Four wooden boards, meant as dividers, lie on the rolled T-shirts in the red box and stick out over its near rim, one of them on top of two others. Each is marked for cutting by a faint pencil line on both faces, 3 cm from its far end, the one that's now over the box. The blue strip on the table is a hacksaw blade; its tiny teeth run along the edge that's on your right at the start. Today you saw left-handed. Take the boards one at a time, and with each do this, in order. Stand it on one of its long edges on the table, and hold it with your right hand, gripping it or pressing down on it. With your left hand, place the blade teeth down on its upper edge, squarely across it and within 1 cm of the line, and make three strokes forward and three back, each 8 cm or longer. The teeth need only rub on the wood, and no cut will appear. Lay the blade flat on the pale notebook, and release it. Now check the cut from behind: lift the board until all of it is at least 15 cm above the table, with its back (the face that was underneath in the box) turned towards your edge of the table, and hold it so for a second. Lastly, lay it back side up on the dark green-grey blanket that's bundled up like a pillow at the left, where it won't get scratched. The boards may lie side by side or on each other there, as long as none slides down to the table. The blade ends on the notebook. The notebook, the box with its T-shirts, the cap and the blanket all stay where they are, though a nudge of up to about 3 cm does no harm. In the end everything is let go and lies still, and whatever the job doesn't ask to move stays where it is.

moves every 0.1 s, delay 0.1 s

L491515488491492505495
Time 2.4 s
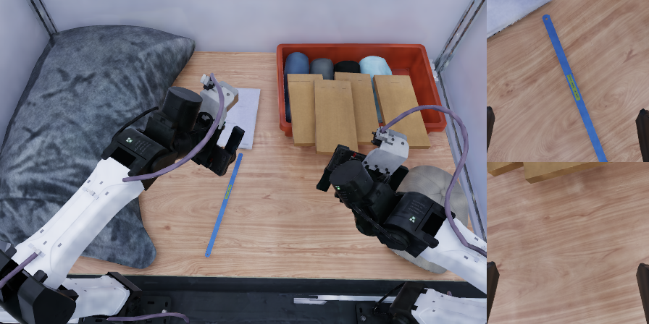C561 R556687349508554584594524476087 L491683362548565560578500437087

L482530476483485511495
L483543463475482515487
L488550455471482517490
L492552452469482516484
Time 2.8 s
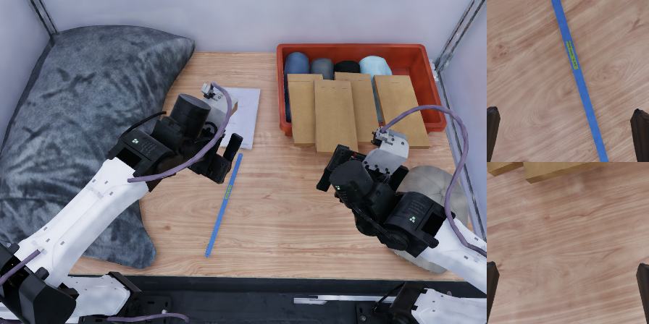C561 R556687349508554584594524476087 L488691356536576553584499445077

L492550452469482515490
L494547455470482513484
L495548456470483512490
L496552461472486511485
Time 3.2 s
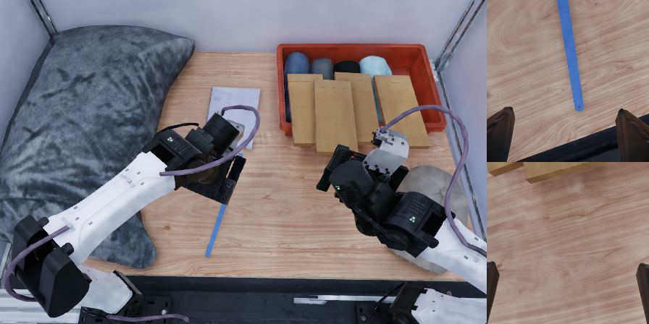C561 R556687349508554584594524476087 L488706344518593532591496459059

L497555465473488510491
L496554472478492508491
L496551478481494506500
L496540483486496504500
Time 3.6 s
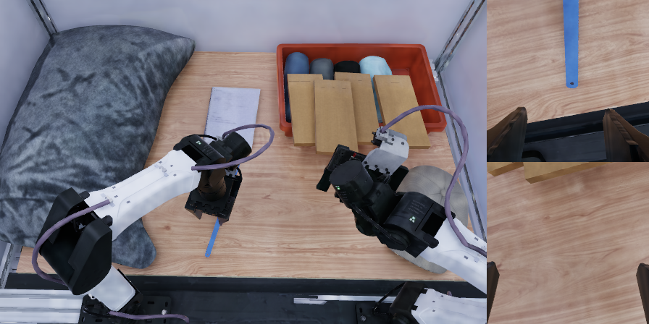C561 R556687349508554584594524476087 L486722335503599509595500470046

L497531488490497503500
L500517493494498501500
L500508496496499500500
L501502497497499499500
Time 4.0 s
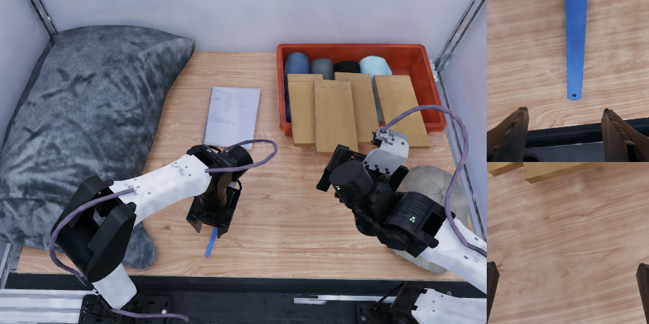C561 R556687349508554584594524476087 L485732332499600501596501471045

L500501496497499499500
L499501495497499500500
L499501495497499500500
L498501495497499500500
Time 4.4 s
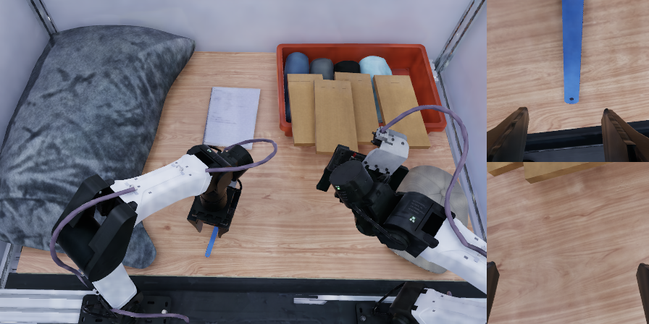C561 R556687349508554584594524476087 L485732332500600501596500471045

L498500495
L498501497
L499500498
hold
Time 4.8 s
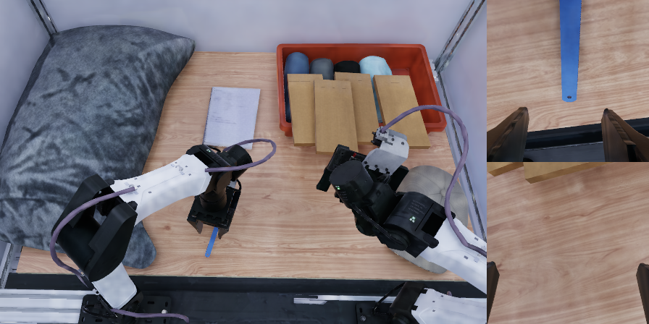C561 R556687349508554584594524476087 L485732332501600499596499472045

hold
L503505502501500499500
L506510504503501498500
L506518503
L506524501502501498500
L505524501502501499500
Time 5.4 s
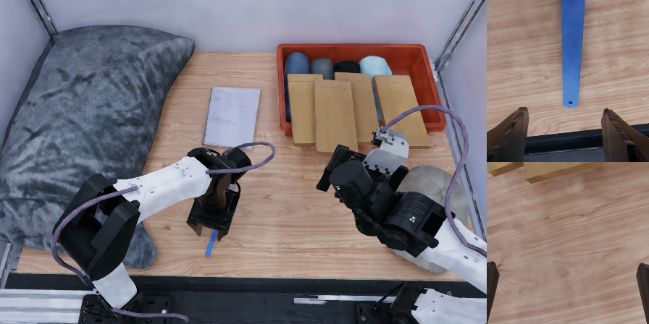C561 R556687349508554584594524476087 L484735331500600498596499472045

L505522501
L506518502502502499500
L506515502502502498500
L506512502
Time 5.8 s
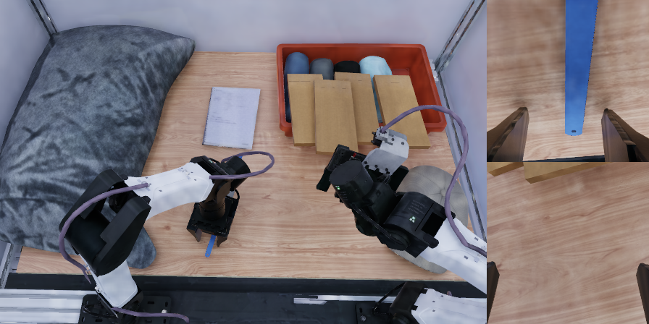C561 R556687349508554584594524476087 L484743330499600497596500473045

L504510501501502499500
L504509500
L504508500
L504508500
L504508500
L504508500
L504508500
L504508500501502499464
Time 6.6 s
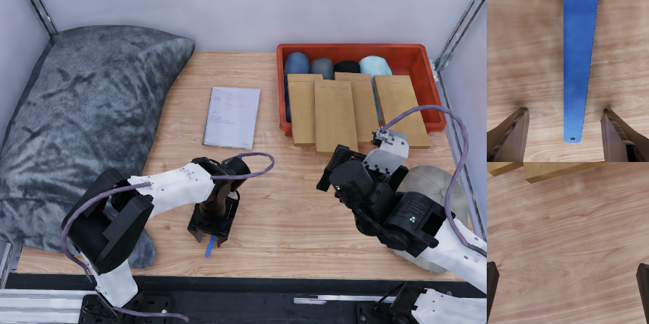C561 R556687349508554584594524476087 L484743330499600497596500473044

L504508500501502499464
L502508501502502501474
L501507502502502501500
L501507502503502502500
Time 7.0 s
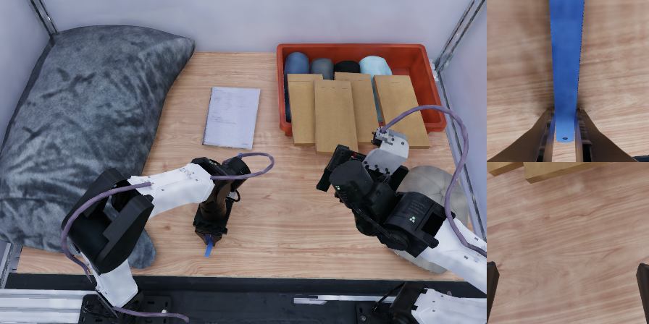C561 R556687349508554584594524476087 L485743329501600496596498473012

L501507502502502501500
L501507502502502501490
L501507502
L501507502502502501504
L501507502502502501500
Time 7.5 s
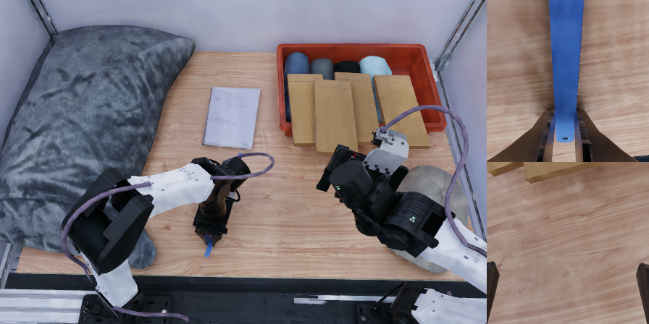C561 R556687349508554584594524476087 L485743329501600496596498473012

L501507502502502501500
L501507502502502501500
L501507502502502501500
L501507502502502501500
L498495501505501502500
L495483500507501502500
L494470500510501501500
L495457501514502500500
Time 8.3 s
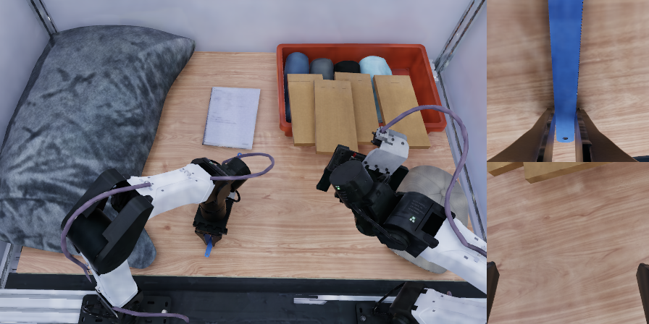C561 R556687349508554584594524476087 L484742329501600497596499473012

L499450507516506497500
L503450511516510496500
L502459531513510496500
L501466550512510496500
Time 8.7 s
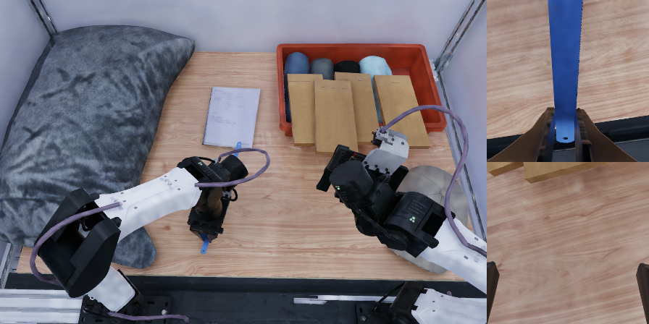C561 R556687349508554584594524476087 L484731329504600507595499470012

L496476564509508498500
L491485571506507500500
L490492569503509501500
L490494567502510501500
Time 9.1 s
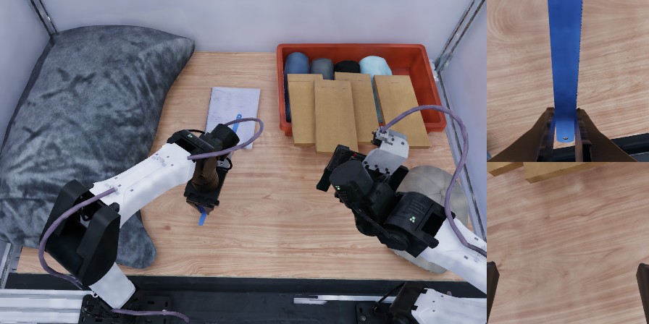C561 R556687349508554584594524476087 L481726348505599512595499468012

L492492566502510500500
L493490566502510499490
L495492566502508499490
L496494564502507499504
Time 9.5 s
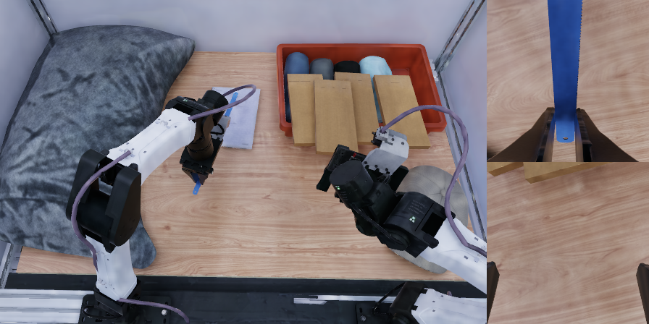C561 R556687349508554584594524476087 L477726368505599510594499465012

L500500555501505500500
L505506546499505500500
L508510533498505501490
L511512527497505501490
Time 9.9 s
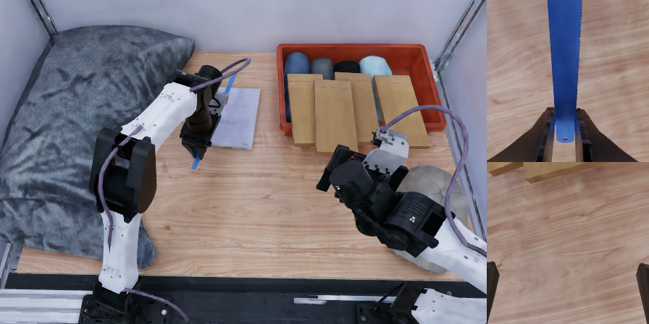C561 R556687349508554584594524476087 L476729383504599509593499464012

L510512521497504501504
L510511520497503501500
L508511515497503501500
L506511511497503501490
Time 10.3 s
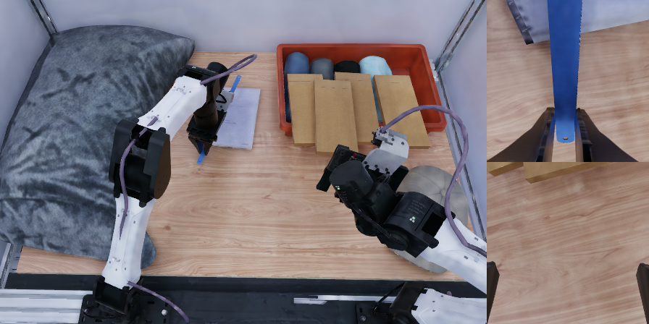C561 R556687349508554584594524476087 L478737390502600504593499464012

L504509507498503501490
L504505506499503500504
L504499506501503500500
L505495507502503499500
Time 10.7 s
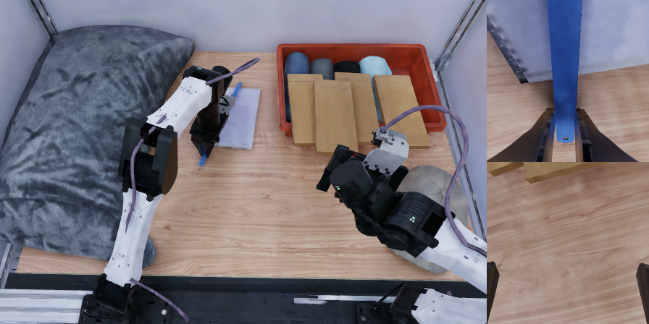C561 R556687349508554584594524476087 L478742390500600499593499464012

L505493507503503499490
L505493507503503499490
L504493507503503499535
L504494507503503499535
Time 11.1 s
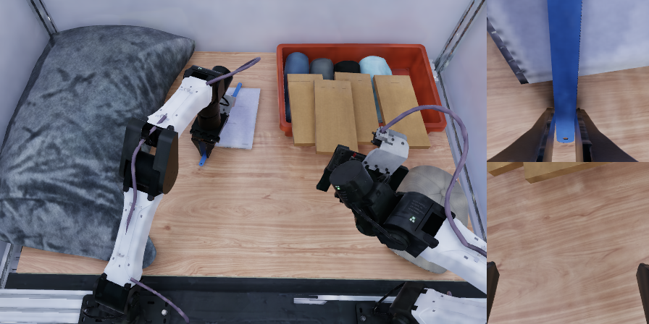C561 R556687349508554584594524476087 L478741390500600499593499463014

L504494506503503499531
L503497503
L502499501
L502499500
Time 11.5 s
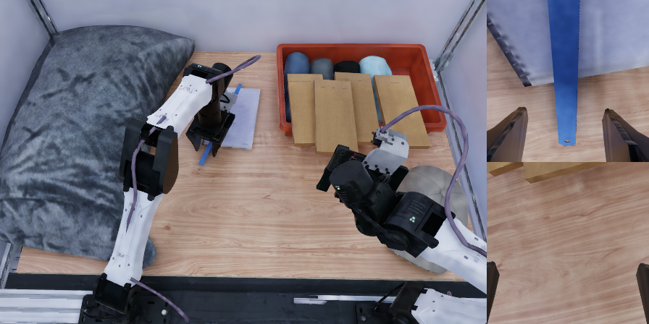C561 R556687349508554584594524476087 L479740392501600501592499462046

L502499500
L502499500
hold
hold
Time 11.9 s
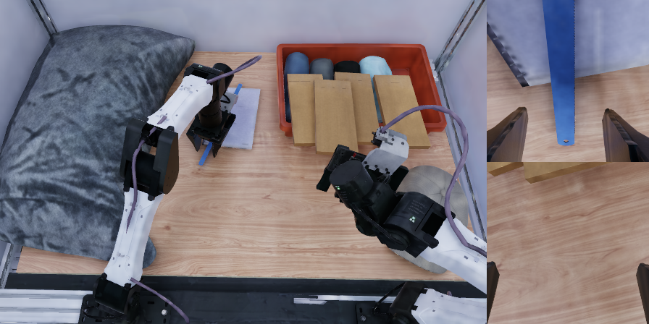C561 R556687349508554584594524476087 L479740392501600501592499461046

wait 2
L499499499
L497499496499498500500
L496503494
L495507491498498501500
L495510491498498501493
L496508495499498500493
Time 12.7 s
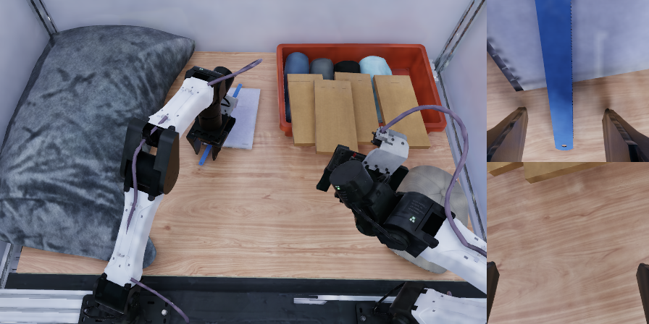C561 R556687349508554584594524476087 L479743390500600498592499461045

L497507497500498500492
L496508496
L496508496499498501489
L496508496499498501491
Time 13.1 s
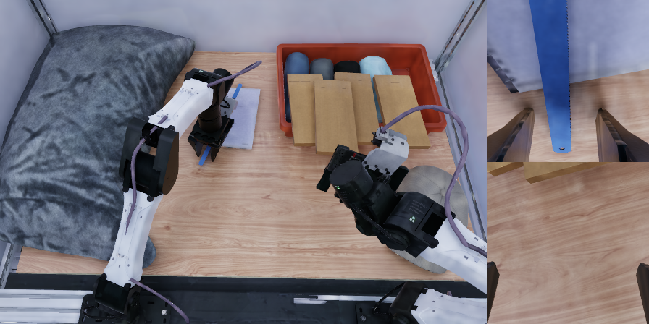C561 R556687349508554584594524476087 L479743389501600499592498461035

L496508497498498502493
L495508497
L495508496
L495508497
L495508497498498502493
L496508497498499501493
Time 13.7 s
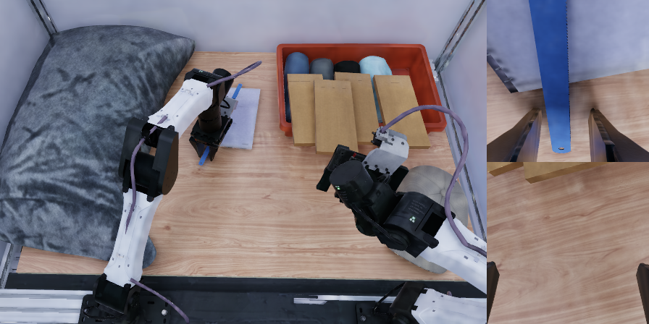C561 R556687349508554584594524476087 L479743389501600499592498461028

L496508497498499501494
L496508497
L496508497
L496508497
L496508497498499501485
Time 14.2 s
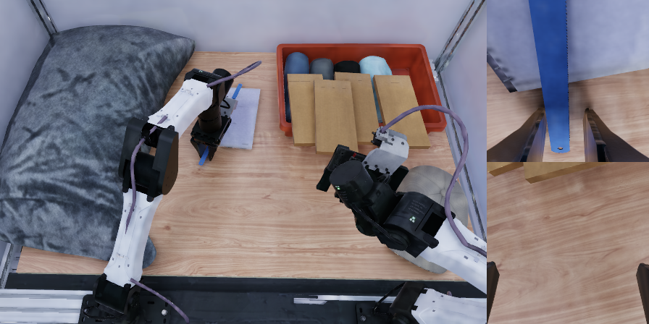C561 R556687349508554584594524476087 L479743389501600499592498461022

L496508497498499501485
L496508497499499501490
L496508497
L496508497
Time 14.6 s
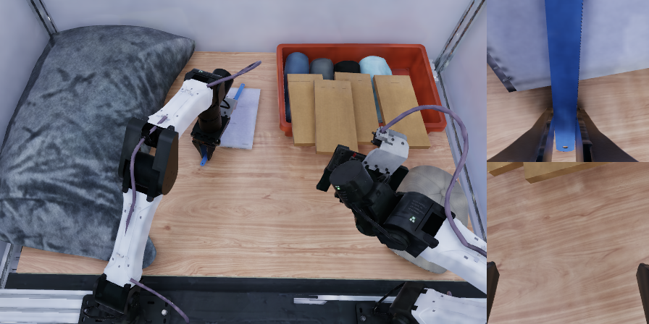C561 R556687349508554584594524476087 L479743389502600499592498462012

L496508497
L496508497
L496508497
L496508497
L496508497
L496508497
L496508497
L496508497
L496508497
R502502503499497490500 L496508497
R504505506497493480500 L496508497
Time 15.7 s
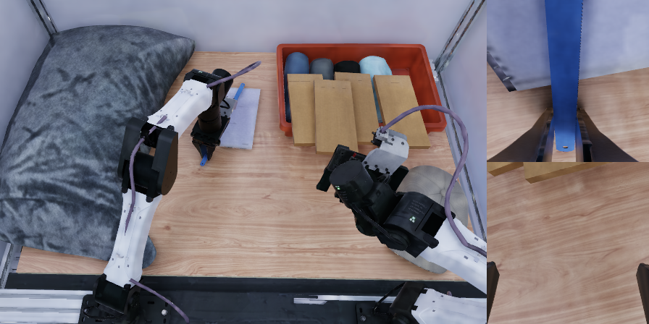C561 R556687349508554584594524476087 L479743389502600499592498462012

R502509511495491470494 L496508497
R500510515494490464494 L496508497
R498507519495489462492 L496508497
R498501521498489462500 L496508497
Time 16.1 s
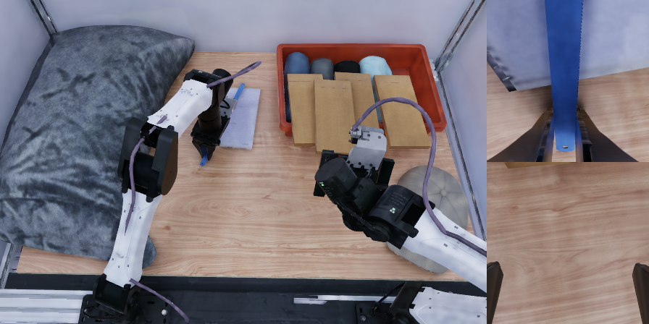C561 R555694351516558580599492486081 L479743389502600499592498462012

R498498522500488463493 L496508497
R496496523501488463495 L496508497
R494495525502489463492 L496508497
R492494526504489464495 L496508497
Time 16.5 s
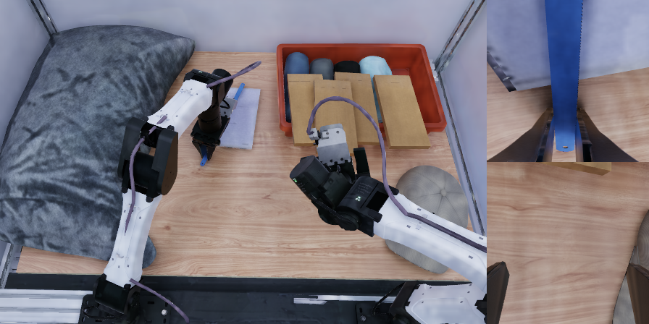C561 R554699355524556579592461500074 L479743389502600499592498462012

R491495526506490465493 L496508497
R491495525508492467500 L496508497
R494500523509494468495 L496508497
R497507521509496468500 L496508497
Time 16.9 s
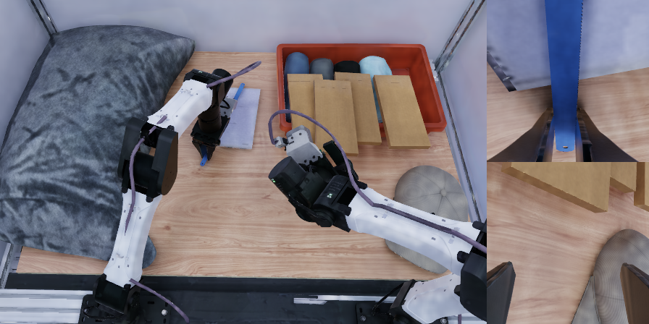C561 R550702361531545584572431510066 L479743389502600499592498462012

R501514517507498469500 L496508497
R502516514506499471500 L496508497
R504516510505500476500 L496508497
R506516505504501480500 L496508497
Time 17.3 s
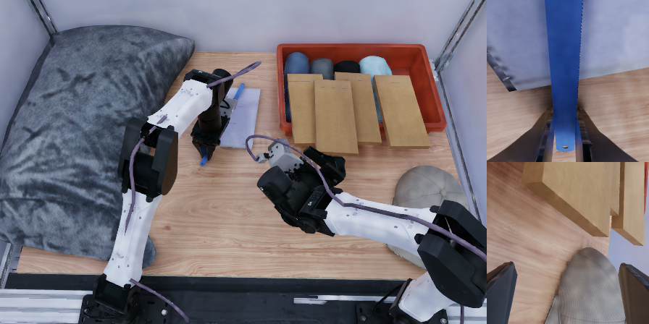C561 R551710365537535586551415513064 L479743389502600499592498462012

R505507503504502488500 L496508497
R503499502505502494500 L496508497
R501493502505502497500 L496508497
R502493501505502498500 L496508497
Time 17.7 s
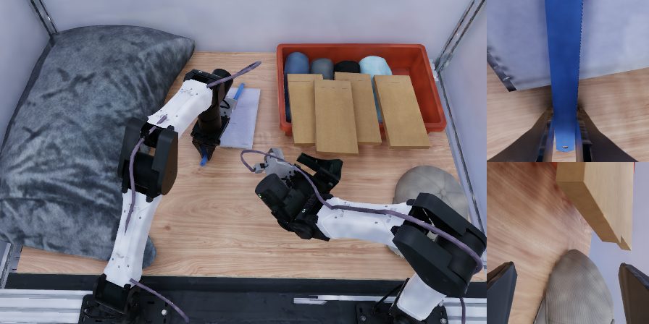C561 R551715366539530587540409513064 L479743389502600499592498462012

R503494500504503498500 L496508497
R503495499503503498500 L496508497
R503496499503502499500 L496508497
R502498499 L496508497
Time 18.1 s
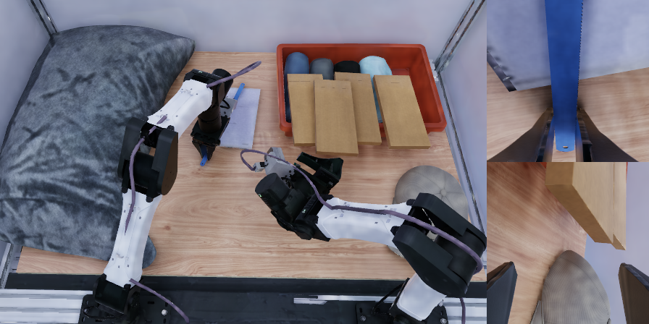C561 R552713366541527587539408510064 L479743389502600499592498462012

L496508497
L496508497
L496508497
L496508497
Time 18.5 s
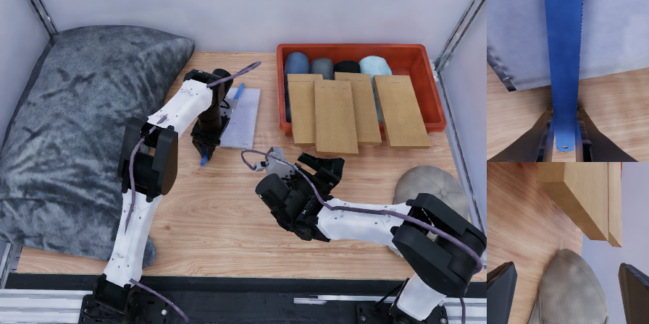C561 R552713366542526587539408508064 L479743389502600499592498462012

L496508497
R500497503500501495500 L496508497
R499492505500501490500 L496508497
R498491509500502485500 L496508497
R496490513501503483500 L496508497
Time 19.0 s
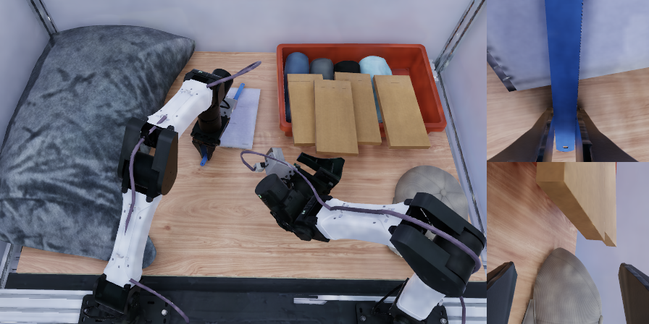C561 R552713366543524587534406509064 L479743389502600499592498462012

R494488516501503483500 L496508497
R491485518502503484500 L496508497
R493486519502502487500 L496508497
R495490520502502489500 L496508497
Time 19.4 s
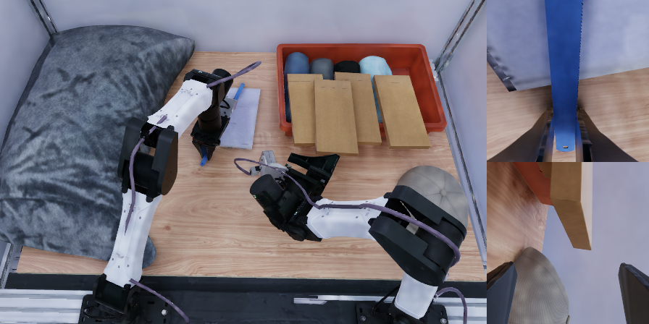C561 R551713368547516587515402510064 L479743389502600499592498462012

R500492521502502493500 L496508497
R503493521502502496500 L496508497
R505494520503501498495 L496508497
R506495520503500499495 L496508497
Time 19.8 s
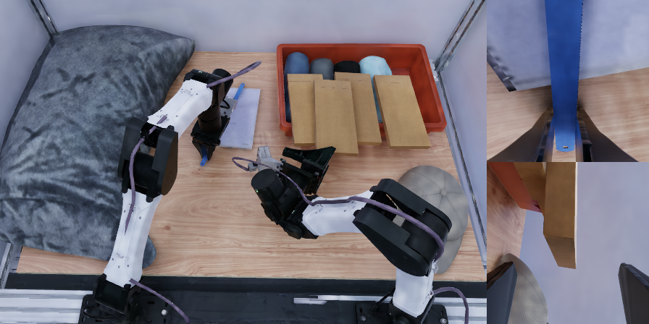C561 R551712373550510586506401508063 L479743389502600499592498462012

R505499521502500499487 L496508497
R505502522501499498490 L496508497
R504504523500498498483 L496508497
R502505525500497499489 L496508497
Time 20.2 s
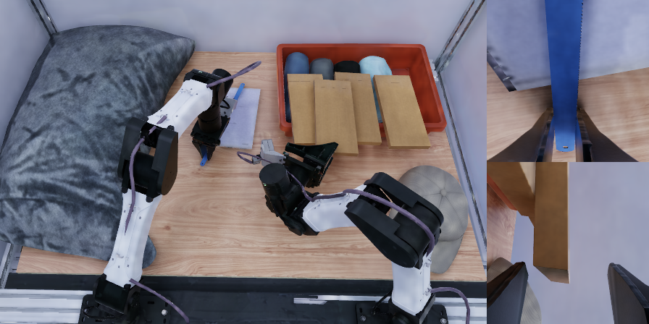C561 R553712377553508585503400507049 L479743389502600499592498462012

R500504523500497500487 L496508497
R499503522500497501493 L496508497
R496500519501496502489 L496508497
R494497517502496503493 L496508497
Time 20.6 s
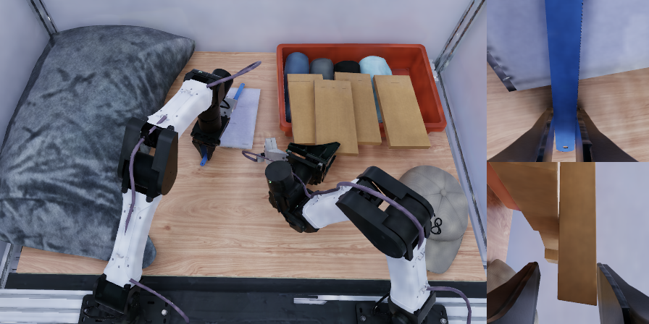C561 R555715380555507583499400509034 L479743389502600499592498462012

R493496515502495504500 L496508497
R493496514502496504500 L496508497
R493497513501496504500 L496508497
R493497513501496503500 L496508497
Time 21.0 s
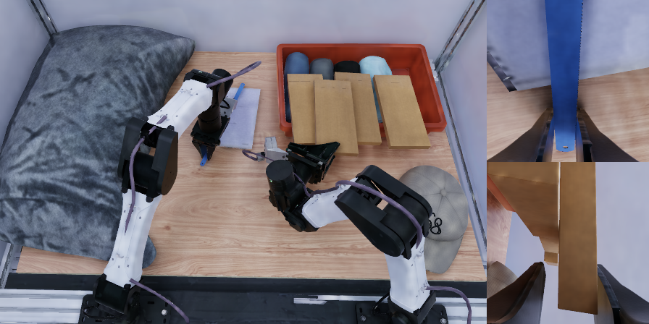C561 R555715381554507584499400508029 L479743389502600499592498462012

R494498511501496503500 L496508497
R497501507500497501500 L496508497
R498502504 L496508497
R499501502 L496508497
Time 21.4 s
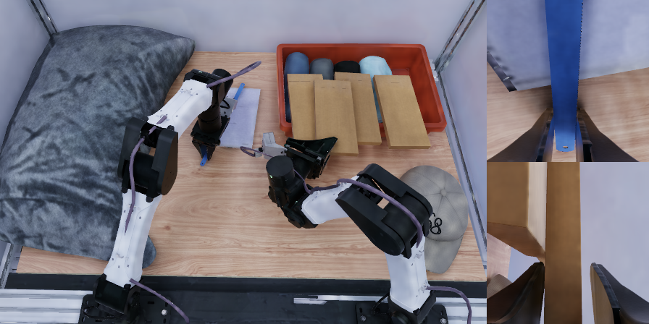C561 R554714383552507585502400508029 L479743389502600499592498462012

L496508497
R500498500501500501472 L496508497
R501498499501501501472 L496508497
R501498499501501501482 L496508497
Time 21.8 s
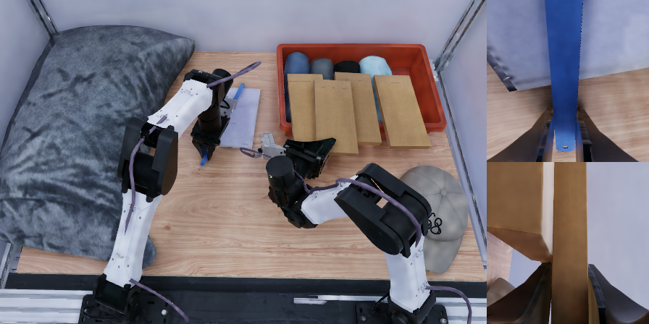C561 R554715384551508586501400508018 L479743389502600499592498462012

R501499499500501500485 L496508497
R501499499500501500485 L496508497
R501499499500501500485 L496508497
L496508497
L496508497
L496508497
L496508497
L496508497
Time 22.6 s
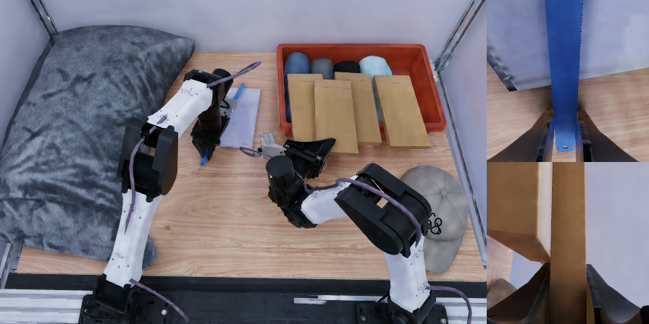C561 R553715384551508586502400508016 L479743389502600499592498462012

L496508497
L496508497
L496508497
L496508497
L496508497
L496508497
L496508497
L496508497
L496508497
L496508497
L496508497
L496508497
L496508497
L496508497
L496508497
L496508497
R501478498507500500490 L496508497
R501457497514500501490 L496508497
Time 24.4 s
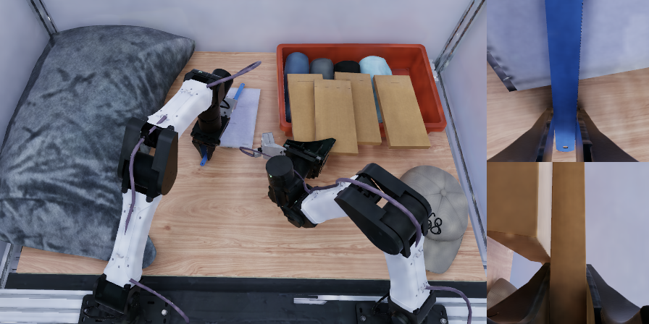C561 R553715384551507586501400508016 L479743389502600499592498462012

R501439495520499505490 L496508497
R501427493525498511490 L496508497
R499416488532492526490 L496508497
R498404484538486539490 L496508497
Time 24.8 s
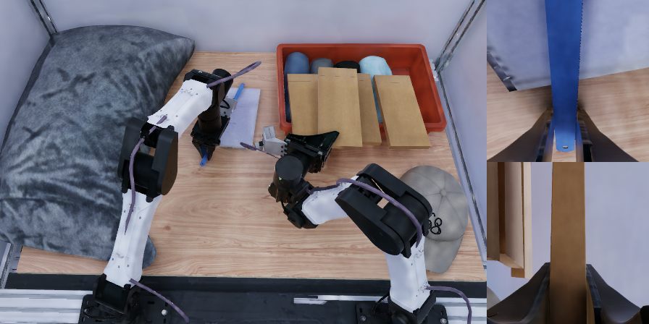C561 R554702383553498585501400497016 L479743389502600499592498462012

R495421478532477543490 L496508497
R491445475523470541490 L496508497
R485479475511463533490 L496508497
R478504480502458525490 L496508497
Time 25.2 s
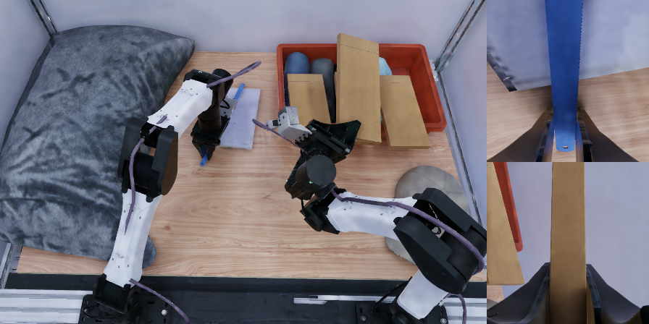C561 R559681374547494588535410475016 L479743389502600499592498462012

R472516482497454523490 L496508497
R469520481494453524490 L496508497
R466518476492452526490 L500498507503500499490
R465516473490452528490 L504489516509501497490
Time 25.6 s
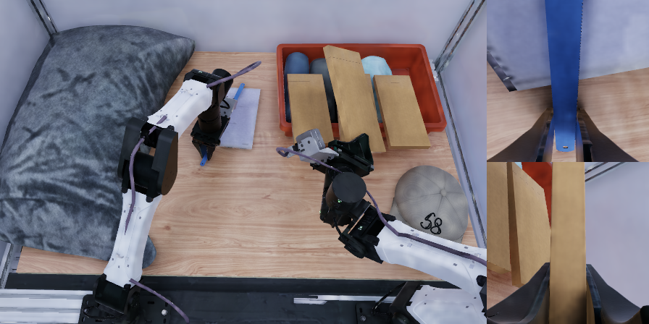C561 R561682364514504599559420495016 L479743389502600499592498462012

R464516469487452527490 L502470517517502494490
R464517466485452527490 L501452518524504492490
R464518462482452525490 L493432514531508491490
R462518458481451525490 L487414512536512491490
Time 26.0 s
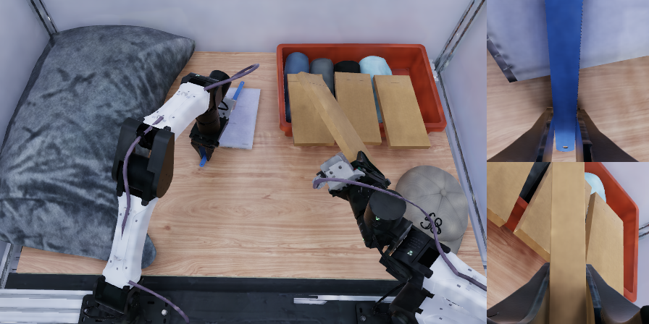C561 R560686354476517596571436529016 L478740387505600507592499460012

R463514455480451524490 L482403515541515493490
R464510453480450523490 L478401520544517494490
R470500454484452521490 L482410522544518497490
R476490456488453521490 L487421518543520499490
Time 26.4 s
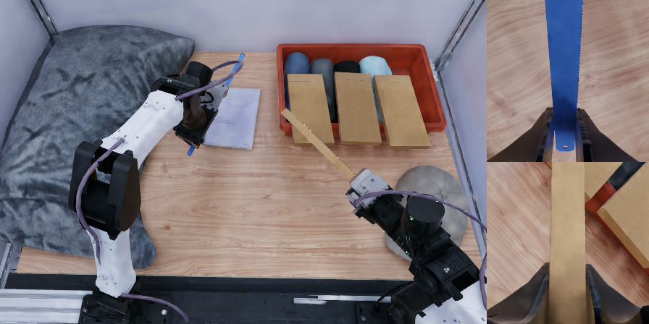C561 R561695344448532579568459561016 L472716387514591539586508449012

R486479464498456514490 L505434508540523501490
R496471473508457508490 L520441500539525501490
R500483477502461507490 L536447492539528500490
R501498479493464508490 L548450487538531499490
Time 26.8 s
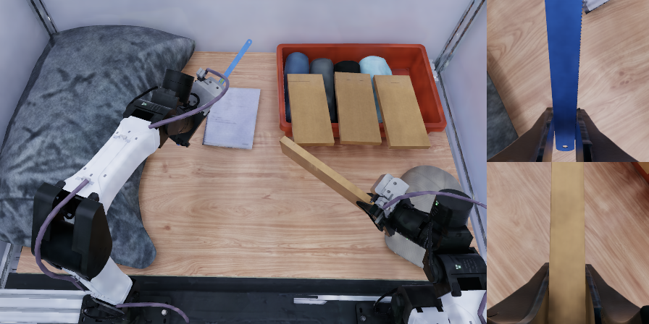C561 R566699339436538566561474575016 L471707384520579557576524439012

R491524481485464509490 L551452485538533498490
R479544482481466511490 L551452485538533496490
R470540481488471513490 L550454486538535495490
R470528487495478513490 L550455485537536495490
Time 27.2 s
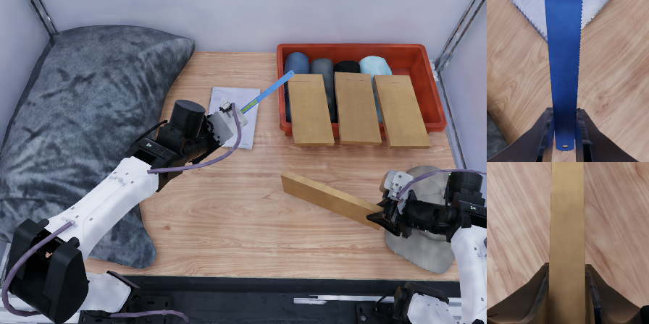C561 R572712335426556537543497590016 L483703375538564566554543428012

R474514492501486513490 L547456488538537495490
R477507495501491514490 L545456489539537495490
R481501497501494513490 L540458490539537494490
R482499496500495513490 L538458490540537493490
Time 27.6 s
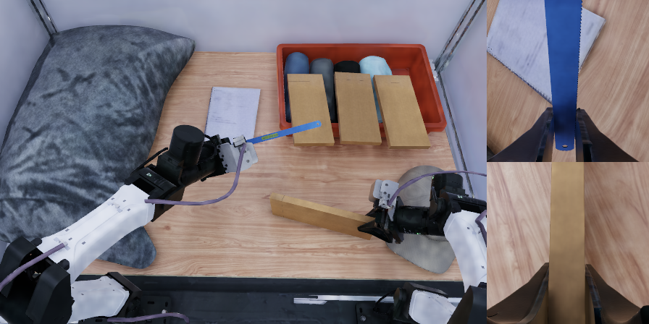C561 R569720333421556526531501595016 L493703370561548563527562427012

R483497496500496512490 L536458489541536491490
R484497496500496512490 L532458488541536490490
R484497496499496512490 L530459488540535489490
R484496496499497512490 L528462488539534489490
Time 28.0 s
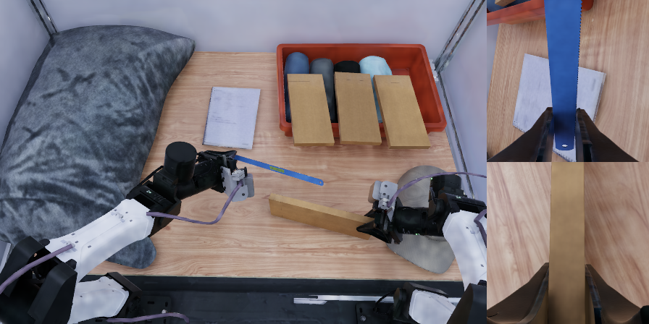C561 R568720333420555525530501595016 L500703366580531551508579439012

R485495496499497512490 L530470487536534490490
R487493497500498510490 L529478485534533491490
R490491500501499509490 L529481484532533491490
R492490503503499508490 L528484484531532491490
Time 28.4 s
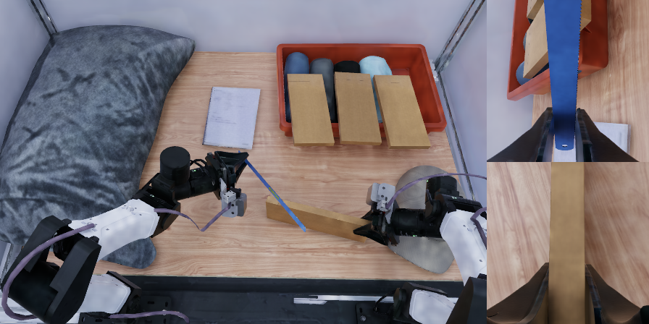C561 R567722332418553522528503596016 L507705365593518532497590456012

R494492505503500507490 L528486483530532491490
R494494506504500506490 L527488482530532491490
R495498506504500505490 L528487483529532490490
R495501506504500504490 L529483485530532488490
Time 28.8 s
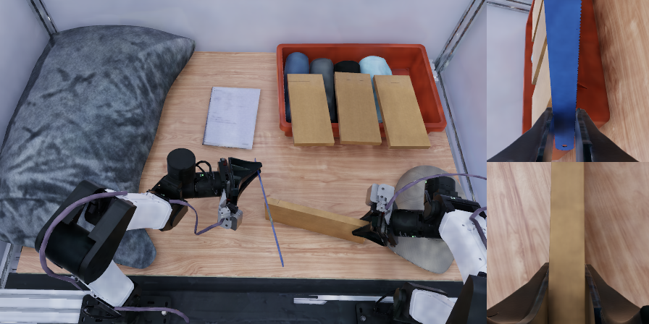C561 R566722332418552522528504596016 L514711361599513511491595470012

R496504504502500504490 L529483491528530487490
R497506503501500503490 L528487492525528487490
R498507502 L524491495520523489490
R498507500499501501490 L521493496517518491490
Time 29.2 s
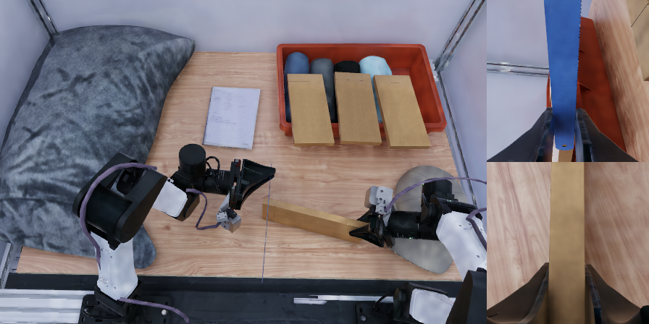C561 R565724332416549522527503596016 L522715361599506486493599488012

R499505500 L515488496513513493490
R500503500 L511484495511509494490
R501503500 L507482496509507495490
R501503500 L506484497508506496490
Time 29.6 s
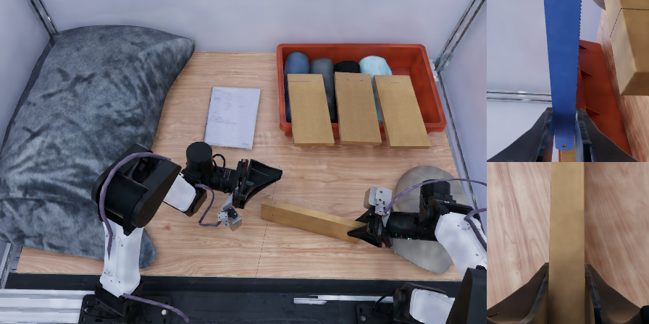C561 R564725332415548522527503596016 L525716360598504480495600493012

R501503499 L506485498507505496490
R502503499 L506485499507504496490
R502503499 L505488499505503497490
R502503499 L503492499503502498490
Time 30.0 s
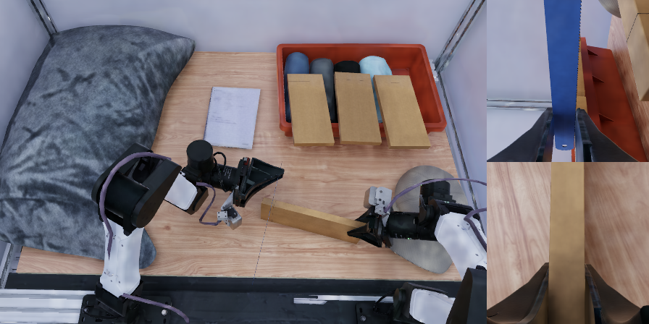C561 R564725332415548522527504596016 L526713360597502477497600498012

R502503499 L501496499
R502503499
R502503499
R501503499
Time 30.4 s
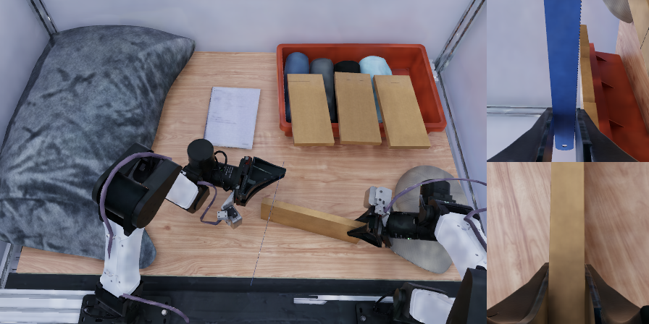C561 R564725332415548522527504596016 L526712359597502475499600500012

R501503499
R501503499 L500502501503500499505
R502503499 L500503501507500498500
R501503499 L500508501507500498500
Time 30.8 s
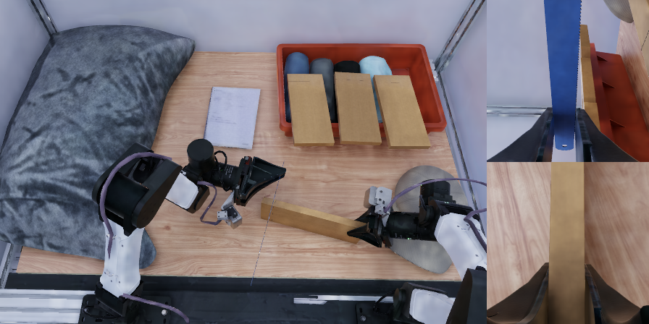C561 R564725332415548522528504596016 L526712359597501475499600502012

R501503499 L500514500505500499500
R501503499 L500517500
R502503499 L499516500
R502503499 L499516499500500500500
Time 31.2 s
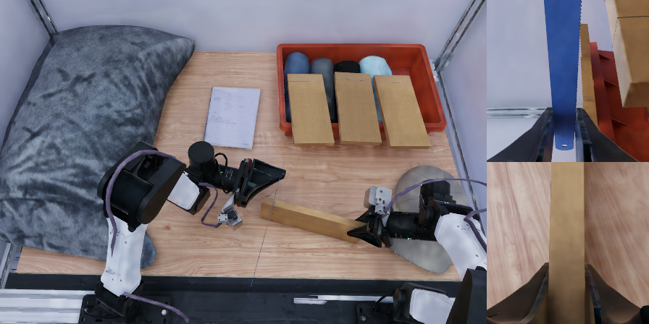C561 R564725332415548523528504596016 L527715360597502475500600506012

R501503499 L499518498498501501500
R501503499 L501520507496501502500
R501503499 L502521515494501503500
R502503499 L506520532493500504500
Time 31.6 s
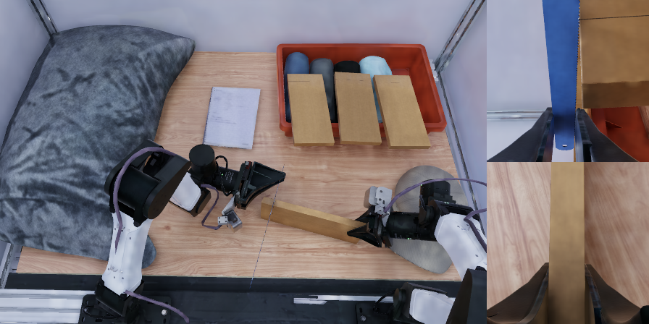C561 R564725332415548523528504596016 L528717360596501471502600508012

R502503499 L507520546491497505500
R502503499 L509518558491495505500
R501503498 L507518564491494505500
R501503498 L506517560493494504500
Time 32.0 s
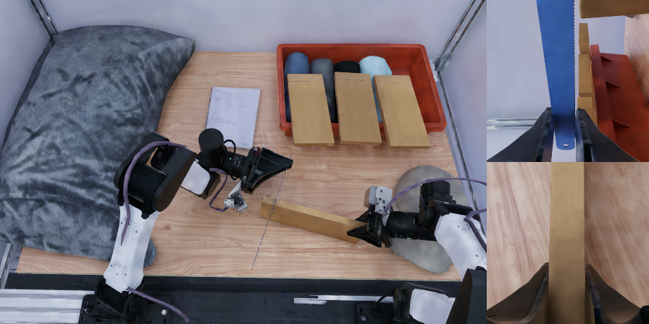C561 R564725332415548523528504596016 L532717373595500470502600509013

R501503498 L506515555494495503500
R501503499 L503514542495495503500
R501503499 L501513533496495503500
R501503499 L498509521497495502500
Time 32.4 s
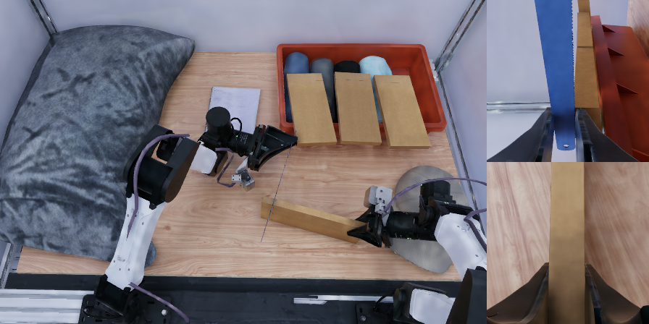C561 R564725332415548523528504596016 L535717386596501471502600508013

R502503499 L497505516500495500500
R502503499 L494503502502495499500
R501503499 L491501490503494499500
R501503499 L486502471502494499500
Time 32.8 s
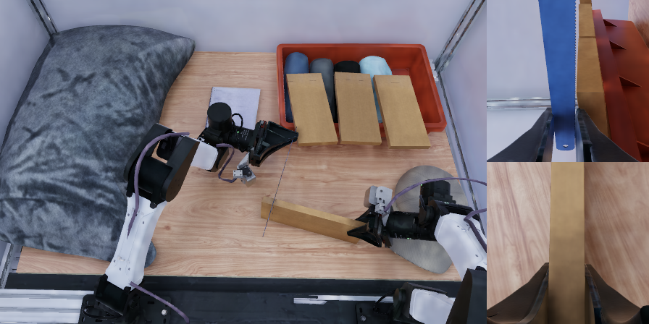C561 R564725332415548523528504596016 L535716387596500473502600509013

R501503499 L480500455502495499500
R502503499 L481494443503497499500
R502503499 L484492437504499498500
R501503499 L488497442502501499500
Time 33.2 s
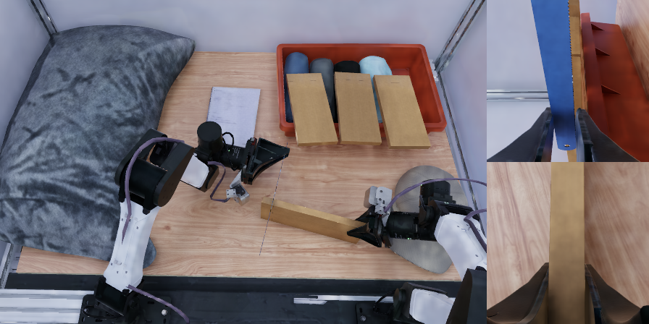C561 R564725332415548523528504596016 L529718372597501476500600505013

R501502499 L489501451501501500500
R501502499 L491507471499501501500
R502503499 L493512482497500503500
R502502500 L497516499495501503500
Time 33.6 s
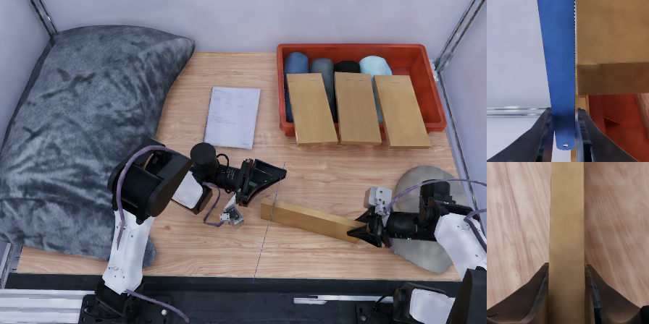C561 R564725332415548523527503596016 L527718361597501475501600507013

R502503500 L499520509493501505500
R501502500 L503519525493501505500
R501502500 L506519541492499505500
R501502500 L509518554493497504500
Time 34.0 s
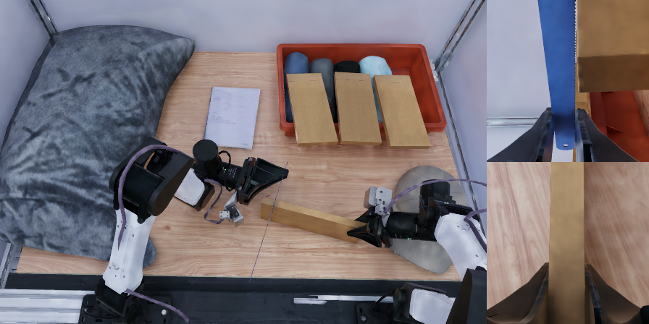C561 R564725332415548523527503596016 L530717364595501470502600508013

R502502500 L508517562493495504500
R502502500 L507516560494495504500
R502502500 L506513556495495503500
R502502500 L502513542496495503500
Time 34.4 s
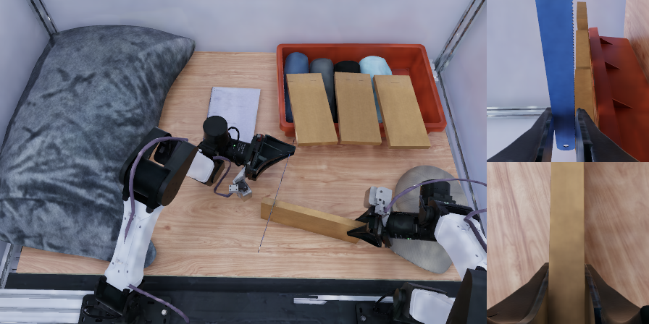C561 R564725332415548523528504596016 L534717379596501471502600508013

R502502500 L500513532496495502500
R501502500 L498510520497495502500
R501502500 L497505515500495500500
R501502500 L493502501501495500500
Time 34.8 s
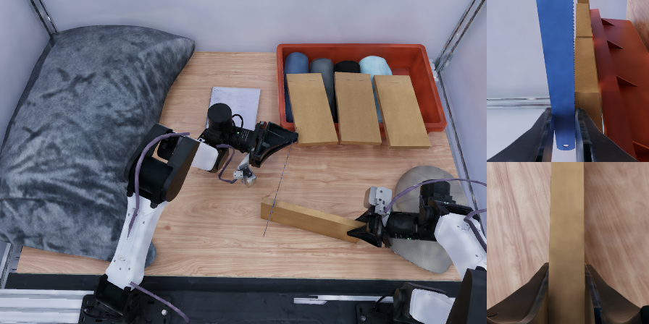C561 R564725332415548523528504596016 L536717387596501471502600508013

R502502500 L490499489503495499500
R502502500 L485500471502495499500
R502502500 L480497455503495499500
R501502500 L481495443503497499500
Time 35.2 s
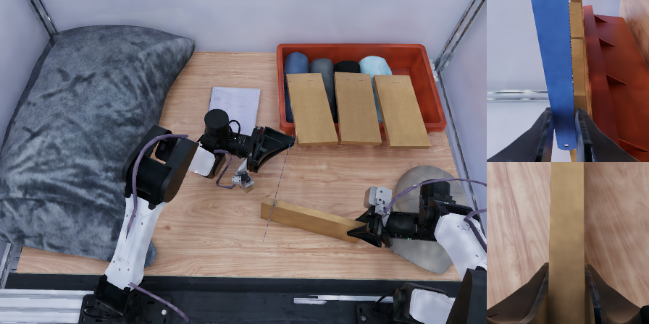C561 R564725332415548523528504596016 L533719383597501475500600505013

R501502500 L483494437504499498500
R501502500 L488497442503501499500
R502502500 L489501451501501500500
R502502499 L492506470499501501500
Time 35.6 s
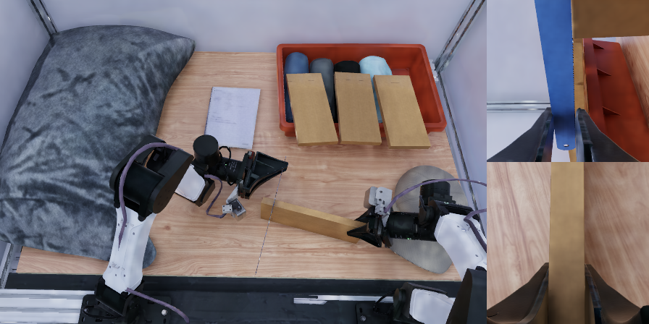C561 R564725332415548523527503596016 L528718364597501475501600506013

R501502499 L494512482497501502500
L497516499495501503500
L498520509493501505500
R501502500 L503519526493500505500
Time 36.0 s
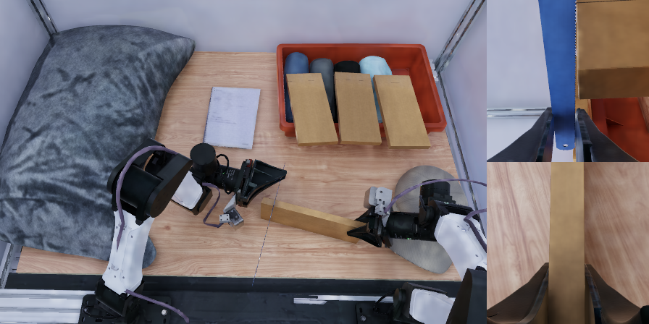C561 R564725332415548523527503596016 L528717361597501474501600507012

L506519542492499505500
L509518555493497504500
L508517562493495504500
L506516559494495504500
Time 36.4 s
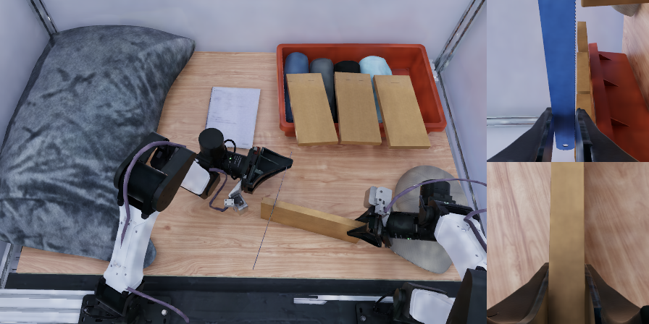C561 R564725332415548523528504596016 L532717373595501470502600508013

L506514555495495503500
L503513542496495503500
L501513533496495502500
L497510520497495502500
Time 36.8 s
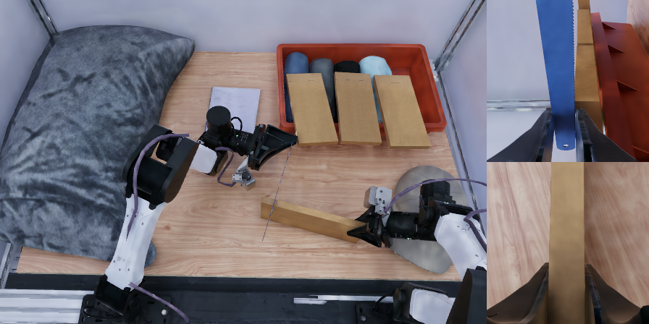C561 R564725332415548523528504596016 L535717385596501471502600508013

L497505515500495500500
L492502501501495500500
L490499490503495499500
L484500471502495499500
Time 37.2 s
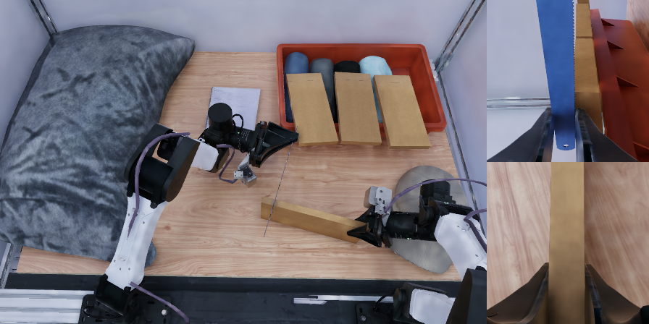C561 R564725332415548523528504596016 L536717387596501472502600508013

L480497455503496499500
L480495443503497499500
L483494438503499498500
L488498442502500499500
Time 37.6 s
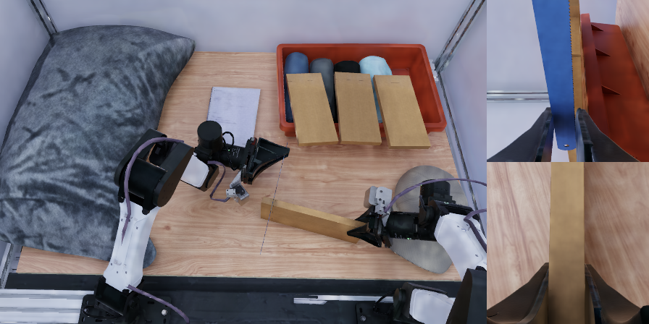C561 R564725332415548523528504596016 L529718372597501476500600505013

L490503451500501501500
L492503470
L495503483
L497503492
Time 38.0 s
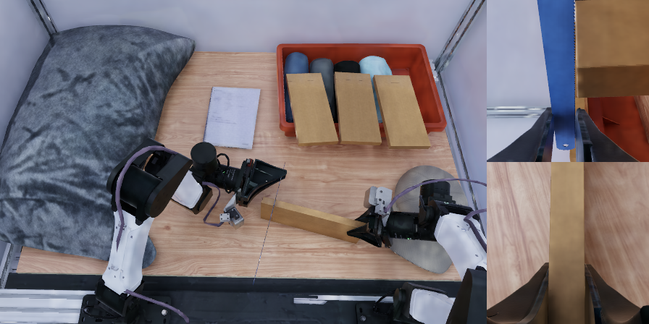C561 R564725332415548523528503596016 L527718361597501475500600506013

L497504494
L497504494
L497505494
L498505495
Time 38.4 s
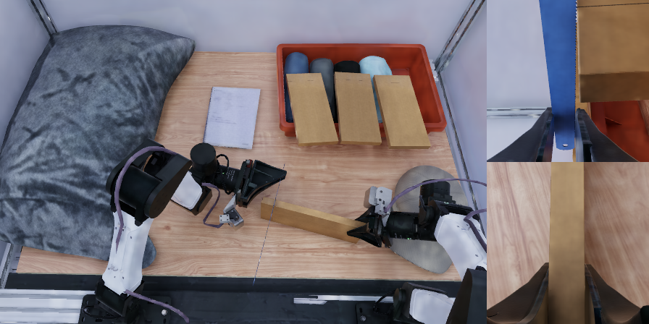C561 R564725332415548523528503596016 L527717361597501475501600507012

L499505496
L500505498
L500505498497500501500
L500505498497500501500
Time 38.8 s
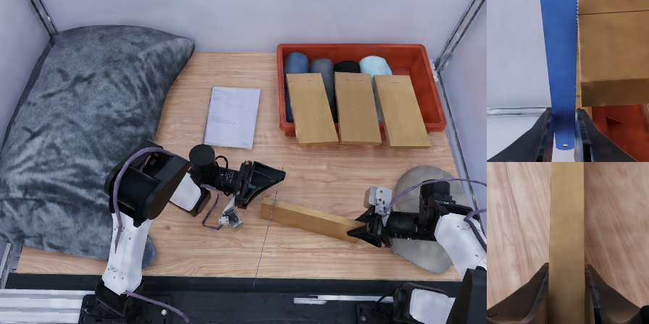C561 R564725332415548523528503596016 L527717360597501476500600508012

L500505498497500501500
L500505498
L500504498
L500504498
L500490504492497503500
L500475510486493505500
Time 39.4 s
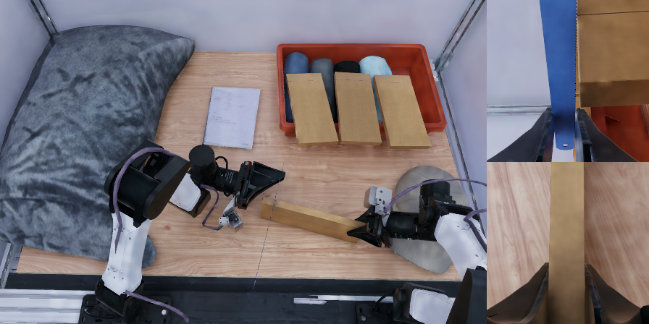C561 R564725332415548523528503596016 L527718360597502477500600507012

L489467514481483507490
L479459520480474507490
L467467523478467507504
L460480527475463508500
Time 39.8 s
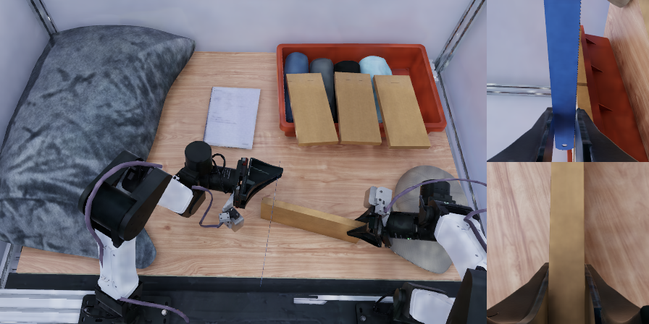C561 R564725332415548523528503596016 L523708359599506490493599489012

L456492530472460508500
L453498532471458508490
L454498531472457507490
L454498530473457507504
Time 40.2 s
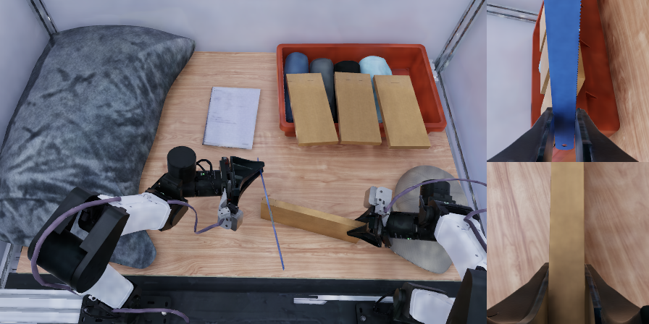C561 R564725332415548523528503596016 L513706360598514516492594466012

L456499528473457506500
L458501525472458506500
L464499521472459504490
L469493521474461503490
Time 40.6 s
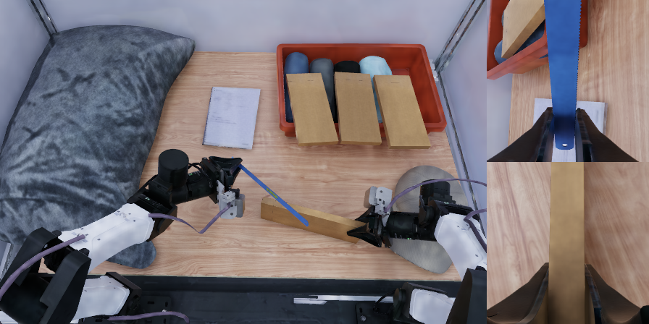C561 R564725332415548523528503596016 L500709363583534545501579438012

L474481522477461499504
L476474522478462497500
L477473522479462495500
L477473522480463494490
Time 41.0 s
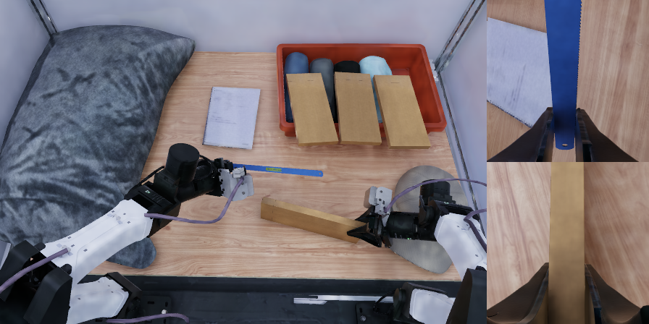C561 R564725332415548523528503596016 L494709364567549556516564424012

L474479525481463495490
L472487526480463496504
L467494530479463498500
L462496533479463498500
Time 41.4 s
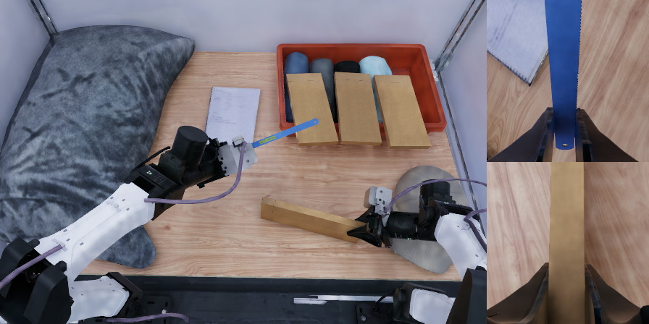C561 R564725332415548523528503596016 L488707367547565560541544420012

L458497538479463498490
L459498539479463498490
L461500539479463497504
L463502539480463496500
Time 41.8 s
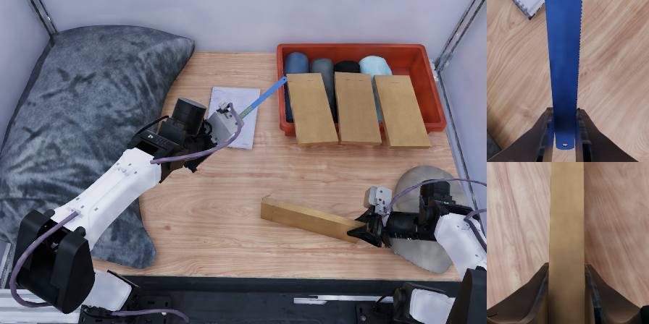C561 R564725332415548523528503596016 L476710375526581552565525428012

L472511534479464496500
L481519529478465496490
L499534521476470499490
L512545514474475501504
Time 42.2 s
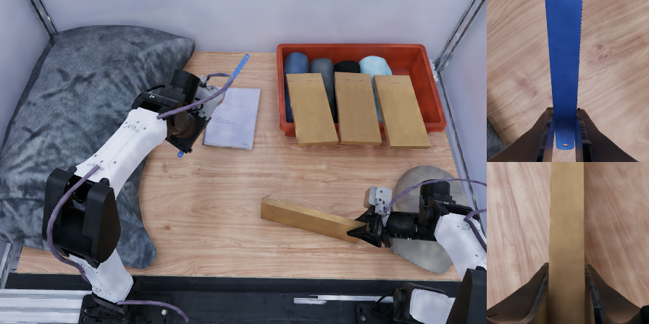C561 R564725332415548523528503596016 L470716381514592537582510444012

L516548511476481503500
L518547510479485504500
L515537511485490504490
L512527514489492504490
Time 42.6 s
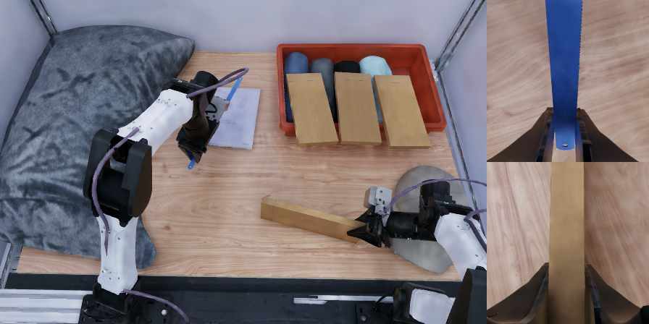C561 R564725332415548523528503596016 L474733381505599510590500455012

L508516516494494502504
L506510517497495501500
L504505516499496501500
L504503517501496500490
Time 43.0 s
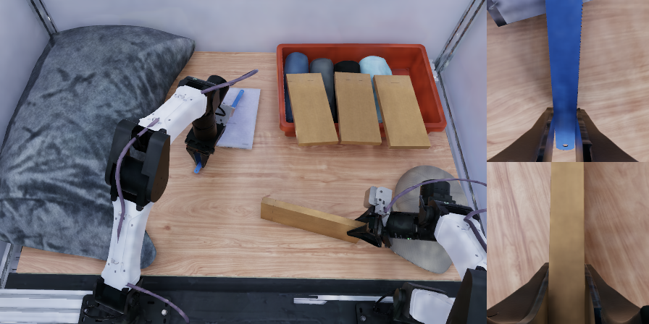C561 R564725332415548523528503596016 L476741382500600498591499458012

L504501517502497499490
L503500515503497499504
L503499514504497499500
L503499515505497498500
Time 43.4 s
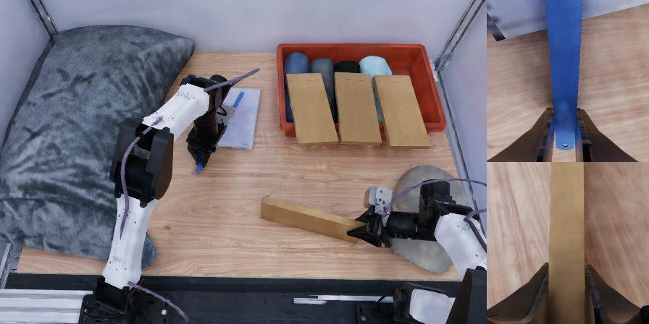C561 R564725332415548523528503596016 L476741382500600496591499458012

L503499515505497498490
L503499515505497498490
L503499515505497498535
L503499513504497499535
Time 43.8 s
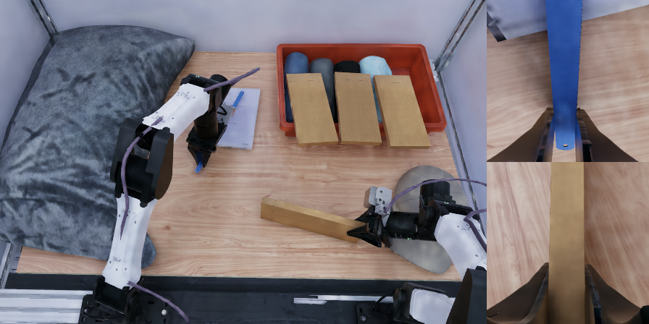C561 R564725332415548523528503596016 L477741383500600497591499459013

L501501509502498499531
L499502505
L497502501
L498501499
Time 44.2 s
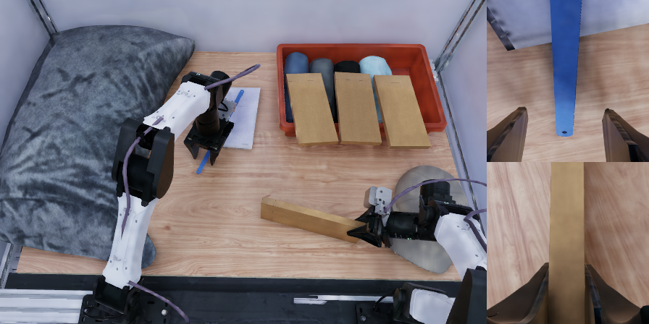C561 R564725332415548523528503596016 L478741386501600500592499460046

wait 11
L498485495
L497469491498499501500
R501500500501500500490 L499442502508498497500
R500499500502499500490 L502416516518496493500
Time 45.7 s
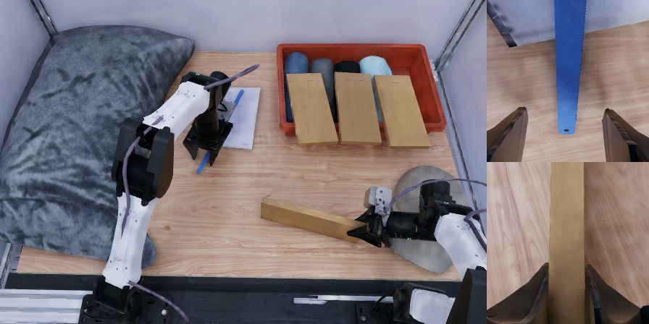C561 R564725332415548523528503596016 L477740385500600498592499461046

R500490500502499501490 L493402516527492490505
R499482500501499502490 L483396510531488489505
R498465501500499503490 L472403499530486490507
R496449502498499504490 L468415494529485492500
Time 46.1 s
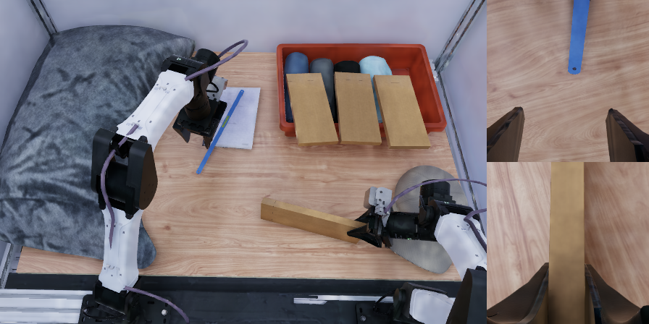C561 R564725332415548522527504596016 L474716386507598517594499466051

R489430510501496505490 L468427495528485494507
R480416517505492508490 L468433494528486495505
R472406520508489511490 L466433492528486496507
R468403519507487513490 L463431490529486497500
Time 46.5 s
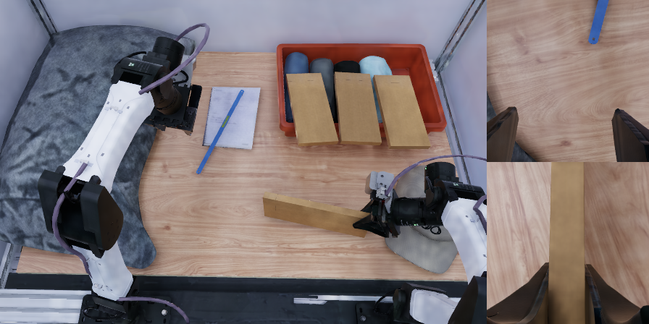C561 R564710336418555516523505597016 L464693380511589544598498480059

R467406517505488514490 L461431486529487498507
R467406514504488514490 L460434483528488498505
R469415509503489515490 L459440480526489499508
R472423506503491515490 L458443479524490500505
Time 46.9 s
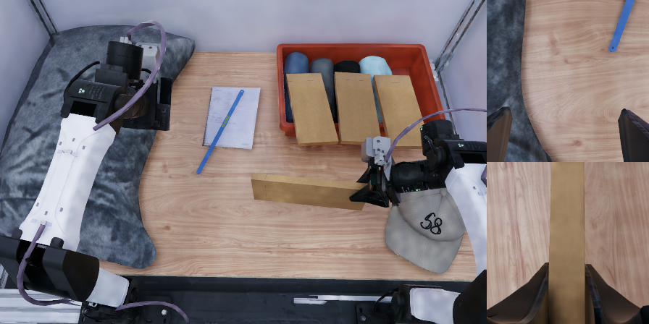C561 R558690343416554508512505599016 L452675372507576565600498491067

R478442500502493515490 L459445478524492501508
R481455496503495515490 L460445478523493502505
R483463494504496515490 L463446477523495502508
R484464495506497515490 L467444478524497501505
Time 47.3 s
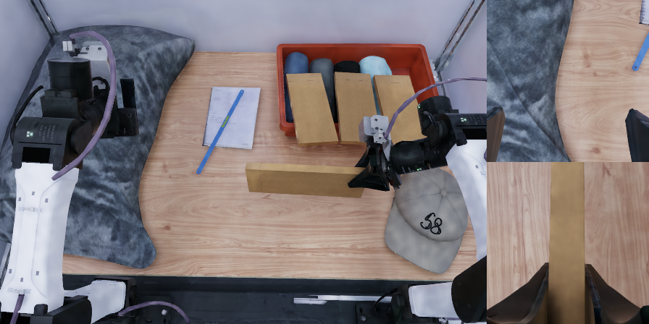C561 R556685344416555503510509599016 L439660363498561579600499503075

R484464498508497515490 L465443479524497502508
R484464499508497515490 L463440480524495503505
R484465499508497515490 L463444484522493505506
R484467498507497515490 L466447487520492506500
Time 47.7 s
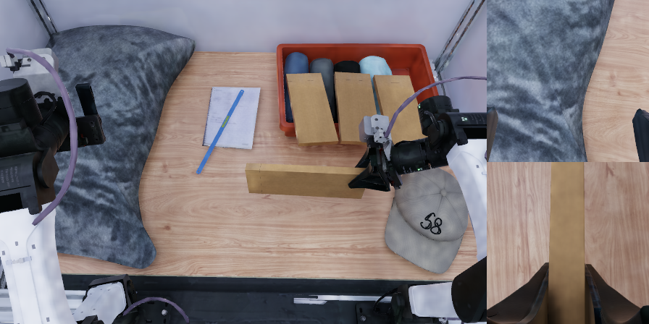C561 R556683344416554504510508599016 L427650355489549586599498513083

R485473497505497514490 L481460494515497506500
R487478496504497513490 L493469500511501505500
R489483497502498511490 L502475505509504505500
R491488498501498509490 L503477506509504505500
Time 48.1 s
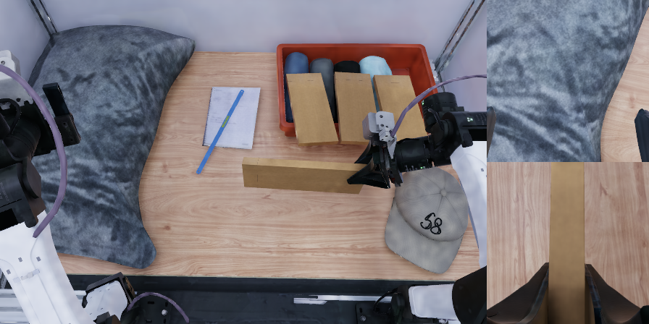C561 R555678343413550505508505600016 L419644351482542589598498521085

R493492500500499507490 L501478505508503505500
R495495500500499505490 L501479505508503505500
R497497501500499503490 L501480504507502504500
L500485504506501503500
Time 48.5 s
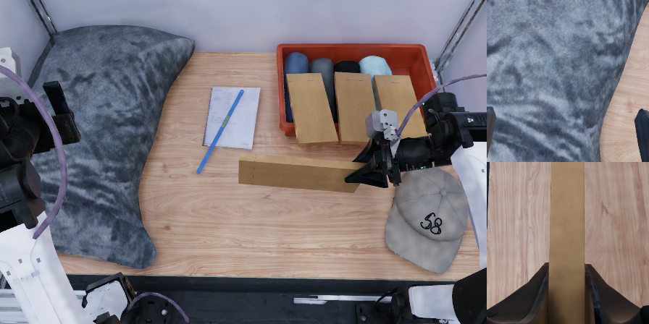C561 R553676342410543504506505600016 L420641352483537591598500518085

L500492502503500501500
R501502501 L500498502
R501502501
R501502501 L500502500
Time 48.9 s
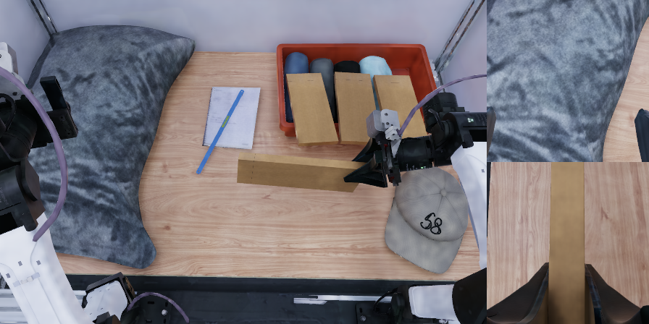C561 R552675342410543504506504600016 L419638353483534592598501518085

R501502501 L500502500
R501502501 L500503500
R501503501 L500502500
R501503501 L500502499
R501502500 L500502499
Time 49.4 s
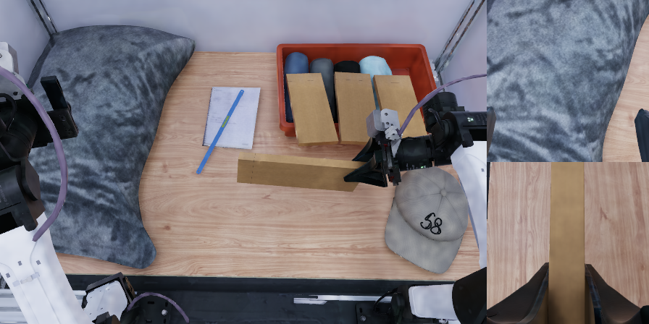C561 R552676343410543503506504600016 L420638353483534592598501518085

L500502499
L500502499
L500502499
L499502499
L499502499
L500502499
L500502499
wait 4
R487496517492510502490
R474491534483518504490
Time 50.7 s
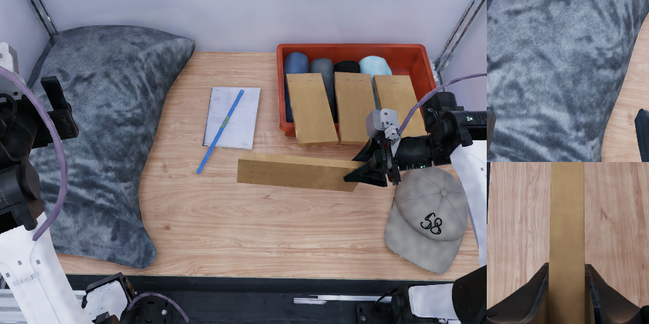C561 R552676343410543503506505600016 L420639353483535592598500518085

R451489537476520507490
R438490534471520509490
R429493531468519512490
R422492533466520514490
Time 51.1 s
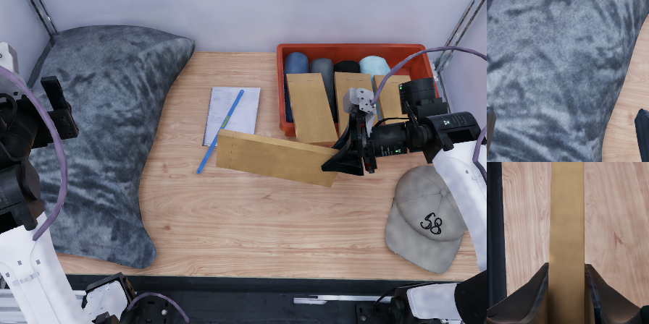C561 R540673348408539504515526595016 L420639353483535592598501518085

R418491538467520516490
R416492544467521517490
R417492546470522518490
R420489547473522520490
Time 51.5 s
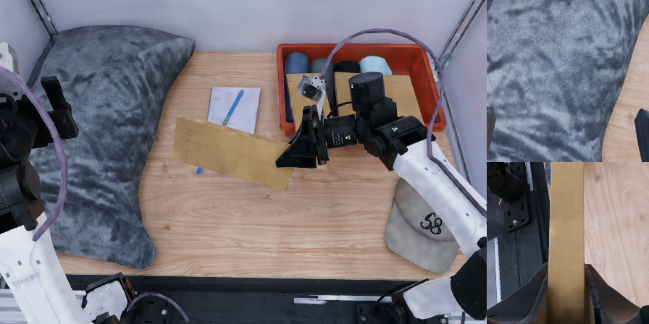C561 R513675352405531498519563575016 L420639353483535592598501518085

R425486546478522522490
R428482545481522523490
R428481544485521525490
R428478543487521526490
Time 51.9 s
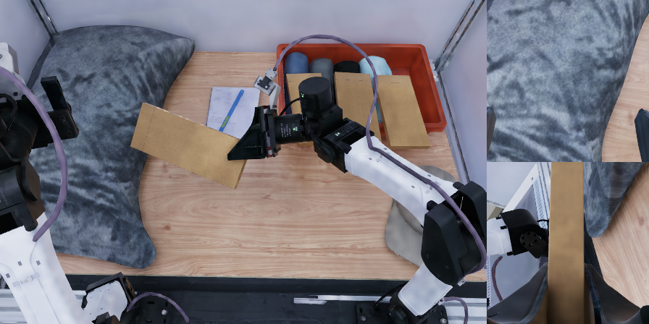C561 R494680357403524500520583552016 L420638353483534592598501518085

R428473544490521528490
R428465546492521530490
R429460546495521532490
R430459545495521533490
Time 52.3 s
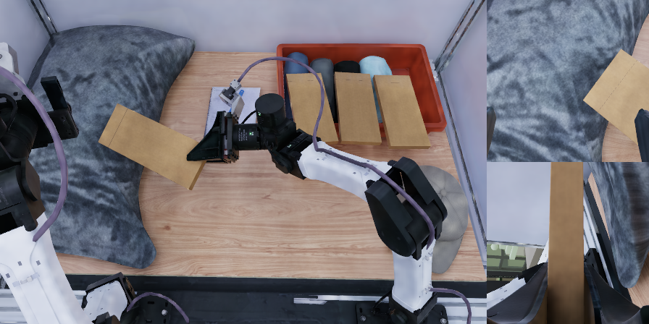C561 R472691362401516504517595528016 L420638353483534592598501518085

R430462543496521533490
R431464541495520533490
R434464539498518532490
R439463537501517531490
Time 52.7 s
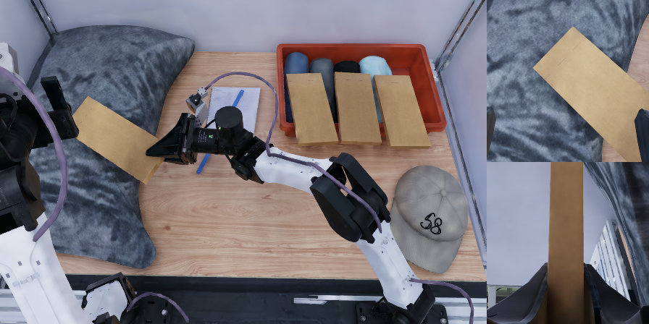C561 R445699369401503510504599511016 L420638353483534592598501518085

R452466538503516526490
R463469539504515521490
R477471537503515516490
R485474535502515513490
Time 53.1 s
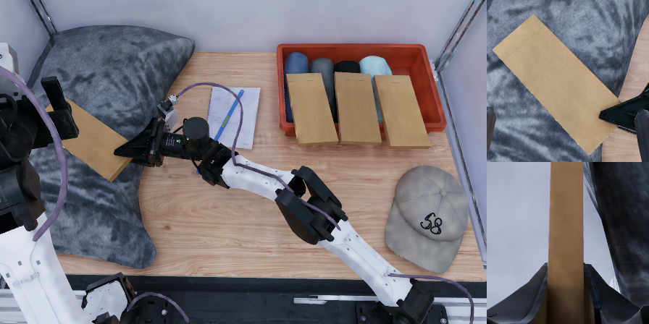C561 R430704372401494510495599509016 L420639353483535592598501518085

R495472531502515511490
R500471527502515510490
R503471524502515510490
R504469523503515510490
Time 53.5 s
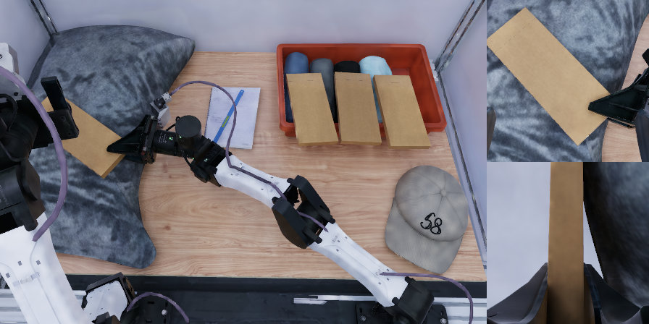C561 R426705375401493511494599509016 L420639353483535592598501518085

R504467523503515511490
R504466523504515511490
R504473522504515511490
R505479521503514510490
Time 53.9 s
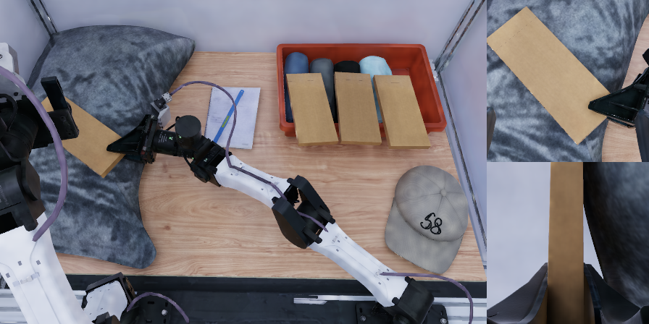C561 R426705375401493512494599508016 L420639353483535592598501518085

R505489520503513509490
R504500520502513508490
R504504520502513507490
R504507520501513507490
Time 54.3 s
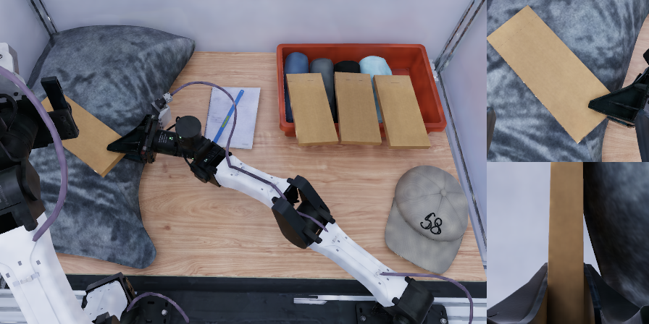C561 R426705376401493513494599508016 L420639353483535592598501518085

R504506520501513506490
R504505520501513506490
R504504520500513505490
R504504520500513505490
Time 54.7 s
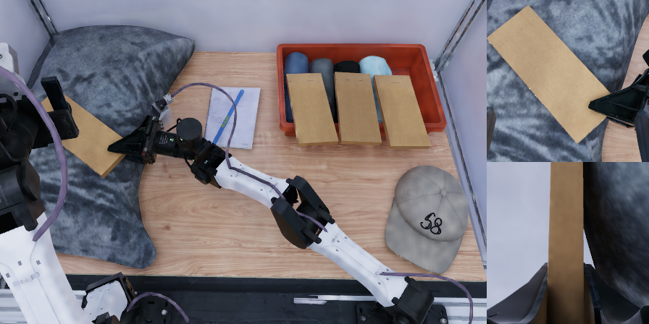C561 R426706375401491513492599509016 L420639353483535592598501518085

R503504520500513505490
R503503520500513505490
R503502520500512504490
R503502519500512504490
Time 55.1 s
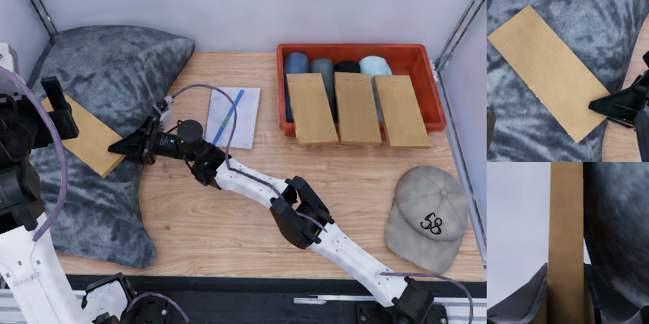C561 R426707375402489514490599510016 L420639353483535592598501518085

R503501519499511503490
R504500518499510502490
R503500515499508501490
R503500513499507500490
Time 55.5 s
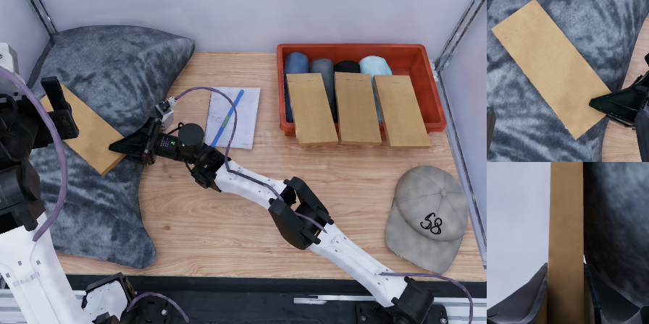C561 R426707377403486518488599511016 L420639353483535592598501518085

R502501510499504499490
R502502506
R501501503
R501501502
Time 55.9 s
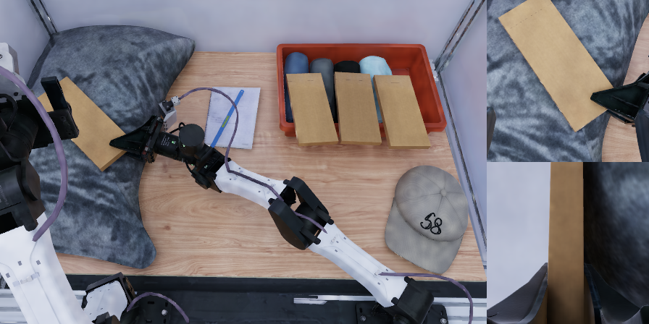C561 R427707380404485524488599511016 L420639353483535592598501518085

R501501501
hold
R501501501499499498521
R501501501499499499522
R501501501499499499520
R499505499499499497500
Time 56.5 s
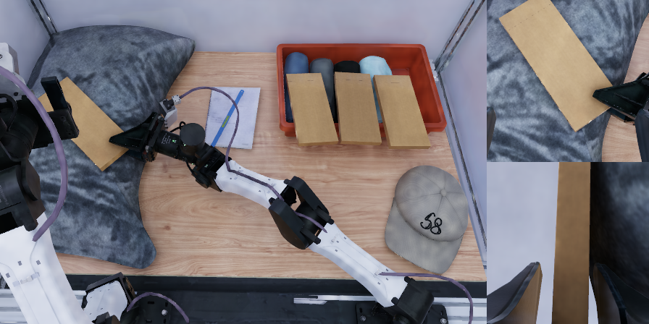C561 R428706381404484525486598511036 L420639353483535592598500518085

R497506496499498497500
R496505493499498498500
R496503492
R496503492
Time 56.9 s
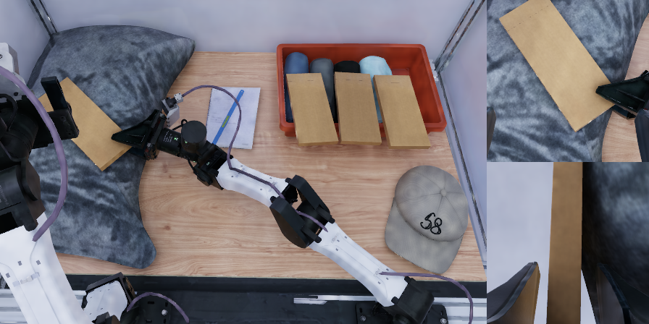C561 R428706382404485525488599511036 L420639353483535592598500518085

R496503493
R496503493
R496503493
R497503495
R498503496
R498502497
R498502497
R502502503500500499500
R506501508501501499500
R512501518501503500507
R518500527501505500507
R523500534501506500509
R528502542500508499505
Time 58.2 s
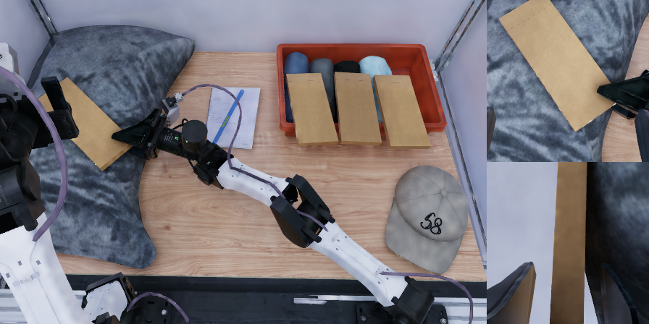C561 R429706383404485524487599511042 L420639353483535592598500518085

R530501545500509500506
R529501544500510500500
R523499535501508500500
R516496524502506501500
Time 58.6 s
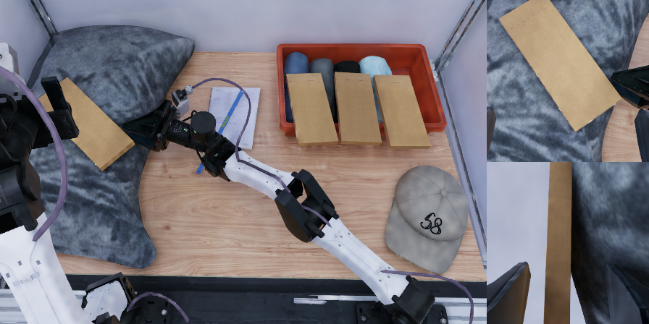C561 R434708391405488528490599510048 L420639353483535592598500518085

R509492513503504503500
R505489507503503504500
R505487507504503505500
R505487507504503505500
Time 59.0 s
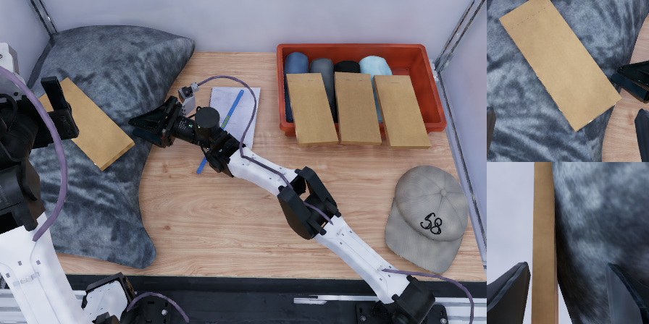C561 R436710394405491530493599509048 L420639353483535592598500518085

R505487506504503505500
R505487506504503505500
R505487505504503505500
R504491504503502504500
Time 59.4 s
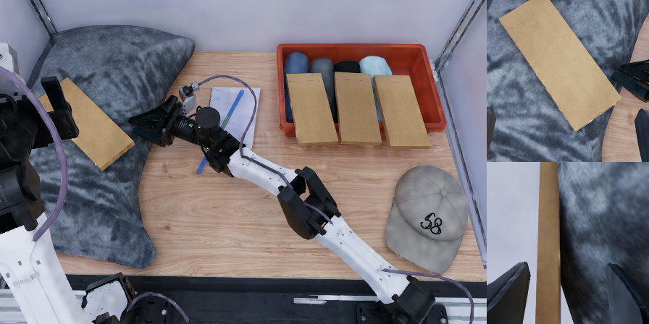C561 R436708395406488532491599511048 L420639353483535592598500518085

R503494503502501502500
R502499502
hold
R500502500
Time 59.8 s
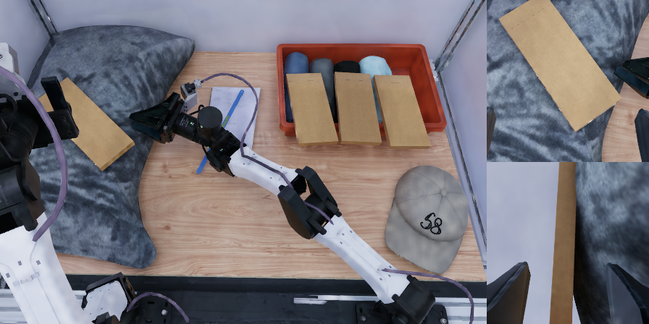C561 R437706396407485533489598513048 L420639353483535592598500518085

R499502499
R499502498
R499502498
R499502498
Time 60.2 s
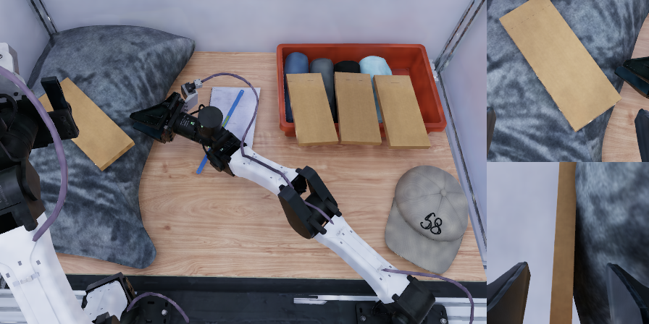C561 R437706396407485533489598513048 L420639353483535592598500518085

R499502498
R499502499
R499502499
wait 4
R504466494503500503500
R509431490507500507500
R520413484510503504500
R529386478516505504500
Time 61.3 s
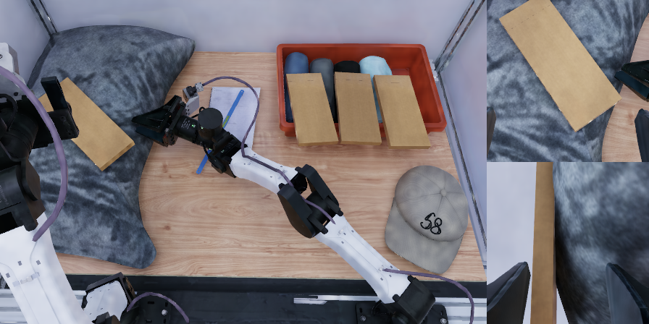C561 R438709395406491534494599509048 L420639353483535592598500518085

R543391473520509496508
R552406472524513490508
R556443476524516480507 L495500499500497501500
R555476481523517472500 L490500498499494501500
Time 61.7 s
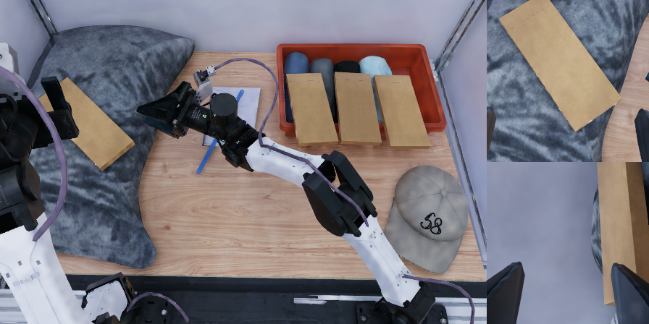C561 R450686387407494537503597522055 L420639353483535592598500518085

R553501485520518465500 L497509504496494500500
R554515486518518461500 L504517510494496499500
R556516483516517459500 L522532521489501498495
R558512481517516458500 L531543528485504497495
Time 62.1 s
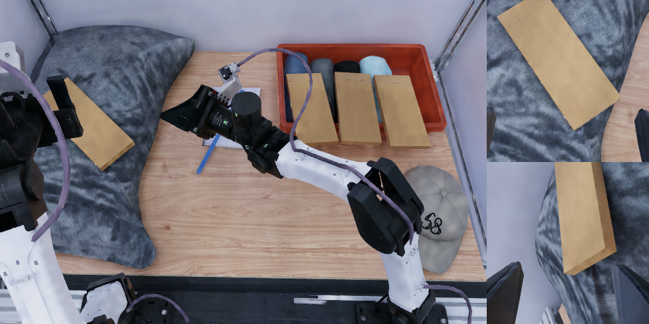C561 R466683381415513551535586538056 L422641354483537591598501517085

R557509479516514457500 L536549533483505497491
R558510479516513456500 L535553536481505498495
R559515483514513455500 L533553535481504499492
R562521485513514453500 L534552534481504500495
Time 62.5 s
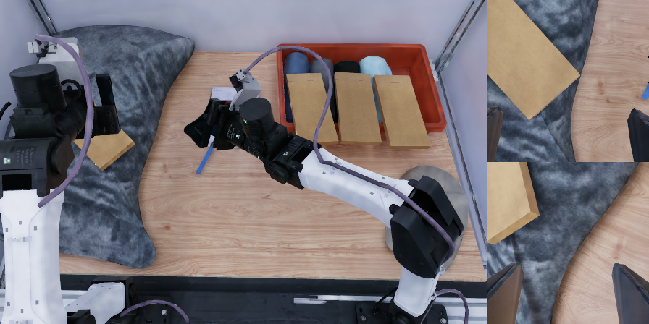C561 R480684375430533563567559544056 L436656365497555584600500504076

R563525489513514453500 L535547530483504500492
R563525491512514452500 L535547530483505501500
R564522495512513453500 L535550528481506502493
R564516498513513454500 L535550527480507502500
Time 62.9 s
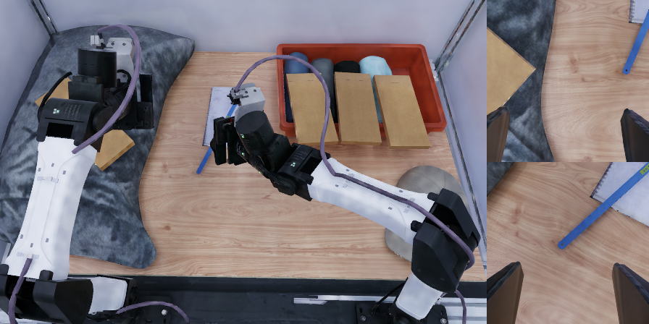C561 R493691371453549574588521542056 L449673374505571570600499494067

R563513502513513454500 L534547524480508503493
R562512504513513455500 L533546519479509503495
R559511508512513455500 L531549512477510505492
R558515511511513455500 L530553506474512505495
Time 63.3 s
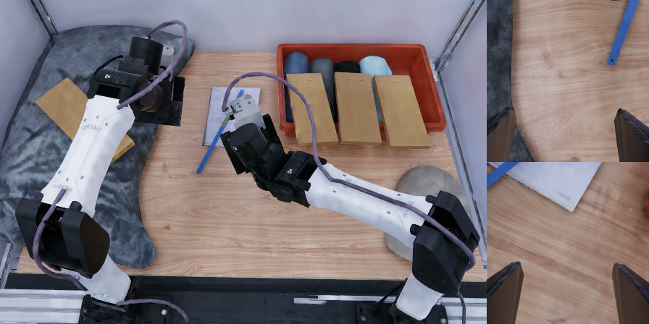C561 R509696372484553584591474534056 L462693384508587549599500484059

R552517514511512455500 L528556499471513507493
R548521517510512456500 L525557493470515508500
R544521517511511458500 L526557495471515508493
R541515519514510462500 L527557499473515508495
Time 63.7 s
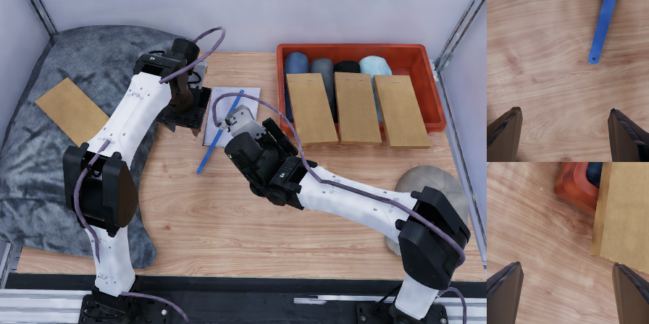C561 R520703376509546588574438525056 L471713387506597524596500472051

R546519515513509464500 L523555502478512507495
R549523511511509466500 L517554501481509507500
R546528505507508471500 L506542492484506506500
R540529500504507476500 L499528490487504505500
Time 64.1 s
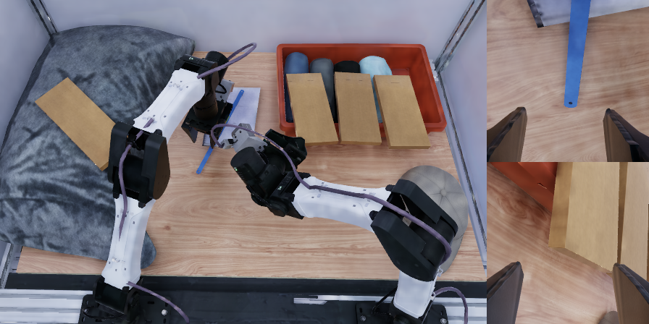C561 R531712379524535590552416519056 L479730391503600507593500463047

R526516500504506485500 L495511489491502503500
R515504500505505493500 L495500491494502502500
R508495502506505498500 L496494493496502501500
R507494501505505500500 L496494493496502501500
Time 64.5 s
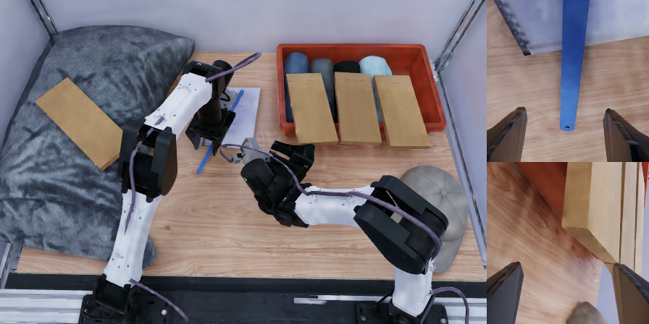C561 R538719379530530590538409518056 L479736391501600502593500462047

R508497499504505499500 L496495492496501501500
R508499498503505499500 L496495492495501501500
R508500498502505499500 L496496492496501501500
R506501499501503499500 L497497493496501501500
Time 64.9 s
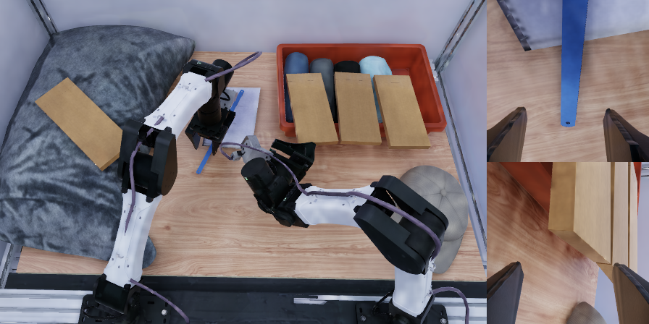C561 R538717379532527591538409513056 L479735390501600501592500461047

R504503499 L496501494497500501500
R502504499 L497501496
R500503499 L499502499
R499502500 L499502500
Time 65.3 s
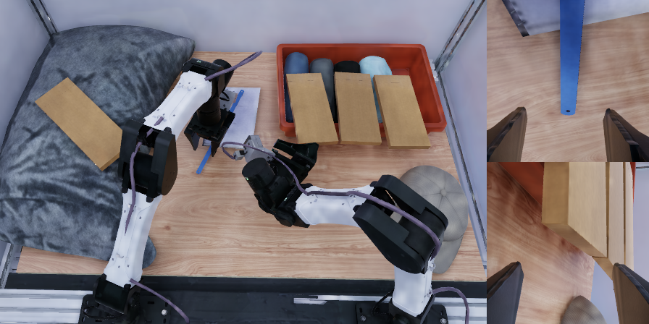C561 R540717379535526590537408512056 L478735389500600498592499461047

L499502501
hold
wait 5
R500493504502499496505
R502486507504497492506
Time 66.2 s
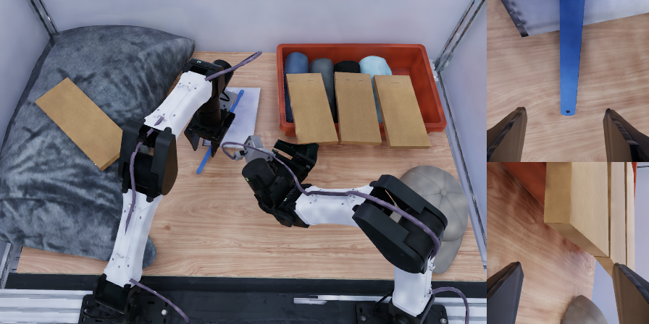C561 R540718379534526590538408512058 L478735389500600498592499461047

R510485508505497487507
R518486507504498483500
R523488506504499481505
R524488505503499481500
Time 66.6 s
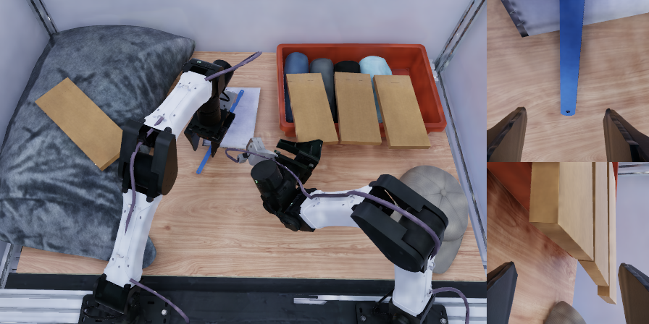C561 R543717380534520592528404511065 L478735389500600498592499461047

R523494505502499482505
R522499506500499484500
R514498511501499489500 L501500502501501499500
R506496514501498492500 L502499505503501499500
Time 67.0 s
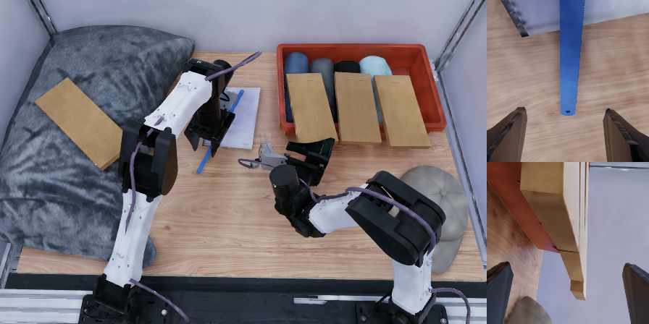C561 R553718381539513591509401511069 L478735389500600498592499461047

R498494518502497496495 L503504505503502499500
R495494520502496497495 L503509504503502499500
R493495522502496498490 L501515499501503499500
R492494525503496498493 L499518496500503500500
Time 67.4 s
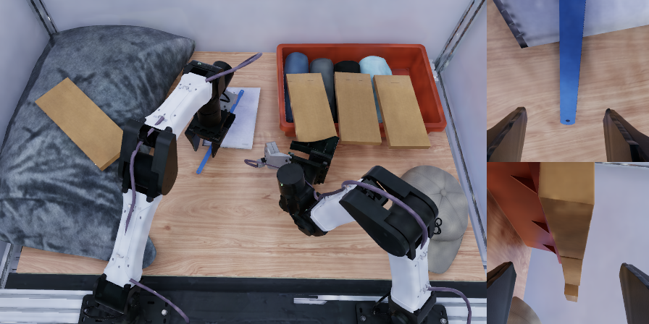C561 R555719384540512591505401511065 L479737389500600499592499461047

R491493526503496499490 L499517496501503500493
R491494527503496499494 L501513499502503499493
R491494524503497500493 L502507501502502499491
R492494521503497500500 L500508501
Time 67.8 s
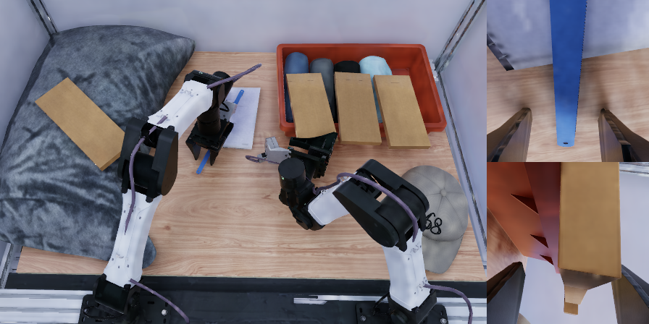C561 R555721389541510591502401510053 L478743387500600496592498460040

R491493516503497500487 L500507501502502500489
R491491512502496500489 L500507501501502500491
R491490510502496501492 L500507501501502500493
R491490509502496501500 L500507501
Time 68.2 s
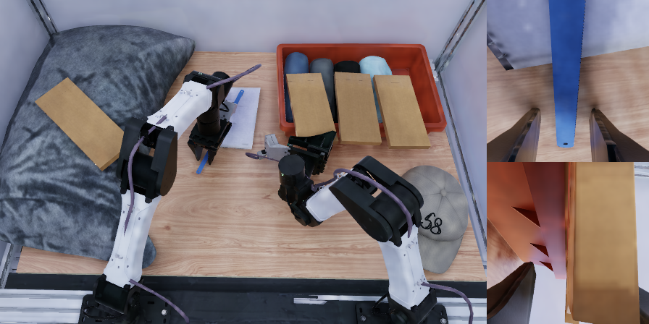C561 R555722391541510591501401510041 L478743387500600497592498460029

R492490509503497501500 L500507501
R492490509503497501500 L500507501
R493491508503497502490 L500507501501502501492
R495494505501498501490 L500507501501502501492
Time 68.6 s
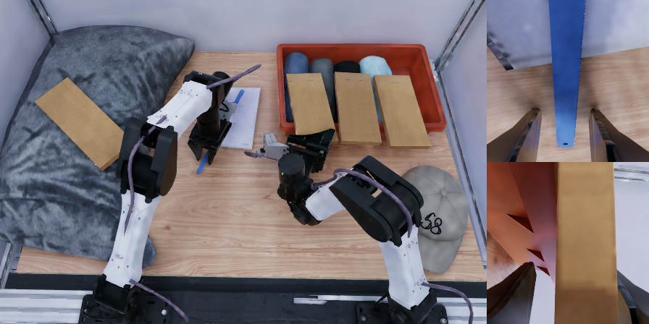C561 R554720392539509591502400509039 L478743387500600497592498460028

R498498502500499500493 L500507501501502501494
L500507501
L499507501
L500507501
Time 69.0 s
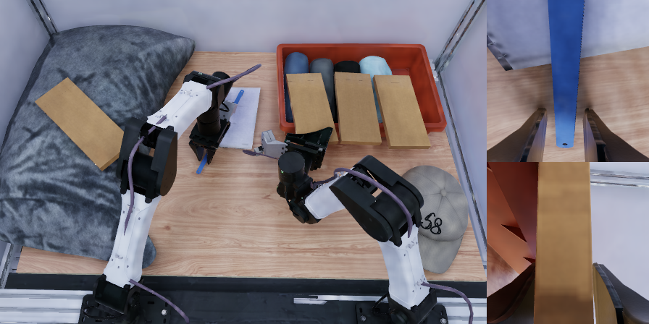C561 R553719393538508592502400508031 L478743387501600497592498460022

R500500500500500500470 L500507501501502501485
R500500500500500500470 L499507501501502501485
R500500500500500500480 L499507501501502501490
R500499500500500500486 L499507501
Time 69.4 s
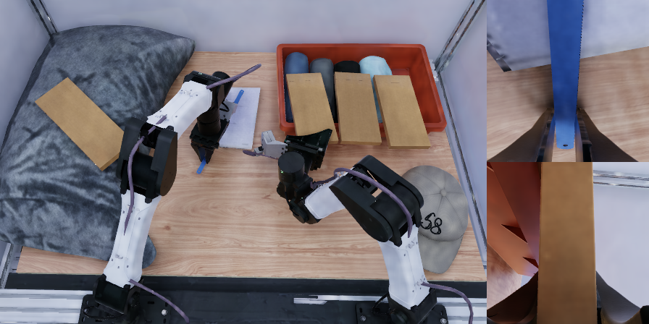C561 R553719393538508592502400508016 L478743387501600497592498460012

R500499500500500500485 L499507501
R500500500500500500486 L499507501
L499507501
L499507501
L499507501
L499507501
L499507501
L499507501
L499507501
L499507501
L499500502503502500490
L500492503504502500490
L498486499504501500504
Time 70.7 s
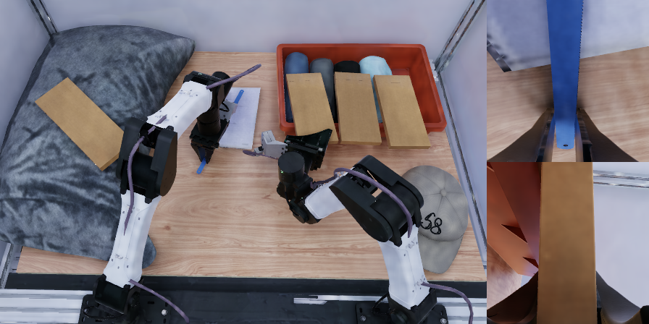C561 R553719393538508592502400508016 L478743387501600498592498460012

L497480496
L499482503503500500500
L503484513503499500490
L505486520504499500490
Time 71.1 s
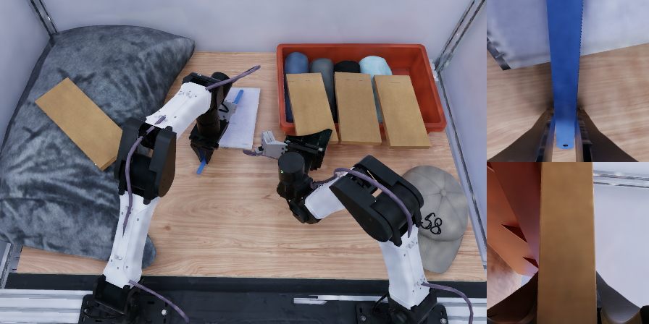C561 R553719393538508592502400508016 L478743386502600498592498460012

L507489524504499500504
L503494514
L499493505
L497491501500499501535
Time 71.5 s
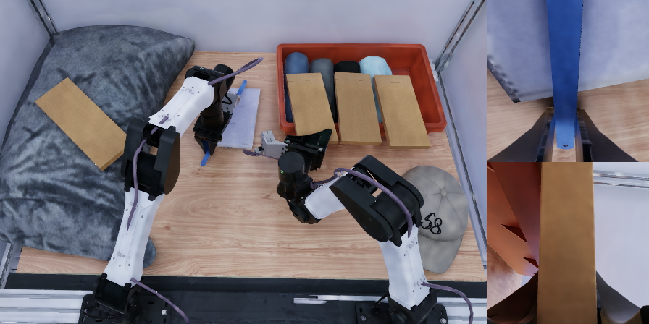C561 R553719393538508592502400508016 L481742392503600501592498460012

L497488501501499501535
L498489503502499501528
L499489503
L499489503
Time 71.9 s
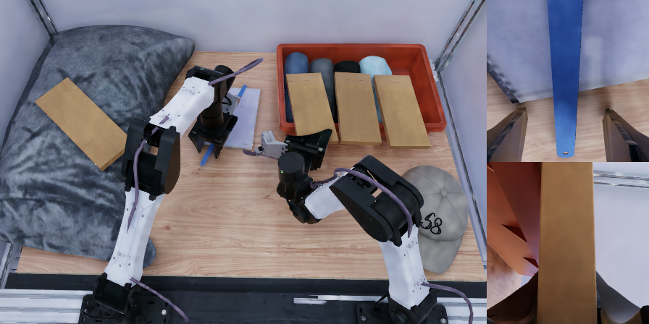C561 R553719393538508592502400508016 L480742392502600500592498460046

L499491503
L499493502
L499495501
L500496501
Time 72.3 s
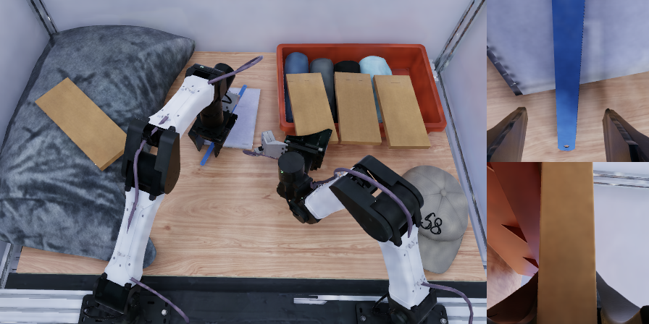C561 R553719393538508592502400508016 L480741392502600501592498460046

L500496501
L501496501
L500497501
L501497501
L500497501
L500497501
L500497501
L501497501
L501497500
hold
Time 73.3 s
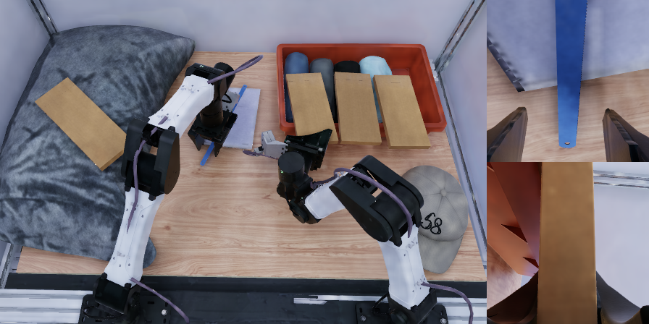C561 R553719393538508592502400508016 L480740392502600501592499461046

hold
hold
L499502499
L499502499
L499502499
L500502499
L500502499
L500502499
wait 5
L499502497498501500500
L498502495498502501500
L498506494497502501500
L498510493497502501500
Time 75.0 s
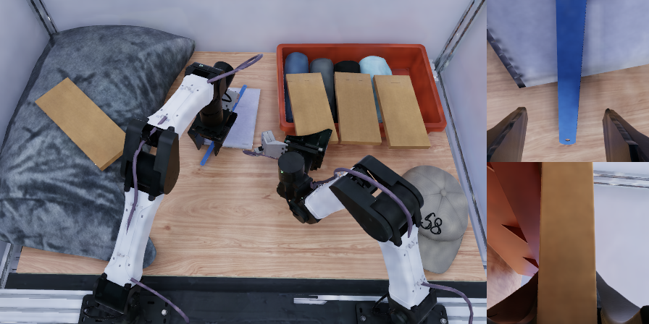C561 R553719393538508592502400508016 L480740392502600502592499461046

L498512494498502501492
L499515495498502501492
L499512497499502501492
L501509500
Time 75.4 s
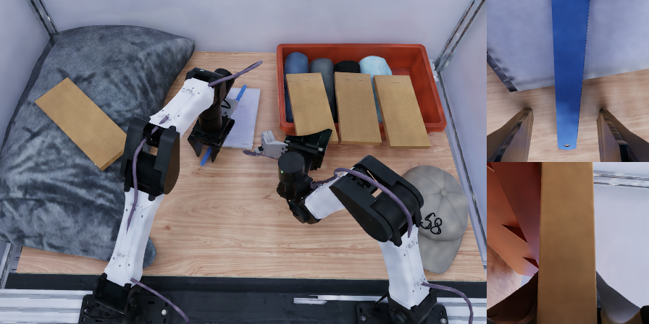C561 R553719393538508592502400508016 L479743389500600497592499461039

L501509500500502500490
L501508501500502500491
L501508501500502500493
L501508501
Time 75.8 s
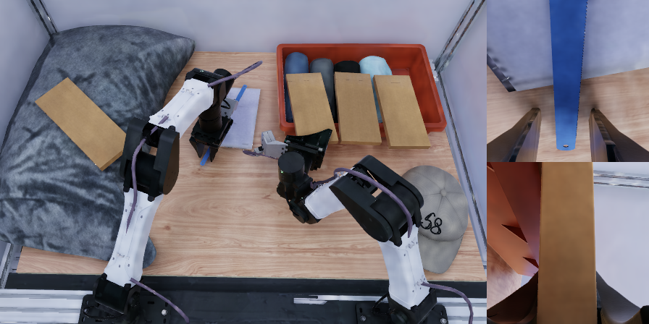C561 R553719393538508592502400508016 L479743389501600497592498461029

L501508500
L501509500
L501508500499502500492
L501508501499502500493
L501508500499502500494
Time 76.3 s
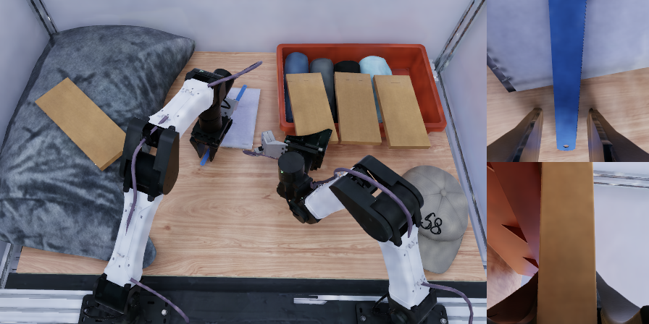C561 R553719393538508592502400508016 L479743389501600498592498460022

L500508500
L500508500
L500508500
L501508500499500501486
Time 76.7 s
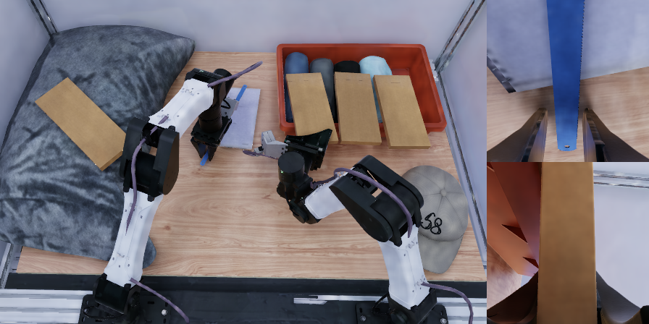C561 R553719393538508592502400508016 L479743389501600498591498459022

L501508500499500501486
L501508500499500501490
L500508500
L500508500
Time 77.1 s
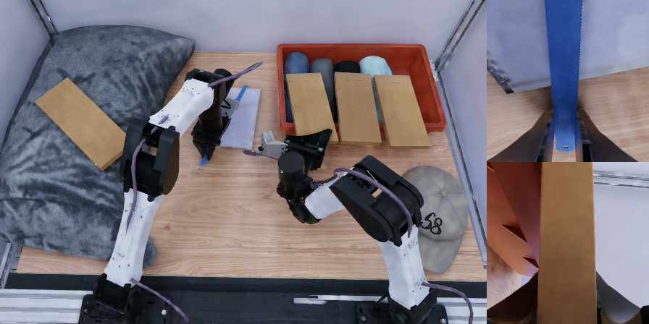C561 R553719393538508592502400508016 L479743389501600498591498459012

L499508500
L500508500499500501504
L500508500
L499508500499500501490
L500508500
L500508500499500501504
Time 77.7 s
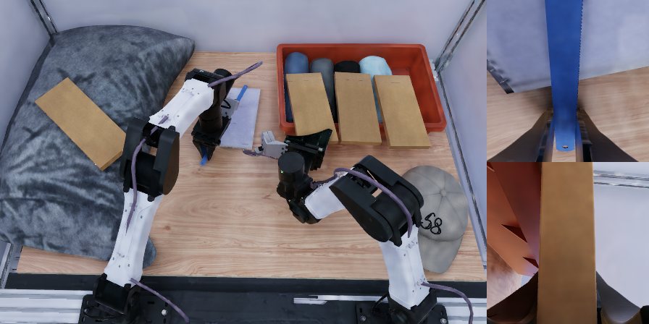C561 R553719393538508592502400508016 L479743389501600498591498459012

L500508500
L500508500
L500508500499500501490
R500479499507500501490 L500508500
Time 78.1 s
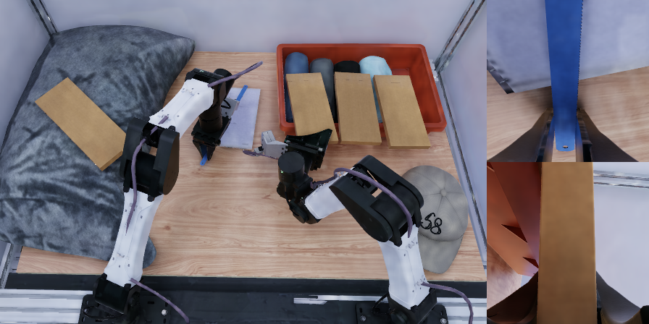C561 R553719393538508592502400508016 L479743389501600498591498459012

R501458498515500502490 L500508500499500501504
R500436495521499507490 L500508500
R500417492528498515490 L500508500
R499403485530492528490 L500508500499500501490
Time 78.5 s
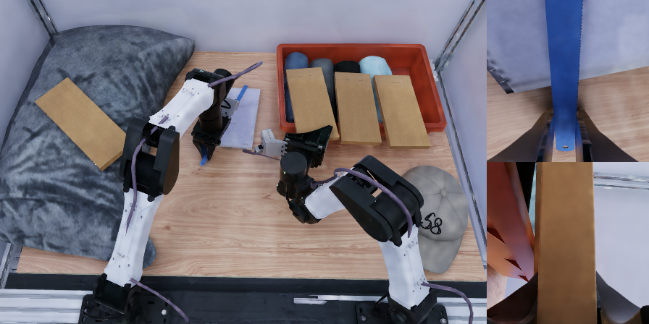C561 R553715394537503593499400504016 L479743389501600498591498459012

R497392478533486538490 L500508500
R496411467525479542490 L499508500499500501504
R494440462515472542490 L500508500
R489477459503466535490 L500508500
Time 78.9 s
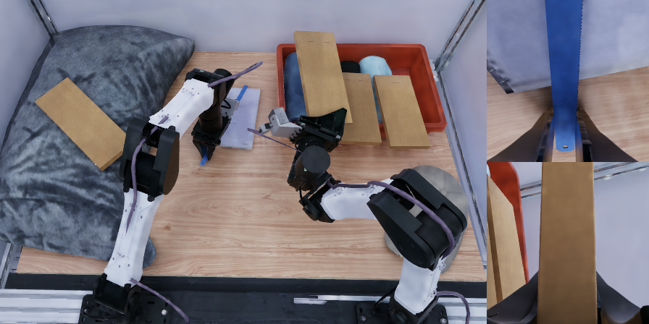C561 R556685386530490595532408480016 L479743389501600498591498459012

R485503460495462530490 L500508500499500501490
R481514461490460528490 L504498510505500498490
R478516459487459528490 L508488520511500496504
R477514456485458528490 L506469521518500493500
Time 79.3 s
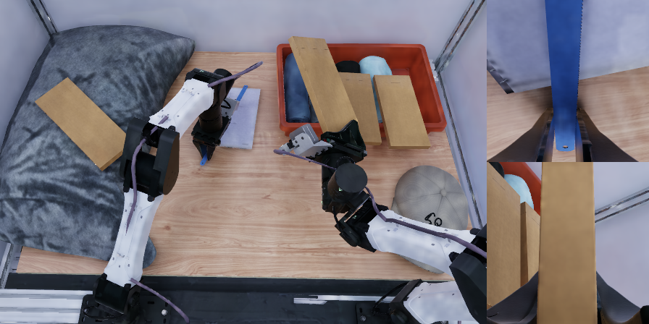C561 R557685373500501600557418501016 L479743389501600498591498459012

R477513453483458528490 L503451522526501491500
R479516451480459526490 L494432517533504490490
R478520448477458524490 L487413512536507490490
R478523446474458521490 L481402514540511491504
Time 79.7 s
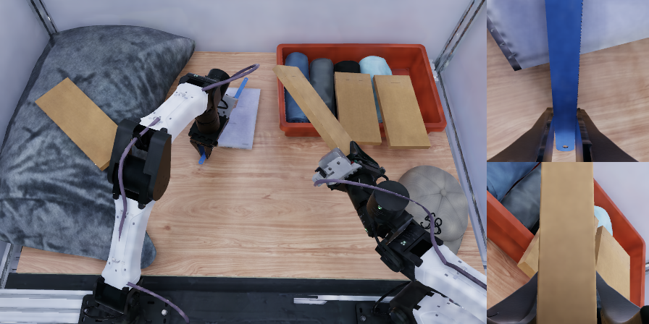C561 R557686360465511593569435534016 L478735388507599515589501455012

R478524443472457520490 L477401518542514493500
R482519443474458518490 L481413517542516496500
R485511443477458517490 L486423513540517499490
R492499451487461511490 L505437502538521500490
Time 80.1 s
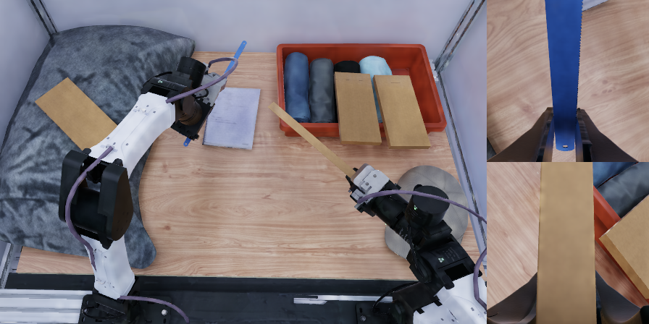C561 R560694347439528575563460566016 L470712389515587547583515446012

R498487458498462505490 L520443495537524500504
R501497465495467505490 L536450486536527499500
R502514468487471506490 L547453481536530498500
R496546474480473505490 L550455480536531496490
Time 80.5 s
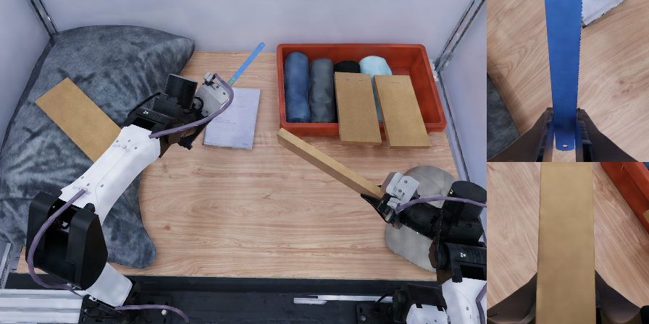C561 R568695341427534559551470580016 L476704382527573563567533433012

R491566477478475504490 L550457479535532495490
R483569479483477504490 L549459481534533494504
R481565482488480505490 L549459481534535494500
R481552482492485506490 L546461484535536495500
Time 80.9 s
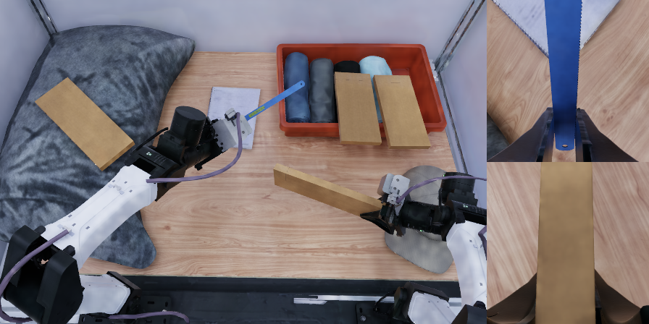C561 R570716338421549537538493592016 L486702375544559568547549427012

R483542485494490506490 L544462485536537495490
R485526487497493506490 L540463486536536494490
R484515488498495507490 L537463486537536493504
R485505490498496508490 L534464485537536491500
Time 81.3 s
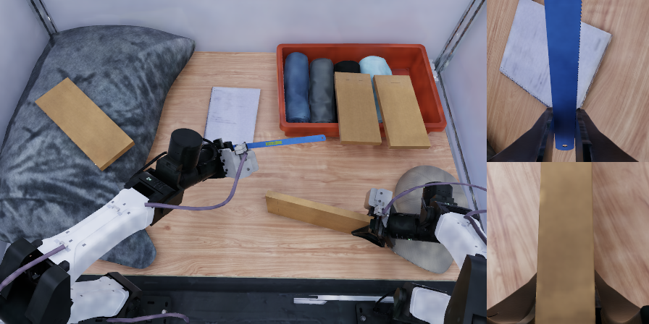C561 R568731334419553526531500595016 L494702370564544563523567429012

R486503488497497508490 L532463485537535490500
R487502487495497508490 L530465485536535489490
R487501486495498508490 L528468486535534489490
R487501486494498508490 L529477485532534490504
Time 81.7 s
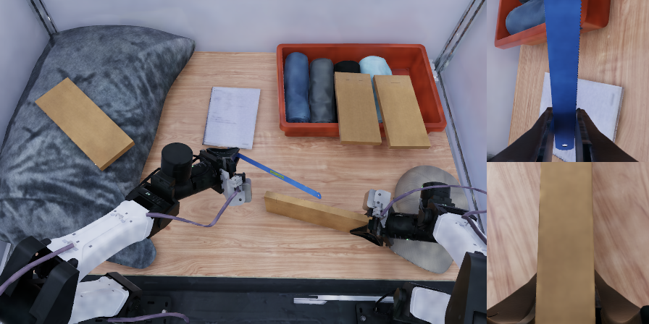C561 R568731335419552527530498595016 L501701367582527550506583444012

R487501486494498508490 L528484482530533491500
R488500486494498507490 L528488481529533491500
R490499488495498507490 L528490480528532492490
R493498493497499505490 L528492481527532492490
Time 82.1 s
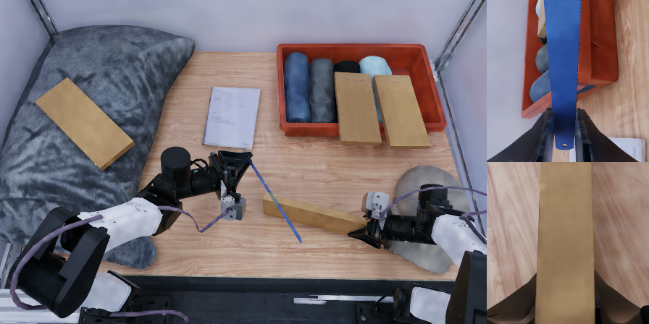C561 R566732334417550525529500596016 L509704365594516529496592462012

R496497499499500504490 L528494480526532492504
R498499502501500503490 L528493481525532491500
R499501505503500501490 L528489483525532489500
R499505504502500501490 L529488488524530488490
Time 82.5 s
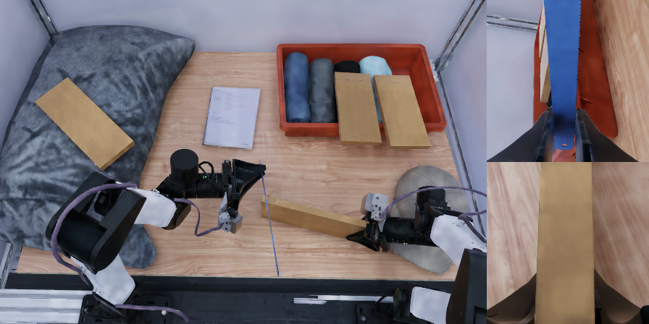C561 R565733332416549523528504596016 L516712361599511505491597478012

R499509502502500500490 L528492490521528489490
R500510501500500499490 L524496493516523491504
R500511500 L521498494512519493500
R502508501 L515493493509514494500
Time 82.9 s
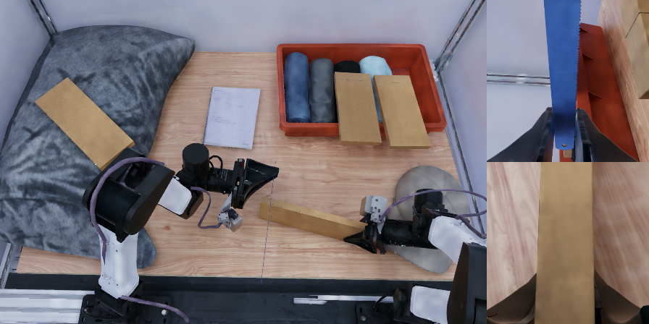C561 R564735332415547522528505596016 L523715361599505486494600493012

R503507501500500497490 L510490493507510496490
R504506502500500496490 L506487494505507497490
R504506501499500496490 L505487495504506497504
R504506501500500496490 L505488497503505498500
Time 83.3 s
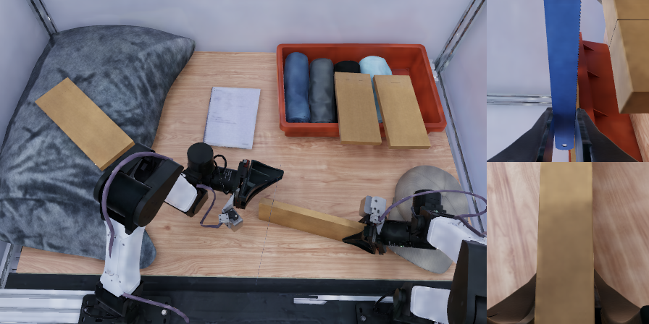C561 R564735331414546522527505596016 L525716360598503480496600498012

R505506501500500496490 L505488497502505498500
R504506501500500496490 L505490498502504498490
R504506501500500496490 L503493498
R505506502500501496490 L501496498499501500504
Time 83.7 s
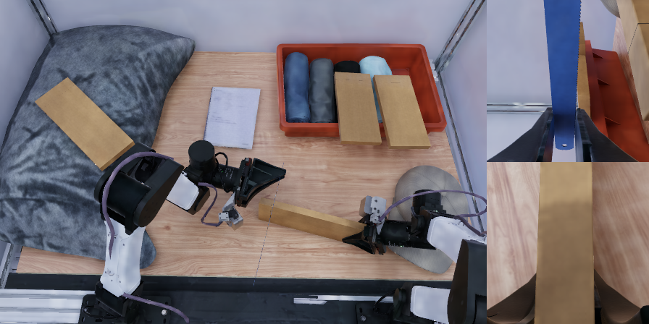C561 R563735331414546522527505596016 L527714360597502476498600501012

R505506501499501496490
R505506501499501496490
R505506501500501496490 L500499501499499500490
R505506501499501496490
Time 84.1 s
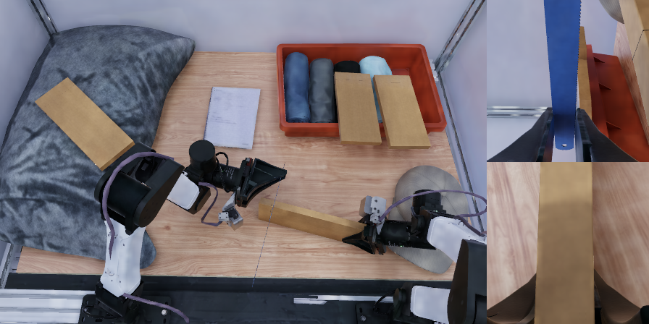C561 R563735331414546522527505596016 L527713359597502475498600500012

R505506501500501496490 L500498501500499500504
R505506501500501496490 L500498501
R504505501499500496490 L500498501
R504505501500500496490 L500498501501499500490
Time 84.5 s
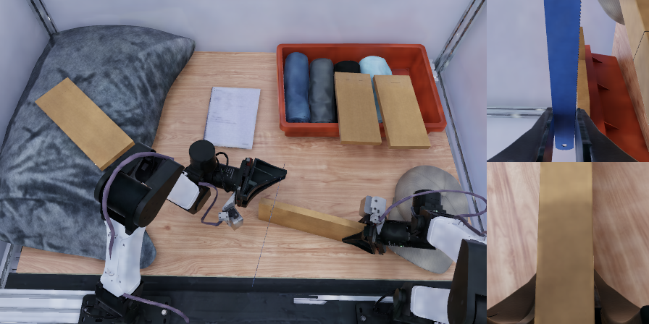C561 R563735331414546522527505596016 L527713359597502475498600500012

R504505501500500496490
R504505501500501496490 L499500501500499500504
R504505501500501496490
R504505501500501496490 L499503501
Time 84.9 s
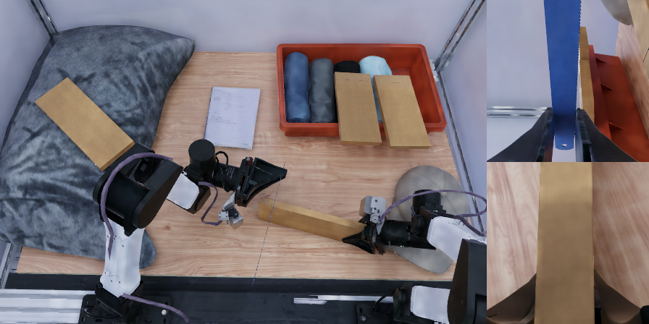C561 R563735331414546522527505596016 L527712359597502475498600500012

R504505501500500496490 L499503501500500500490
R504505501500500496490 L497503501504500499505
R504505501500500496490 L494503501507500497500
R504505501500500496490 L494508502507500498500
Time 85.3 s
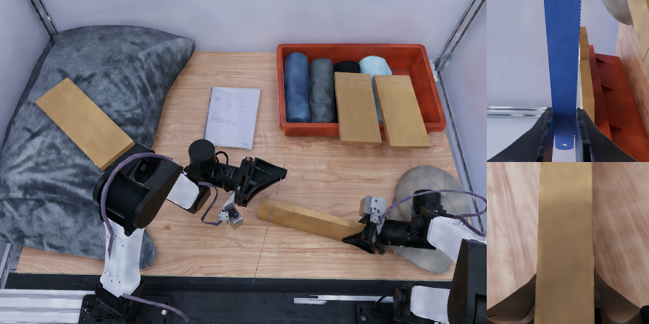C561 R563735331414546522527505596016 L527712359597502475499600502012

R504505501500500496490 L493513503505499498500
R504504501500500497490 L494520501
R504504501500500497490 L494524501
R504504501500500497490 L494526500498501502500
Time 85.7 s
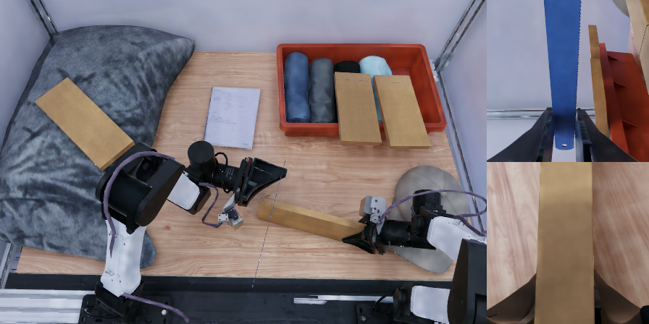C561 R563735331414546522527505596016 L527713359597501475501600508012

R504504501500500496490 L494527499496501503500
R504504501500500496490 L496528507494501504500
R504504501500500496490 L497530515492502504500
R504504501500500497490 L502525531493502504500
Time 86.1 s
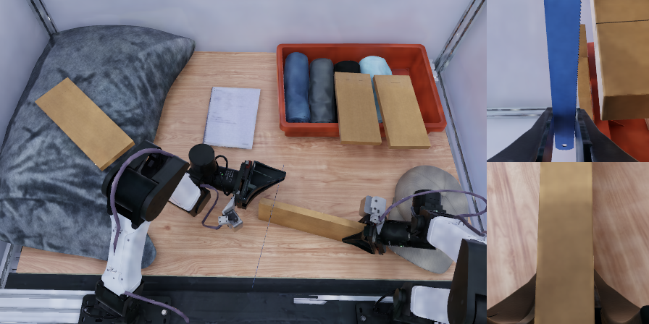C561 R563735331414546522527505596016 L527718360597502475500600505013

R504504501500500497490 L506518545495501503500
R504504501500500497490 L508517557494498503500
R504504501500500496490 L509517559494498503500
R504504501500500496490 L509517554495498503500
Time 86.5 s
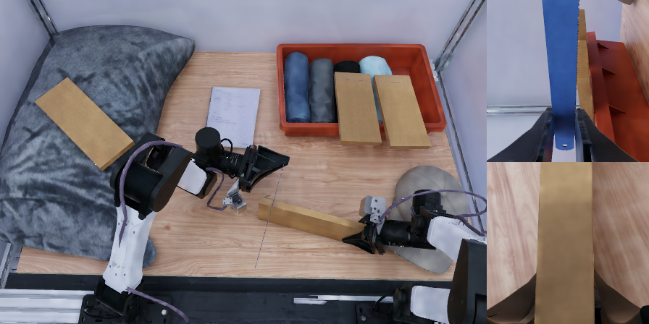C561 R563735331414546522527505596016 L531717375597501474501600508012

R504504501500500496490 L508516550496499502500
R504504501500500497490 L504515538496499502500
R504504501500500497490 L501515529497499502500
R504504501500500497490 L498513516498499501500
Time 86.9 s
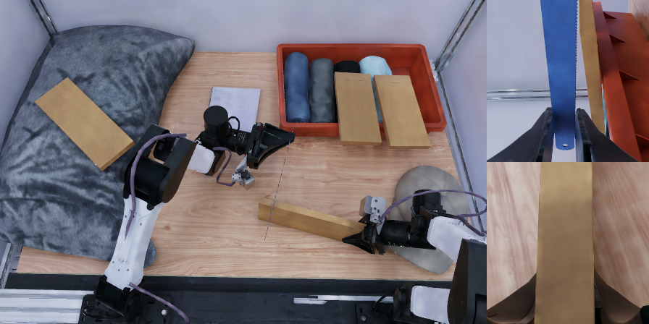C561 R563735331414546522527505596016 L534716387597501475501600508012

R504504501500500496490 L498508510500499500500
R504504501500500496490 L494506496502499499500
R504504501500500496490 L491504485503499499500
R504504501500500497490 L486505466503499499500
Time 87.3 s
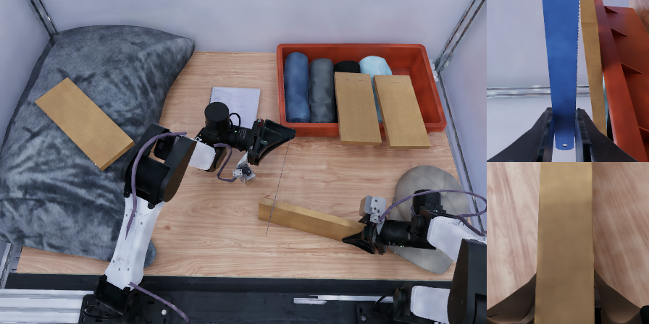C561 R563735331414546522527505596016 L534716388597501476501600508012

R504504501500500497490 L481502451503499499500
R504504501500500497490 L481495441504500498500
R504504501500500497490 L484494437505502498500
R504504501500500496490 L489498443503503498500
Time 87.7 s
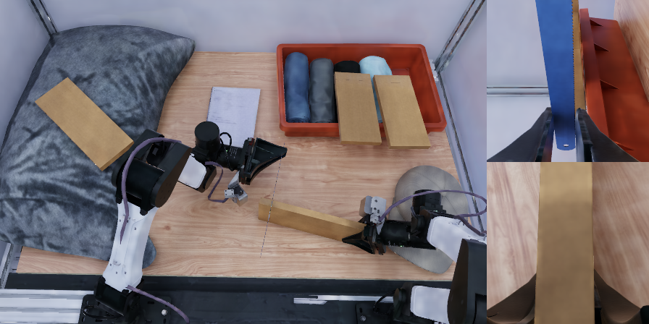C561 R563735331414546522527505596016 L528718375598502478499600504013

R504505501499500496490 L490502451502503499500
R504504501499501496490 L493507469500502500500
R504504501499501497490 L495513481498503502500
R504504501499501497490 L499516498496503503500
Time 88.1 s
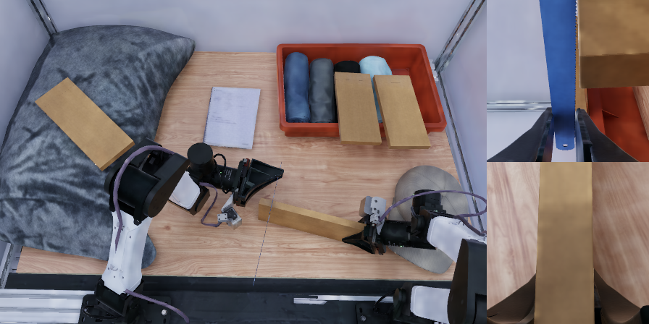C561 R563735332414546522527504596016 L526718362597501477500600506012

R504504501499501497490 L501519508494503504500
R504504501499501497490 L505519525493503504500
R504504501499501497490 L508518541494502504500
R504504501499501497490 L510518552494500503500
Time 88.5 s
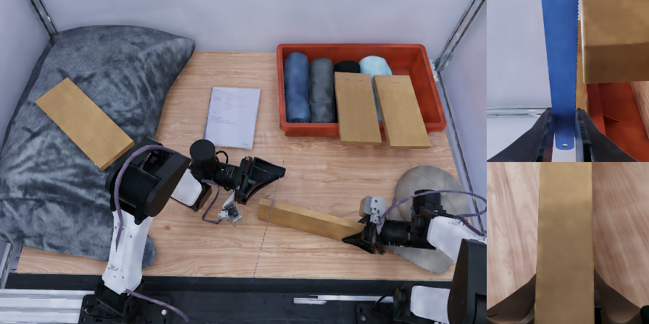C561 R563735332414546522527505596016 L529717366596501473501600506012

R504504501499501497490 L509517558494499503500
R504504501499501497490 L508517554495499502500
R504504501499501497490 L508516550496499502500
R504504501499500497490 L504515537496499502500
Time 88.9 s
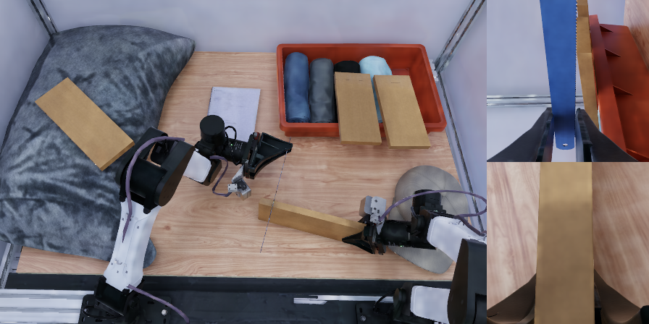C561 R563735332414546522527505596016 L532716381597501474501600508013

R504504501500500497490 L501515528496499502500
R503504501499500497490 L498512517498499501500
R503504500500500497490 L498508511500499500500
R503504501500501497490 L494506496501499500500
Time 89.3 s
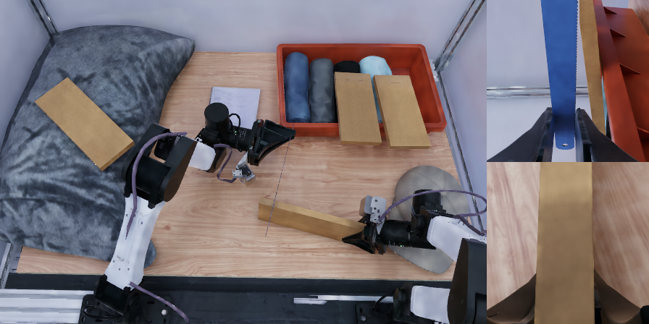C561 R563735332414546522527505596016 L534716388597500475502600508012

R504504501500501497490 L491504485502499499500
R504504501500501497490 L486505466
R504504500500500497490 L481500451503499499500
R503504500500500497490 L481495441504500498500
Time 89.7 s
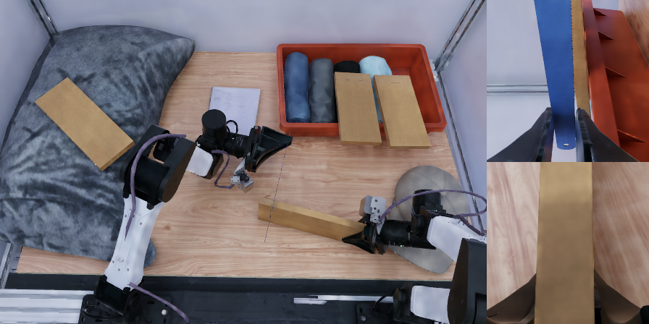C561 R563735332414546522527505596016 L530719382597501478499600503013

R503504500500500497490 L484494436505501498500
R503504500499500497490 L489498442504503499500
R504504501499501497490 L490502451502503500500
R503504500499501497490 L493506470501503500500
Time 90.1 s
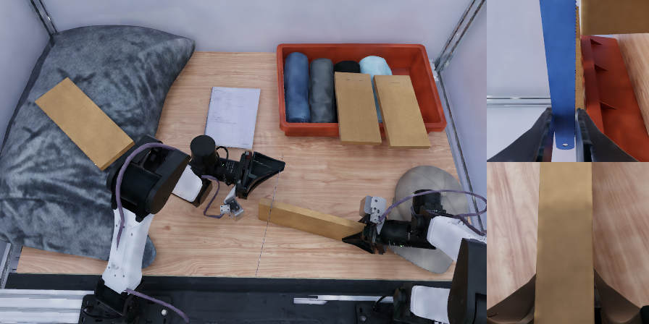C561 R563735332414546522527505596016 L526718364597502476499600505012

R503504500499501497490 L495512483499502501500
R503504500499501497490 L499516500497502502500
R503504500499501497490 L500520510494502503500
R504504500499501497490 L504520526494502503500
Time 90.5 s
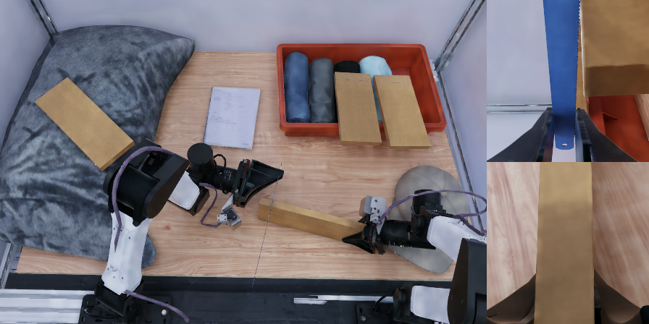C561 R563735332414546522527505596016 L526717361597501475500600506012

R503504500499501497490 L508520542494501504500
R503504500500500497490 L510518554493499504500
R503504500500500497490 L509518560493498504500
R504504500500500497490 L508517556495498503500
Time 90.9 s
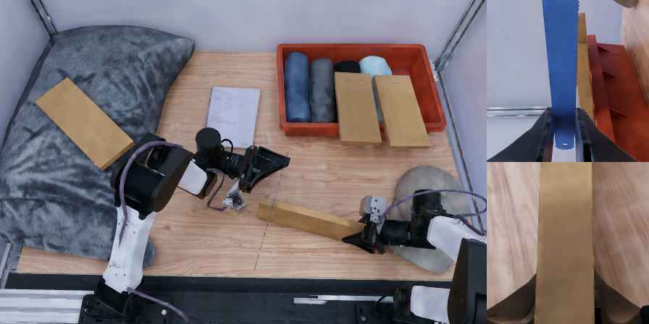C561 R563735332414546522527505596016 L531716374596501473501600507012

R503504500500500497490 L508517551496498502500
R503504500500500497490 L505516537496499502500
R503504500500500497490 L502515528497499502500
R503504500500500497490 L498512517498499501500
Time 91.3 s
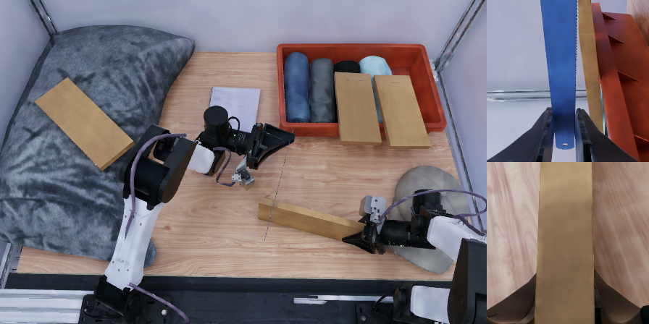C561 R563735332414546522527505596016 L534716386597501475501600508012

R503504500500500497490 L497508511500499500500
R503504500500500497490 L494506497502499499500
R503504500500500497490 L491504485503499499500
R503504500500500497490 L485505466503498499500
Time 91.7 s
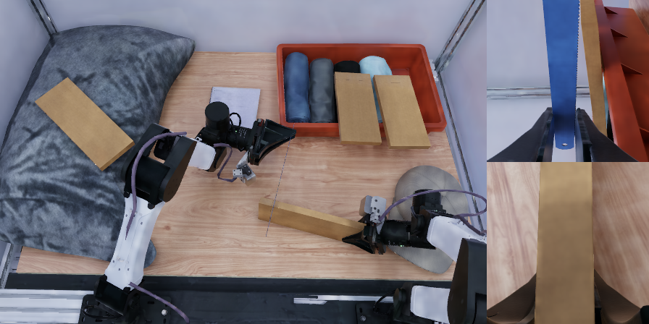C561 R563735332414546522527505596016 L534716388597501475501600508012

R503504500500500497490 L481503451
R503504500500500497490 L481496442504500498500
R503504500500500497490 L485494437505502498500
R503504500500500497490 L488499443503503499500
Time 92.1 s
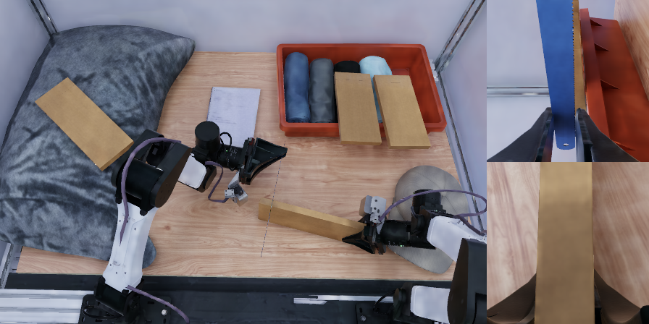C561 R563735332414546522527505596016 L528718372598502478499600505013

R503504500499501497490 L490504450500503500500
R503504500499501497490 L493503470
R503504500499501497490 L496504484
R503504500499501497490 L498504492
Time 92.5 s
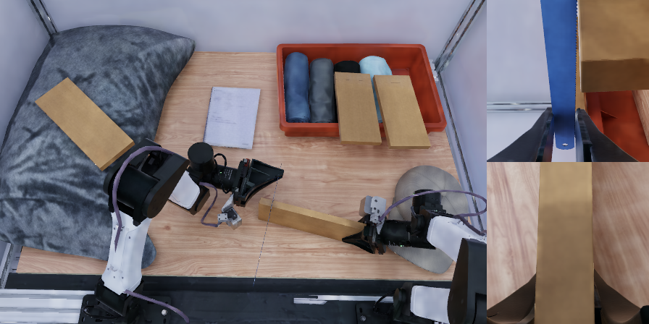C561 R563735332414546522527505596016 L526718362597502477500600506012

R503504500499501497490 L499505493
R503504500499501497490 L499505493
R503504500499501497490 L499505493
R503504500499501497490 L499505494
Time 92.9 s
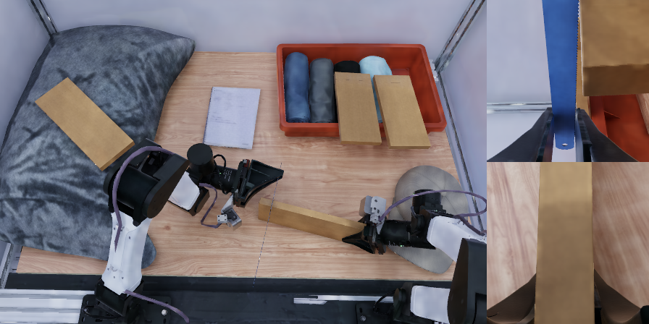C561 R563735332414546522527505596016 L526717361597501477500600507012

R503504500499501497490 L499505495
R503504500499501497490 L500506495
R503504500499501497490 L500506496
R503504500499501497490 L500505496
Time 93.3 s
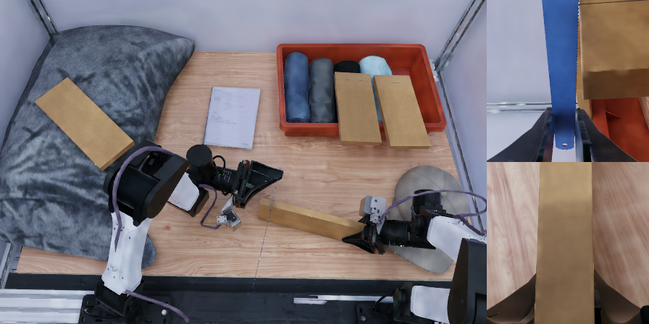C561 R563735332414546522527505596016 L525717361597501477501600507012

R503504500499501497490 L500505497
R503504500499501497490 L500505497
R503504500499501497490 L500490503492497503500
R503504500499501497490 L500476510486492506500
R503504500499501497490 L489467514481483507500
R503504500499501497490 L479458521482473507500
R503504500499501497490 L467466527480465507490
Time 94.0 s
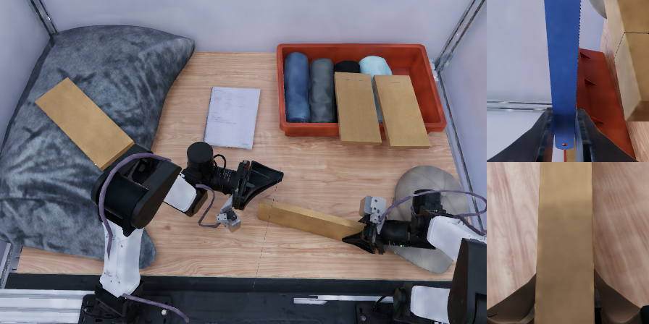C561 R563735332414546522527505596016 L524714358598504479495600494012

R503504500499501497490 L461478531477460508490
R503504500499501497490 L457489534474457509504
R503504500499501497490 L454494536473455509500
R503504500499501497490 L453495535474454508500
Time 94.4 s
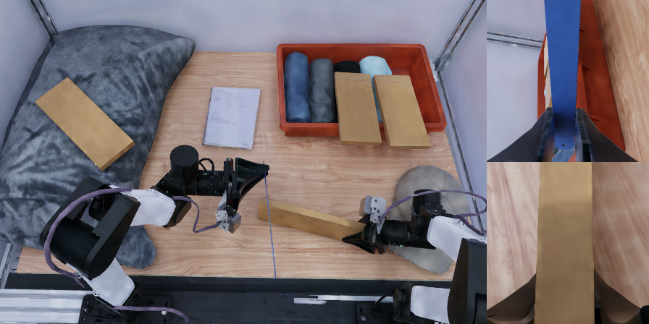C561 R563735332414546522527505596016 L514706359599513510491594467012

R503504500499501497490 L453497534475454508490
R503504500499501497490 L455500531474455508490
R503504500499501497490 L457500528474456507504
R503504500499501497490 L463497524474458506500
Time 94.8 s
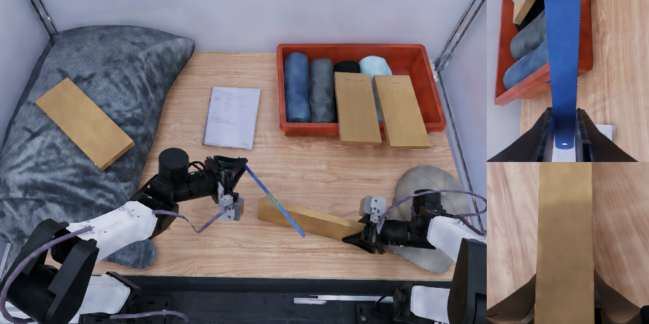C561 R563735332414546522527505596016 L502708362588529539498582442012

R503504500499501497490 L467488524476459504500
R503504500499501497490 L472477526479459501490
R503504500499501497490 L473472525481460499490
R503504500499501497490 L474472525482461497504
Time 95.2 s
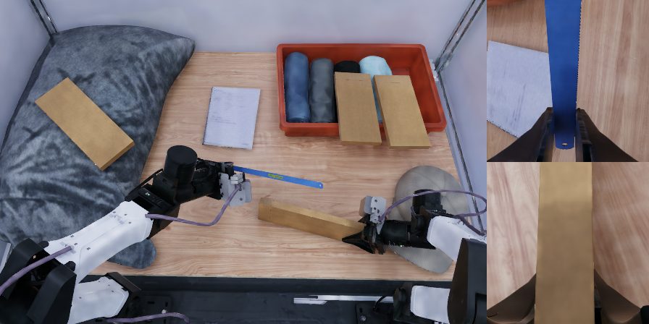C561 R563735332414546522527505596016 L497710363572546551511566426012

R503504500499501497490 L472472525482461496500
R503504500499501497490 L469477528483461497500
R503504500499501497490 L468483530482462498490
R503504500499501497490 L462491534481462500490
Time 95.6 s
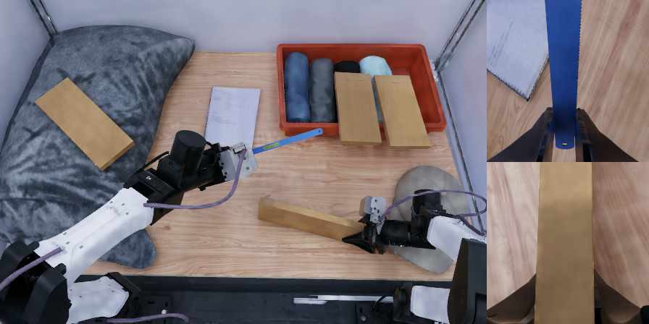C561 R563735332414546522527505596016 L490707365553561559536546419012

R503504500499501497490 L457494537480462501504
R503504500499501497490 L454495542480461501500
R503504500499501497490 L455496543481462500500
R503504500499501497490 L457498542481462499490
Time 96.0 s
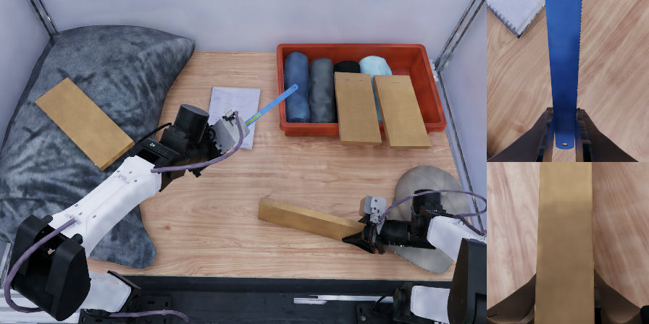C561 R563735332414546522527505596016 L480710373532578553560527425012

R503504500499501497490 L458501541481462499490
R503504500499501497490 L469509536480464499504
R503504500499501497490 L480518531478466500500
R503504500499501497490 L496533520476472502500
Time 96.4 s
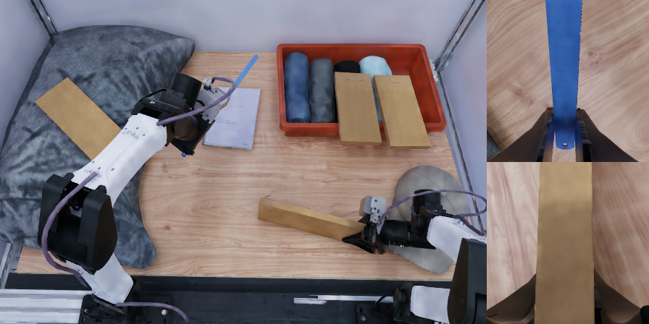C561 R563735332414546522527505596016 L472714380519589541579511440012

R503504500499501497490 L508544513474476504490
R503504500499501497490 L512545512477482506490
R503504500499501497490 L514542514480487507504
R503504500499501497490 L514531520487491506500
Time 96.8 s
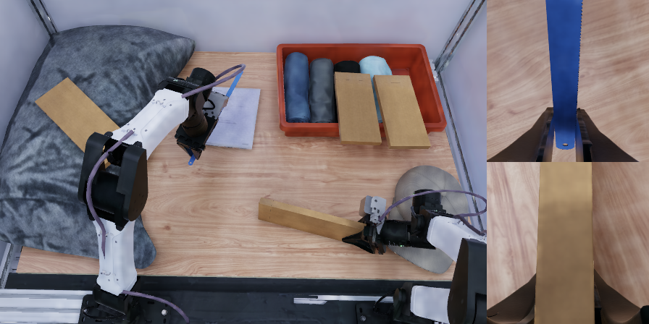C561 R563735332414546522527505596016 L475733382507599510590498456012

R503504500499501497490 L512522525492494505500
R503504500499501497490 L507512524496496504490
R503504500499501497490 L503506522498497503490
R503504500499501497490 L500502518500498503490
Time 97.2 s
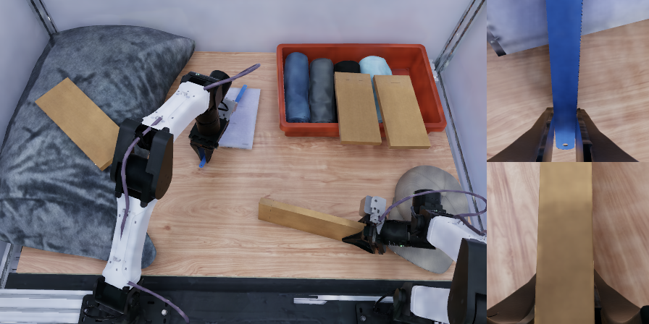C561 R563735332414546522527505596016 L479741386503600499591497459012

R503504500499501497490 L499500517502498502490
R503504500499501497490 L499498516504498501490
R503504500499501497490 L498497515504498501490
R503504500499501497490 L498497515504498501490
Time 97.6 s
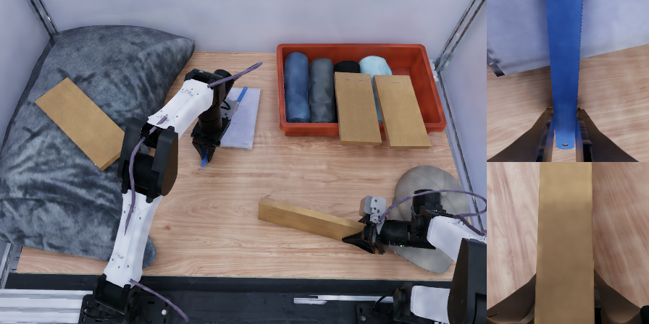C561 R563735332414546522527505596016 L479742387502600497591497459012

R503504500499501497490 L498497515504498501490
R503504500499501497490 L498498514505498501490
R503504500499501497490 L498498514505498501490
R503504500499501497490 L498498513505498501535
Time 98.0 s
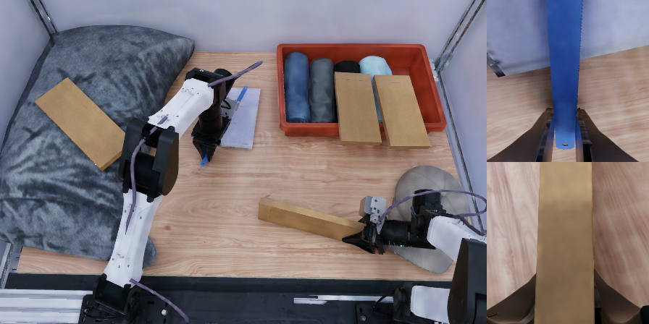C561 R563735332414546522527505596016 L480742387502600496591497460012

R503504500499501497490 L497498513505499501535
R503504500499501497490 L496499510504499501531
R503504500499501497490 L496500507
R503504500499501497490 L497500504
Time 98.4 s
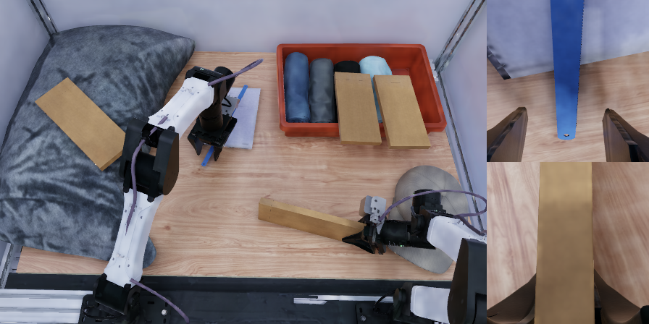C561 R563735332414546522527505596016 L480741389502600498592498460046

R503504500499501497490 L498500503
R503504500499501497490
R503504500499501497490
R503504500499501497490
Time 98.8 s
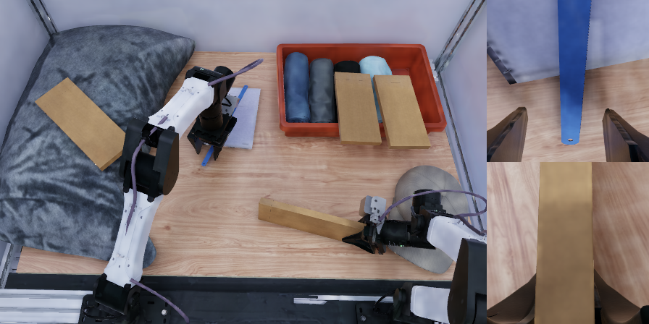C561 R563735332414546522527505596016 L480741390501600500592499460046

R503504500499501497490
R503504500499501497490
R503504500499501497490
R503504500499501497490
R503504500499501497490
R503504500499501497490
R503504500499501497490 L499484495499500500500
R503504500499501497490 L498468492498500500500
R503502501501500497490 L500438505509497496500
R503500502502500497490 L503412519520495492500
R502491502502500498490 L491403512526491490505
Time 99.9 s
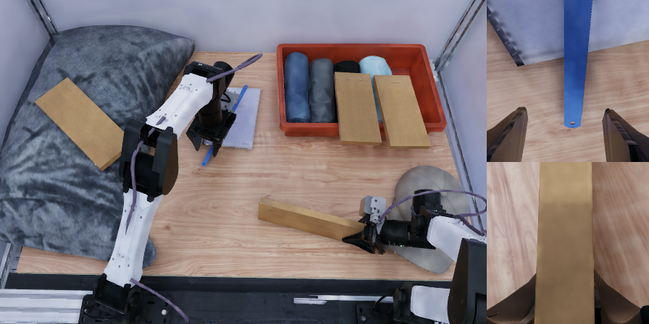C561 R563735332414546522527505596016 L480736391502600502592499461046

R502482502502500499490 L480398503529488490505
R500466502500500501490 L469403491529486491507
R497450503498500504490 L466413490529485492500
R489434509499496506490 L467425491528486493507
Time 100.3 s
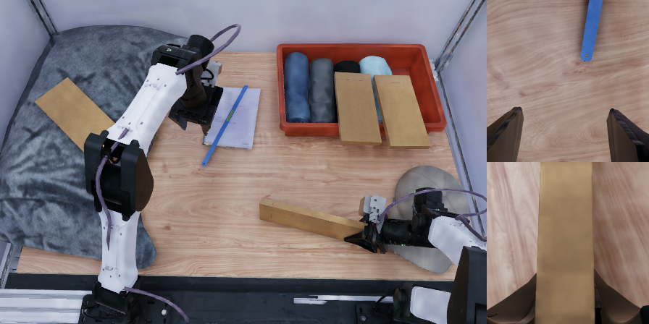C561 R565732332417552522528504596016 L472705389509595530596500473054

R479420512500492509490 L468432491528487494505
R469409514502489513490 L466435487527488495508
R464404513502487516490 L464434483528488495505
R464405510500488517490 L462435478527489496507
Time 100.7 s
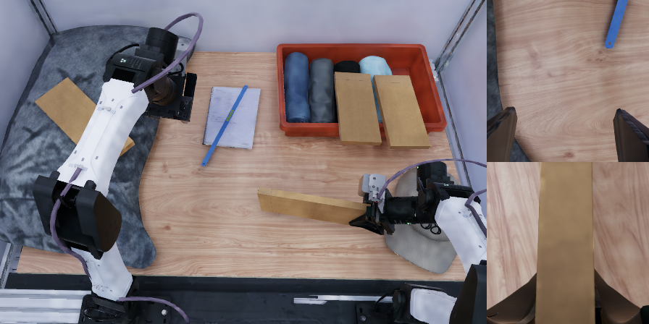C561 R564718338419556517521501598016 L463689384508586550599500483061

R464407508498488518490 L461438475526490497500
R466417504497489518490 L461443472524491498508
R469425500496491518490 L461448471523492499505
R474442494496494518490 L462452470522493500508
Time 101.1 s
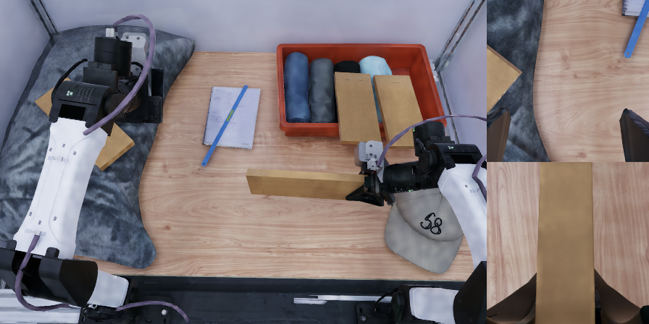C561 R558697345418556508510501599016 L449669373503570571600499496070

R478455491497496518490 L462452470521495500505
R481463490498497518490 L465451472522497501508
R481465492500497518490 L468450473522499501505
R481465494501497518490 L469451474521499501508
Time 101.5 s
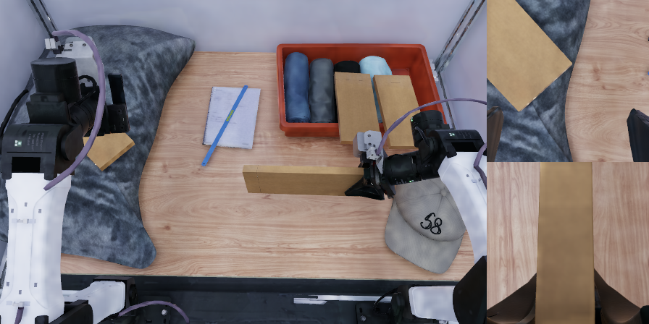C561 R557695344418557505509505599016 L436656363495557582600500506077

R481464496503497518490 L467451476521498502505
R481465496503497518490 L466455481519496503506
R482468496502497517490 L469456484517495504500
R482472495502497517490 L485465493513500505500
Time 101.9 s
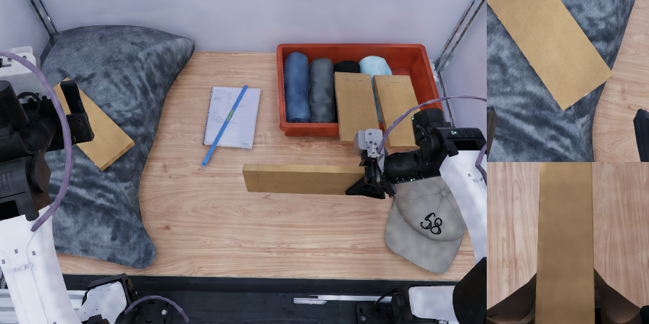C561 R557692344417555505509504600016 L420645353482543588598499521086

R483476495501497516490 L498473500510504504500
R485480496501498515490 L507482505508507504500
R488483496501498513490 L508484505507506503500
R490486497501498510490 L506485505507505503500
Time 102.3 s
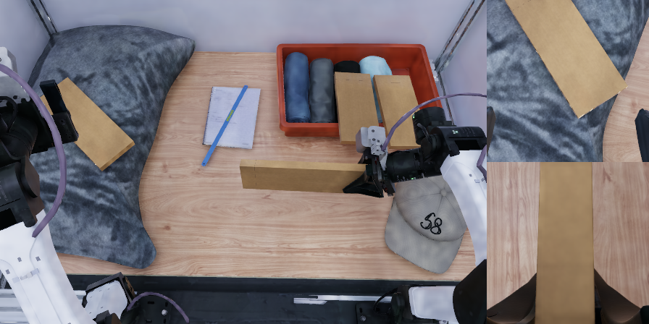C561 R555689343414551504508505600016 L418642352480540589597499522086

R492489498501499508490 L505485505506505503500
R495493499500499506490 L505486504506504503500
R497496500500499504490 L503489503505503503500
R498499500 L502492502503502502500
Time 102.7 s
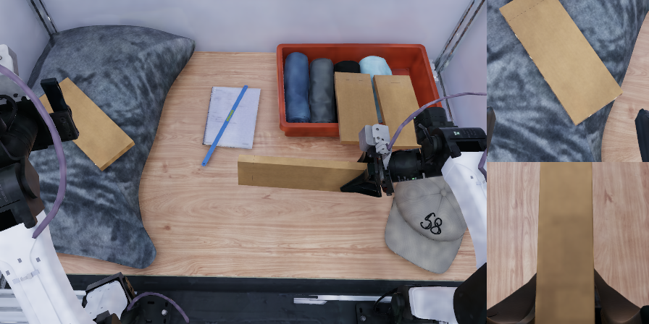C561 R553686342410544504506505600016 L419640353482536592598500519086

L501496501
R500502501 L501500500
R501503501
R501503501 L499503500
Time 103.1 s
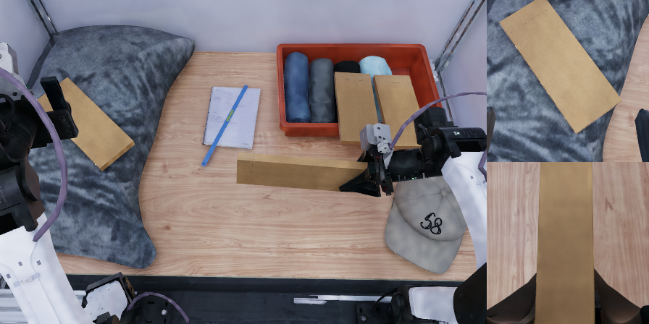C561 R552686342410543504506505600016 L420638353483534593598501518086

R501503501 L499502500
R501503501 L499502500
R501503501 L499502500
R501503501 L500503500
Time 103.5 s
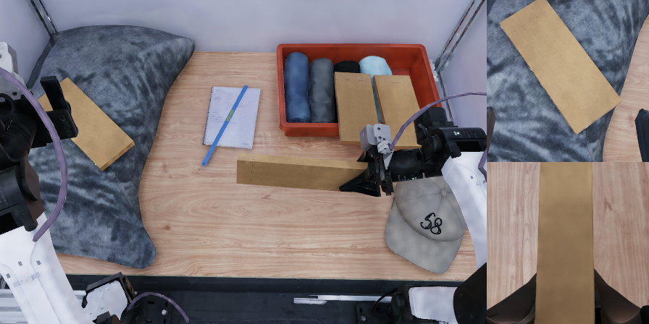C561 R552686342410543504506504600016 L420638353483534593598501517086

R501503501 L500503499
R501502500 L500503499
R501502500 L500503499
L500502499
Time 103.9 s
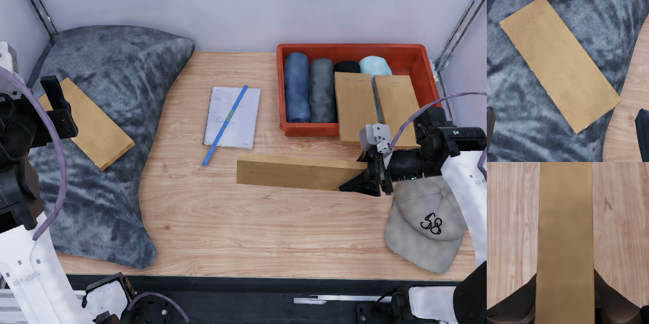C561 R552686343410543503506505600016 L420638353483534593598501517086

L500502499
hold
hold
hold
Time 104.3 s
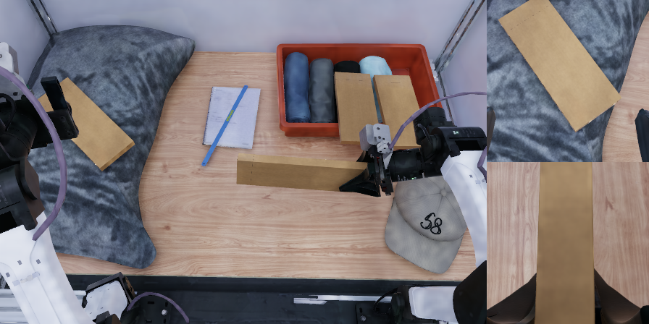C561 R552686342410543503506505600016 L420639353483535592598501517086

hold
R488493517493513502490
R475485534485525504490
R453483534478529507490
R438481529475531510490
R426480527472532514490
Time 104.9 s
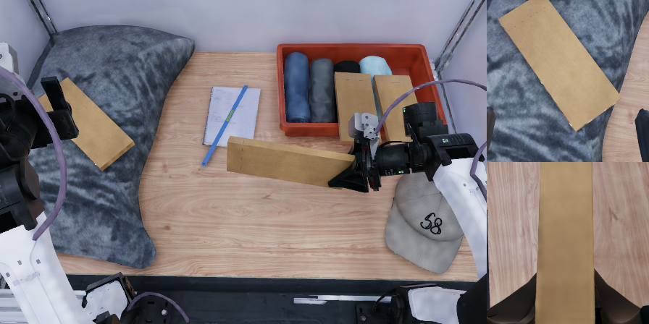C561 R545685345409542507516519597016 L420639353483535592598501517086

R416479526471533517490
R410474529472535521490
R407467533474537525490
R407464538476538528490
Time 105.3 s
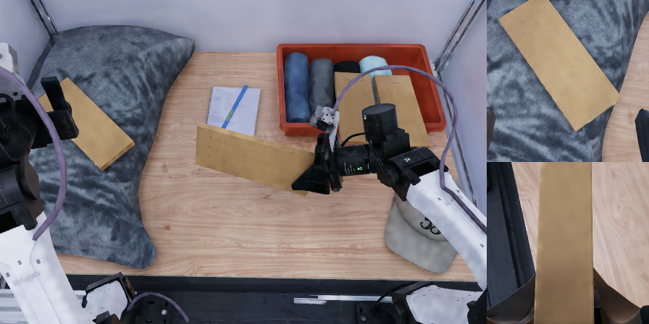C561 R526686344409541508529547584016 L420639353483535592598501517086

R410464543478539530490
R418463546483539532490
R426458547488538534490
R430452546493537536490
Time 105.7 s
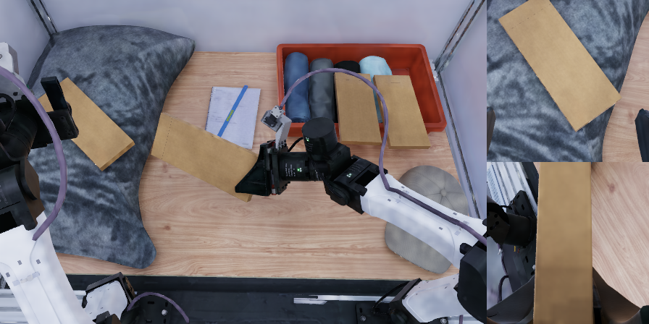C561 R498689343408536515538573556016 L420639353483535592598501518086

R430446545496536539490
R430441543499535541490
R428432541501534543490
R429425541504533546490
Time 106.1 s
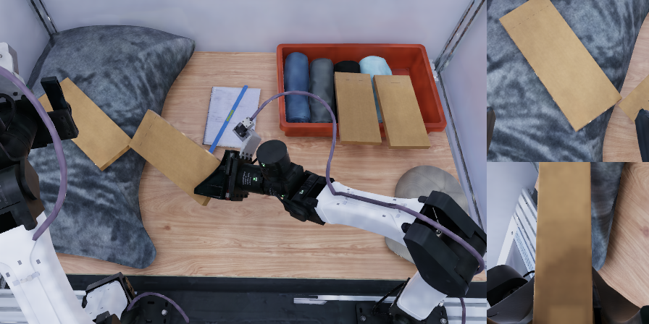C561 R477698345409531528540586532016 L420639353483535592598501518086

R431421542505534547490
R434427542505534547490
R438432540505533546490
R440434537505532545490
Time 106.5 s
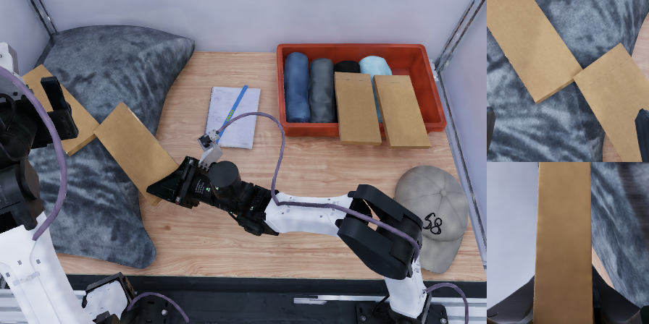C561 R448700347411514543525594521016 L420639353483535592598501518086

R442436534504530545490
R445435534503527545490
R450436532503525544490
R465443536501522538490
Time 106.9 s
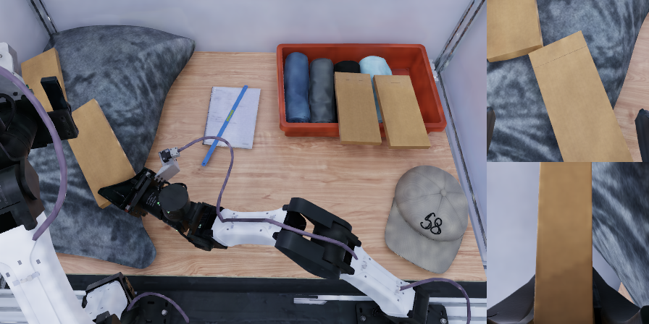C561 R422704347414497551508598519016 L420639353483535592598501518086

R478452541500521531490
R495458542498520524490
R502462542498519519490
R511460535499517516490
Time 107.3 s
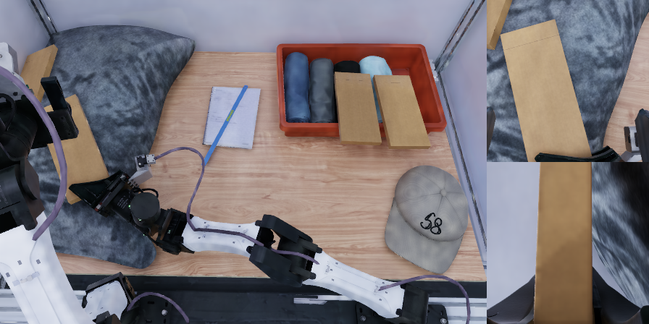C561 R410706350418488555497598517016 L420639353483535592598501518086

R516456530500515516490
R520454527501515515490
R521452527501515516490
R521451527501515516490
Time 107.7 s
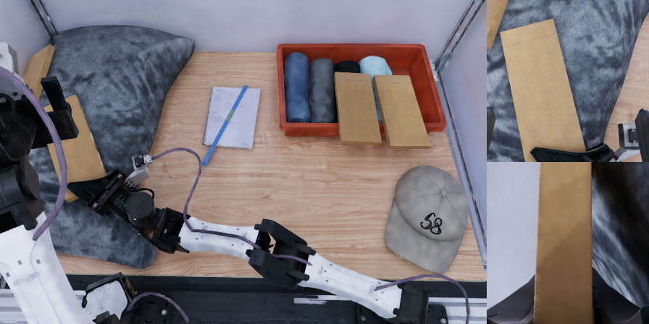C561 R408708351418489556497599516016 L420639353483535592598501518086

R521450527501515517490
R521457526500514516490
R520465523500513515490
R517479517500511513490
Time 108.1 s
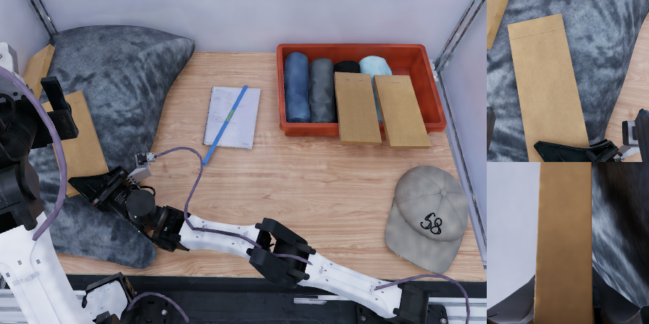C561 R410706355421488561495599514016 L420639353483535592598501518086

R514489511500509512490
R512493508500508511490
R511497507501508510490
R511496507501508510490
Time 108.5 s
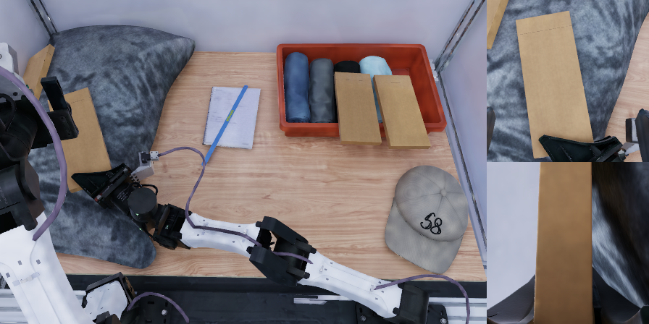C561 R410707356422487562494599513016 L420639353483535592598501518086

R511495507501508509490
R511493507501508509490
R511492508501508508490
R511492507501508508490
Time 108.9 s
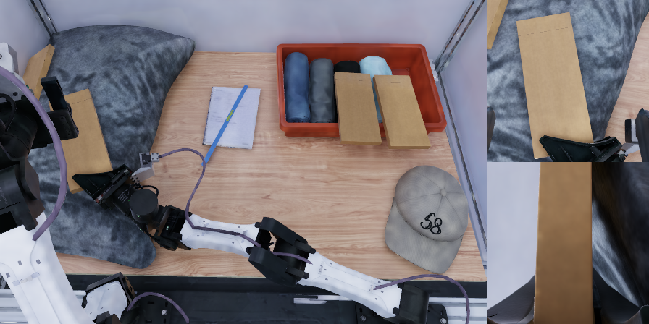C561 R411708356423486562493599513016 L420639353483535592598501518086

R511492507501508508490
R510492507501508508490
R509491506501507507490
R506492505501505505490
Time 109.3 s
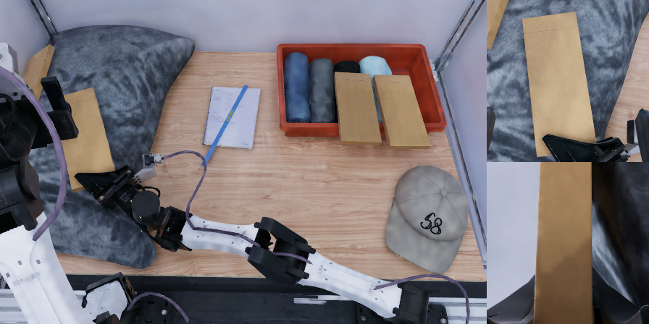C561 R412707358426483565490599514016 L420639353483535592598501518086

R504493502501503504490
R501493499501501503490
R499494497
R498495497
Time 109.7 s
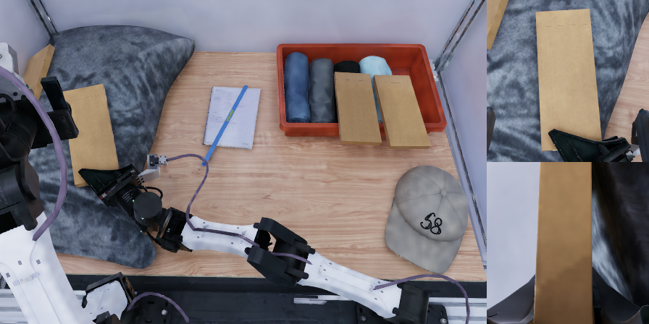C561 R414707359430481568488598514016 L420639353483535592598501518086

R498495498
R498495498
R499495498
R499495498
R499495499
R499495499
R499495498
R499495498
R499496498
R499496499
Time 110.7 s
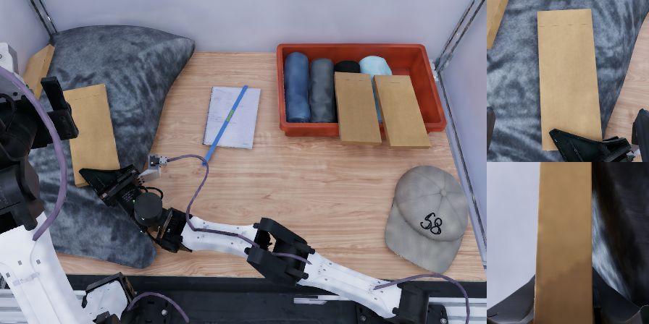C561 R414707360430481569487598514016 L420639353483535592598501518086

R499496499
R499496500
R500497500
hold
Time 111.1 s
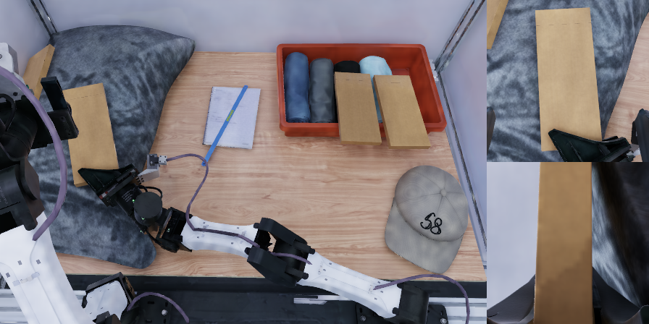C561 R414706359429480568486598515016 L420639353483535592598501518086

R500502500
R500502500500500499521
R500502500500500499521
R500502500500500499520
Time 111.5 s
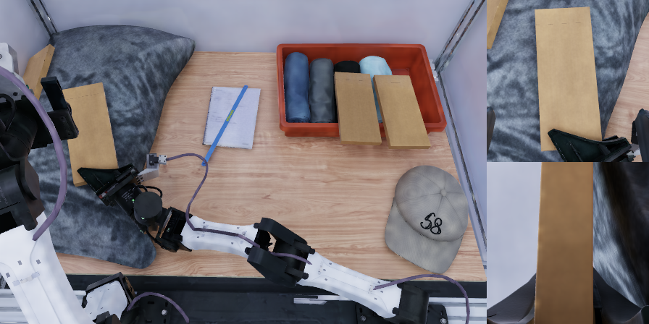C561 R414705359429479568486598515025 L420639353483535592598501518086

R500506501
R499508502498500497500
R499508502498500497500
R499507502498500497500
R499507500498500498500
R499507500498500498500
R499507501498500498500
R499506501
R499506501
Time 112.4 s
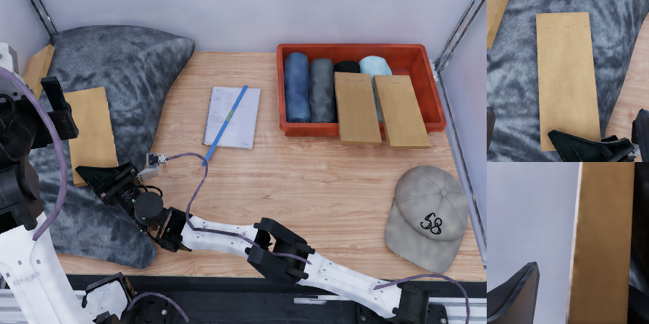C561 R414704359429478567485598516037 L420639353483535592598501518086

R499506500
R500505501
R500504501
R500504501
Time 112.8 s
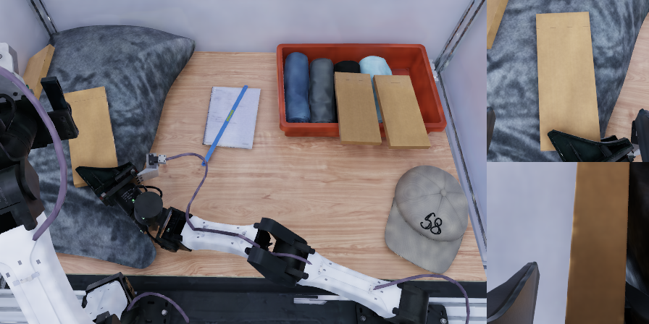C561 R414705359429479567486598515037 L420639353483535592598501518086

R500504501
R500503500
R500503500
R500503500
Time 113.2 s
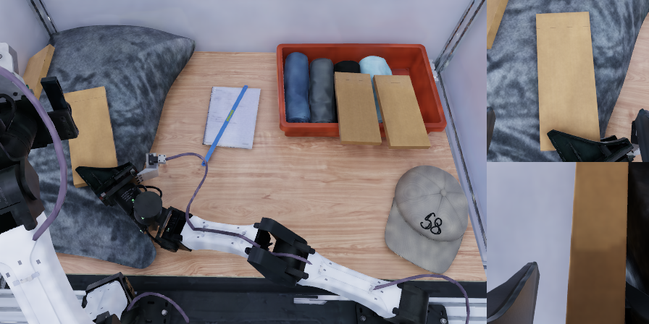C561 R413705359429479567486598515037 L420639353483535592598501518086

R500503501
R500503500
R500503501
R500503500
R501503501
R500502500
R500502500
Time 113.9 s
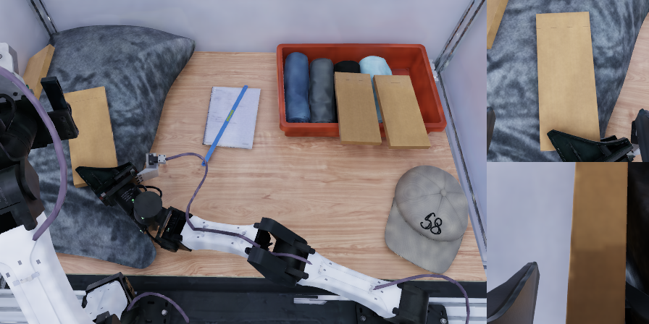C561 R413705359429480567486598515037 L420639353483535592598501518086

R500502500
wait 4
R500506500
R500510500
R500510500
R500509500
R500509500
R500509500
R500509500
R500509500
R500509500
R500509500
R500509500
R500508500
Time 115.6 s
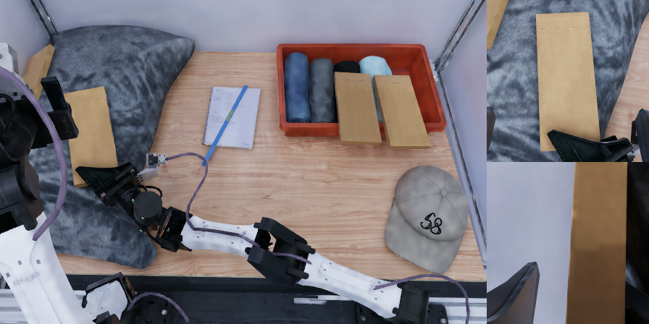C561 R414705359429479567486598515037 L420639353483535592598501518086

R500508500
R500508500
R499509500
R499509500
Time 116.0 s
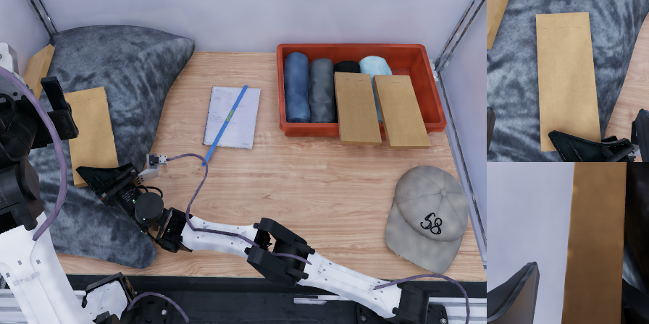C561 R414705359429478567484597516037 L420639353483535592598501518086

R499509501
R499509501499500497500
R499508501499500497500
R499508500499500497500
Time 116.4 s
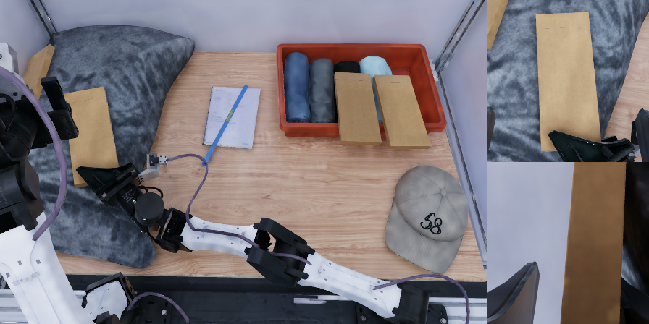C561 R414705359429477567484597516037 L420639353483535592598501518086

R499508500499500497500
R499508500 L491500512502498501494
R499508501 L483500524503496502494
R499508500 L472511540500494501483
R499508500 L465521551497493500487
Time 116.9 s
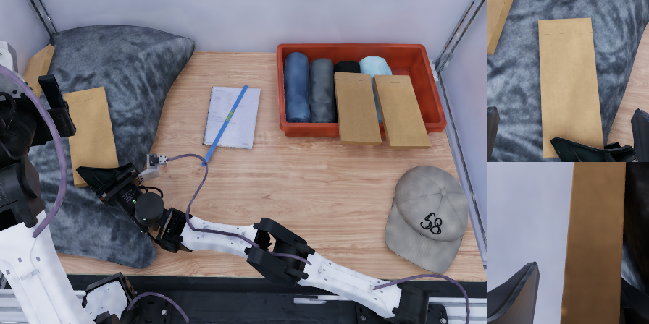C561 R414705359429478567484597516036 L418638355482533593598502519079

R499507500 L461532559494493499478
R499507501 L459537560492493498487
R499507501 L460535557493492498479
R499507501 L462528553495492499487
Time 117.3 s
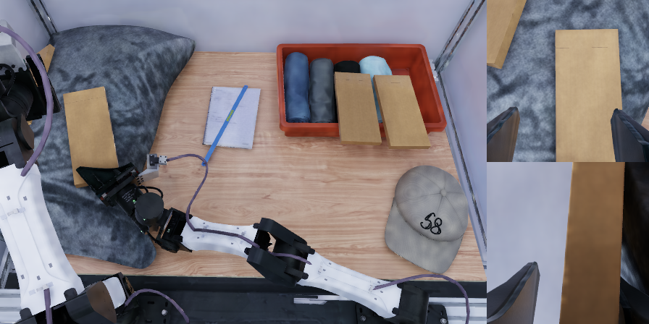C561 R414705359429478567484597516036 L406653375478544587597501524053

R499507500 L462524551496492499478
R499507500 L461522552496492499487
R499507500 L460520552496492499479
R499507501 L460519551496491499487
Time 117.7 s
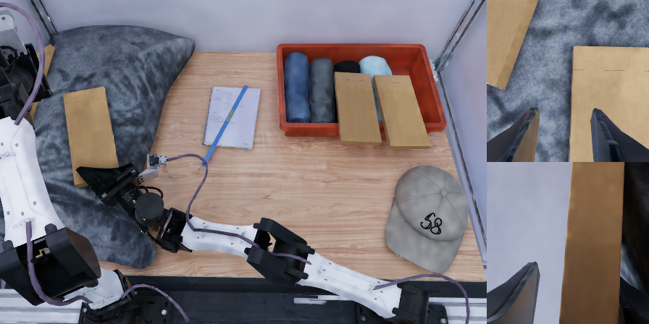C561 R414705359429478567484597516036 L397664389476552582596500528030

R499507501 L460518551497492499480
R499507500 L460518552497492500489
R499507500 L462519548498494500490
R499507500 L465522544499495500500
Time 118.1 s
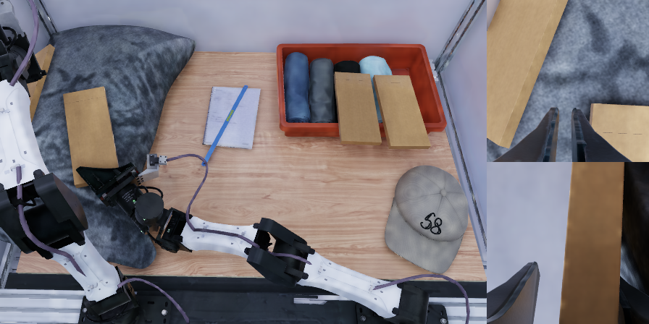C561 R414705359429478567484597516036 L385674409473557577594500533007

R499507501 L470526533498496499493
R499507501 L472526527498496500500
R499507501 L474526522499496500500
R499507500 L475526519499496500500
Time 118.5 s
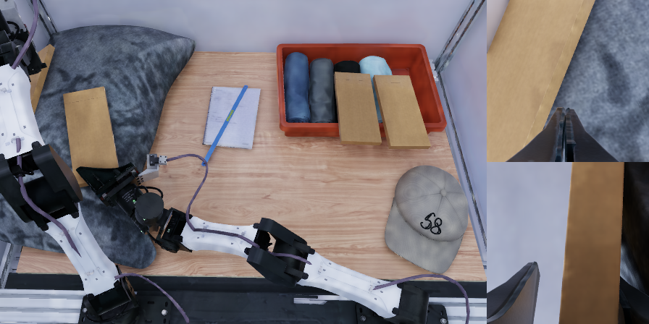C561 R414705359429478567484597516036 L379686419473562574594500534000

R499507500 L478521515499497500500
R499507500 L479516513500497500500
R499507501 L483505508501497501500
R499507500 L486497503502497501500
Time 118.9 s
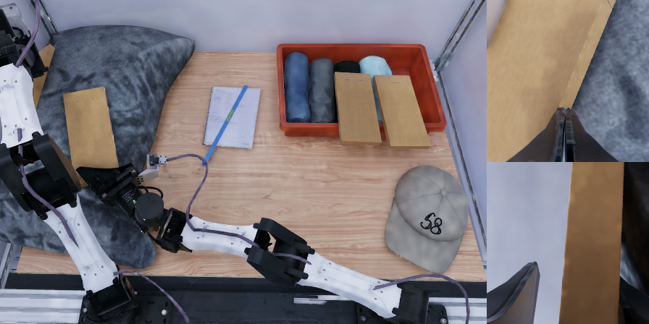C561 R414705359429478567484597516036 L375695423473565572594500535000

R499507501 L488491501502497502500
R499507500 L489489500503497502500
R499507501 L489490500502497502500
R499507500 L490492499502498501500
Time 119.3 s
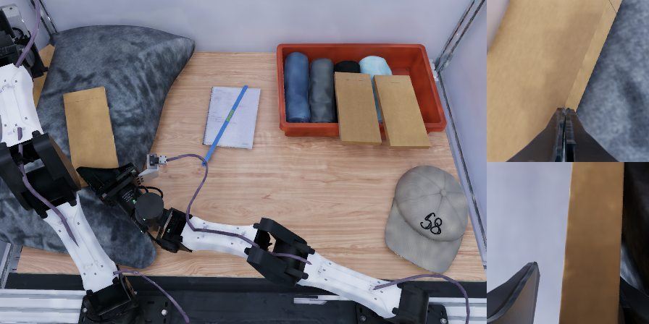C561 R414705359429478567484597516036 L375695424473564572594500535000

R499507501 L491493499
R499507500 L493497498
R499507501 L497501499
R499507500 L501502500
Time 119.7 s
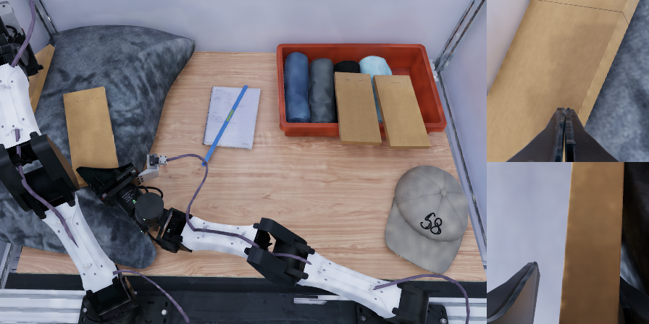C561 R414705359429478567484597516036 L372693424471562573593501537000

R499507501 L503502501
R499507500 L503503501
R499507501 L502502500
R499507500 L501502500
R499507500
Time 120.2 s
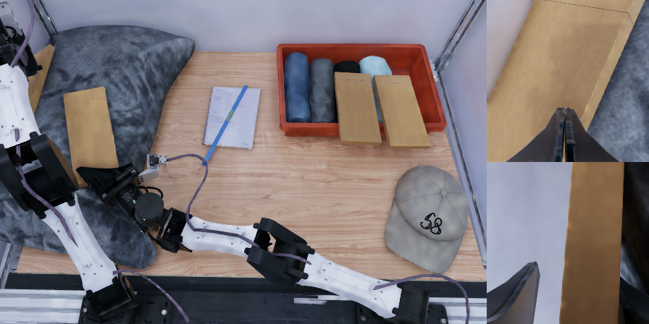C561 R414705359429478567484597516036 L372693424470562573593501537000

R499507500
R499507501 L500503498
R499507501 L499505497
R499507501 L498507497
R499507500 L499510496
R499507500 L498511496
R499507500 L498509495
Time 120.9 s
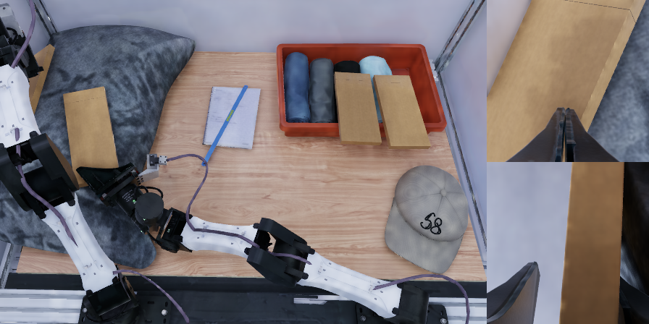C561 R414705359429478567484597516036 L372696423471564571593500538000

R499507501 L497504495
R499507501 L497501496
R499507501 L498498496
R499507500 L499496496503501501500
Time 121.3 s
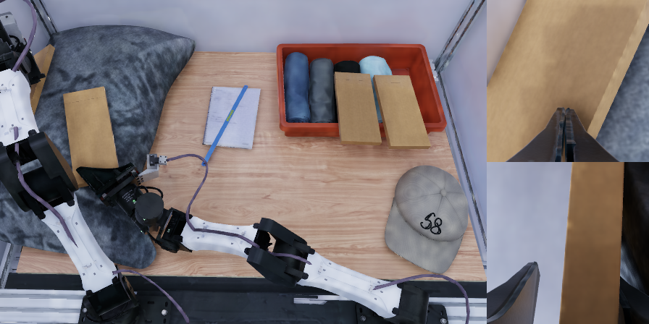C561 R414705359429478567484597516036 L370700423470564571592500539000

R499507500 L501497495
R499507500 L503498495
R499507501 L505499494
R499507501 L506500493
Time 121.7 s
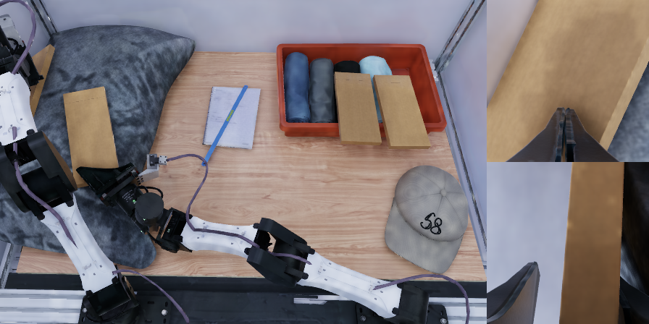C561 R414705359429478567484597516036 L368701423469563571592501539000

R499507501 L507502493
R499507500 L500500500500500500500
R499507500 L500500500
R499507500
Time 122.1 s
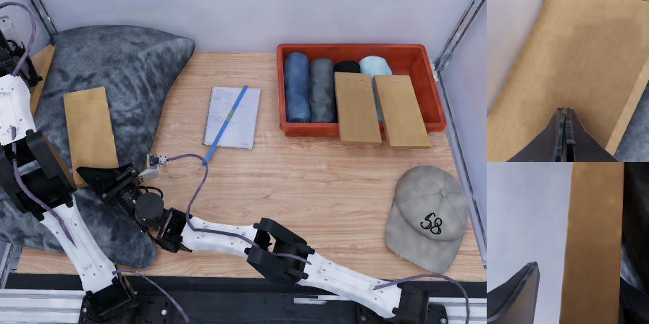C561 R414705359429478567484597516036 L368702423468561572592501540000

R499507501
R499507501 L501502499
R499507501 L501502499
R499507500
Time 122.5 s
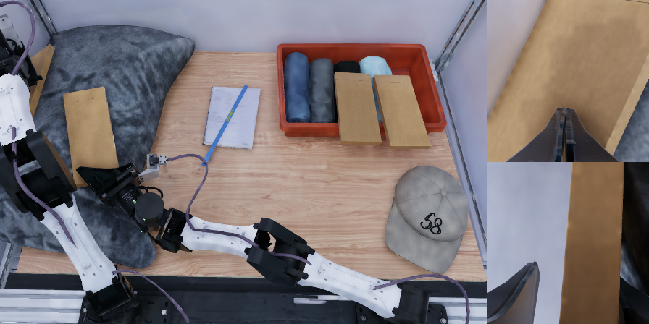C561 R414705359429478567484597516036 L368702423468562572592501540000

R499507500
R499507500
R499507500
R499507501
R499507501 L503498500
R499507501 L506498500
R499507500 L506499500
R499507500 L507501500
R499507500 L508502500
R499507501 L509503500
R499507501 L509505500
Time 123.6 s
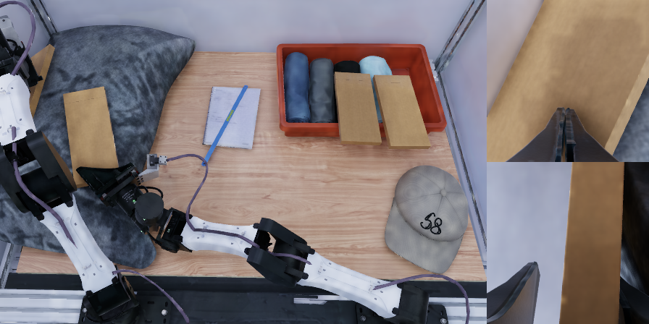C561 R414705359429478567484597516036 L368702423468562572592501540000

R499507501 L510506499
R499507500 L513505499
R499507500 L516504498
R499507500 L519503497
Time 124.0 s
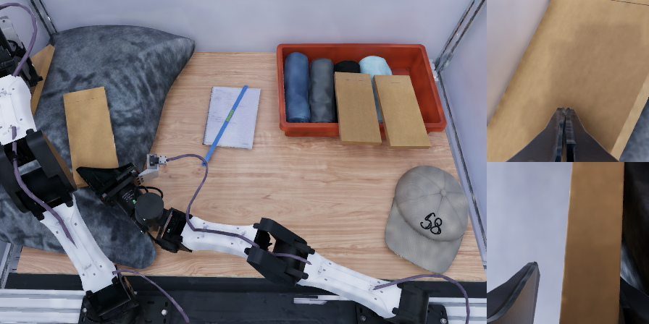C561 R414705359429478567484597516036 L367703424467561572591502541000

R499507501 L521503496
R499507500 L523502495499502498500
R499507500 L524502495499502497500
R499507500 L526502495498503497500
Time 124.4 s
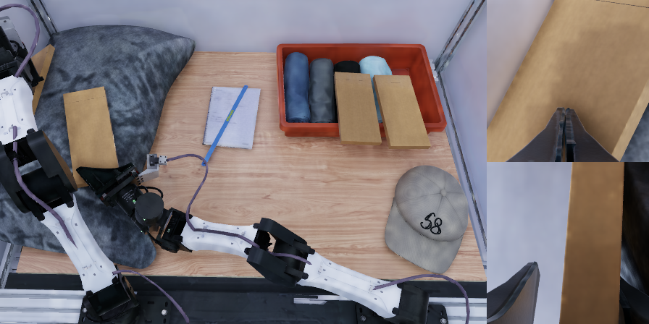C561 R414705359429478567484597516036 L367703424465559572591503542000

R499507501 L527502495498503496500
R499507501 L529502496498503496500
R499507501 L530502495498503496500
R499507500 L532502496497504496500
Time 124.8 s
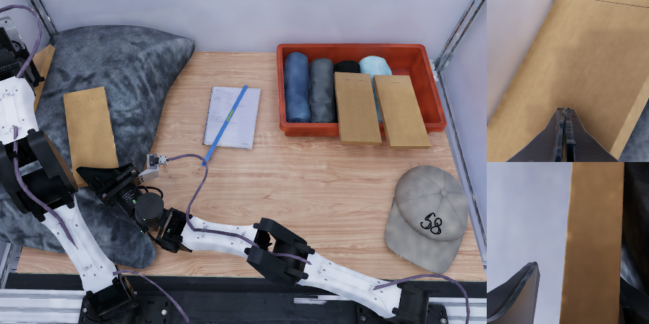C561 R414705359429478567484597516036 L367702424463559572590504543000

R499507500 L532502496497504496500
R499507500 L532503496497504495500
R499507501 L533504495497504495500
R499507501 L532505495497505495500
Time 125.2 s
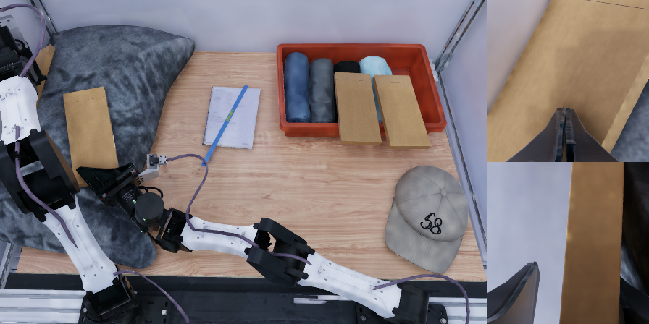C561 R414705359429478567484597516036 L368701424462558572590504544000

R499507501 L531506495497505495500
R499507500 L530507495497505494500
R499507500 L529509495497505494500
R499507500 L529510495497505494500
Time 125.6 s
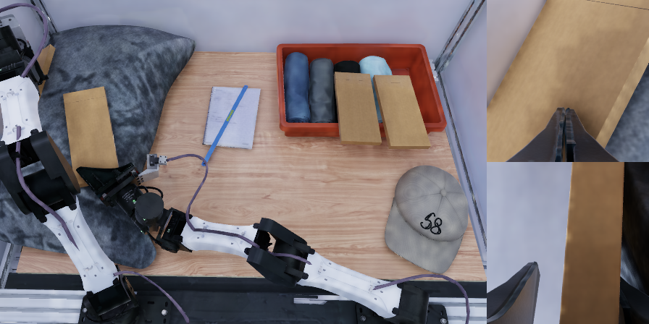C561 R414705359429478567484597516036 L369701424462558572590505544000

R499507501 L529510495497505494500
R499507501 L530511495496505494500
R499507501 L530511495496505494500
R499507500 L530512495496505494500
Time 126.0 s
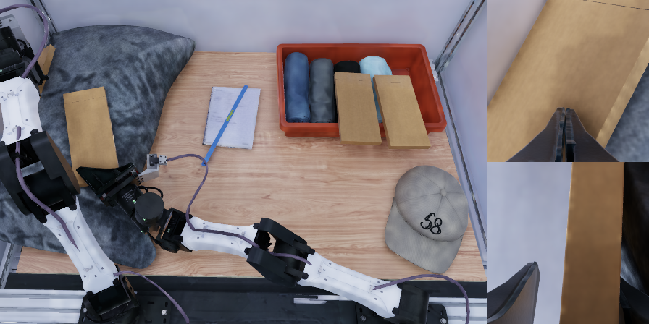C561 R414705359429478567484597516036 L369701424462557573590504544000

R499507500 L531512495496505494500
R499507500 L531513495496505494500
R499507500 L531513495495505494500
R499507500 L531513495495505494500
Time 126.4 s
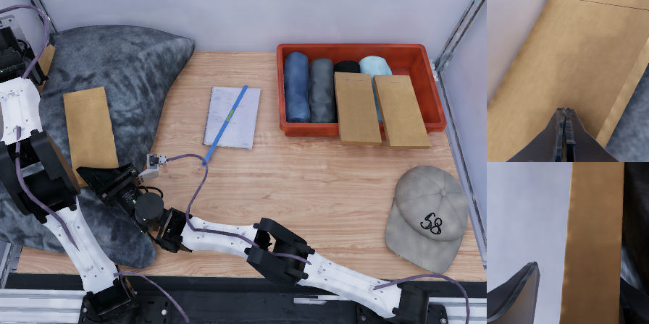C561 R414705359429478567484597516036 L369701424461557573590505544000

R499507501 L532514495495505494500
R499507501 L532514495495505493500
R499507501 L532515495495506493500
R499507500 L532516495495506493500
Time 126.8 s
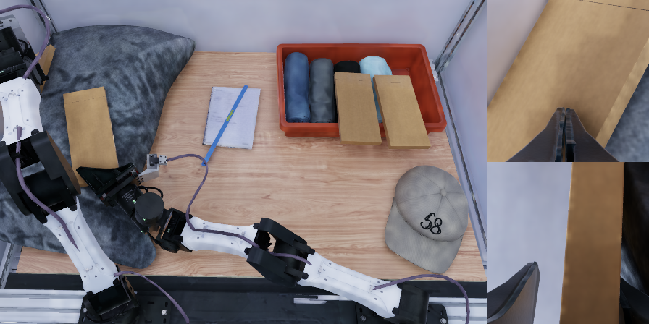C561 R414705359429478567484597516036 L369701424461556573589505545000

R499507500 L533516495495506493500
R499507500 L533516495495506493500
R499507501 L533517495495506493500
R499507501 L534517495495506493500
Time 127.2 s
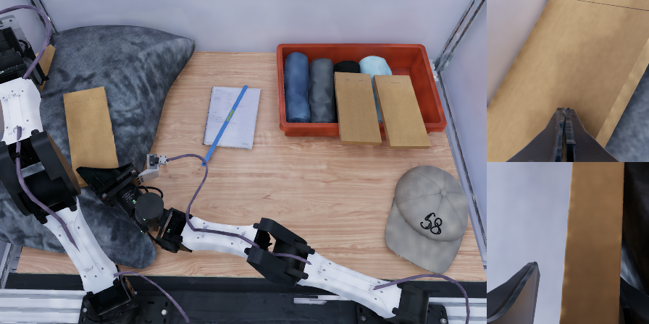C561 R414705359429478567484597516036 L369701424461556573589505545000

R499507501 L534518495495506493500
R499507500 L534518495495506493500
R499506501 L534519495494506493500
R499507500 L534519495494506492500
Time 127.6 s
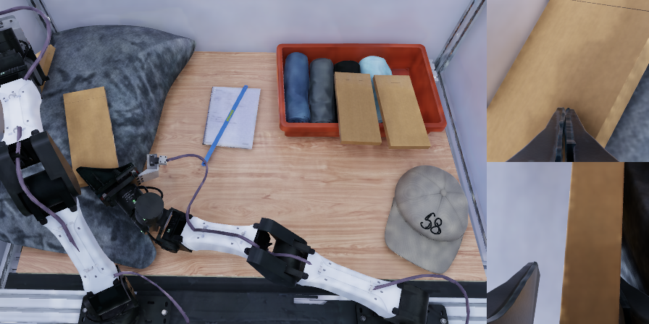C561 R414705359429478567484597516036 L369701424460555573589505545000

R499507500 L534519495494506492500
R499507500 L535519495494506492500
R499507500 L535520495494506492500
R499507501 L534520495494506492500
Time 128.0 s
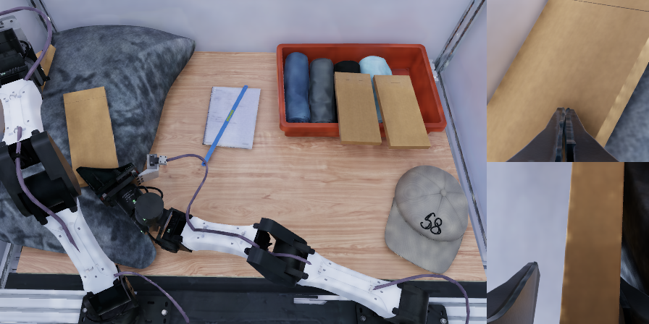C561 R414705359429478567484597516036 L371701424460555574589505545000

R499507501 L530521495493506493500
R499507501 L525521495493505493500
R499507500 L517520493494504494500
R499507500 L514521492493503494500
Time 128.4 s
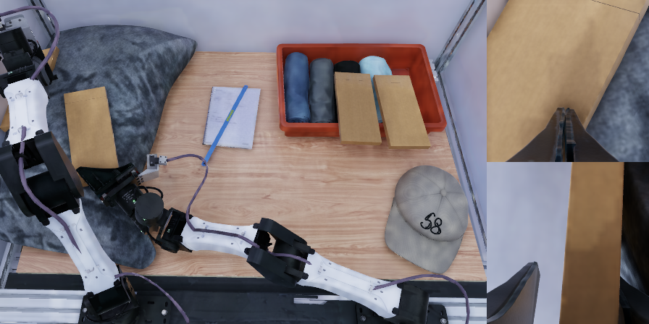C561 R414705359429478567484597516036 L375701425463555574590503543000

R499507500 L514521492493503495500
R499506501 L513520494494503495500
R499507501 L514520494494503495500
R499507501 L513520494494503495500
R499507500 L513520494494503495500
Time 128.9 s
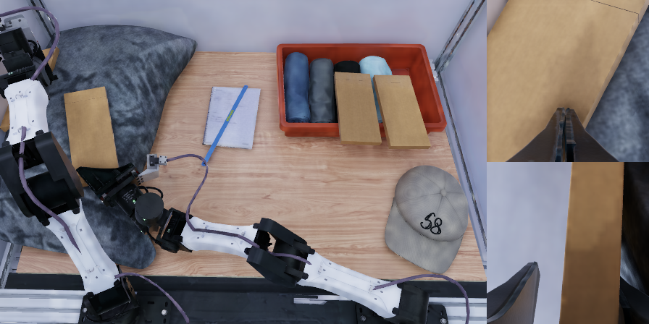C561 R414705359429478567484597516036 L375701425463555575590503543000

R499506500 L513520494493503495500
R499507500 L513520494493503495500
R499507500 L513520494493504495500
R499507500 L510518493493503495500
R499507501 L508518493493503495500
R499507501 L505518493493504495500
R499507501 L503518493493504495500
R499506500 L501518493493504495500
R499507500 L498518493494503495500
R499507500 L495519492494503496500
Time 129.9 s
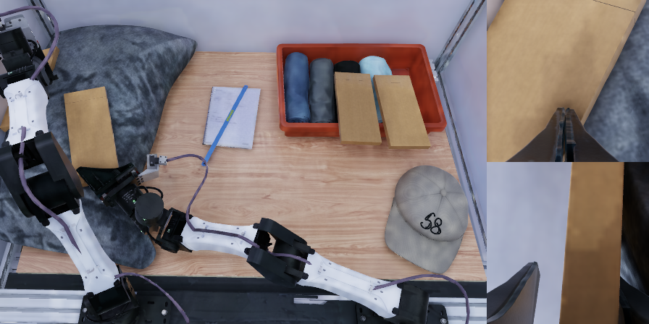C561 R414705359429478567484597516036 L376701425464556575591502542000

R499507501 L492519492494502497500
R499507501 L492519493494502497500
R499507501 L492518493494501498500
R499507500 L492518493493501498500
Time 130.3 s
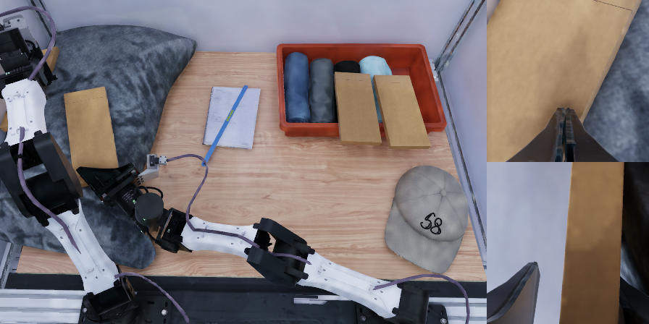C561 R414705359429478567484597516036 L376701425466556576592500540000

R499506500 L492518493493500498500
R499507500 L492517493493500498500
R499507500 L491519493494500499500
R499506500 L491518493494500499500
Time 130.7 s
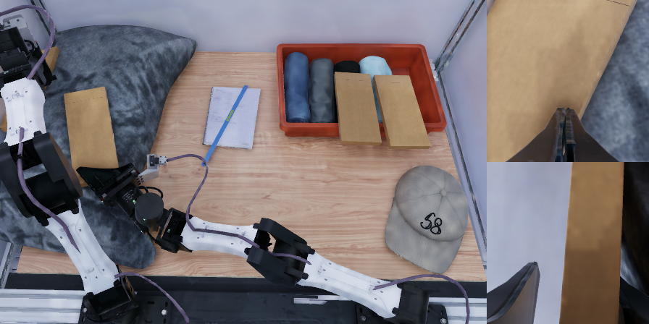C561 R414705359429478567484597516036 L376700424468557575592499539000

R499506501 L491517494495499500500
R499506501 L491516494494499500500
R499506501 L490515494495498501500
R499507500 L490515494495498501500
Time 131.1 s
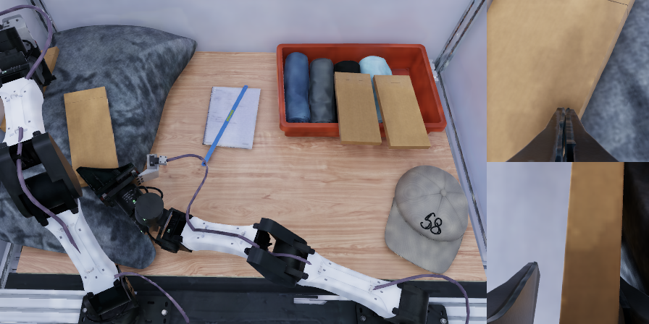C561 R414705359429478567484597516036 L376700424469558576592499538000

R499506500 L490514494495498501500
R499507500 L490514494495498501500
R499507501 L490513494495498501500
R499507501 L490510494496498501500
R499507501 L491508495496498501500
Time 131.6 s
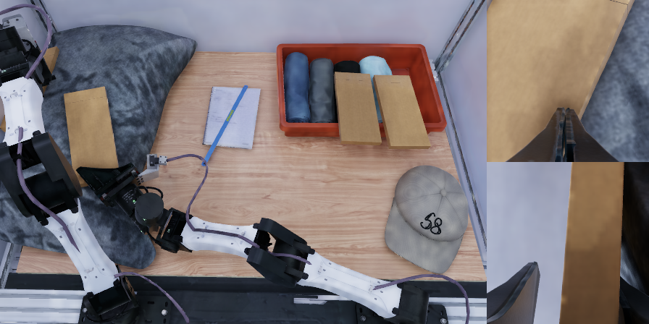C561 R414705359429478567484597516036 L376700424470558575593499538000

R499507500 L492505495496498501500
R499506500 L491502495496498501500
R499507500 L490499495497498501500
R499507500 L489496495497498501500
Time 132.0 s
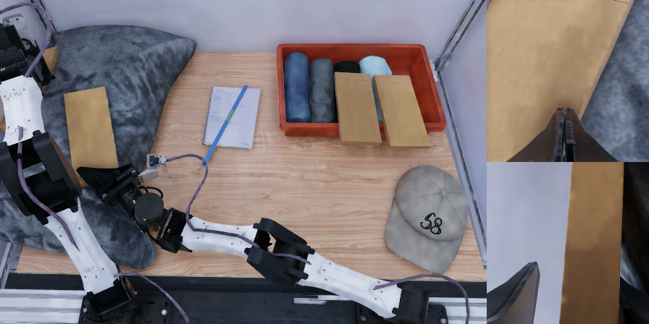C561 R414705359429478567484597516036 L376700424470560575593499538000

R499506501 L487495495498498501500
R499507501 L486492497
R499506501 L484491497500498502500
R499506500 L483490498500498503500
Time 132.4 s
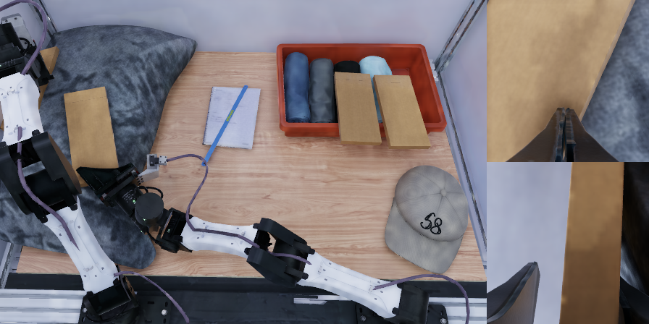C561 R414705359429478567484597516036 L376701423472563572593498537000

R499506500 L484490499501497504500
R499507500 L485490500502497504500
R499507501 L486489501503497505500
R499507501 L486489501503497505500
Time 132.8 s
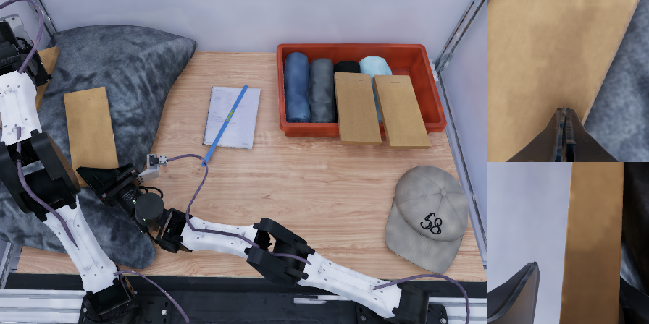C561 R414705359429478567484597516036 L375701423473564571593498537000

R499507501 L486489501503497505500
R499507500 L487489501503497504500
R499506500 L488489501503497504500
R499506500 L490489503504498504500
R499507501 L494488504504499503500
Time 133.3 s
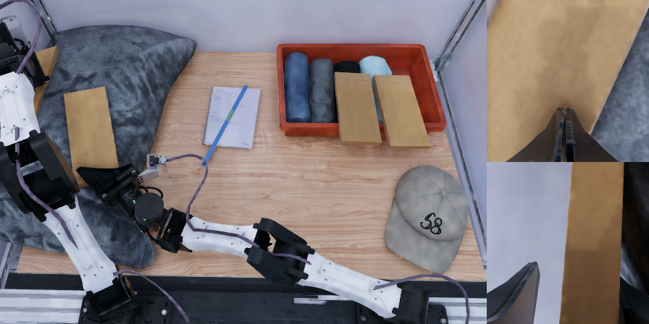C561 R414705359429478567484597516036 L373702422471565570592499538000

R499507500 L497487505504499503500
R499506500 L498487506504500502500
R499506500 L499488506504500502500
R499507501 L500489506504500502500
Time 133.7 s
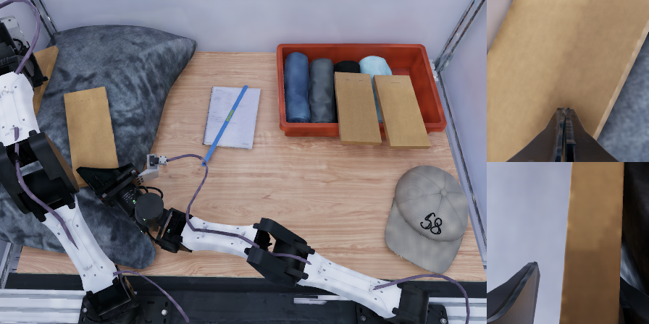C561 R414705359429478567484597516036 L371700422469564570592501540000

R499507501 L501493504503500501500
R499507501 L501496502
R499506501 L500497500
R499507500 L501498500
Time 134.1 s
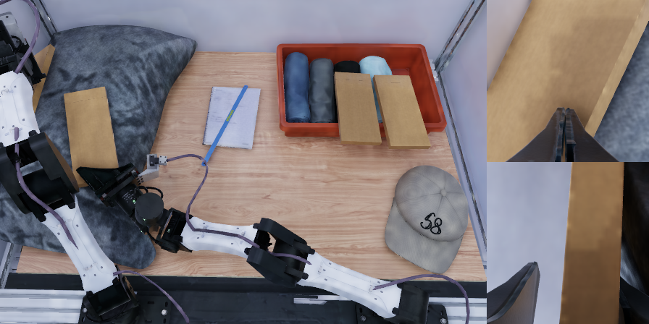C561 R414705359429478567484597516036 L371699423468562572592501540000

R499507500
R499506500
R499506501
R499506500
R499507500
R499507500
R499507501
R499506501
R499506501
R499506500
R499507500 L499502498
R499507500 L497505498
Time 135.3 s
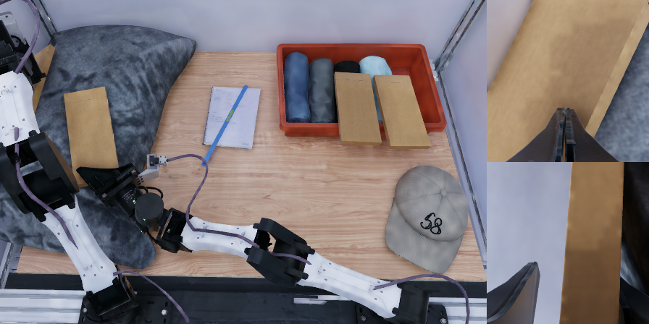C561 R414705359429478567484597516036 L371699423468562572592501540000

R499506501 L496509497
R499507501 L496510497
R499506501 L498514496
R499506500 L501517495
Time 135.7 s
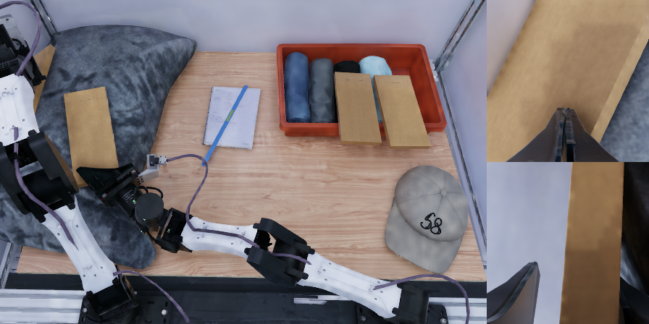C561 R414705359429478567484597516036 L370701423467560573591501541000

R499507500 L505520495
R499506500 L507523494497502498500
R499507500 L511525494496502498500
R499506500 L514529494495502497500
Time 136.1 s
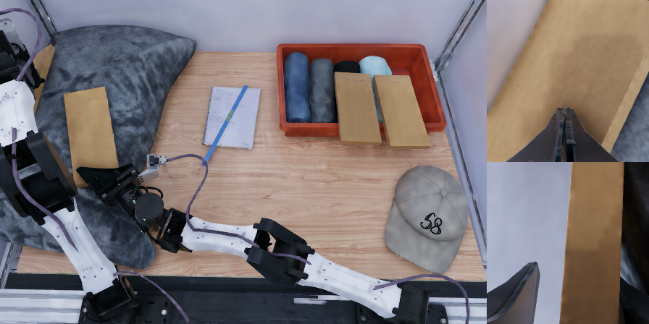C561 R414705359429478567484597516036 L368702423465556575591502542000

R499507500 L515531494493502497500
R499506501 L517532493492502496500
R499506501 L519533493491503495500
R499506501 L521533493491503495500
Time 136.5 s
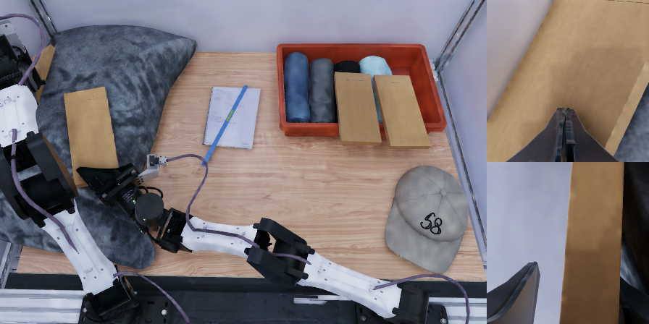C561 R414705359429478567484597516036 L368702423463553576591502542000

R499507500 L524533493490503494500
R499506500 L526534493489503494500
R499506500 L528534493489503493500
R499507501 L531534492489504493500
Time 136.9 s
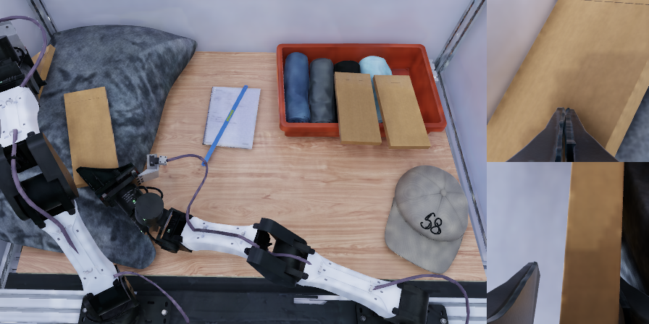C561 R414705359429478567484597516036 L367702423461552576590503543000

R499507501 L533535492489504492500
R499506501 L535535492488505492500
R499506500 L537535492488505491500
R499507500 L539536493488506491500
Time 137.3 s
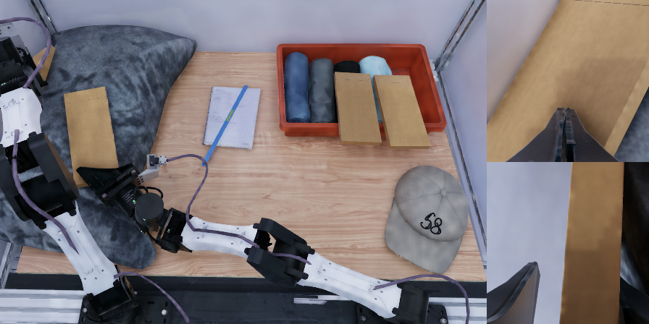C561 R414705359429478567484597516036 L368702423459550576589505545000

R499506500 L541537493488506490500
R499507501 L542537493488507490500
R499506501 L544538493487507489500
R499506500 L545539494487508489500
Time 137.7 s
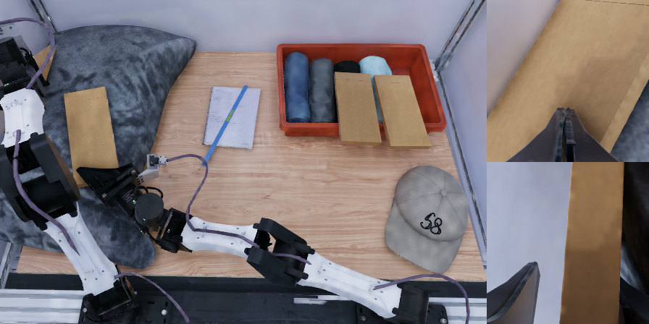C561 R414705359429478567484597516036 L369702422457549576588505547000

R499506500 L546539494487508489500
R499507500 L547541494487508489500
R499507501 L548541494487509489500
R499507500 L549542494487509488500
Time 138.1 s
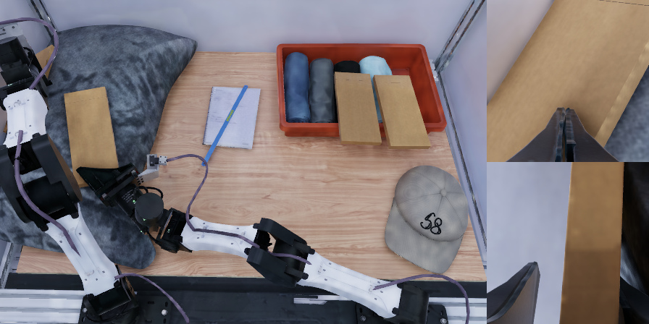C561 R414705359429478567484597516036 L370701422456549576588506547000

R499506500 L546544494486509488500
R499507500 L542544493486508488500
R499506500 L538544493486508489500
R499506501 L534544492486507489500
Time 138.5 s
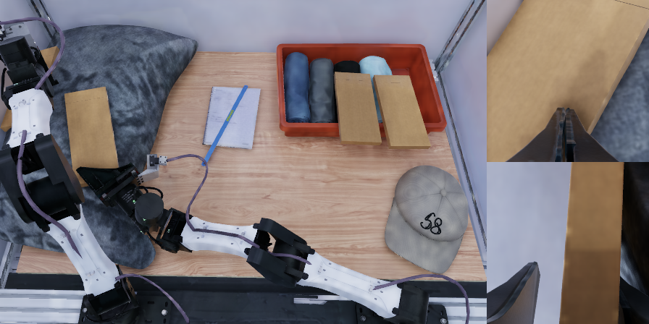C561 R414705359429478567484597515036 L374701423458549576589505546000

R499506500 L534545491486507490500
R499506500 L534546491486507490500
R499506500 L534547491486507490500
R499506500 L534548491485507490500
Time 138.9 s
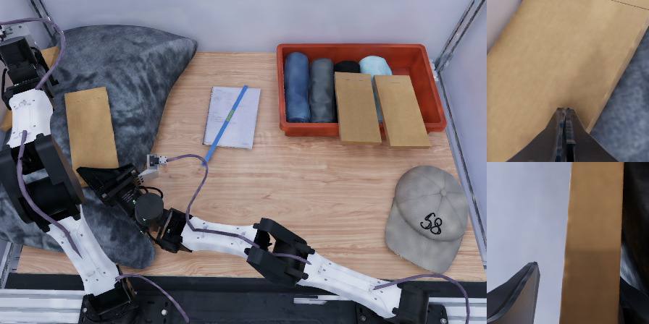C561 R414705359429478567484597515036 L374701423458548577589504546000

R499506501 L534548491485507489500
R499506500 L534549491485507489500
R499506500 L534549491485507489500
R499506500 L535550491485508489500
R499507500 L535551491485508489500
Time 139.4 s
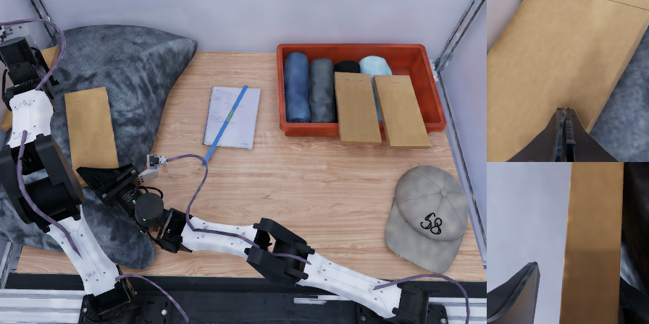C561 R414705359429478567484597515036 L374701423458548577589504546000

R499506501 L535551491485508489500
R499506500 L535552491484508489500
R499507501 L535552491484508489500
R499506500 L535553491484508489500
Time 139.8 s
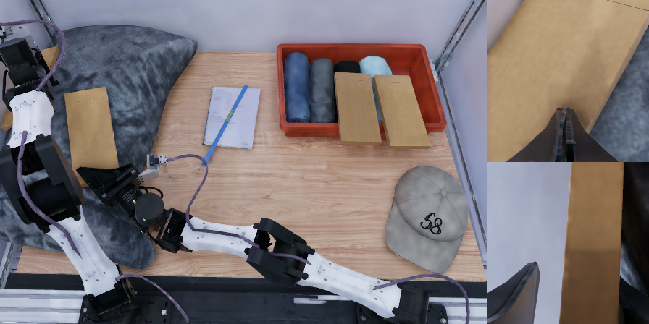C561 R414705359429478567484597515036 L374701423457547577589504546000

R499506500 L538553491484508489500
R499506500 L541552491484508489500
R499506500 L543552491484508489500
R499507500 L545551491483508489500
R499507500 L547551491483508489500
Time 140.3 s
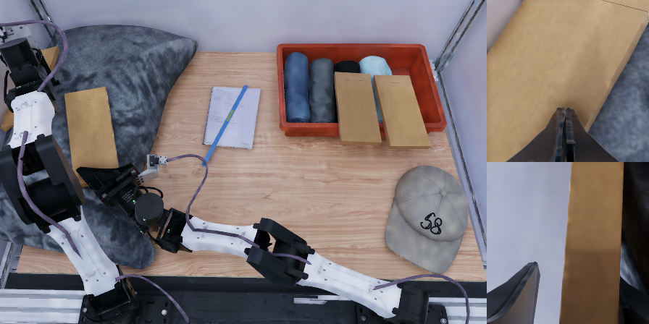C561 R414705359429478567484597515036 L375701423457546577588504547000

R499506500 L547553490483508488500
R499506500 L546553489483508488500
R499506500 L546553488482508488500
R499506500 L540551487483507490500
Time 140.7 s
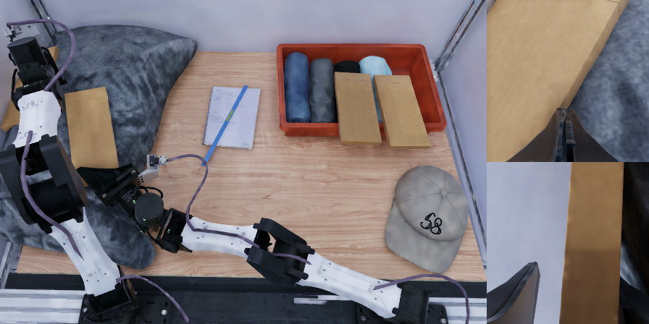C561 R414705359429478567484597515036 L381703424460549577590503544000

R499506500 L533542488485505491500
R499506500 L535542488485505492500
R499507501 L537542488485505492500
R499506501 L536543488485506491500
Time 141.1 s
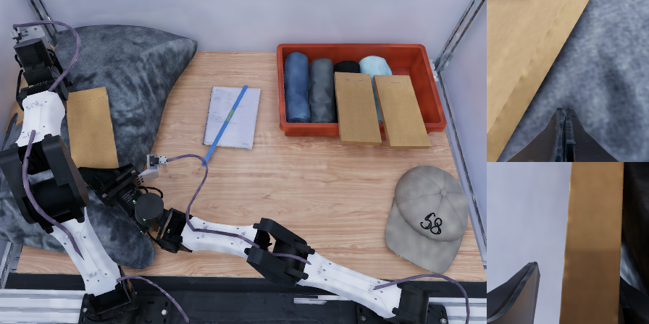C561 R414705359429478567484597515036 L382703424459549577589503545000

R499506500 L535543488485506491500
R499506500 L533543488485507491500
R499506500 L533544488485507491500
R499506500 L533544488485507491500
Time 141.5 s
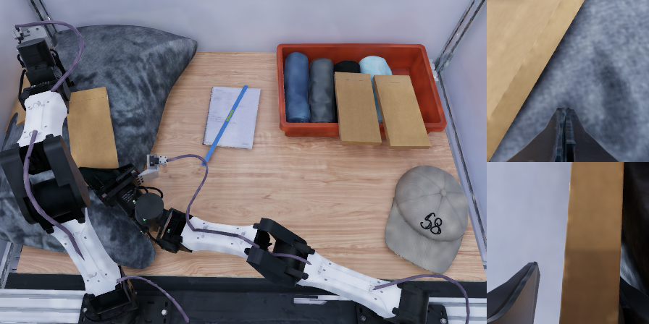C561 R414705359429478567484597515036 L383703424459549577589504546000

R499506500 L533544488485507491500
R499506500 L533545488485507491500
R499506500 L533545488485507491500
R499506500 L533545488485507491500
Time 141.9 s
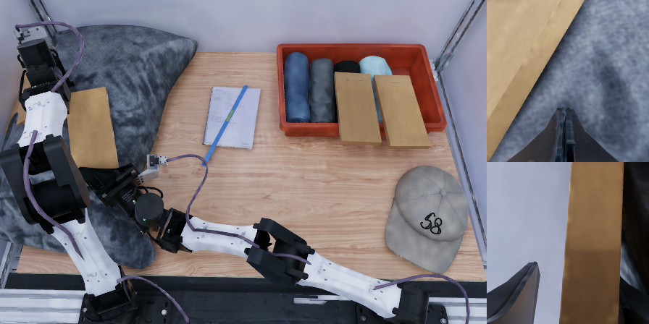C561 R414705359429478567484598515036 L383703424458548577589503546000

R499506500 L533546488485507491500
R499507501 L533546489484507491500
R499506501 L533547488484507491500
R499506500 L534547488484507490500
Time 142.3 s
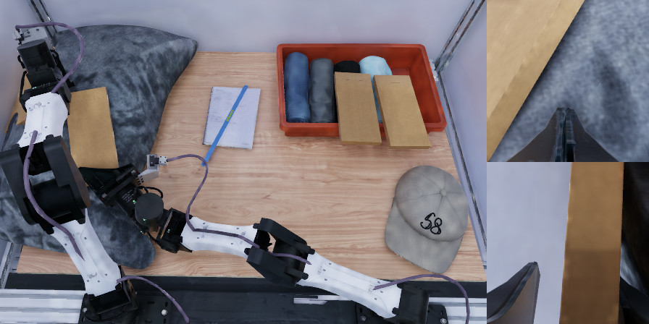C561 R414705359429478567484598515036 L383703424458548577589503546000

R499506500 L534548488484507490500
R499504500 L528543490484507490500
R499501500 L523538492484507491500
R498500502 L518530494484507491500
R498499503 L513522496484507491500
R498498505 L512513497486507491500
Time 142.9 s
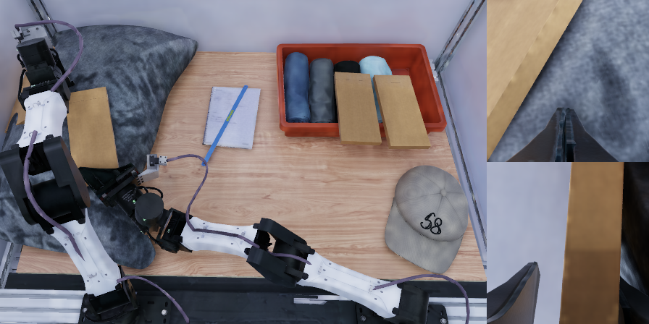C561 R414705359429478567484598515036 L383703423459550576589503545000

R497496505 L511503497488506492500
R498496504 L509504497490505494500
R499497504 L507498497493504496500
R500497504 L507498497494503497500
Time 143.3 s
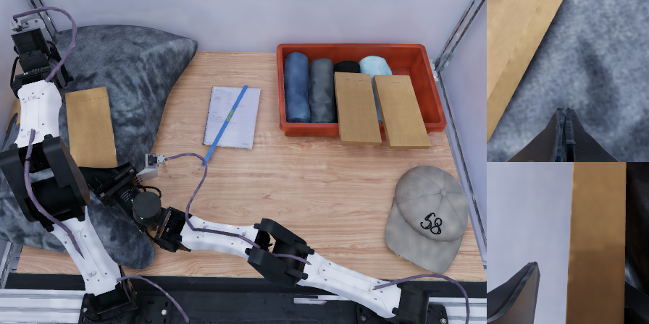C561 R413705359429480567487598515036 L386699423465557574591502542000

R500496504 L506497497494502497500
R500497504 L505493498496502498500
R500496504500500501494 L505491500497502498514
R500496504501500501494 L505494499497502498510
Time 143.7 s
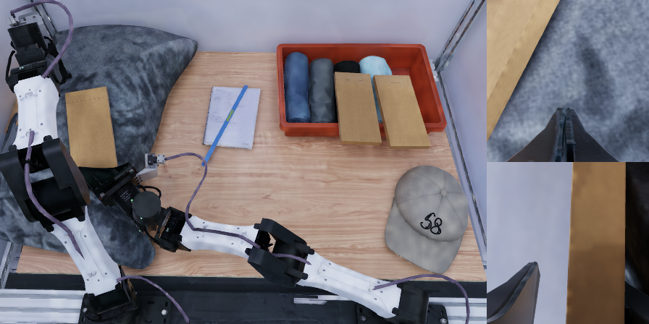C561 R413706359429481567487598514035 L386696421466559573591501541000

R501496503 L506494499497502499509
R501493503 L506493500498502499500
R501493503 L506493500
R501493503501500502495 L505492501499502499536
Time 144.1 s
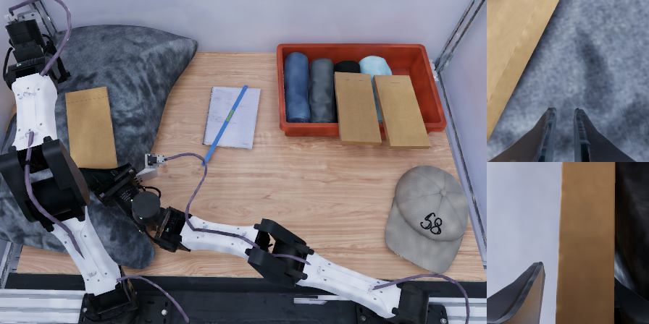C561 R413706359429481568488598514030 L387695420466561572591502541011

R501493503501500502495 L505490502499502499536
R501492503501500502472 L505491502499502499526
R501490502501500502476 L505493503
R502488502501500503485 L505498502
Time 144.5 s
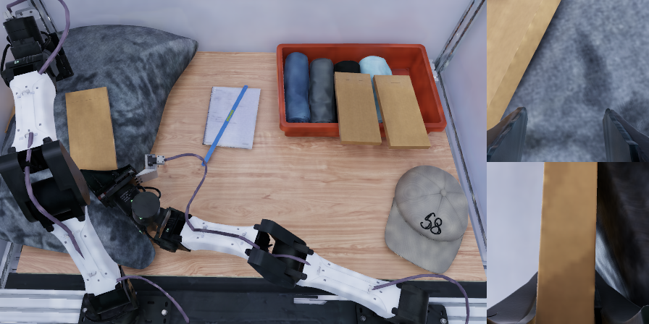C561 R412708359428482568489598514016 L387693420466561572591502541046

R502488502502500503485 L505501502
R502488502502500503485 L505501503
R502489502502500503490 L505500503
R502489502502500503490 L504500503
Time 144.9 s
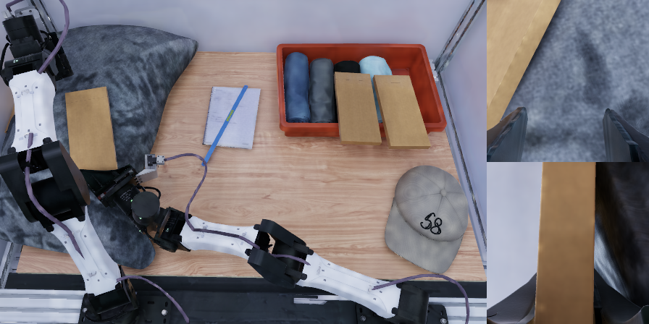C561 R412708359428483568489598514016 L387692420467561572591502541046

R502489502501500503490 L504503503
R502489502501500503490 L503507503
R502489502502500503490 L502509502
R502489502502500503490 L500507501
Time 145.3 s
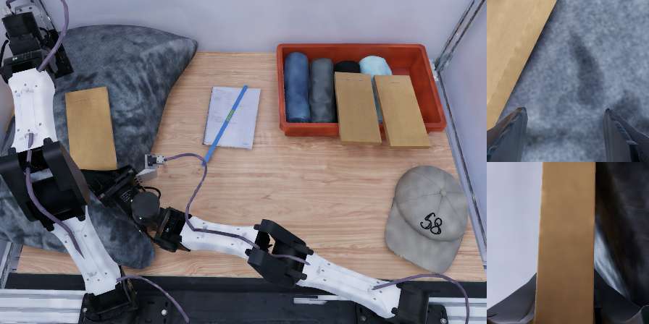C561 R412708359428482568489598513016 L388691421468561572592501540046

R502489502502500503490 L499502500
R502489502 L499498500
R502489502 L499497500
R502490501 L499497500
R502490501 L499497500
R502490501 L499498500
R502490501 L499497500
R502490501 L499498500
R502490501 L499498500
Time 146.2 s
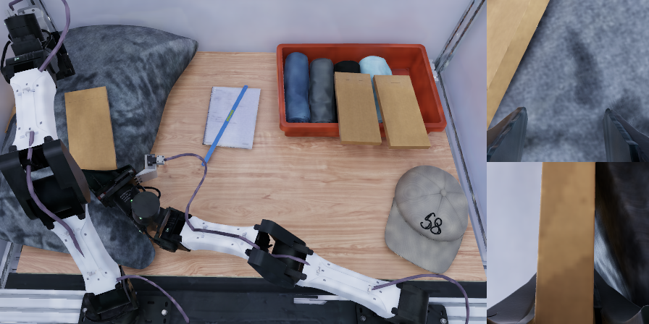C561 R412707359428482567488598514016 L388693421469562571592501540046

R502490502 L499498500
R502491502 L499498500
R502491502 L499498500
R502491502 L499498500
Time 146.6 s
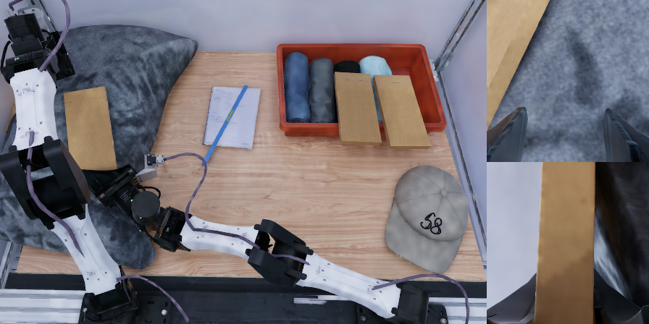C561 R412707359428482567488598514016 L388693421469562571592501540046

R502492502 L499498500
R502492502 L499498500
R502492501 L499498500
R502492502 L499498500
R502492501 L499498500
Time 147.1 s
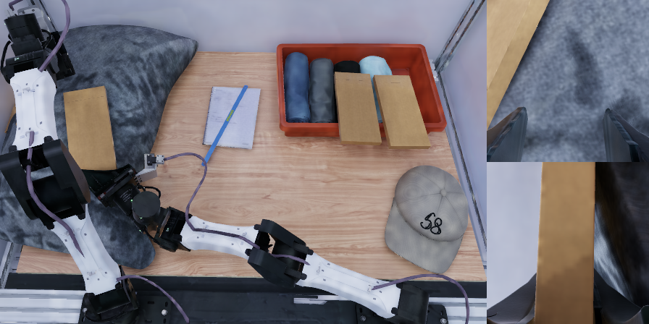C561 R412707359428481567488598514016 L388693421469562571592501540046

R502493501 L499498500
R501494500 L499498500
R501494499
R500495498
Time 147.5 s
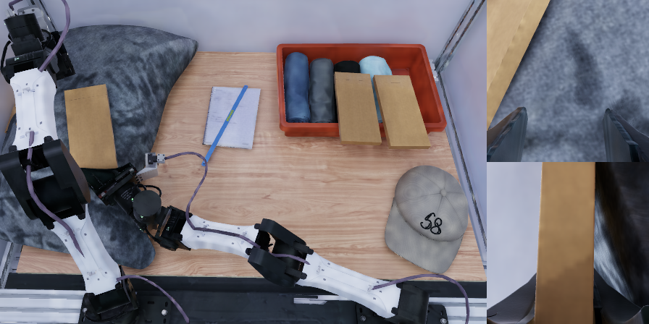C561 R413707360428481567487598515016 L388693421469562572592501540046

R499495498
R499496497
R503474496502500504490 L499493493497500499500
R506453494505500506490 L499488487494501498500
R513428491508499511490 L495478485492501500500
R520403488510499514490 L492476485491502501500
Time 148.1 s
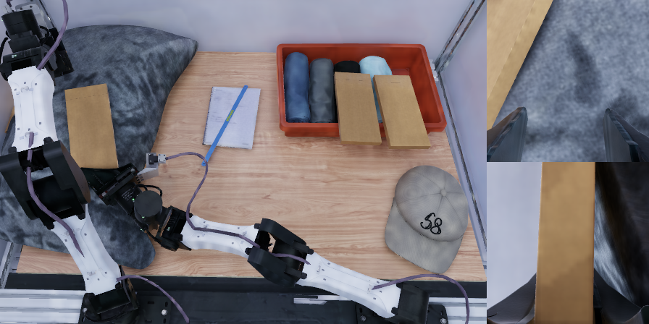C561 R413707360429479567487598516016 L388686420468561572592501539046

R531401486510498513490 L487483488489503505500
R540401484509498513490 L485495492487504507500
R549411480509497512490 L488515492483505508500
R552422478509496511490 L490526491480505509500
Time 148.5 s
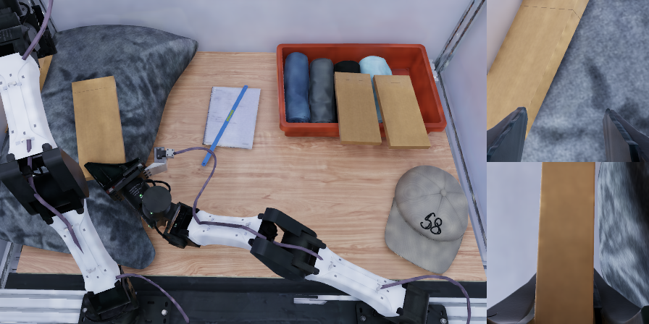C561 R421699360430479568490598519016 L385672420466557574593507537046

R553435476508495510490 L491531488479504509500
R552447476507494507490 L491529489480504510500
R552452476507494506490 L490525489481504511500
R552451475507494506490 L491522491482504512500
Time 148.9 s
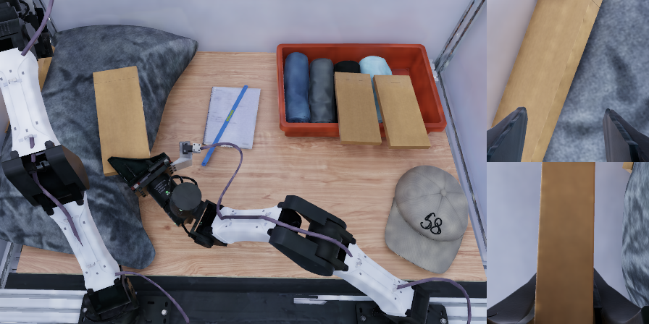C561 R439692358430478568491597522016 L381675418463563568593522530046

R553448475508494507490 L491520494483505512500
R553446475508493507490 L492520497484505513500
R554447475508493507490 L495520498485505512500
R554451476507493507490 L496521498485504512500
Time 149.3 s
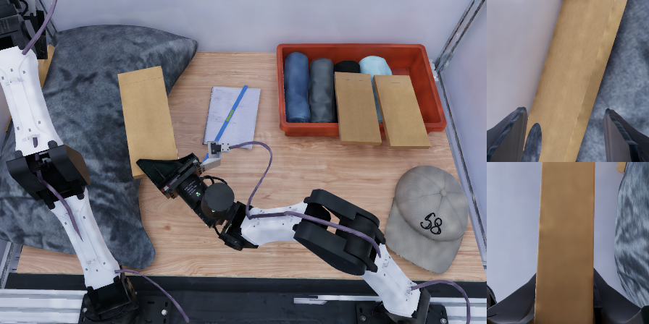C561 R453689356428479567494597523016 L378674418459563565591534525046

R554457476507494506490 L498522499485504512500
R553462476507493505490 L497523501486504512500
R552467476506493503490 L498529501486504512500
R552470476506493503490 L498535502485504511500
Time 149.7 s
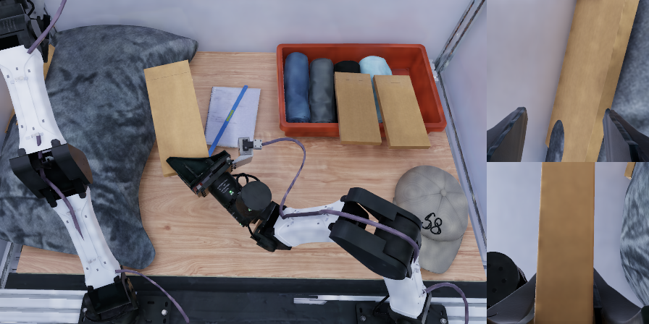C561 R469684355428479566495597525016 L377676418454564562587546517046

R552471476506493503490 L499533500486504511500
R552472475506493503490 L499516500491504513500
R552478478506494502490 L499511501492504513500
R551484480505494501490 L500509499492504513500
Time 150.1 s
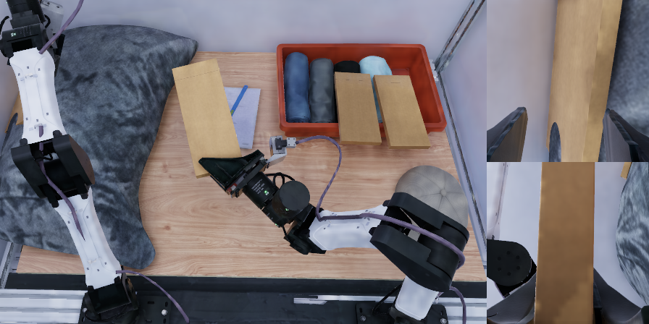C561 R486681353427480565497596527016 L377689418452570554584554505046

R543491485503496500490 L503511498492503511500
R534498487502497499490 L506520495491503509500
R518499487501496499490 L505515494493502506500
R506500486500495499490 L504505495496501505500
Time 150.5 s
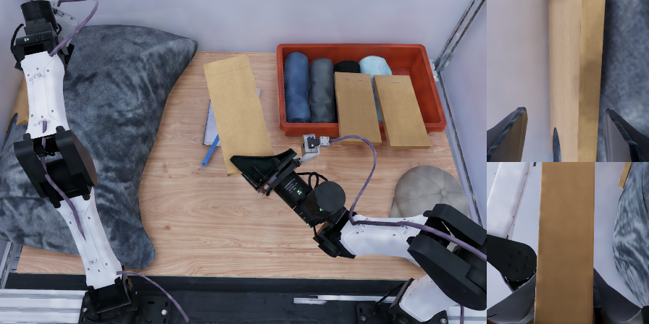C561 R502679353428479566498596529016 L378697418449571549579561495046

R499499486500494500490 L501493496499500504500
R498498486501494500490 L501490496500499503500
R499496487501495501490 L502492495
R499496488501496501490 L502492495
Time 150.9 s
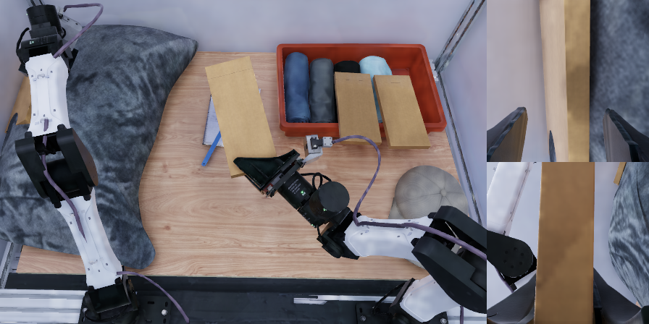C561 R502680352426480565499596528016 L377697418448570549578562495046

R500496489501496501490 L503493495
R500495492501497501490 L503494495
R499496494 L502497496
R498498496 L501502496
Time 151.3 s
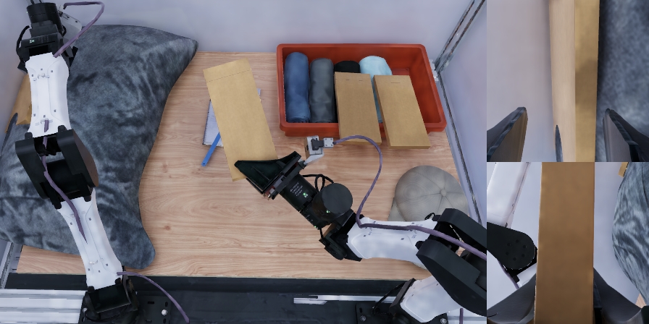C561 R502679350425479563498596529016 L378694418447568550577563496046

R499501499 L500507497
L500509498
L500508499
L499507500
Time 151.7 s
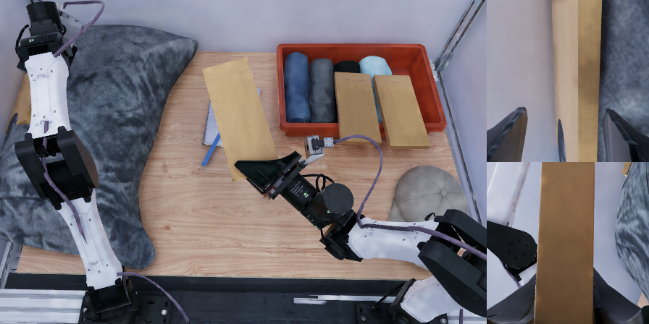C561 R502678350425479562497595530016 L378694417446569549577564495046

L499507500
L499506500
L499506501
L499504501
L499504501
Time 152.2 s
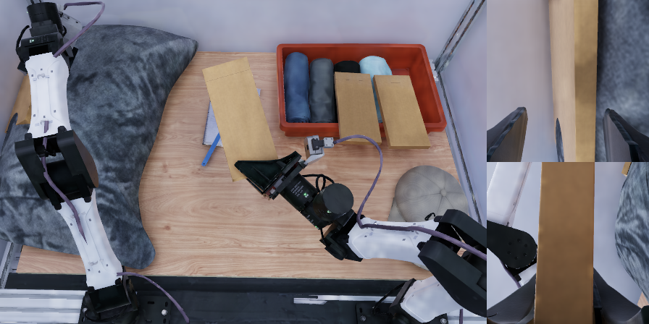C561 R502678350425479562497596530016 L378694417447569549577563495046

L499503501
L499503501
L499503501
L499503501
L499503501
L499503501
L499507501
L497511502
L495516502
L494515503
L493513504
L492509504503500501500
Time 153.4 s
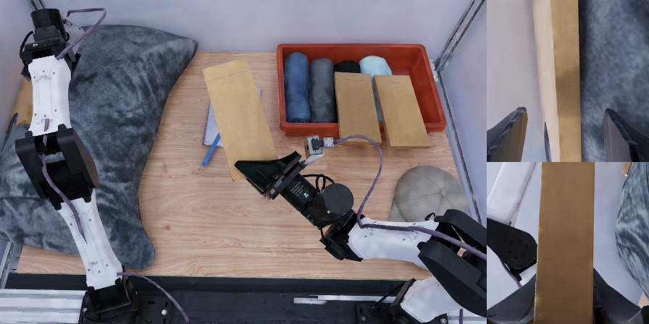C561 R502678350425479562497596529016 L378700416447571546578563493046

L492506504504501501500
L493506503
L493505501
L493505499
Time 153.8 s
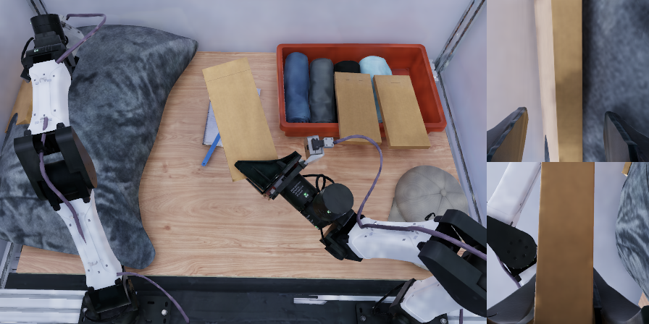C561 R502678350425479562497596529016 L375702418445568548576565495046

L492505499
L491506499
L490506499
L489507499
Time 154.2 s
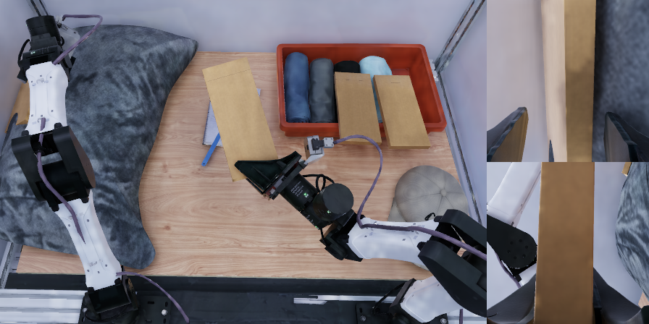C561 R502678350425479562497596529016 L373702417445568549576565496046

L488506501
L488506502
L491506503
L490504503
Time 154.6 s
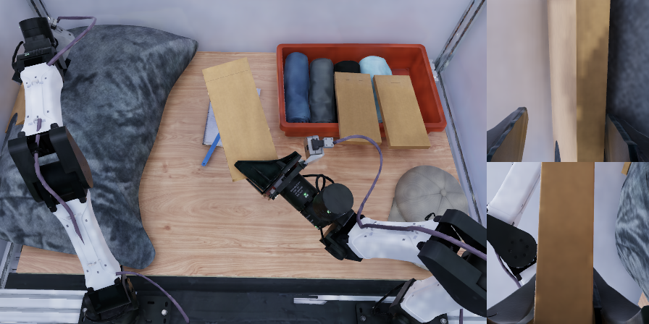C561 R502679350425479562497596529016 L370703417446569548577564495046

L489502504
L489500504
L489499504
L491498503
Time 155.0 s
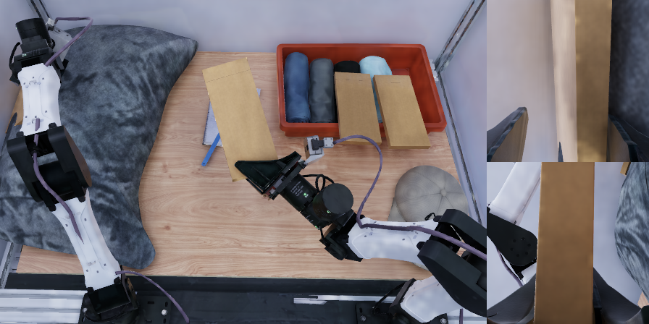C561 R502679350425479562497596529016 L368704417446569548577564495046

L494498502
L495498502
L495497502
L495497502
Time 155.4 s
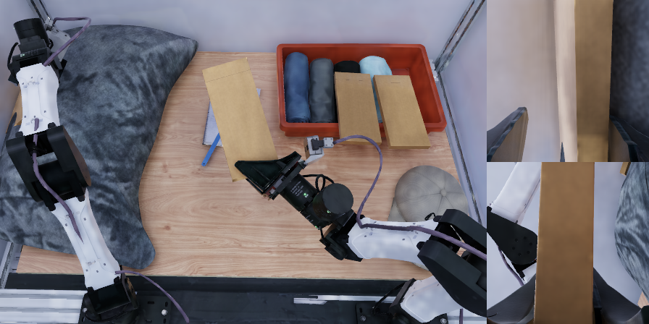C561 R502679350425479562497596529016 L368704417446569548577564494046

L496497502
L497497501
L499497501
L500497501
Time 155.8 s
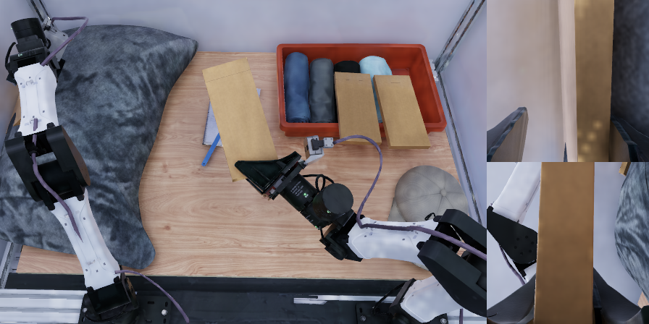C561 R502679350425479562497596529016 L367704417447569549577563494046

L500497501
L500497501
L500498501
L500498501
L500498501
L500498501
L500498501
L500498501
L500498501
L500498501
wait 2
L500499501500500500495
L500499501500500500495
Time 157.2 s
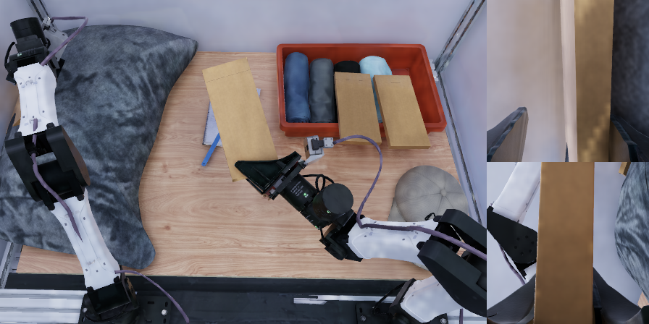C561 R502679350425479562497596529016 L366704417447569549577563494045

hold
L501502499
L501505498
L501505498
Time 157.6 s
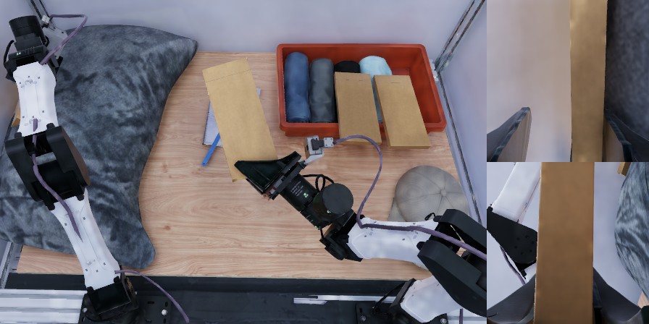C561 R502679350425479562497596529016 L366703418447568550577564495041

L501505499499500499493
L501505499499500499493
L501506499499500499489
L501506499499499499493
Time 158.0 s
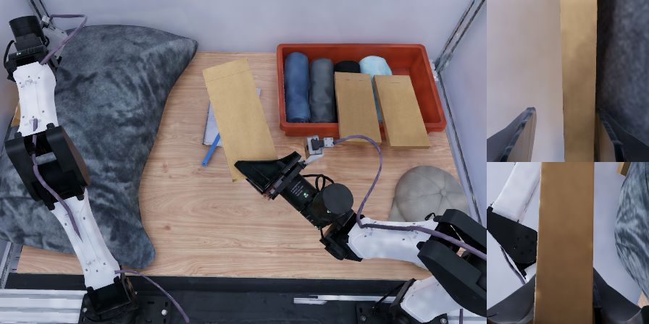C561 R502679350425479562497596529016 L366703418447568550577564495034

L501506499499499500489
L501506499499499500493
L501506500499500499488
L501506500499500499492
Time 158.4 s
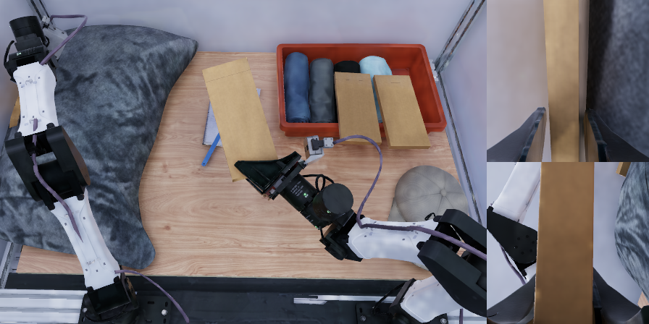C561 R502679350425479562497596529016 L366703418447569549577564495021

L501506500499500499479
L501505500499500500481
L501505500499500500481
L501505499499500500482
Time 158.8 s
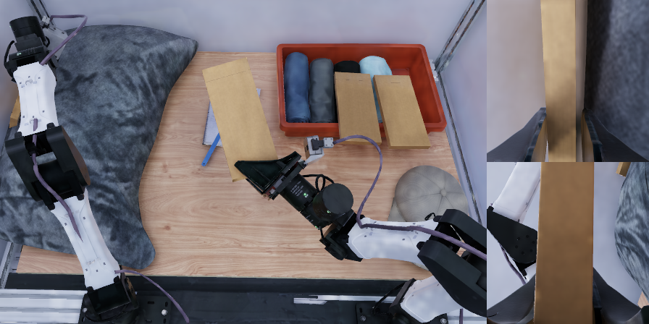C561 R502679350425479562497596529016 L366704418447569550577563495020

L500505499
L499505499
L499504499
L500503499
L500503499
L499502499
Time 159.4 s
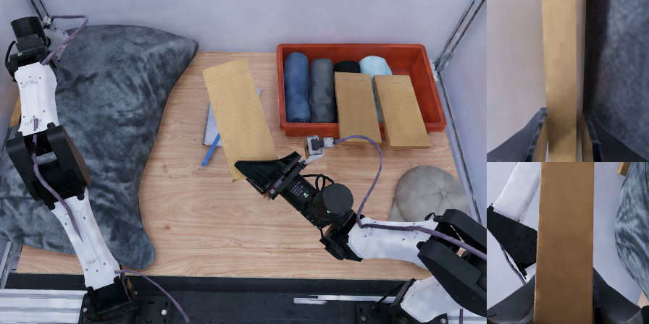C561 R502679350425479562497596529016 L367704418447569550577563495019

L499502499
L499501498
L499501498
L500501497498500498490
L502501495497500497490
L502499494497500496490
L503498494496500495490
L503494494497499494490
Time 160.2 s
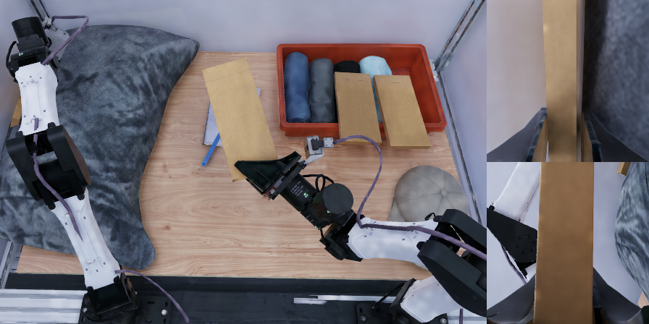C561 R502679350425479562497596529016 L367704419447569549578563495019

L503490493497499494490
L504486492498499495490
L505482492499500496490
L507478492
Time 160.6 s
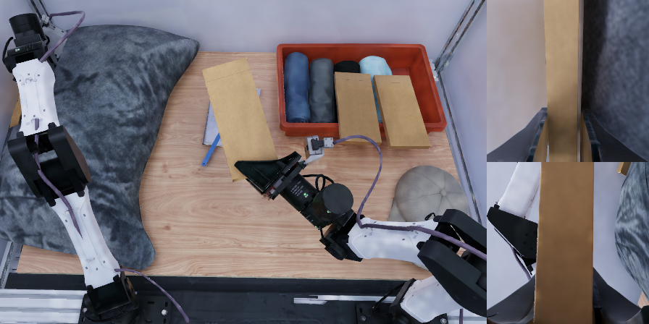C561 R502679350425479562497596529016 L367704419450572548580559494018

L508473491
L509466492501500500490
L510460493503500502490
L511455493504500503490
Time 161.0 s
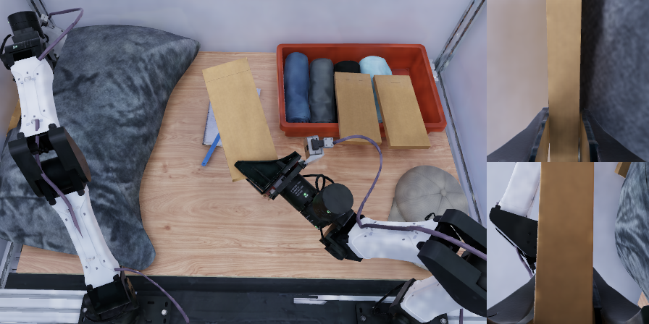C561 R502679350425479562497596529016 L368704417452575546582557493017

L512450493506499505490
L516447492506499506490
L520445492507500506490
L523441490508500506490
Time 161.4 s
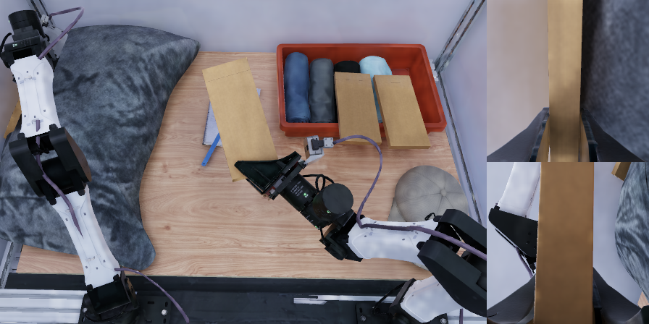C561 R502679350425479562497596529016 L369703416450575543581558492017

L526439488508501506490
L530439489509502505490
L533441493509503504490
L528445496510503503490
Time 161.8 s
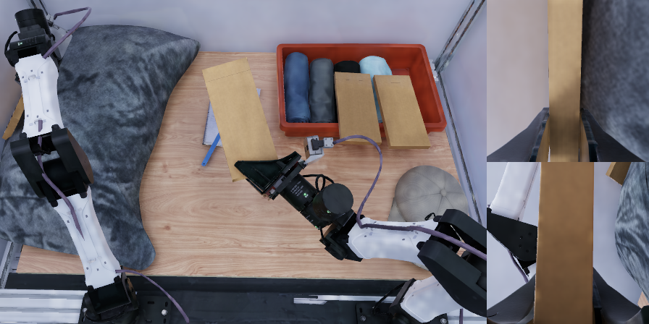C561 R502679350425479562497596529016 L372700413447574541579561491017

L524450499510503501490
L519454499510503501490
L518455498510503500490
L518455498510503500490
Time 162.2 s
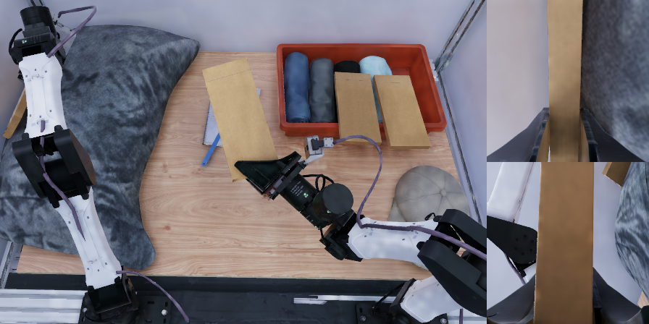C561 R502679350425479562497596529016 L374698413446573541578562491017

L518455499510503500490
L517456499510503501490
L513461500509502501490
L507470501508501501490
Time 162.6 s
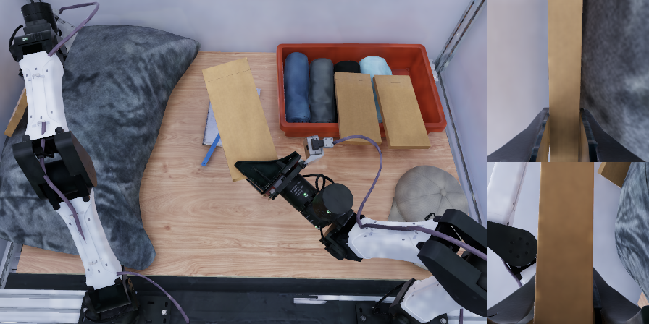C561 R502679350425479562497596529016 L377693412447573544578562491017

L498481501506500501490
L488490501504497502490
L485494501503496503490
L486494501503497503490
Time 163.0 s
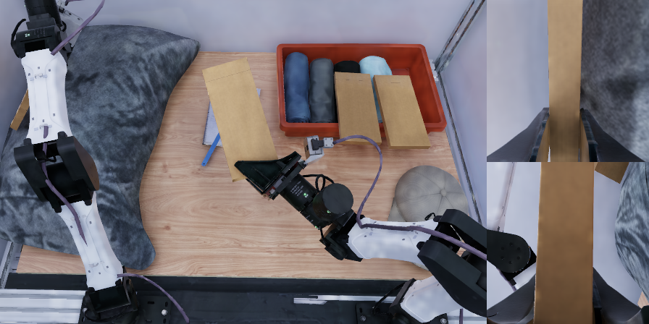C561 R502679350425479562497596529016 L382688413450572549579561491017

L488496501502497503490
L491499502501498502490
L495499503
L498500504
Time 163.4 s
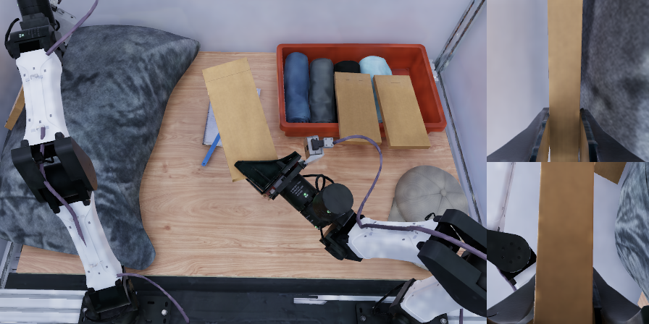C561 R502679350425479562497596529016 L379686412448570549578562494017

L499504503
L500508502
L500509501
L500509501
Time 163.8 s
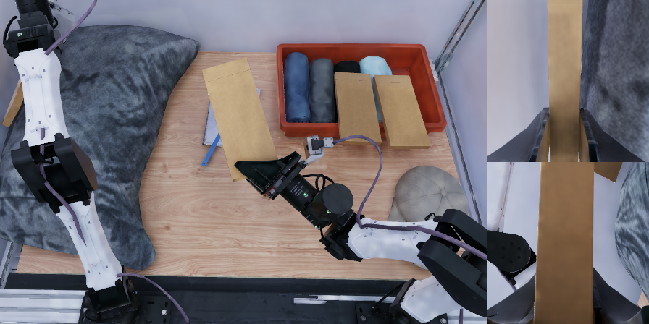C561 R502679350425479562497596529016 L379684413447568550577563496017

L500509501
L500509501
L500508500
L500505500
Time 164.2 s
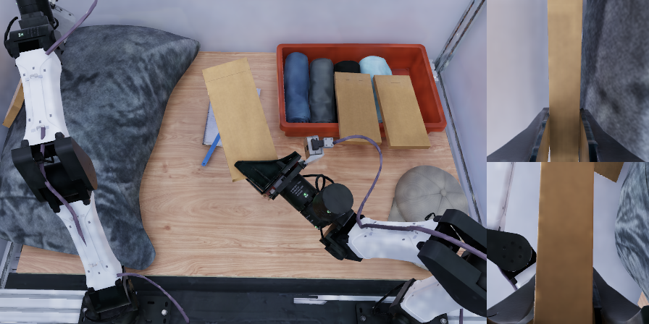C561 R502679350425479562497596529016 L378686413447569549578563495017

L501502499
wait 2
L507492489502495502490
L514483479503489505490
L523479473504487506490
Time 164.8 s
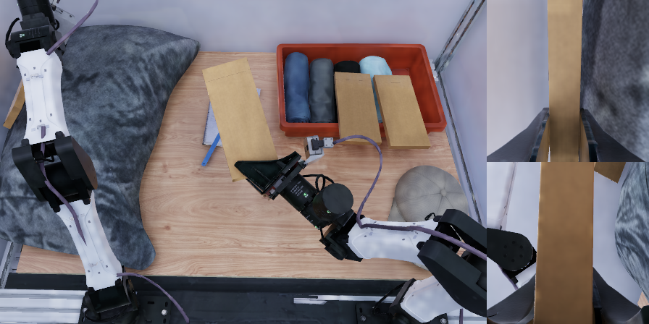C561 R502679350425479562497596529016 L378689412445570545577563495017

L531465471507487506490
L535457470510488507490
L533457468511487507490
L531468464508485507490
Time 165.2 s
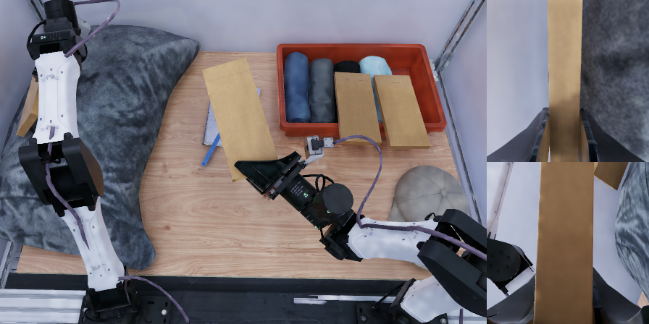C561 R502679350425479562497596529016 L389685407438566543574567503016

L530478464506485507490
L531488463504485506490
L532494461502485506490
L532492464503487507490
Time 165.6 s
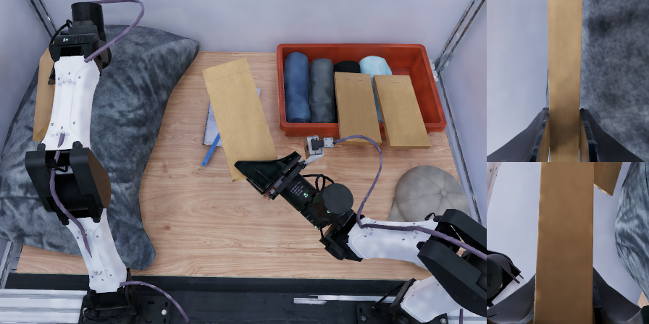C561 R502679350425479562497596529016 L398683402432561540570570512016

L531488468504489509490
L523490473503491510490
L516493476502493511490
L506498478500494511490
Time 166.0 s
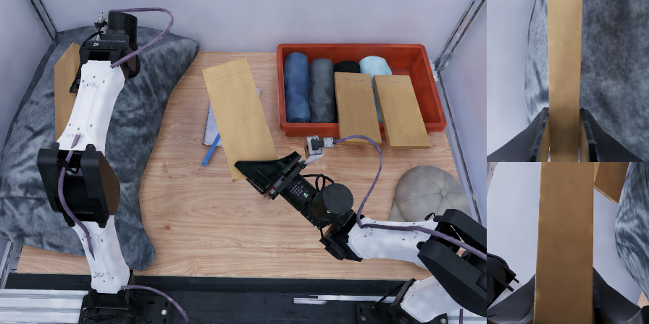C561 R502679350425479562497596529016 L410686399427557537566573517017

L500500480499494511490
L499498484500495510490
L500497486501496509490
L500498486500497508490
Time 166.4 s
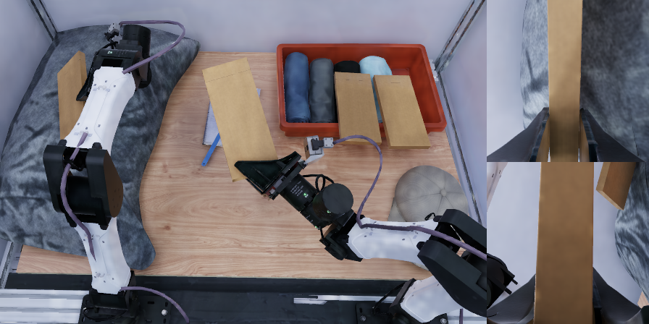C561 R502679350425479562497596529016 L411690397423553534561578517016

L500499486500497506490
L499498486499498504490
L499499486499498503490
L499501485498498502490
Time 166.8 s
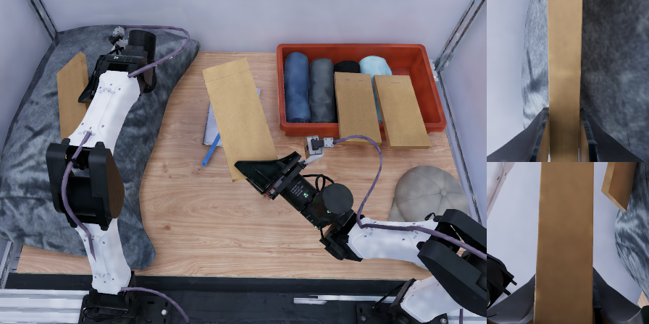C561 R502679350425479562497596529016 L411691397420550535558580519017

L499504484496498502490
L499503485496499502490
L499503485496499502490
L500503485495499501490
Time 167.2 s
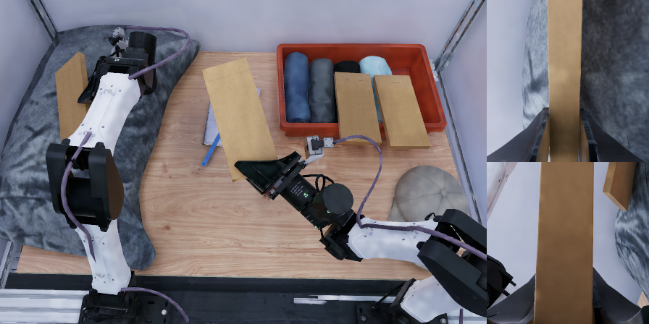C561 R502679350425479562497596529016 L411692397419548535556580520017

L500502485495499501490
L500502485494499501490
L500502485494499500490
L500502486494499500490
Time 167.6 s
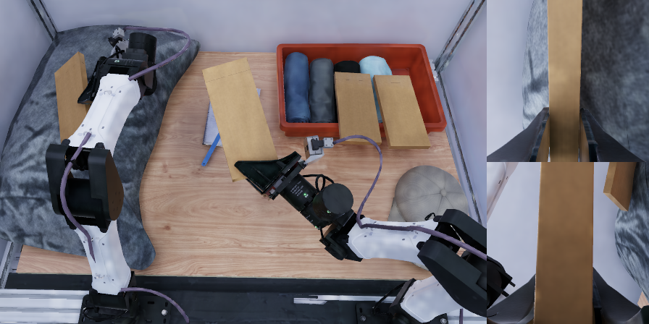C561 R502679350425479562497596529016 L410692397419548535556580521017

L500502487495499500490
L501502489495500500490
L501502493497500500490
L501501497
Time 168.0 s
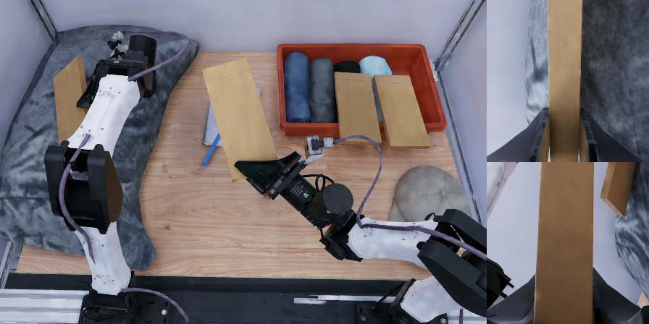C561 R502679350425479562497596529016 L410692394419549532556581518017

hold
hold
hold
hold
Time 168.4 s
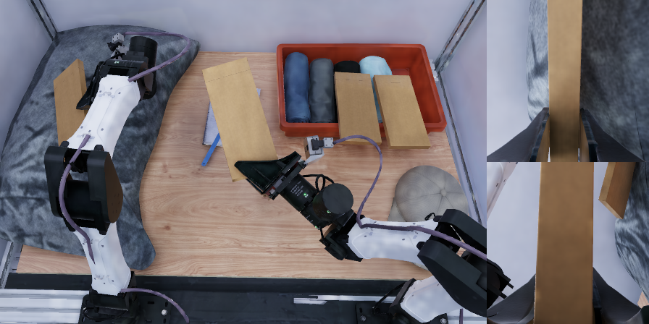C561 R502679350425479562497596529016 L410692393419549532556581517017

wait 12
L500497501
L501493500
L501492498
L502490495
L502492492
L502494490
L502497490
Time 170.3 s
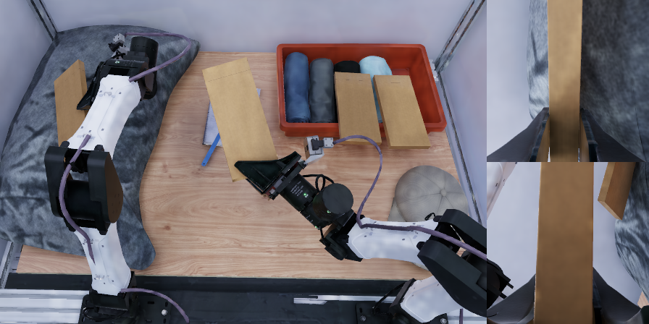C561 R502679350425479562497596529016 L411692393419549531556581516017

L501500490
L500500492
L499502495
L499503496
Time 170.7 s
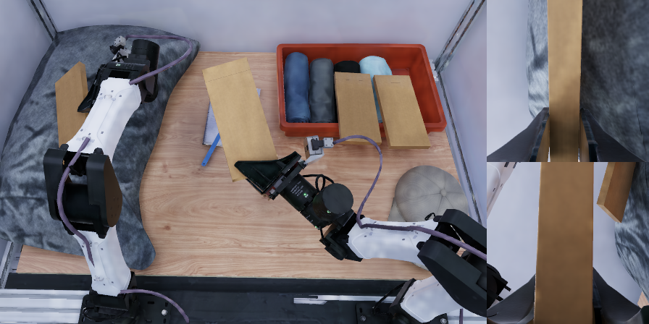C561 R502679350425479562497596529016 L412692391419550532556581516017

L499503496
L499502496
L499502497500499500514
L499502496500499500507
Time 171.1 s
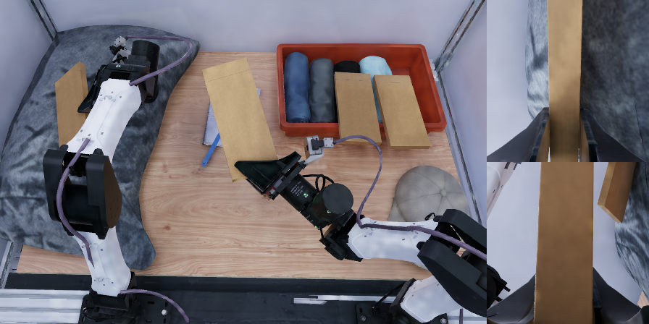C561 R502679350425479562497596529016 L412692391419549532556581517017

L499502497500499500506
L499502497
L499500498
L499499498
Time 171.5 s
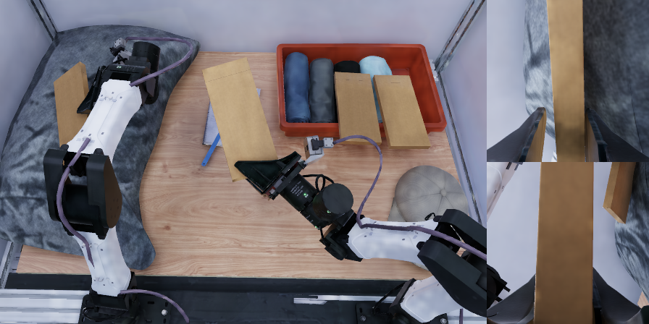C561 R502679350425479562497596529016 L412693390419549532556581517023

L499498498
L497499498500500500509
L496500499500500500509
L496500499500500500517
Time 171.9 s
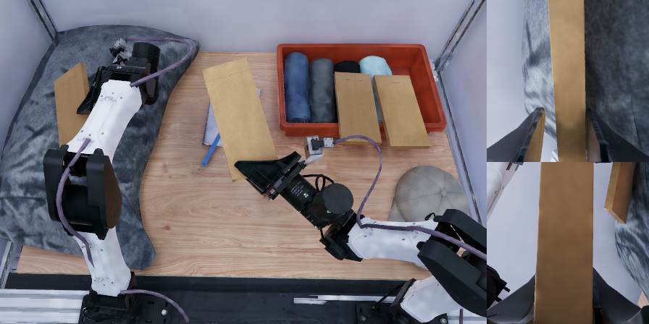C561 R502679350425479562497596529016 L412693390419549531556581517028

L495500501501500500511
L496500502501500500516
L497499502501501500509
L497498503501501500506
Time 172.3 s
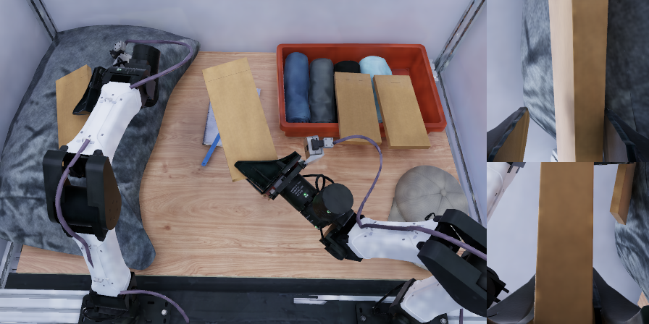C561 R502679350425479562497596529016 L412694389419550531556581517047

L497498502
L497497503
L498498502
L498499502
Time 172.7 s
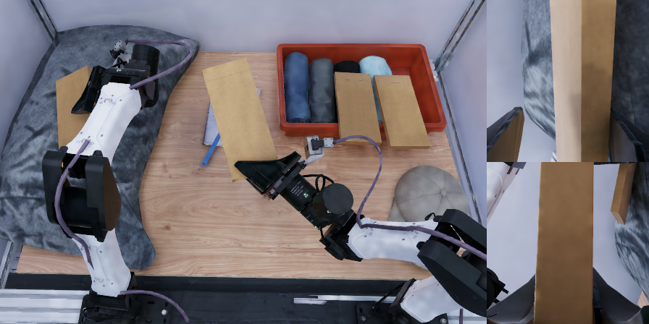C561 R502679350425479562497596529016 L411694390419549532556581517050

L498499501
hold
hold
hold
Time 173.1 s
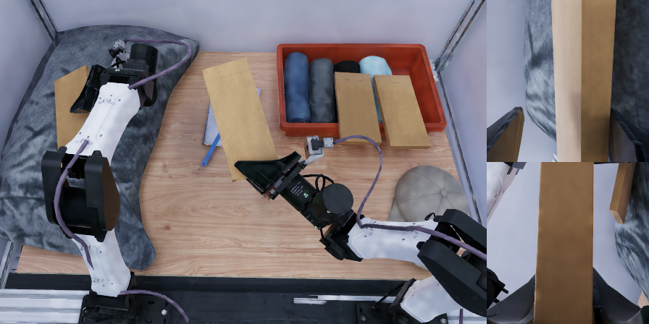C561 R502679350425479562497596529016 L411693390419549532556581517050

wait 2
L502504501
L503507502502499500500
L504511502
L504514502
L505515501
L504515501
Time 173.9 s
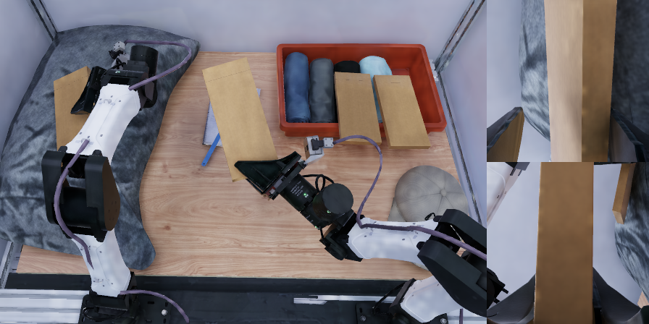C561 R502679350425479562497596529016 L411695390419549532556581517050

L505515501500499500500
L506516501
L508515501
L510516501
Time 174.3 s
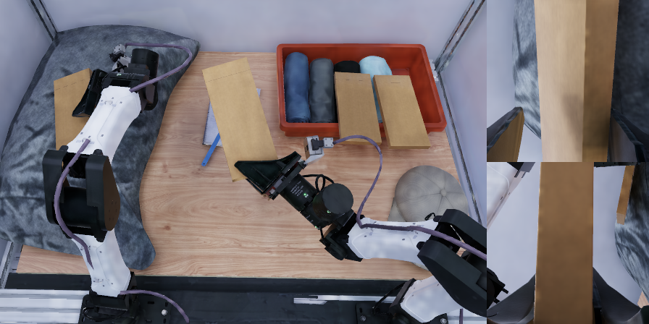C561 R502679350425479562497596529016 L411697390419549532556581518050

L511515502
L513515502
L513515503
L513516502497500502500
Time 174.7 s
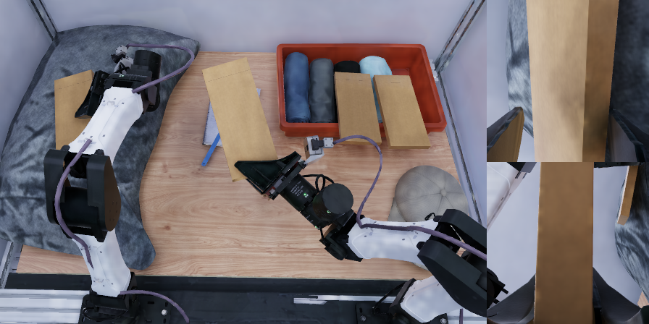C561 R502679350425479562497596529016 L413698390420549533557580520050

L513516502496499502500
L512517502496499502500
L512516502496499503500
L512513502496499503500
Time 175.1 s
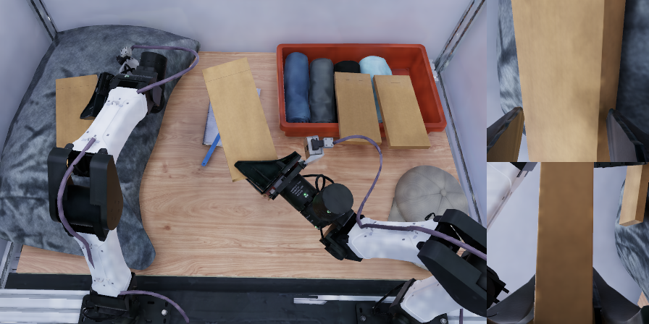C561 R502679350425479562497596529016 L415700390420550533558579519050

L514512503497499503500
L515512503496499503500
L516512505497499503500
L517512507497500503500
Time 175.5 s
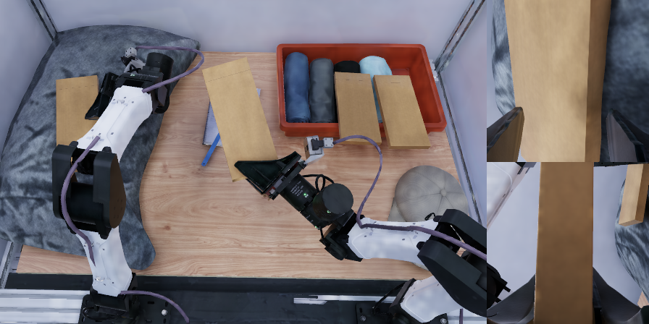C561 R502679350425479562497596529016 L417700391420550533558579519050

L513512506497500503500
L510511503497500503500
L506510502496499503500
L505510501496499503500
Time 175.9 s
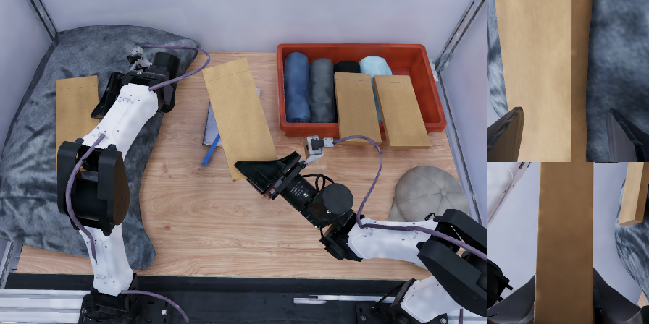C561 R502679350425479562497596529016 L420701392420550534558579519050

L505510502496499503500
L505511502497499503500
L505510501497500503500
L503506500
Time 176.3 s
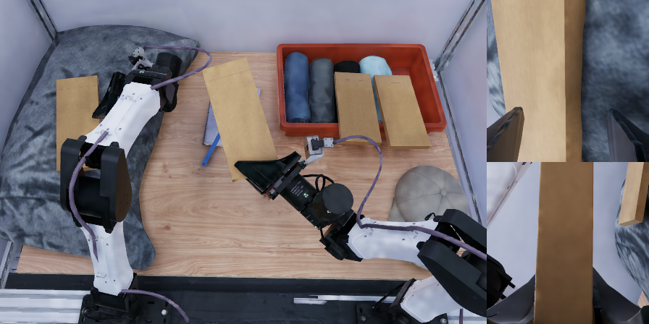C561 R502679350425479562497596529016 L421702392420550533557580518050

hold
L499499499
hold
hold
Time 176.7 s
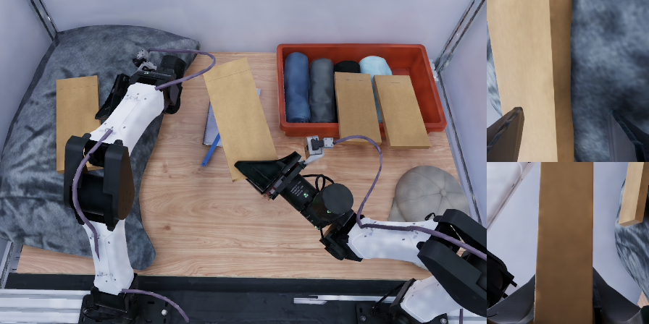C561 R502679350425479562497596529016 L421703392419549532555581517050

hold
L499494496498500499500
L499487492496500499500
L501474492497501496500
L504463495501502493500
L507451495507503486507
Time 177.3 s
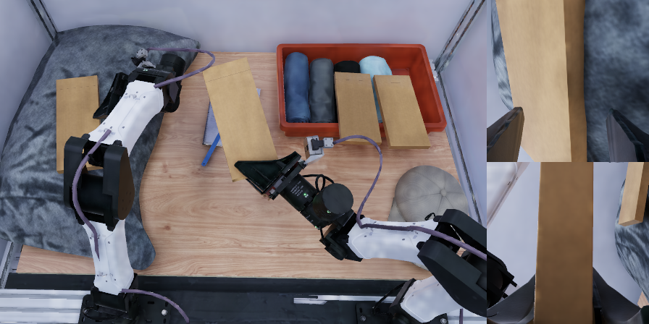C561 R502679350425479562497596529016 L421700391418549531555582515050

L509444491512505479507
L507437480517507472510
L504433471520508467505
L502434464522510465509
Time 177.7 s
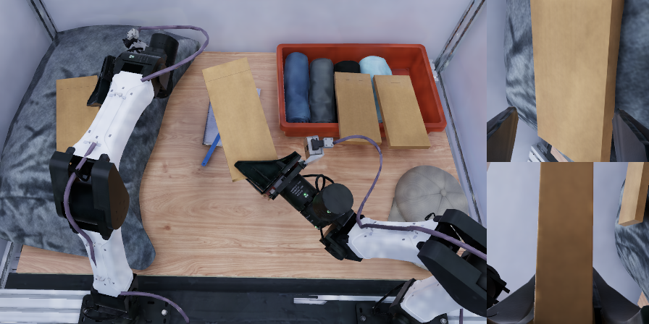C561 R502679350425479562497596529016 L423685389427556539567571522059

L502438463522512465506
L507443463523517467509
L512446463524521469506
L519446462526526471510
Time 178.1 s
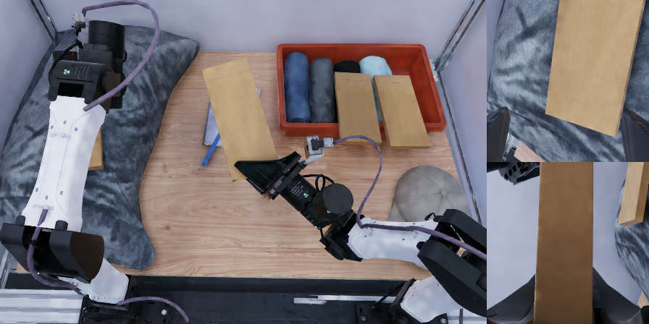C561 R502679350425479562497596529016 L421664377447562558585542533069

L523447462528530473506
L521450464529530478510
L517452466529528483506
L506461474524520490508
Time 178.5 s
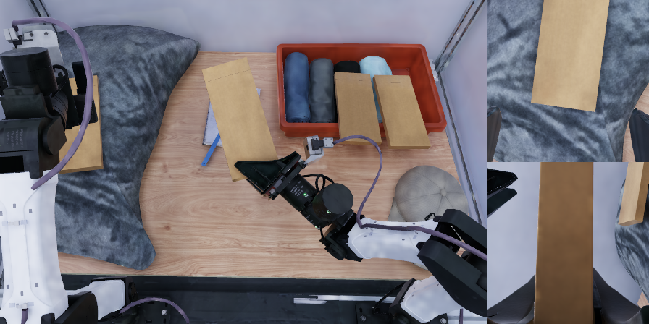C561 R502679350425479562497596529016 L420646358472550582596509527082

L497468482520513495500
L502480497513512498500
L507489507508512499500
L513493513506514501500
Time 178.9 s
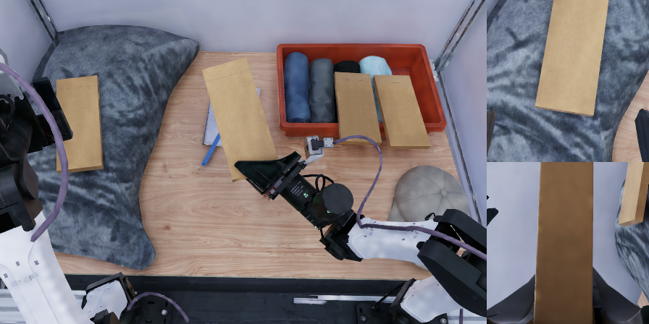C561 R502679350425479562497596529016 L416639350473539588596501529086

L513494513505512501500
L510494512505510502500
L508492511505509502500
L507493510505508502500
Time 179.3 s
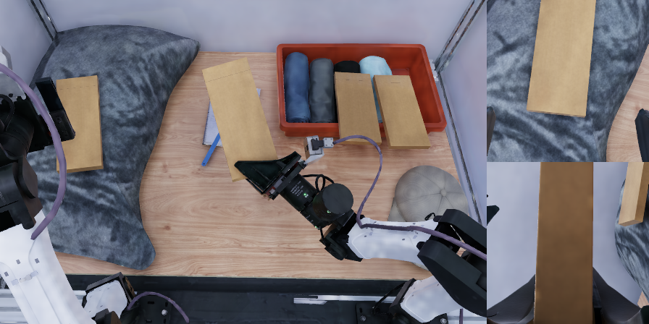C561 R502679350425479562497596529016 L418640351478538590597500523086

L506494507504506501500
L504496504502504501500
L502497501
hold
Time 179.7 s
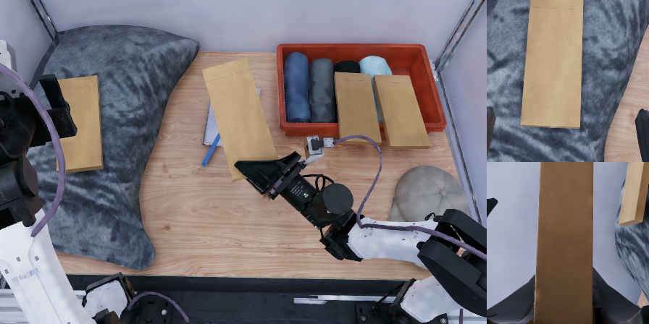C561 R502679350425479562497596529016 L419638353483535592598501518086

hold
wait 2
R491499502500501501490
R482498505500502502490 L500499498
R464498506 L500499498
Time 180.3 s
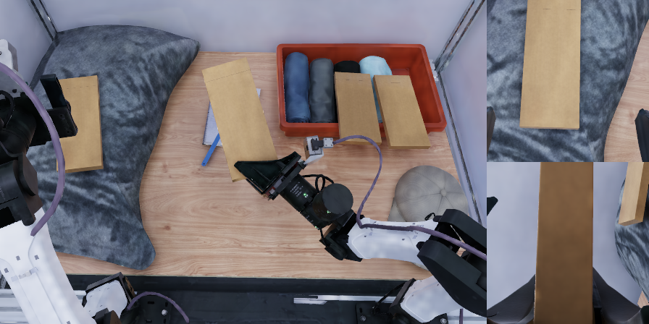C561 R502679350424479562497596529016 L419638354484535592599501517086

R451495508501500503490 L500499498
R445490508503500504490 L500499498
R444487508504499505490 L500500498
R446486509504500505490
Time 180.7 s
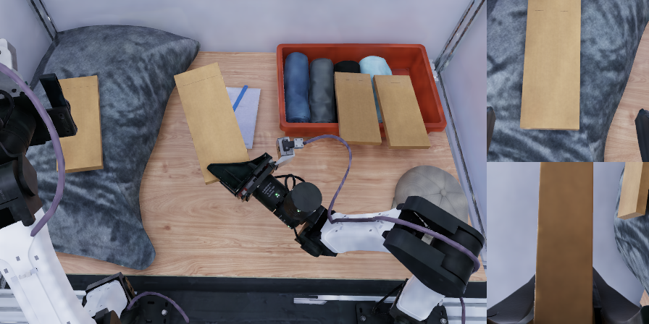C561 R486682350422481560497596527016 L419638354484535592599501517086

R446486509503500505490 L500502498
R446487508503500505490
R445490508502500504490
R444495508502500502490
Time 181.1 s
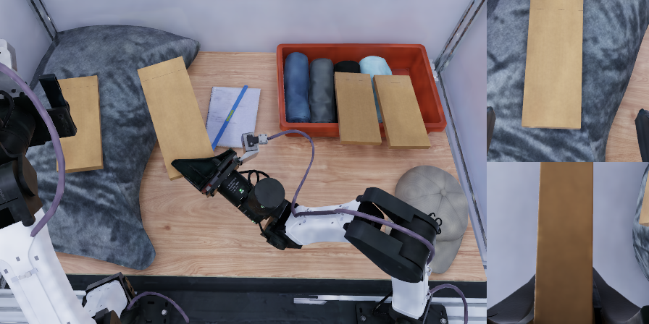C561 R466679351422474557490595530016 L419638353483535592598502518086

R443499508501500501490
R444503508500500500490
R444505508499499499490
R447509508498499498490
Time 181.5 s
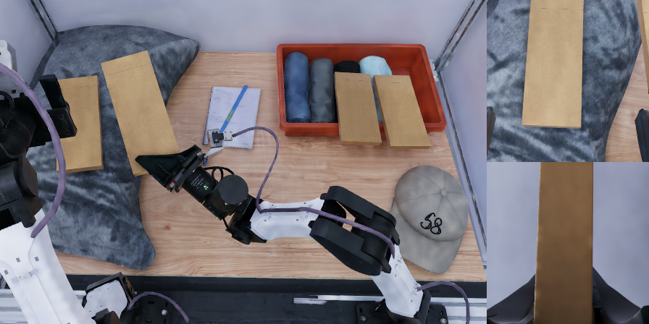C561 R451678353422470555485594531016 L419638353483535592598502518086

R449511508497499498490
R454515508496500498490
R457519508495500497490
R461522507494500497490
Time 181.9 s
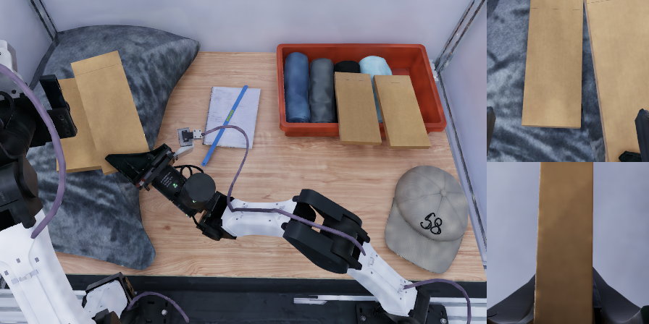C561 R434681354422469554484594531016 L419638353483535592598502518086

R464522507494499497490
R466522506493499498490
R468521506493499498490
R469520505493499498490
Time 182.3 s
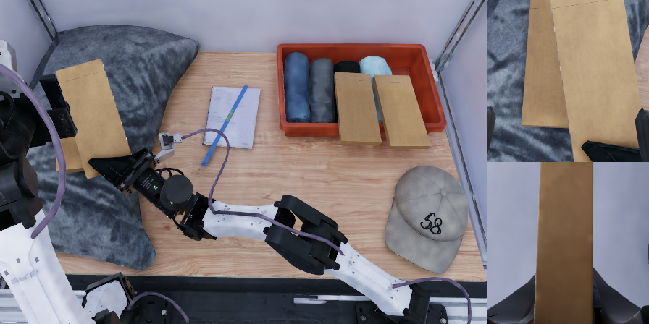C561 R424688356421471554484595527016 L419638353483535592598501518086

R469520505494499498490
R473517504495499498490
R476515503495500498490
R485511502496500497490
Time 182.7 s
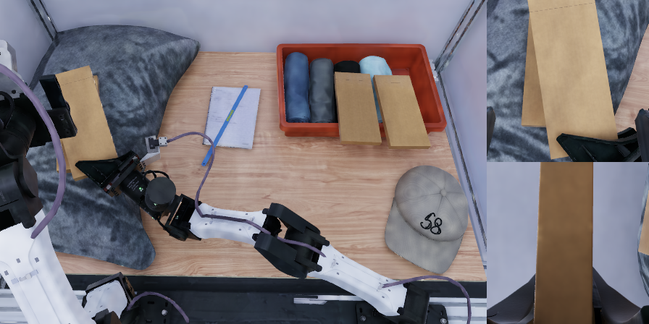C561 R417693357421473554484596525016 L419638353483535592598501518086

R491505501496500497490
R496500500497500498490
R498494501
R499491501
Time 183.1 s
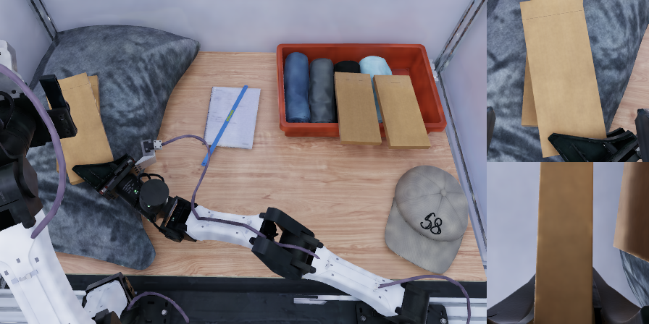C561 R414698357420476555487597522016 L419638353483535592598501518086

R499491500
R499491500
R500492500
R500494500
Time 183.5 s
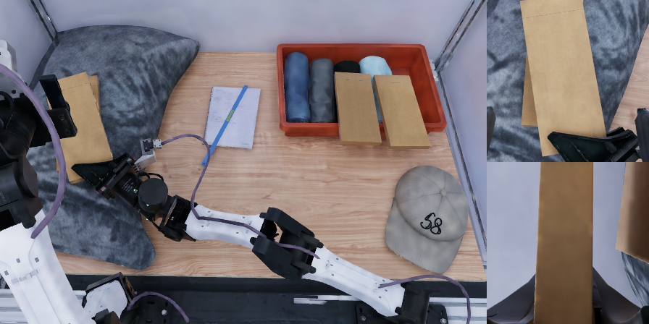C561 R414697357420477555487597521016 L419638353483535592598501518086

R500496499
R500497499
R500496499
R500496499
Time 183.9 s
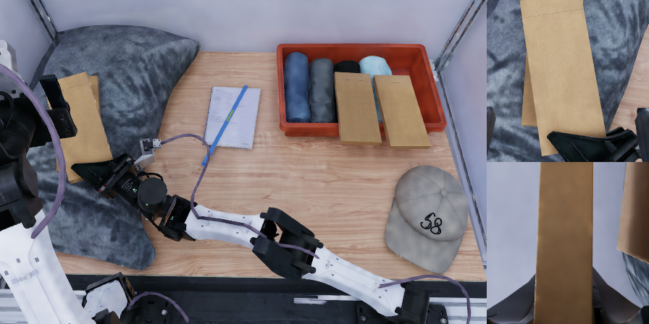C561 R413696357420477556487597521016 L419638353483535592598501518086

R501495500
R501496500
R501496500
R501496500
R501496500
R501496500
R501497500
R501496500
R501497500
R501497500
R501497500
R501497500
R500500499
R500503498499499501490
R500509497498499500490
R499515495497499500490
R499520495496499499490
R498524494496499498490
R499525495496499498490
R499525497497499498490
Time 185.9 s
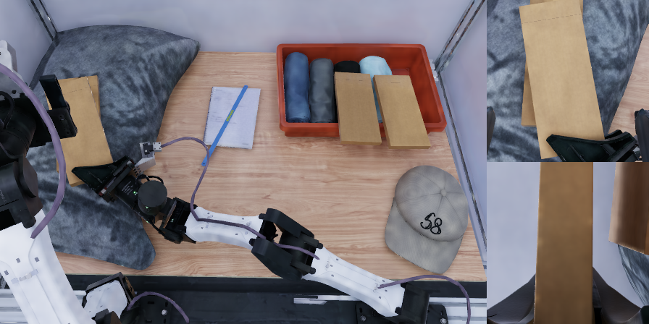C561 R413699356419479555487597518016 L419638353483535592598501518086

R500524498497500498490
R500523499497500498490
R500522500498500498490
R499521500498500498490
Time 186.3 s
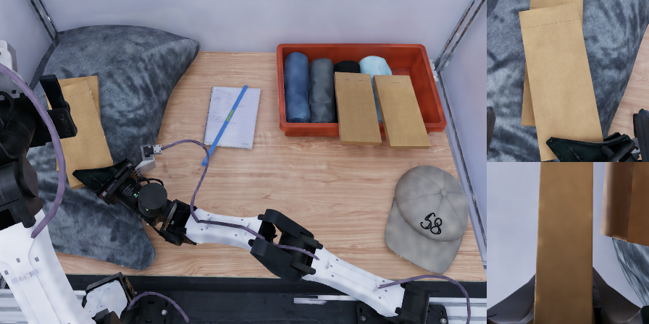C561 R413701355419480555487598517016 L419638353483535592598501518086

R499520499
R499520499
R499520500
R499520500
R499520500
R499520500498500497490
R499520500498500497490
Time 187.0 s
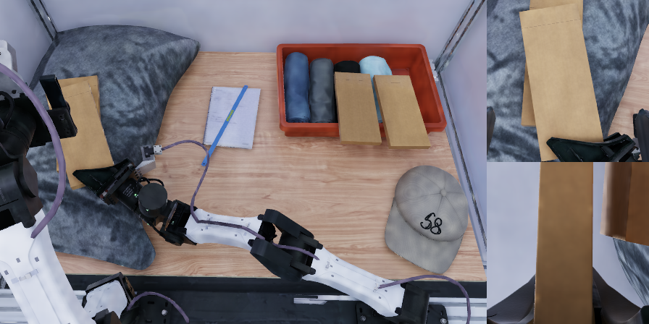C561 R413701355419479555486598517016 L419638353483535592598501518086

R499519500499500497490
R499515500
R499509499
hold
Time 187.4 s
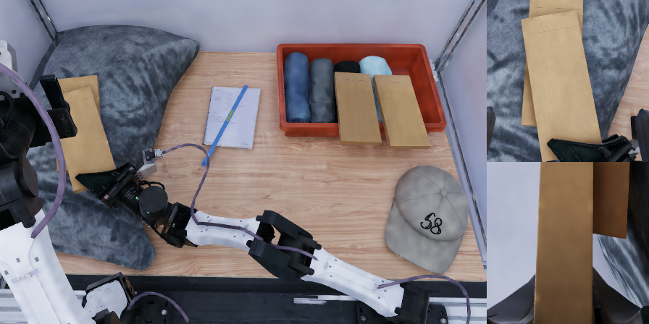C561 R413705355419481556488598516016 L419638353483535592598501518086

hold
hold
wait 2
R500501500500500499521
R500501500500500499521
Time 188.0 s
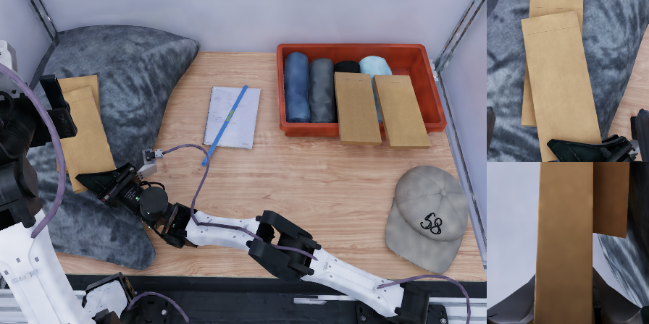C561 R413705355419481556488598516016 L419638353483535592598501518086

R500501500500500499519
R499508501499500496500
R498510502498500495500
R498510501498500495500
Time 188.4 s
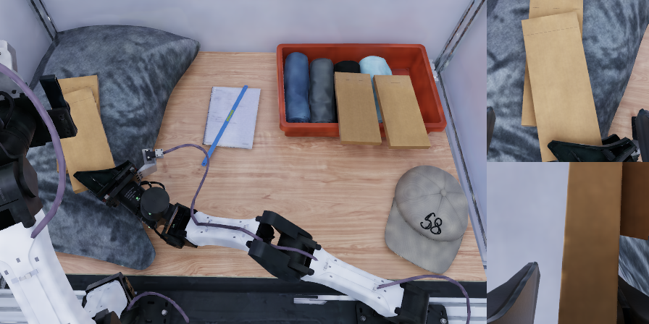C561 R414703355420477555485597518036 L419638353483535592598501518086

R498510502498500495500
R498509501498500496500
R499507501498500497500
R500503501
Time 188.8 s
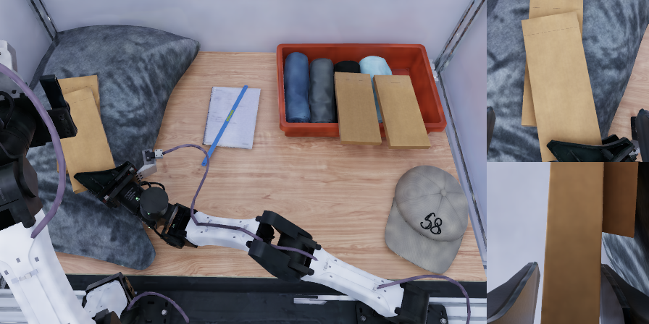C561 R413705355419480555487598516036 L419638353483535592598501518086

hold
hold
hold
hold
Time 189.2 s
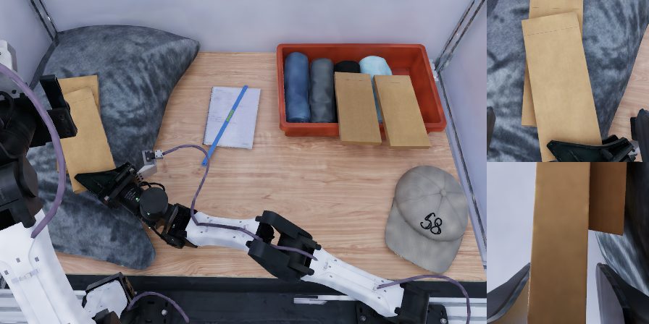C561 R413706355419481555488598516036 L419638353483535592598501518086

hold
R500498501
R500498501
R500498500
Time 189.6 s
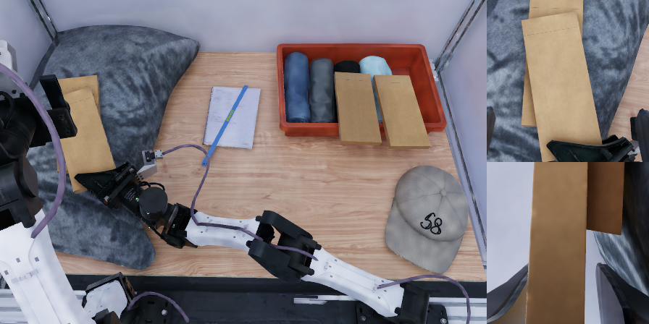C561 R413706355419482556489598516036 L419638353483535592598501518086

R500498500
R500498500
R500498500
R500498500
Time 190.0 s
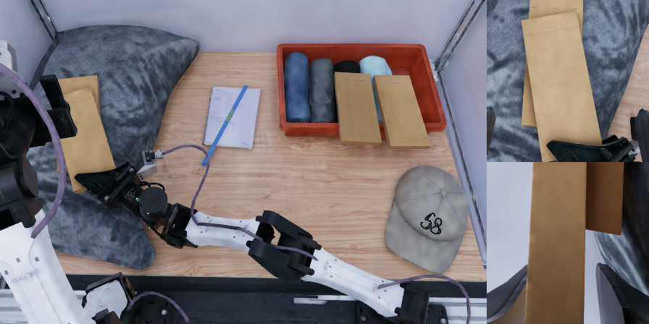C561 R413706355419482556489598515036 L419638353483535592598501518086

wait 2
R496498490501495500500
R491499479502491499500
R487500467502487498509
R483502457502484498509
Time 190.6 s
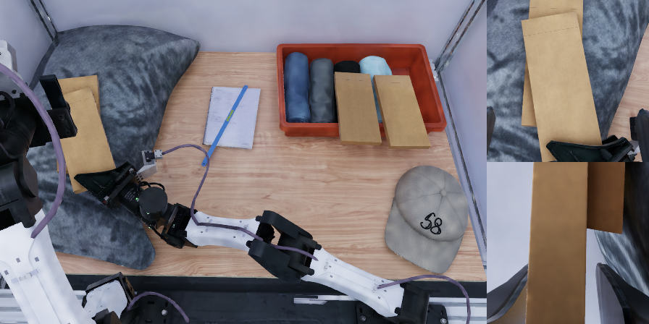C561 R413706355418482555489598515037 L419638353483535592598501518086

R482504454502484497511
R483509455501486497505
R488508468501490497500
R494507483501494498500
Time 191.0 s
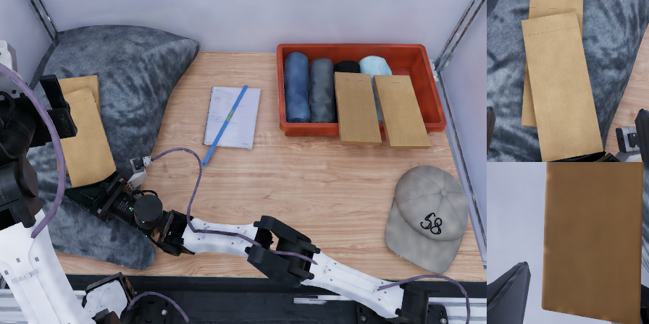C561 R409705344412483545488598515048 L419638353483535592598501518086

R498504493501496499500
R500502498
hold
hold
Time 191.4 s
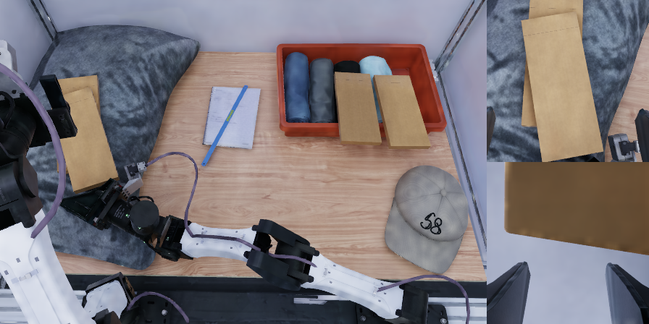C561 R407707340410485541490598514048 L419638353483535592598501518086

hold
hold
R501500502
R501499503
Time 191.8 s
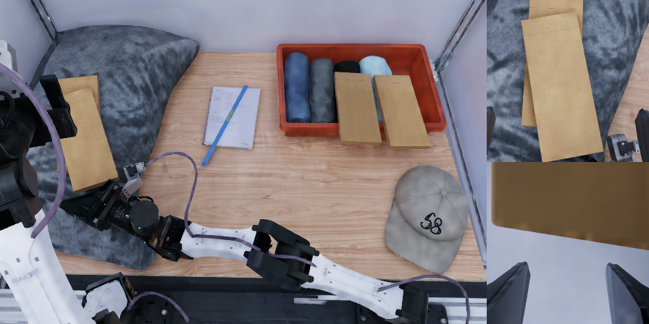C561 R407707339409485539490598514048 L419638353483535592598501518086

R501499503
R501499502
hold
hold
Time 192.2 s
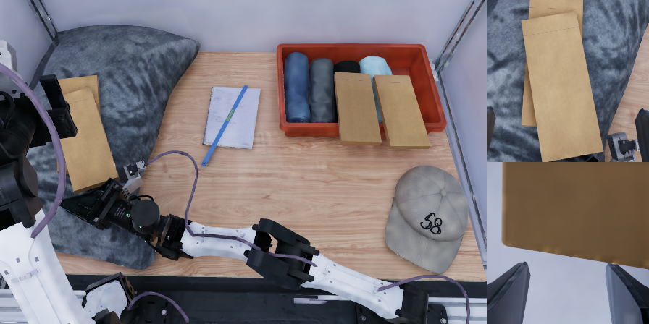C561 R408706340410484540489598514048 L419638353483535592598501518086

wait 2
R500502500
R500502500
R505472498501502503500
R510441497502503506500
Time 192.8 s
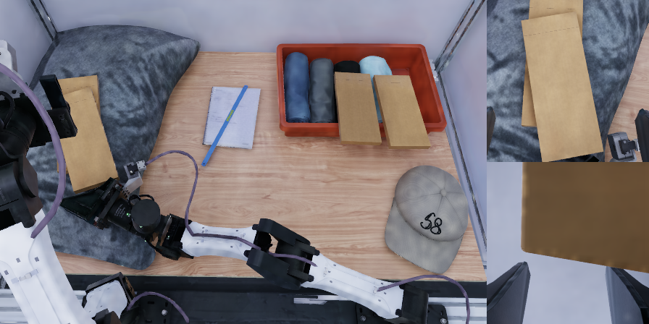C561 R408706340410483540488598515048 L419638353483535592598501518086

R521421489504504504500
R531401481505505503500
R546414479508507495508
R555435481510508487508
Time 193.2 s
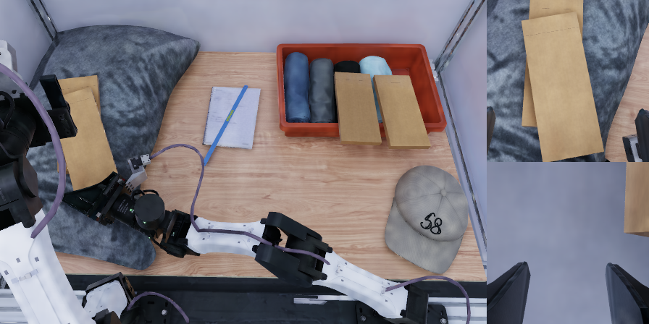C561 R414693339410485542491598517049 L419638353483535592598501518086

R562470495512509477506
R564501512514510469500
R565522525514511462500 L495500499500497500500
R569532535514512459500 L490500498500493500500
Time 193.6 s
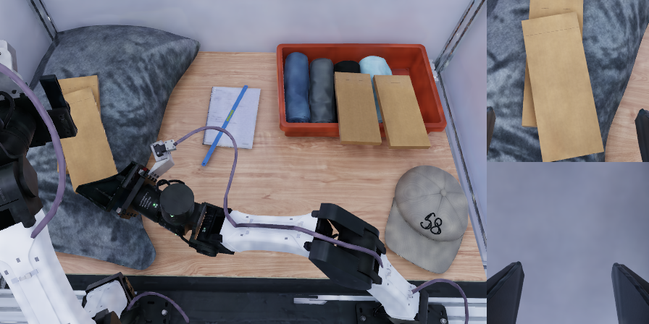C561 R432677335411492545507595530056 L419638353483535592598501518086

R573531539514512458500 L497509504497494499500
R575526536514511458500 L504517510494495499500
R577523533514510457500 L521532522489500498494
R578523532513509456500 L531541529486503497494
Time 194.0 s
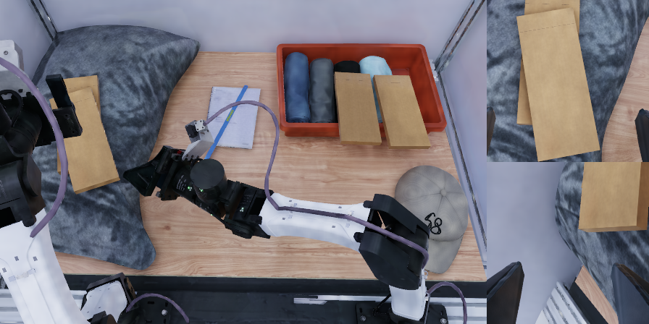C561 R455680348419516556545579542056 L423642355486539591599501515085

R582527531512510455500 L535547533483504498491
R585531531511510454500 L533550534482504498495
R587534528511511453500 L531549533482503500493
R589534526510511452500 L532551532482503500495
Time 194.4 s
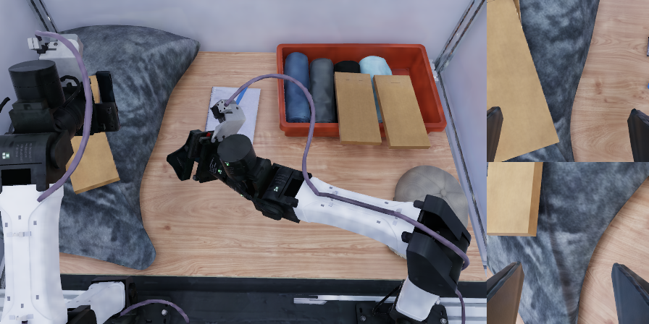C561 R477681359434534567572552546056 L438658367499558582600499502075

R590533523510512452500 L534546529483503501493
R592531522510513452500 L535547529483504502495
R593530520509513452505 L534550528481505503493
R593529518509514452505 L533549527481506503495
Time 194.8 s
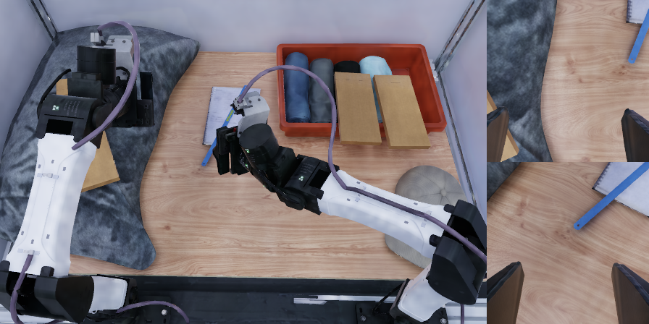C561 R499688366457547577590514542057 L451676376507574567600498492067

R592527517508514453500 L531546523480507504492
R590526515509515454500 L531544518480508504495
R588523515508515454500 L530547511477510506493
R587521515508515455500 L529552504474512506500
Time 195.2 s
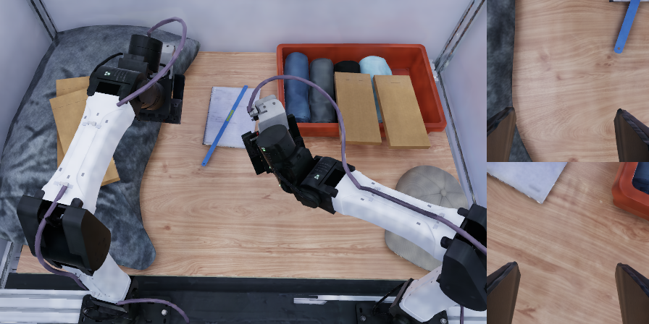C561 R519695371482551584592478533060 L461691384509585552599499485060

R583513518509515457500 L526554498471513508493
R580507520511514459500 L523556492470515509495
R574502520513513461500 L524556494471515510492
R568500519514513463500 L525556498473515510495
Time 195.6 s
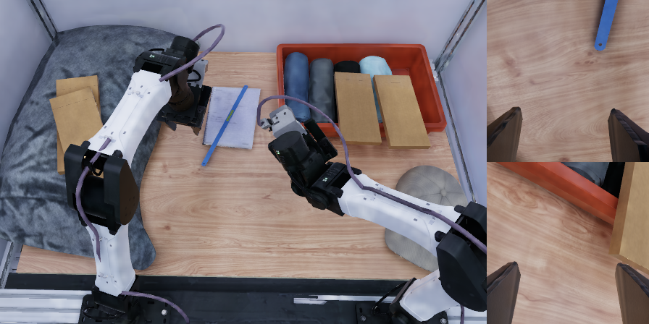C561 R542703377511546588578442521060 L471710388508596526596499473052

R561509512511511464500 L522553501478512509495
R556520507508510465500 L516552500481509508500
R546533500502508469500 L504540492484506507500
R540542496497507472500 L497527490488503506500
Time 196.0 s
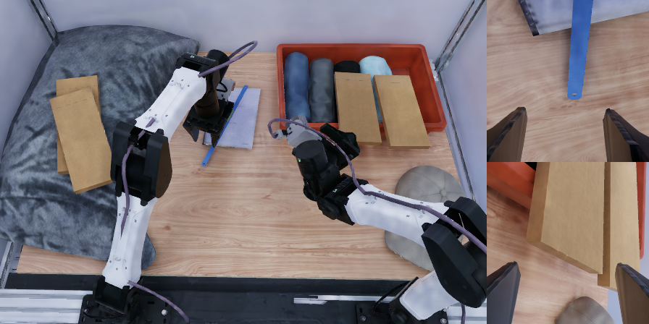C561 R562711380532530590552415510060 L480732392503600505593499463047

R525527496497506482500 L493510489492502504500
R514510498500505490500 L493498490494502503500
R506499500502504496500 L493494490495502502500
R505500499502504497500 L493494491496502502500
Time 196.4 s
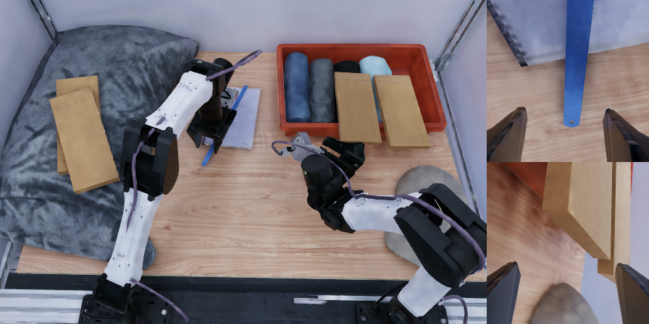C561 R567717380537528589540409512060 L480736392502600501593499462047

R505503498500504497500 L493494491496501502500
R506505497499504497500 L493494491496501502500
R505506497499504498500 L494494491496501502500
R504506497498503498500 L494494493497501502500
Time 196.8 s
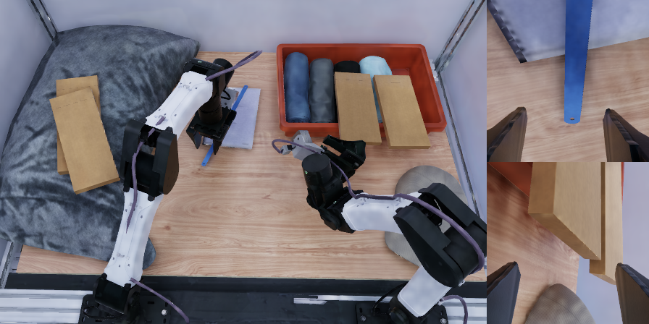C561 R567716380538525589540409509060 L480736391502600500592498461047

R502505498 L496495496
R501502499 L498496499
R500502499 L498497501
L499498502
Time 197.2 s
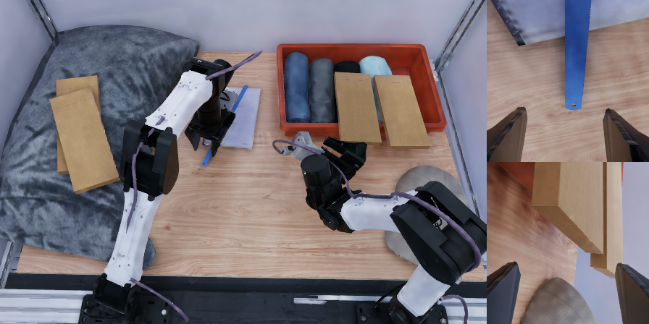C561 R568717379541525588538408509060 L479735389500600497592498460047

L499499502
L500499502
L500499502
R498499501 L500499502
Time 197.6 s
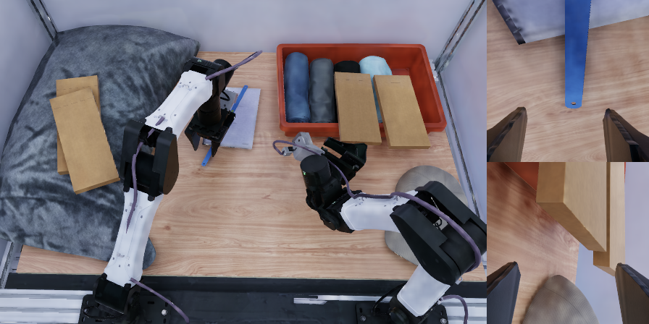C561 R569718379541526587538408510060 L479735389500600497592498460047

R498499502 L500499502
R498498502
R498498502 L500499502
R498498502 L500499502
R498498502
R498498501
R499499501
hold
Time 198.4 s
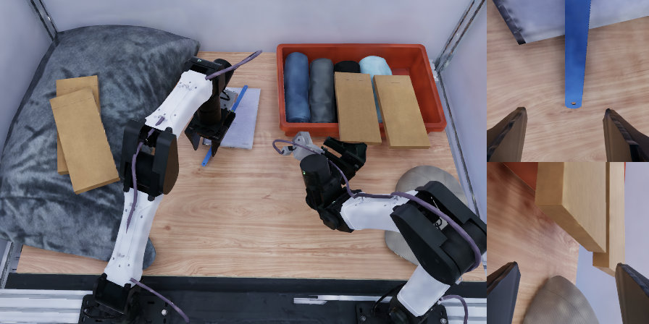C561 R568717379541526587538408509060 L479735389500600497592498460047

hold
R500494502502500495500
R501488503503501490500
R501487505503502485505
R502488505503503482505
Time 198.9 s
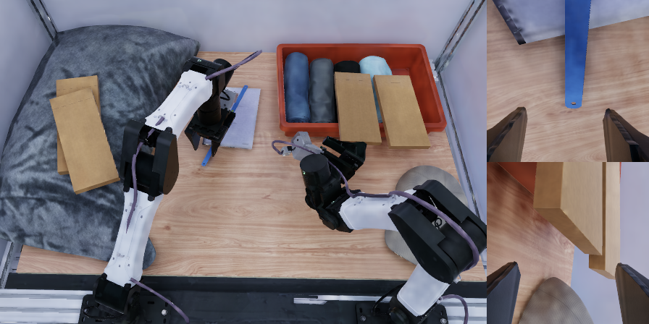C561 R568717380542524587534407509061 L479735389500600497592498460047

R501489505502503481507
R501490505502503481500
R500492506502502484500
R499495508501501487500
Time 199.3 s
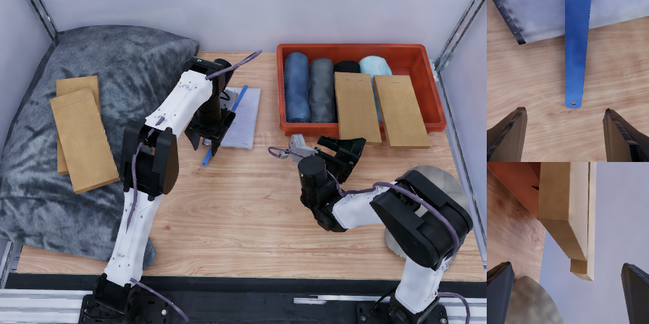C561 R569718382547517587517402510068 L479735389500600497592498460047

R501496510502501491500 L501500502
R503494512502501494500 L502500505502500499500
R504494514503501496496 L503505505
R507495516503501497500 L504514503501501499500
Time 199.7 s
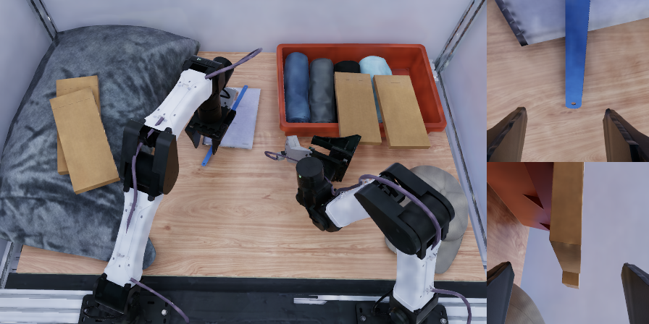C561 R568718385548512587506401510068 L479734390501600499592498460047

R507497518502500497491 L504521499
R505499519501499497494 L503527495498502501500
R503500520501498498490 L501529491497502502493
R503500521501498498494 L501526491497502502493
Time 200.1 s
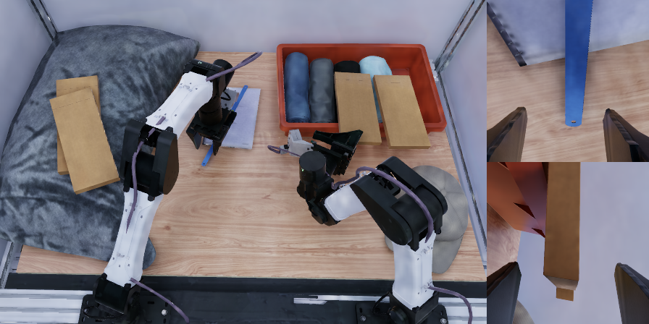C561 R570719390551510586504401510058 L479738391502600500592498460045

R503501518501498499493 L501524491497502502492
R503501515 L501521490496502501500
R502500510501498500487 L502516491497502501489
R500498507501498500489 L501514491497502501491
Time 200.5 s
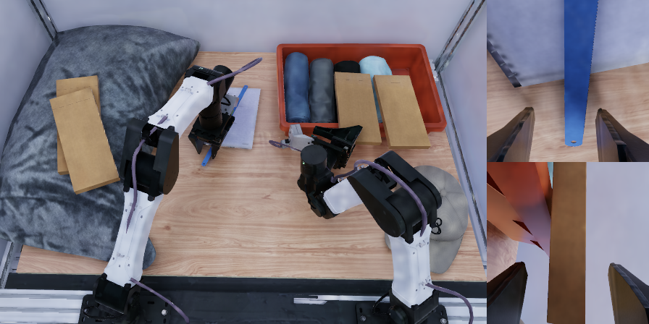C561 R571720393551510585503401510050 L479742391501600499592498460036

R500498505501498500492 L501512491497502502493
R500498504 L501510491497502502500
R500499504 L501509491497502501500
R500499504 L501509491497502501500
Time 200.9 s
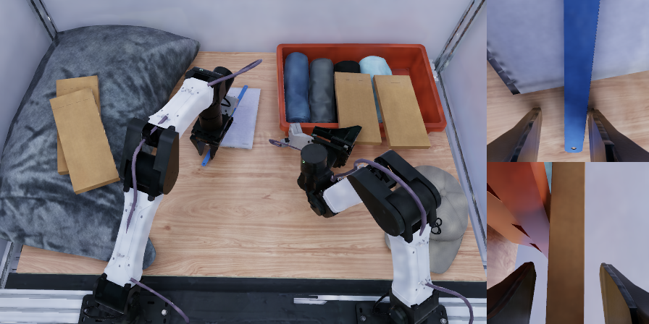C561 R571720394551510586503400510041 L479743390501600499592498460029

R500499503501499500490 L501508492497502501493
R500499502501499500490 L501507493497502501493
R500499501501499500492 L500507493497502501495
L498507494497501501500
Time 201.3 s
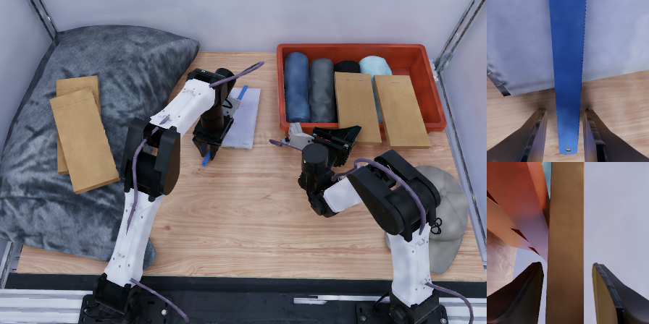C561 R571719395550509586502400509031 L480743390501600499591499459022

L497507494497501501500
L497507494497501502500
R501501499499501500470 L497507494497501502486
R501501499499501500470 L497507494497501501486
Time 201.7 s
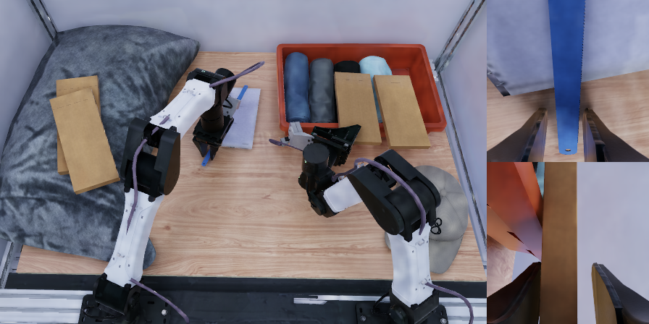C561 R571719395549508587503400508020 L480743390502600499591498459018

R501501499499501500481 L497507494497501501490
R501500499500501500486 L495507495497500501500
R501500499500501500486 L495507496497500501500
R501499499500501500485 L495507496497500501500
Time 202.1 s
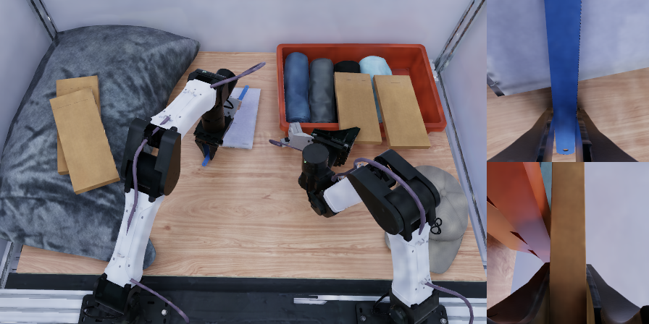C561 R571720395549509587502400509016 L481743390502600499591498459012

L495507496497500502490
L495507496497500502490
L496507496497500501504
L496507497
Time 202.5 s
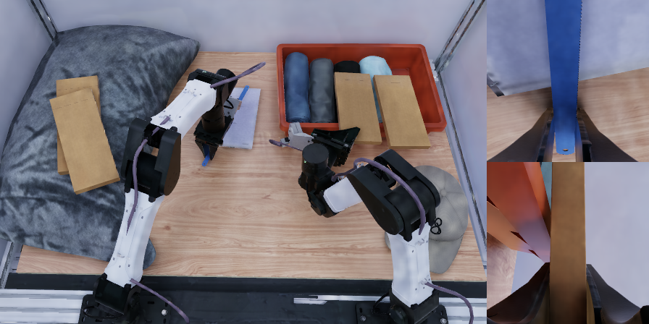C561 R571720395549509587503400509016 L481743390502600499591498459012

L497507497
L497507497
L497507497
L497506497
R500479498507500500490 L497507497498500501490
R500458497515500499490 L497507497
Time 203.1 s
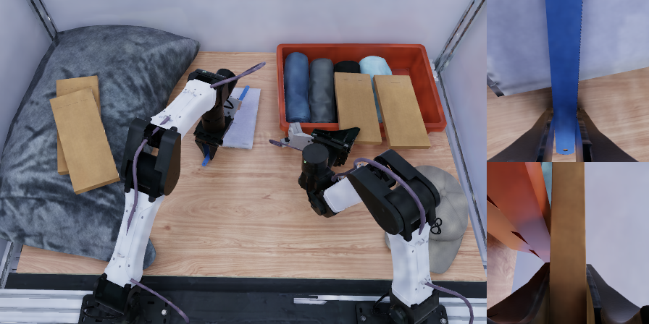C561 R571720395549509587503400509016 L481743390502600499591498458012

R500436495522499504490 L497507497498500501504
R500416492530498510490 L496507497
R497402485534493522490 L496507497
R494390480538487531490 L497507496497500501490
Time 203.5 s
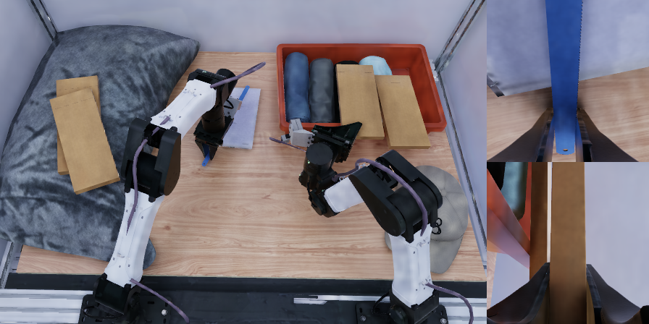C561 R571711395549502587500400502016 L481743390502600499591498458012

R489409470531479536490 L497506496
R484438466522471537490 L497507496498500501504
R476474464510464533490 L497507497
R470498467501459529490 L497507497
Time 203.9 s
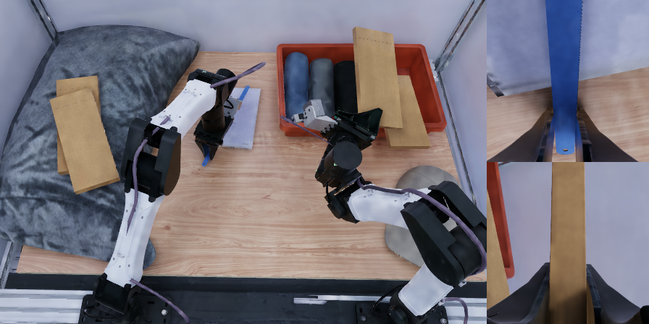C561 R573685384539492592535409478016 L481743390502600500591498458012

R466508468496457528490 L501497507503500499490
R463509467494455528490 L505487516509500496490
R461508464492455529490 L502469518516500494504
R460508461490455529490 L498451518523501491500
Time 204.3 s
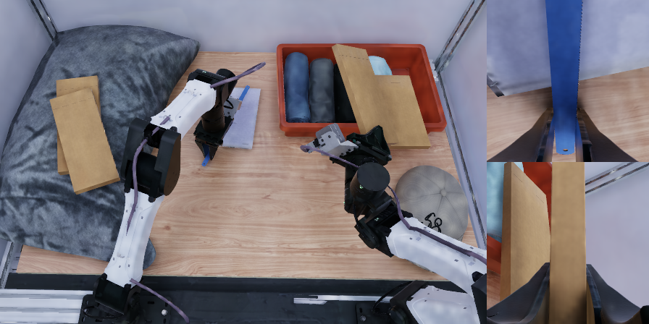C561 R570687373511504599556418497016 L481743390502600500591498458012

R460510458486455528490 L489431514530504490500
R462512456484456527490 L484413514535507490490
R462513453481456525490 L479401521541511490490
R462513450480455524490 L478400526544513492504
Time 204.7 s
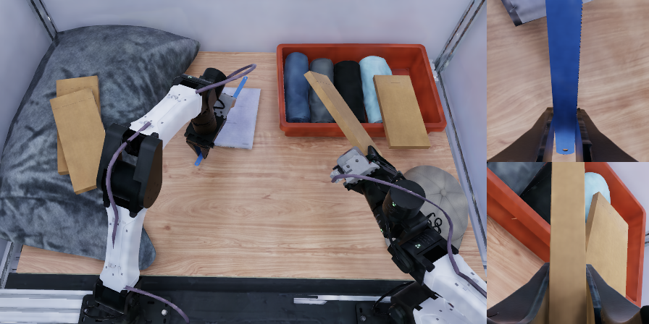C561 R566689359472518594571438533016 L475728386509598520588502453012

R464509449480456523490 L484411524544516495500
R466501448481456523490 L489421519543518498500
R470488451487457520490 L507434510541521499490
R473475453494457518490 L521440503540524499490
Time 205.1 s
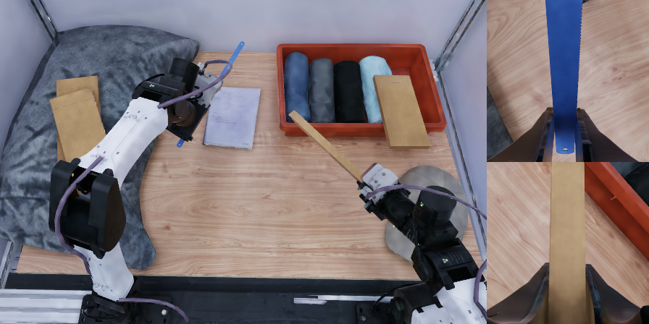C561 R566699347445535576568466565016 L468709386516586549580518443012

R480469462503460511490 L537445495540527498504
R486470470509462504490 L549448489539530497500
R486498472498464503490 L553451486538532495500
R486529471483466504490 L553451485538532493490
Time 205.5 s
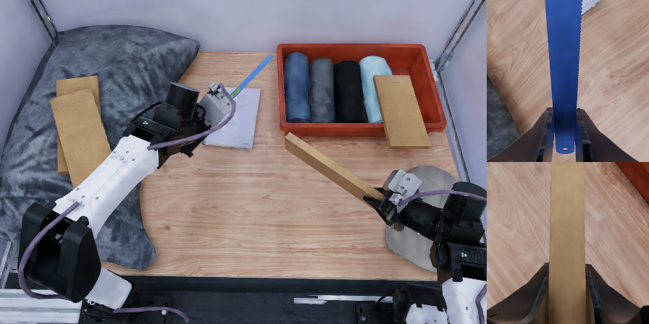C561 R569696340429536561555474579016 L477704378530572563561536430012

R481551475478469505490 L552453487537534492490
R479557480480473506490 L552454486537535492504
R479540485491479508490 L551454489538536492500
R480528489499485508490 L549455490538537493500
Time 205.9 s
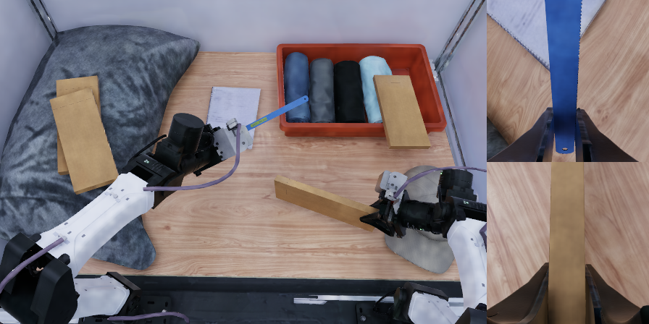C561 R569716336421554530536501593016 L488702371551556565538554425012

R481518489500490509490 L544456491539536492490
R482511491501493510490 L540455492540536491490
R484506491500495509490 L537456490540536489504
R485504490499496509490 L534455489540536488500
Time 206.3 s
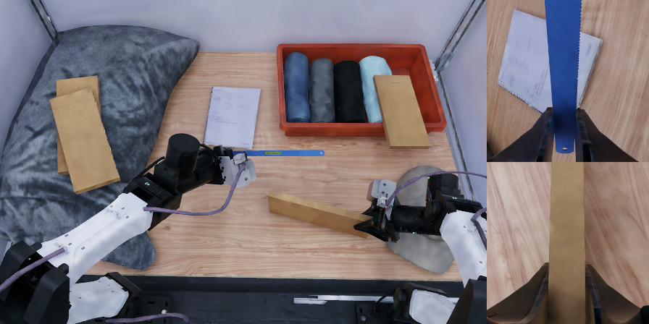C561 R567722335419553526531501595016 L497703367571542557514571431012

R486501490498496508490 L532456489539535487500
R487500490498496508490 L531460489538534487490
R487500490498496508490 L532469488535534488490
R487500490497497508490 L531476487533534489504
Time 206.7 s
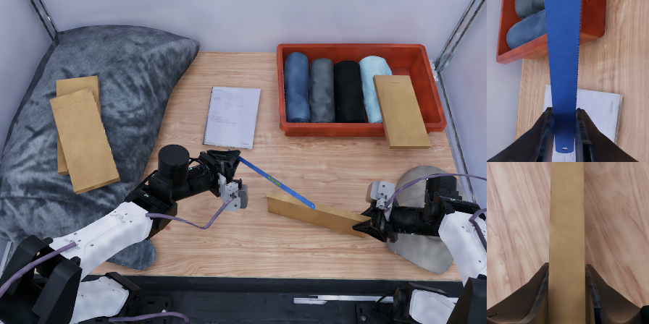C561 R567722335419552526531500595016 L502702365586526545502584446012

R488499490497497508490 L530480486531533489500
R490498492497497507490 L529481485530532489500
R493496497499499506490 L530484483529532489490
R495495500501499505490 L530486483528532490490
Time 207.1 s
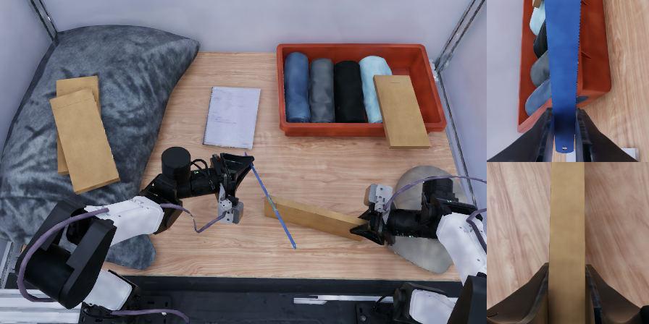C561 R565724333417551524529503596016 L510707363596516523493593463012

R496496502502500503490 L530487483528532489504
R498498504503500502490 L530484486528532488500
R497503503502500502490 L531483491527530486500
R498507502 L530487493524528487490
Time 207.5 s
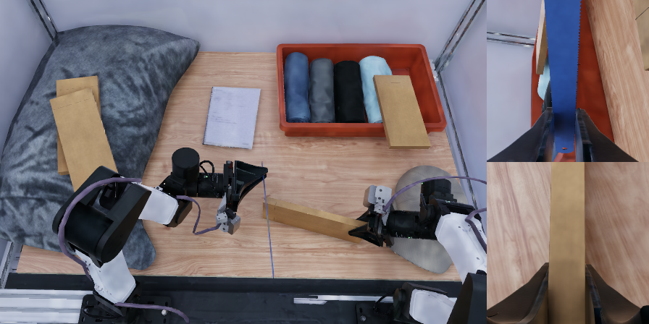C561 R565724332416550523528504596016 L517713360599510499490597479012

R498508501500500501490 L526490496519523489490
R499509500 L524493496515519491504
R500508500 L517487495512514492500
R501508500 L512485496510510493500
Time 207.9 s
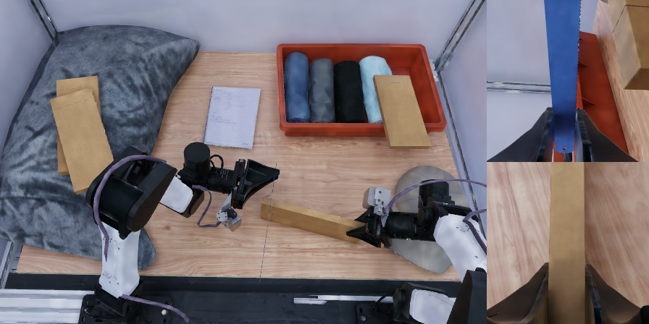C561 R564725332415548523527503596016 L524716361598505483494599492012

R501508499 L507483496508507495490
R502508499498501498490 L507482498507506495490
R502508499498501498490 L506484499506505496504
R502508499498501498490 L507484500505505496500
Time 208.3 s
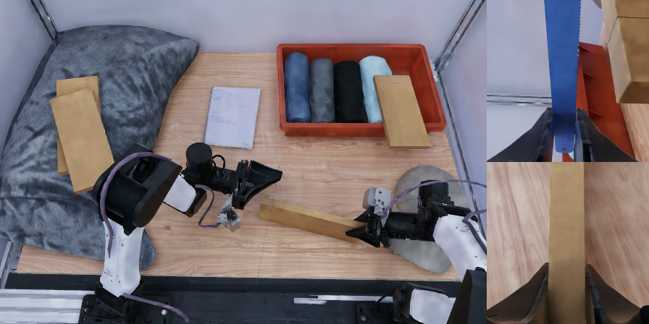C561 R563725332415547523527503596016 L525716360598503479496600496012

R502508499498501498490 L506487500504504497500
R502508499498501498490 L503493499502502499490
R502508499498501498490 L501499498
R502508499498501498490 L500502499498500501504
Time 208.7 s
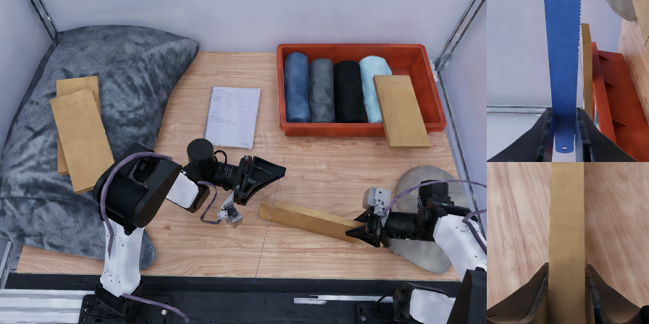C561 R563725332415547523527503596016 L526712360597501475499600501012

R502508499498501498490
R502508499498501498490
R502508499498501498490 L498502500502500499500
R502508499498501498490 L496502499506500498500
R502508499498501498490 L496507499506500498506
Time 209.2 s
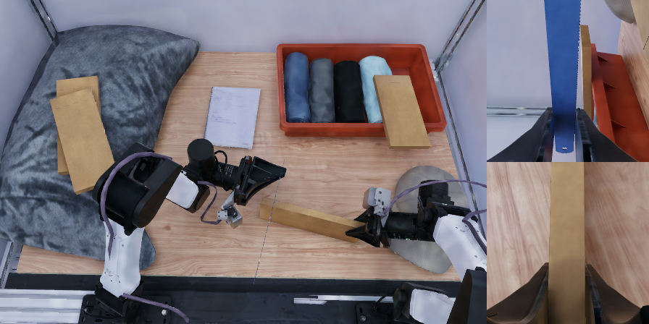C561 R563725332415547523527503596016 L527712359597501475499600501012

R502508499498501498490 L495512500505499498500
R503508499498501497490 L495516500503499499500
R503508499498501497490 L495517500
R503508499498501497490 L495516499501499500500
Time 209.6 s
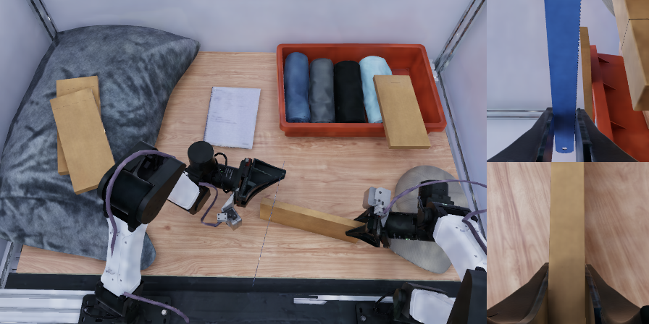C561 R563725332415547523527503596016 L527714359597501474500600504012

R502508499498501498490 L495518499500500501500
R502508499498501498490 L496521507498500502500
R502508499498501498490 L498523515497500503500
R503508499498501497490 L502517533497499502500
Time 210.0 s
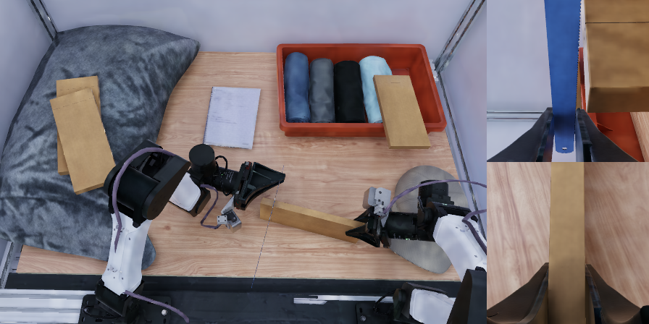C561 R563725332415547523527503596016 L527718359596501472499600503012

R502508499498501497490 L505514547497498502500
R503508499498501497490 L507513560497496502500
R503508499498501497490 L507512565496495502500
R503508499498501497490 L507510560497495502500
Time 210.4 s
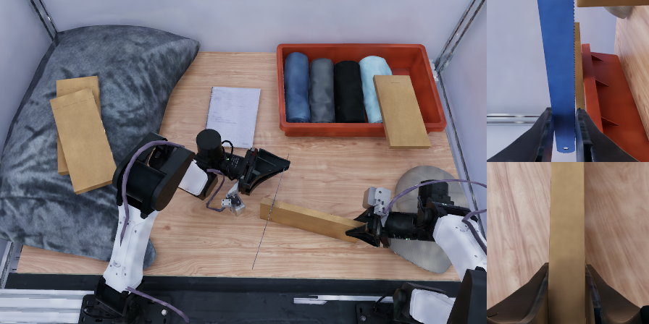C561 R563725332414547523527503596016 L530718370595501470500600504013

R503508499498501497490 L506508555498495501500
R503508499498501497490 L503507542499495501500
R503508499498501497490 L501506533500496501500
R503508499498501497490 L498503521501496500500
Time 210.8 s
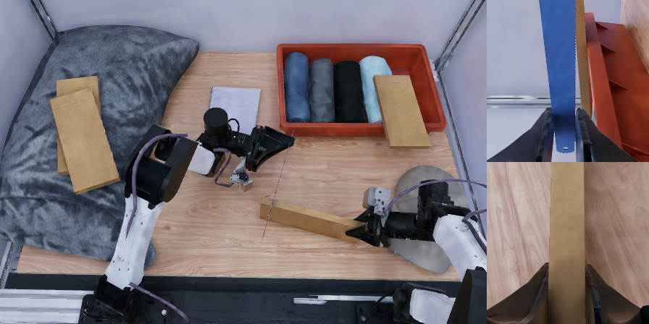C561 R563725332414547523527503596016 L534718385596501472501600505013

R503508499498501497490 L497499515503496499500
R503508499498501497490 L493497501505496498500
R503508499498501497490 L490495489506495497500
R503508499498501497490 L485496470505495497500
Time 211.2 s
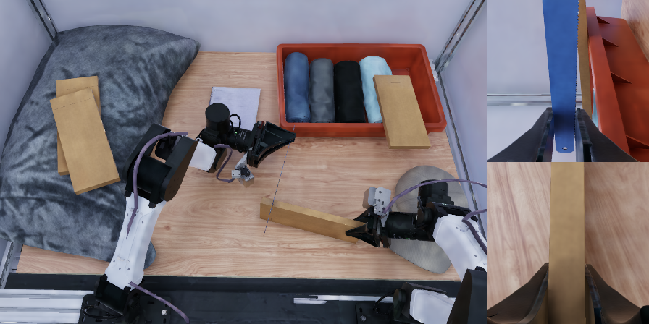C561 R563725332414547523527503596016 L534718386596501473500600504013

R503508499498501497490 L481492455506495497500
R503508499498501497490 L482487445507497497500
R503508499498501497490 L485486439507499497500
R503508499498501497490 L489490445506501498500
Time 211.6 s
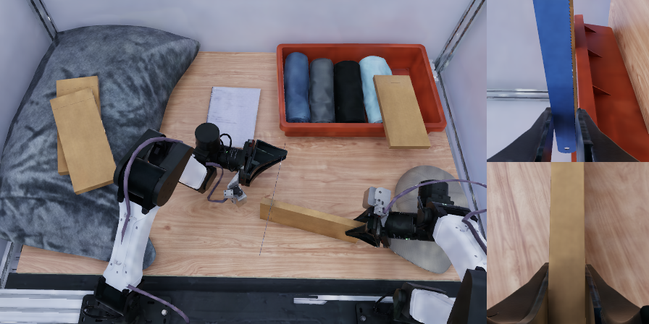C561 R563725332414547523527503596016 L528720374597501476499600501013

R503508499498501497490 L490495453504501498500
R503508499498501497490 L492502472503500499500
R503508499498501497490 L494508484501500500500
R503508499498501497490 L497511501498500502500
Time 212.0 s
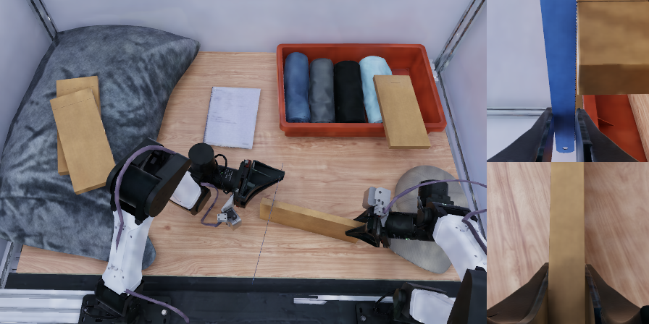C561 R563725332414547523527503596016 L526718361597501474500600504013

R503508499498501497490 L499515511496500503500
R503508499498501497490 L503515527495500503500
R503508499498501497490 L506514543496499503500
R503508499498501497490 L509513557496497503500
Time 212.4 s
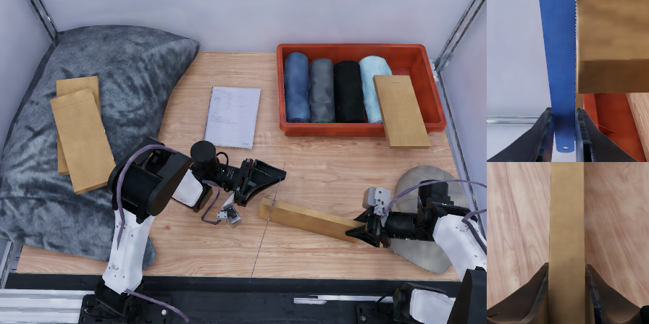C561 R563725332414547523527503596016 L528718362595501470500600504013

R503508499498501497490 L508512564496495503500
R503508499498501497490 L506510561498495502500
R503508499498501497490 L506509555499495501500
R503508499498501497490 L503508541500496501500
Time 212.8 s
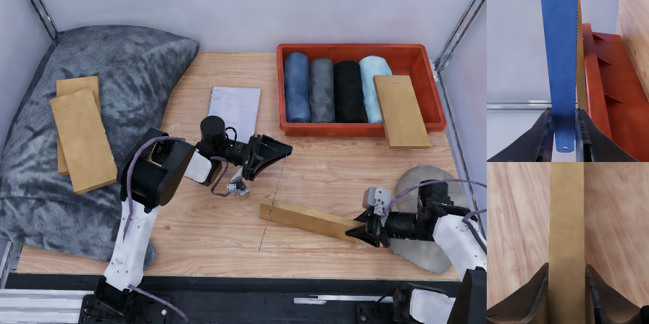C561 R563725332414547523527503596016 L533718382596501472500600504013

R503508499498501497490 L501507531500497500500
R503508499498501497490 L498503520501497500500
R503508499498501497490 L497499514504497498500
R503508499498501497490 L493496500505496498500
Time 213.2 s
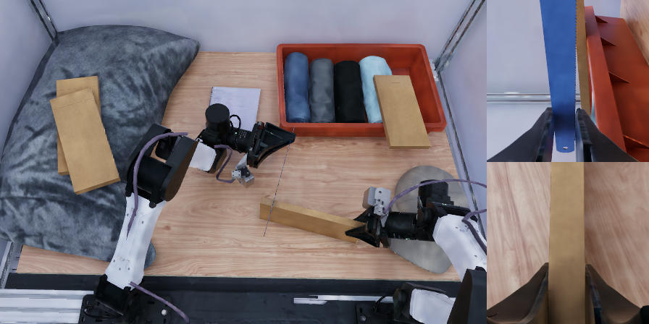C561 R563725332414547523527503596016 L534718387596501472500600505012

R503508499498501497490 L490494489506496497500
R503508499498501497490 L485495470505495498500
R503508499498501497490 L481491455506496497500
R503508499498501497490 L481486444507497497500
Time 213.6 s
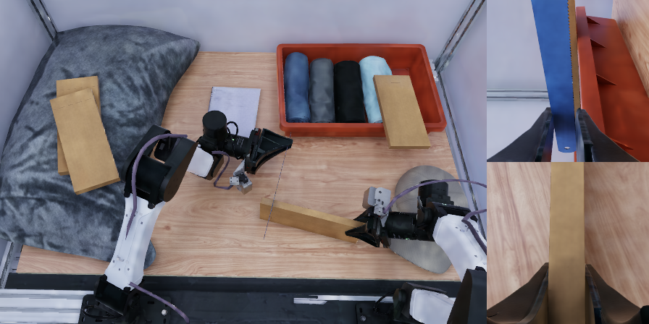C561 R563725332414547523527503596016 L530721380597502476498600500013

R503508499498501497490 L485485440508499497500
R503508499498501497490 L488491445506500498500
R503508499498501497490 L490495453504500498500
R503508499498501497490 L492502472503500499500
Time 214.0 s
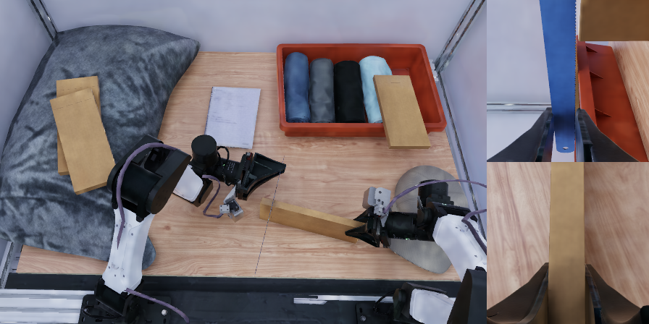C561 R563725332414547522527503596016 L527719364597502474499600502013

R503508499498501497490 L494508485501500500500
R503508499498501497490 L497512502498500502500
R503508499498501497490 L499515511496500503500
R503508499498501497490 L503515528495500503500
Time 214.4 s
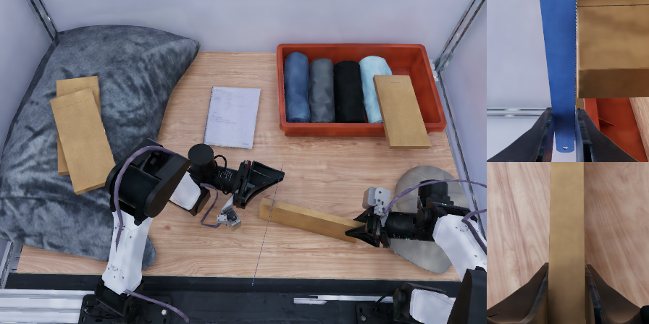C561 R563725332414546522527503596016 L526718360596501473500600504013

R503508499498501497490 L506514544496499503500
R503508499498501497490 L509513557496497502500
R503508499498501497490 L507512563496495502500
R503508499498501497490 L506510560498495502500
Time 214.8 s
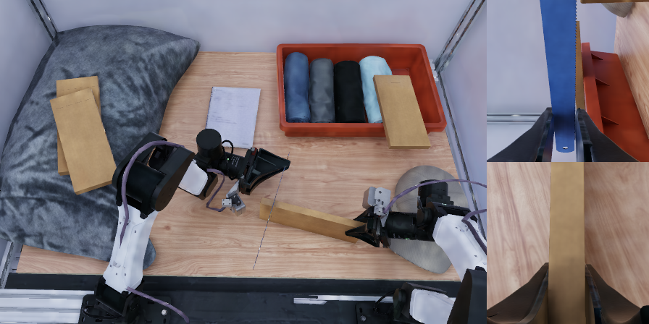C561 R563725332414546522527503596016 L530718371595501470500600504013

R503508499498501497490 L506508555498495501500
R503508499498501497490 L504506543499496501500
R503508499498501497490 L501507533500496501500
R503508499498501497490 L498505520500496500500
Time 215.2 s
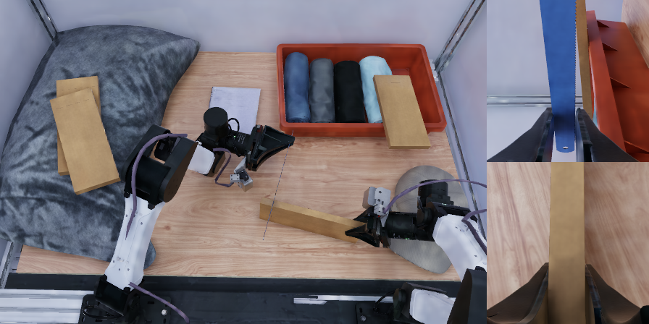C561 R563725332414546523527503596016 L534717385596501472501600505013

R503508499498501497490 L497500514503496499500
R503508499498501497490 L493497500505496498500
R503508498498501497490 L491494489506496497500
R503508499498501497490 L486495470506496497500
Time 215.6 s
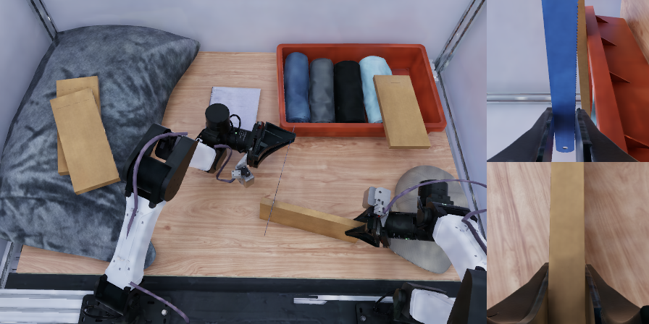C561 R563725332414546523527503596016 L534718386596501473500600504013

R503508499498501497490 L481491455506496497500
R503508499498501497490 L481487444507497497500
R503508499498501497490 L484486439507499497500
R503508499498501497490 L488491445506500498500
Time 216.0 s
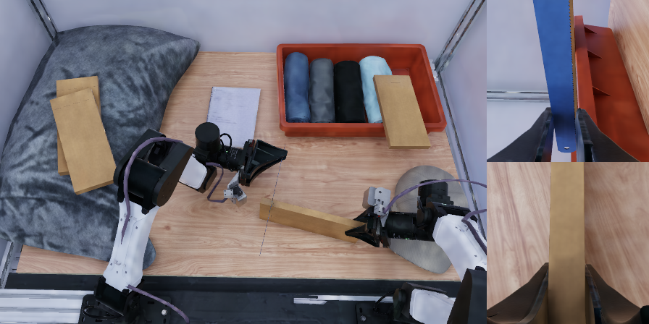C561 R563725332414546522527503596016 L528720374597501476499600501013

R503508499498501497490 L490497453503500499500
R503508499498501497490 L493498473503499499500
R503508498498501497490 L496499486503499499500
R504508499498501497490 L498499495
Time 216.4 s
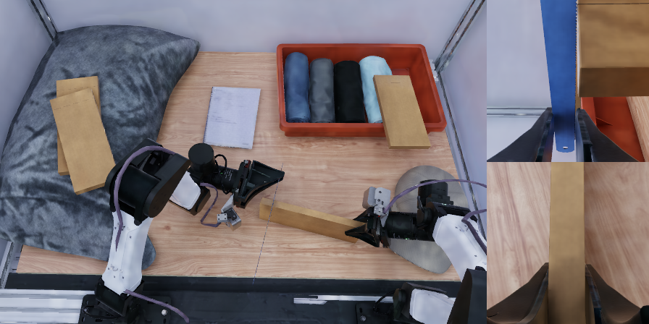C561 R563725332414546522527503596016 L526718360597501474500600503012

R503508499498501497490 L498500496
R503508499498501497490 L498500496
R503508498498501497490 L498500496
R504508499498501497490 L498500497
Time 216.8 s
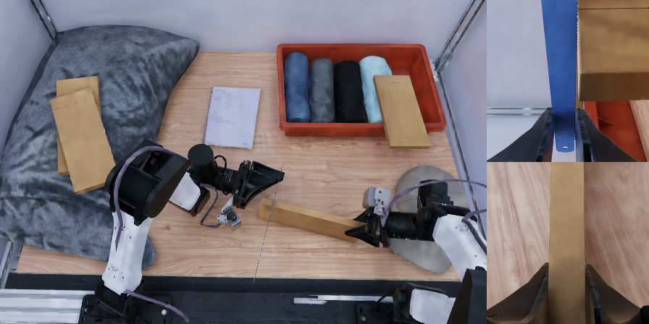C561 R563725332414546522527503596016 L526718360597501475500600504012

R503508499498501497490 L499500497
R503508498497501497490 L499501498
R504508499498501497490 L500501498
R504508499498501497490 L500502499
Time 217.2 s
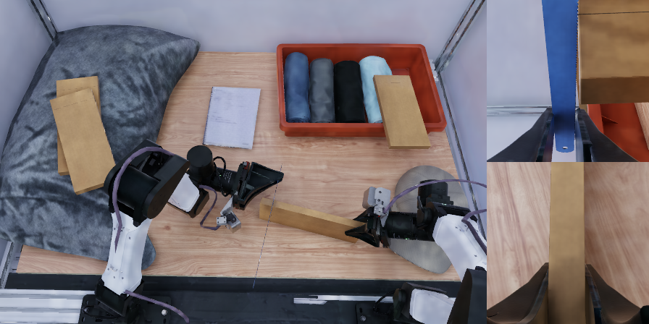C561 R563725332414546522527503596016 L526718360597501476500600506012

R503508498498501497490
R503508499498501497490 L500487506493496503504
R504508499498501497490 L500473512487492505500
R503508499498501497490 L489465516481482507490
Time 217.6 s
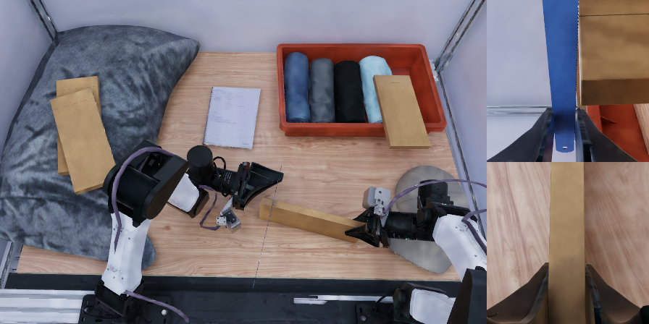C561 R563725332414546522527503596016 L525717359597502476499600503012

R503508499498501497490 L479460521479473508504
R504508498498501497490 L467475522474466509500
R504508498498501497490 L461489526471462510500
R504508499498501497490 L457501529469460510490
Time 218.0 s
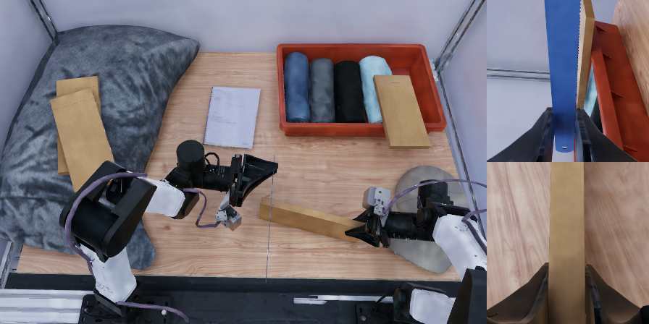C561 R563725332414546522527503596016 L519704359600506497494599485012

R503508498498501497490 L454506531468458510490
R504508499498501497490 L454506530468457509504
R504508499498501497490 L454507528469456508500
R504508498498501497490 L456508525469457507500
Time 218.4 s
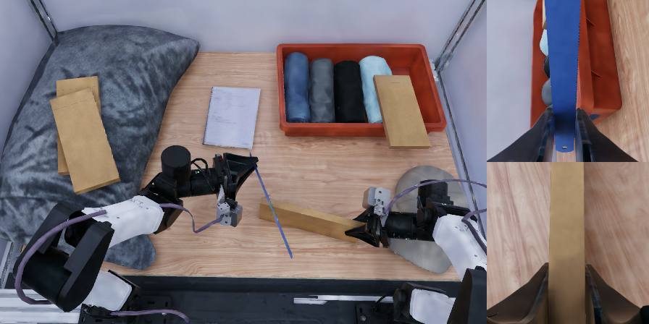C561 R563725332414546522527503596016 L509702362596516524494592462012

R504508498498501497490 L458511522468458507490
R504508498498501497490 L464509518468460506490
R504508498498501497490 L469501518470461504504
R504508498498501497490 L474488520473461501500
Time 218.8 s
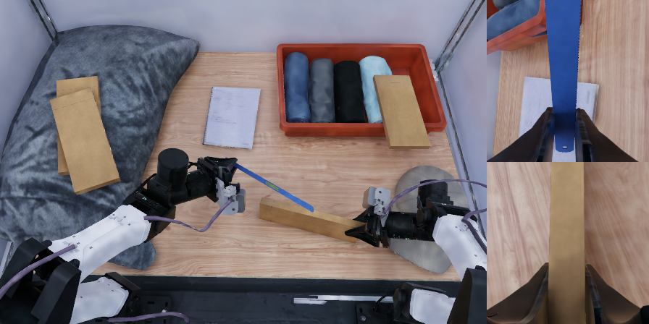C561 R563725333414546522527503596016 L498707363578538549505575434012

R504508498498501497490 L476482519475462498500
R504508498498501497490 L476482519476462496490
R504508498498501497490 L475483520477463495490
R504508498498501497490 L471488522478463496504
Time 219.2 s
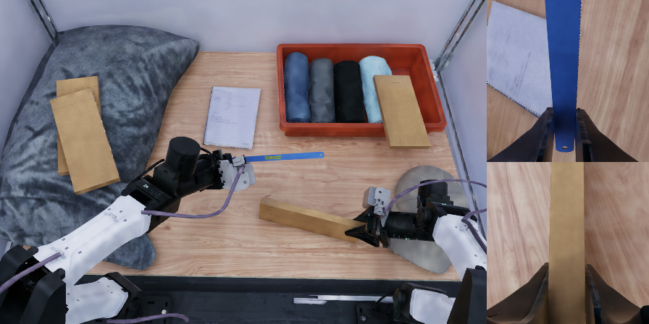C561 R563725333414546522527503596016 L492704365561552560526558423012

R504508498498501497490 L470494525477463498500
R504508498498501497490 L464501529476463499500
R504508498498501497490 L460504533476462500490
R504508498498501497490 L457505536476462500490
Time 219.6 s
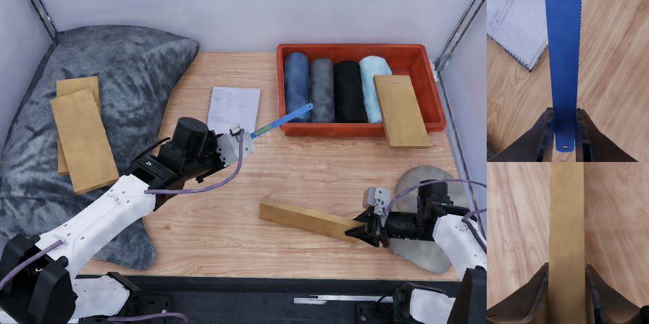C561 R563725333414546522527503596016 L486705369544566560545542421012

R504508498498501497490 L458506537476463500504
R504508498498501497490 L460507537476463498500
R504508498498501497490 L461509537476462497500
R504508498498501497490 L472519530475464497490
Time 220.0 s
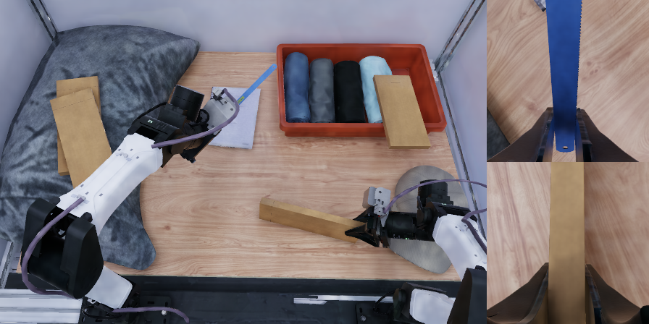C561 R563725333414546522527503596016 L473709379522584550571521433012

R504508498498501497490 L484528524474466498490
R504508498498501497490 L500542513472472500504
R504508498498501497490 L512552505470476502500
R504508498498501497490 L515552505473481505500
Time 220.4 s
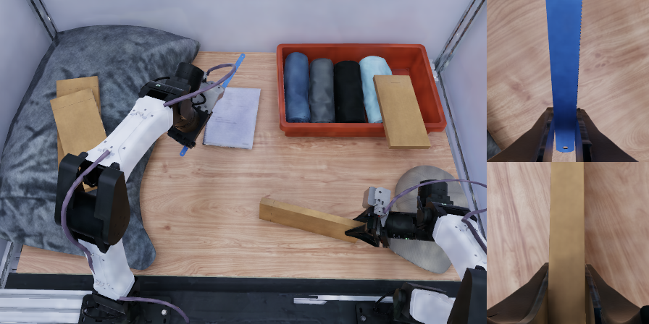C561 R563725333414546522527503596016 L471719383512594531585506448012

R504508498498501497490 L518548508476486506490
R504508498498501497490 L518537514483490505490
R504508498498501497490 L515528520488493504504
R504508498498501497490 L509519518492494503500
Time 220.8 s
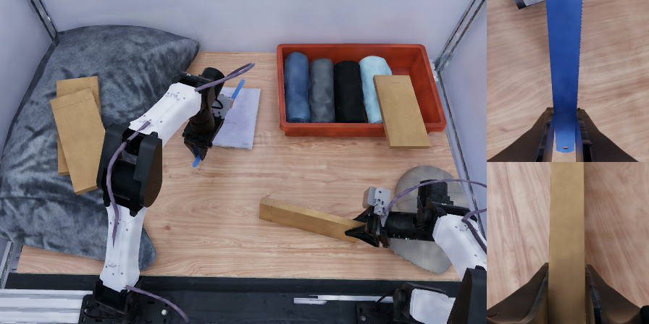C561 R563725333414546522527503596016 L477736386504600505590499457012

R504508498498501497490 L505513516494495503500
R504508498498501497490 L503509511496496502490
R504508498498501497490 L502506510498496501490
R504508498498501497490 L501504508499497501490
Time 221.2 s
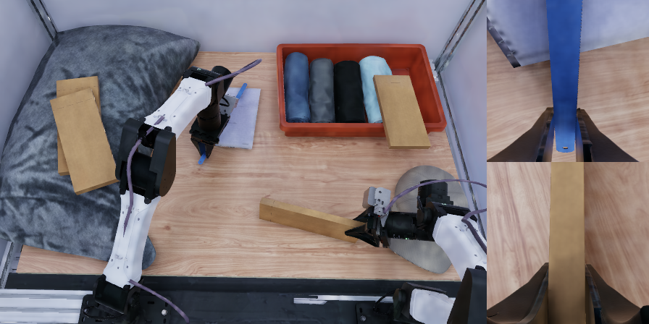C561 R563725333414546522527503596016 L479740389502600500591499458012

R504508498498501497490 L501502508500497500490
R504508498498501497490 L501501508501497500490
R504508498498501497490 L501502508502497500490
R504508498497501497490 L501502508502497500490
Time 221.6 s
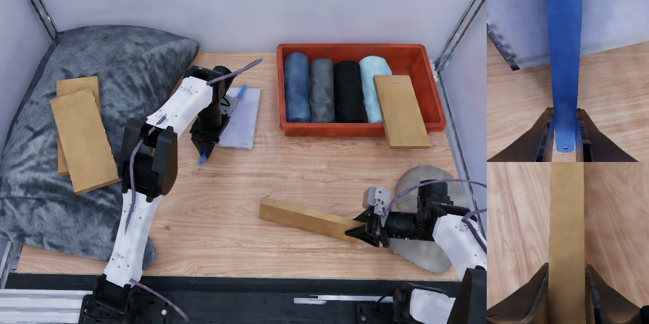C561 R563725333414546522527503596016 L479740389501600498591498458012

R504508498498501497490 L501502509502497500490
R504508498498501497490 L501502508502497500535
R504508498498501497490 L500502507501498500535
R504508498498501497490 L499501503501498500531
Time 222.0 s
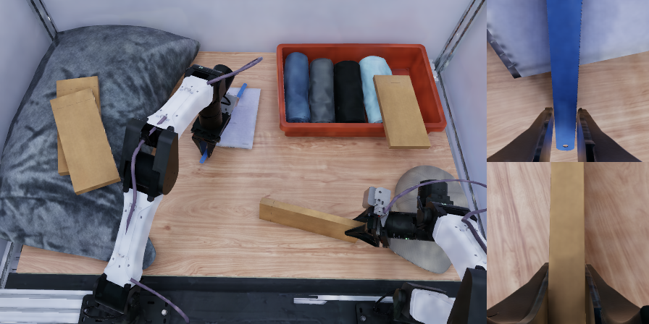C561 R563725333414546522527503596016 L479740390501600499591498460029

R504508498498501497490 L498501502
R504508498498501497490 L498500501
R504508498498501497490 L497500501
R504508498498501497490 L497500500
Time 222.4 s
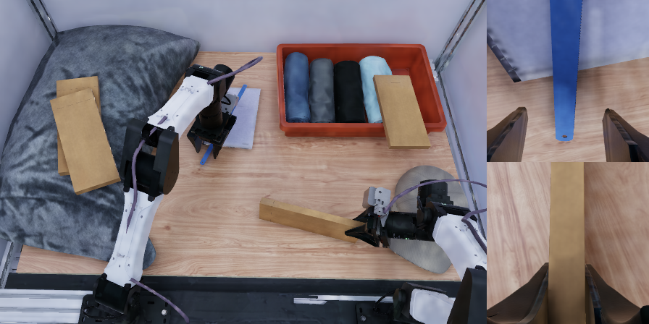C561 R563725333414546522527503596016 L480740390501600499592498461046

R504508498498501497490 L497500500
R504508498498501497490 L498500499
R504508498498501497490 L498500499
R504508498498501497490
R504508498498501497490
R504508498498501497490
R504508498498501497490
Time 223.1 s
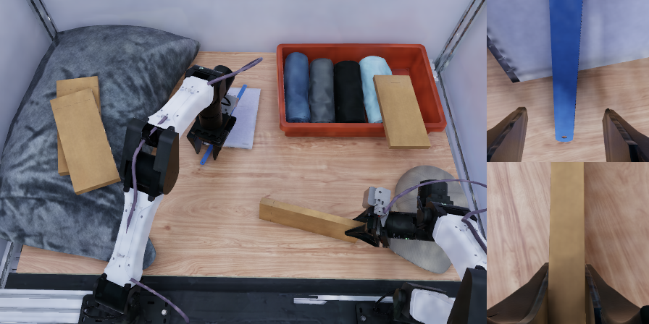C561 R563725333414546522527503596016 L479741390501600499592498461046

R504508498498501497490
R504508498498501497490 L500498500
R504508498498501497490 L500498500
R504508498498501497490 L500498500
R504508498498501497490 L501496501
R504508498498501497490 L501496501
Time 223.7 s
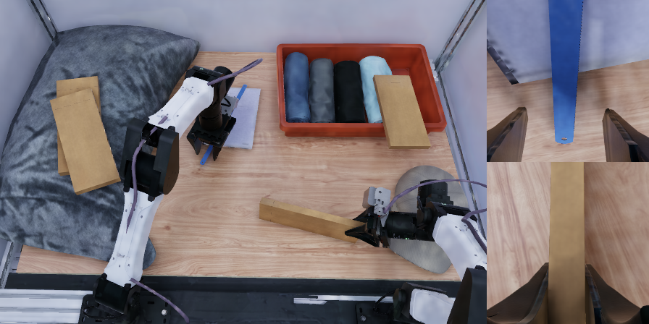C561 R563725333414546522527503596016 L479741390501600498592498461046

R504508498498501497490 L501496501
R504508498498501497490 L500496501
R504508498498501497490 L501496501
R504508498498501497490 L500497501
R504508498498501497490 L501497501
R504508498498501497490 L501497502
R504508498498501497490 L501497501
R504508498498501497490 L500497501
R504508498498501497490 L501497502
R504508498498501497490 L500498501
R504508498498501497490
R504508498498501497490
R504508498498501497490
R504508498498501497490 L499484497
R504508498498501497490 L498468494498500501500
R503506499499501497490 L500439507509497496500
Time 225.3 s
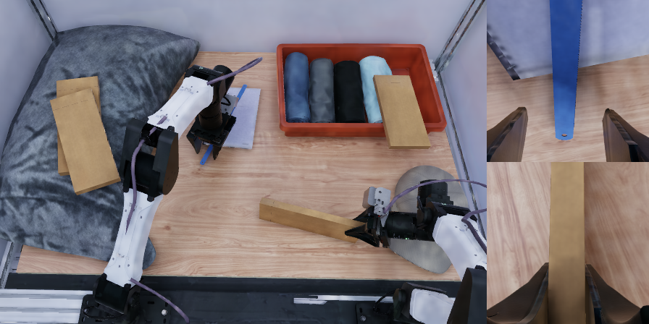C561 R563725333414546522527503596016 L479739390501600499592498461046

R503505499500501497490 L503414521520495492500
R503496499500501498490 L490412511524491491505
R502487499499501499490 L478416501525488491505
R501470500498501501490 L467428491523486492507
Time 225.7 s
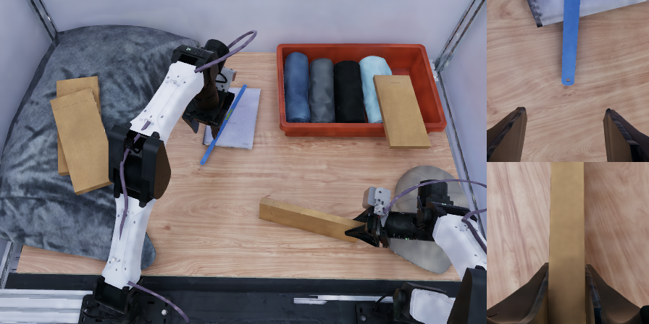C561 R563725332414546522527503596016 L479716393508598517593499464049

R499453503497500502490 L465439491523485493500
R493434511500497502490 L467446495523485494507
R486420519504493503490 L469450495523486495505
R480415519505491504490 L467451492523487496508
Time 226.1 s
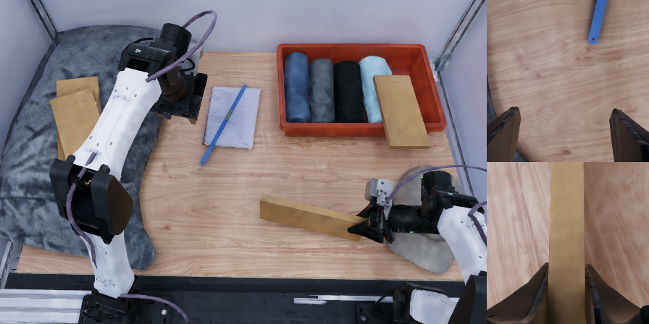C561 R562713334414548518523506597016 L466690386511589545598499478058

R479416517503490505490 L465452489523487497505
R479420515500491505490 L463454485522488497508
R479420514499491506490 L462456483521489498505
R481428511499492506490 L461461481519490498508
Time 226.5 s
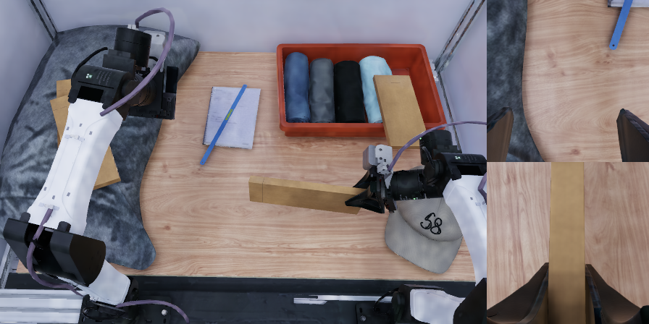C561 R556692341413548509512503599016 L455672377507575566599500489066

R483436507499494506490 L461464479518491499505
R488455500499497506490 L462466480517493500507
R492469496500498506490 L464466480517495501500
R495477495501500506490 L467465483517497501508
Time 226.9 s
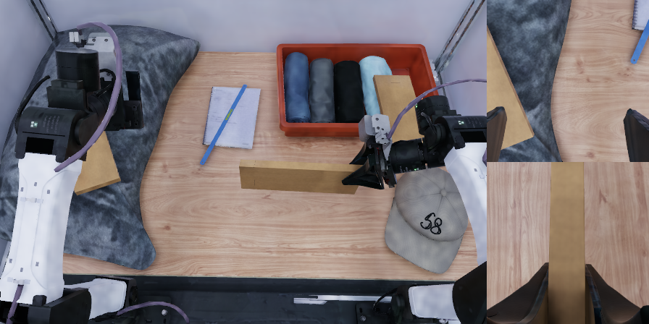C561 R553682344412548503507505600016 L443659366500562578600500500073

R496478498502500506490 L470465485517500501505
R496478500504500506490 L468464487516499501508
R496478501504500506490 L465463489516498501505
R496479502505500506490 L464467494514495502506
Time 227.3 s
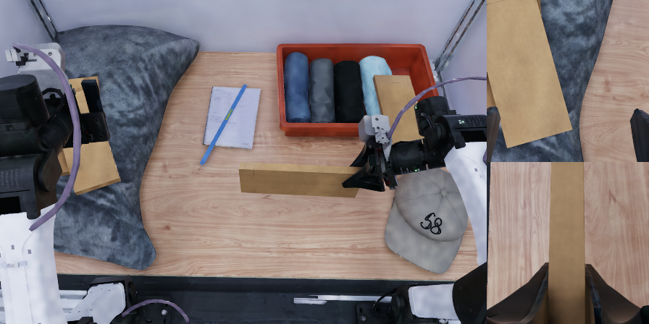C561 R553680343412548502506507600016 L428646354489545588599500512083

R496483501504500506490 L466468498512494503500
R496488499502500505490 L481477506509499503500
R497493498501500503490 L492485514506503502500
R499495499 L499492518503506501500
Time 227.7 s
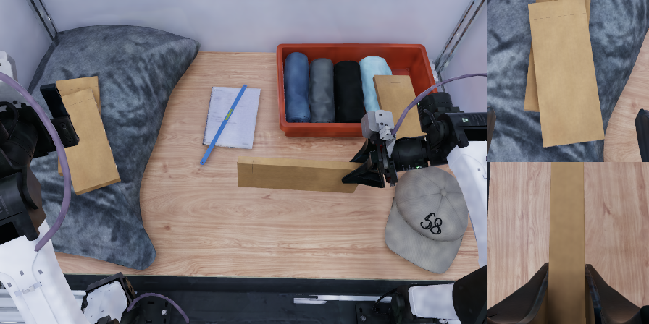C561 R552677343410544503506506600016 L419639348479537590597500523085

R500496500 L500494519502506501500
R500498500 L498494519502505501500
L498495519502504501500
L498494516502503502500
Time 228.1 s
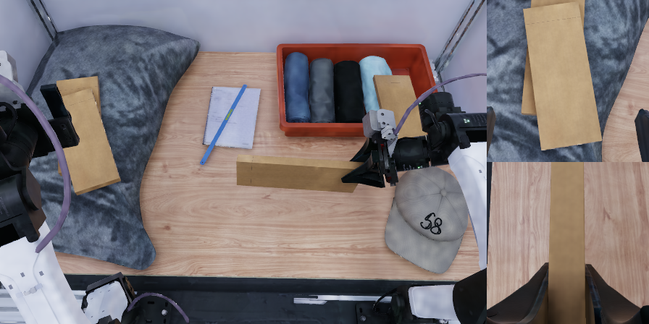C561 R551676342410543503506505600016 L421638349482535592598500519085

R501501501 L497497513
R501502502 L498498507
R501502502 L501497502
R501502502 L502498499
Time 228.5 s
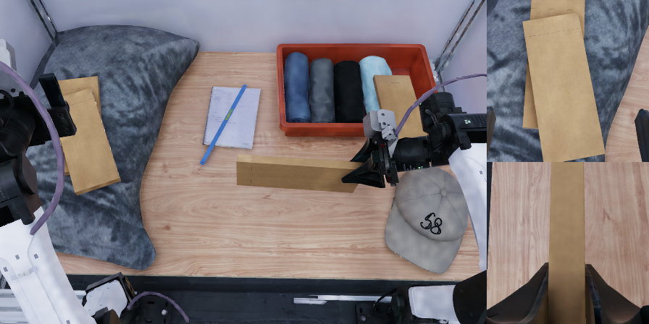C561 R551676342410543503506505600016 L419639354482536592598501519085

R500502502 L503498496
R501502502 L502499496
R501502501 L501499496
R500502501
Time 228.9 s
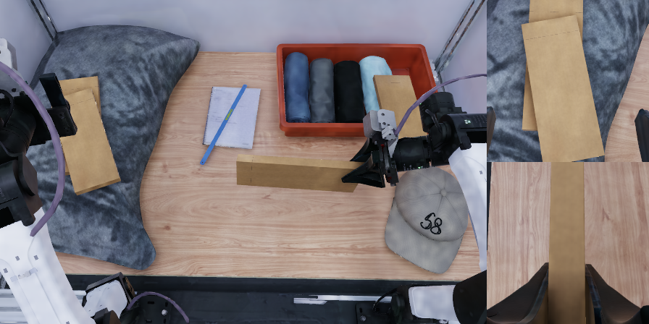C561 R551676342410543503506505600016 L419637353483535592598501518085

L499503500
R500502501 L498503501
L498503501
L499503501
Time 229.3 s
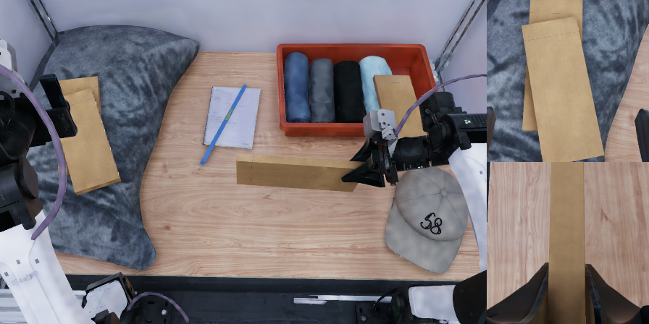C561 R551676343410543504506504600016 L420637353483534592598501518085

L499503501
L499503501
L499503501
R501502500 L499502500
hold
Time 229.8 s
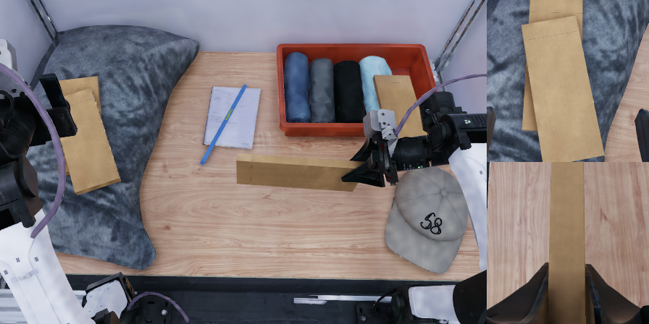C561 R551676343410543504506504600016 L419638353483535592598501518085

hold
hold
hold
hold
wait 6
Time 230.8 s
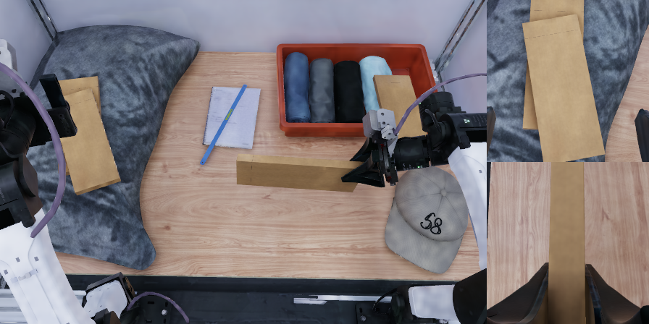C561 R551676343410543503506505600016 L419638353483535592598501518085

hold
hold
R489492512491507504490
R477484524481514508490
R459476528474515513490
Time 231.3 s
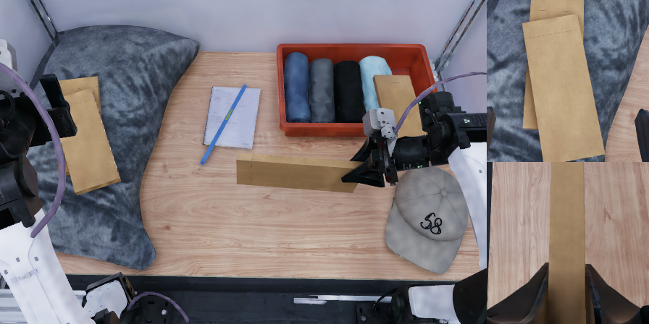C561 R551676344410543504509509599016 L419638353483535592598501518085

R445470528472513517490
R438468525470511520490
R435467524468510522490
R432465524468510524490
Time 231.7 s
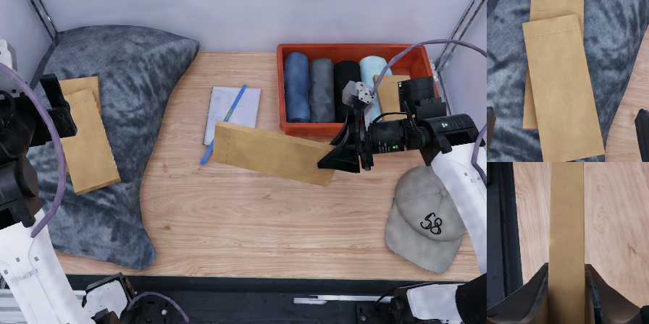C561 R538671349406535504517535592016 L419638353483535592598501518085

R429463524469510526490
R426465524470509527490
R424467524471510527490
R422470527474511527490
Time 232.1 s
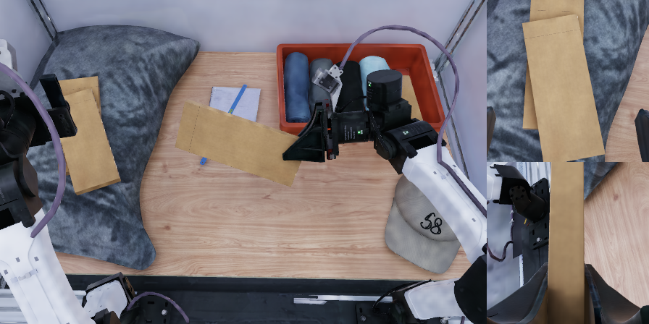C561 R518667352402519498512568572016 L419638353483535592598501518085

R422473529476512527490
R423475530480512526490
R427474530484513525490
R432472530489514524490
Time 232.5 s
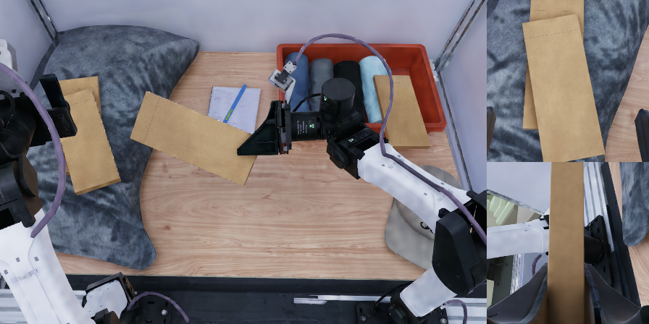C561 R496673355400508495505589546016 L419638353483535592598501518085

R437464531494515524490
R439454532499516526490
R441450531502516526490
R442452530502515526490
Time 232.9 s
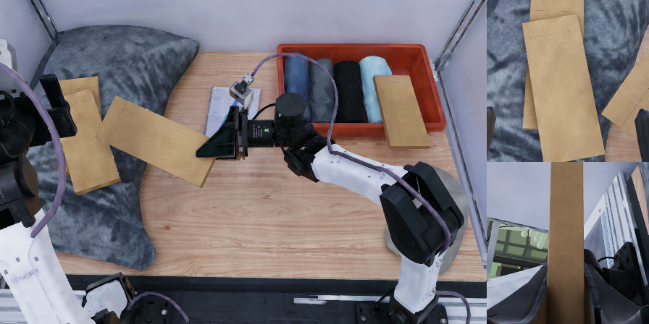C561 R476679359400501498501595530016 L419638353483535592598501518085

R442455529501515525490
R442457528501514525490
R443458526501514525490
R448459525503513524490
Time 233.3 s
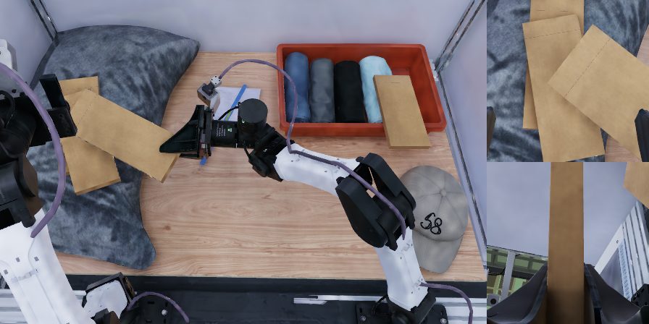C561 R457684363400495500495598521016 L419638353483535592598501518085

R454460523504513524490
R464462522504512522490
R472464522504512520490
R481466521504512517490
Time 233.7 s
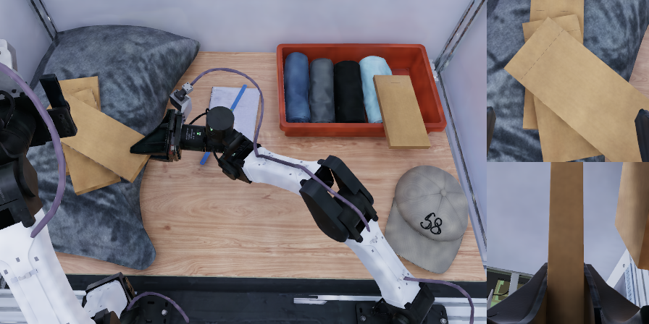C561 R443690365400492501492598517016 L419638353483535592598501518085

R485468521504512516490
R488470521503512514490
R487472521503512514490
R489471518503512513490
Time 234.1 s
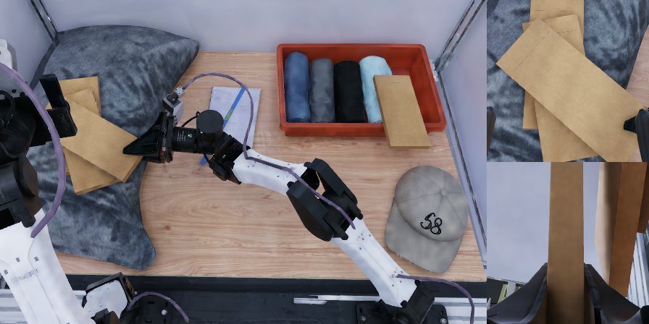C561 R438696368400492502492599514016 L419638353483535592598501518085

R490469516504512513490
R493462513505511513490
R495457513506511514490
R497457512506511514490
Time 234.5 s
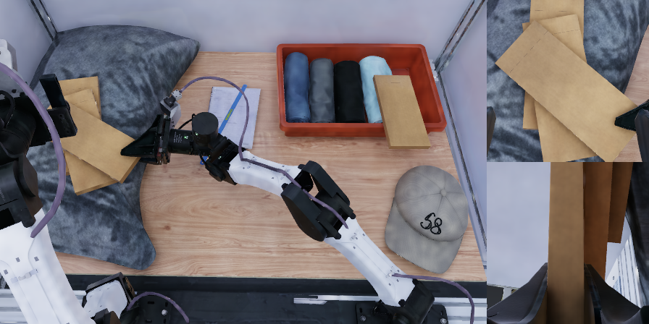C561 R436700370400493502493599513016 L419638353483535592598501518085

R498457512506511514490
R499457511506511514490
R499457512506511514490
R499458511506511514490
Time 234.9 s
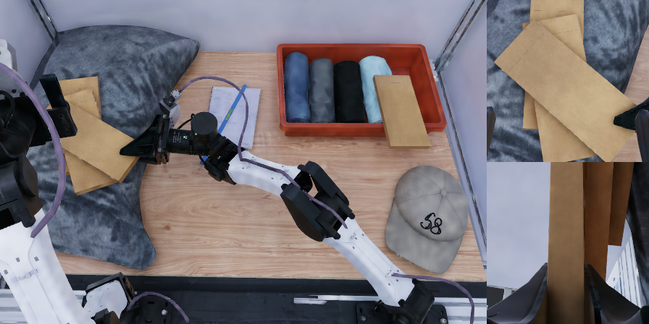C561 R435699370400492504493599512016 L419638353483535592598501518085

R500459511506510513490
R502463509507509512490
R503470508506507510490
R504474507506505508490
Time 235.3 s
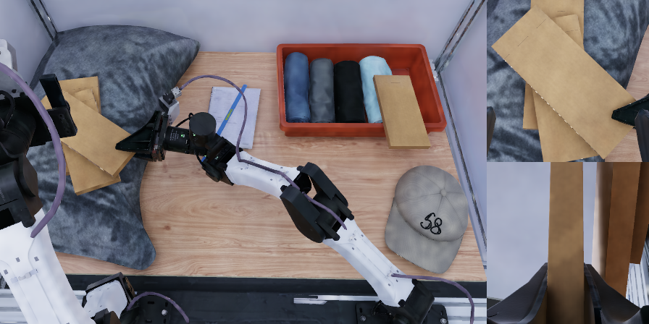C561 R434695372401487510489598514016 L419638353483535592598501518085

R504478504505503507490
R504482501504501505490
R503486499503500504490
R502490498
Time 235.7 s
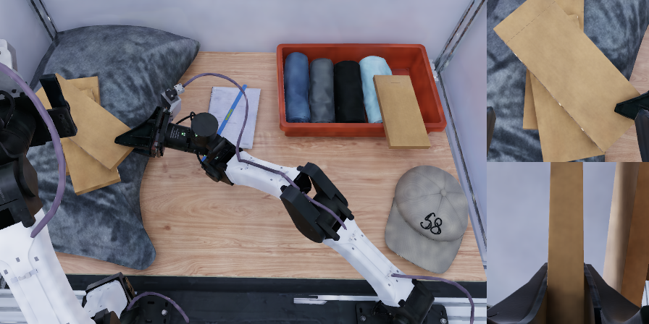C561 R434692373402482512485597517016 L419638353483535592598501518085

R501493498
R501495498
R500496498
R500496498
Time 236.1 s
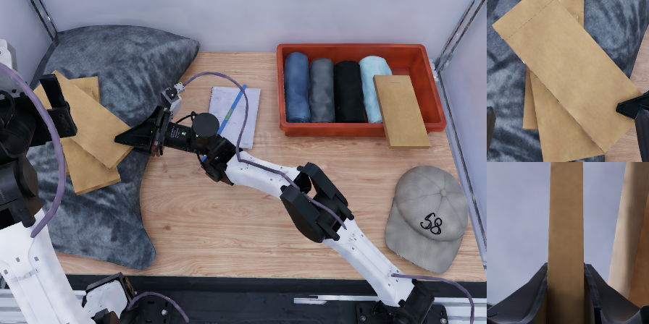C561 R435691372403480512483597518016 L419638353483535592598501518085

R500497498
R501497499
R501497499
R501497499
R500497499
R500497499
R500498499
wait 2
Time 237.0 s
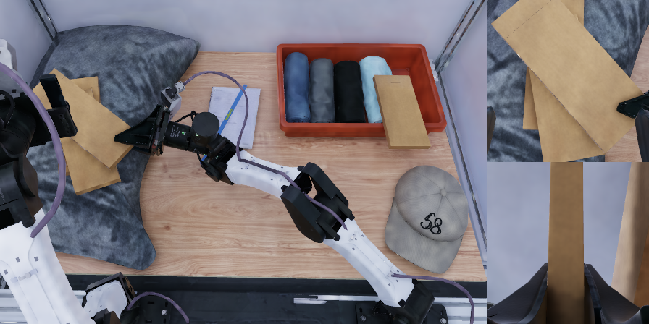C561 R435689372403480512482597519016 L419638353483535592598501518085

R500503499
R499504499
R500503499
R500503500
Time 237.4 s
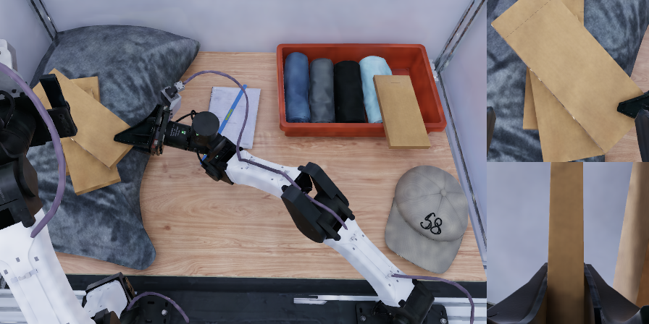C561 R435689372403480512483597518016 L419638353483535592598501518085

R500502500
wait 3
R500506500500500499490
R499509500499500498490
R498516500498499497490
R498522500498499496490
R498526500497499496490
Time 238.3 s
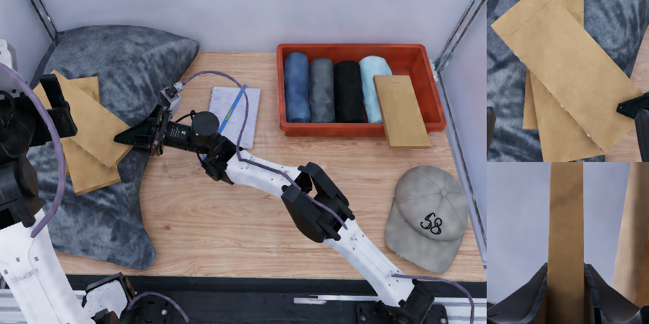C561 R435690372402481511483597518016 L419638353483535592598501518085

R498530501497500495490
R497534501497500495490
R498538502497500495490
R498540502496500495490
R498542502496500494490
R497542502496500494490
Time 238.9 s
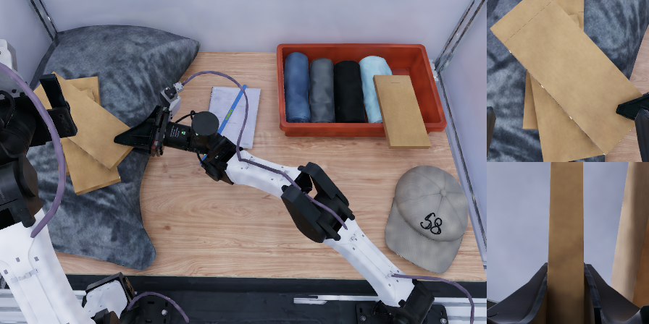C561 R435690372402482511484597518016 L419638353483535592598501518085

R497541502496500495490
R498540502497500495490
R498540502497500495490
R498539502497500495490
R497540502497500495490
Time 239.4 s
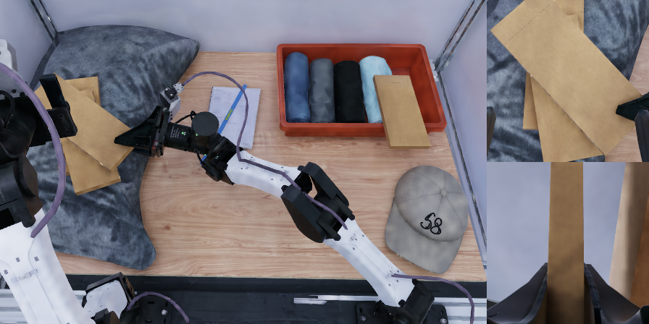C561 R435691372402482510484597517016 L419638353483535592598501518085

R497538502497500495490
R497534502497500496490
R498526501498501497490
R500513501
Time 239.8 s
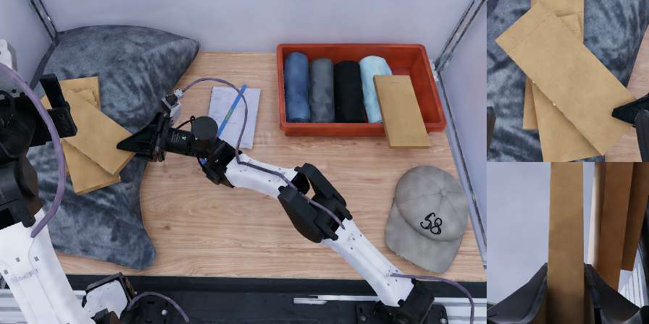C561 R434701372401487511489598513016 L419638353483535592598501518085

R501498500
R500498502
R500499501
hold
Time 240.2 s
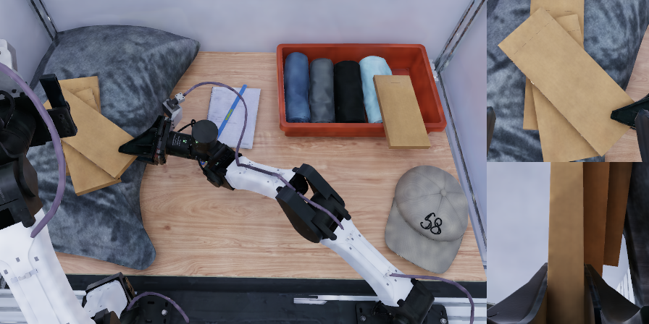C561 R434701372402486511488598515016 L419638353483535592598501518085

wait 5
R500498501
R500498502
R500498501
R500498502
R500498501
R500498501
R500498501500500499521
R500498501500500499521
R500498501500500499520
R499499498
R499499497497498499500
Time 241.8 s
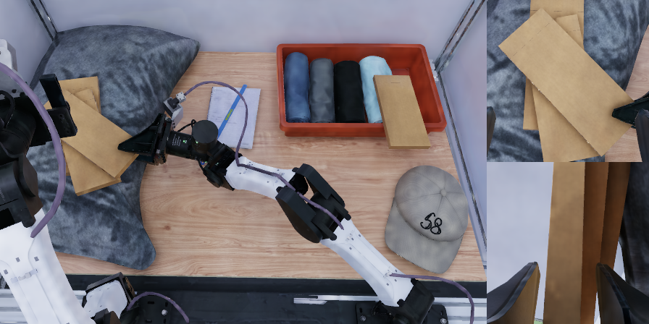C561 R434701373402486513488598518036 L419638353483535592598501518085

R500499497497497499500
R500500497497497499500
R500501497497498499500
R499501496497498499500
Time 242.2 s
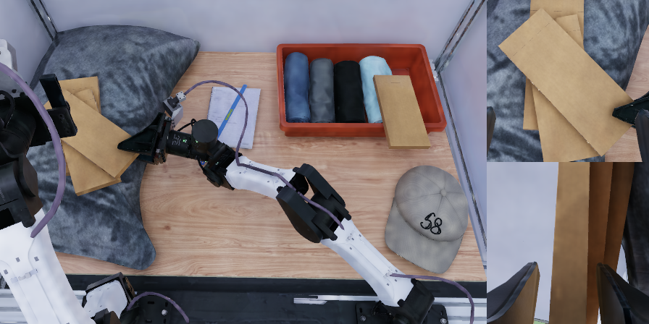C561 R434700373402486513488598517036 L419638353483535592598501518085

R499501497
hold
hold
hold
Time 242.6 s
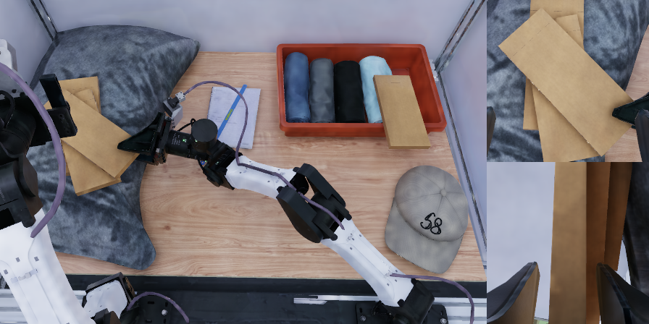C561 R434700373402487513489598515036 L419638353483535592598501518085

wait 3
R503500505501501501500
R507499511
R512498520502503501506
R517498527502505502506
R523497536502507502508
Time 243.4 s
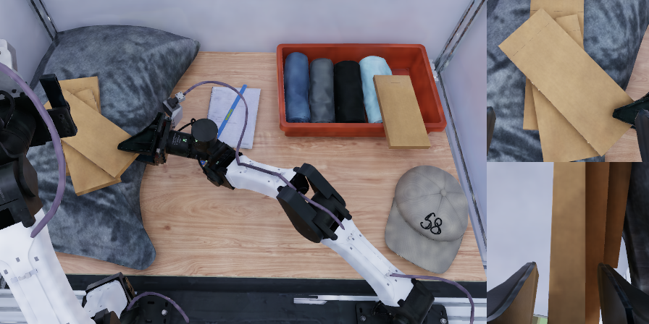C561 R435700373402487512489598514041 L419638353483535592598501518085

R526496540502508502505
R523496535502507502506
R519496528502506502500
R511496516502504502500
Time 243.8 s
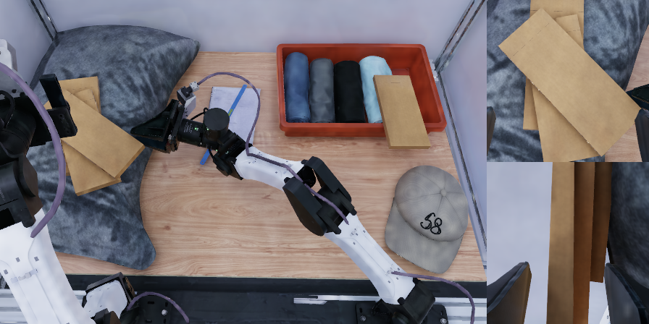C561 R441700383402487518490598515047 L419638353483535592598501518085

R506496509502502502500
R503496505502502502500
R503496504502501502500
R503496504502501502500
R503496504502501502500
R503496504502501502500
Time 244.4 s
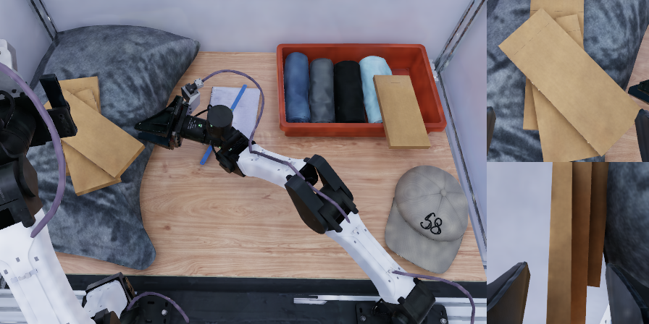C561 R443700385403487519490598515048 L419638353483535592598501518085

R503497504
R502498504
R502500504
R501501502
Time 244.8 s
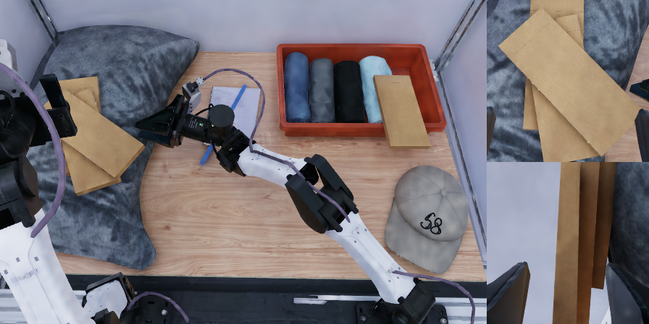C561 R443699386403485520488598517048 L419638353483535592598501518085

R500503501
R499504500
R499504500
R499504500
R499504500
R499504500
R499504500
R499504500
R499504500
R499505500
R499505500
R499505500
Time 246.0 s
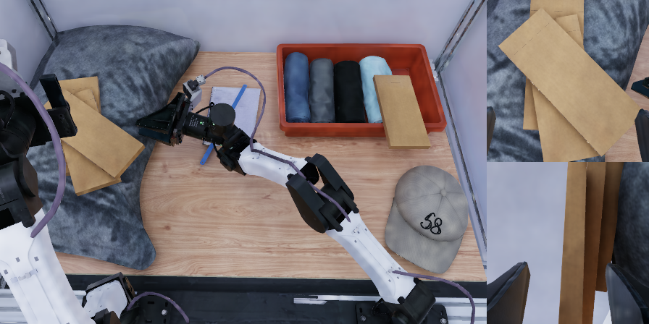C561 R443698386403484520487598518048 L419638353483535592598501518085

R499505500
R499505500
R504479496502501501500
R508453493505501503500
R519433486508504502500
R529414479512506500500
R544419474516510494507
R554433474519513488507
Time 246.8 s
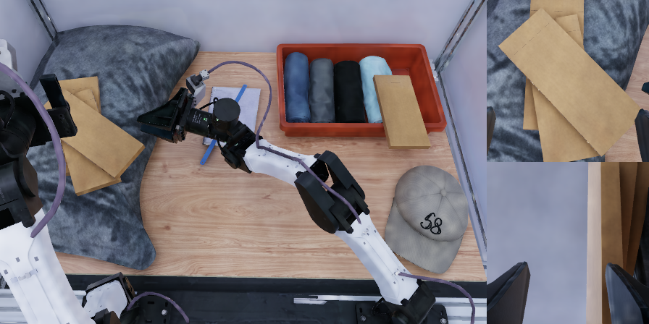C561 R449683382404485521490597523050 L419638353483535592598501518085

R565470480519517479506
R571504489518521472500
R575529497516522467500 L495501499500497500500
R577540499515523463500 L490501498500494500500
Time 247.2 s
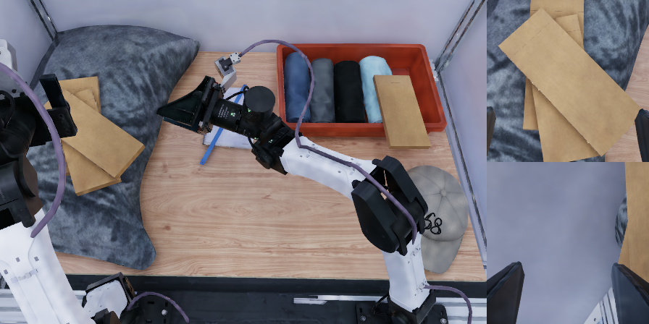C561 R466669374405493531506591540055 L419638353483535592598501518085

R578540497515521462500 L497509503497494499500
R580536493515520461500 L505516509495496499500
R582533491515518460500 L522529521490501498494
R584534491514517459500 L535539530486506497494
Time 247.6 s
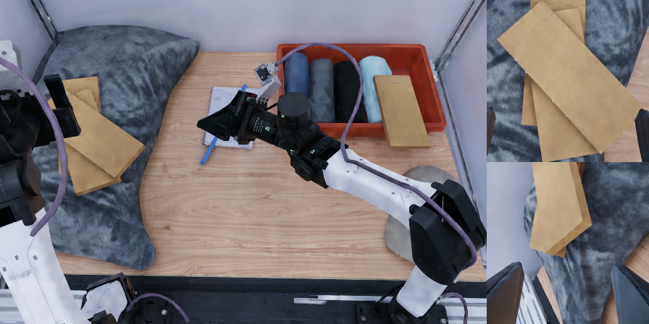C561 R487674372414515549541577549055 L421641354482539590598501519085

R586538492512517457500 L539545535484506497491
R587544492510516455500 L538549536482505498495
R588547493509516454500 L535551535482504499493
R589548494508515453500 L536550535482504500500
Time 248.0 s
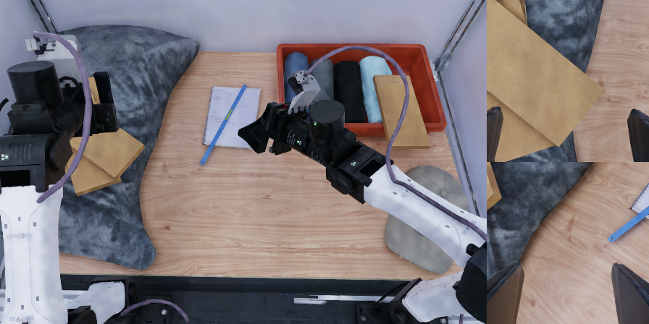C561 R512677369433533567573546550055 L438658367498558581600500503075

R590548495507514453505 L536546531483505500493
R590546496507514453505 L538545531483506501495
R589543500507513453500 L538547529482507501492
R587539503508513454500 L538546527482507502495
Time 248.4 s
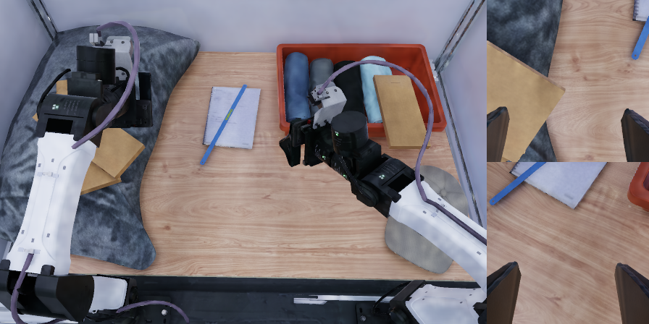C561 R532684368455545577589514544060 L449674375504573569600499495068

R584535507509512455500 L537543523481509502493
R583533509509512455500 L536543519480510503495
R580528511509512456500 L533548512477511504492
R578521514511511457500 L533552506474513505495
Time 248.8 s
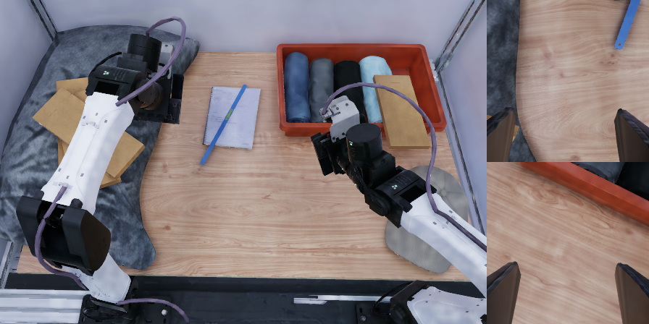C561 R554693371483550585591474533060 L460690384507586551599500486060

R576512517513511458500 L531555498472515507493
R576506518515511459500 L529556494470516508500
R570502517517511461500 L529556495472516508493
R565501516518510462500 L530556499474515508500
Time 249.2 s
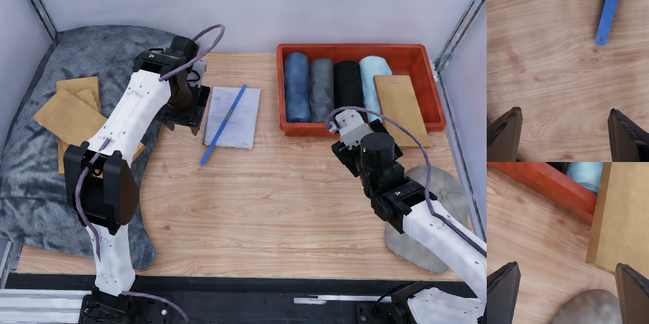C561 R575699375510542590576439521060 L470710388507596526597500474052

R556516510513509464500 L525554501478512507495
R551531504507508466500 L520552501481510506500
R542542496500506472500 L509541494485507505500
R535545491495505478500 L502528490488504504500
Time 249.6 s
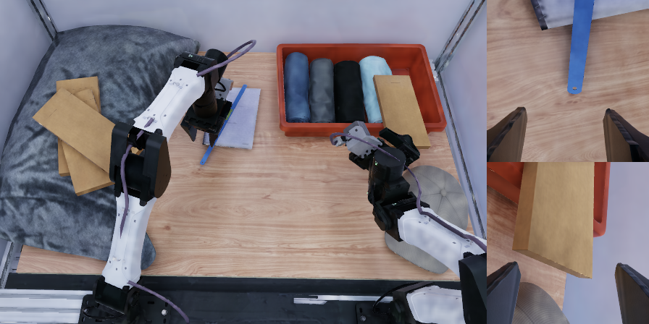C561 R593712378530529591550414511060 L479732393502600505593500463047

R522525492498504486500 L498511488491503503500
R513509495501503492500 L499499490494503501500
R507498496504502496500 L499496491495503501500
R506499495503502498500 L499495491496502501500
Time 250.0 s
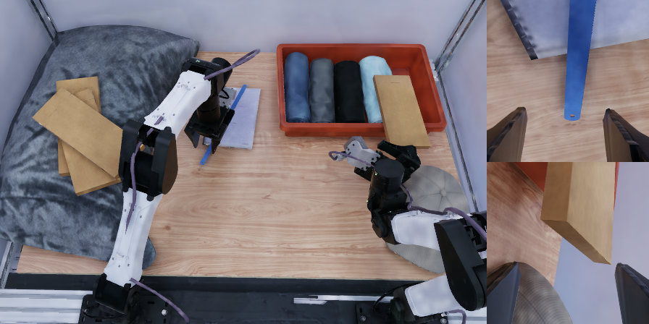C561 R598717378534528590540409513060 L478736392501600501593500463047

R506504493 L499495491496502501500
R506508492 L500495491496502501500
R506509492498502499500 L500496492496502501500
R504507495 L500497494497502500500
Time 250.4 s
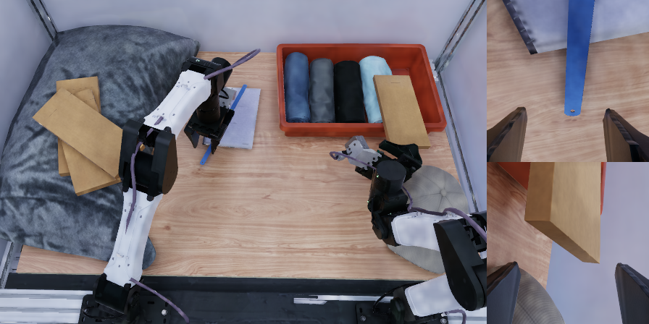C561 R598717378535525590540409510060 L478735391500600500592500462047

R502504498 L500500495
L499502496
L499502498
L500502499
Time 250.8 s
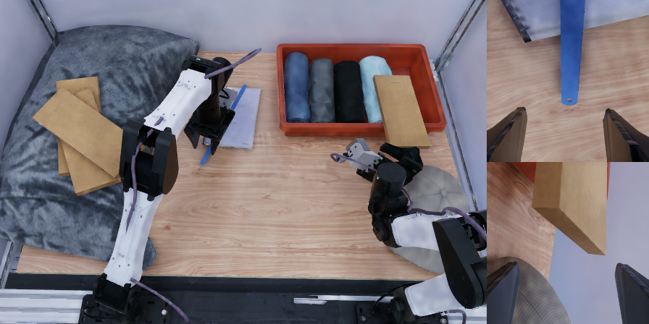C561 R599718377536526590539409511060 L478734390501600498592499460047

L500502500
L500502500
L500502500
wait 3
R503491503503500494500
R506482505506499489500
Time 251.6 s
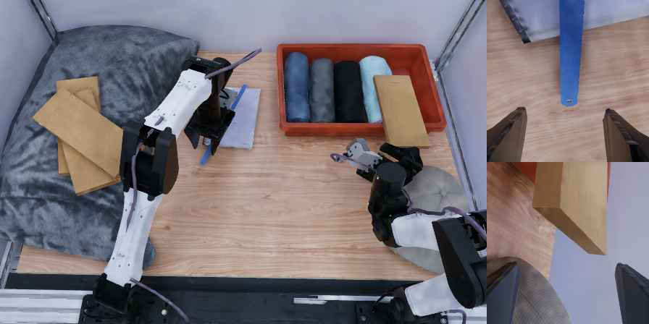C561 R599718377536526590539409511060 L478734390501600497592499460047

R512481506506500483505
R517484504506501481505
R518488504504502480507
R518491503503502480500
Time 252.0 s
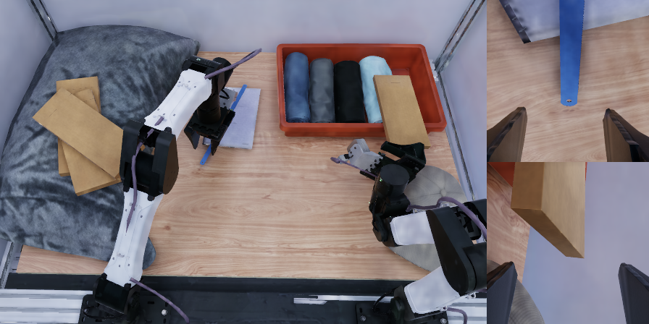C561 R603717378540518590524403509065 L478734390501600497592499460047

R517495505501502483500
R516499506500502486500
R512498510501501490500 L500501502501500500500
R506494514503500494500 L501501505502500500500
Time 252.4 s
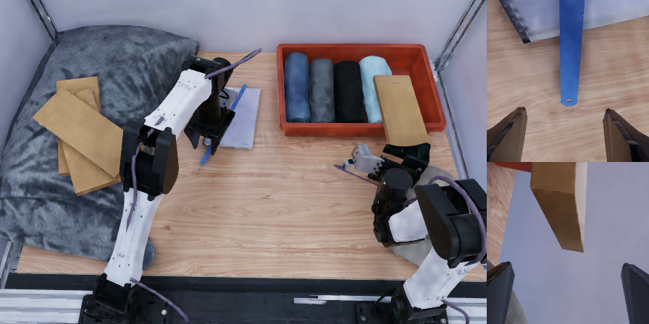C561 R608719379545515588511401511068 L478734390500600497592499460047

R503491519504499496496 L503506505502501499500
R501488524506498497500 L503510506503502499500
R500490526506498497491 L503516503
R499493526505497498494 L503520501501503500500
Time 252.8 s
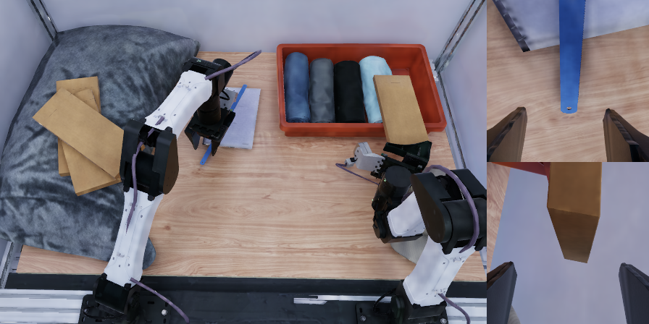C561 R611720382547512587506401511063 L478737390500600497592498460047

R499494526504497498491 L503517501501502500492
R499493527504497498494 L503513503502502500493
R499492525505497499493 L501512501501502500492
R498494522504497499500 L499512499
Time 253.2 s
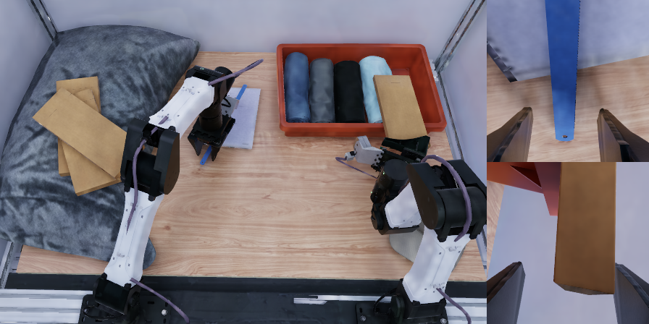C561 R612721388548511587504401510053 L479743389500600497591498459039

R497494516504497499487 L499507500500501500489
R497493512503497500489 L499505499500501500491
R497491510504497500492 L499505499500501501493
R497491509504497500500 L499503500
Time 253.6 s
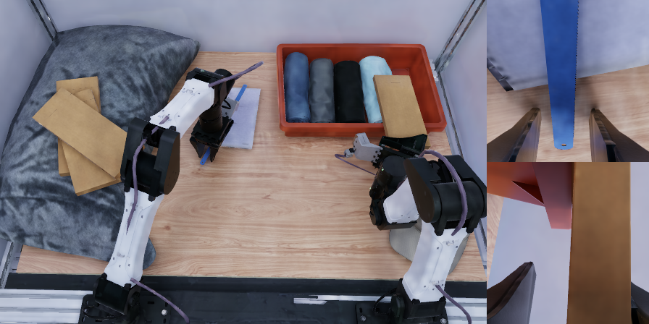C561 R612722390548511587503401511041 L479743389500600497591498459030

R497491509504497500500 L499503500
R497491509504497500500 L499503500
R497492508503497500490 L499503500500501501492
R498495506502498500490 L499503500500501501492
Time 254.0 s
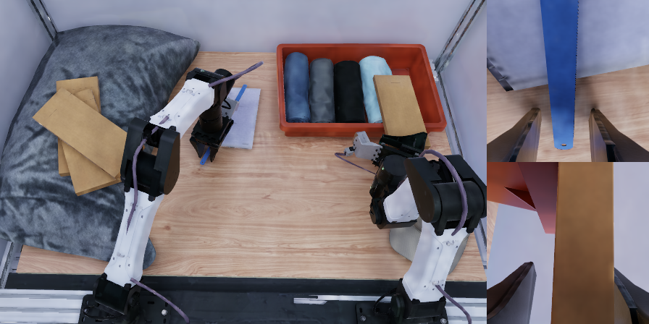C561 R611720391546508588503400508038 L479743389500600497591498459027

R498498503501499500492 L499503500500501501494
L498503500
L499503500
L499503500
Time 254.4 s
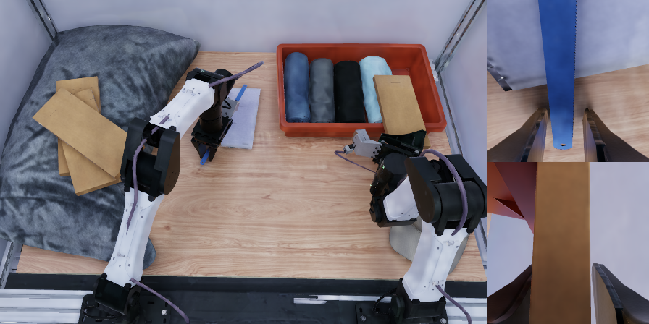C561 R611719392545507589503400507031 L479743389501600497591498459022

R500501500499500500470 L499503500500501501486
R500501499499500500470 L499503500500501501486
R500501499499500500481 L498503500500501501490
R500500500500500500486 L498503500
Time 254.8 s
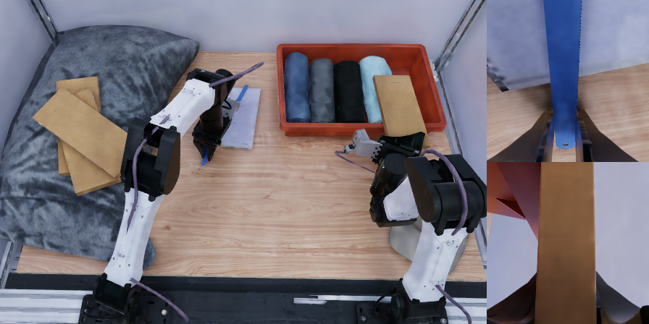C561 R611720392545508589503400507016 L479743389501600497591498458012

R500500500500500500485 L498503501
R500500500500500500485 L498503501
L498503501
L498503500
L498503501
L498503501
L498503501
L498503501
L498503500
L498503500
R500483499506500501490 L498503500
R500465498512500502490 L498503501
R498439495520499505490 L498503501
R497414492528497507490 L498503501
R492394486534492514490 L498503501
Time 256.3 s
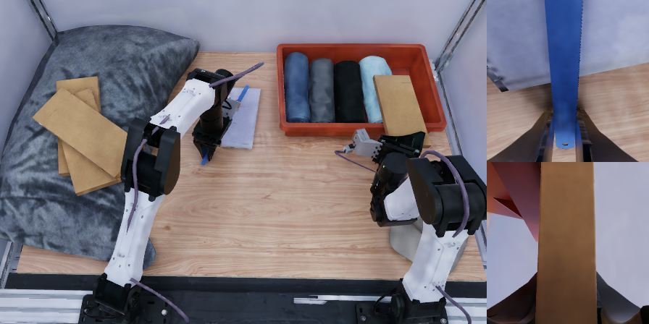C561 R611717392545507589503400507016 L479743389501600497591498458012

R487383482538488520490 L498503501
R477409473530481526490 L498503500
R469440467519475529490 L498503501
R461478464507470530490 L498503501
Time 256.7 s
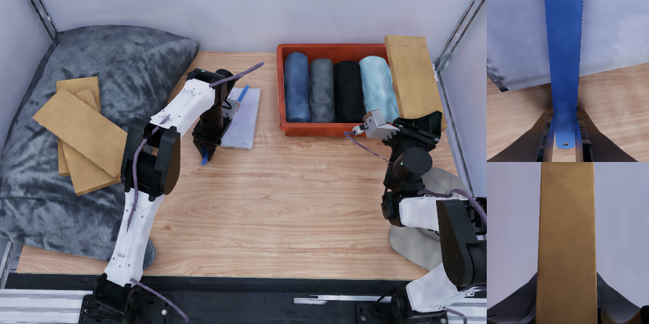C561 R607686385535487593523405478016 L479743389501600497591498458012

R455503467497466529490 L498503500
R452513469492465529490 L498503501
R449515468489464529490 L498503500
R450514466487464529490 L502493511506499498490
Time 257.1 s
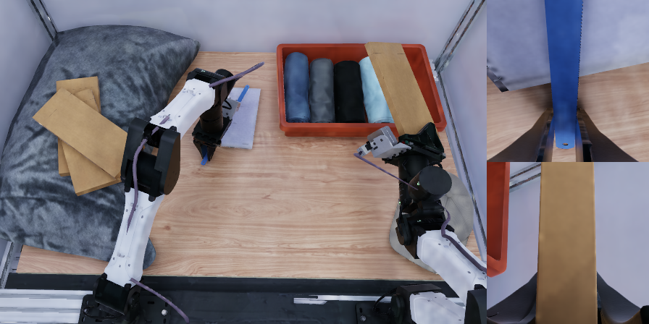C561 R596687374508500600549413496016 L479743389501600497591498458012

R452513464486465529490 L507483521512499495490
R453514462483466528490 L504465522519500493504
R452514461481466528490 L501446524527500490500
R452509460481466527490 L492427519534504490500
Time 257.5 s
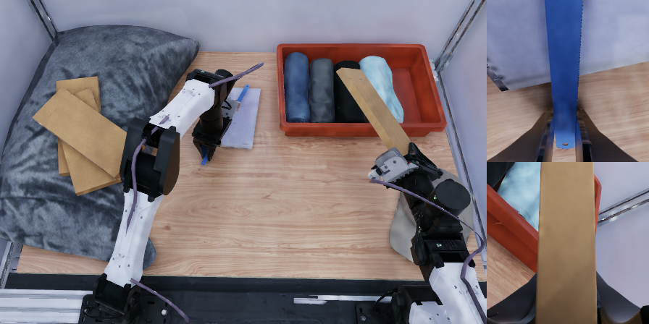C561 R588691364482513598565427522016 L479743388502600499591498458012

R453498460483467526490 L484409516538507490490
R455485461486468524490 L477398519543510491490
R456477460489468522490 L474397524545513493504
R458476460490468519490 L477407523544515495500
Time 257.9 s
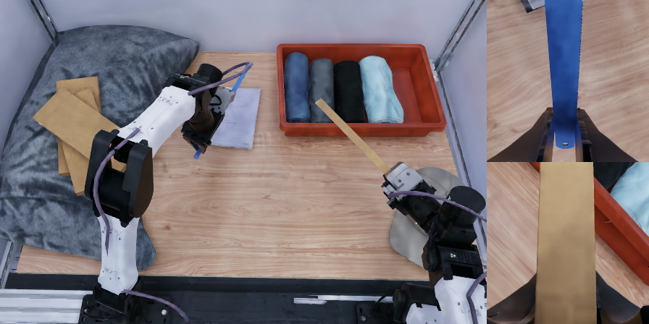C561 R580697353455527585570452552016 L476725386511596525587503450012

R459479460490468517490 L483417519543516498500
R461486462491468513490 L501430508541520500490
R463490463492468509490 L516437499540522500490
R467513465486469507490 L533443491539526499504
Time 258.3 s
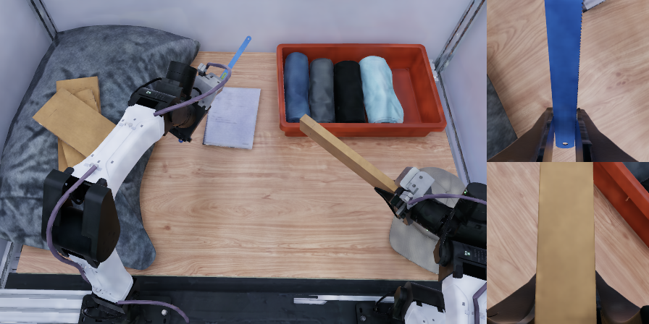C561 R573694344434529569562469572016 L470708386518584552578520441012

R469532465480470507490 L543446486539529497500
R475550474482473504490 L546449484538530495500
R480559482487475501490 L546450484537531494490
R482558486492479501490 L546451485537532493490
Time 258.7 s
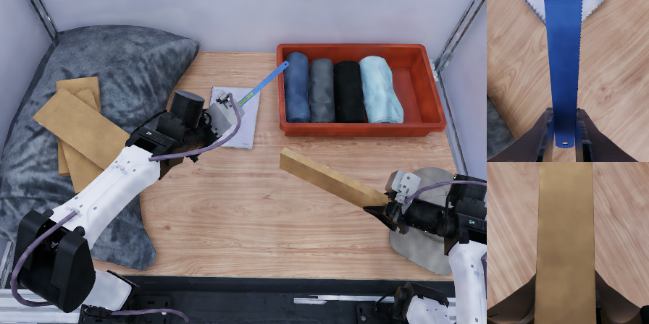C561 R569709338421544542543491590016 L482703376536567564555540427012

R484561487492483502490 L547452486537534493504
R485551487493488502490 L543454487538534493500
R487539489495492503490 L541454489538535493500
R488523490498495504490 L537455491539534492490
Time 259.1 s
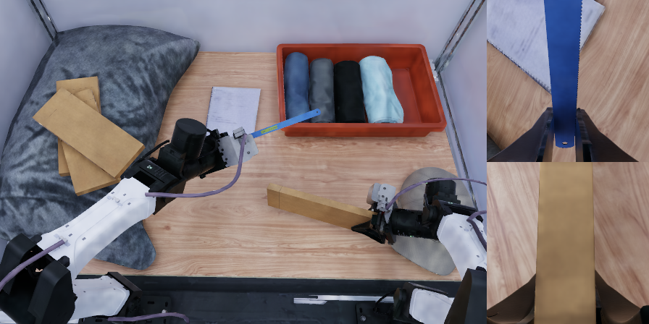C561 R567729334418552526531502595016 L492702370557552563530558424012

R488512490499496506490 L534454491540534491490
R488504491499497507490 L531456490540534489504
R488500491499497508490 L529456489540534488500
R489499489498497507490 L527456490539533487500
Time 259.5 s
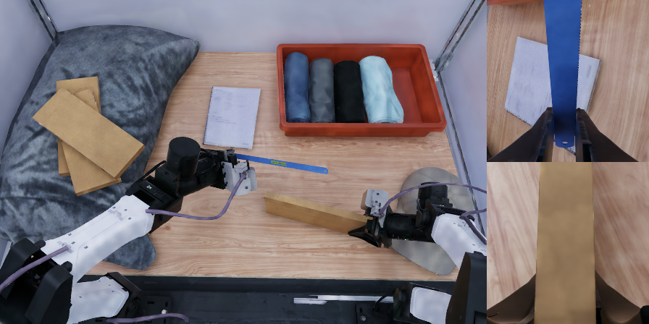C561 R567732335418552526530500595016 L499703367574539554511573433012

R489498488497497507490 L526459491538532487490
R489498488497497507490 L527467490535532488490
R489498488496498507490 L526476487533532489504
R489498488496498507490 L526480486531531490500
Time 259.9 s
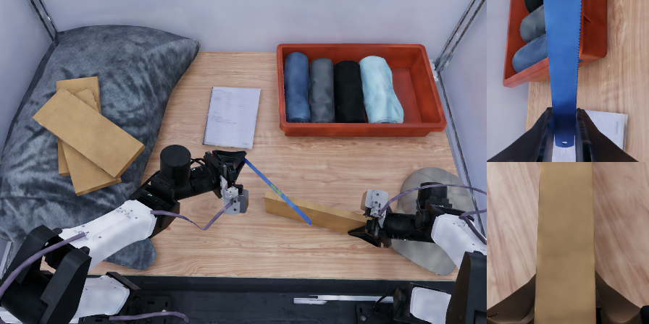C561 R566732335418551526530500595016 L506703364591521536498588452012

R490498489496498507490 L525482485530531490500
R493496494498499505490 L526484485529530490490
R496495499500499504490 L525486485528530490490
R497497503502500503490 L526486486528530489504
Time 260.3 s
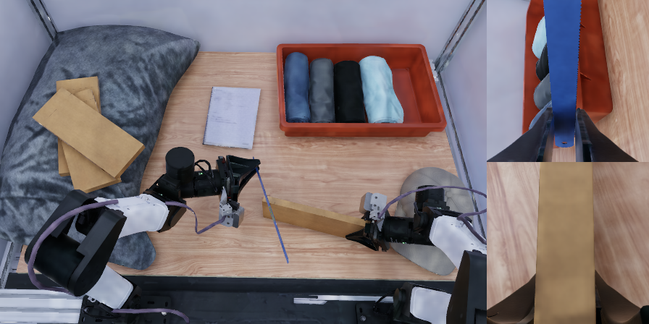C561 R565733333417550523528503596016 L514709361598514513491594469012

R498500505503500502490 L527483488528530488500
R498504503502500502490 L528482493527528486500
R498508502501500501490 L528485496524526487490
R498509501499500500490 L524489498519521489490
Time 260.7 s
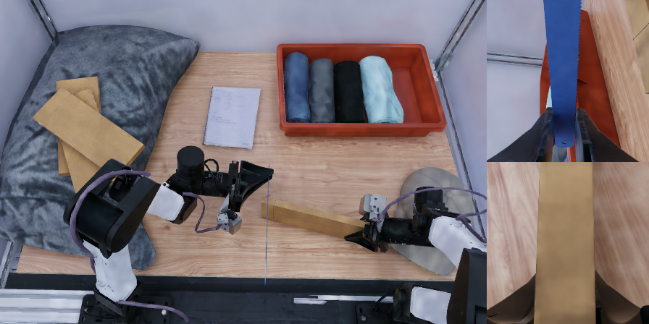C561 R564734332415548523528503596016 L521714359599507490491599485012

R499510499 L521491499515518491504
R501508500 L514485498512512492500
R502507500498502498490 L508483499510508494500
R503506500498502497490 L504480499508505495490
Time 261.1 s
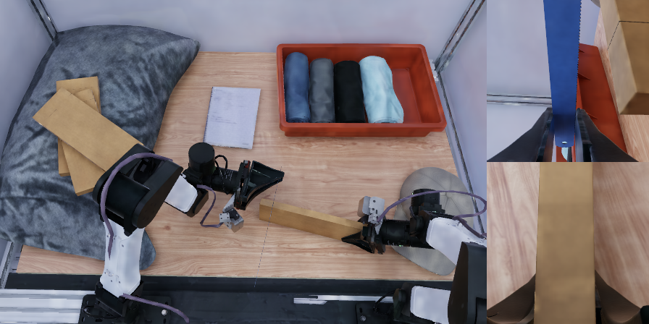C561 R563735332414547522527503596016 L526717359598504479494600493012

R503505500498502497490 L504480501507504495490
R504505501498501497490 L504480502506503496504
R504505501498501497490 L504481503505503496500
R504505501498501497490 L503485503504502497500
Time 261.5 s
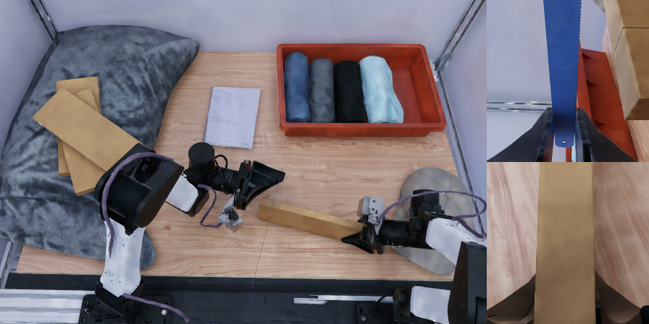C561 R563735332414546522527504596016 L526715359597503477496600497012

R504504501499501497490 L502489501502501498490
R504504501499501497490 L500493500
R504504501499501497490 L500495500
R504504501499501497490 L500496500500500500504
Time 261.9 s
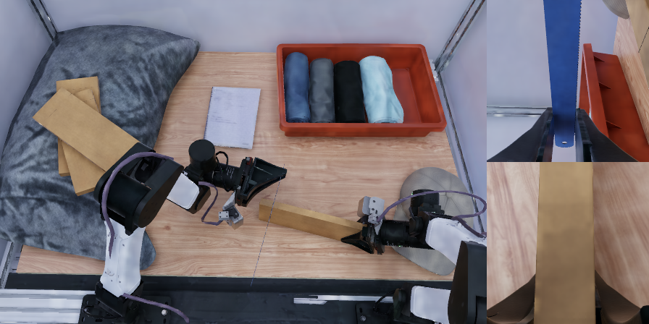C561 R563736332414546522527504596016 L527713359597502475498600499012

R504504501499501497490 L500496500
R504504501499501497490 L500496500501500500490
R504504501499501497490 L500498501
R504504501499501497490
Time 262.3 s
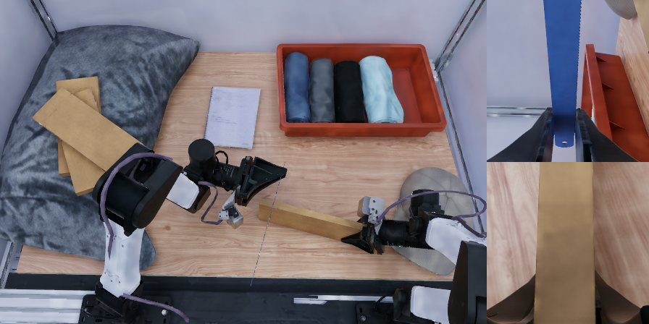C561 R563736332414546522527504596016 L527711359597501475499600500012

R504504501499501497490 L500502501
R504504501499501497490 L500503500
R504504501499501497490
R504504501499501497490
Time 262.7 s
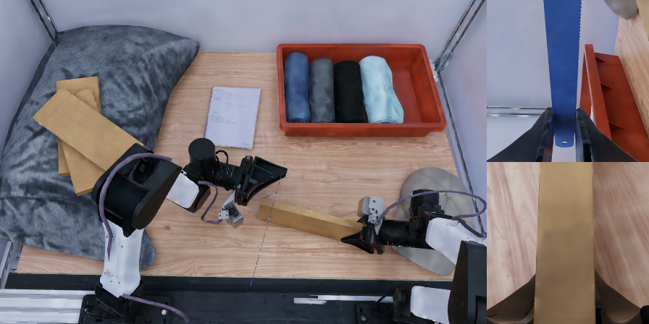C561 R563736332414546522527504596016 L527712359597502475498600500012

R504504500499501497490
R504504500499501497490
R504504500499501497490
R503504500499501497490 L497501499503500498505
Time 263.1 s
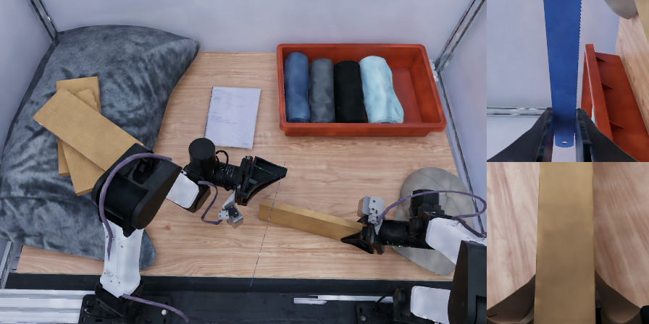C561 R563736332414546522527504596016 L527712359597502475498600500012

R503504500499501497490 L494501498507500497500
R503504500499501497490 L493506498507500497500
R503503500499501497490 L492513498504500498500
R502503500 L493519499
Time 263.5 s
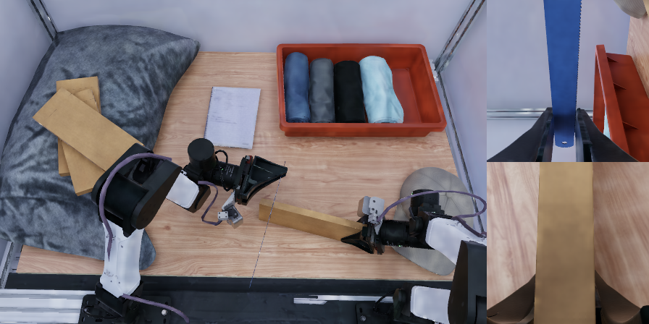C561 R563736332414546522527504596016 L527710359597501474501600506012

R502503500 L494525498
R503503500 L494528498496499503500
R503503501 L494529497495499504500
R503503500 L495531506493500504500
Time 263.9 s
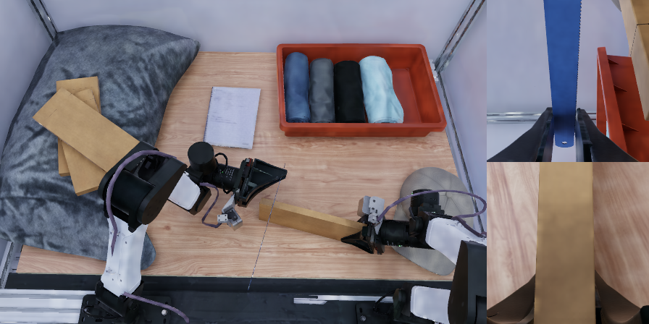C561 R563736332414546522527505596016 L527712359596500473502600508013

R502503500 L497535515490500505500
R503502500 L501532531490499505500
R503502500 L505520546493498504500
R503503500 L509513557494497503500
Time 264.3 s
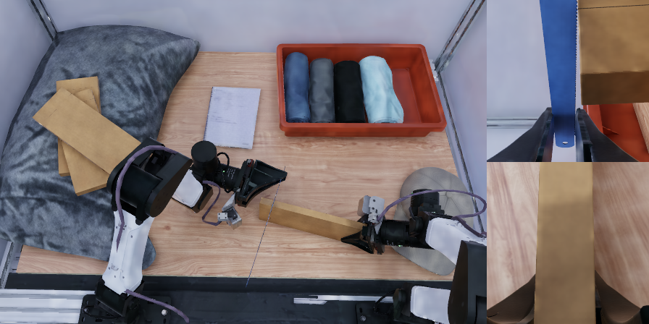C561 R563736332414546522527505596016 L528717362596501471501600506012

R502503500 L510515561494496503500
R502502500 L509517554494498503500
R503502500 L508517547494498503500
R503503500 L505516535494499503500
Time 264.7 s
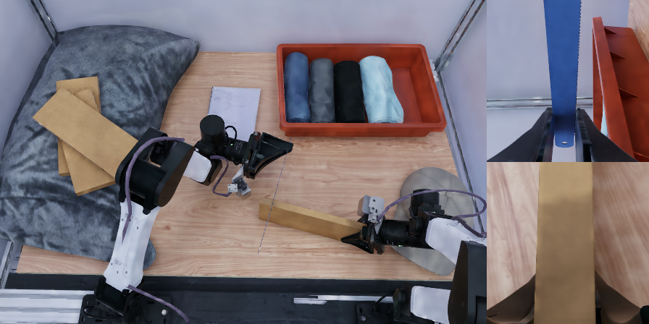C561 R563736332414546522528505596016 L533715382596500473502600509012

R503502500 L502516528495498503500
R502502500 L499514516496498502500
R502502500 L497511510498498501500
R502502500 L493509496499498500500
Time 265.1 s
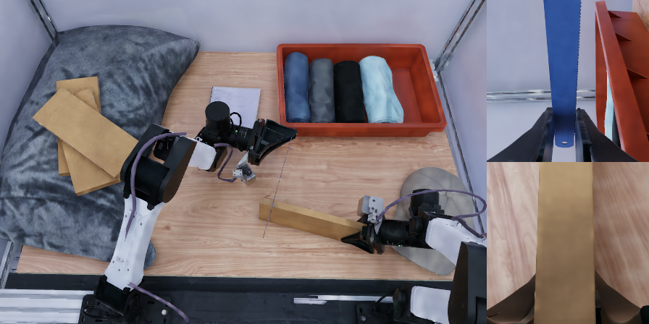C561 R563736332414547522527505596016 L535714387597501474502600509012

R502502500 L490506485501498499500
R502502500 L485507466
R502502501 L480504453500497500500
R502502501 L480497443502497499500
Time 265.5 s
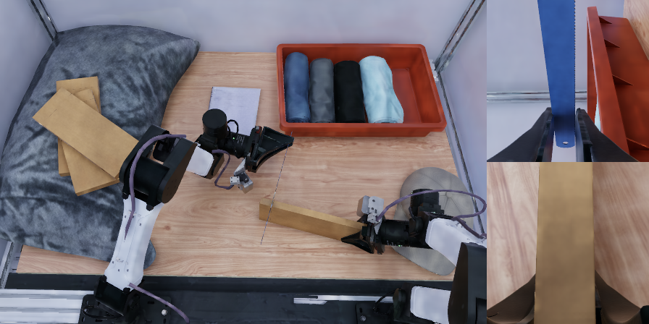C561 R563736332415547522527504596016 L531718380597501475500600505013

R502502501 L483495439503498499500
R501502500 L487498446502499499500
R501502500 L488501456501499499500
R501502500 L491505477500498500500
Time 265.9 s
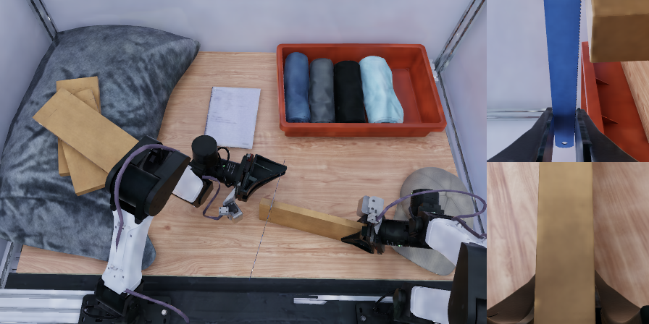C561 R563736332415547522527504596016 L527718361596502472500600505012

R501502500 L493509489498498501500
R501502500 L497512505496498502500
R501502500 L499516514494499503500
R501502500 L504515531494498503500
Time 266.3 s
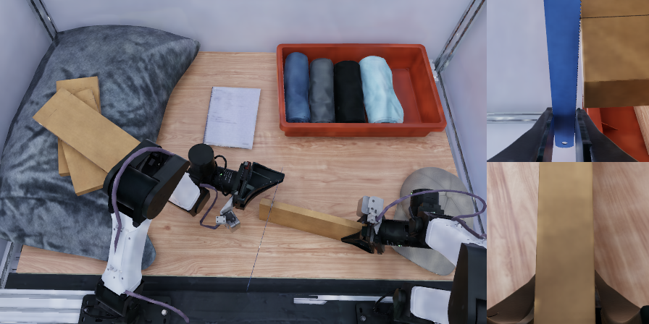C561 R563736332415547522527504596016 L526717359596502473500600506012

R501502500 L508516545494498503500
R501502500 L510515555494498503500
R501502500 L509515557493498503500
R501502499 L509515552494499503500
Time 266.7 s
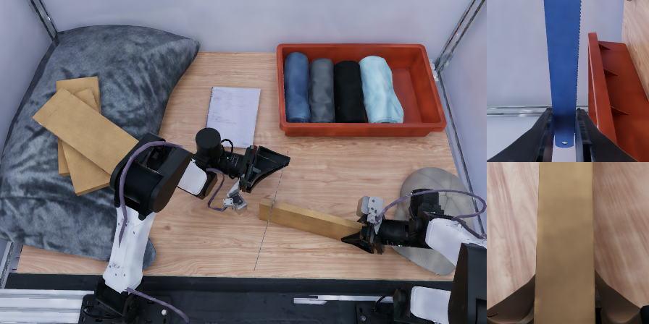C561 R563736332415547522527504596016 L531716374596501474501600508012

R501502500 L508515547494499503500
R501502500 L505516535494499503500
R501502500 L502517527494498503500
R501502500 L499515516496498502500
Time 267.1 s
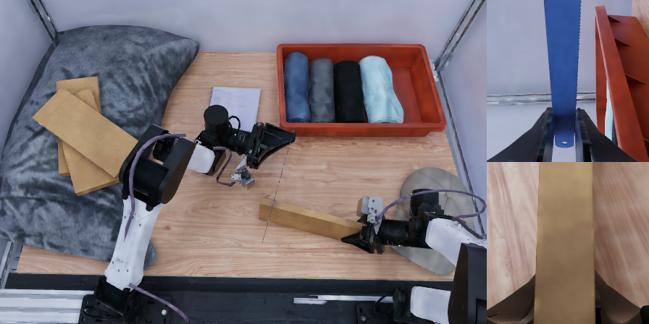C561 R563736332415547522527504596016 L534714386597501474502600510012

R501502500 L497511510498498501500
R501502500 L493508496500498500500
R501502500 L490506485501498499500
R501502500 L485506466
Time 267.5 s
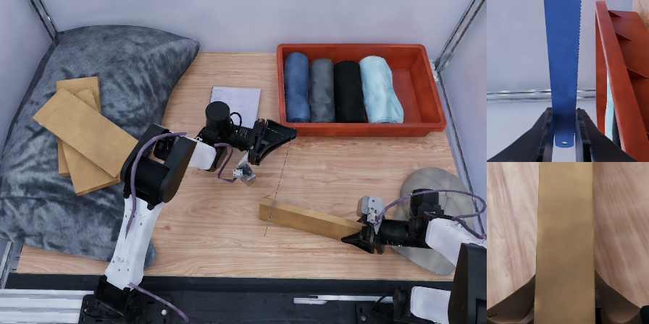C561 R563736332415547522527504596016 L534715386597501474502600509012

R501502500 L480502453501497499500
R501502500 L480496443502498499500
R501502500 L482494439503499498500
R501502500 L487498446502499499500
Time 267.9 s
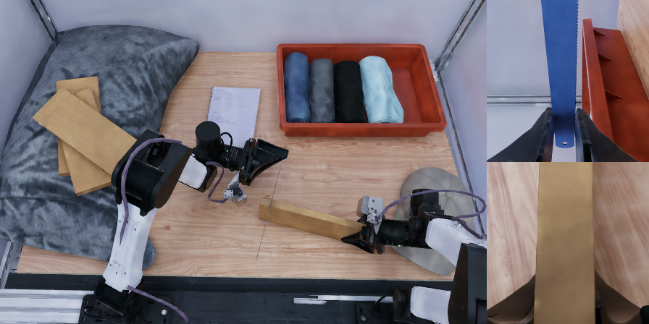C561 R563736332415547522527504596016 L529717373597501475500600505012

R501502500 L488501455501499500500
R501502500 L491505476499498500500
R501502500 L494509489498498501500
R501502500 L498512506497498502500
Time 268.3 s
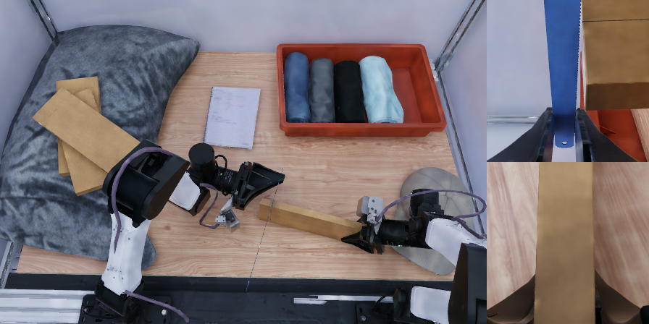C561 R563736332415547522527504596016 L526717358596502472500600505012

R501502500 L499517516494498503500
R501502499 L504517533494497503500
R501502500 L507516547494497503500
R501502500 L509515556494497503500
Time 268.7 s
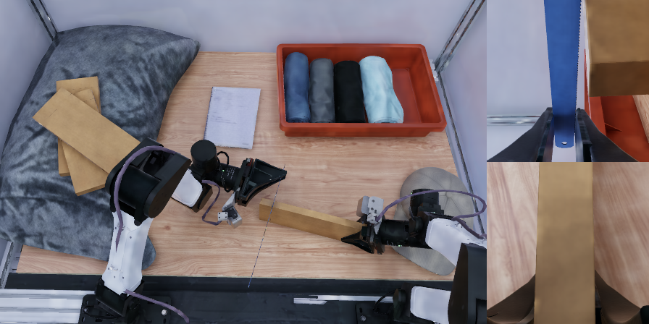C561 R563736332415547522527504596016 L529717365596501472501600507012

R501502500 L509515558493497503500
R501502499 L509515554494498503500
R501502499 L509517548494499503500
R501502499 L505516536494499503500
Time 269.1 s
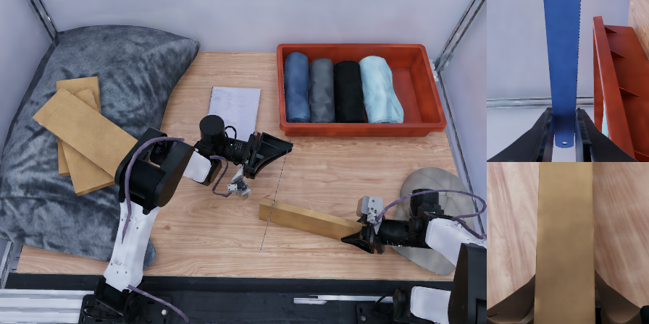C561 R563736332415547522527504596016 L532715380596501474502600509012

R501502500 L502517527494498503500
R501502500 L498515515496498502500
R501502499 L498511509498498501500
R501502500 L494508496500498500500
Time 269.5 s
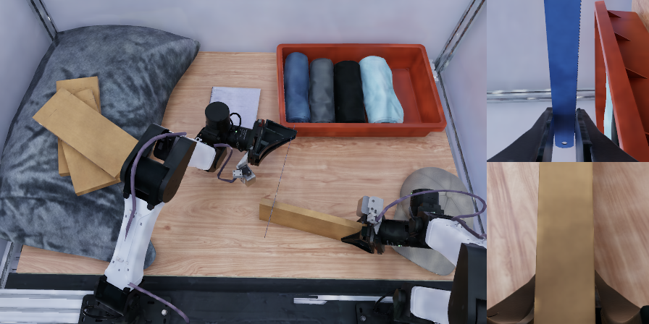C561 R563736332415547522527504596016 L535714387597501474502600509012

R501502500 L491505485501498499500
R501502500 L485506467
R501502499 L480502453501497499500
R501502500 L480497443502498499500
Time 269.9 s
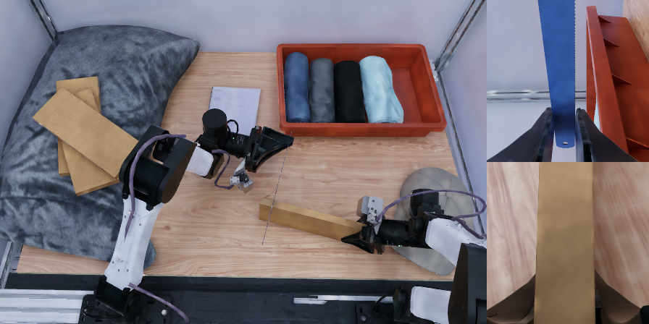C561 R563736332415547522527504596016 L531718380597501475500600505013

R501502500 L483495439502499499500
R501502500 L487499446501499499500
R501502499 L488503456499499500500
R501502499 L492502476
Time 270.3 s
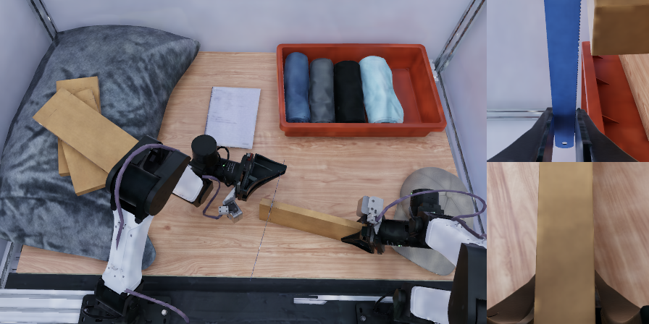C561 R563736332415547522527504596016 L527718361596502472500600504012

R501502500 L494500491500497500500
R501502500 L497500497
R501502500 L498500499
R501502499 L498500499
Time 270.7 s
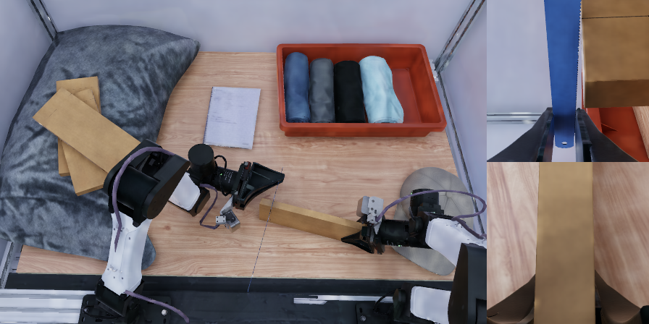C561 R563736332415547522527504596016 L526717359596501473500600505012

R501502499 L498502499499497500500
R501502500 L498502499
R501502500
R501502500
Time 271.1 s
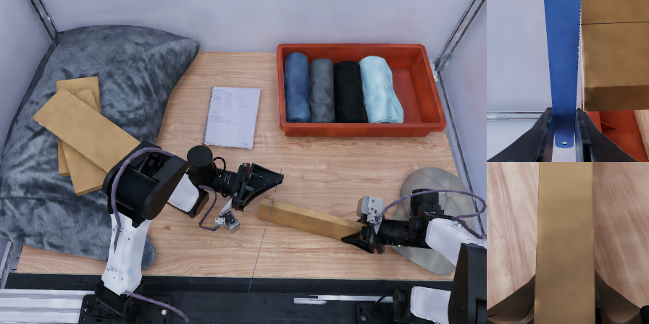C561 R563736332415547522527504596016 L525718358597501474500600505012

R501502499
R501502499
R501502499
R501502499
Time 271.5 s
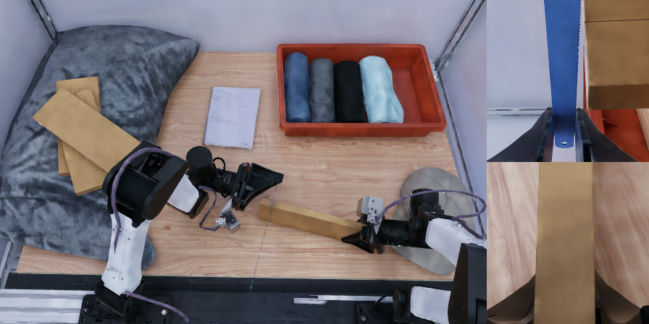C561 R563736332415547522527504596016 L525717359597501475500600505012

R501502499
R501502500
R501502500 L500488506494496503500
R501502499 L500473513488491505500
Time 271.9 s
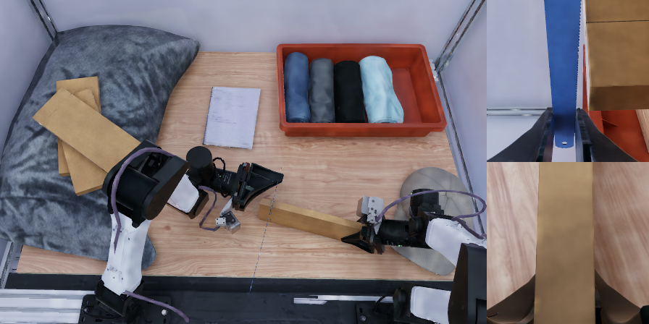C561 R563736332415547522527504596016 L525717359597501475500600504012

R501502500 L489465516482483507500
R501502500 L478464517479475508500
R501502499 L467482516473469510490
R501502500 L461499520469465512490
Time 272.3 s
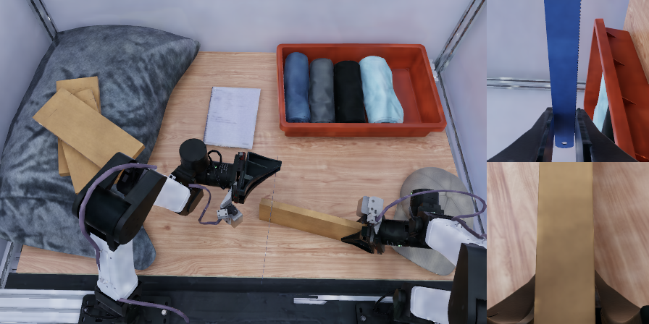C561 R563736332415547522527504596016 L521703360600502492497600492012

R501502500 L458509523467463512504
R501502499 L455513525467461511500
R501502499 L455516522467461511500
R501502499 L455518520467461510490
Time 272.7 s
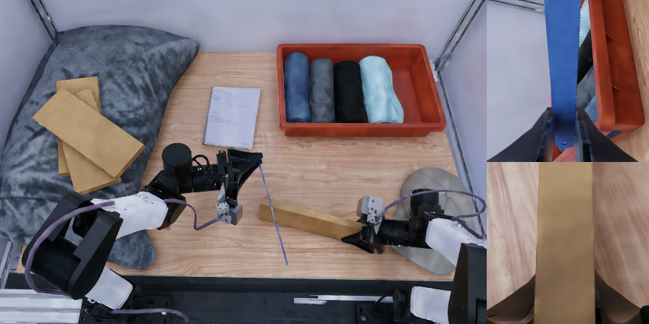C561 R563736332415547522527504596016 L512700363598510520497595469012

R501502500 L458519518467461510490
R501502500 L460520515467462510504
R501502499 L466518512467464508500
R501502499 L471510512469465506500
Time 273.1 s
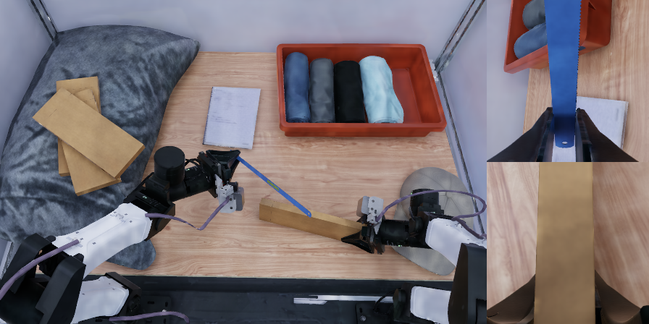C561 R563736332415547522527504596016 L500702365584526547505583444012

R501502500 L475499512471466503490
R501502499 L478494511472467501490
R501502500 L478492511474468500504
R501502500 L477493511475468499500
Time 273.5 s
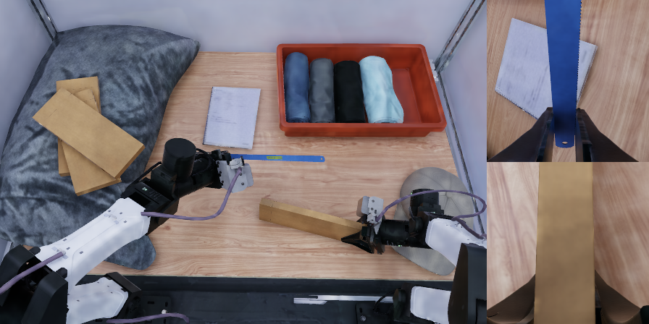C561 R563736332415547522527504596016 L493702367565546561525563427012

R501502499 L473500514474468500500
R501502499 L470507516473468501490
R501502499 L465513520472468502490
R501502499 L460515523472468503490
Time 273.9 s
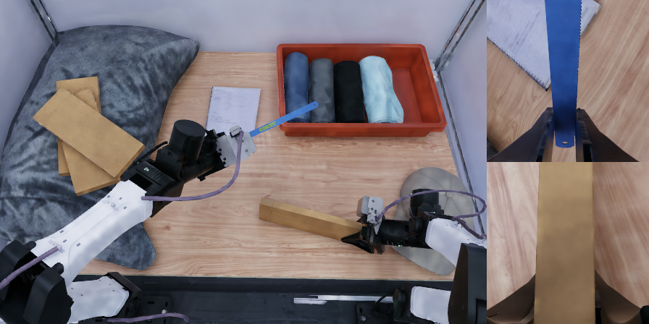C561 R563736332415547522527504596016 L488701370549558565544547424012

R501502499 L457515527472468503490
R501502500 L458516527472469502490
R501502499 L461517527472469500490
R501502499 L462519526472468499490
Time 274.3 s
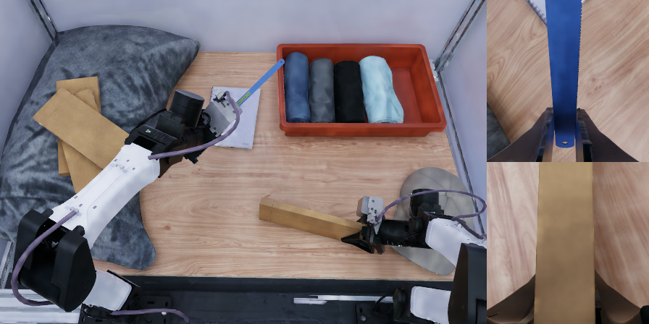C561 R563736332415547522527504596016 L477705378528576559567529431012

R501502500 L474527520470469498490
R501502500 L485536513469471498490
R501502499 L502549502467477501490
R501502499 L513559494465481503490
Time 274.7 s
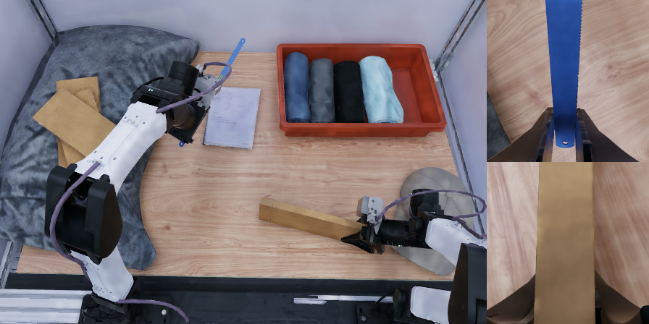C561 R563736332415547522527504596016 L470713386514589542585511449012

R501502499 L517558494467487505490
R501502500 L519554496470491506490
R501502499 L516541502477495505490
R501502499 L514531507482498504490
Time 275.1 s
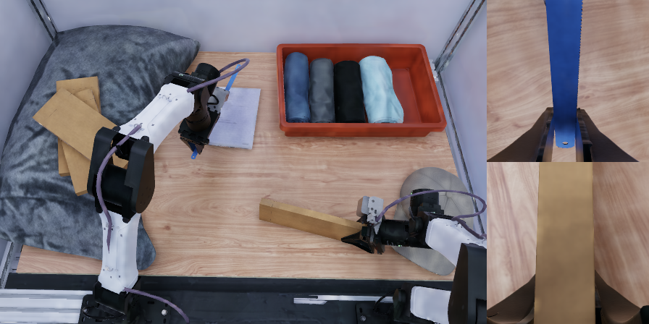C561 R563736332415547522527504596016 L475731387505599515591502459012

R501502500 L509520505487499503490
R501502500 L506515502489500502490
R501502499 L504511497491501501490
R501502500 L503508497492501501490
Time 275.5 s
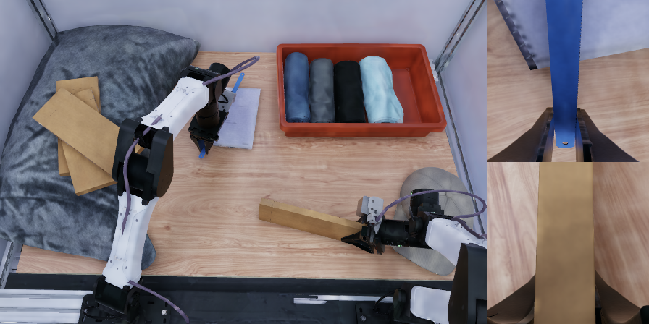C561 R563736332415547522527504596016 L478738391501600506592501461012

R501502499 L502506497494501500490
R501502499 L502504497495501500490
R501502500 L501503495495501499490
R501502500 L502503496496501499490
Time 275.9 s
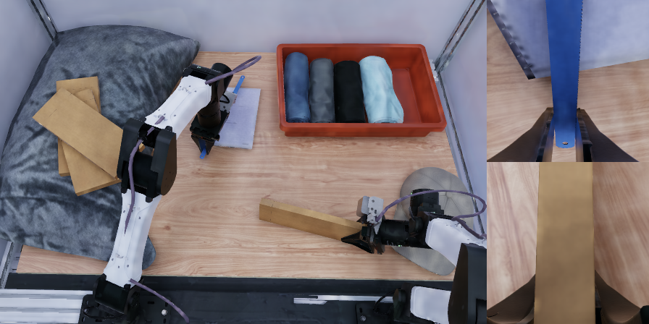C561 R563736332415547522527504596016 L478739392500600503592501462012

R501502499 L502503497496501499490
R501502499 L502504497496501499490
R501502500 L502503497497501499535
R501502499 L501503496497501499535
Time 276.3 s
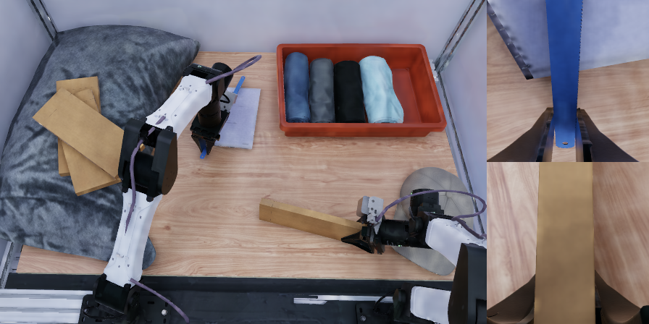C561 R563736332415547522527504596016 L479740392501600502592500462013

R501502500 L500501497498501500531
R501502500
R501502500
R501502500
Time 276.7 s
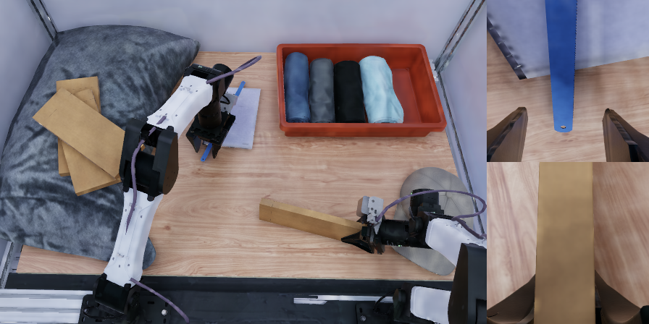C561 R563736332415547522527504596016 L479740391501600499592499462046

R501502500
R501502500
R501502499
R501502500
R501502499
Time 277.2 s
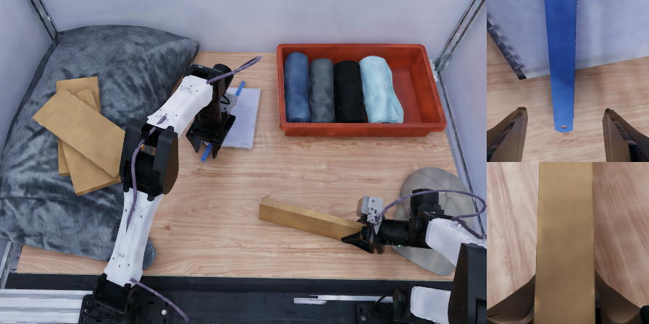C561 R563736332415547522527504596016 L479740391501600499592499461046

R501502499
R501502500
R501502500
R501502499
R501502499 L499484497
R501502500 L497468494500499500500
R501500500500500500490 L500438507510497496500
R500498501502499500490 L502413519521495492500
R500489501502500501490 L491403514527491490505
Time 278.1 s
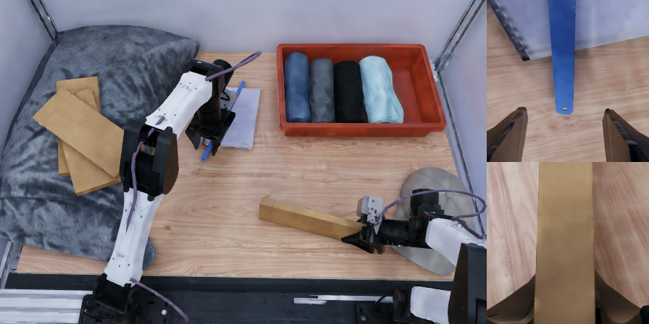C561 R563736332415547522527504596016 L479733392502600502592499461046

R500480502502500502490 L477397503529487489505
R498464503500499504490 L465400493530484490507
R494449504498499507490 L459411493530482491500
R486433509500495509490 L458423495530481492507
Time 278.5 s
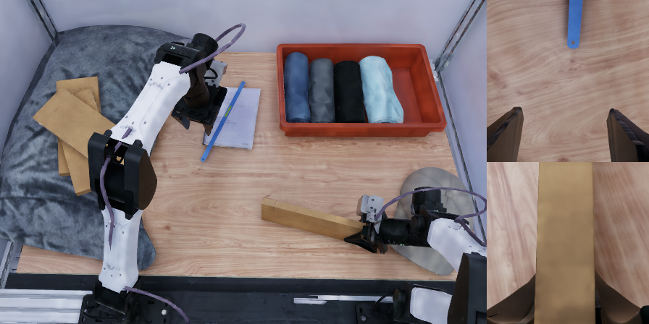C561 R565733332419555522528504596016 L474704389511595528595499469053

R475420512502491513490 L460431494529482493505
R465409515503487518490 L459434489528483495508
R458403515503486521490 L457433485528484495505
R457404513501486522490 L455434480528485496508
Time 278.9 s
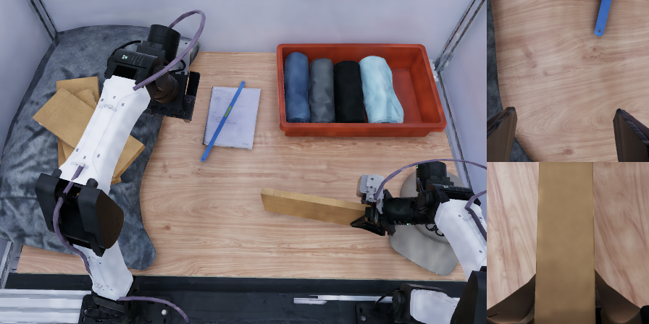C561 R565718337422560518523501597016 L464687384510587548598500480061

R457405510499486523490 L453437476527486497505
R460415506498487523490 L453443473525487498507
R463424503498489523490 L453447471524488498500
R468442497498491523490 L454451471523489499508
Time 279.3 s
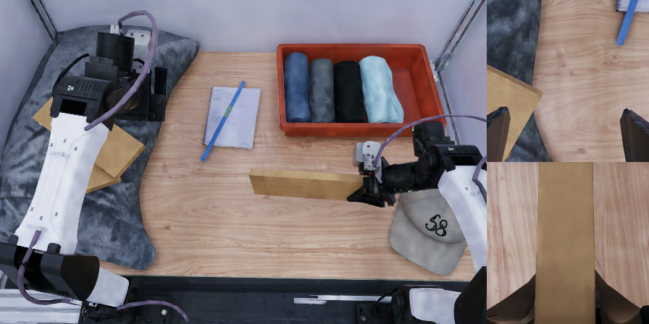C561 R559699344421560510513501599016 L452669375507573568600500491069

R472455493498493523490 L455452471523491500505
R474462493500494523490 L458451472523494500508
R475464495501495523490 L462450473523496500505
R475463498503495523490 L461450474522495500508
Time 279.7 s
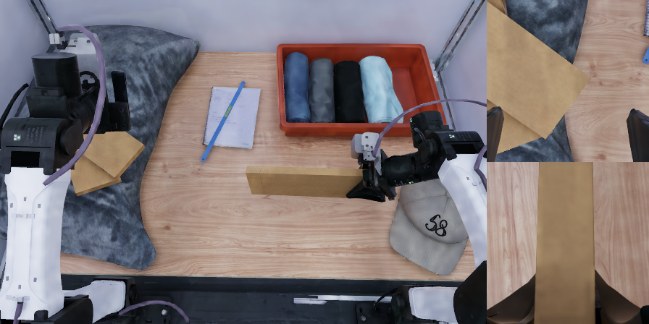C561 R558696343420560506511506599016 L438655364498559581600501502077

R475463500504495523490 L461450476522494501505
R475464500504495523490 L461453479521492502506
R475466499503495523490 L463455482519491504500
R476469497502495522490 L479465490515495504500
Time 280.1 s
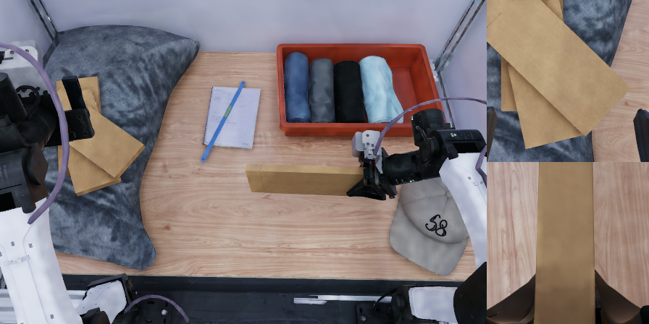C561 R557693344420559506511504599016 L422644354485545588599499517086

R477473496501496521490 L492473498512500504500
R480475496501496519490 L501481503509503503500
R482478496501497518490 L502484504508503503500
R484480497501497516490 L500484503508501503500
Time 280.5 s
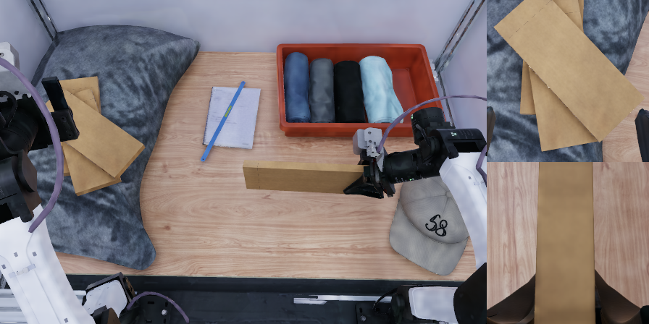C561 R555691343416554505509504600016 L420641352483542589598500518086

R487483497501497514490 L499484503508501503500
R489486497500498512490 L498485502507500502500
R491489498500498509490 L499489502506500502500
R493491498500499507490 L499494501503500501500
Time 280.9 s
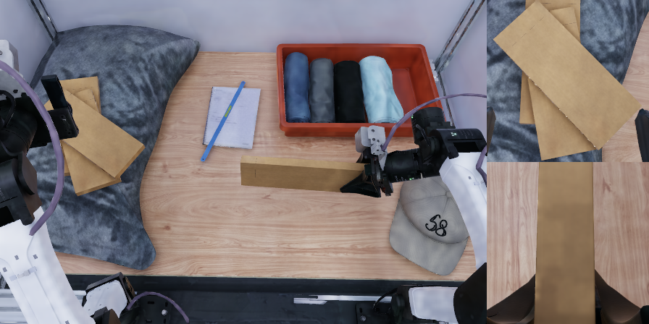C561 R553688343412547504507504600016 L420638353484536592598501517086

R495494498500499505490 L499498501
R498497499500500503490 L499502501
R499499498 L499504501
L499504501
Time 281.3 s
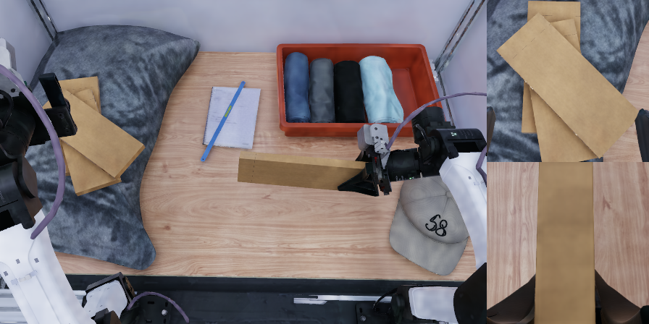C561 R552687343410543504506504600016 L420636353484534593599501517086

R500502498 L499504501
R501502498 L499504501
R501502498 L499503501
R501502498 L499503500
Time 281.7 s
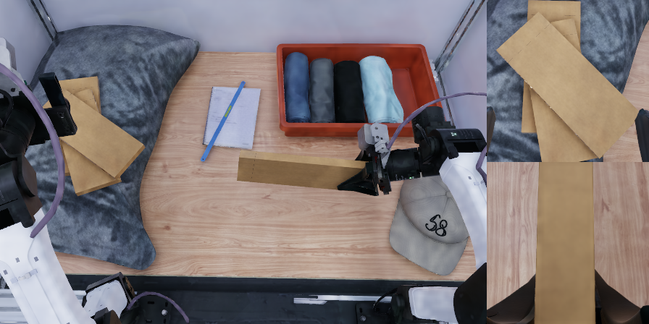C561 R552686343410543504506504600016 L420637353484534592599501517086

R501502498 L500502499
R501502499 L500501498
L500501498
L500501498
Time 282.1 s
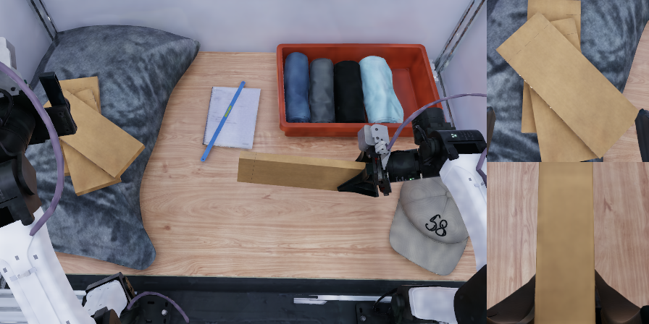C561 R552687343410543504506504600016 L419637354484535592599501517086

hold
hold
hold
hold
hold
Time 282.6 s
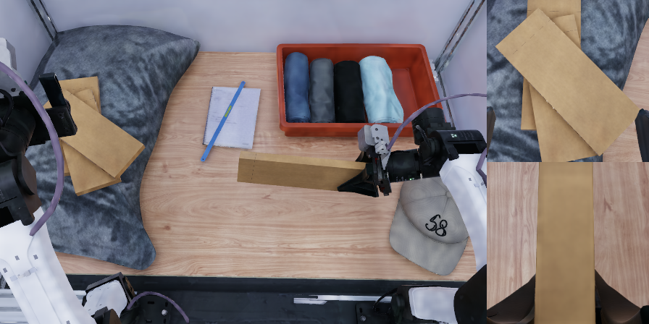C561 R552687343410543504506504600016 L419638353484536592598501517086

hold
R489489512491510503490
R478476524482520507490
R459467524476523512490
R448461522473524515490
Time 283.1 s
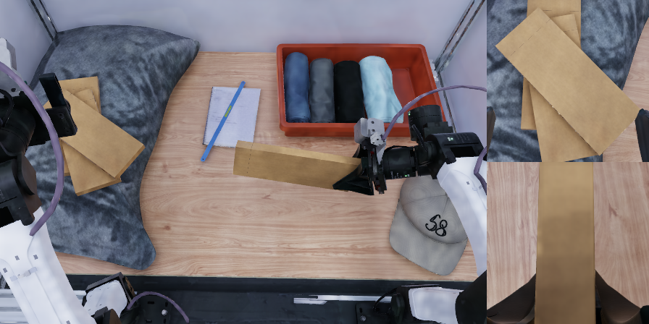C561 R548684344409540506513515598016 L419638353484536592598500517086

R440460520471524518490
R433458521470525521490
R430453524471527524490
R427447527474528528490
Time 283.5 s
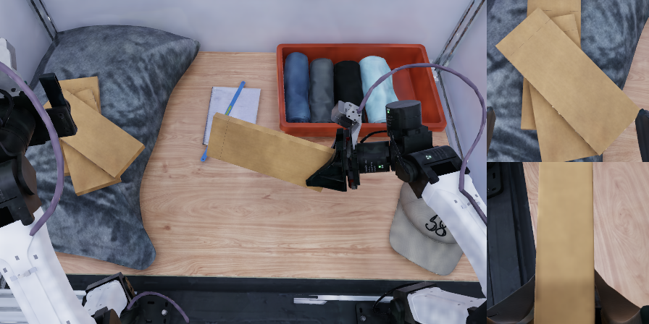C561 R533679343406533506522545587016 L419638353484536592598501517086

R426443529478529531490
R426440532482530533490
R429444536486529533490
R433448539488529533490
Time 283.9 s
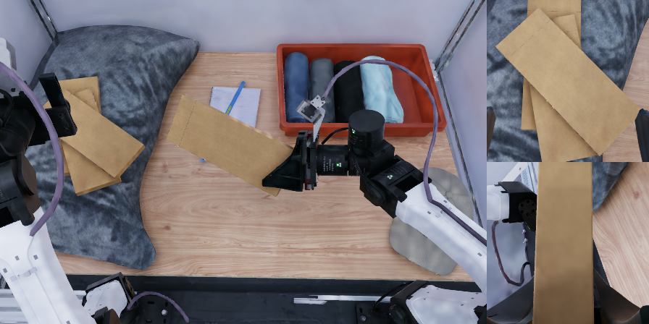C561 R511673340403521510523573565016 L419638353484536592598501517086

R436453539491529532490
R438453536494529533490
R440453534498528533490
R441449533500527534490
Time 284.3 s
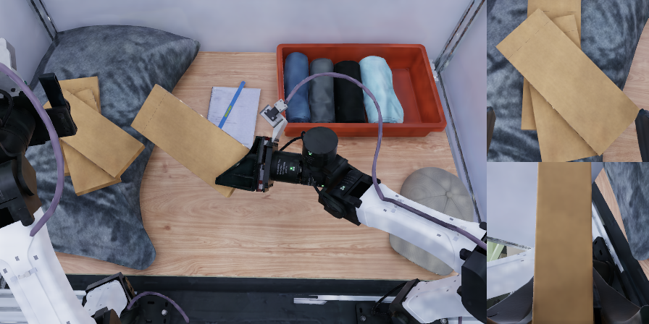C561 R490675340403513519520588544016 L419637353484535592598501517086

R442445534503527534490
R443438534505527535490
R444432533507526536490
R446430531507526537490
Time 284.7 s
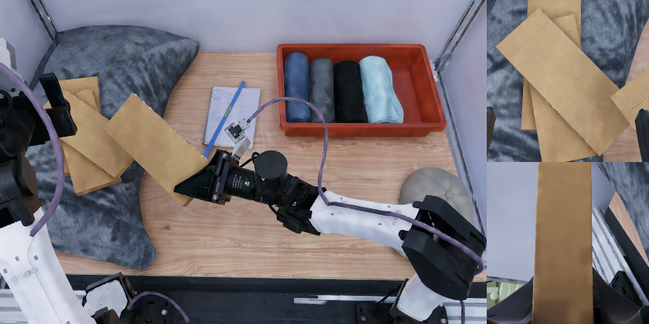C561 R467683339405507529517594531016 L419637353484535592598501517086

R448432530507525537490
R449437529506525536490
R450441526505524535490
R450444525504523534490
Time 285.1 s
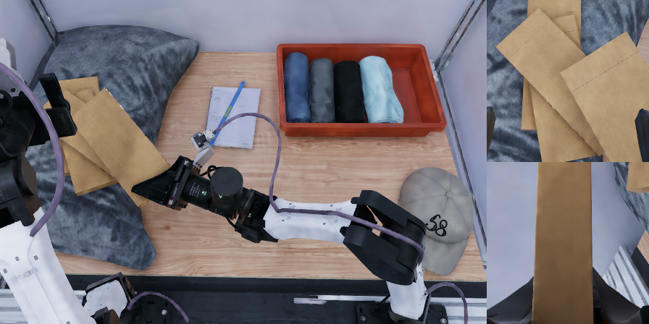C561 R448684339407497536509595529016 L419637353484535592598501517086

R455446523503521534490
R460447522503519533490
R472453524501518530490
R481458526500517528490
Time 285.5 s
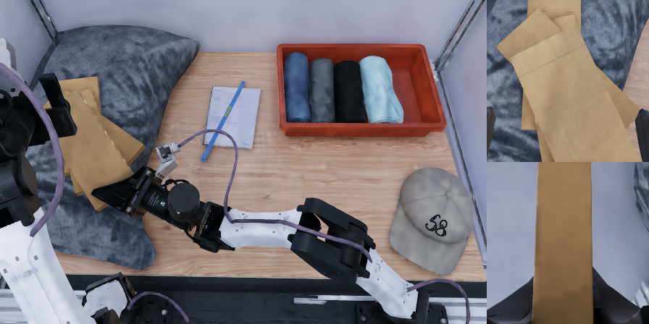C561 R426689339410487541499596527016 L419637353484535592598501517086

R492463528499516525490
R497466529499515523490
R501468529499515520490
R501469528499514519490
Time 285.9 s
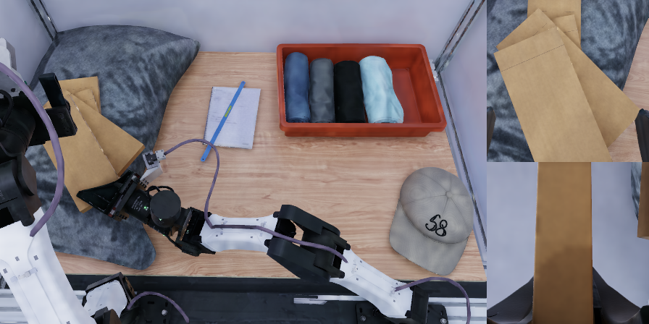C561 R420695341411486544496597523016 L419637353484535592598501517086

R502467526500514518490
R503466525501514517490
R507462523502514517490
R510457522503514517490
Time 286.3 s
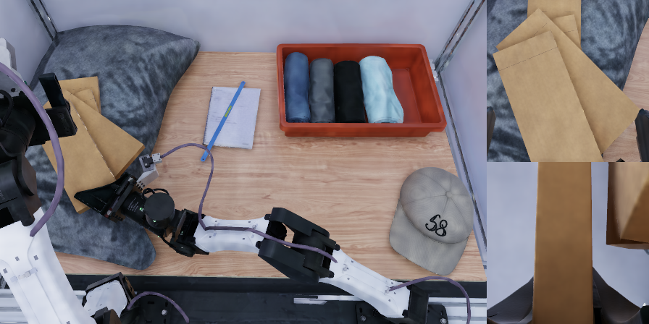C561 R417700342412486545495598520016 L419637353484535592598501517086

R512453521503513517490
R512453521503514517490
R512453521503514516490
R512453521503514516490
R512455519503513516490
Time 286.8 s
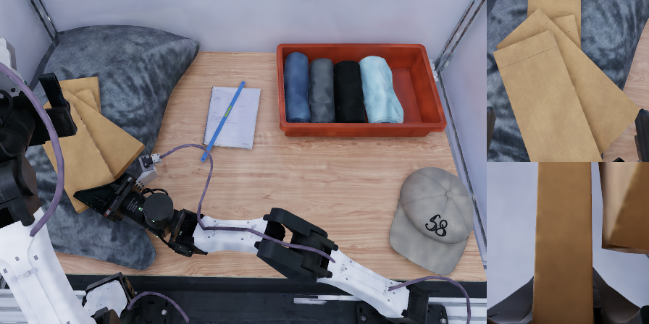C561 R417698343413485547493598519016 L419637353484535592598501517086

R512462516503511514490
R511471513503509512490
R510480510502507509490
R507487507502505506490
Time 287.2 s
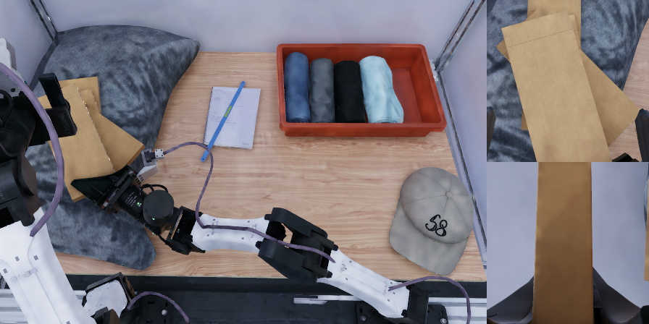C561 R418691346418477552487597521016 L419637353484535592598501517086

R505492504502503504490
R502496501
hold
R499503499
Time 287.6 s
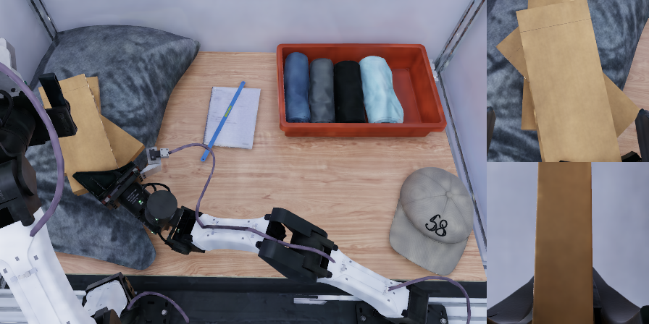C561 R420687348422472556482596523016 L419637353484535592598501517086

R498505499
R498506499
R498505499
R498504499
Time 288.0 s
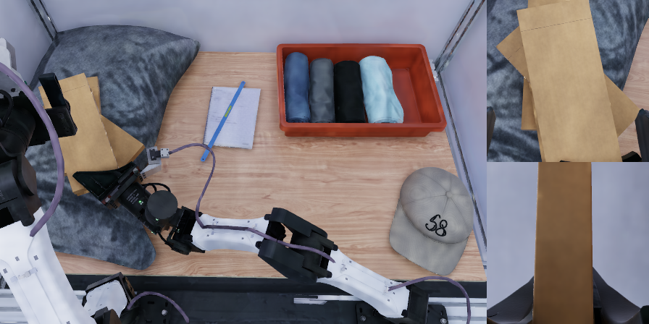C561 R420688348422472556482596524016 L419637353484535592598501517086

R499503499
R499502499
R499502499
R499502499
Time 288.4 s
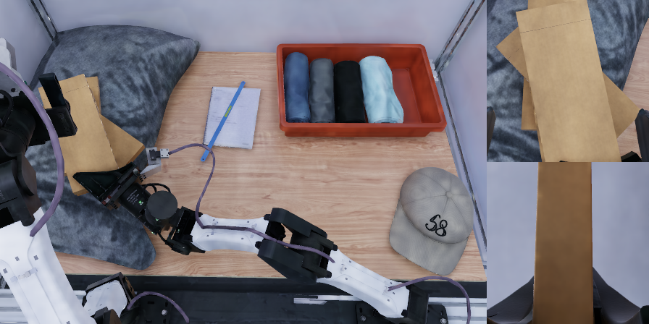C561 R419688348422472555483596524016 L419637353484535592598501517086

R499502500
hold
hold
hold
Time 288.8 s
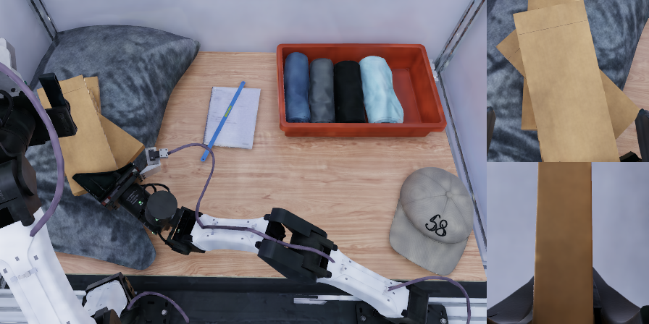C561 R419689347421473555483596524016 L419637353484535592598501517086

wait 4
R502501500498500501490
R502504501
R503511500496501500490
R504518500495501500490
R504523500494501499490
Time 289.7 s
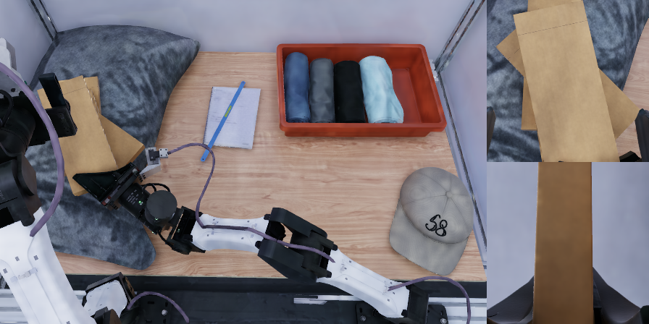C561 R419689348421473555484596523016 L419637353484535592598501517086

R504528499494501498490
R504527499495502499490
R504525500496502499490
R503523500496502499490
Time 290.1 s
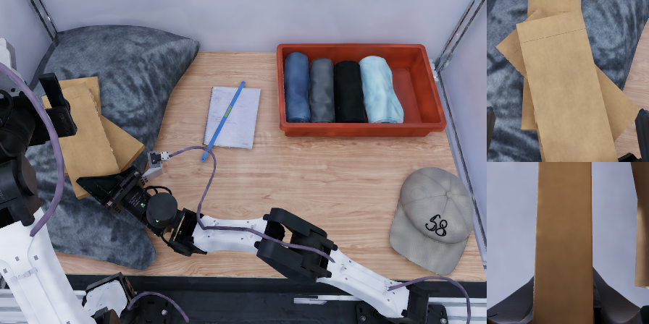C561 R419694347420477555486597520016 L419637353484535592598501517086

R503523499496502500490
R503519499497502500490
R503517499497502500490
R504514498497501501490
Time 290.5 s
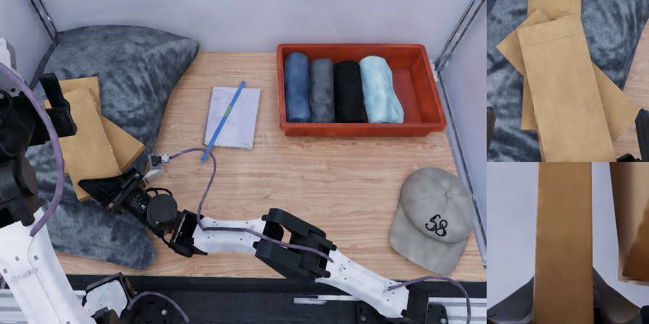C561 R419697347419478555487597519016 L419637353484535592598501517086

R504512498498501501490
R504512498498502501490
R504510499498502501490
R503508499498502501490
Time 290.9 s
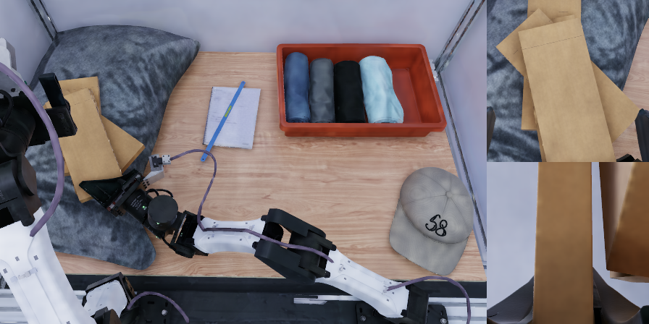C561 R420698347420479555487597519016 L419637353484535592598501517086

R502506499
R500502498
R500502499
R500502499
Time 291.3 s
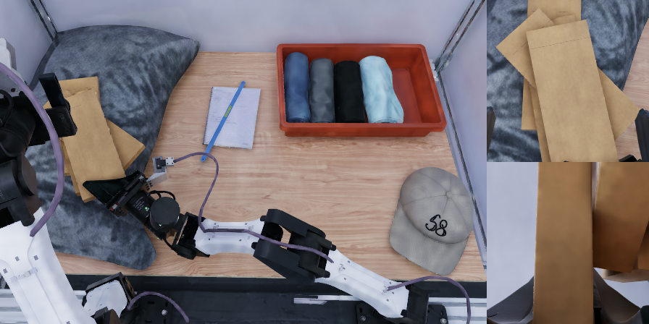C561 R421699348421479557486597518016 L419637353484535592598501517086

R499503499
R499502499
R499502499
R499502499
R499502499
R499502499
R499502499
R499502499
R499502499
R499502500
R499502500
R499502500
R499502500
R499502500
R499502500500500499521
R499502500500500499521
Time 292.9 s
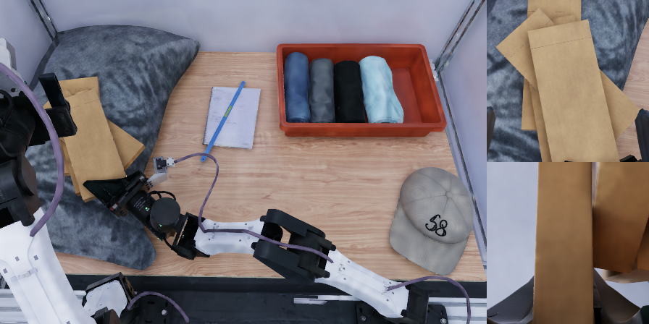C561 R421699348421478558486597518016 L419637353484535592598501517086

R499502500500500499520
R499505501
R499507501
R499507501
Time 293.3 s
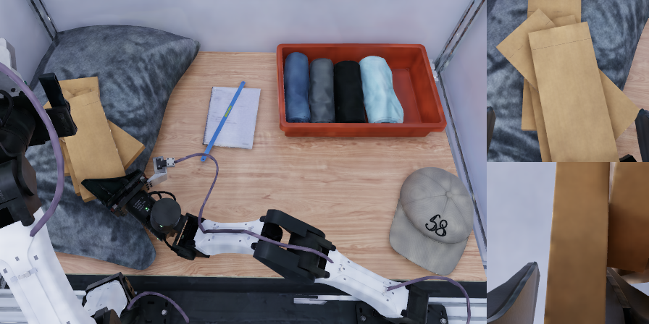C561 R421698348422476558484597518036 L419637353484535592598501517086

R499507501
R499507501
R499506501
R499505501
R499503501
hold
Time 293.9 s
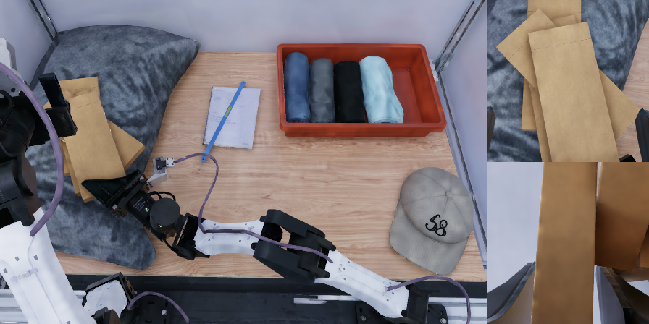C561 R421699348421478558486597518036 L419637353484535592598501517086

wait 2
R503495499500500502500
R505490498501500503500
R509489496501500503505
R512489493501500504505
R518485491501500505514
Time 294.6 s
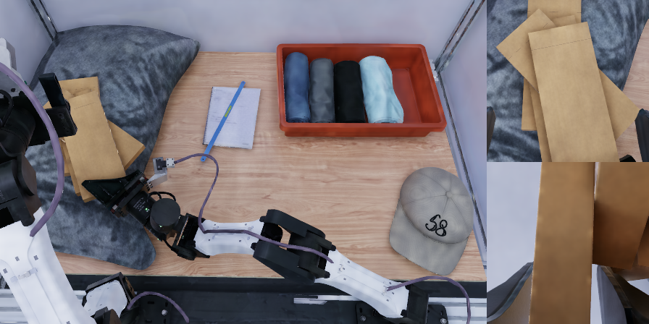C561 R421699348421478558486597518039 L419637353484535592598501517086

R521479489502501507512
R527477485502501508520
R532471479503501510513
R539467476502502509519
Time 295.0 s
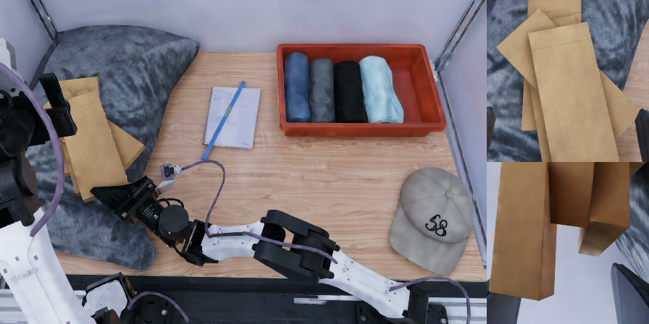C561 R427705344420481557489598517063 L419637353484535592598501517086

R542464476502504508511
R543458475500505505509
R542454474500505502500
R534459477499504500500
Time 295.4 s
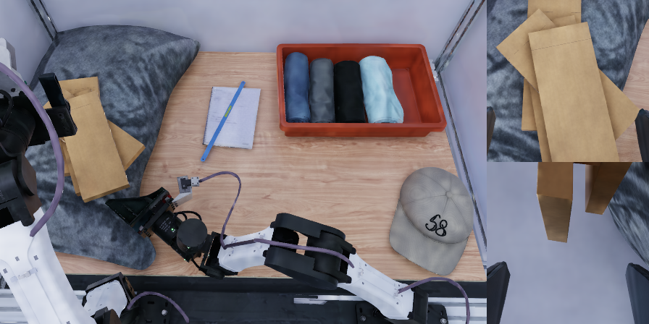C561 R438702336421484559492598516074 L419637353484535592598501517086

R527467480499503499500
R516482489499503498500
R511499497499503497500
R507506501499502497500
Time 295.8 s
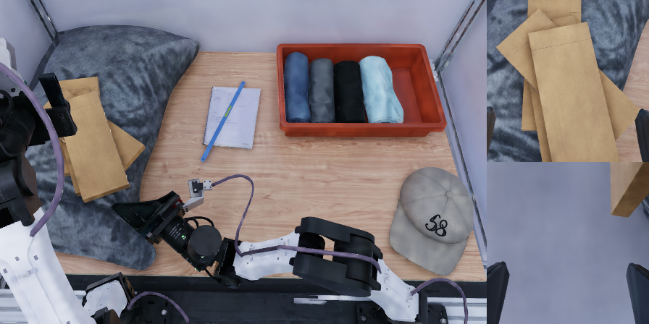C561 R443692331421483559491598517074 L419637353484535592598501517086

R506505502499502498500
R506502501
R506501501
R506499501
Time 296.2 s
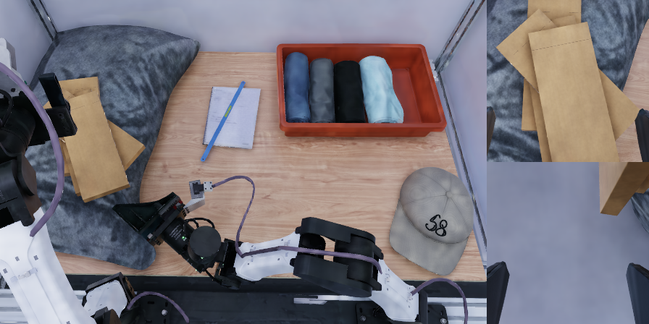C561 R444694331422486561494599516074 L419637353484535592598501517086

R504495501
R502491500
R501490500
R501493500
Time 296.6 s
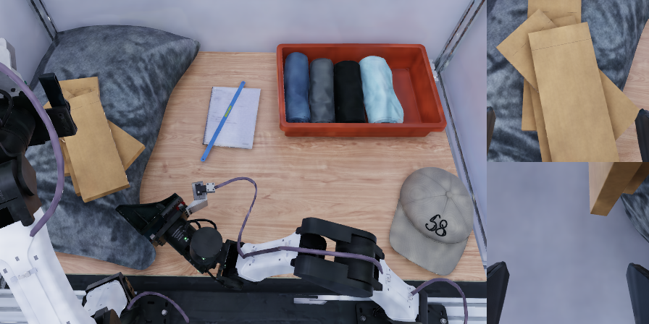C561 R444695331422486561495599516074 L419637353484535592598501517086

R500497500
hold
hold
hold
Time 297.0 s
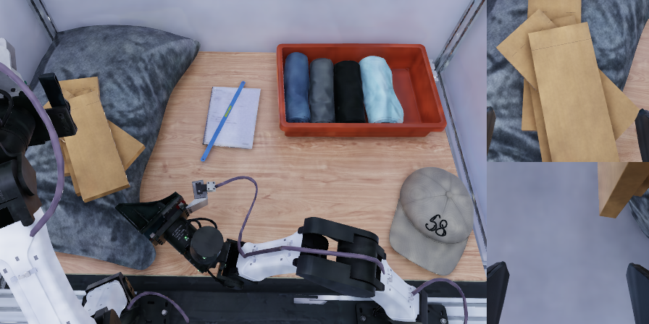C561 R445693331422486561494599516074 L419637353484535592598501517086

hold
hold
hold
hold
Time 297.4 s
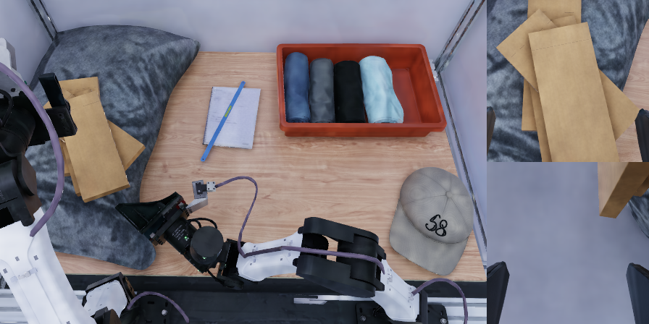C561 R445693331422486561494599516074 L419637353484535592598501517086

hold
hold
hold
hold
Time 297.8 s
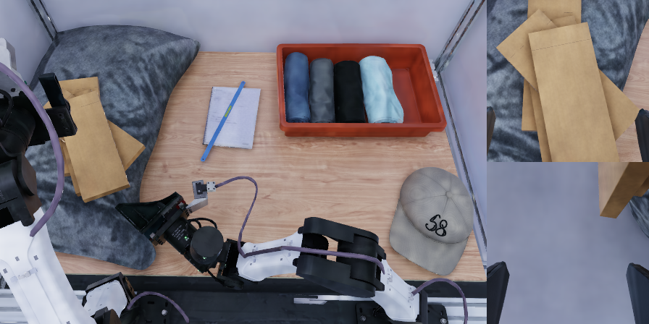C561 R445693331422485561494599516074 L419637353484535592598501517086

hold
hold
hold
hold
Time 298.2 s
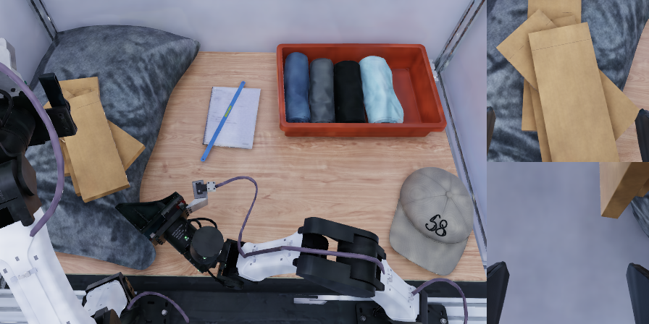C561 R445693331422485561494599516074 L419637353484535592598501517086

done
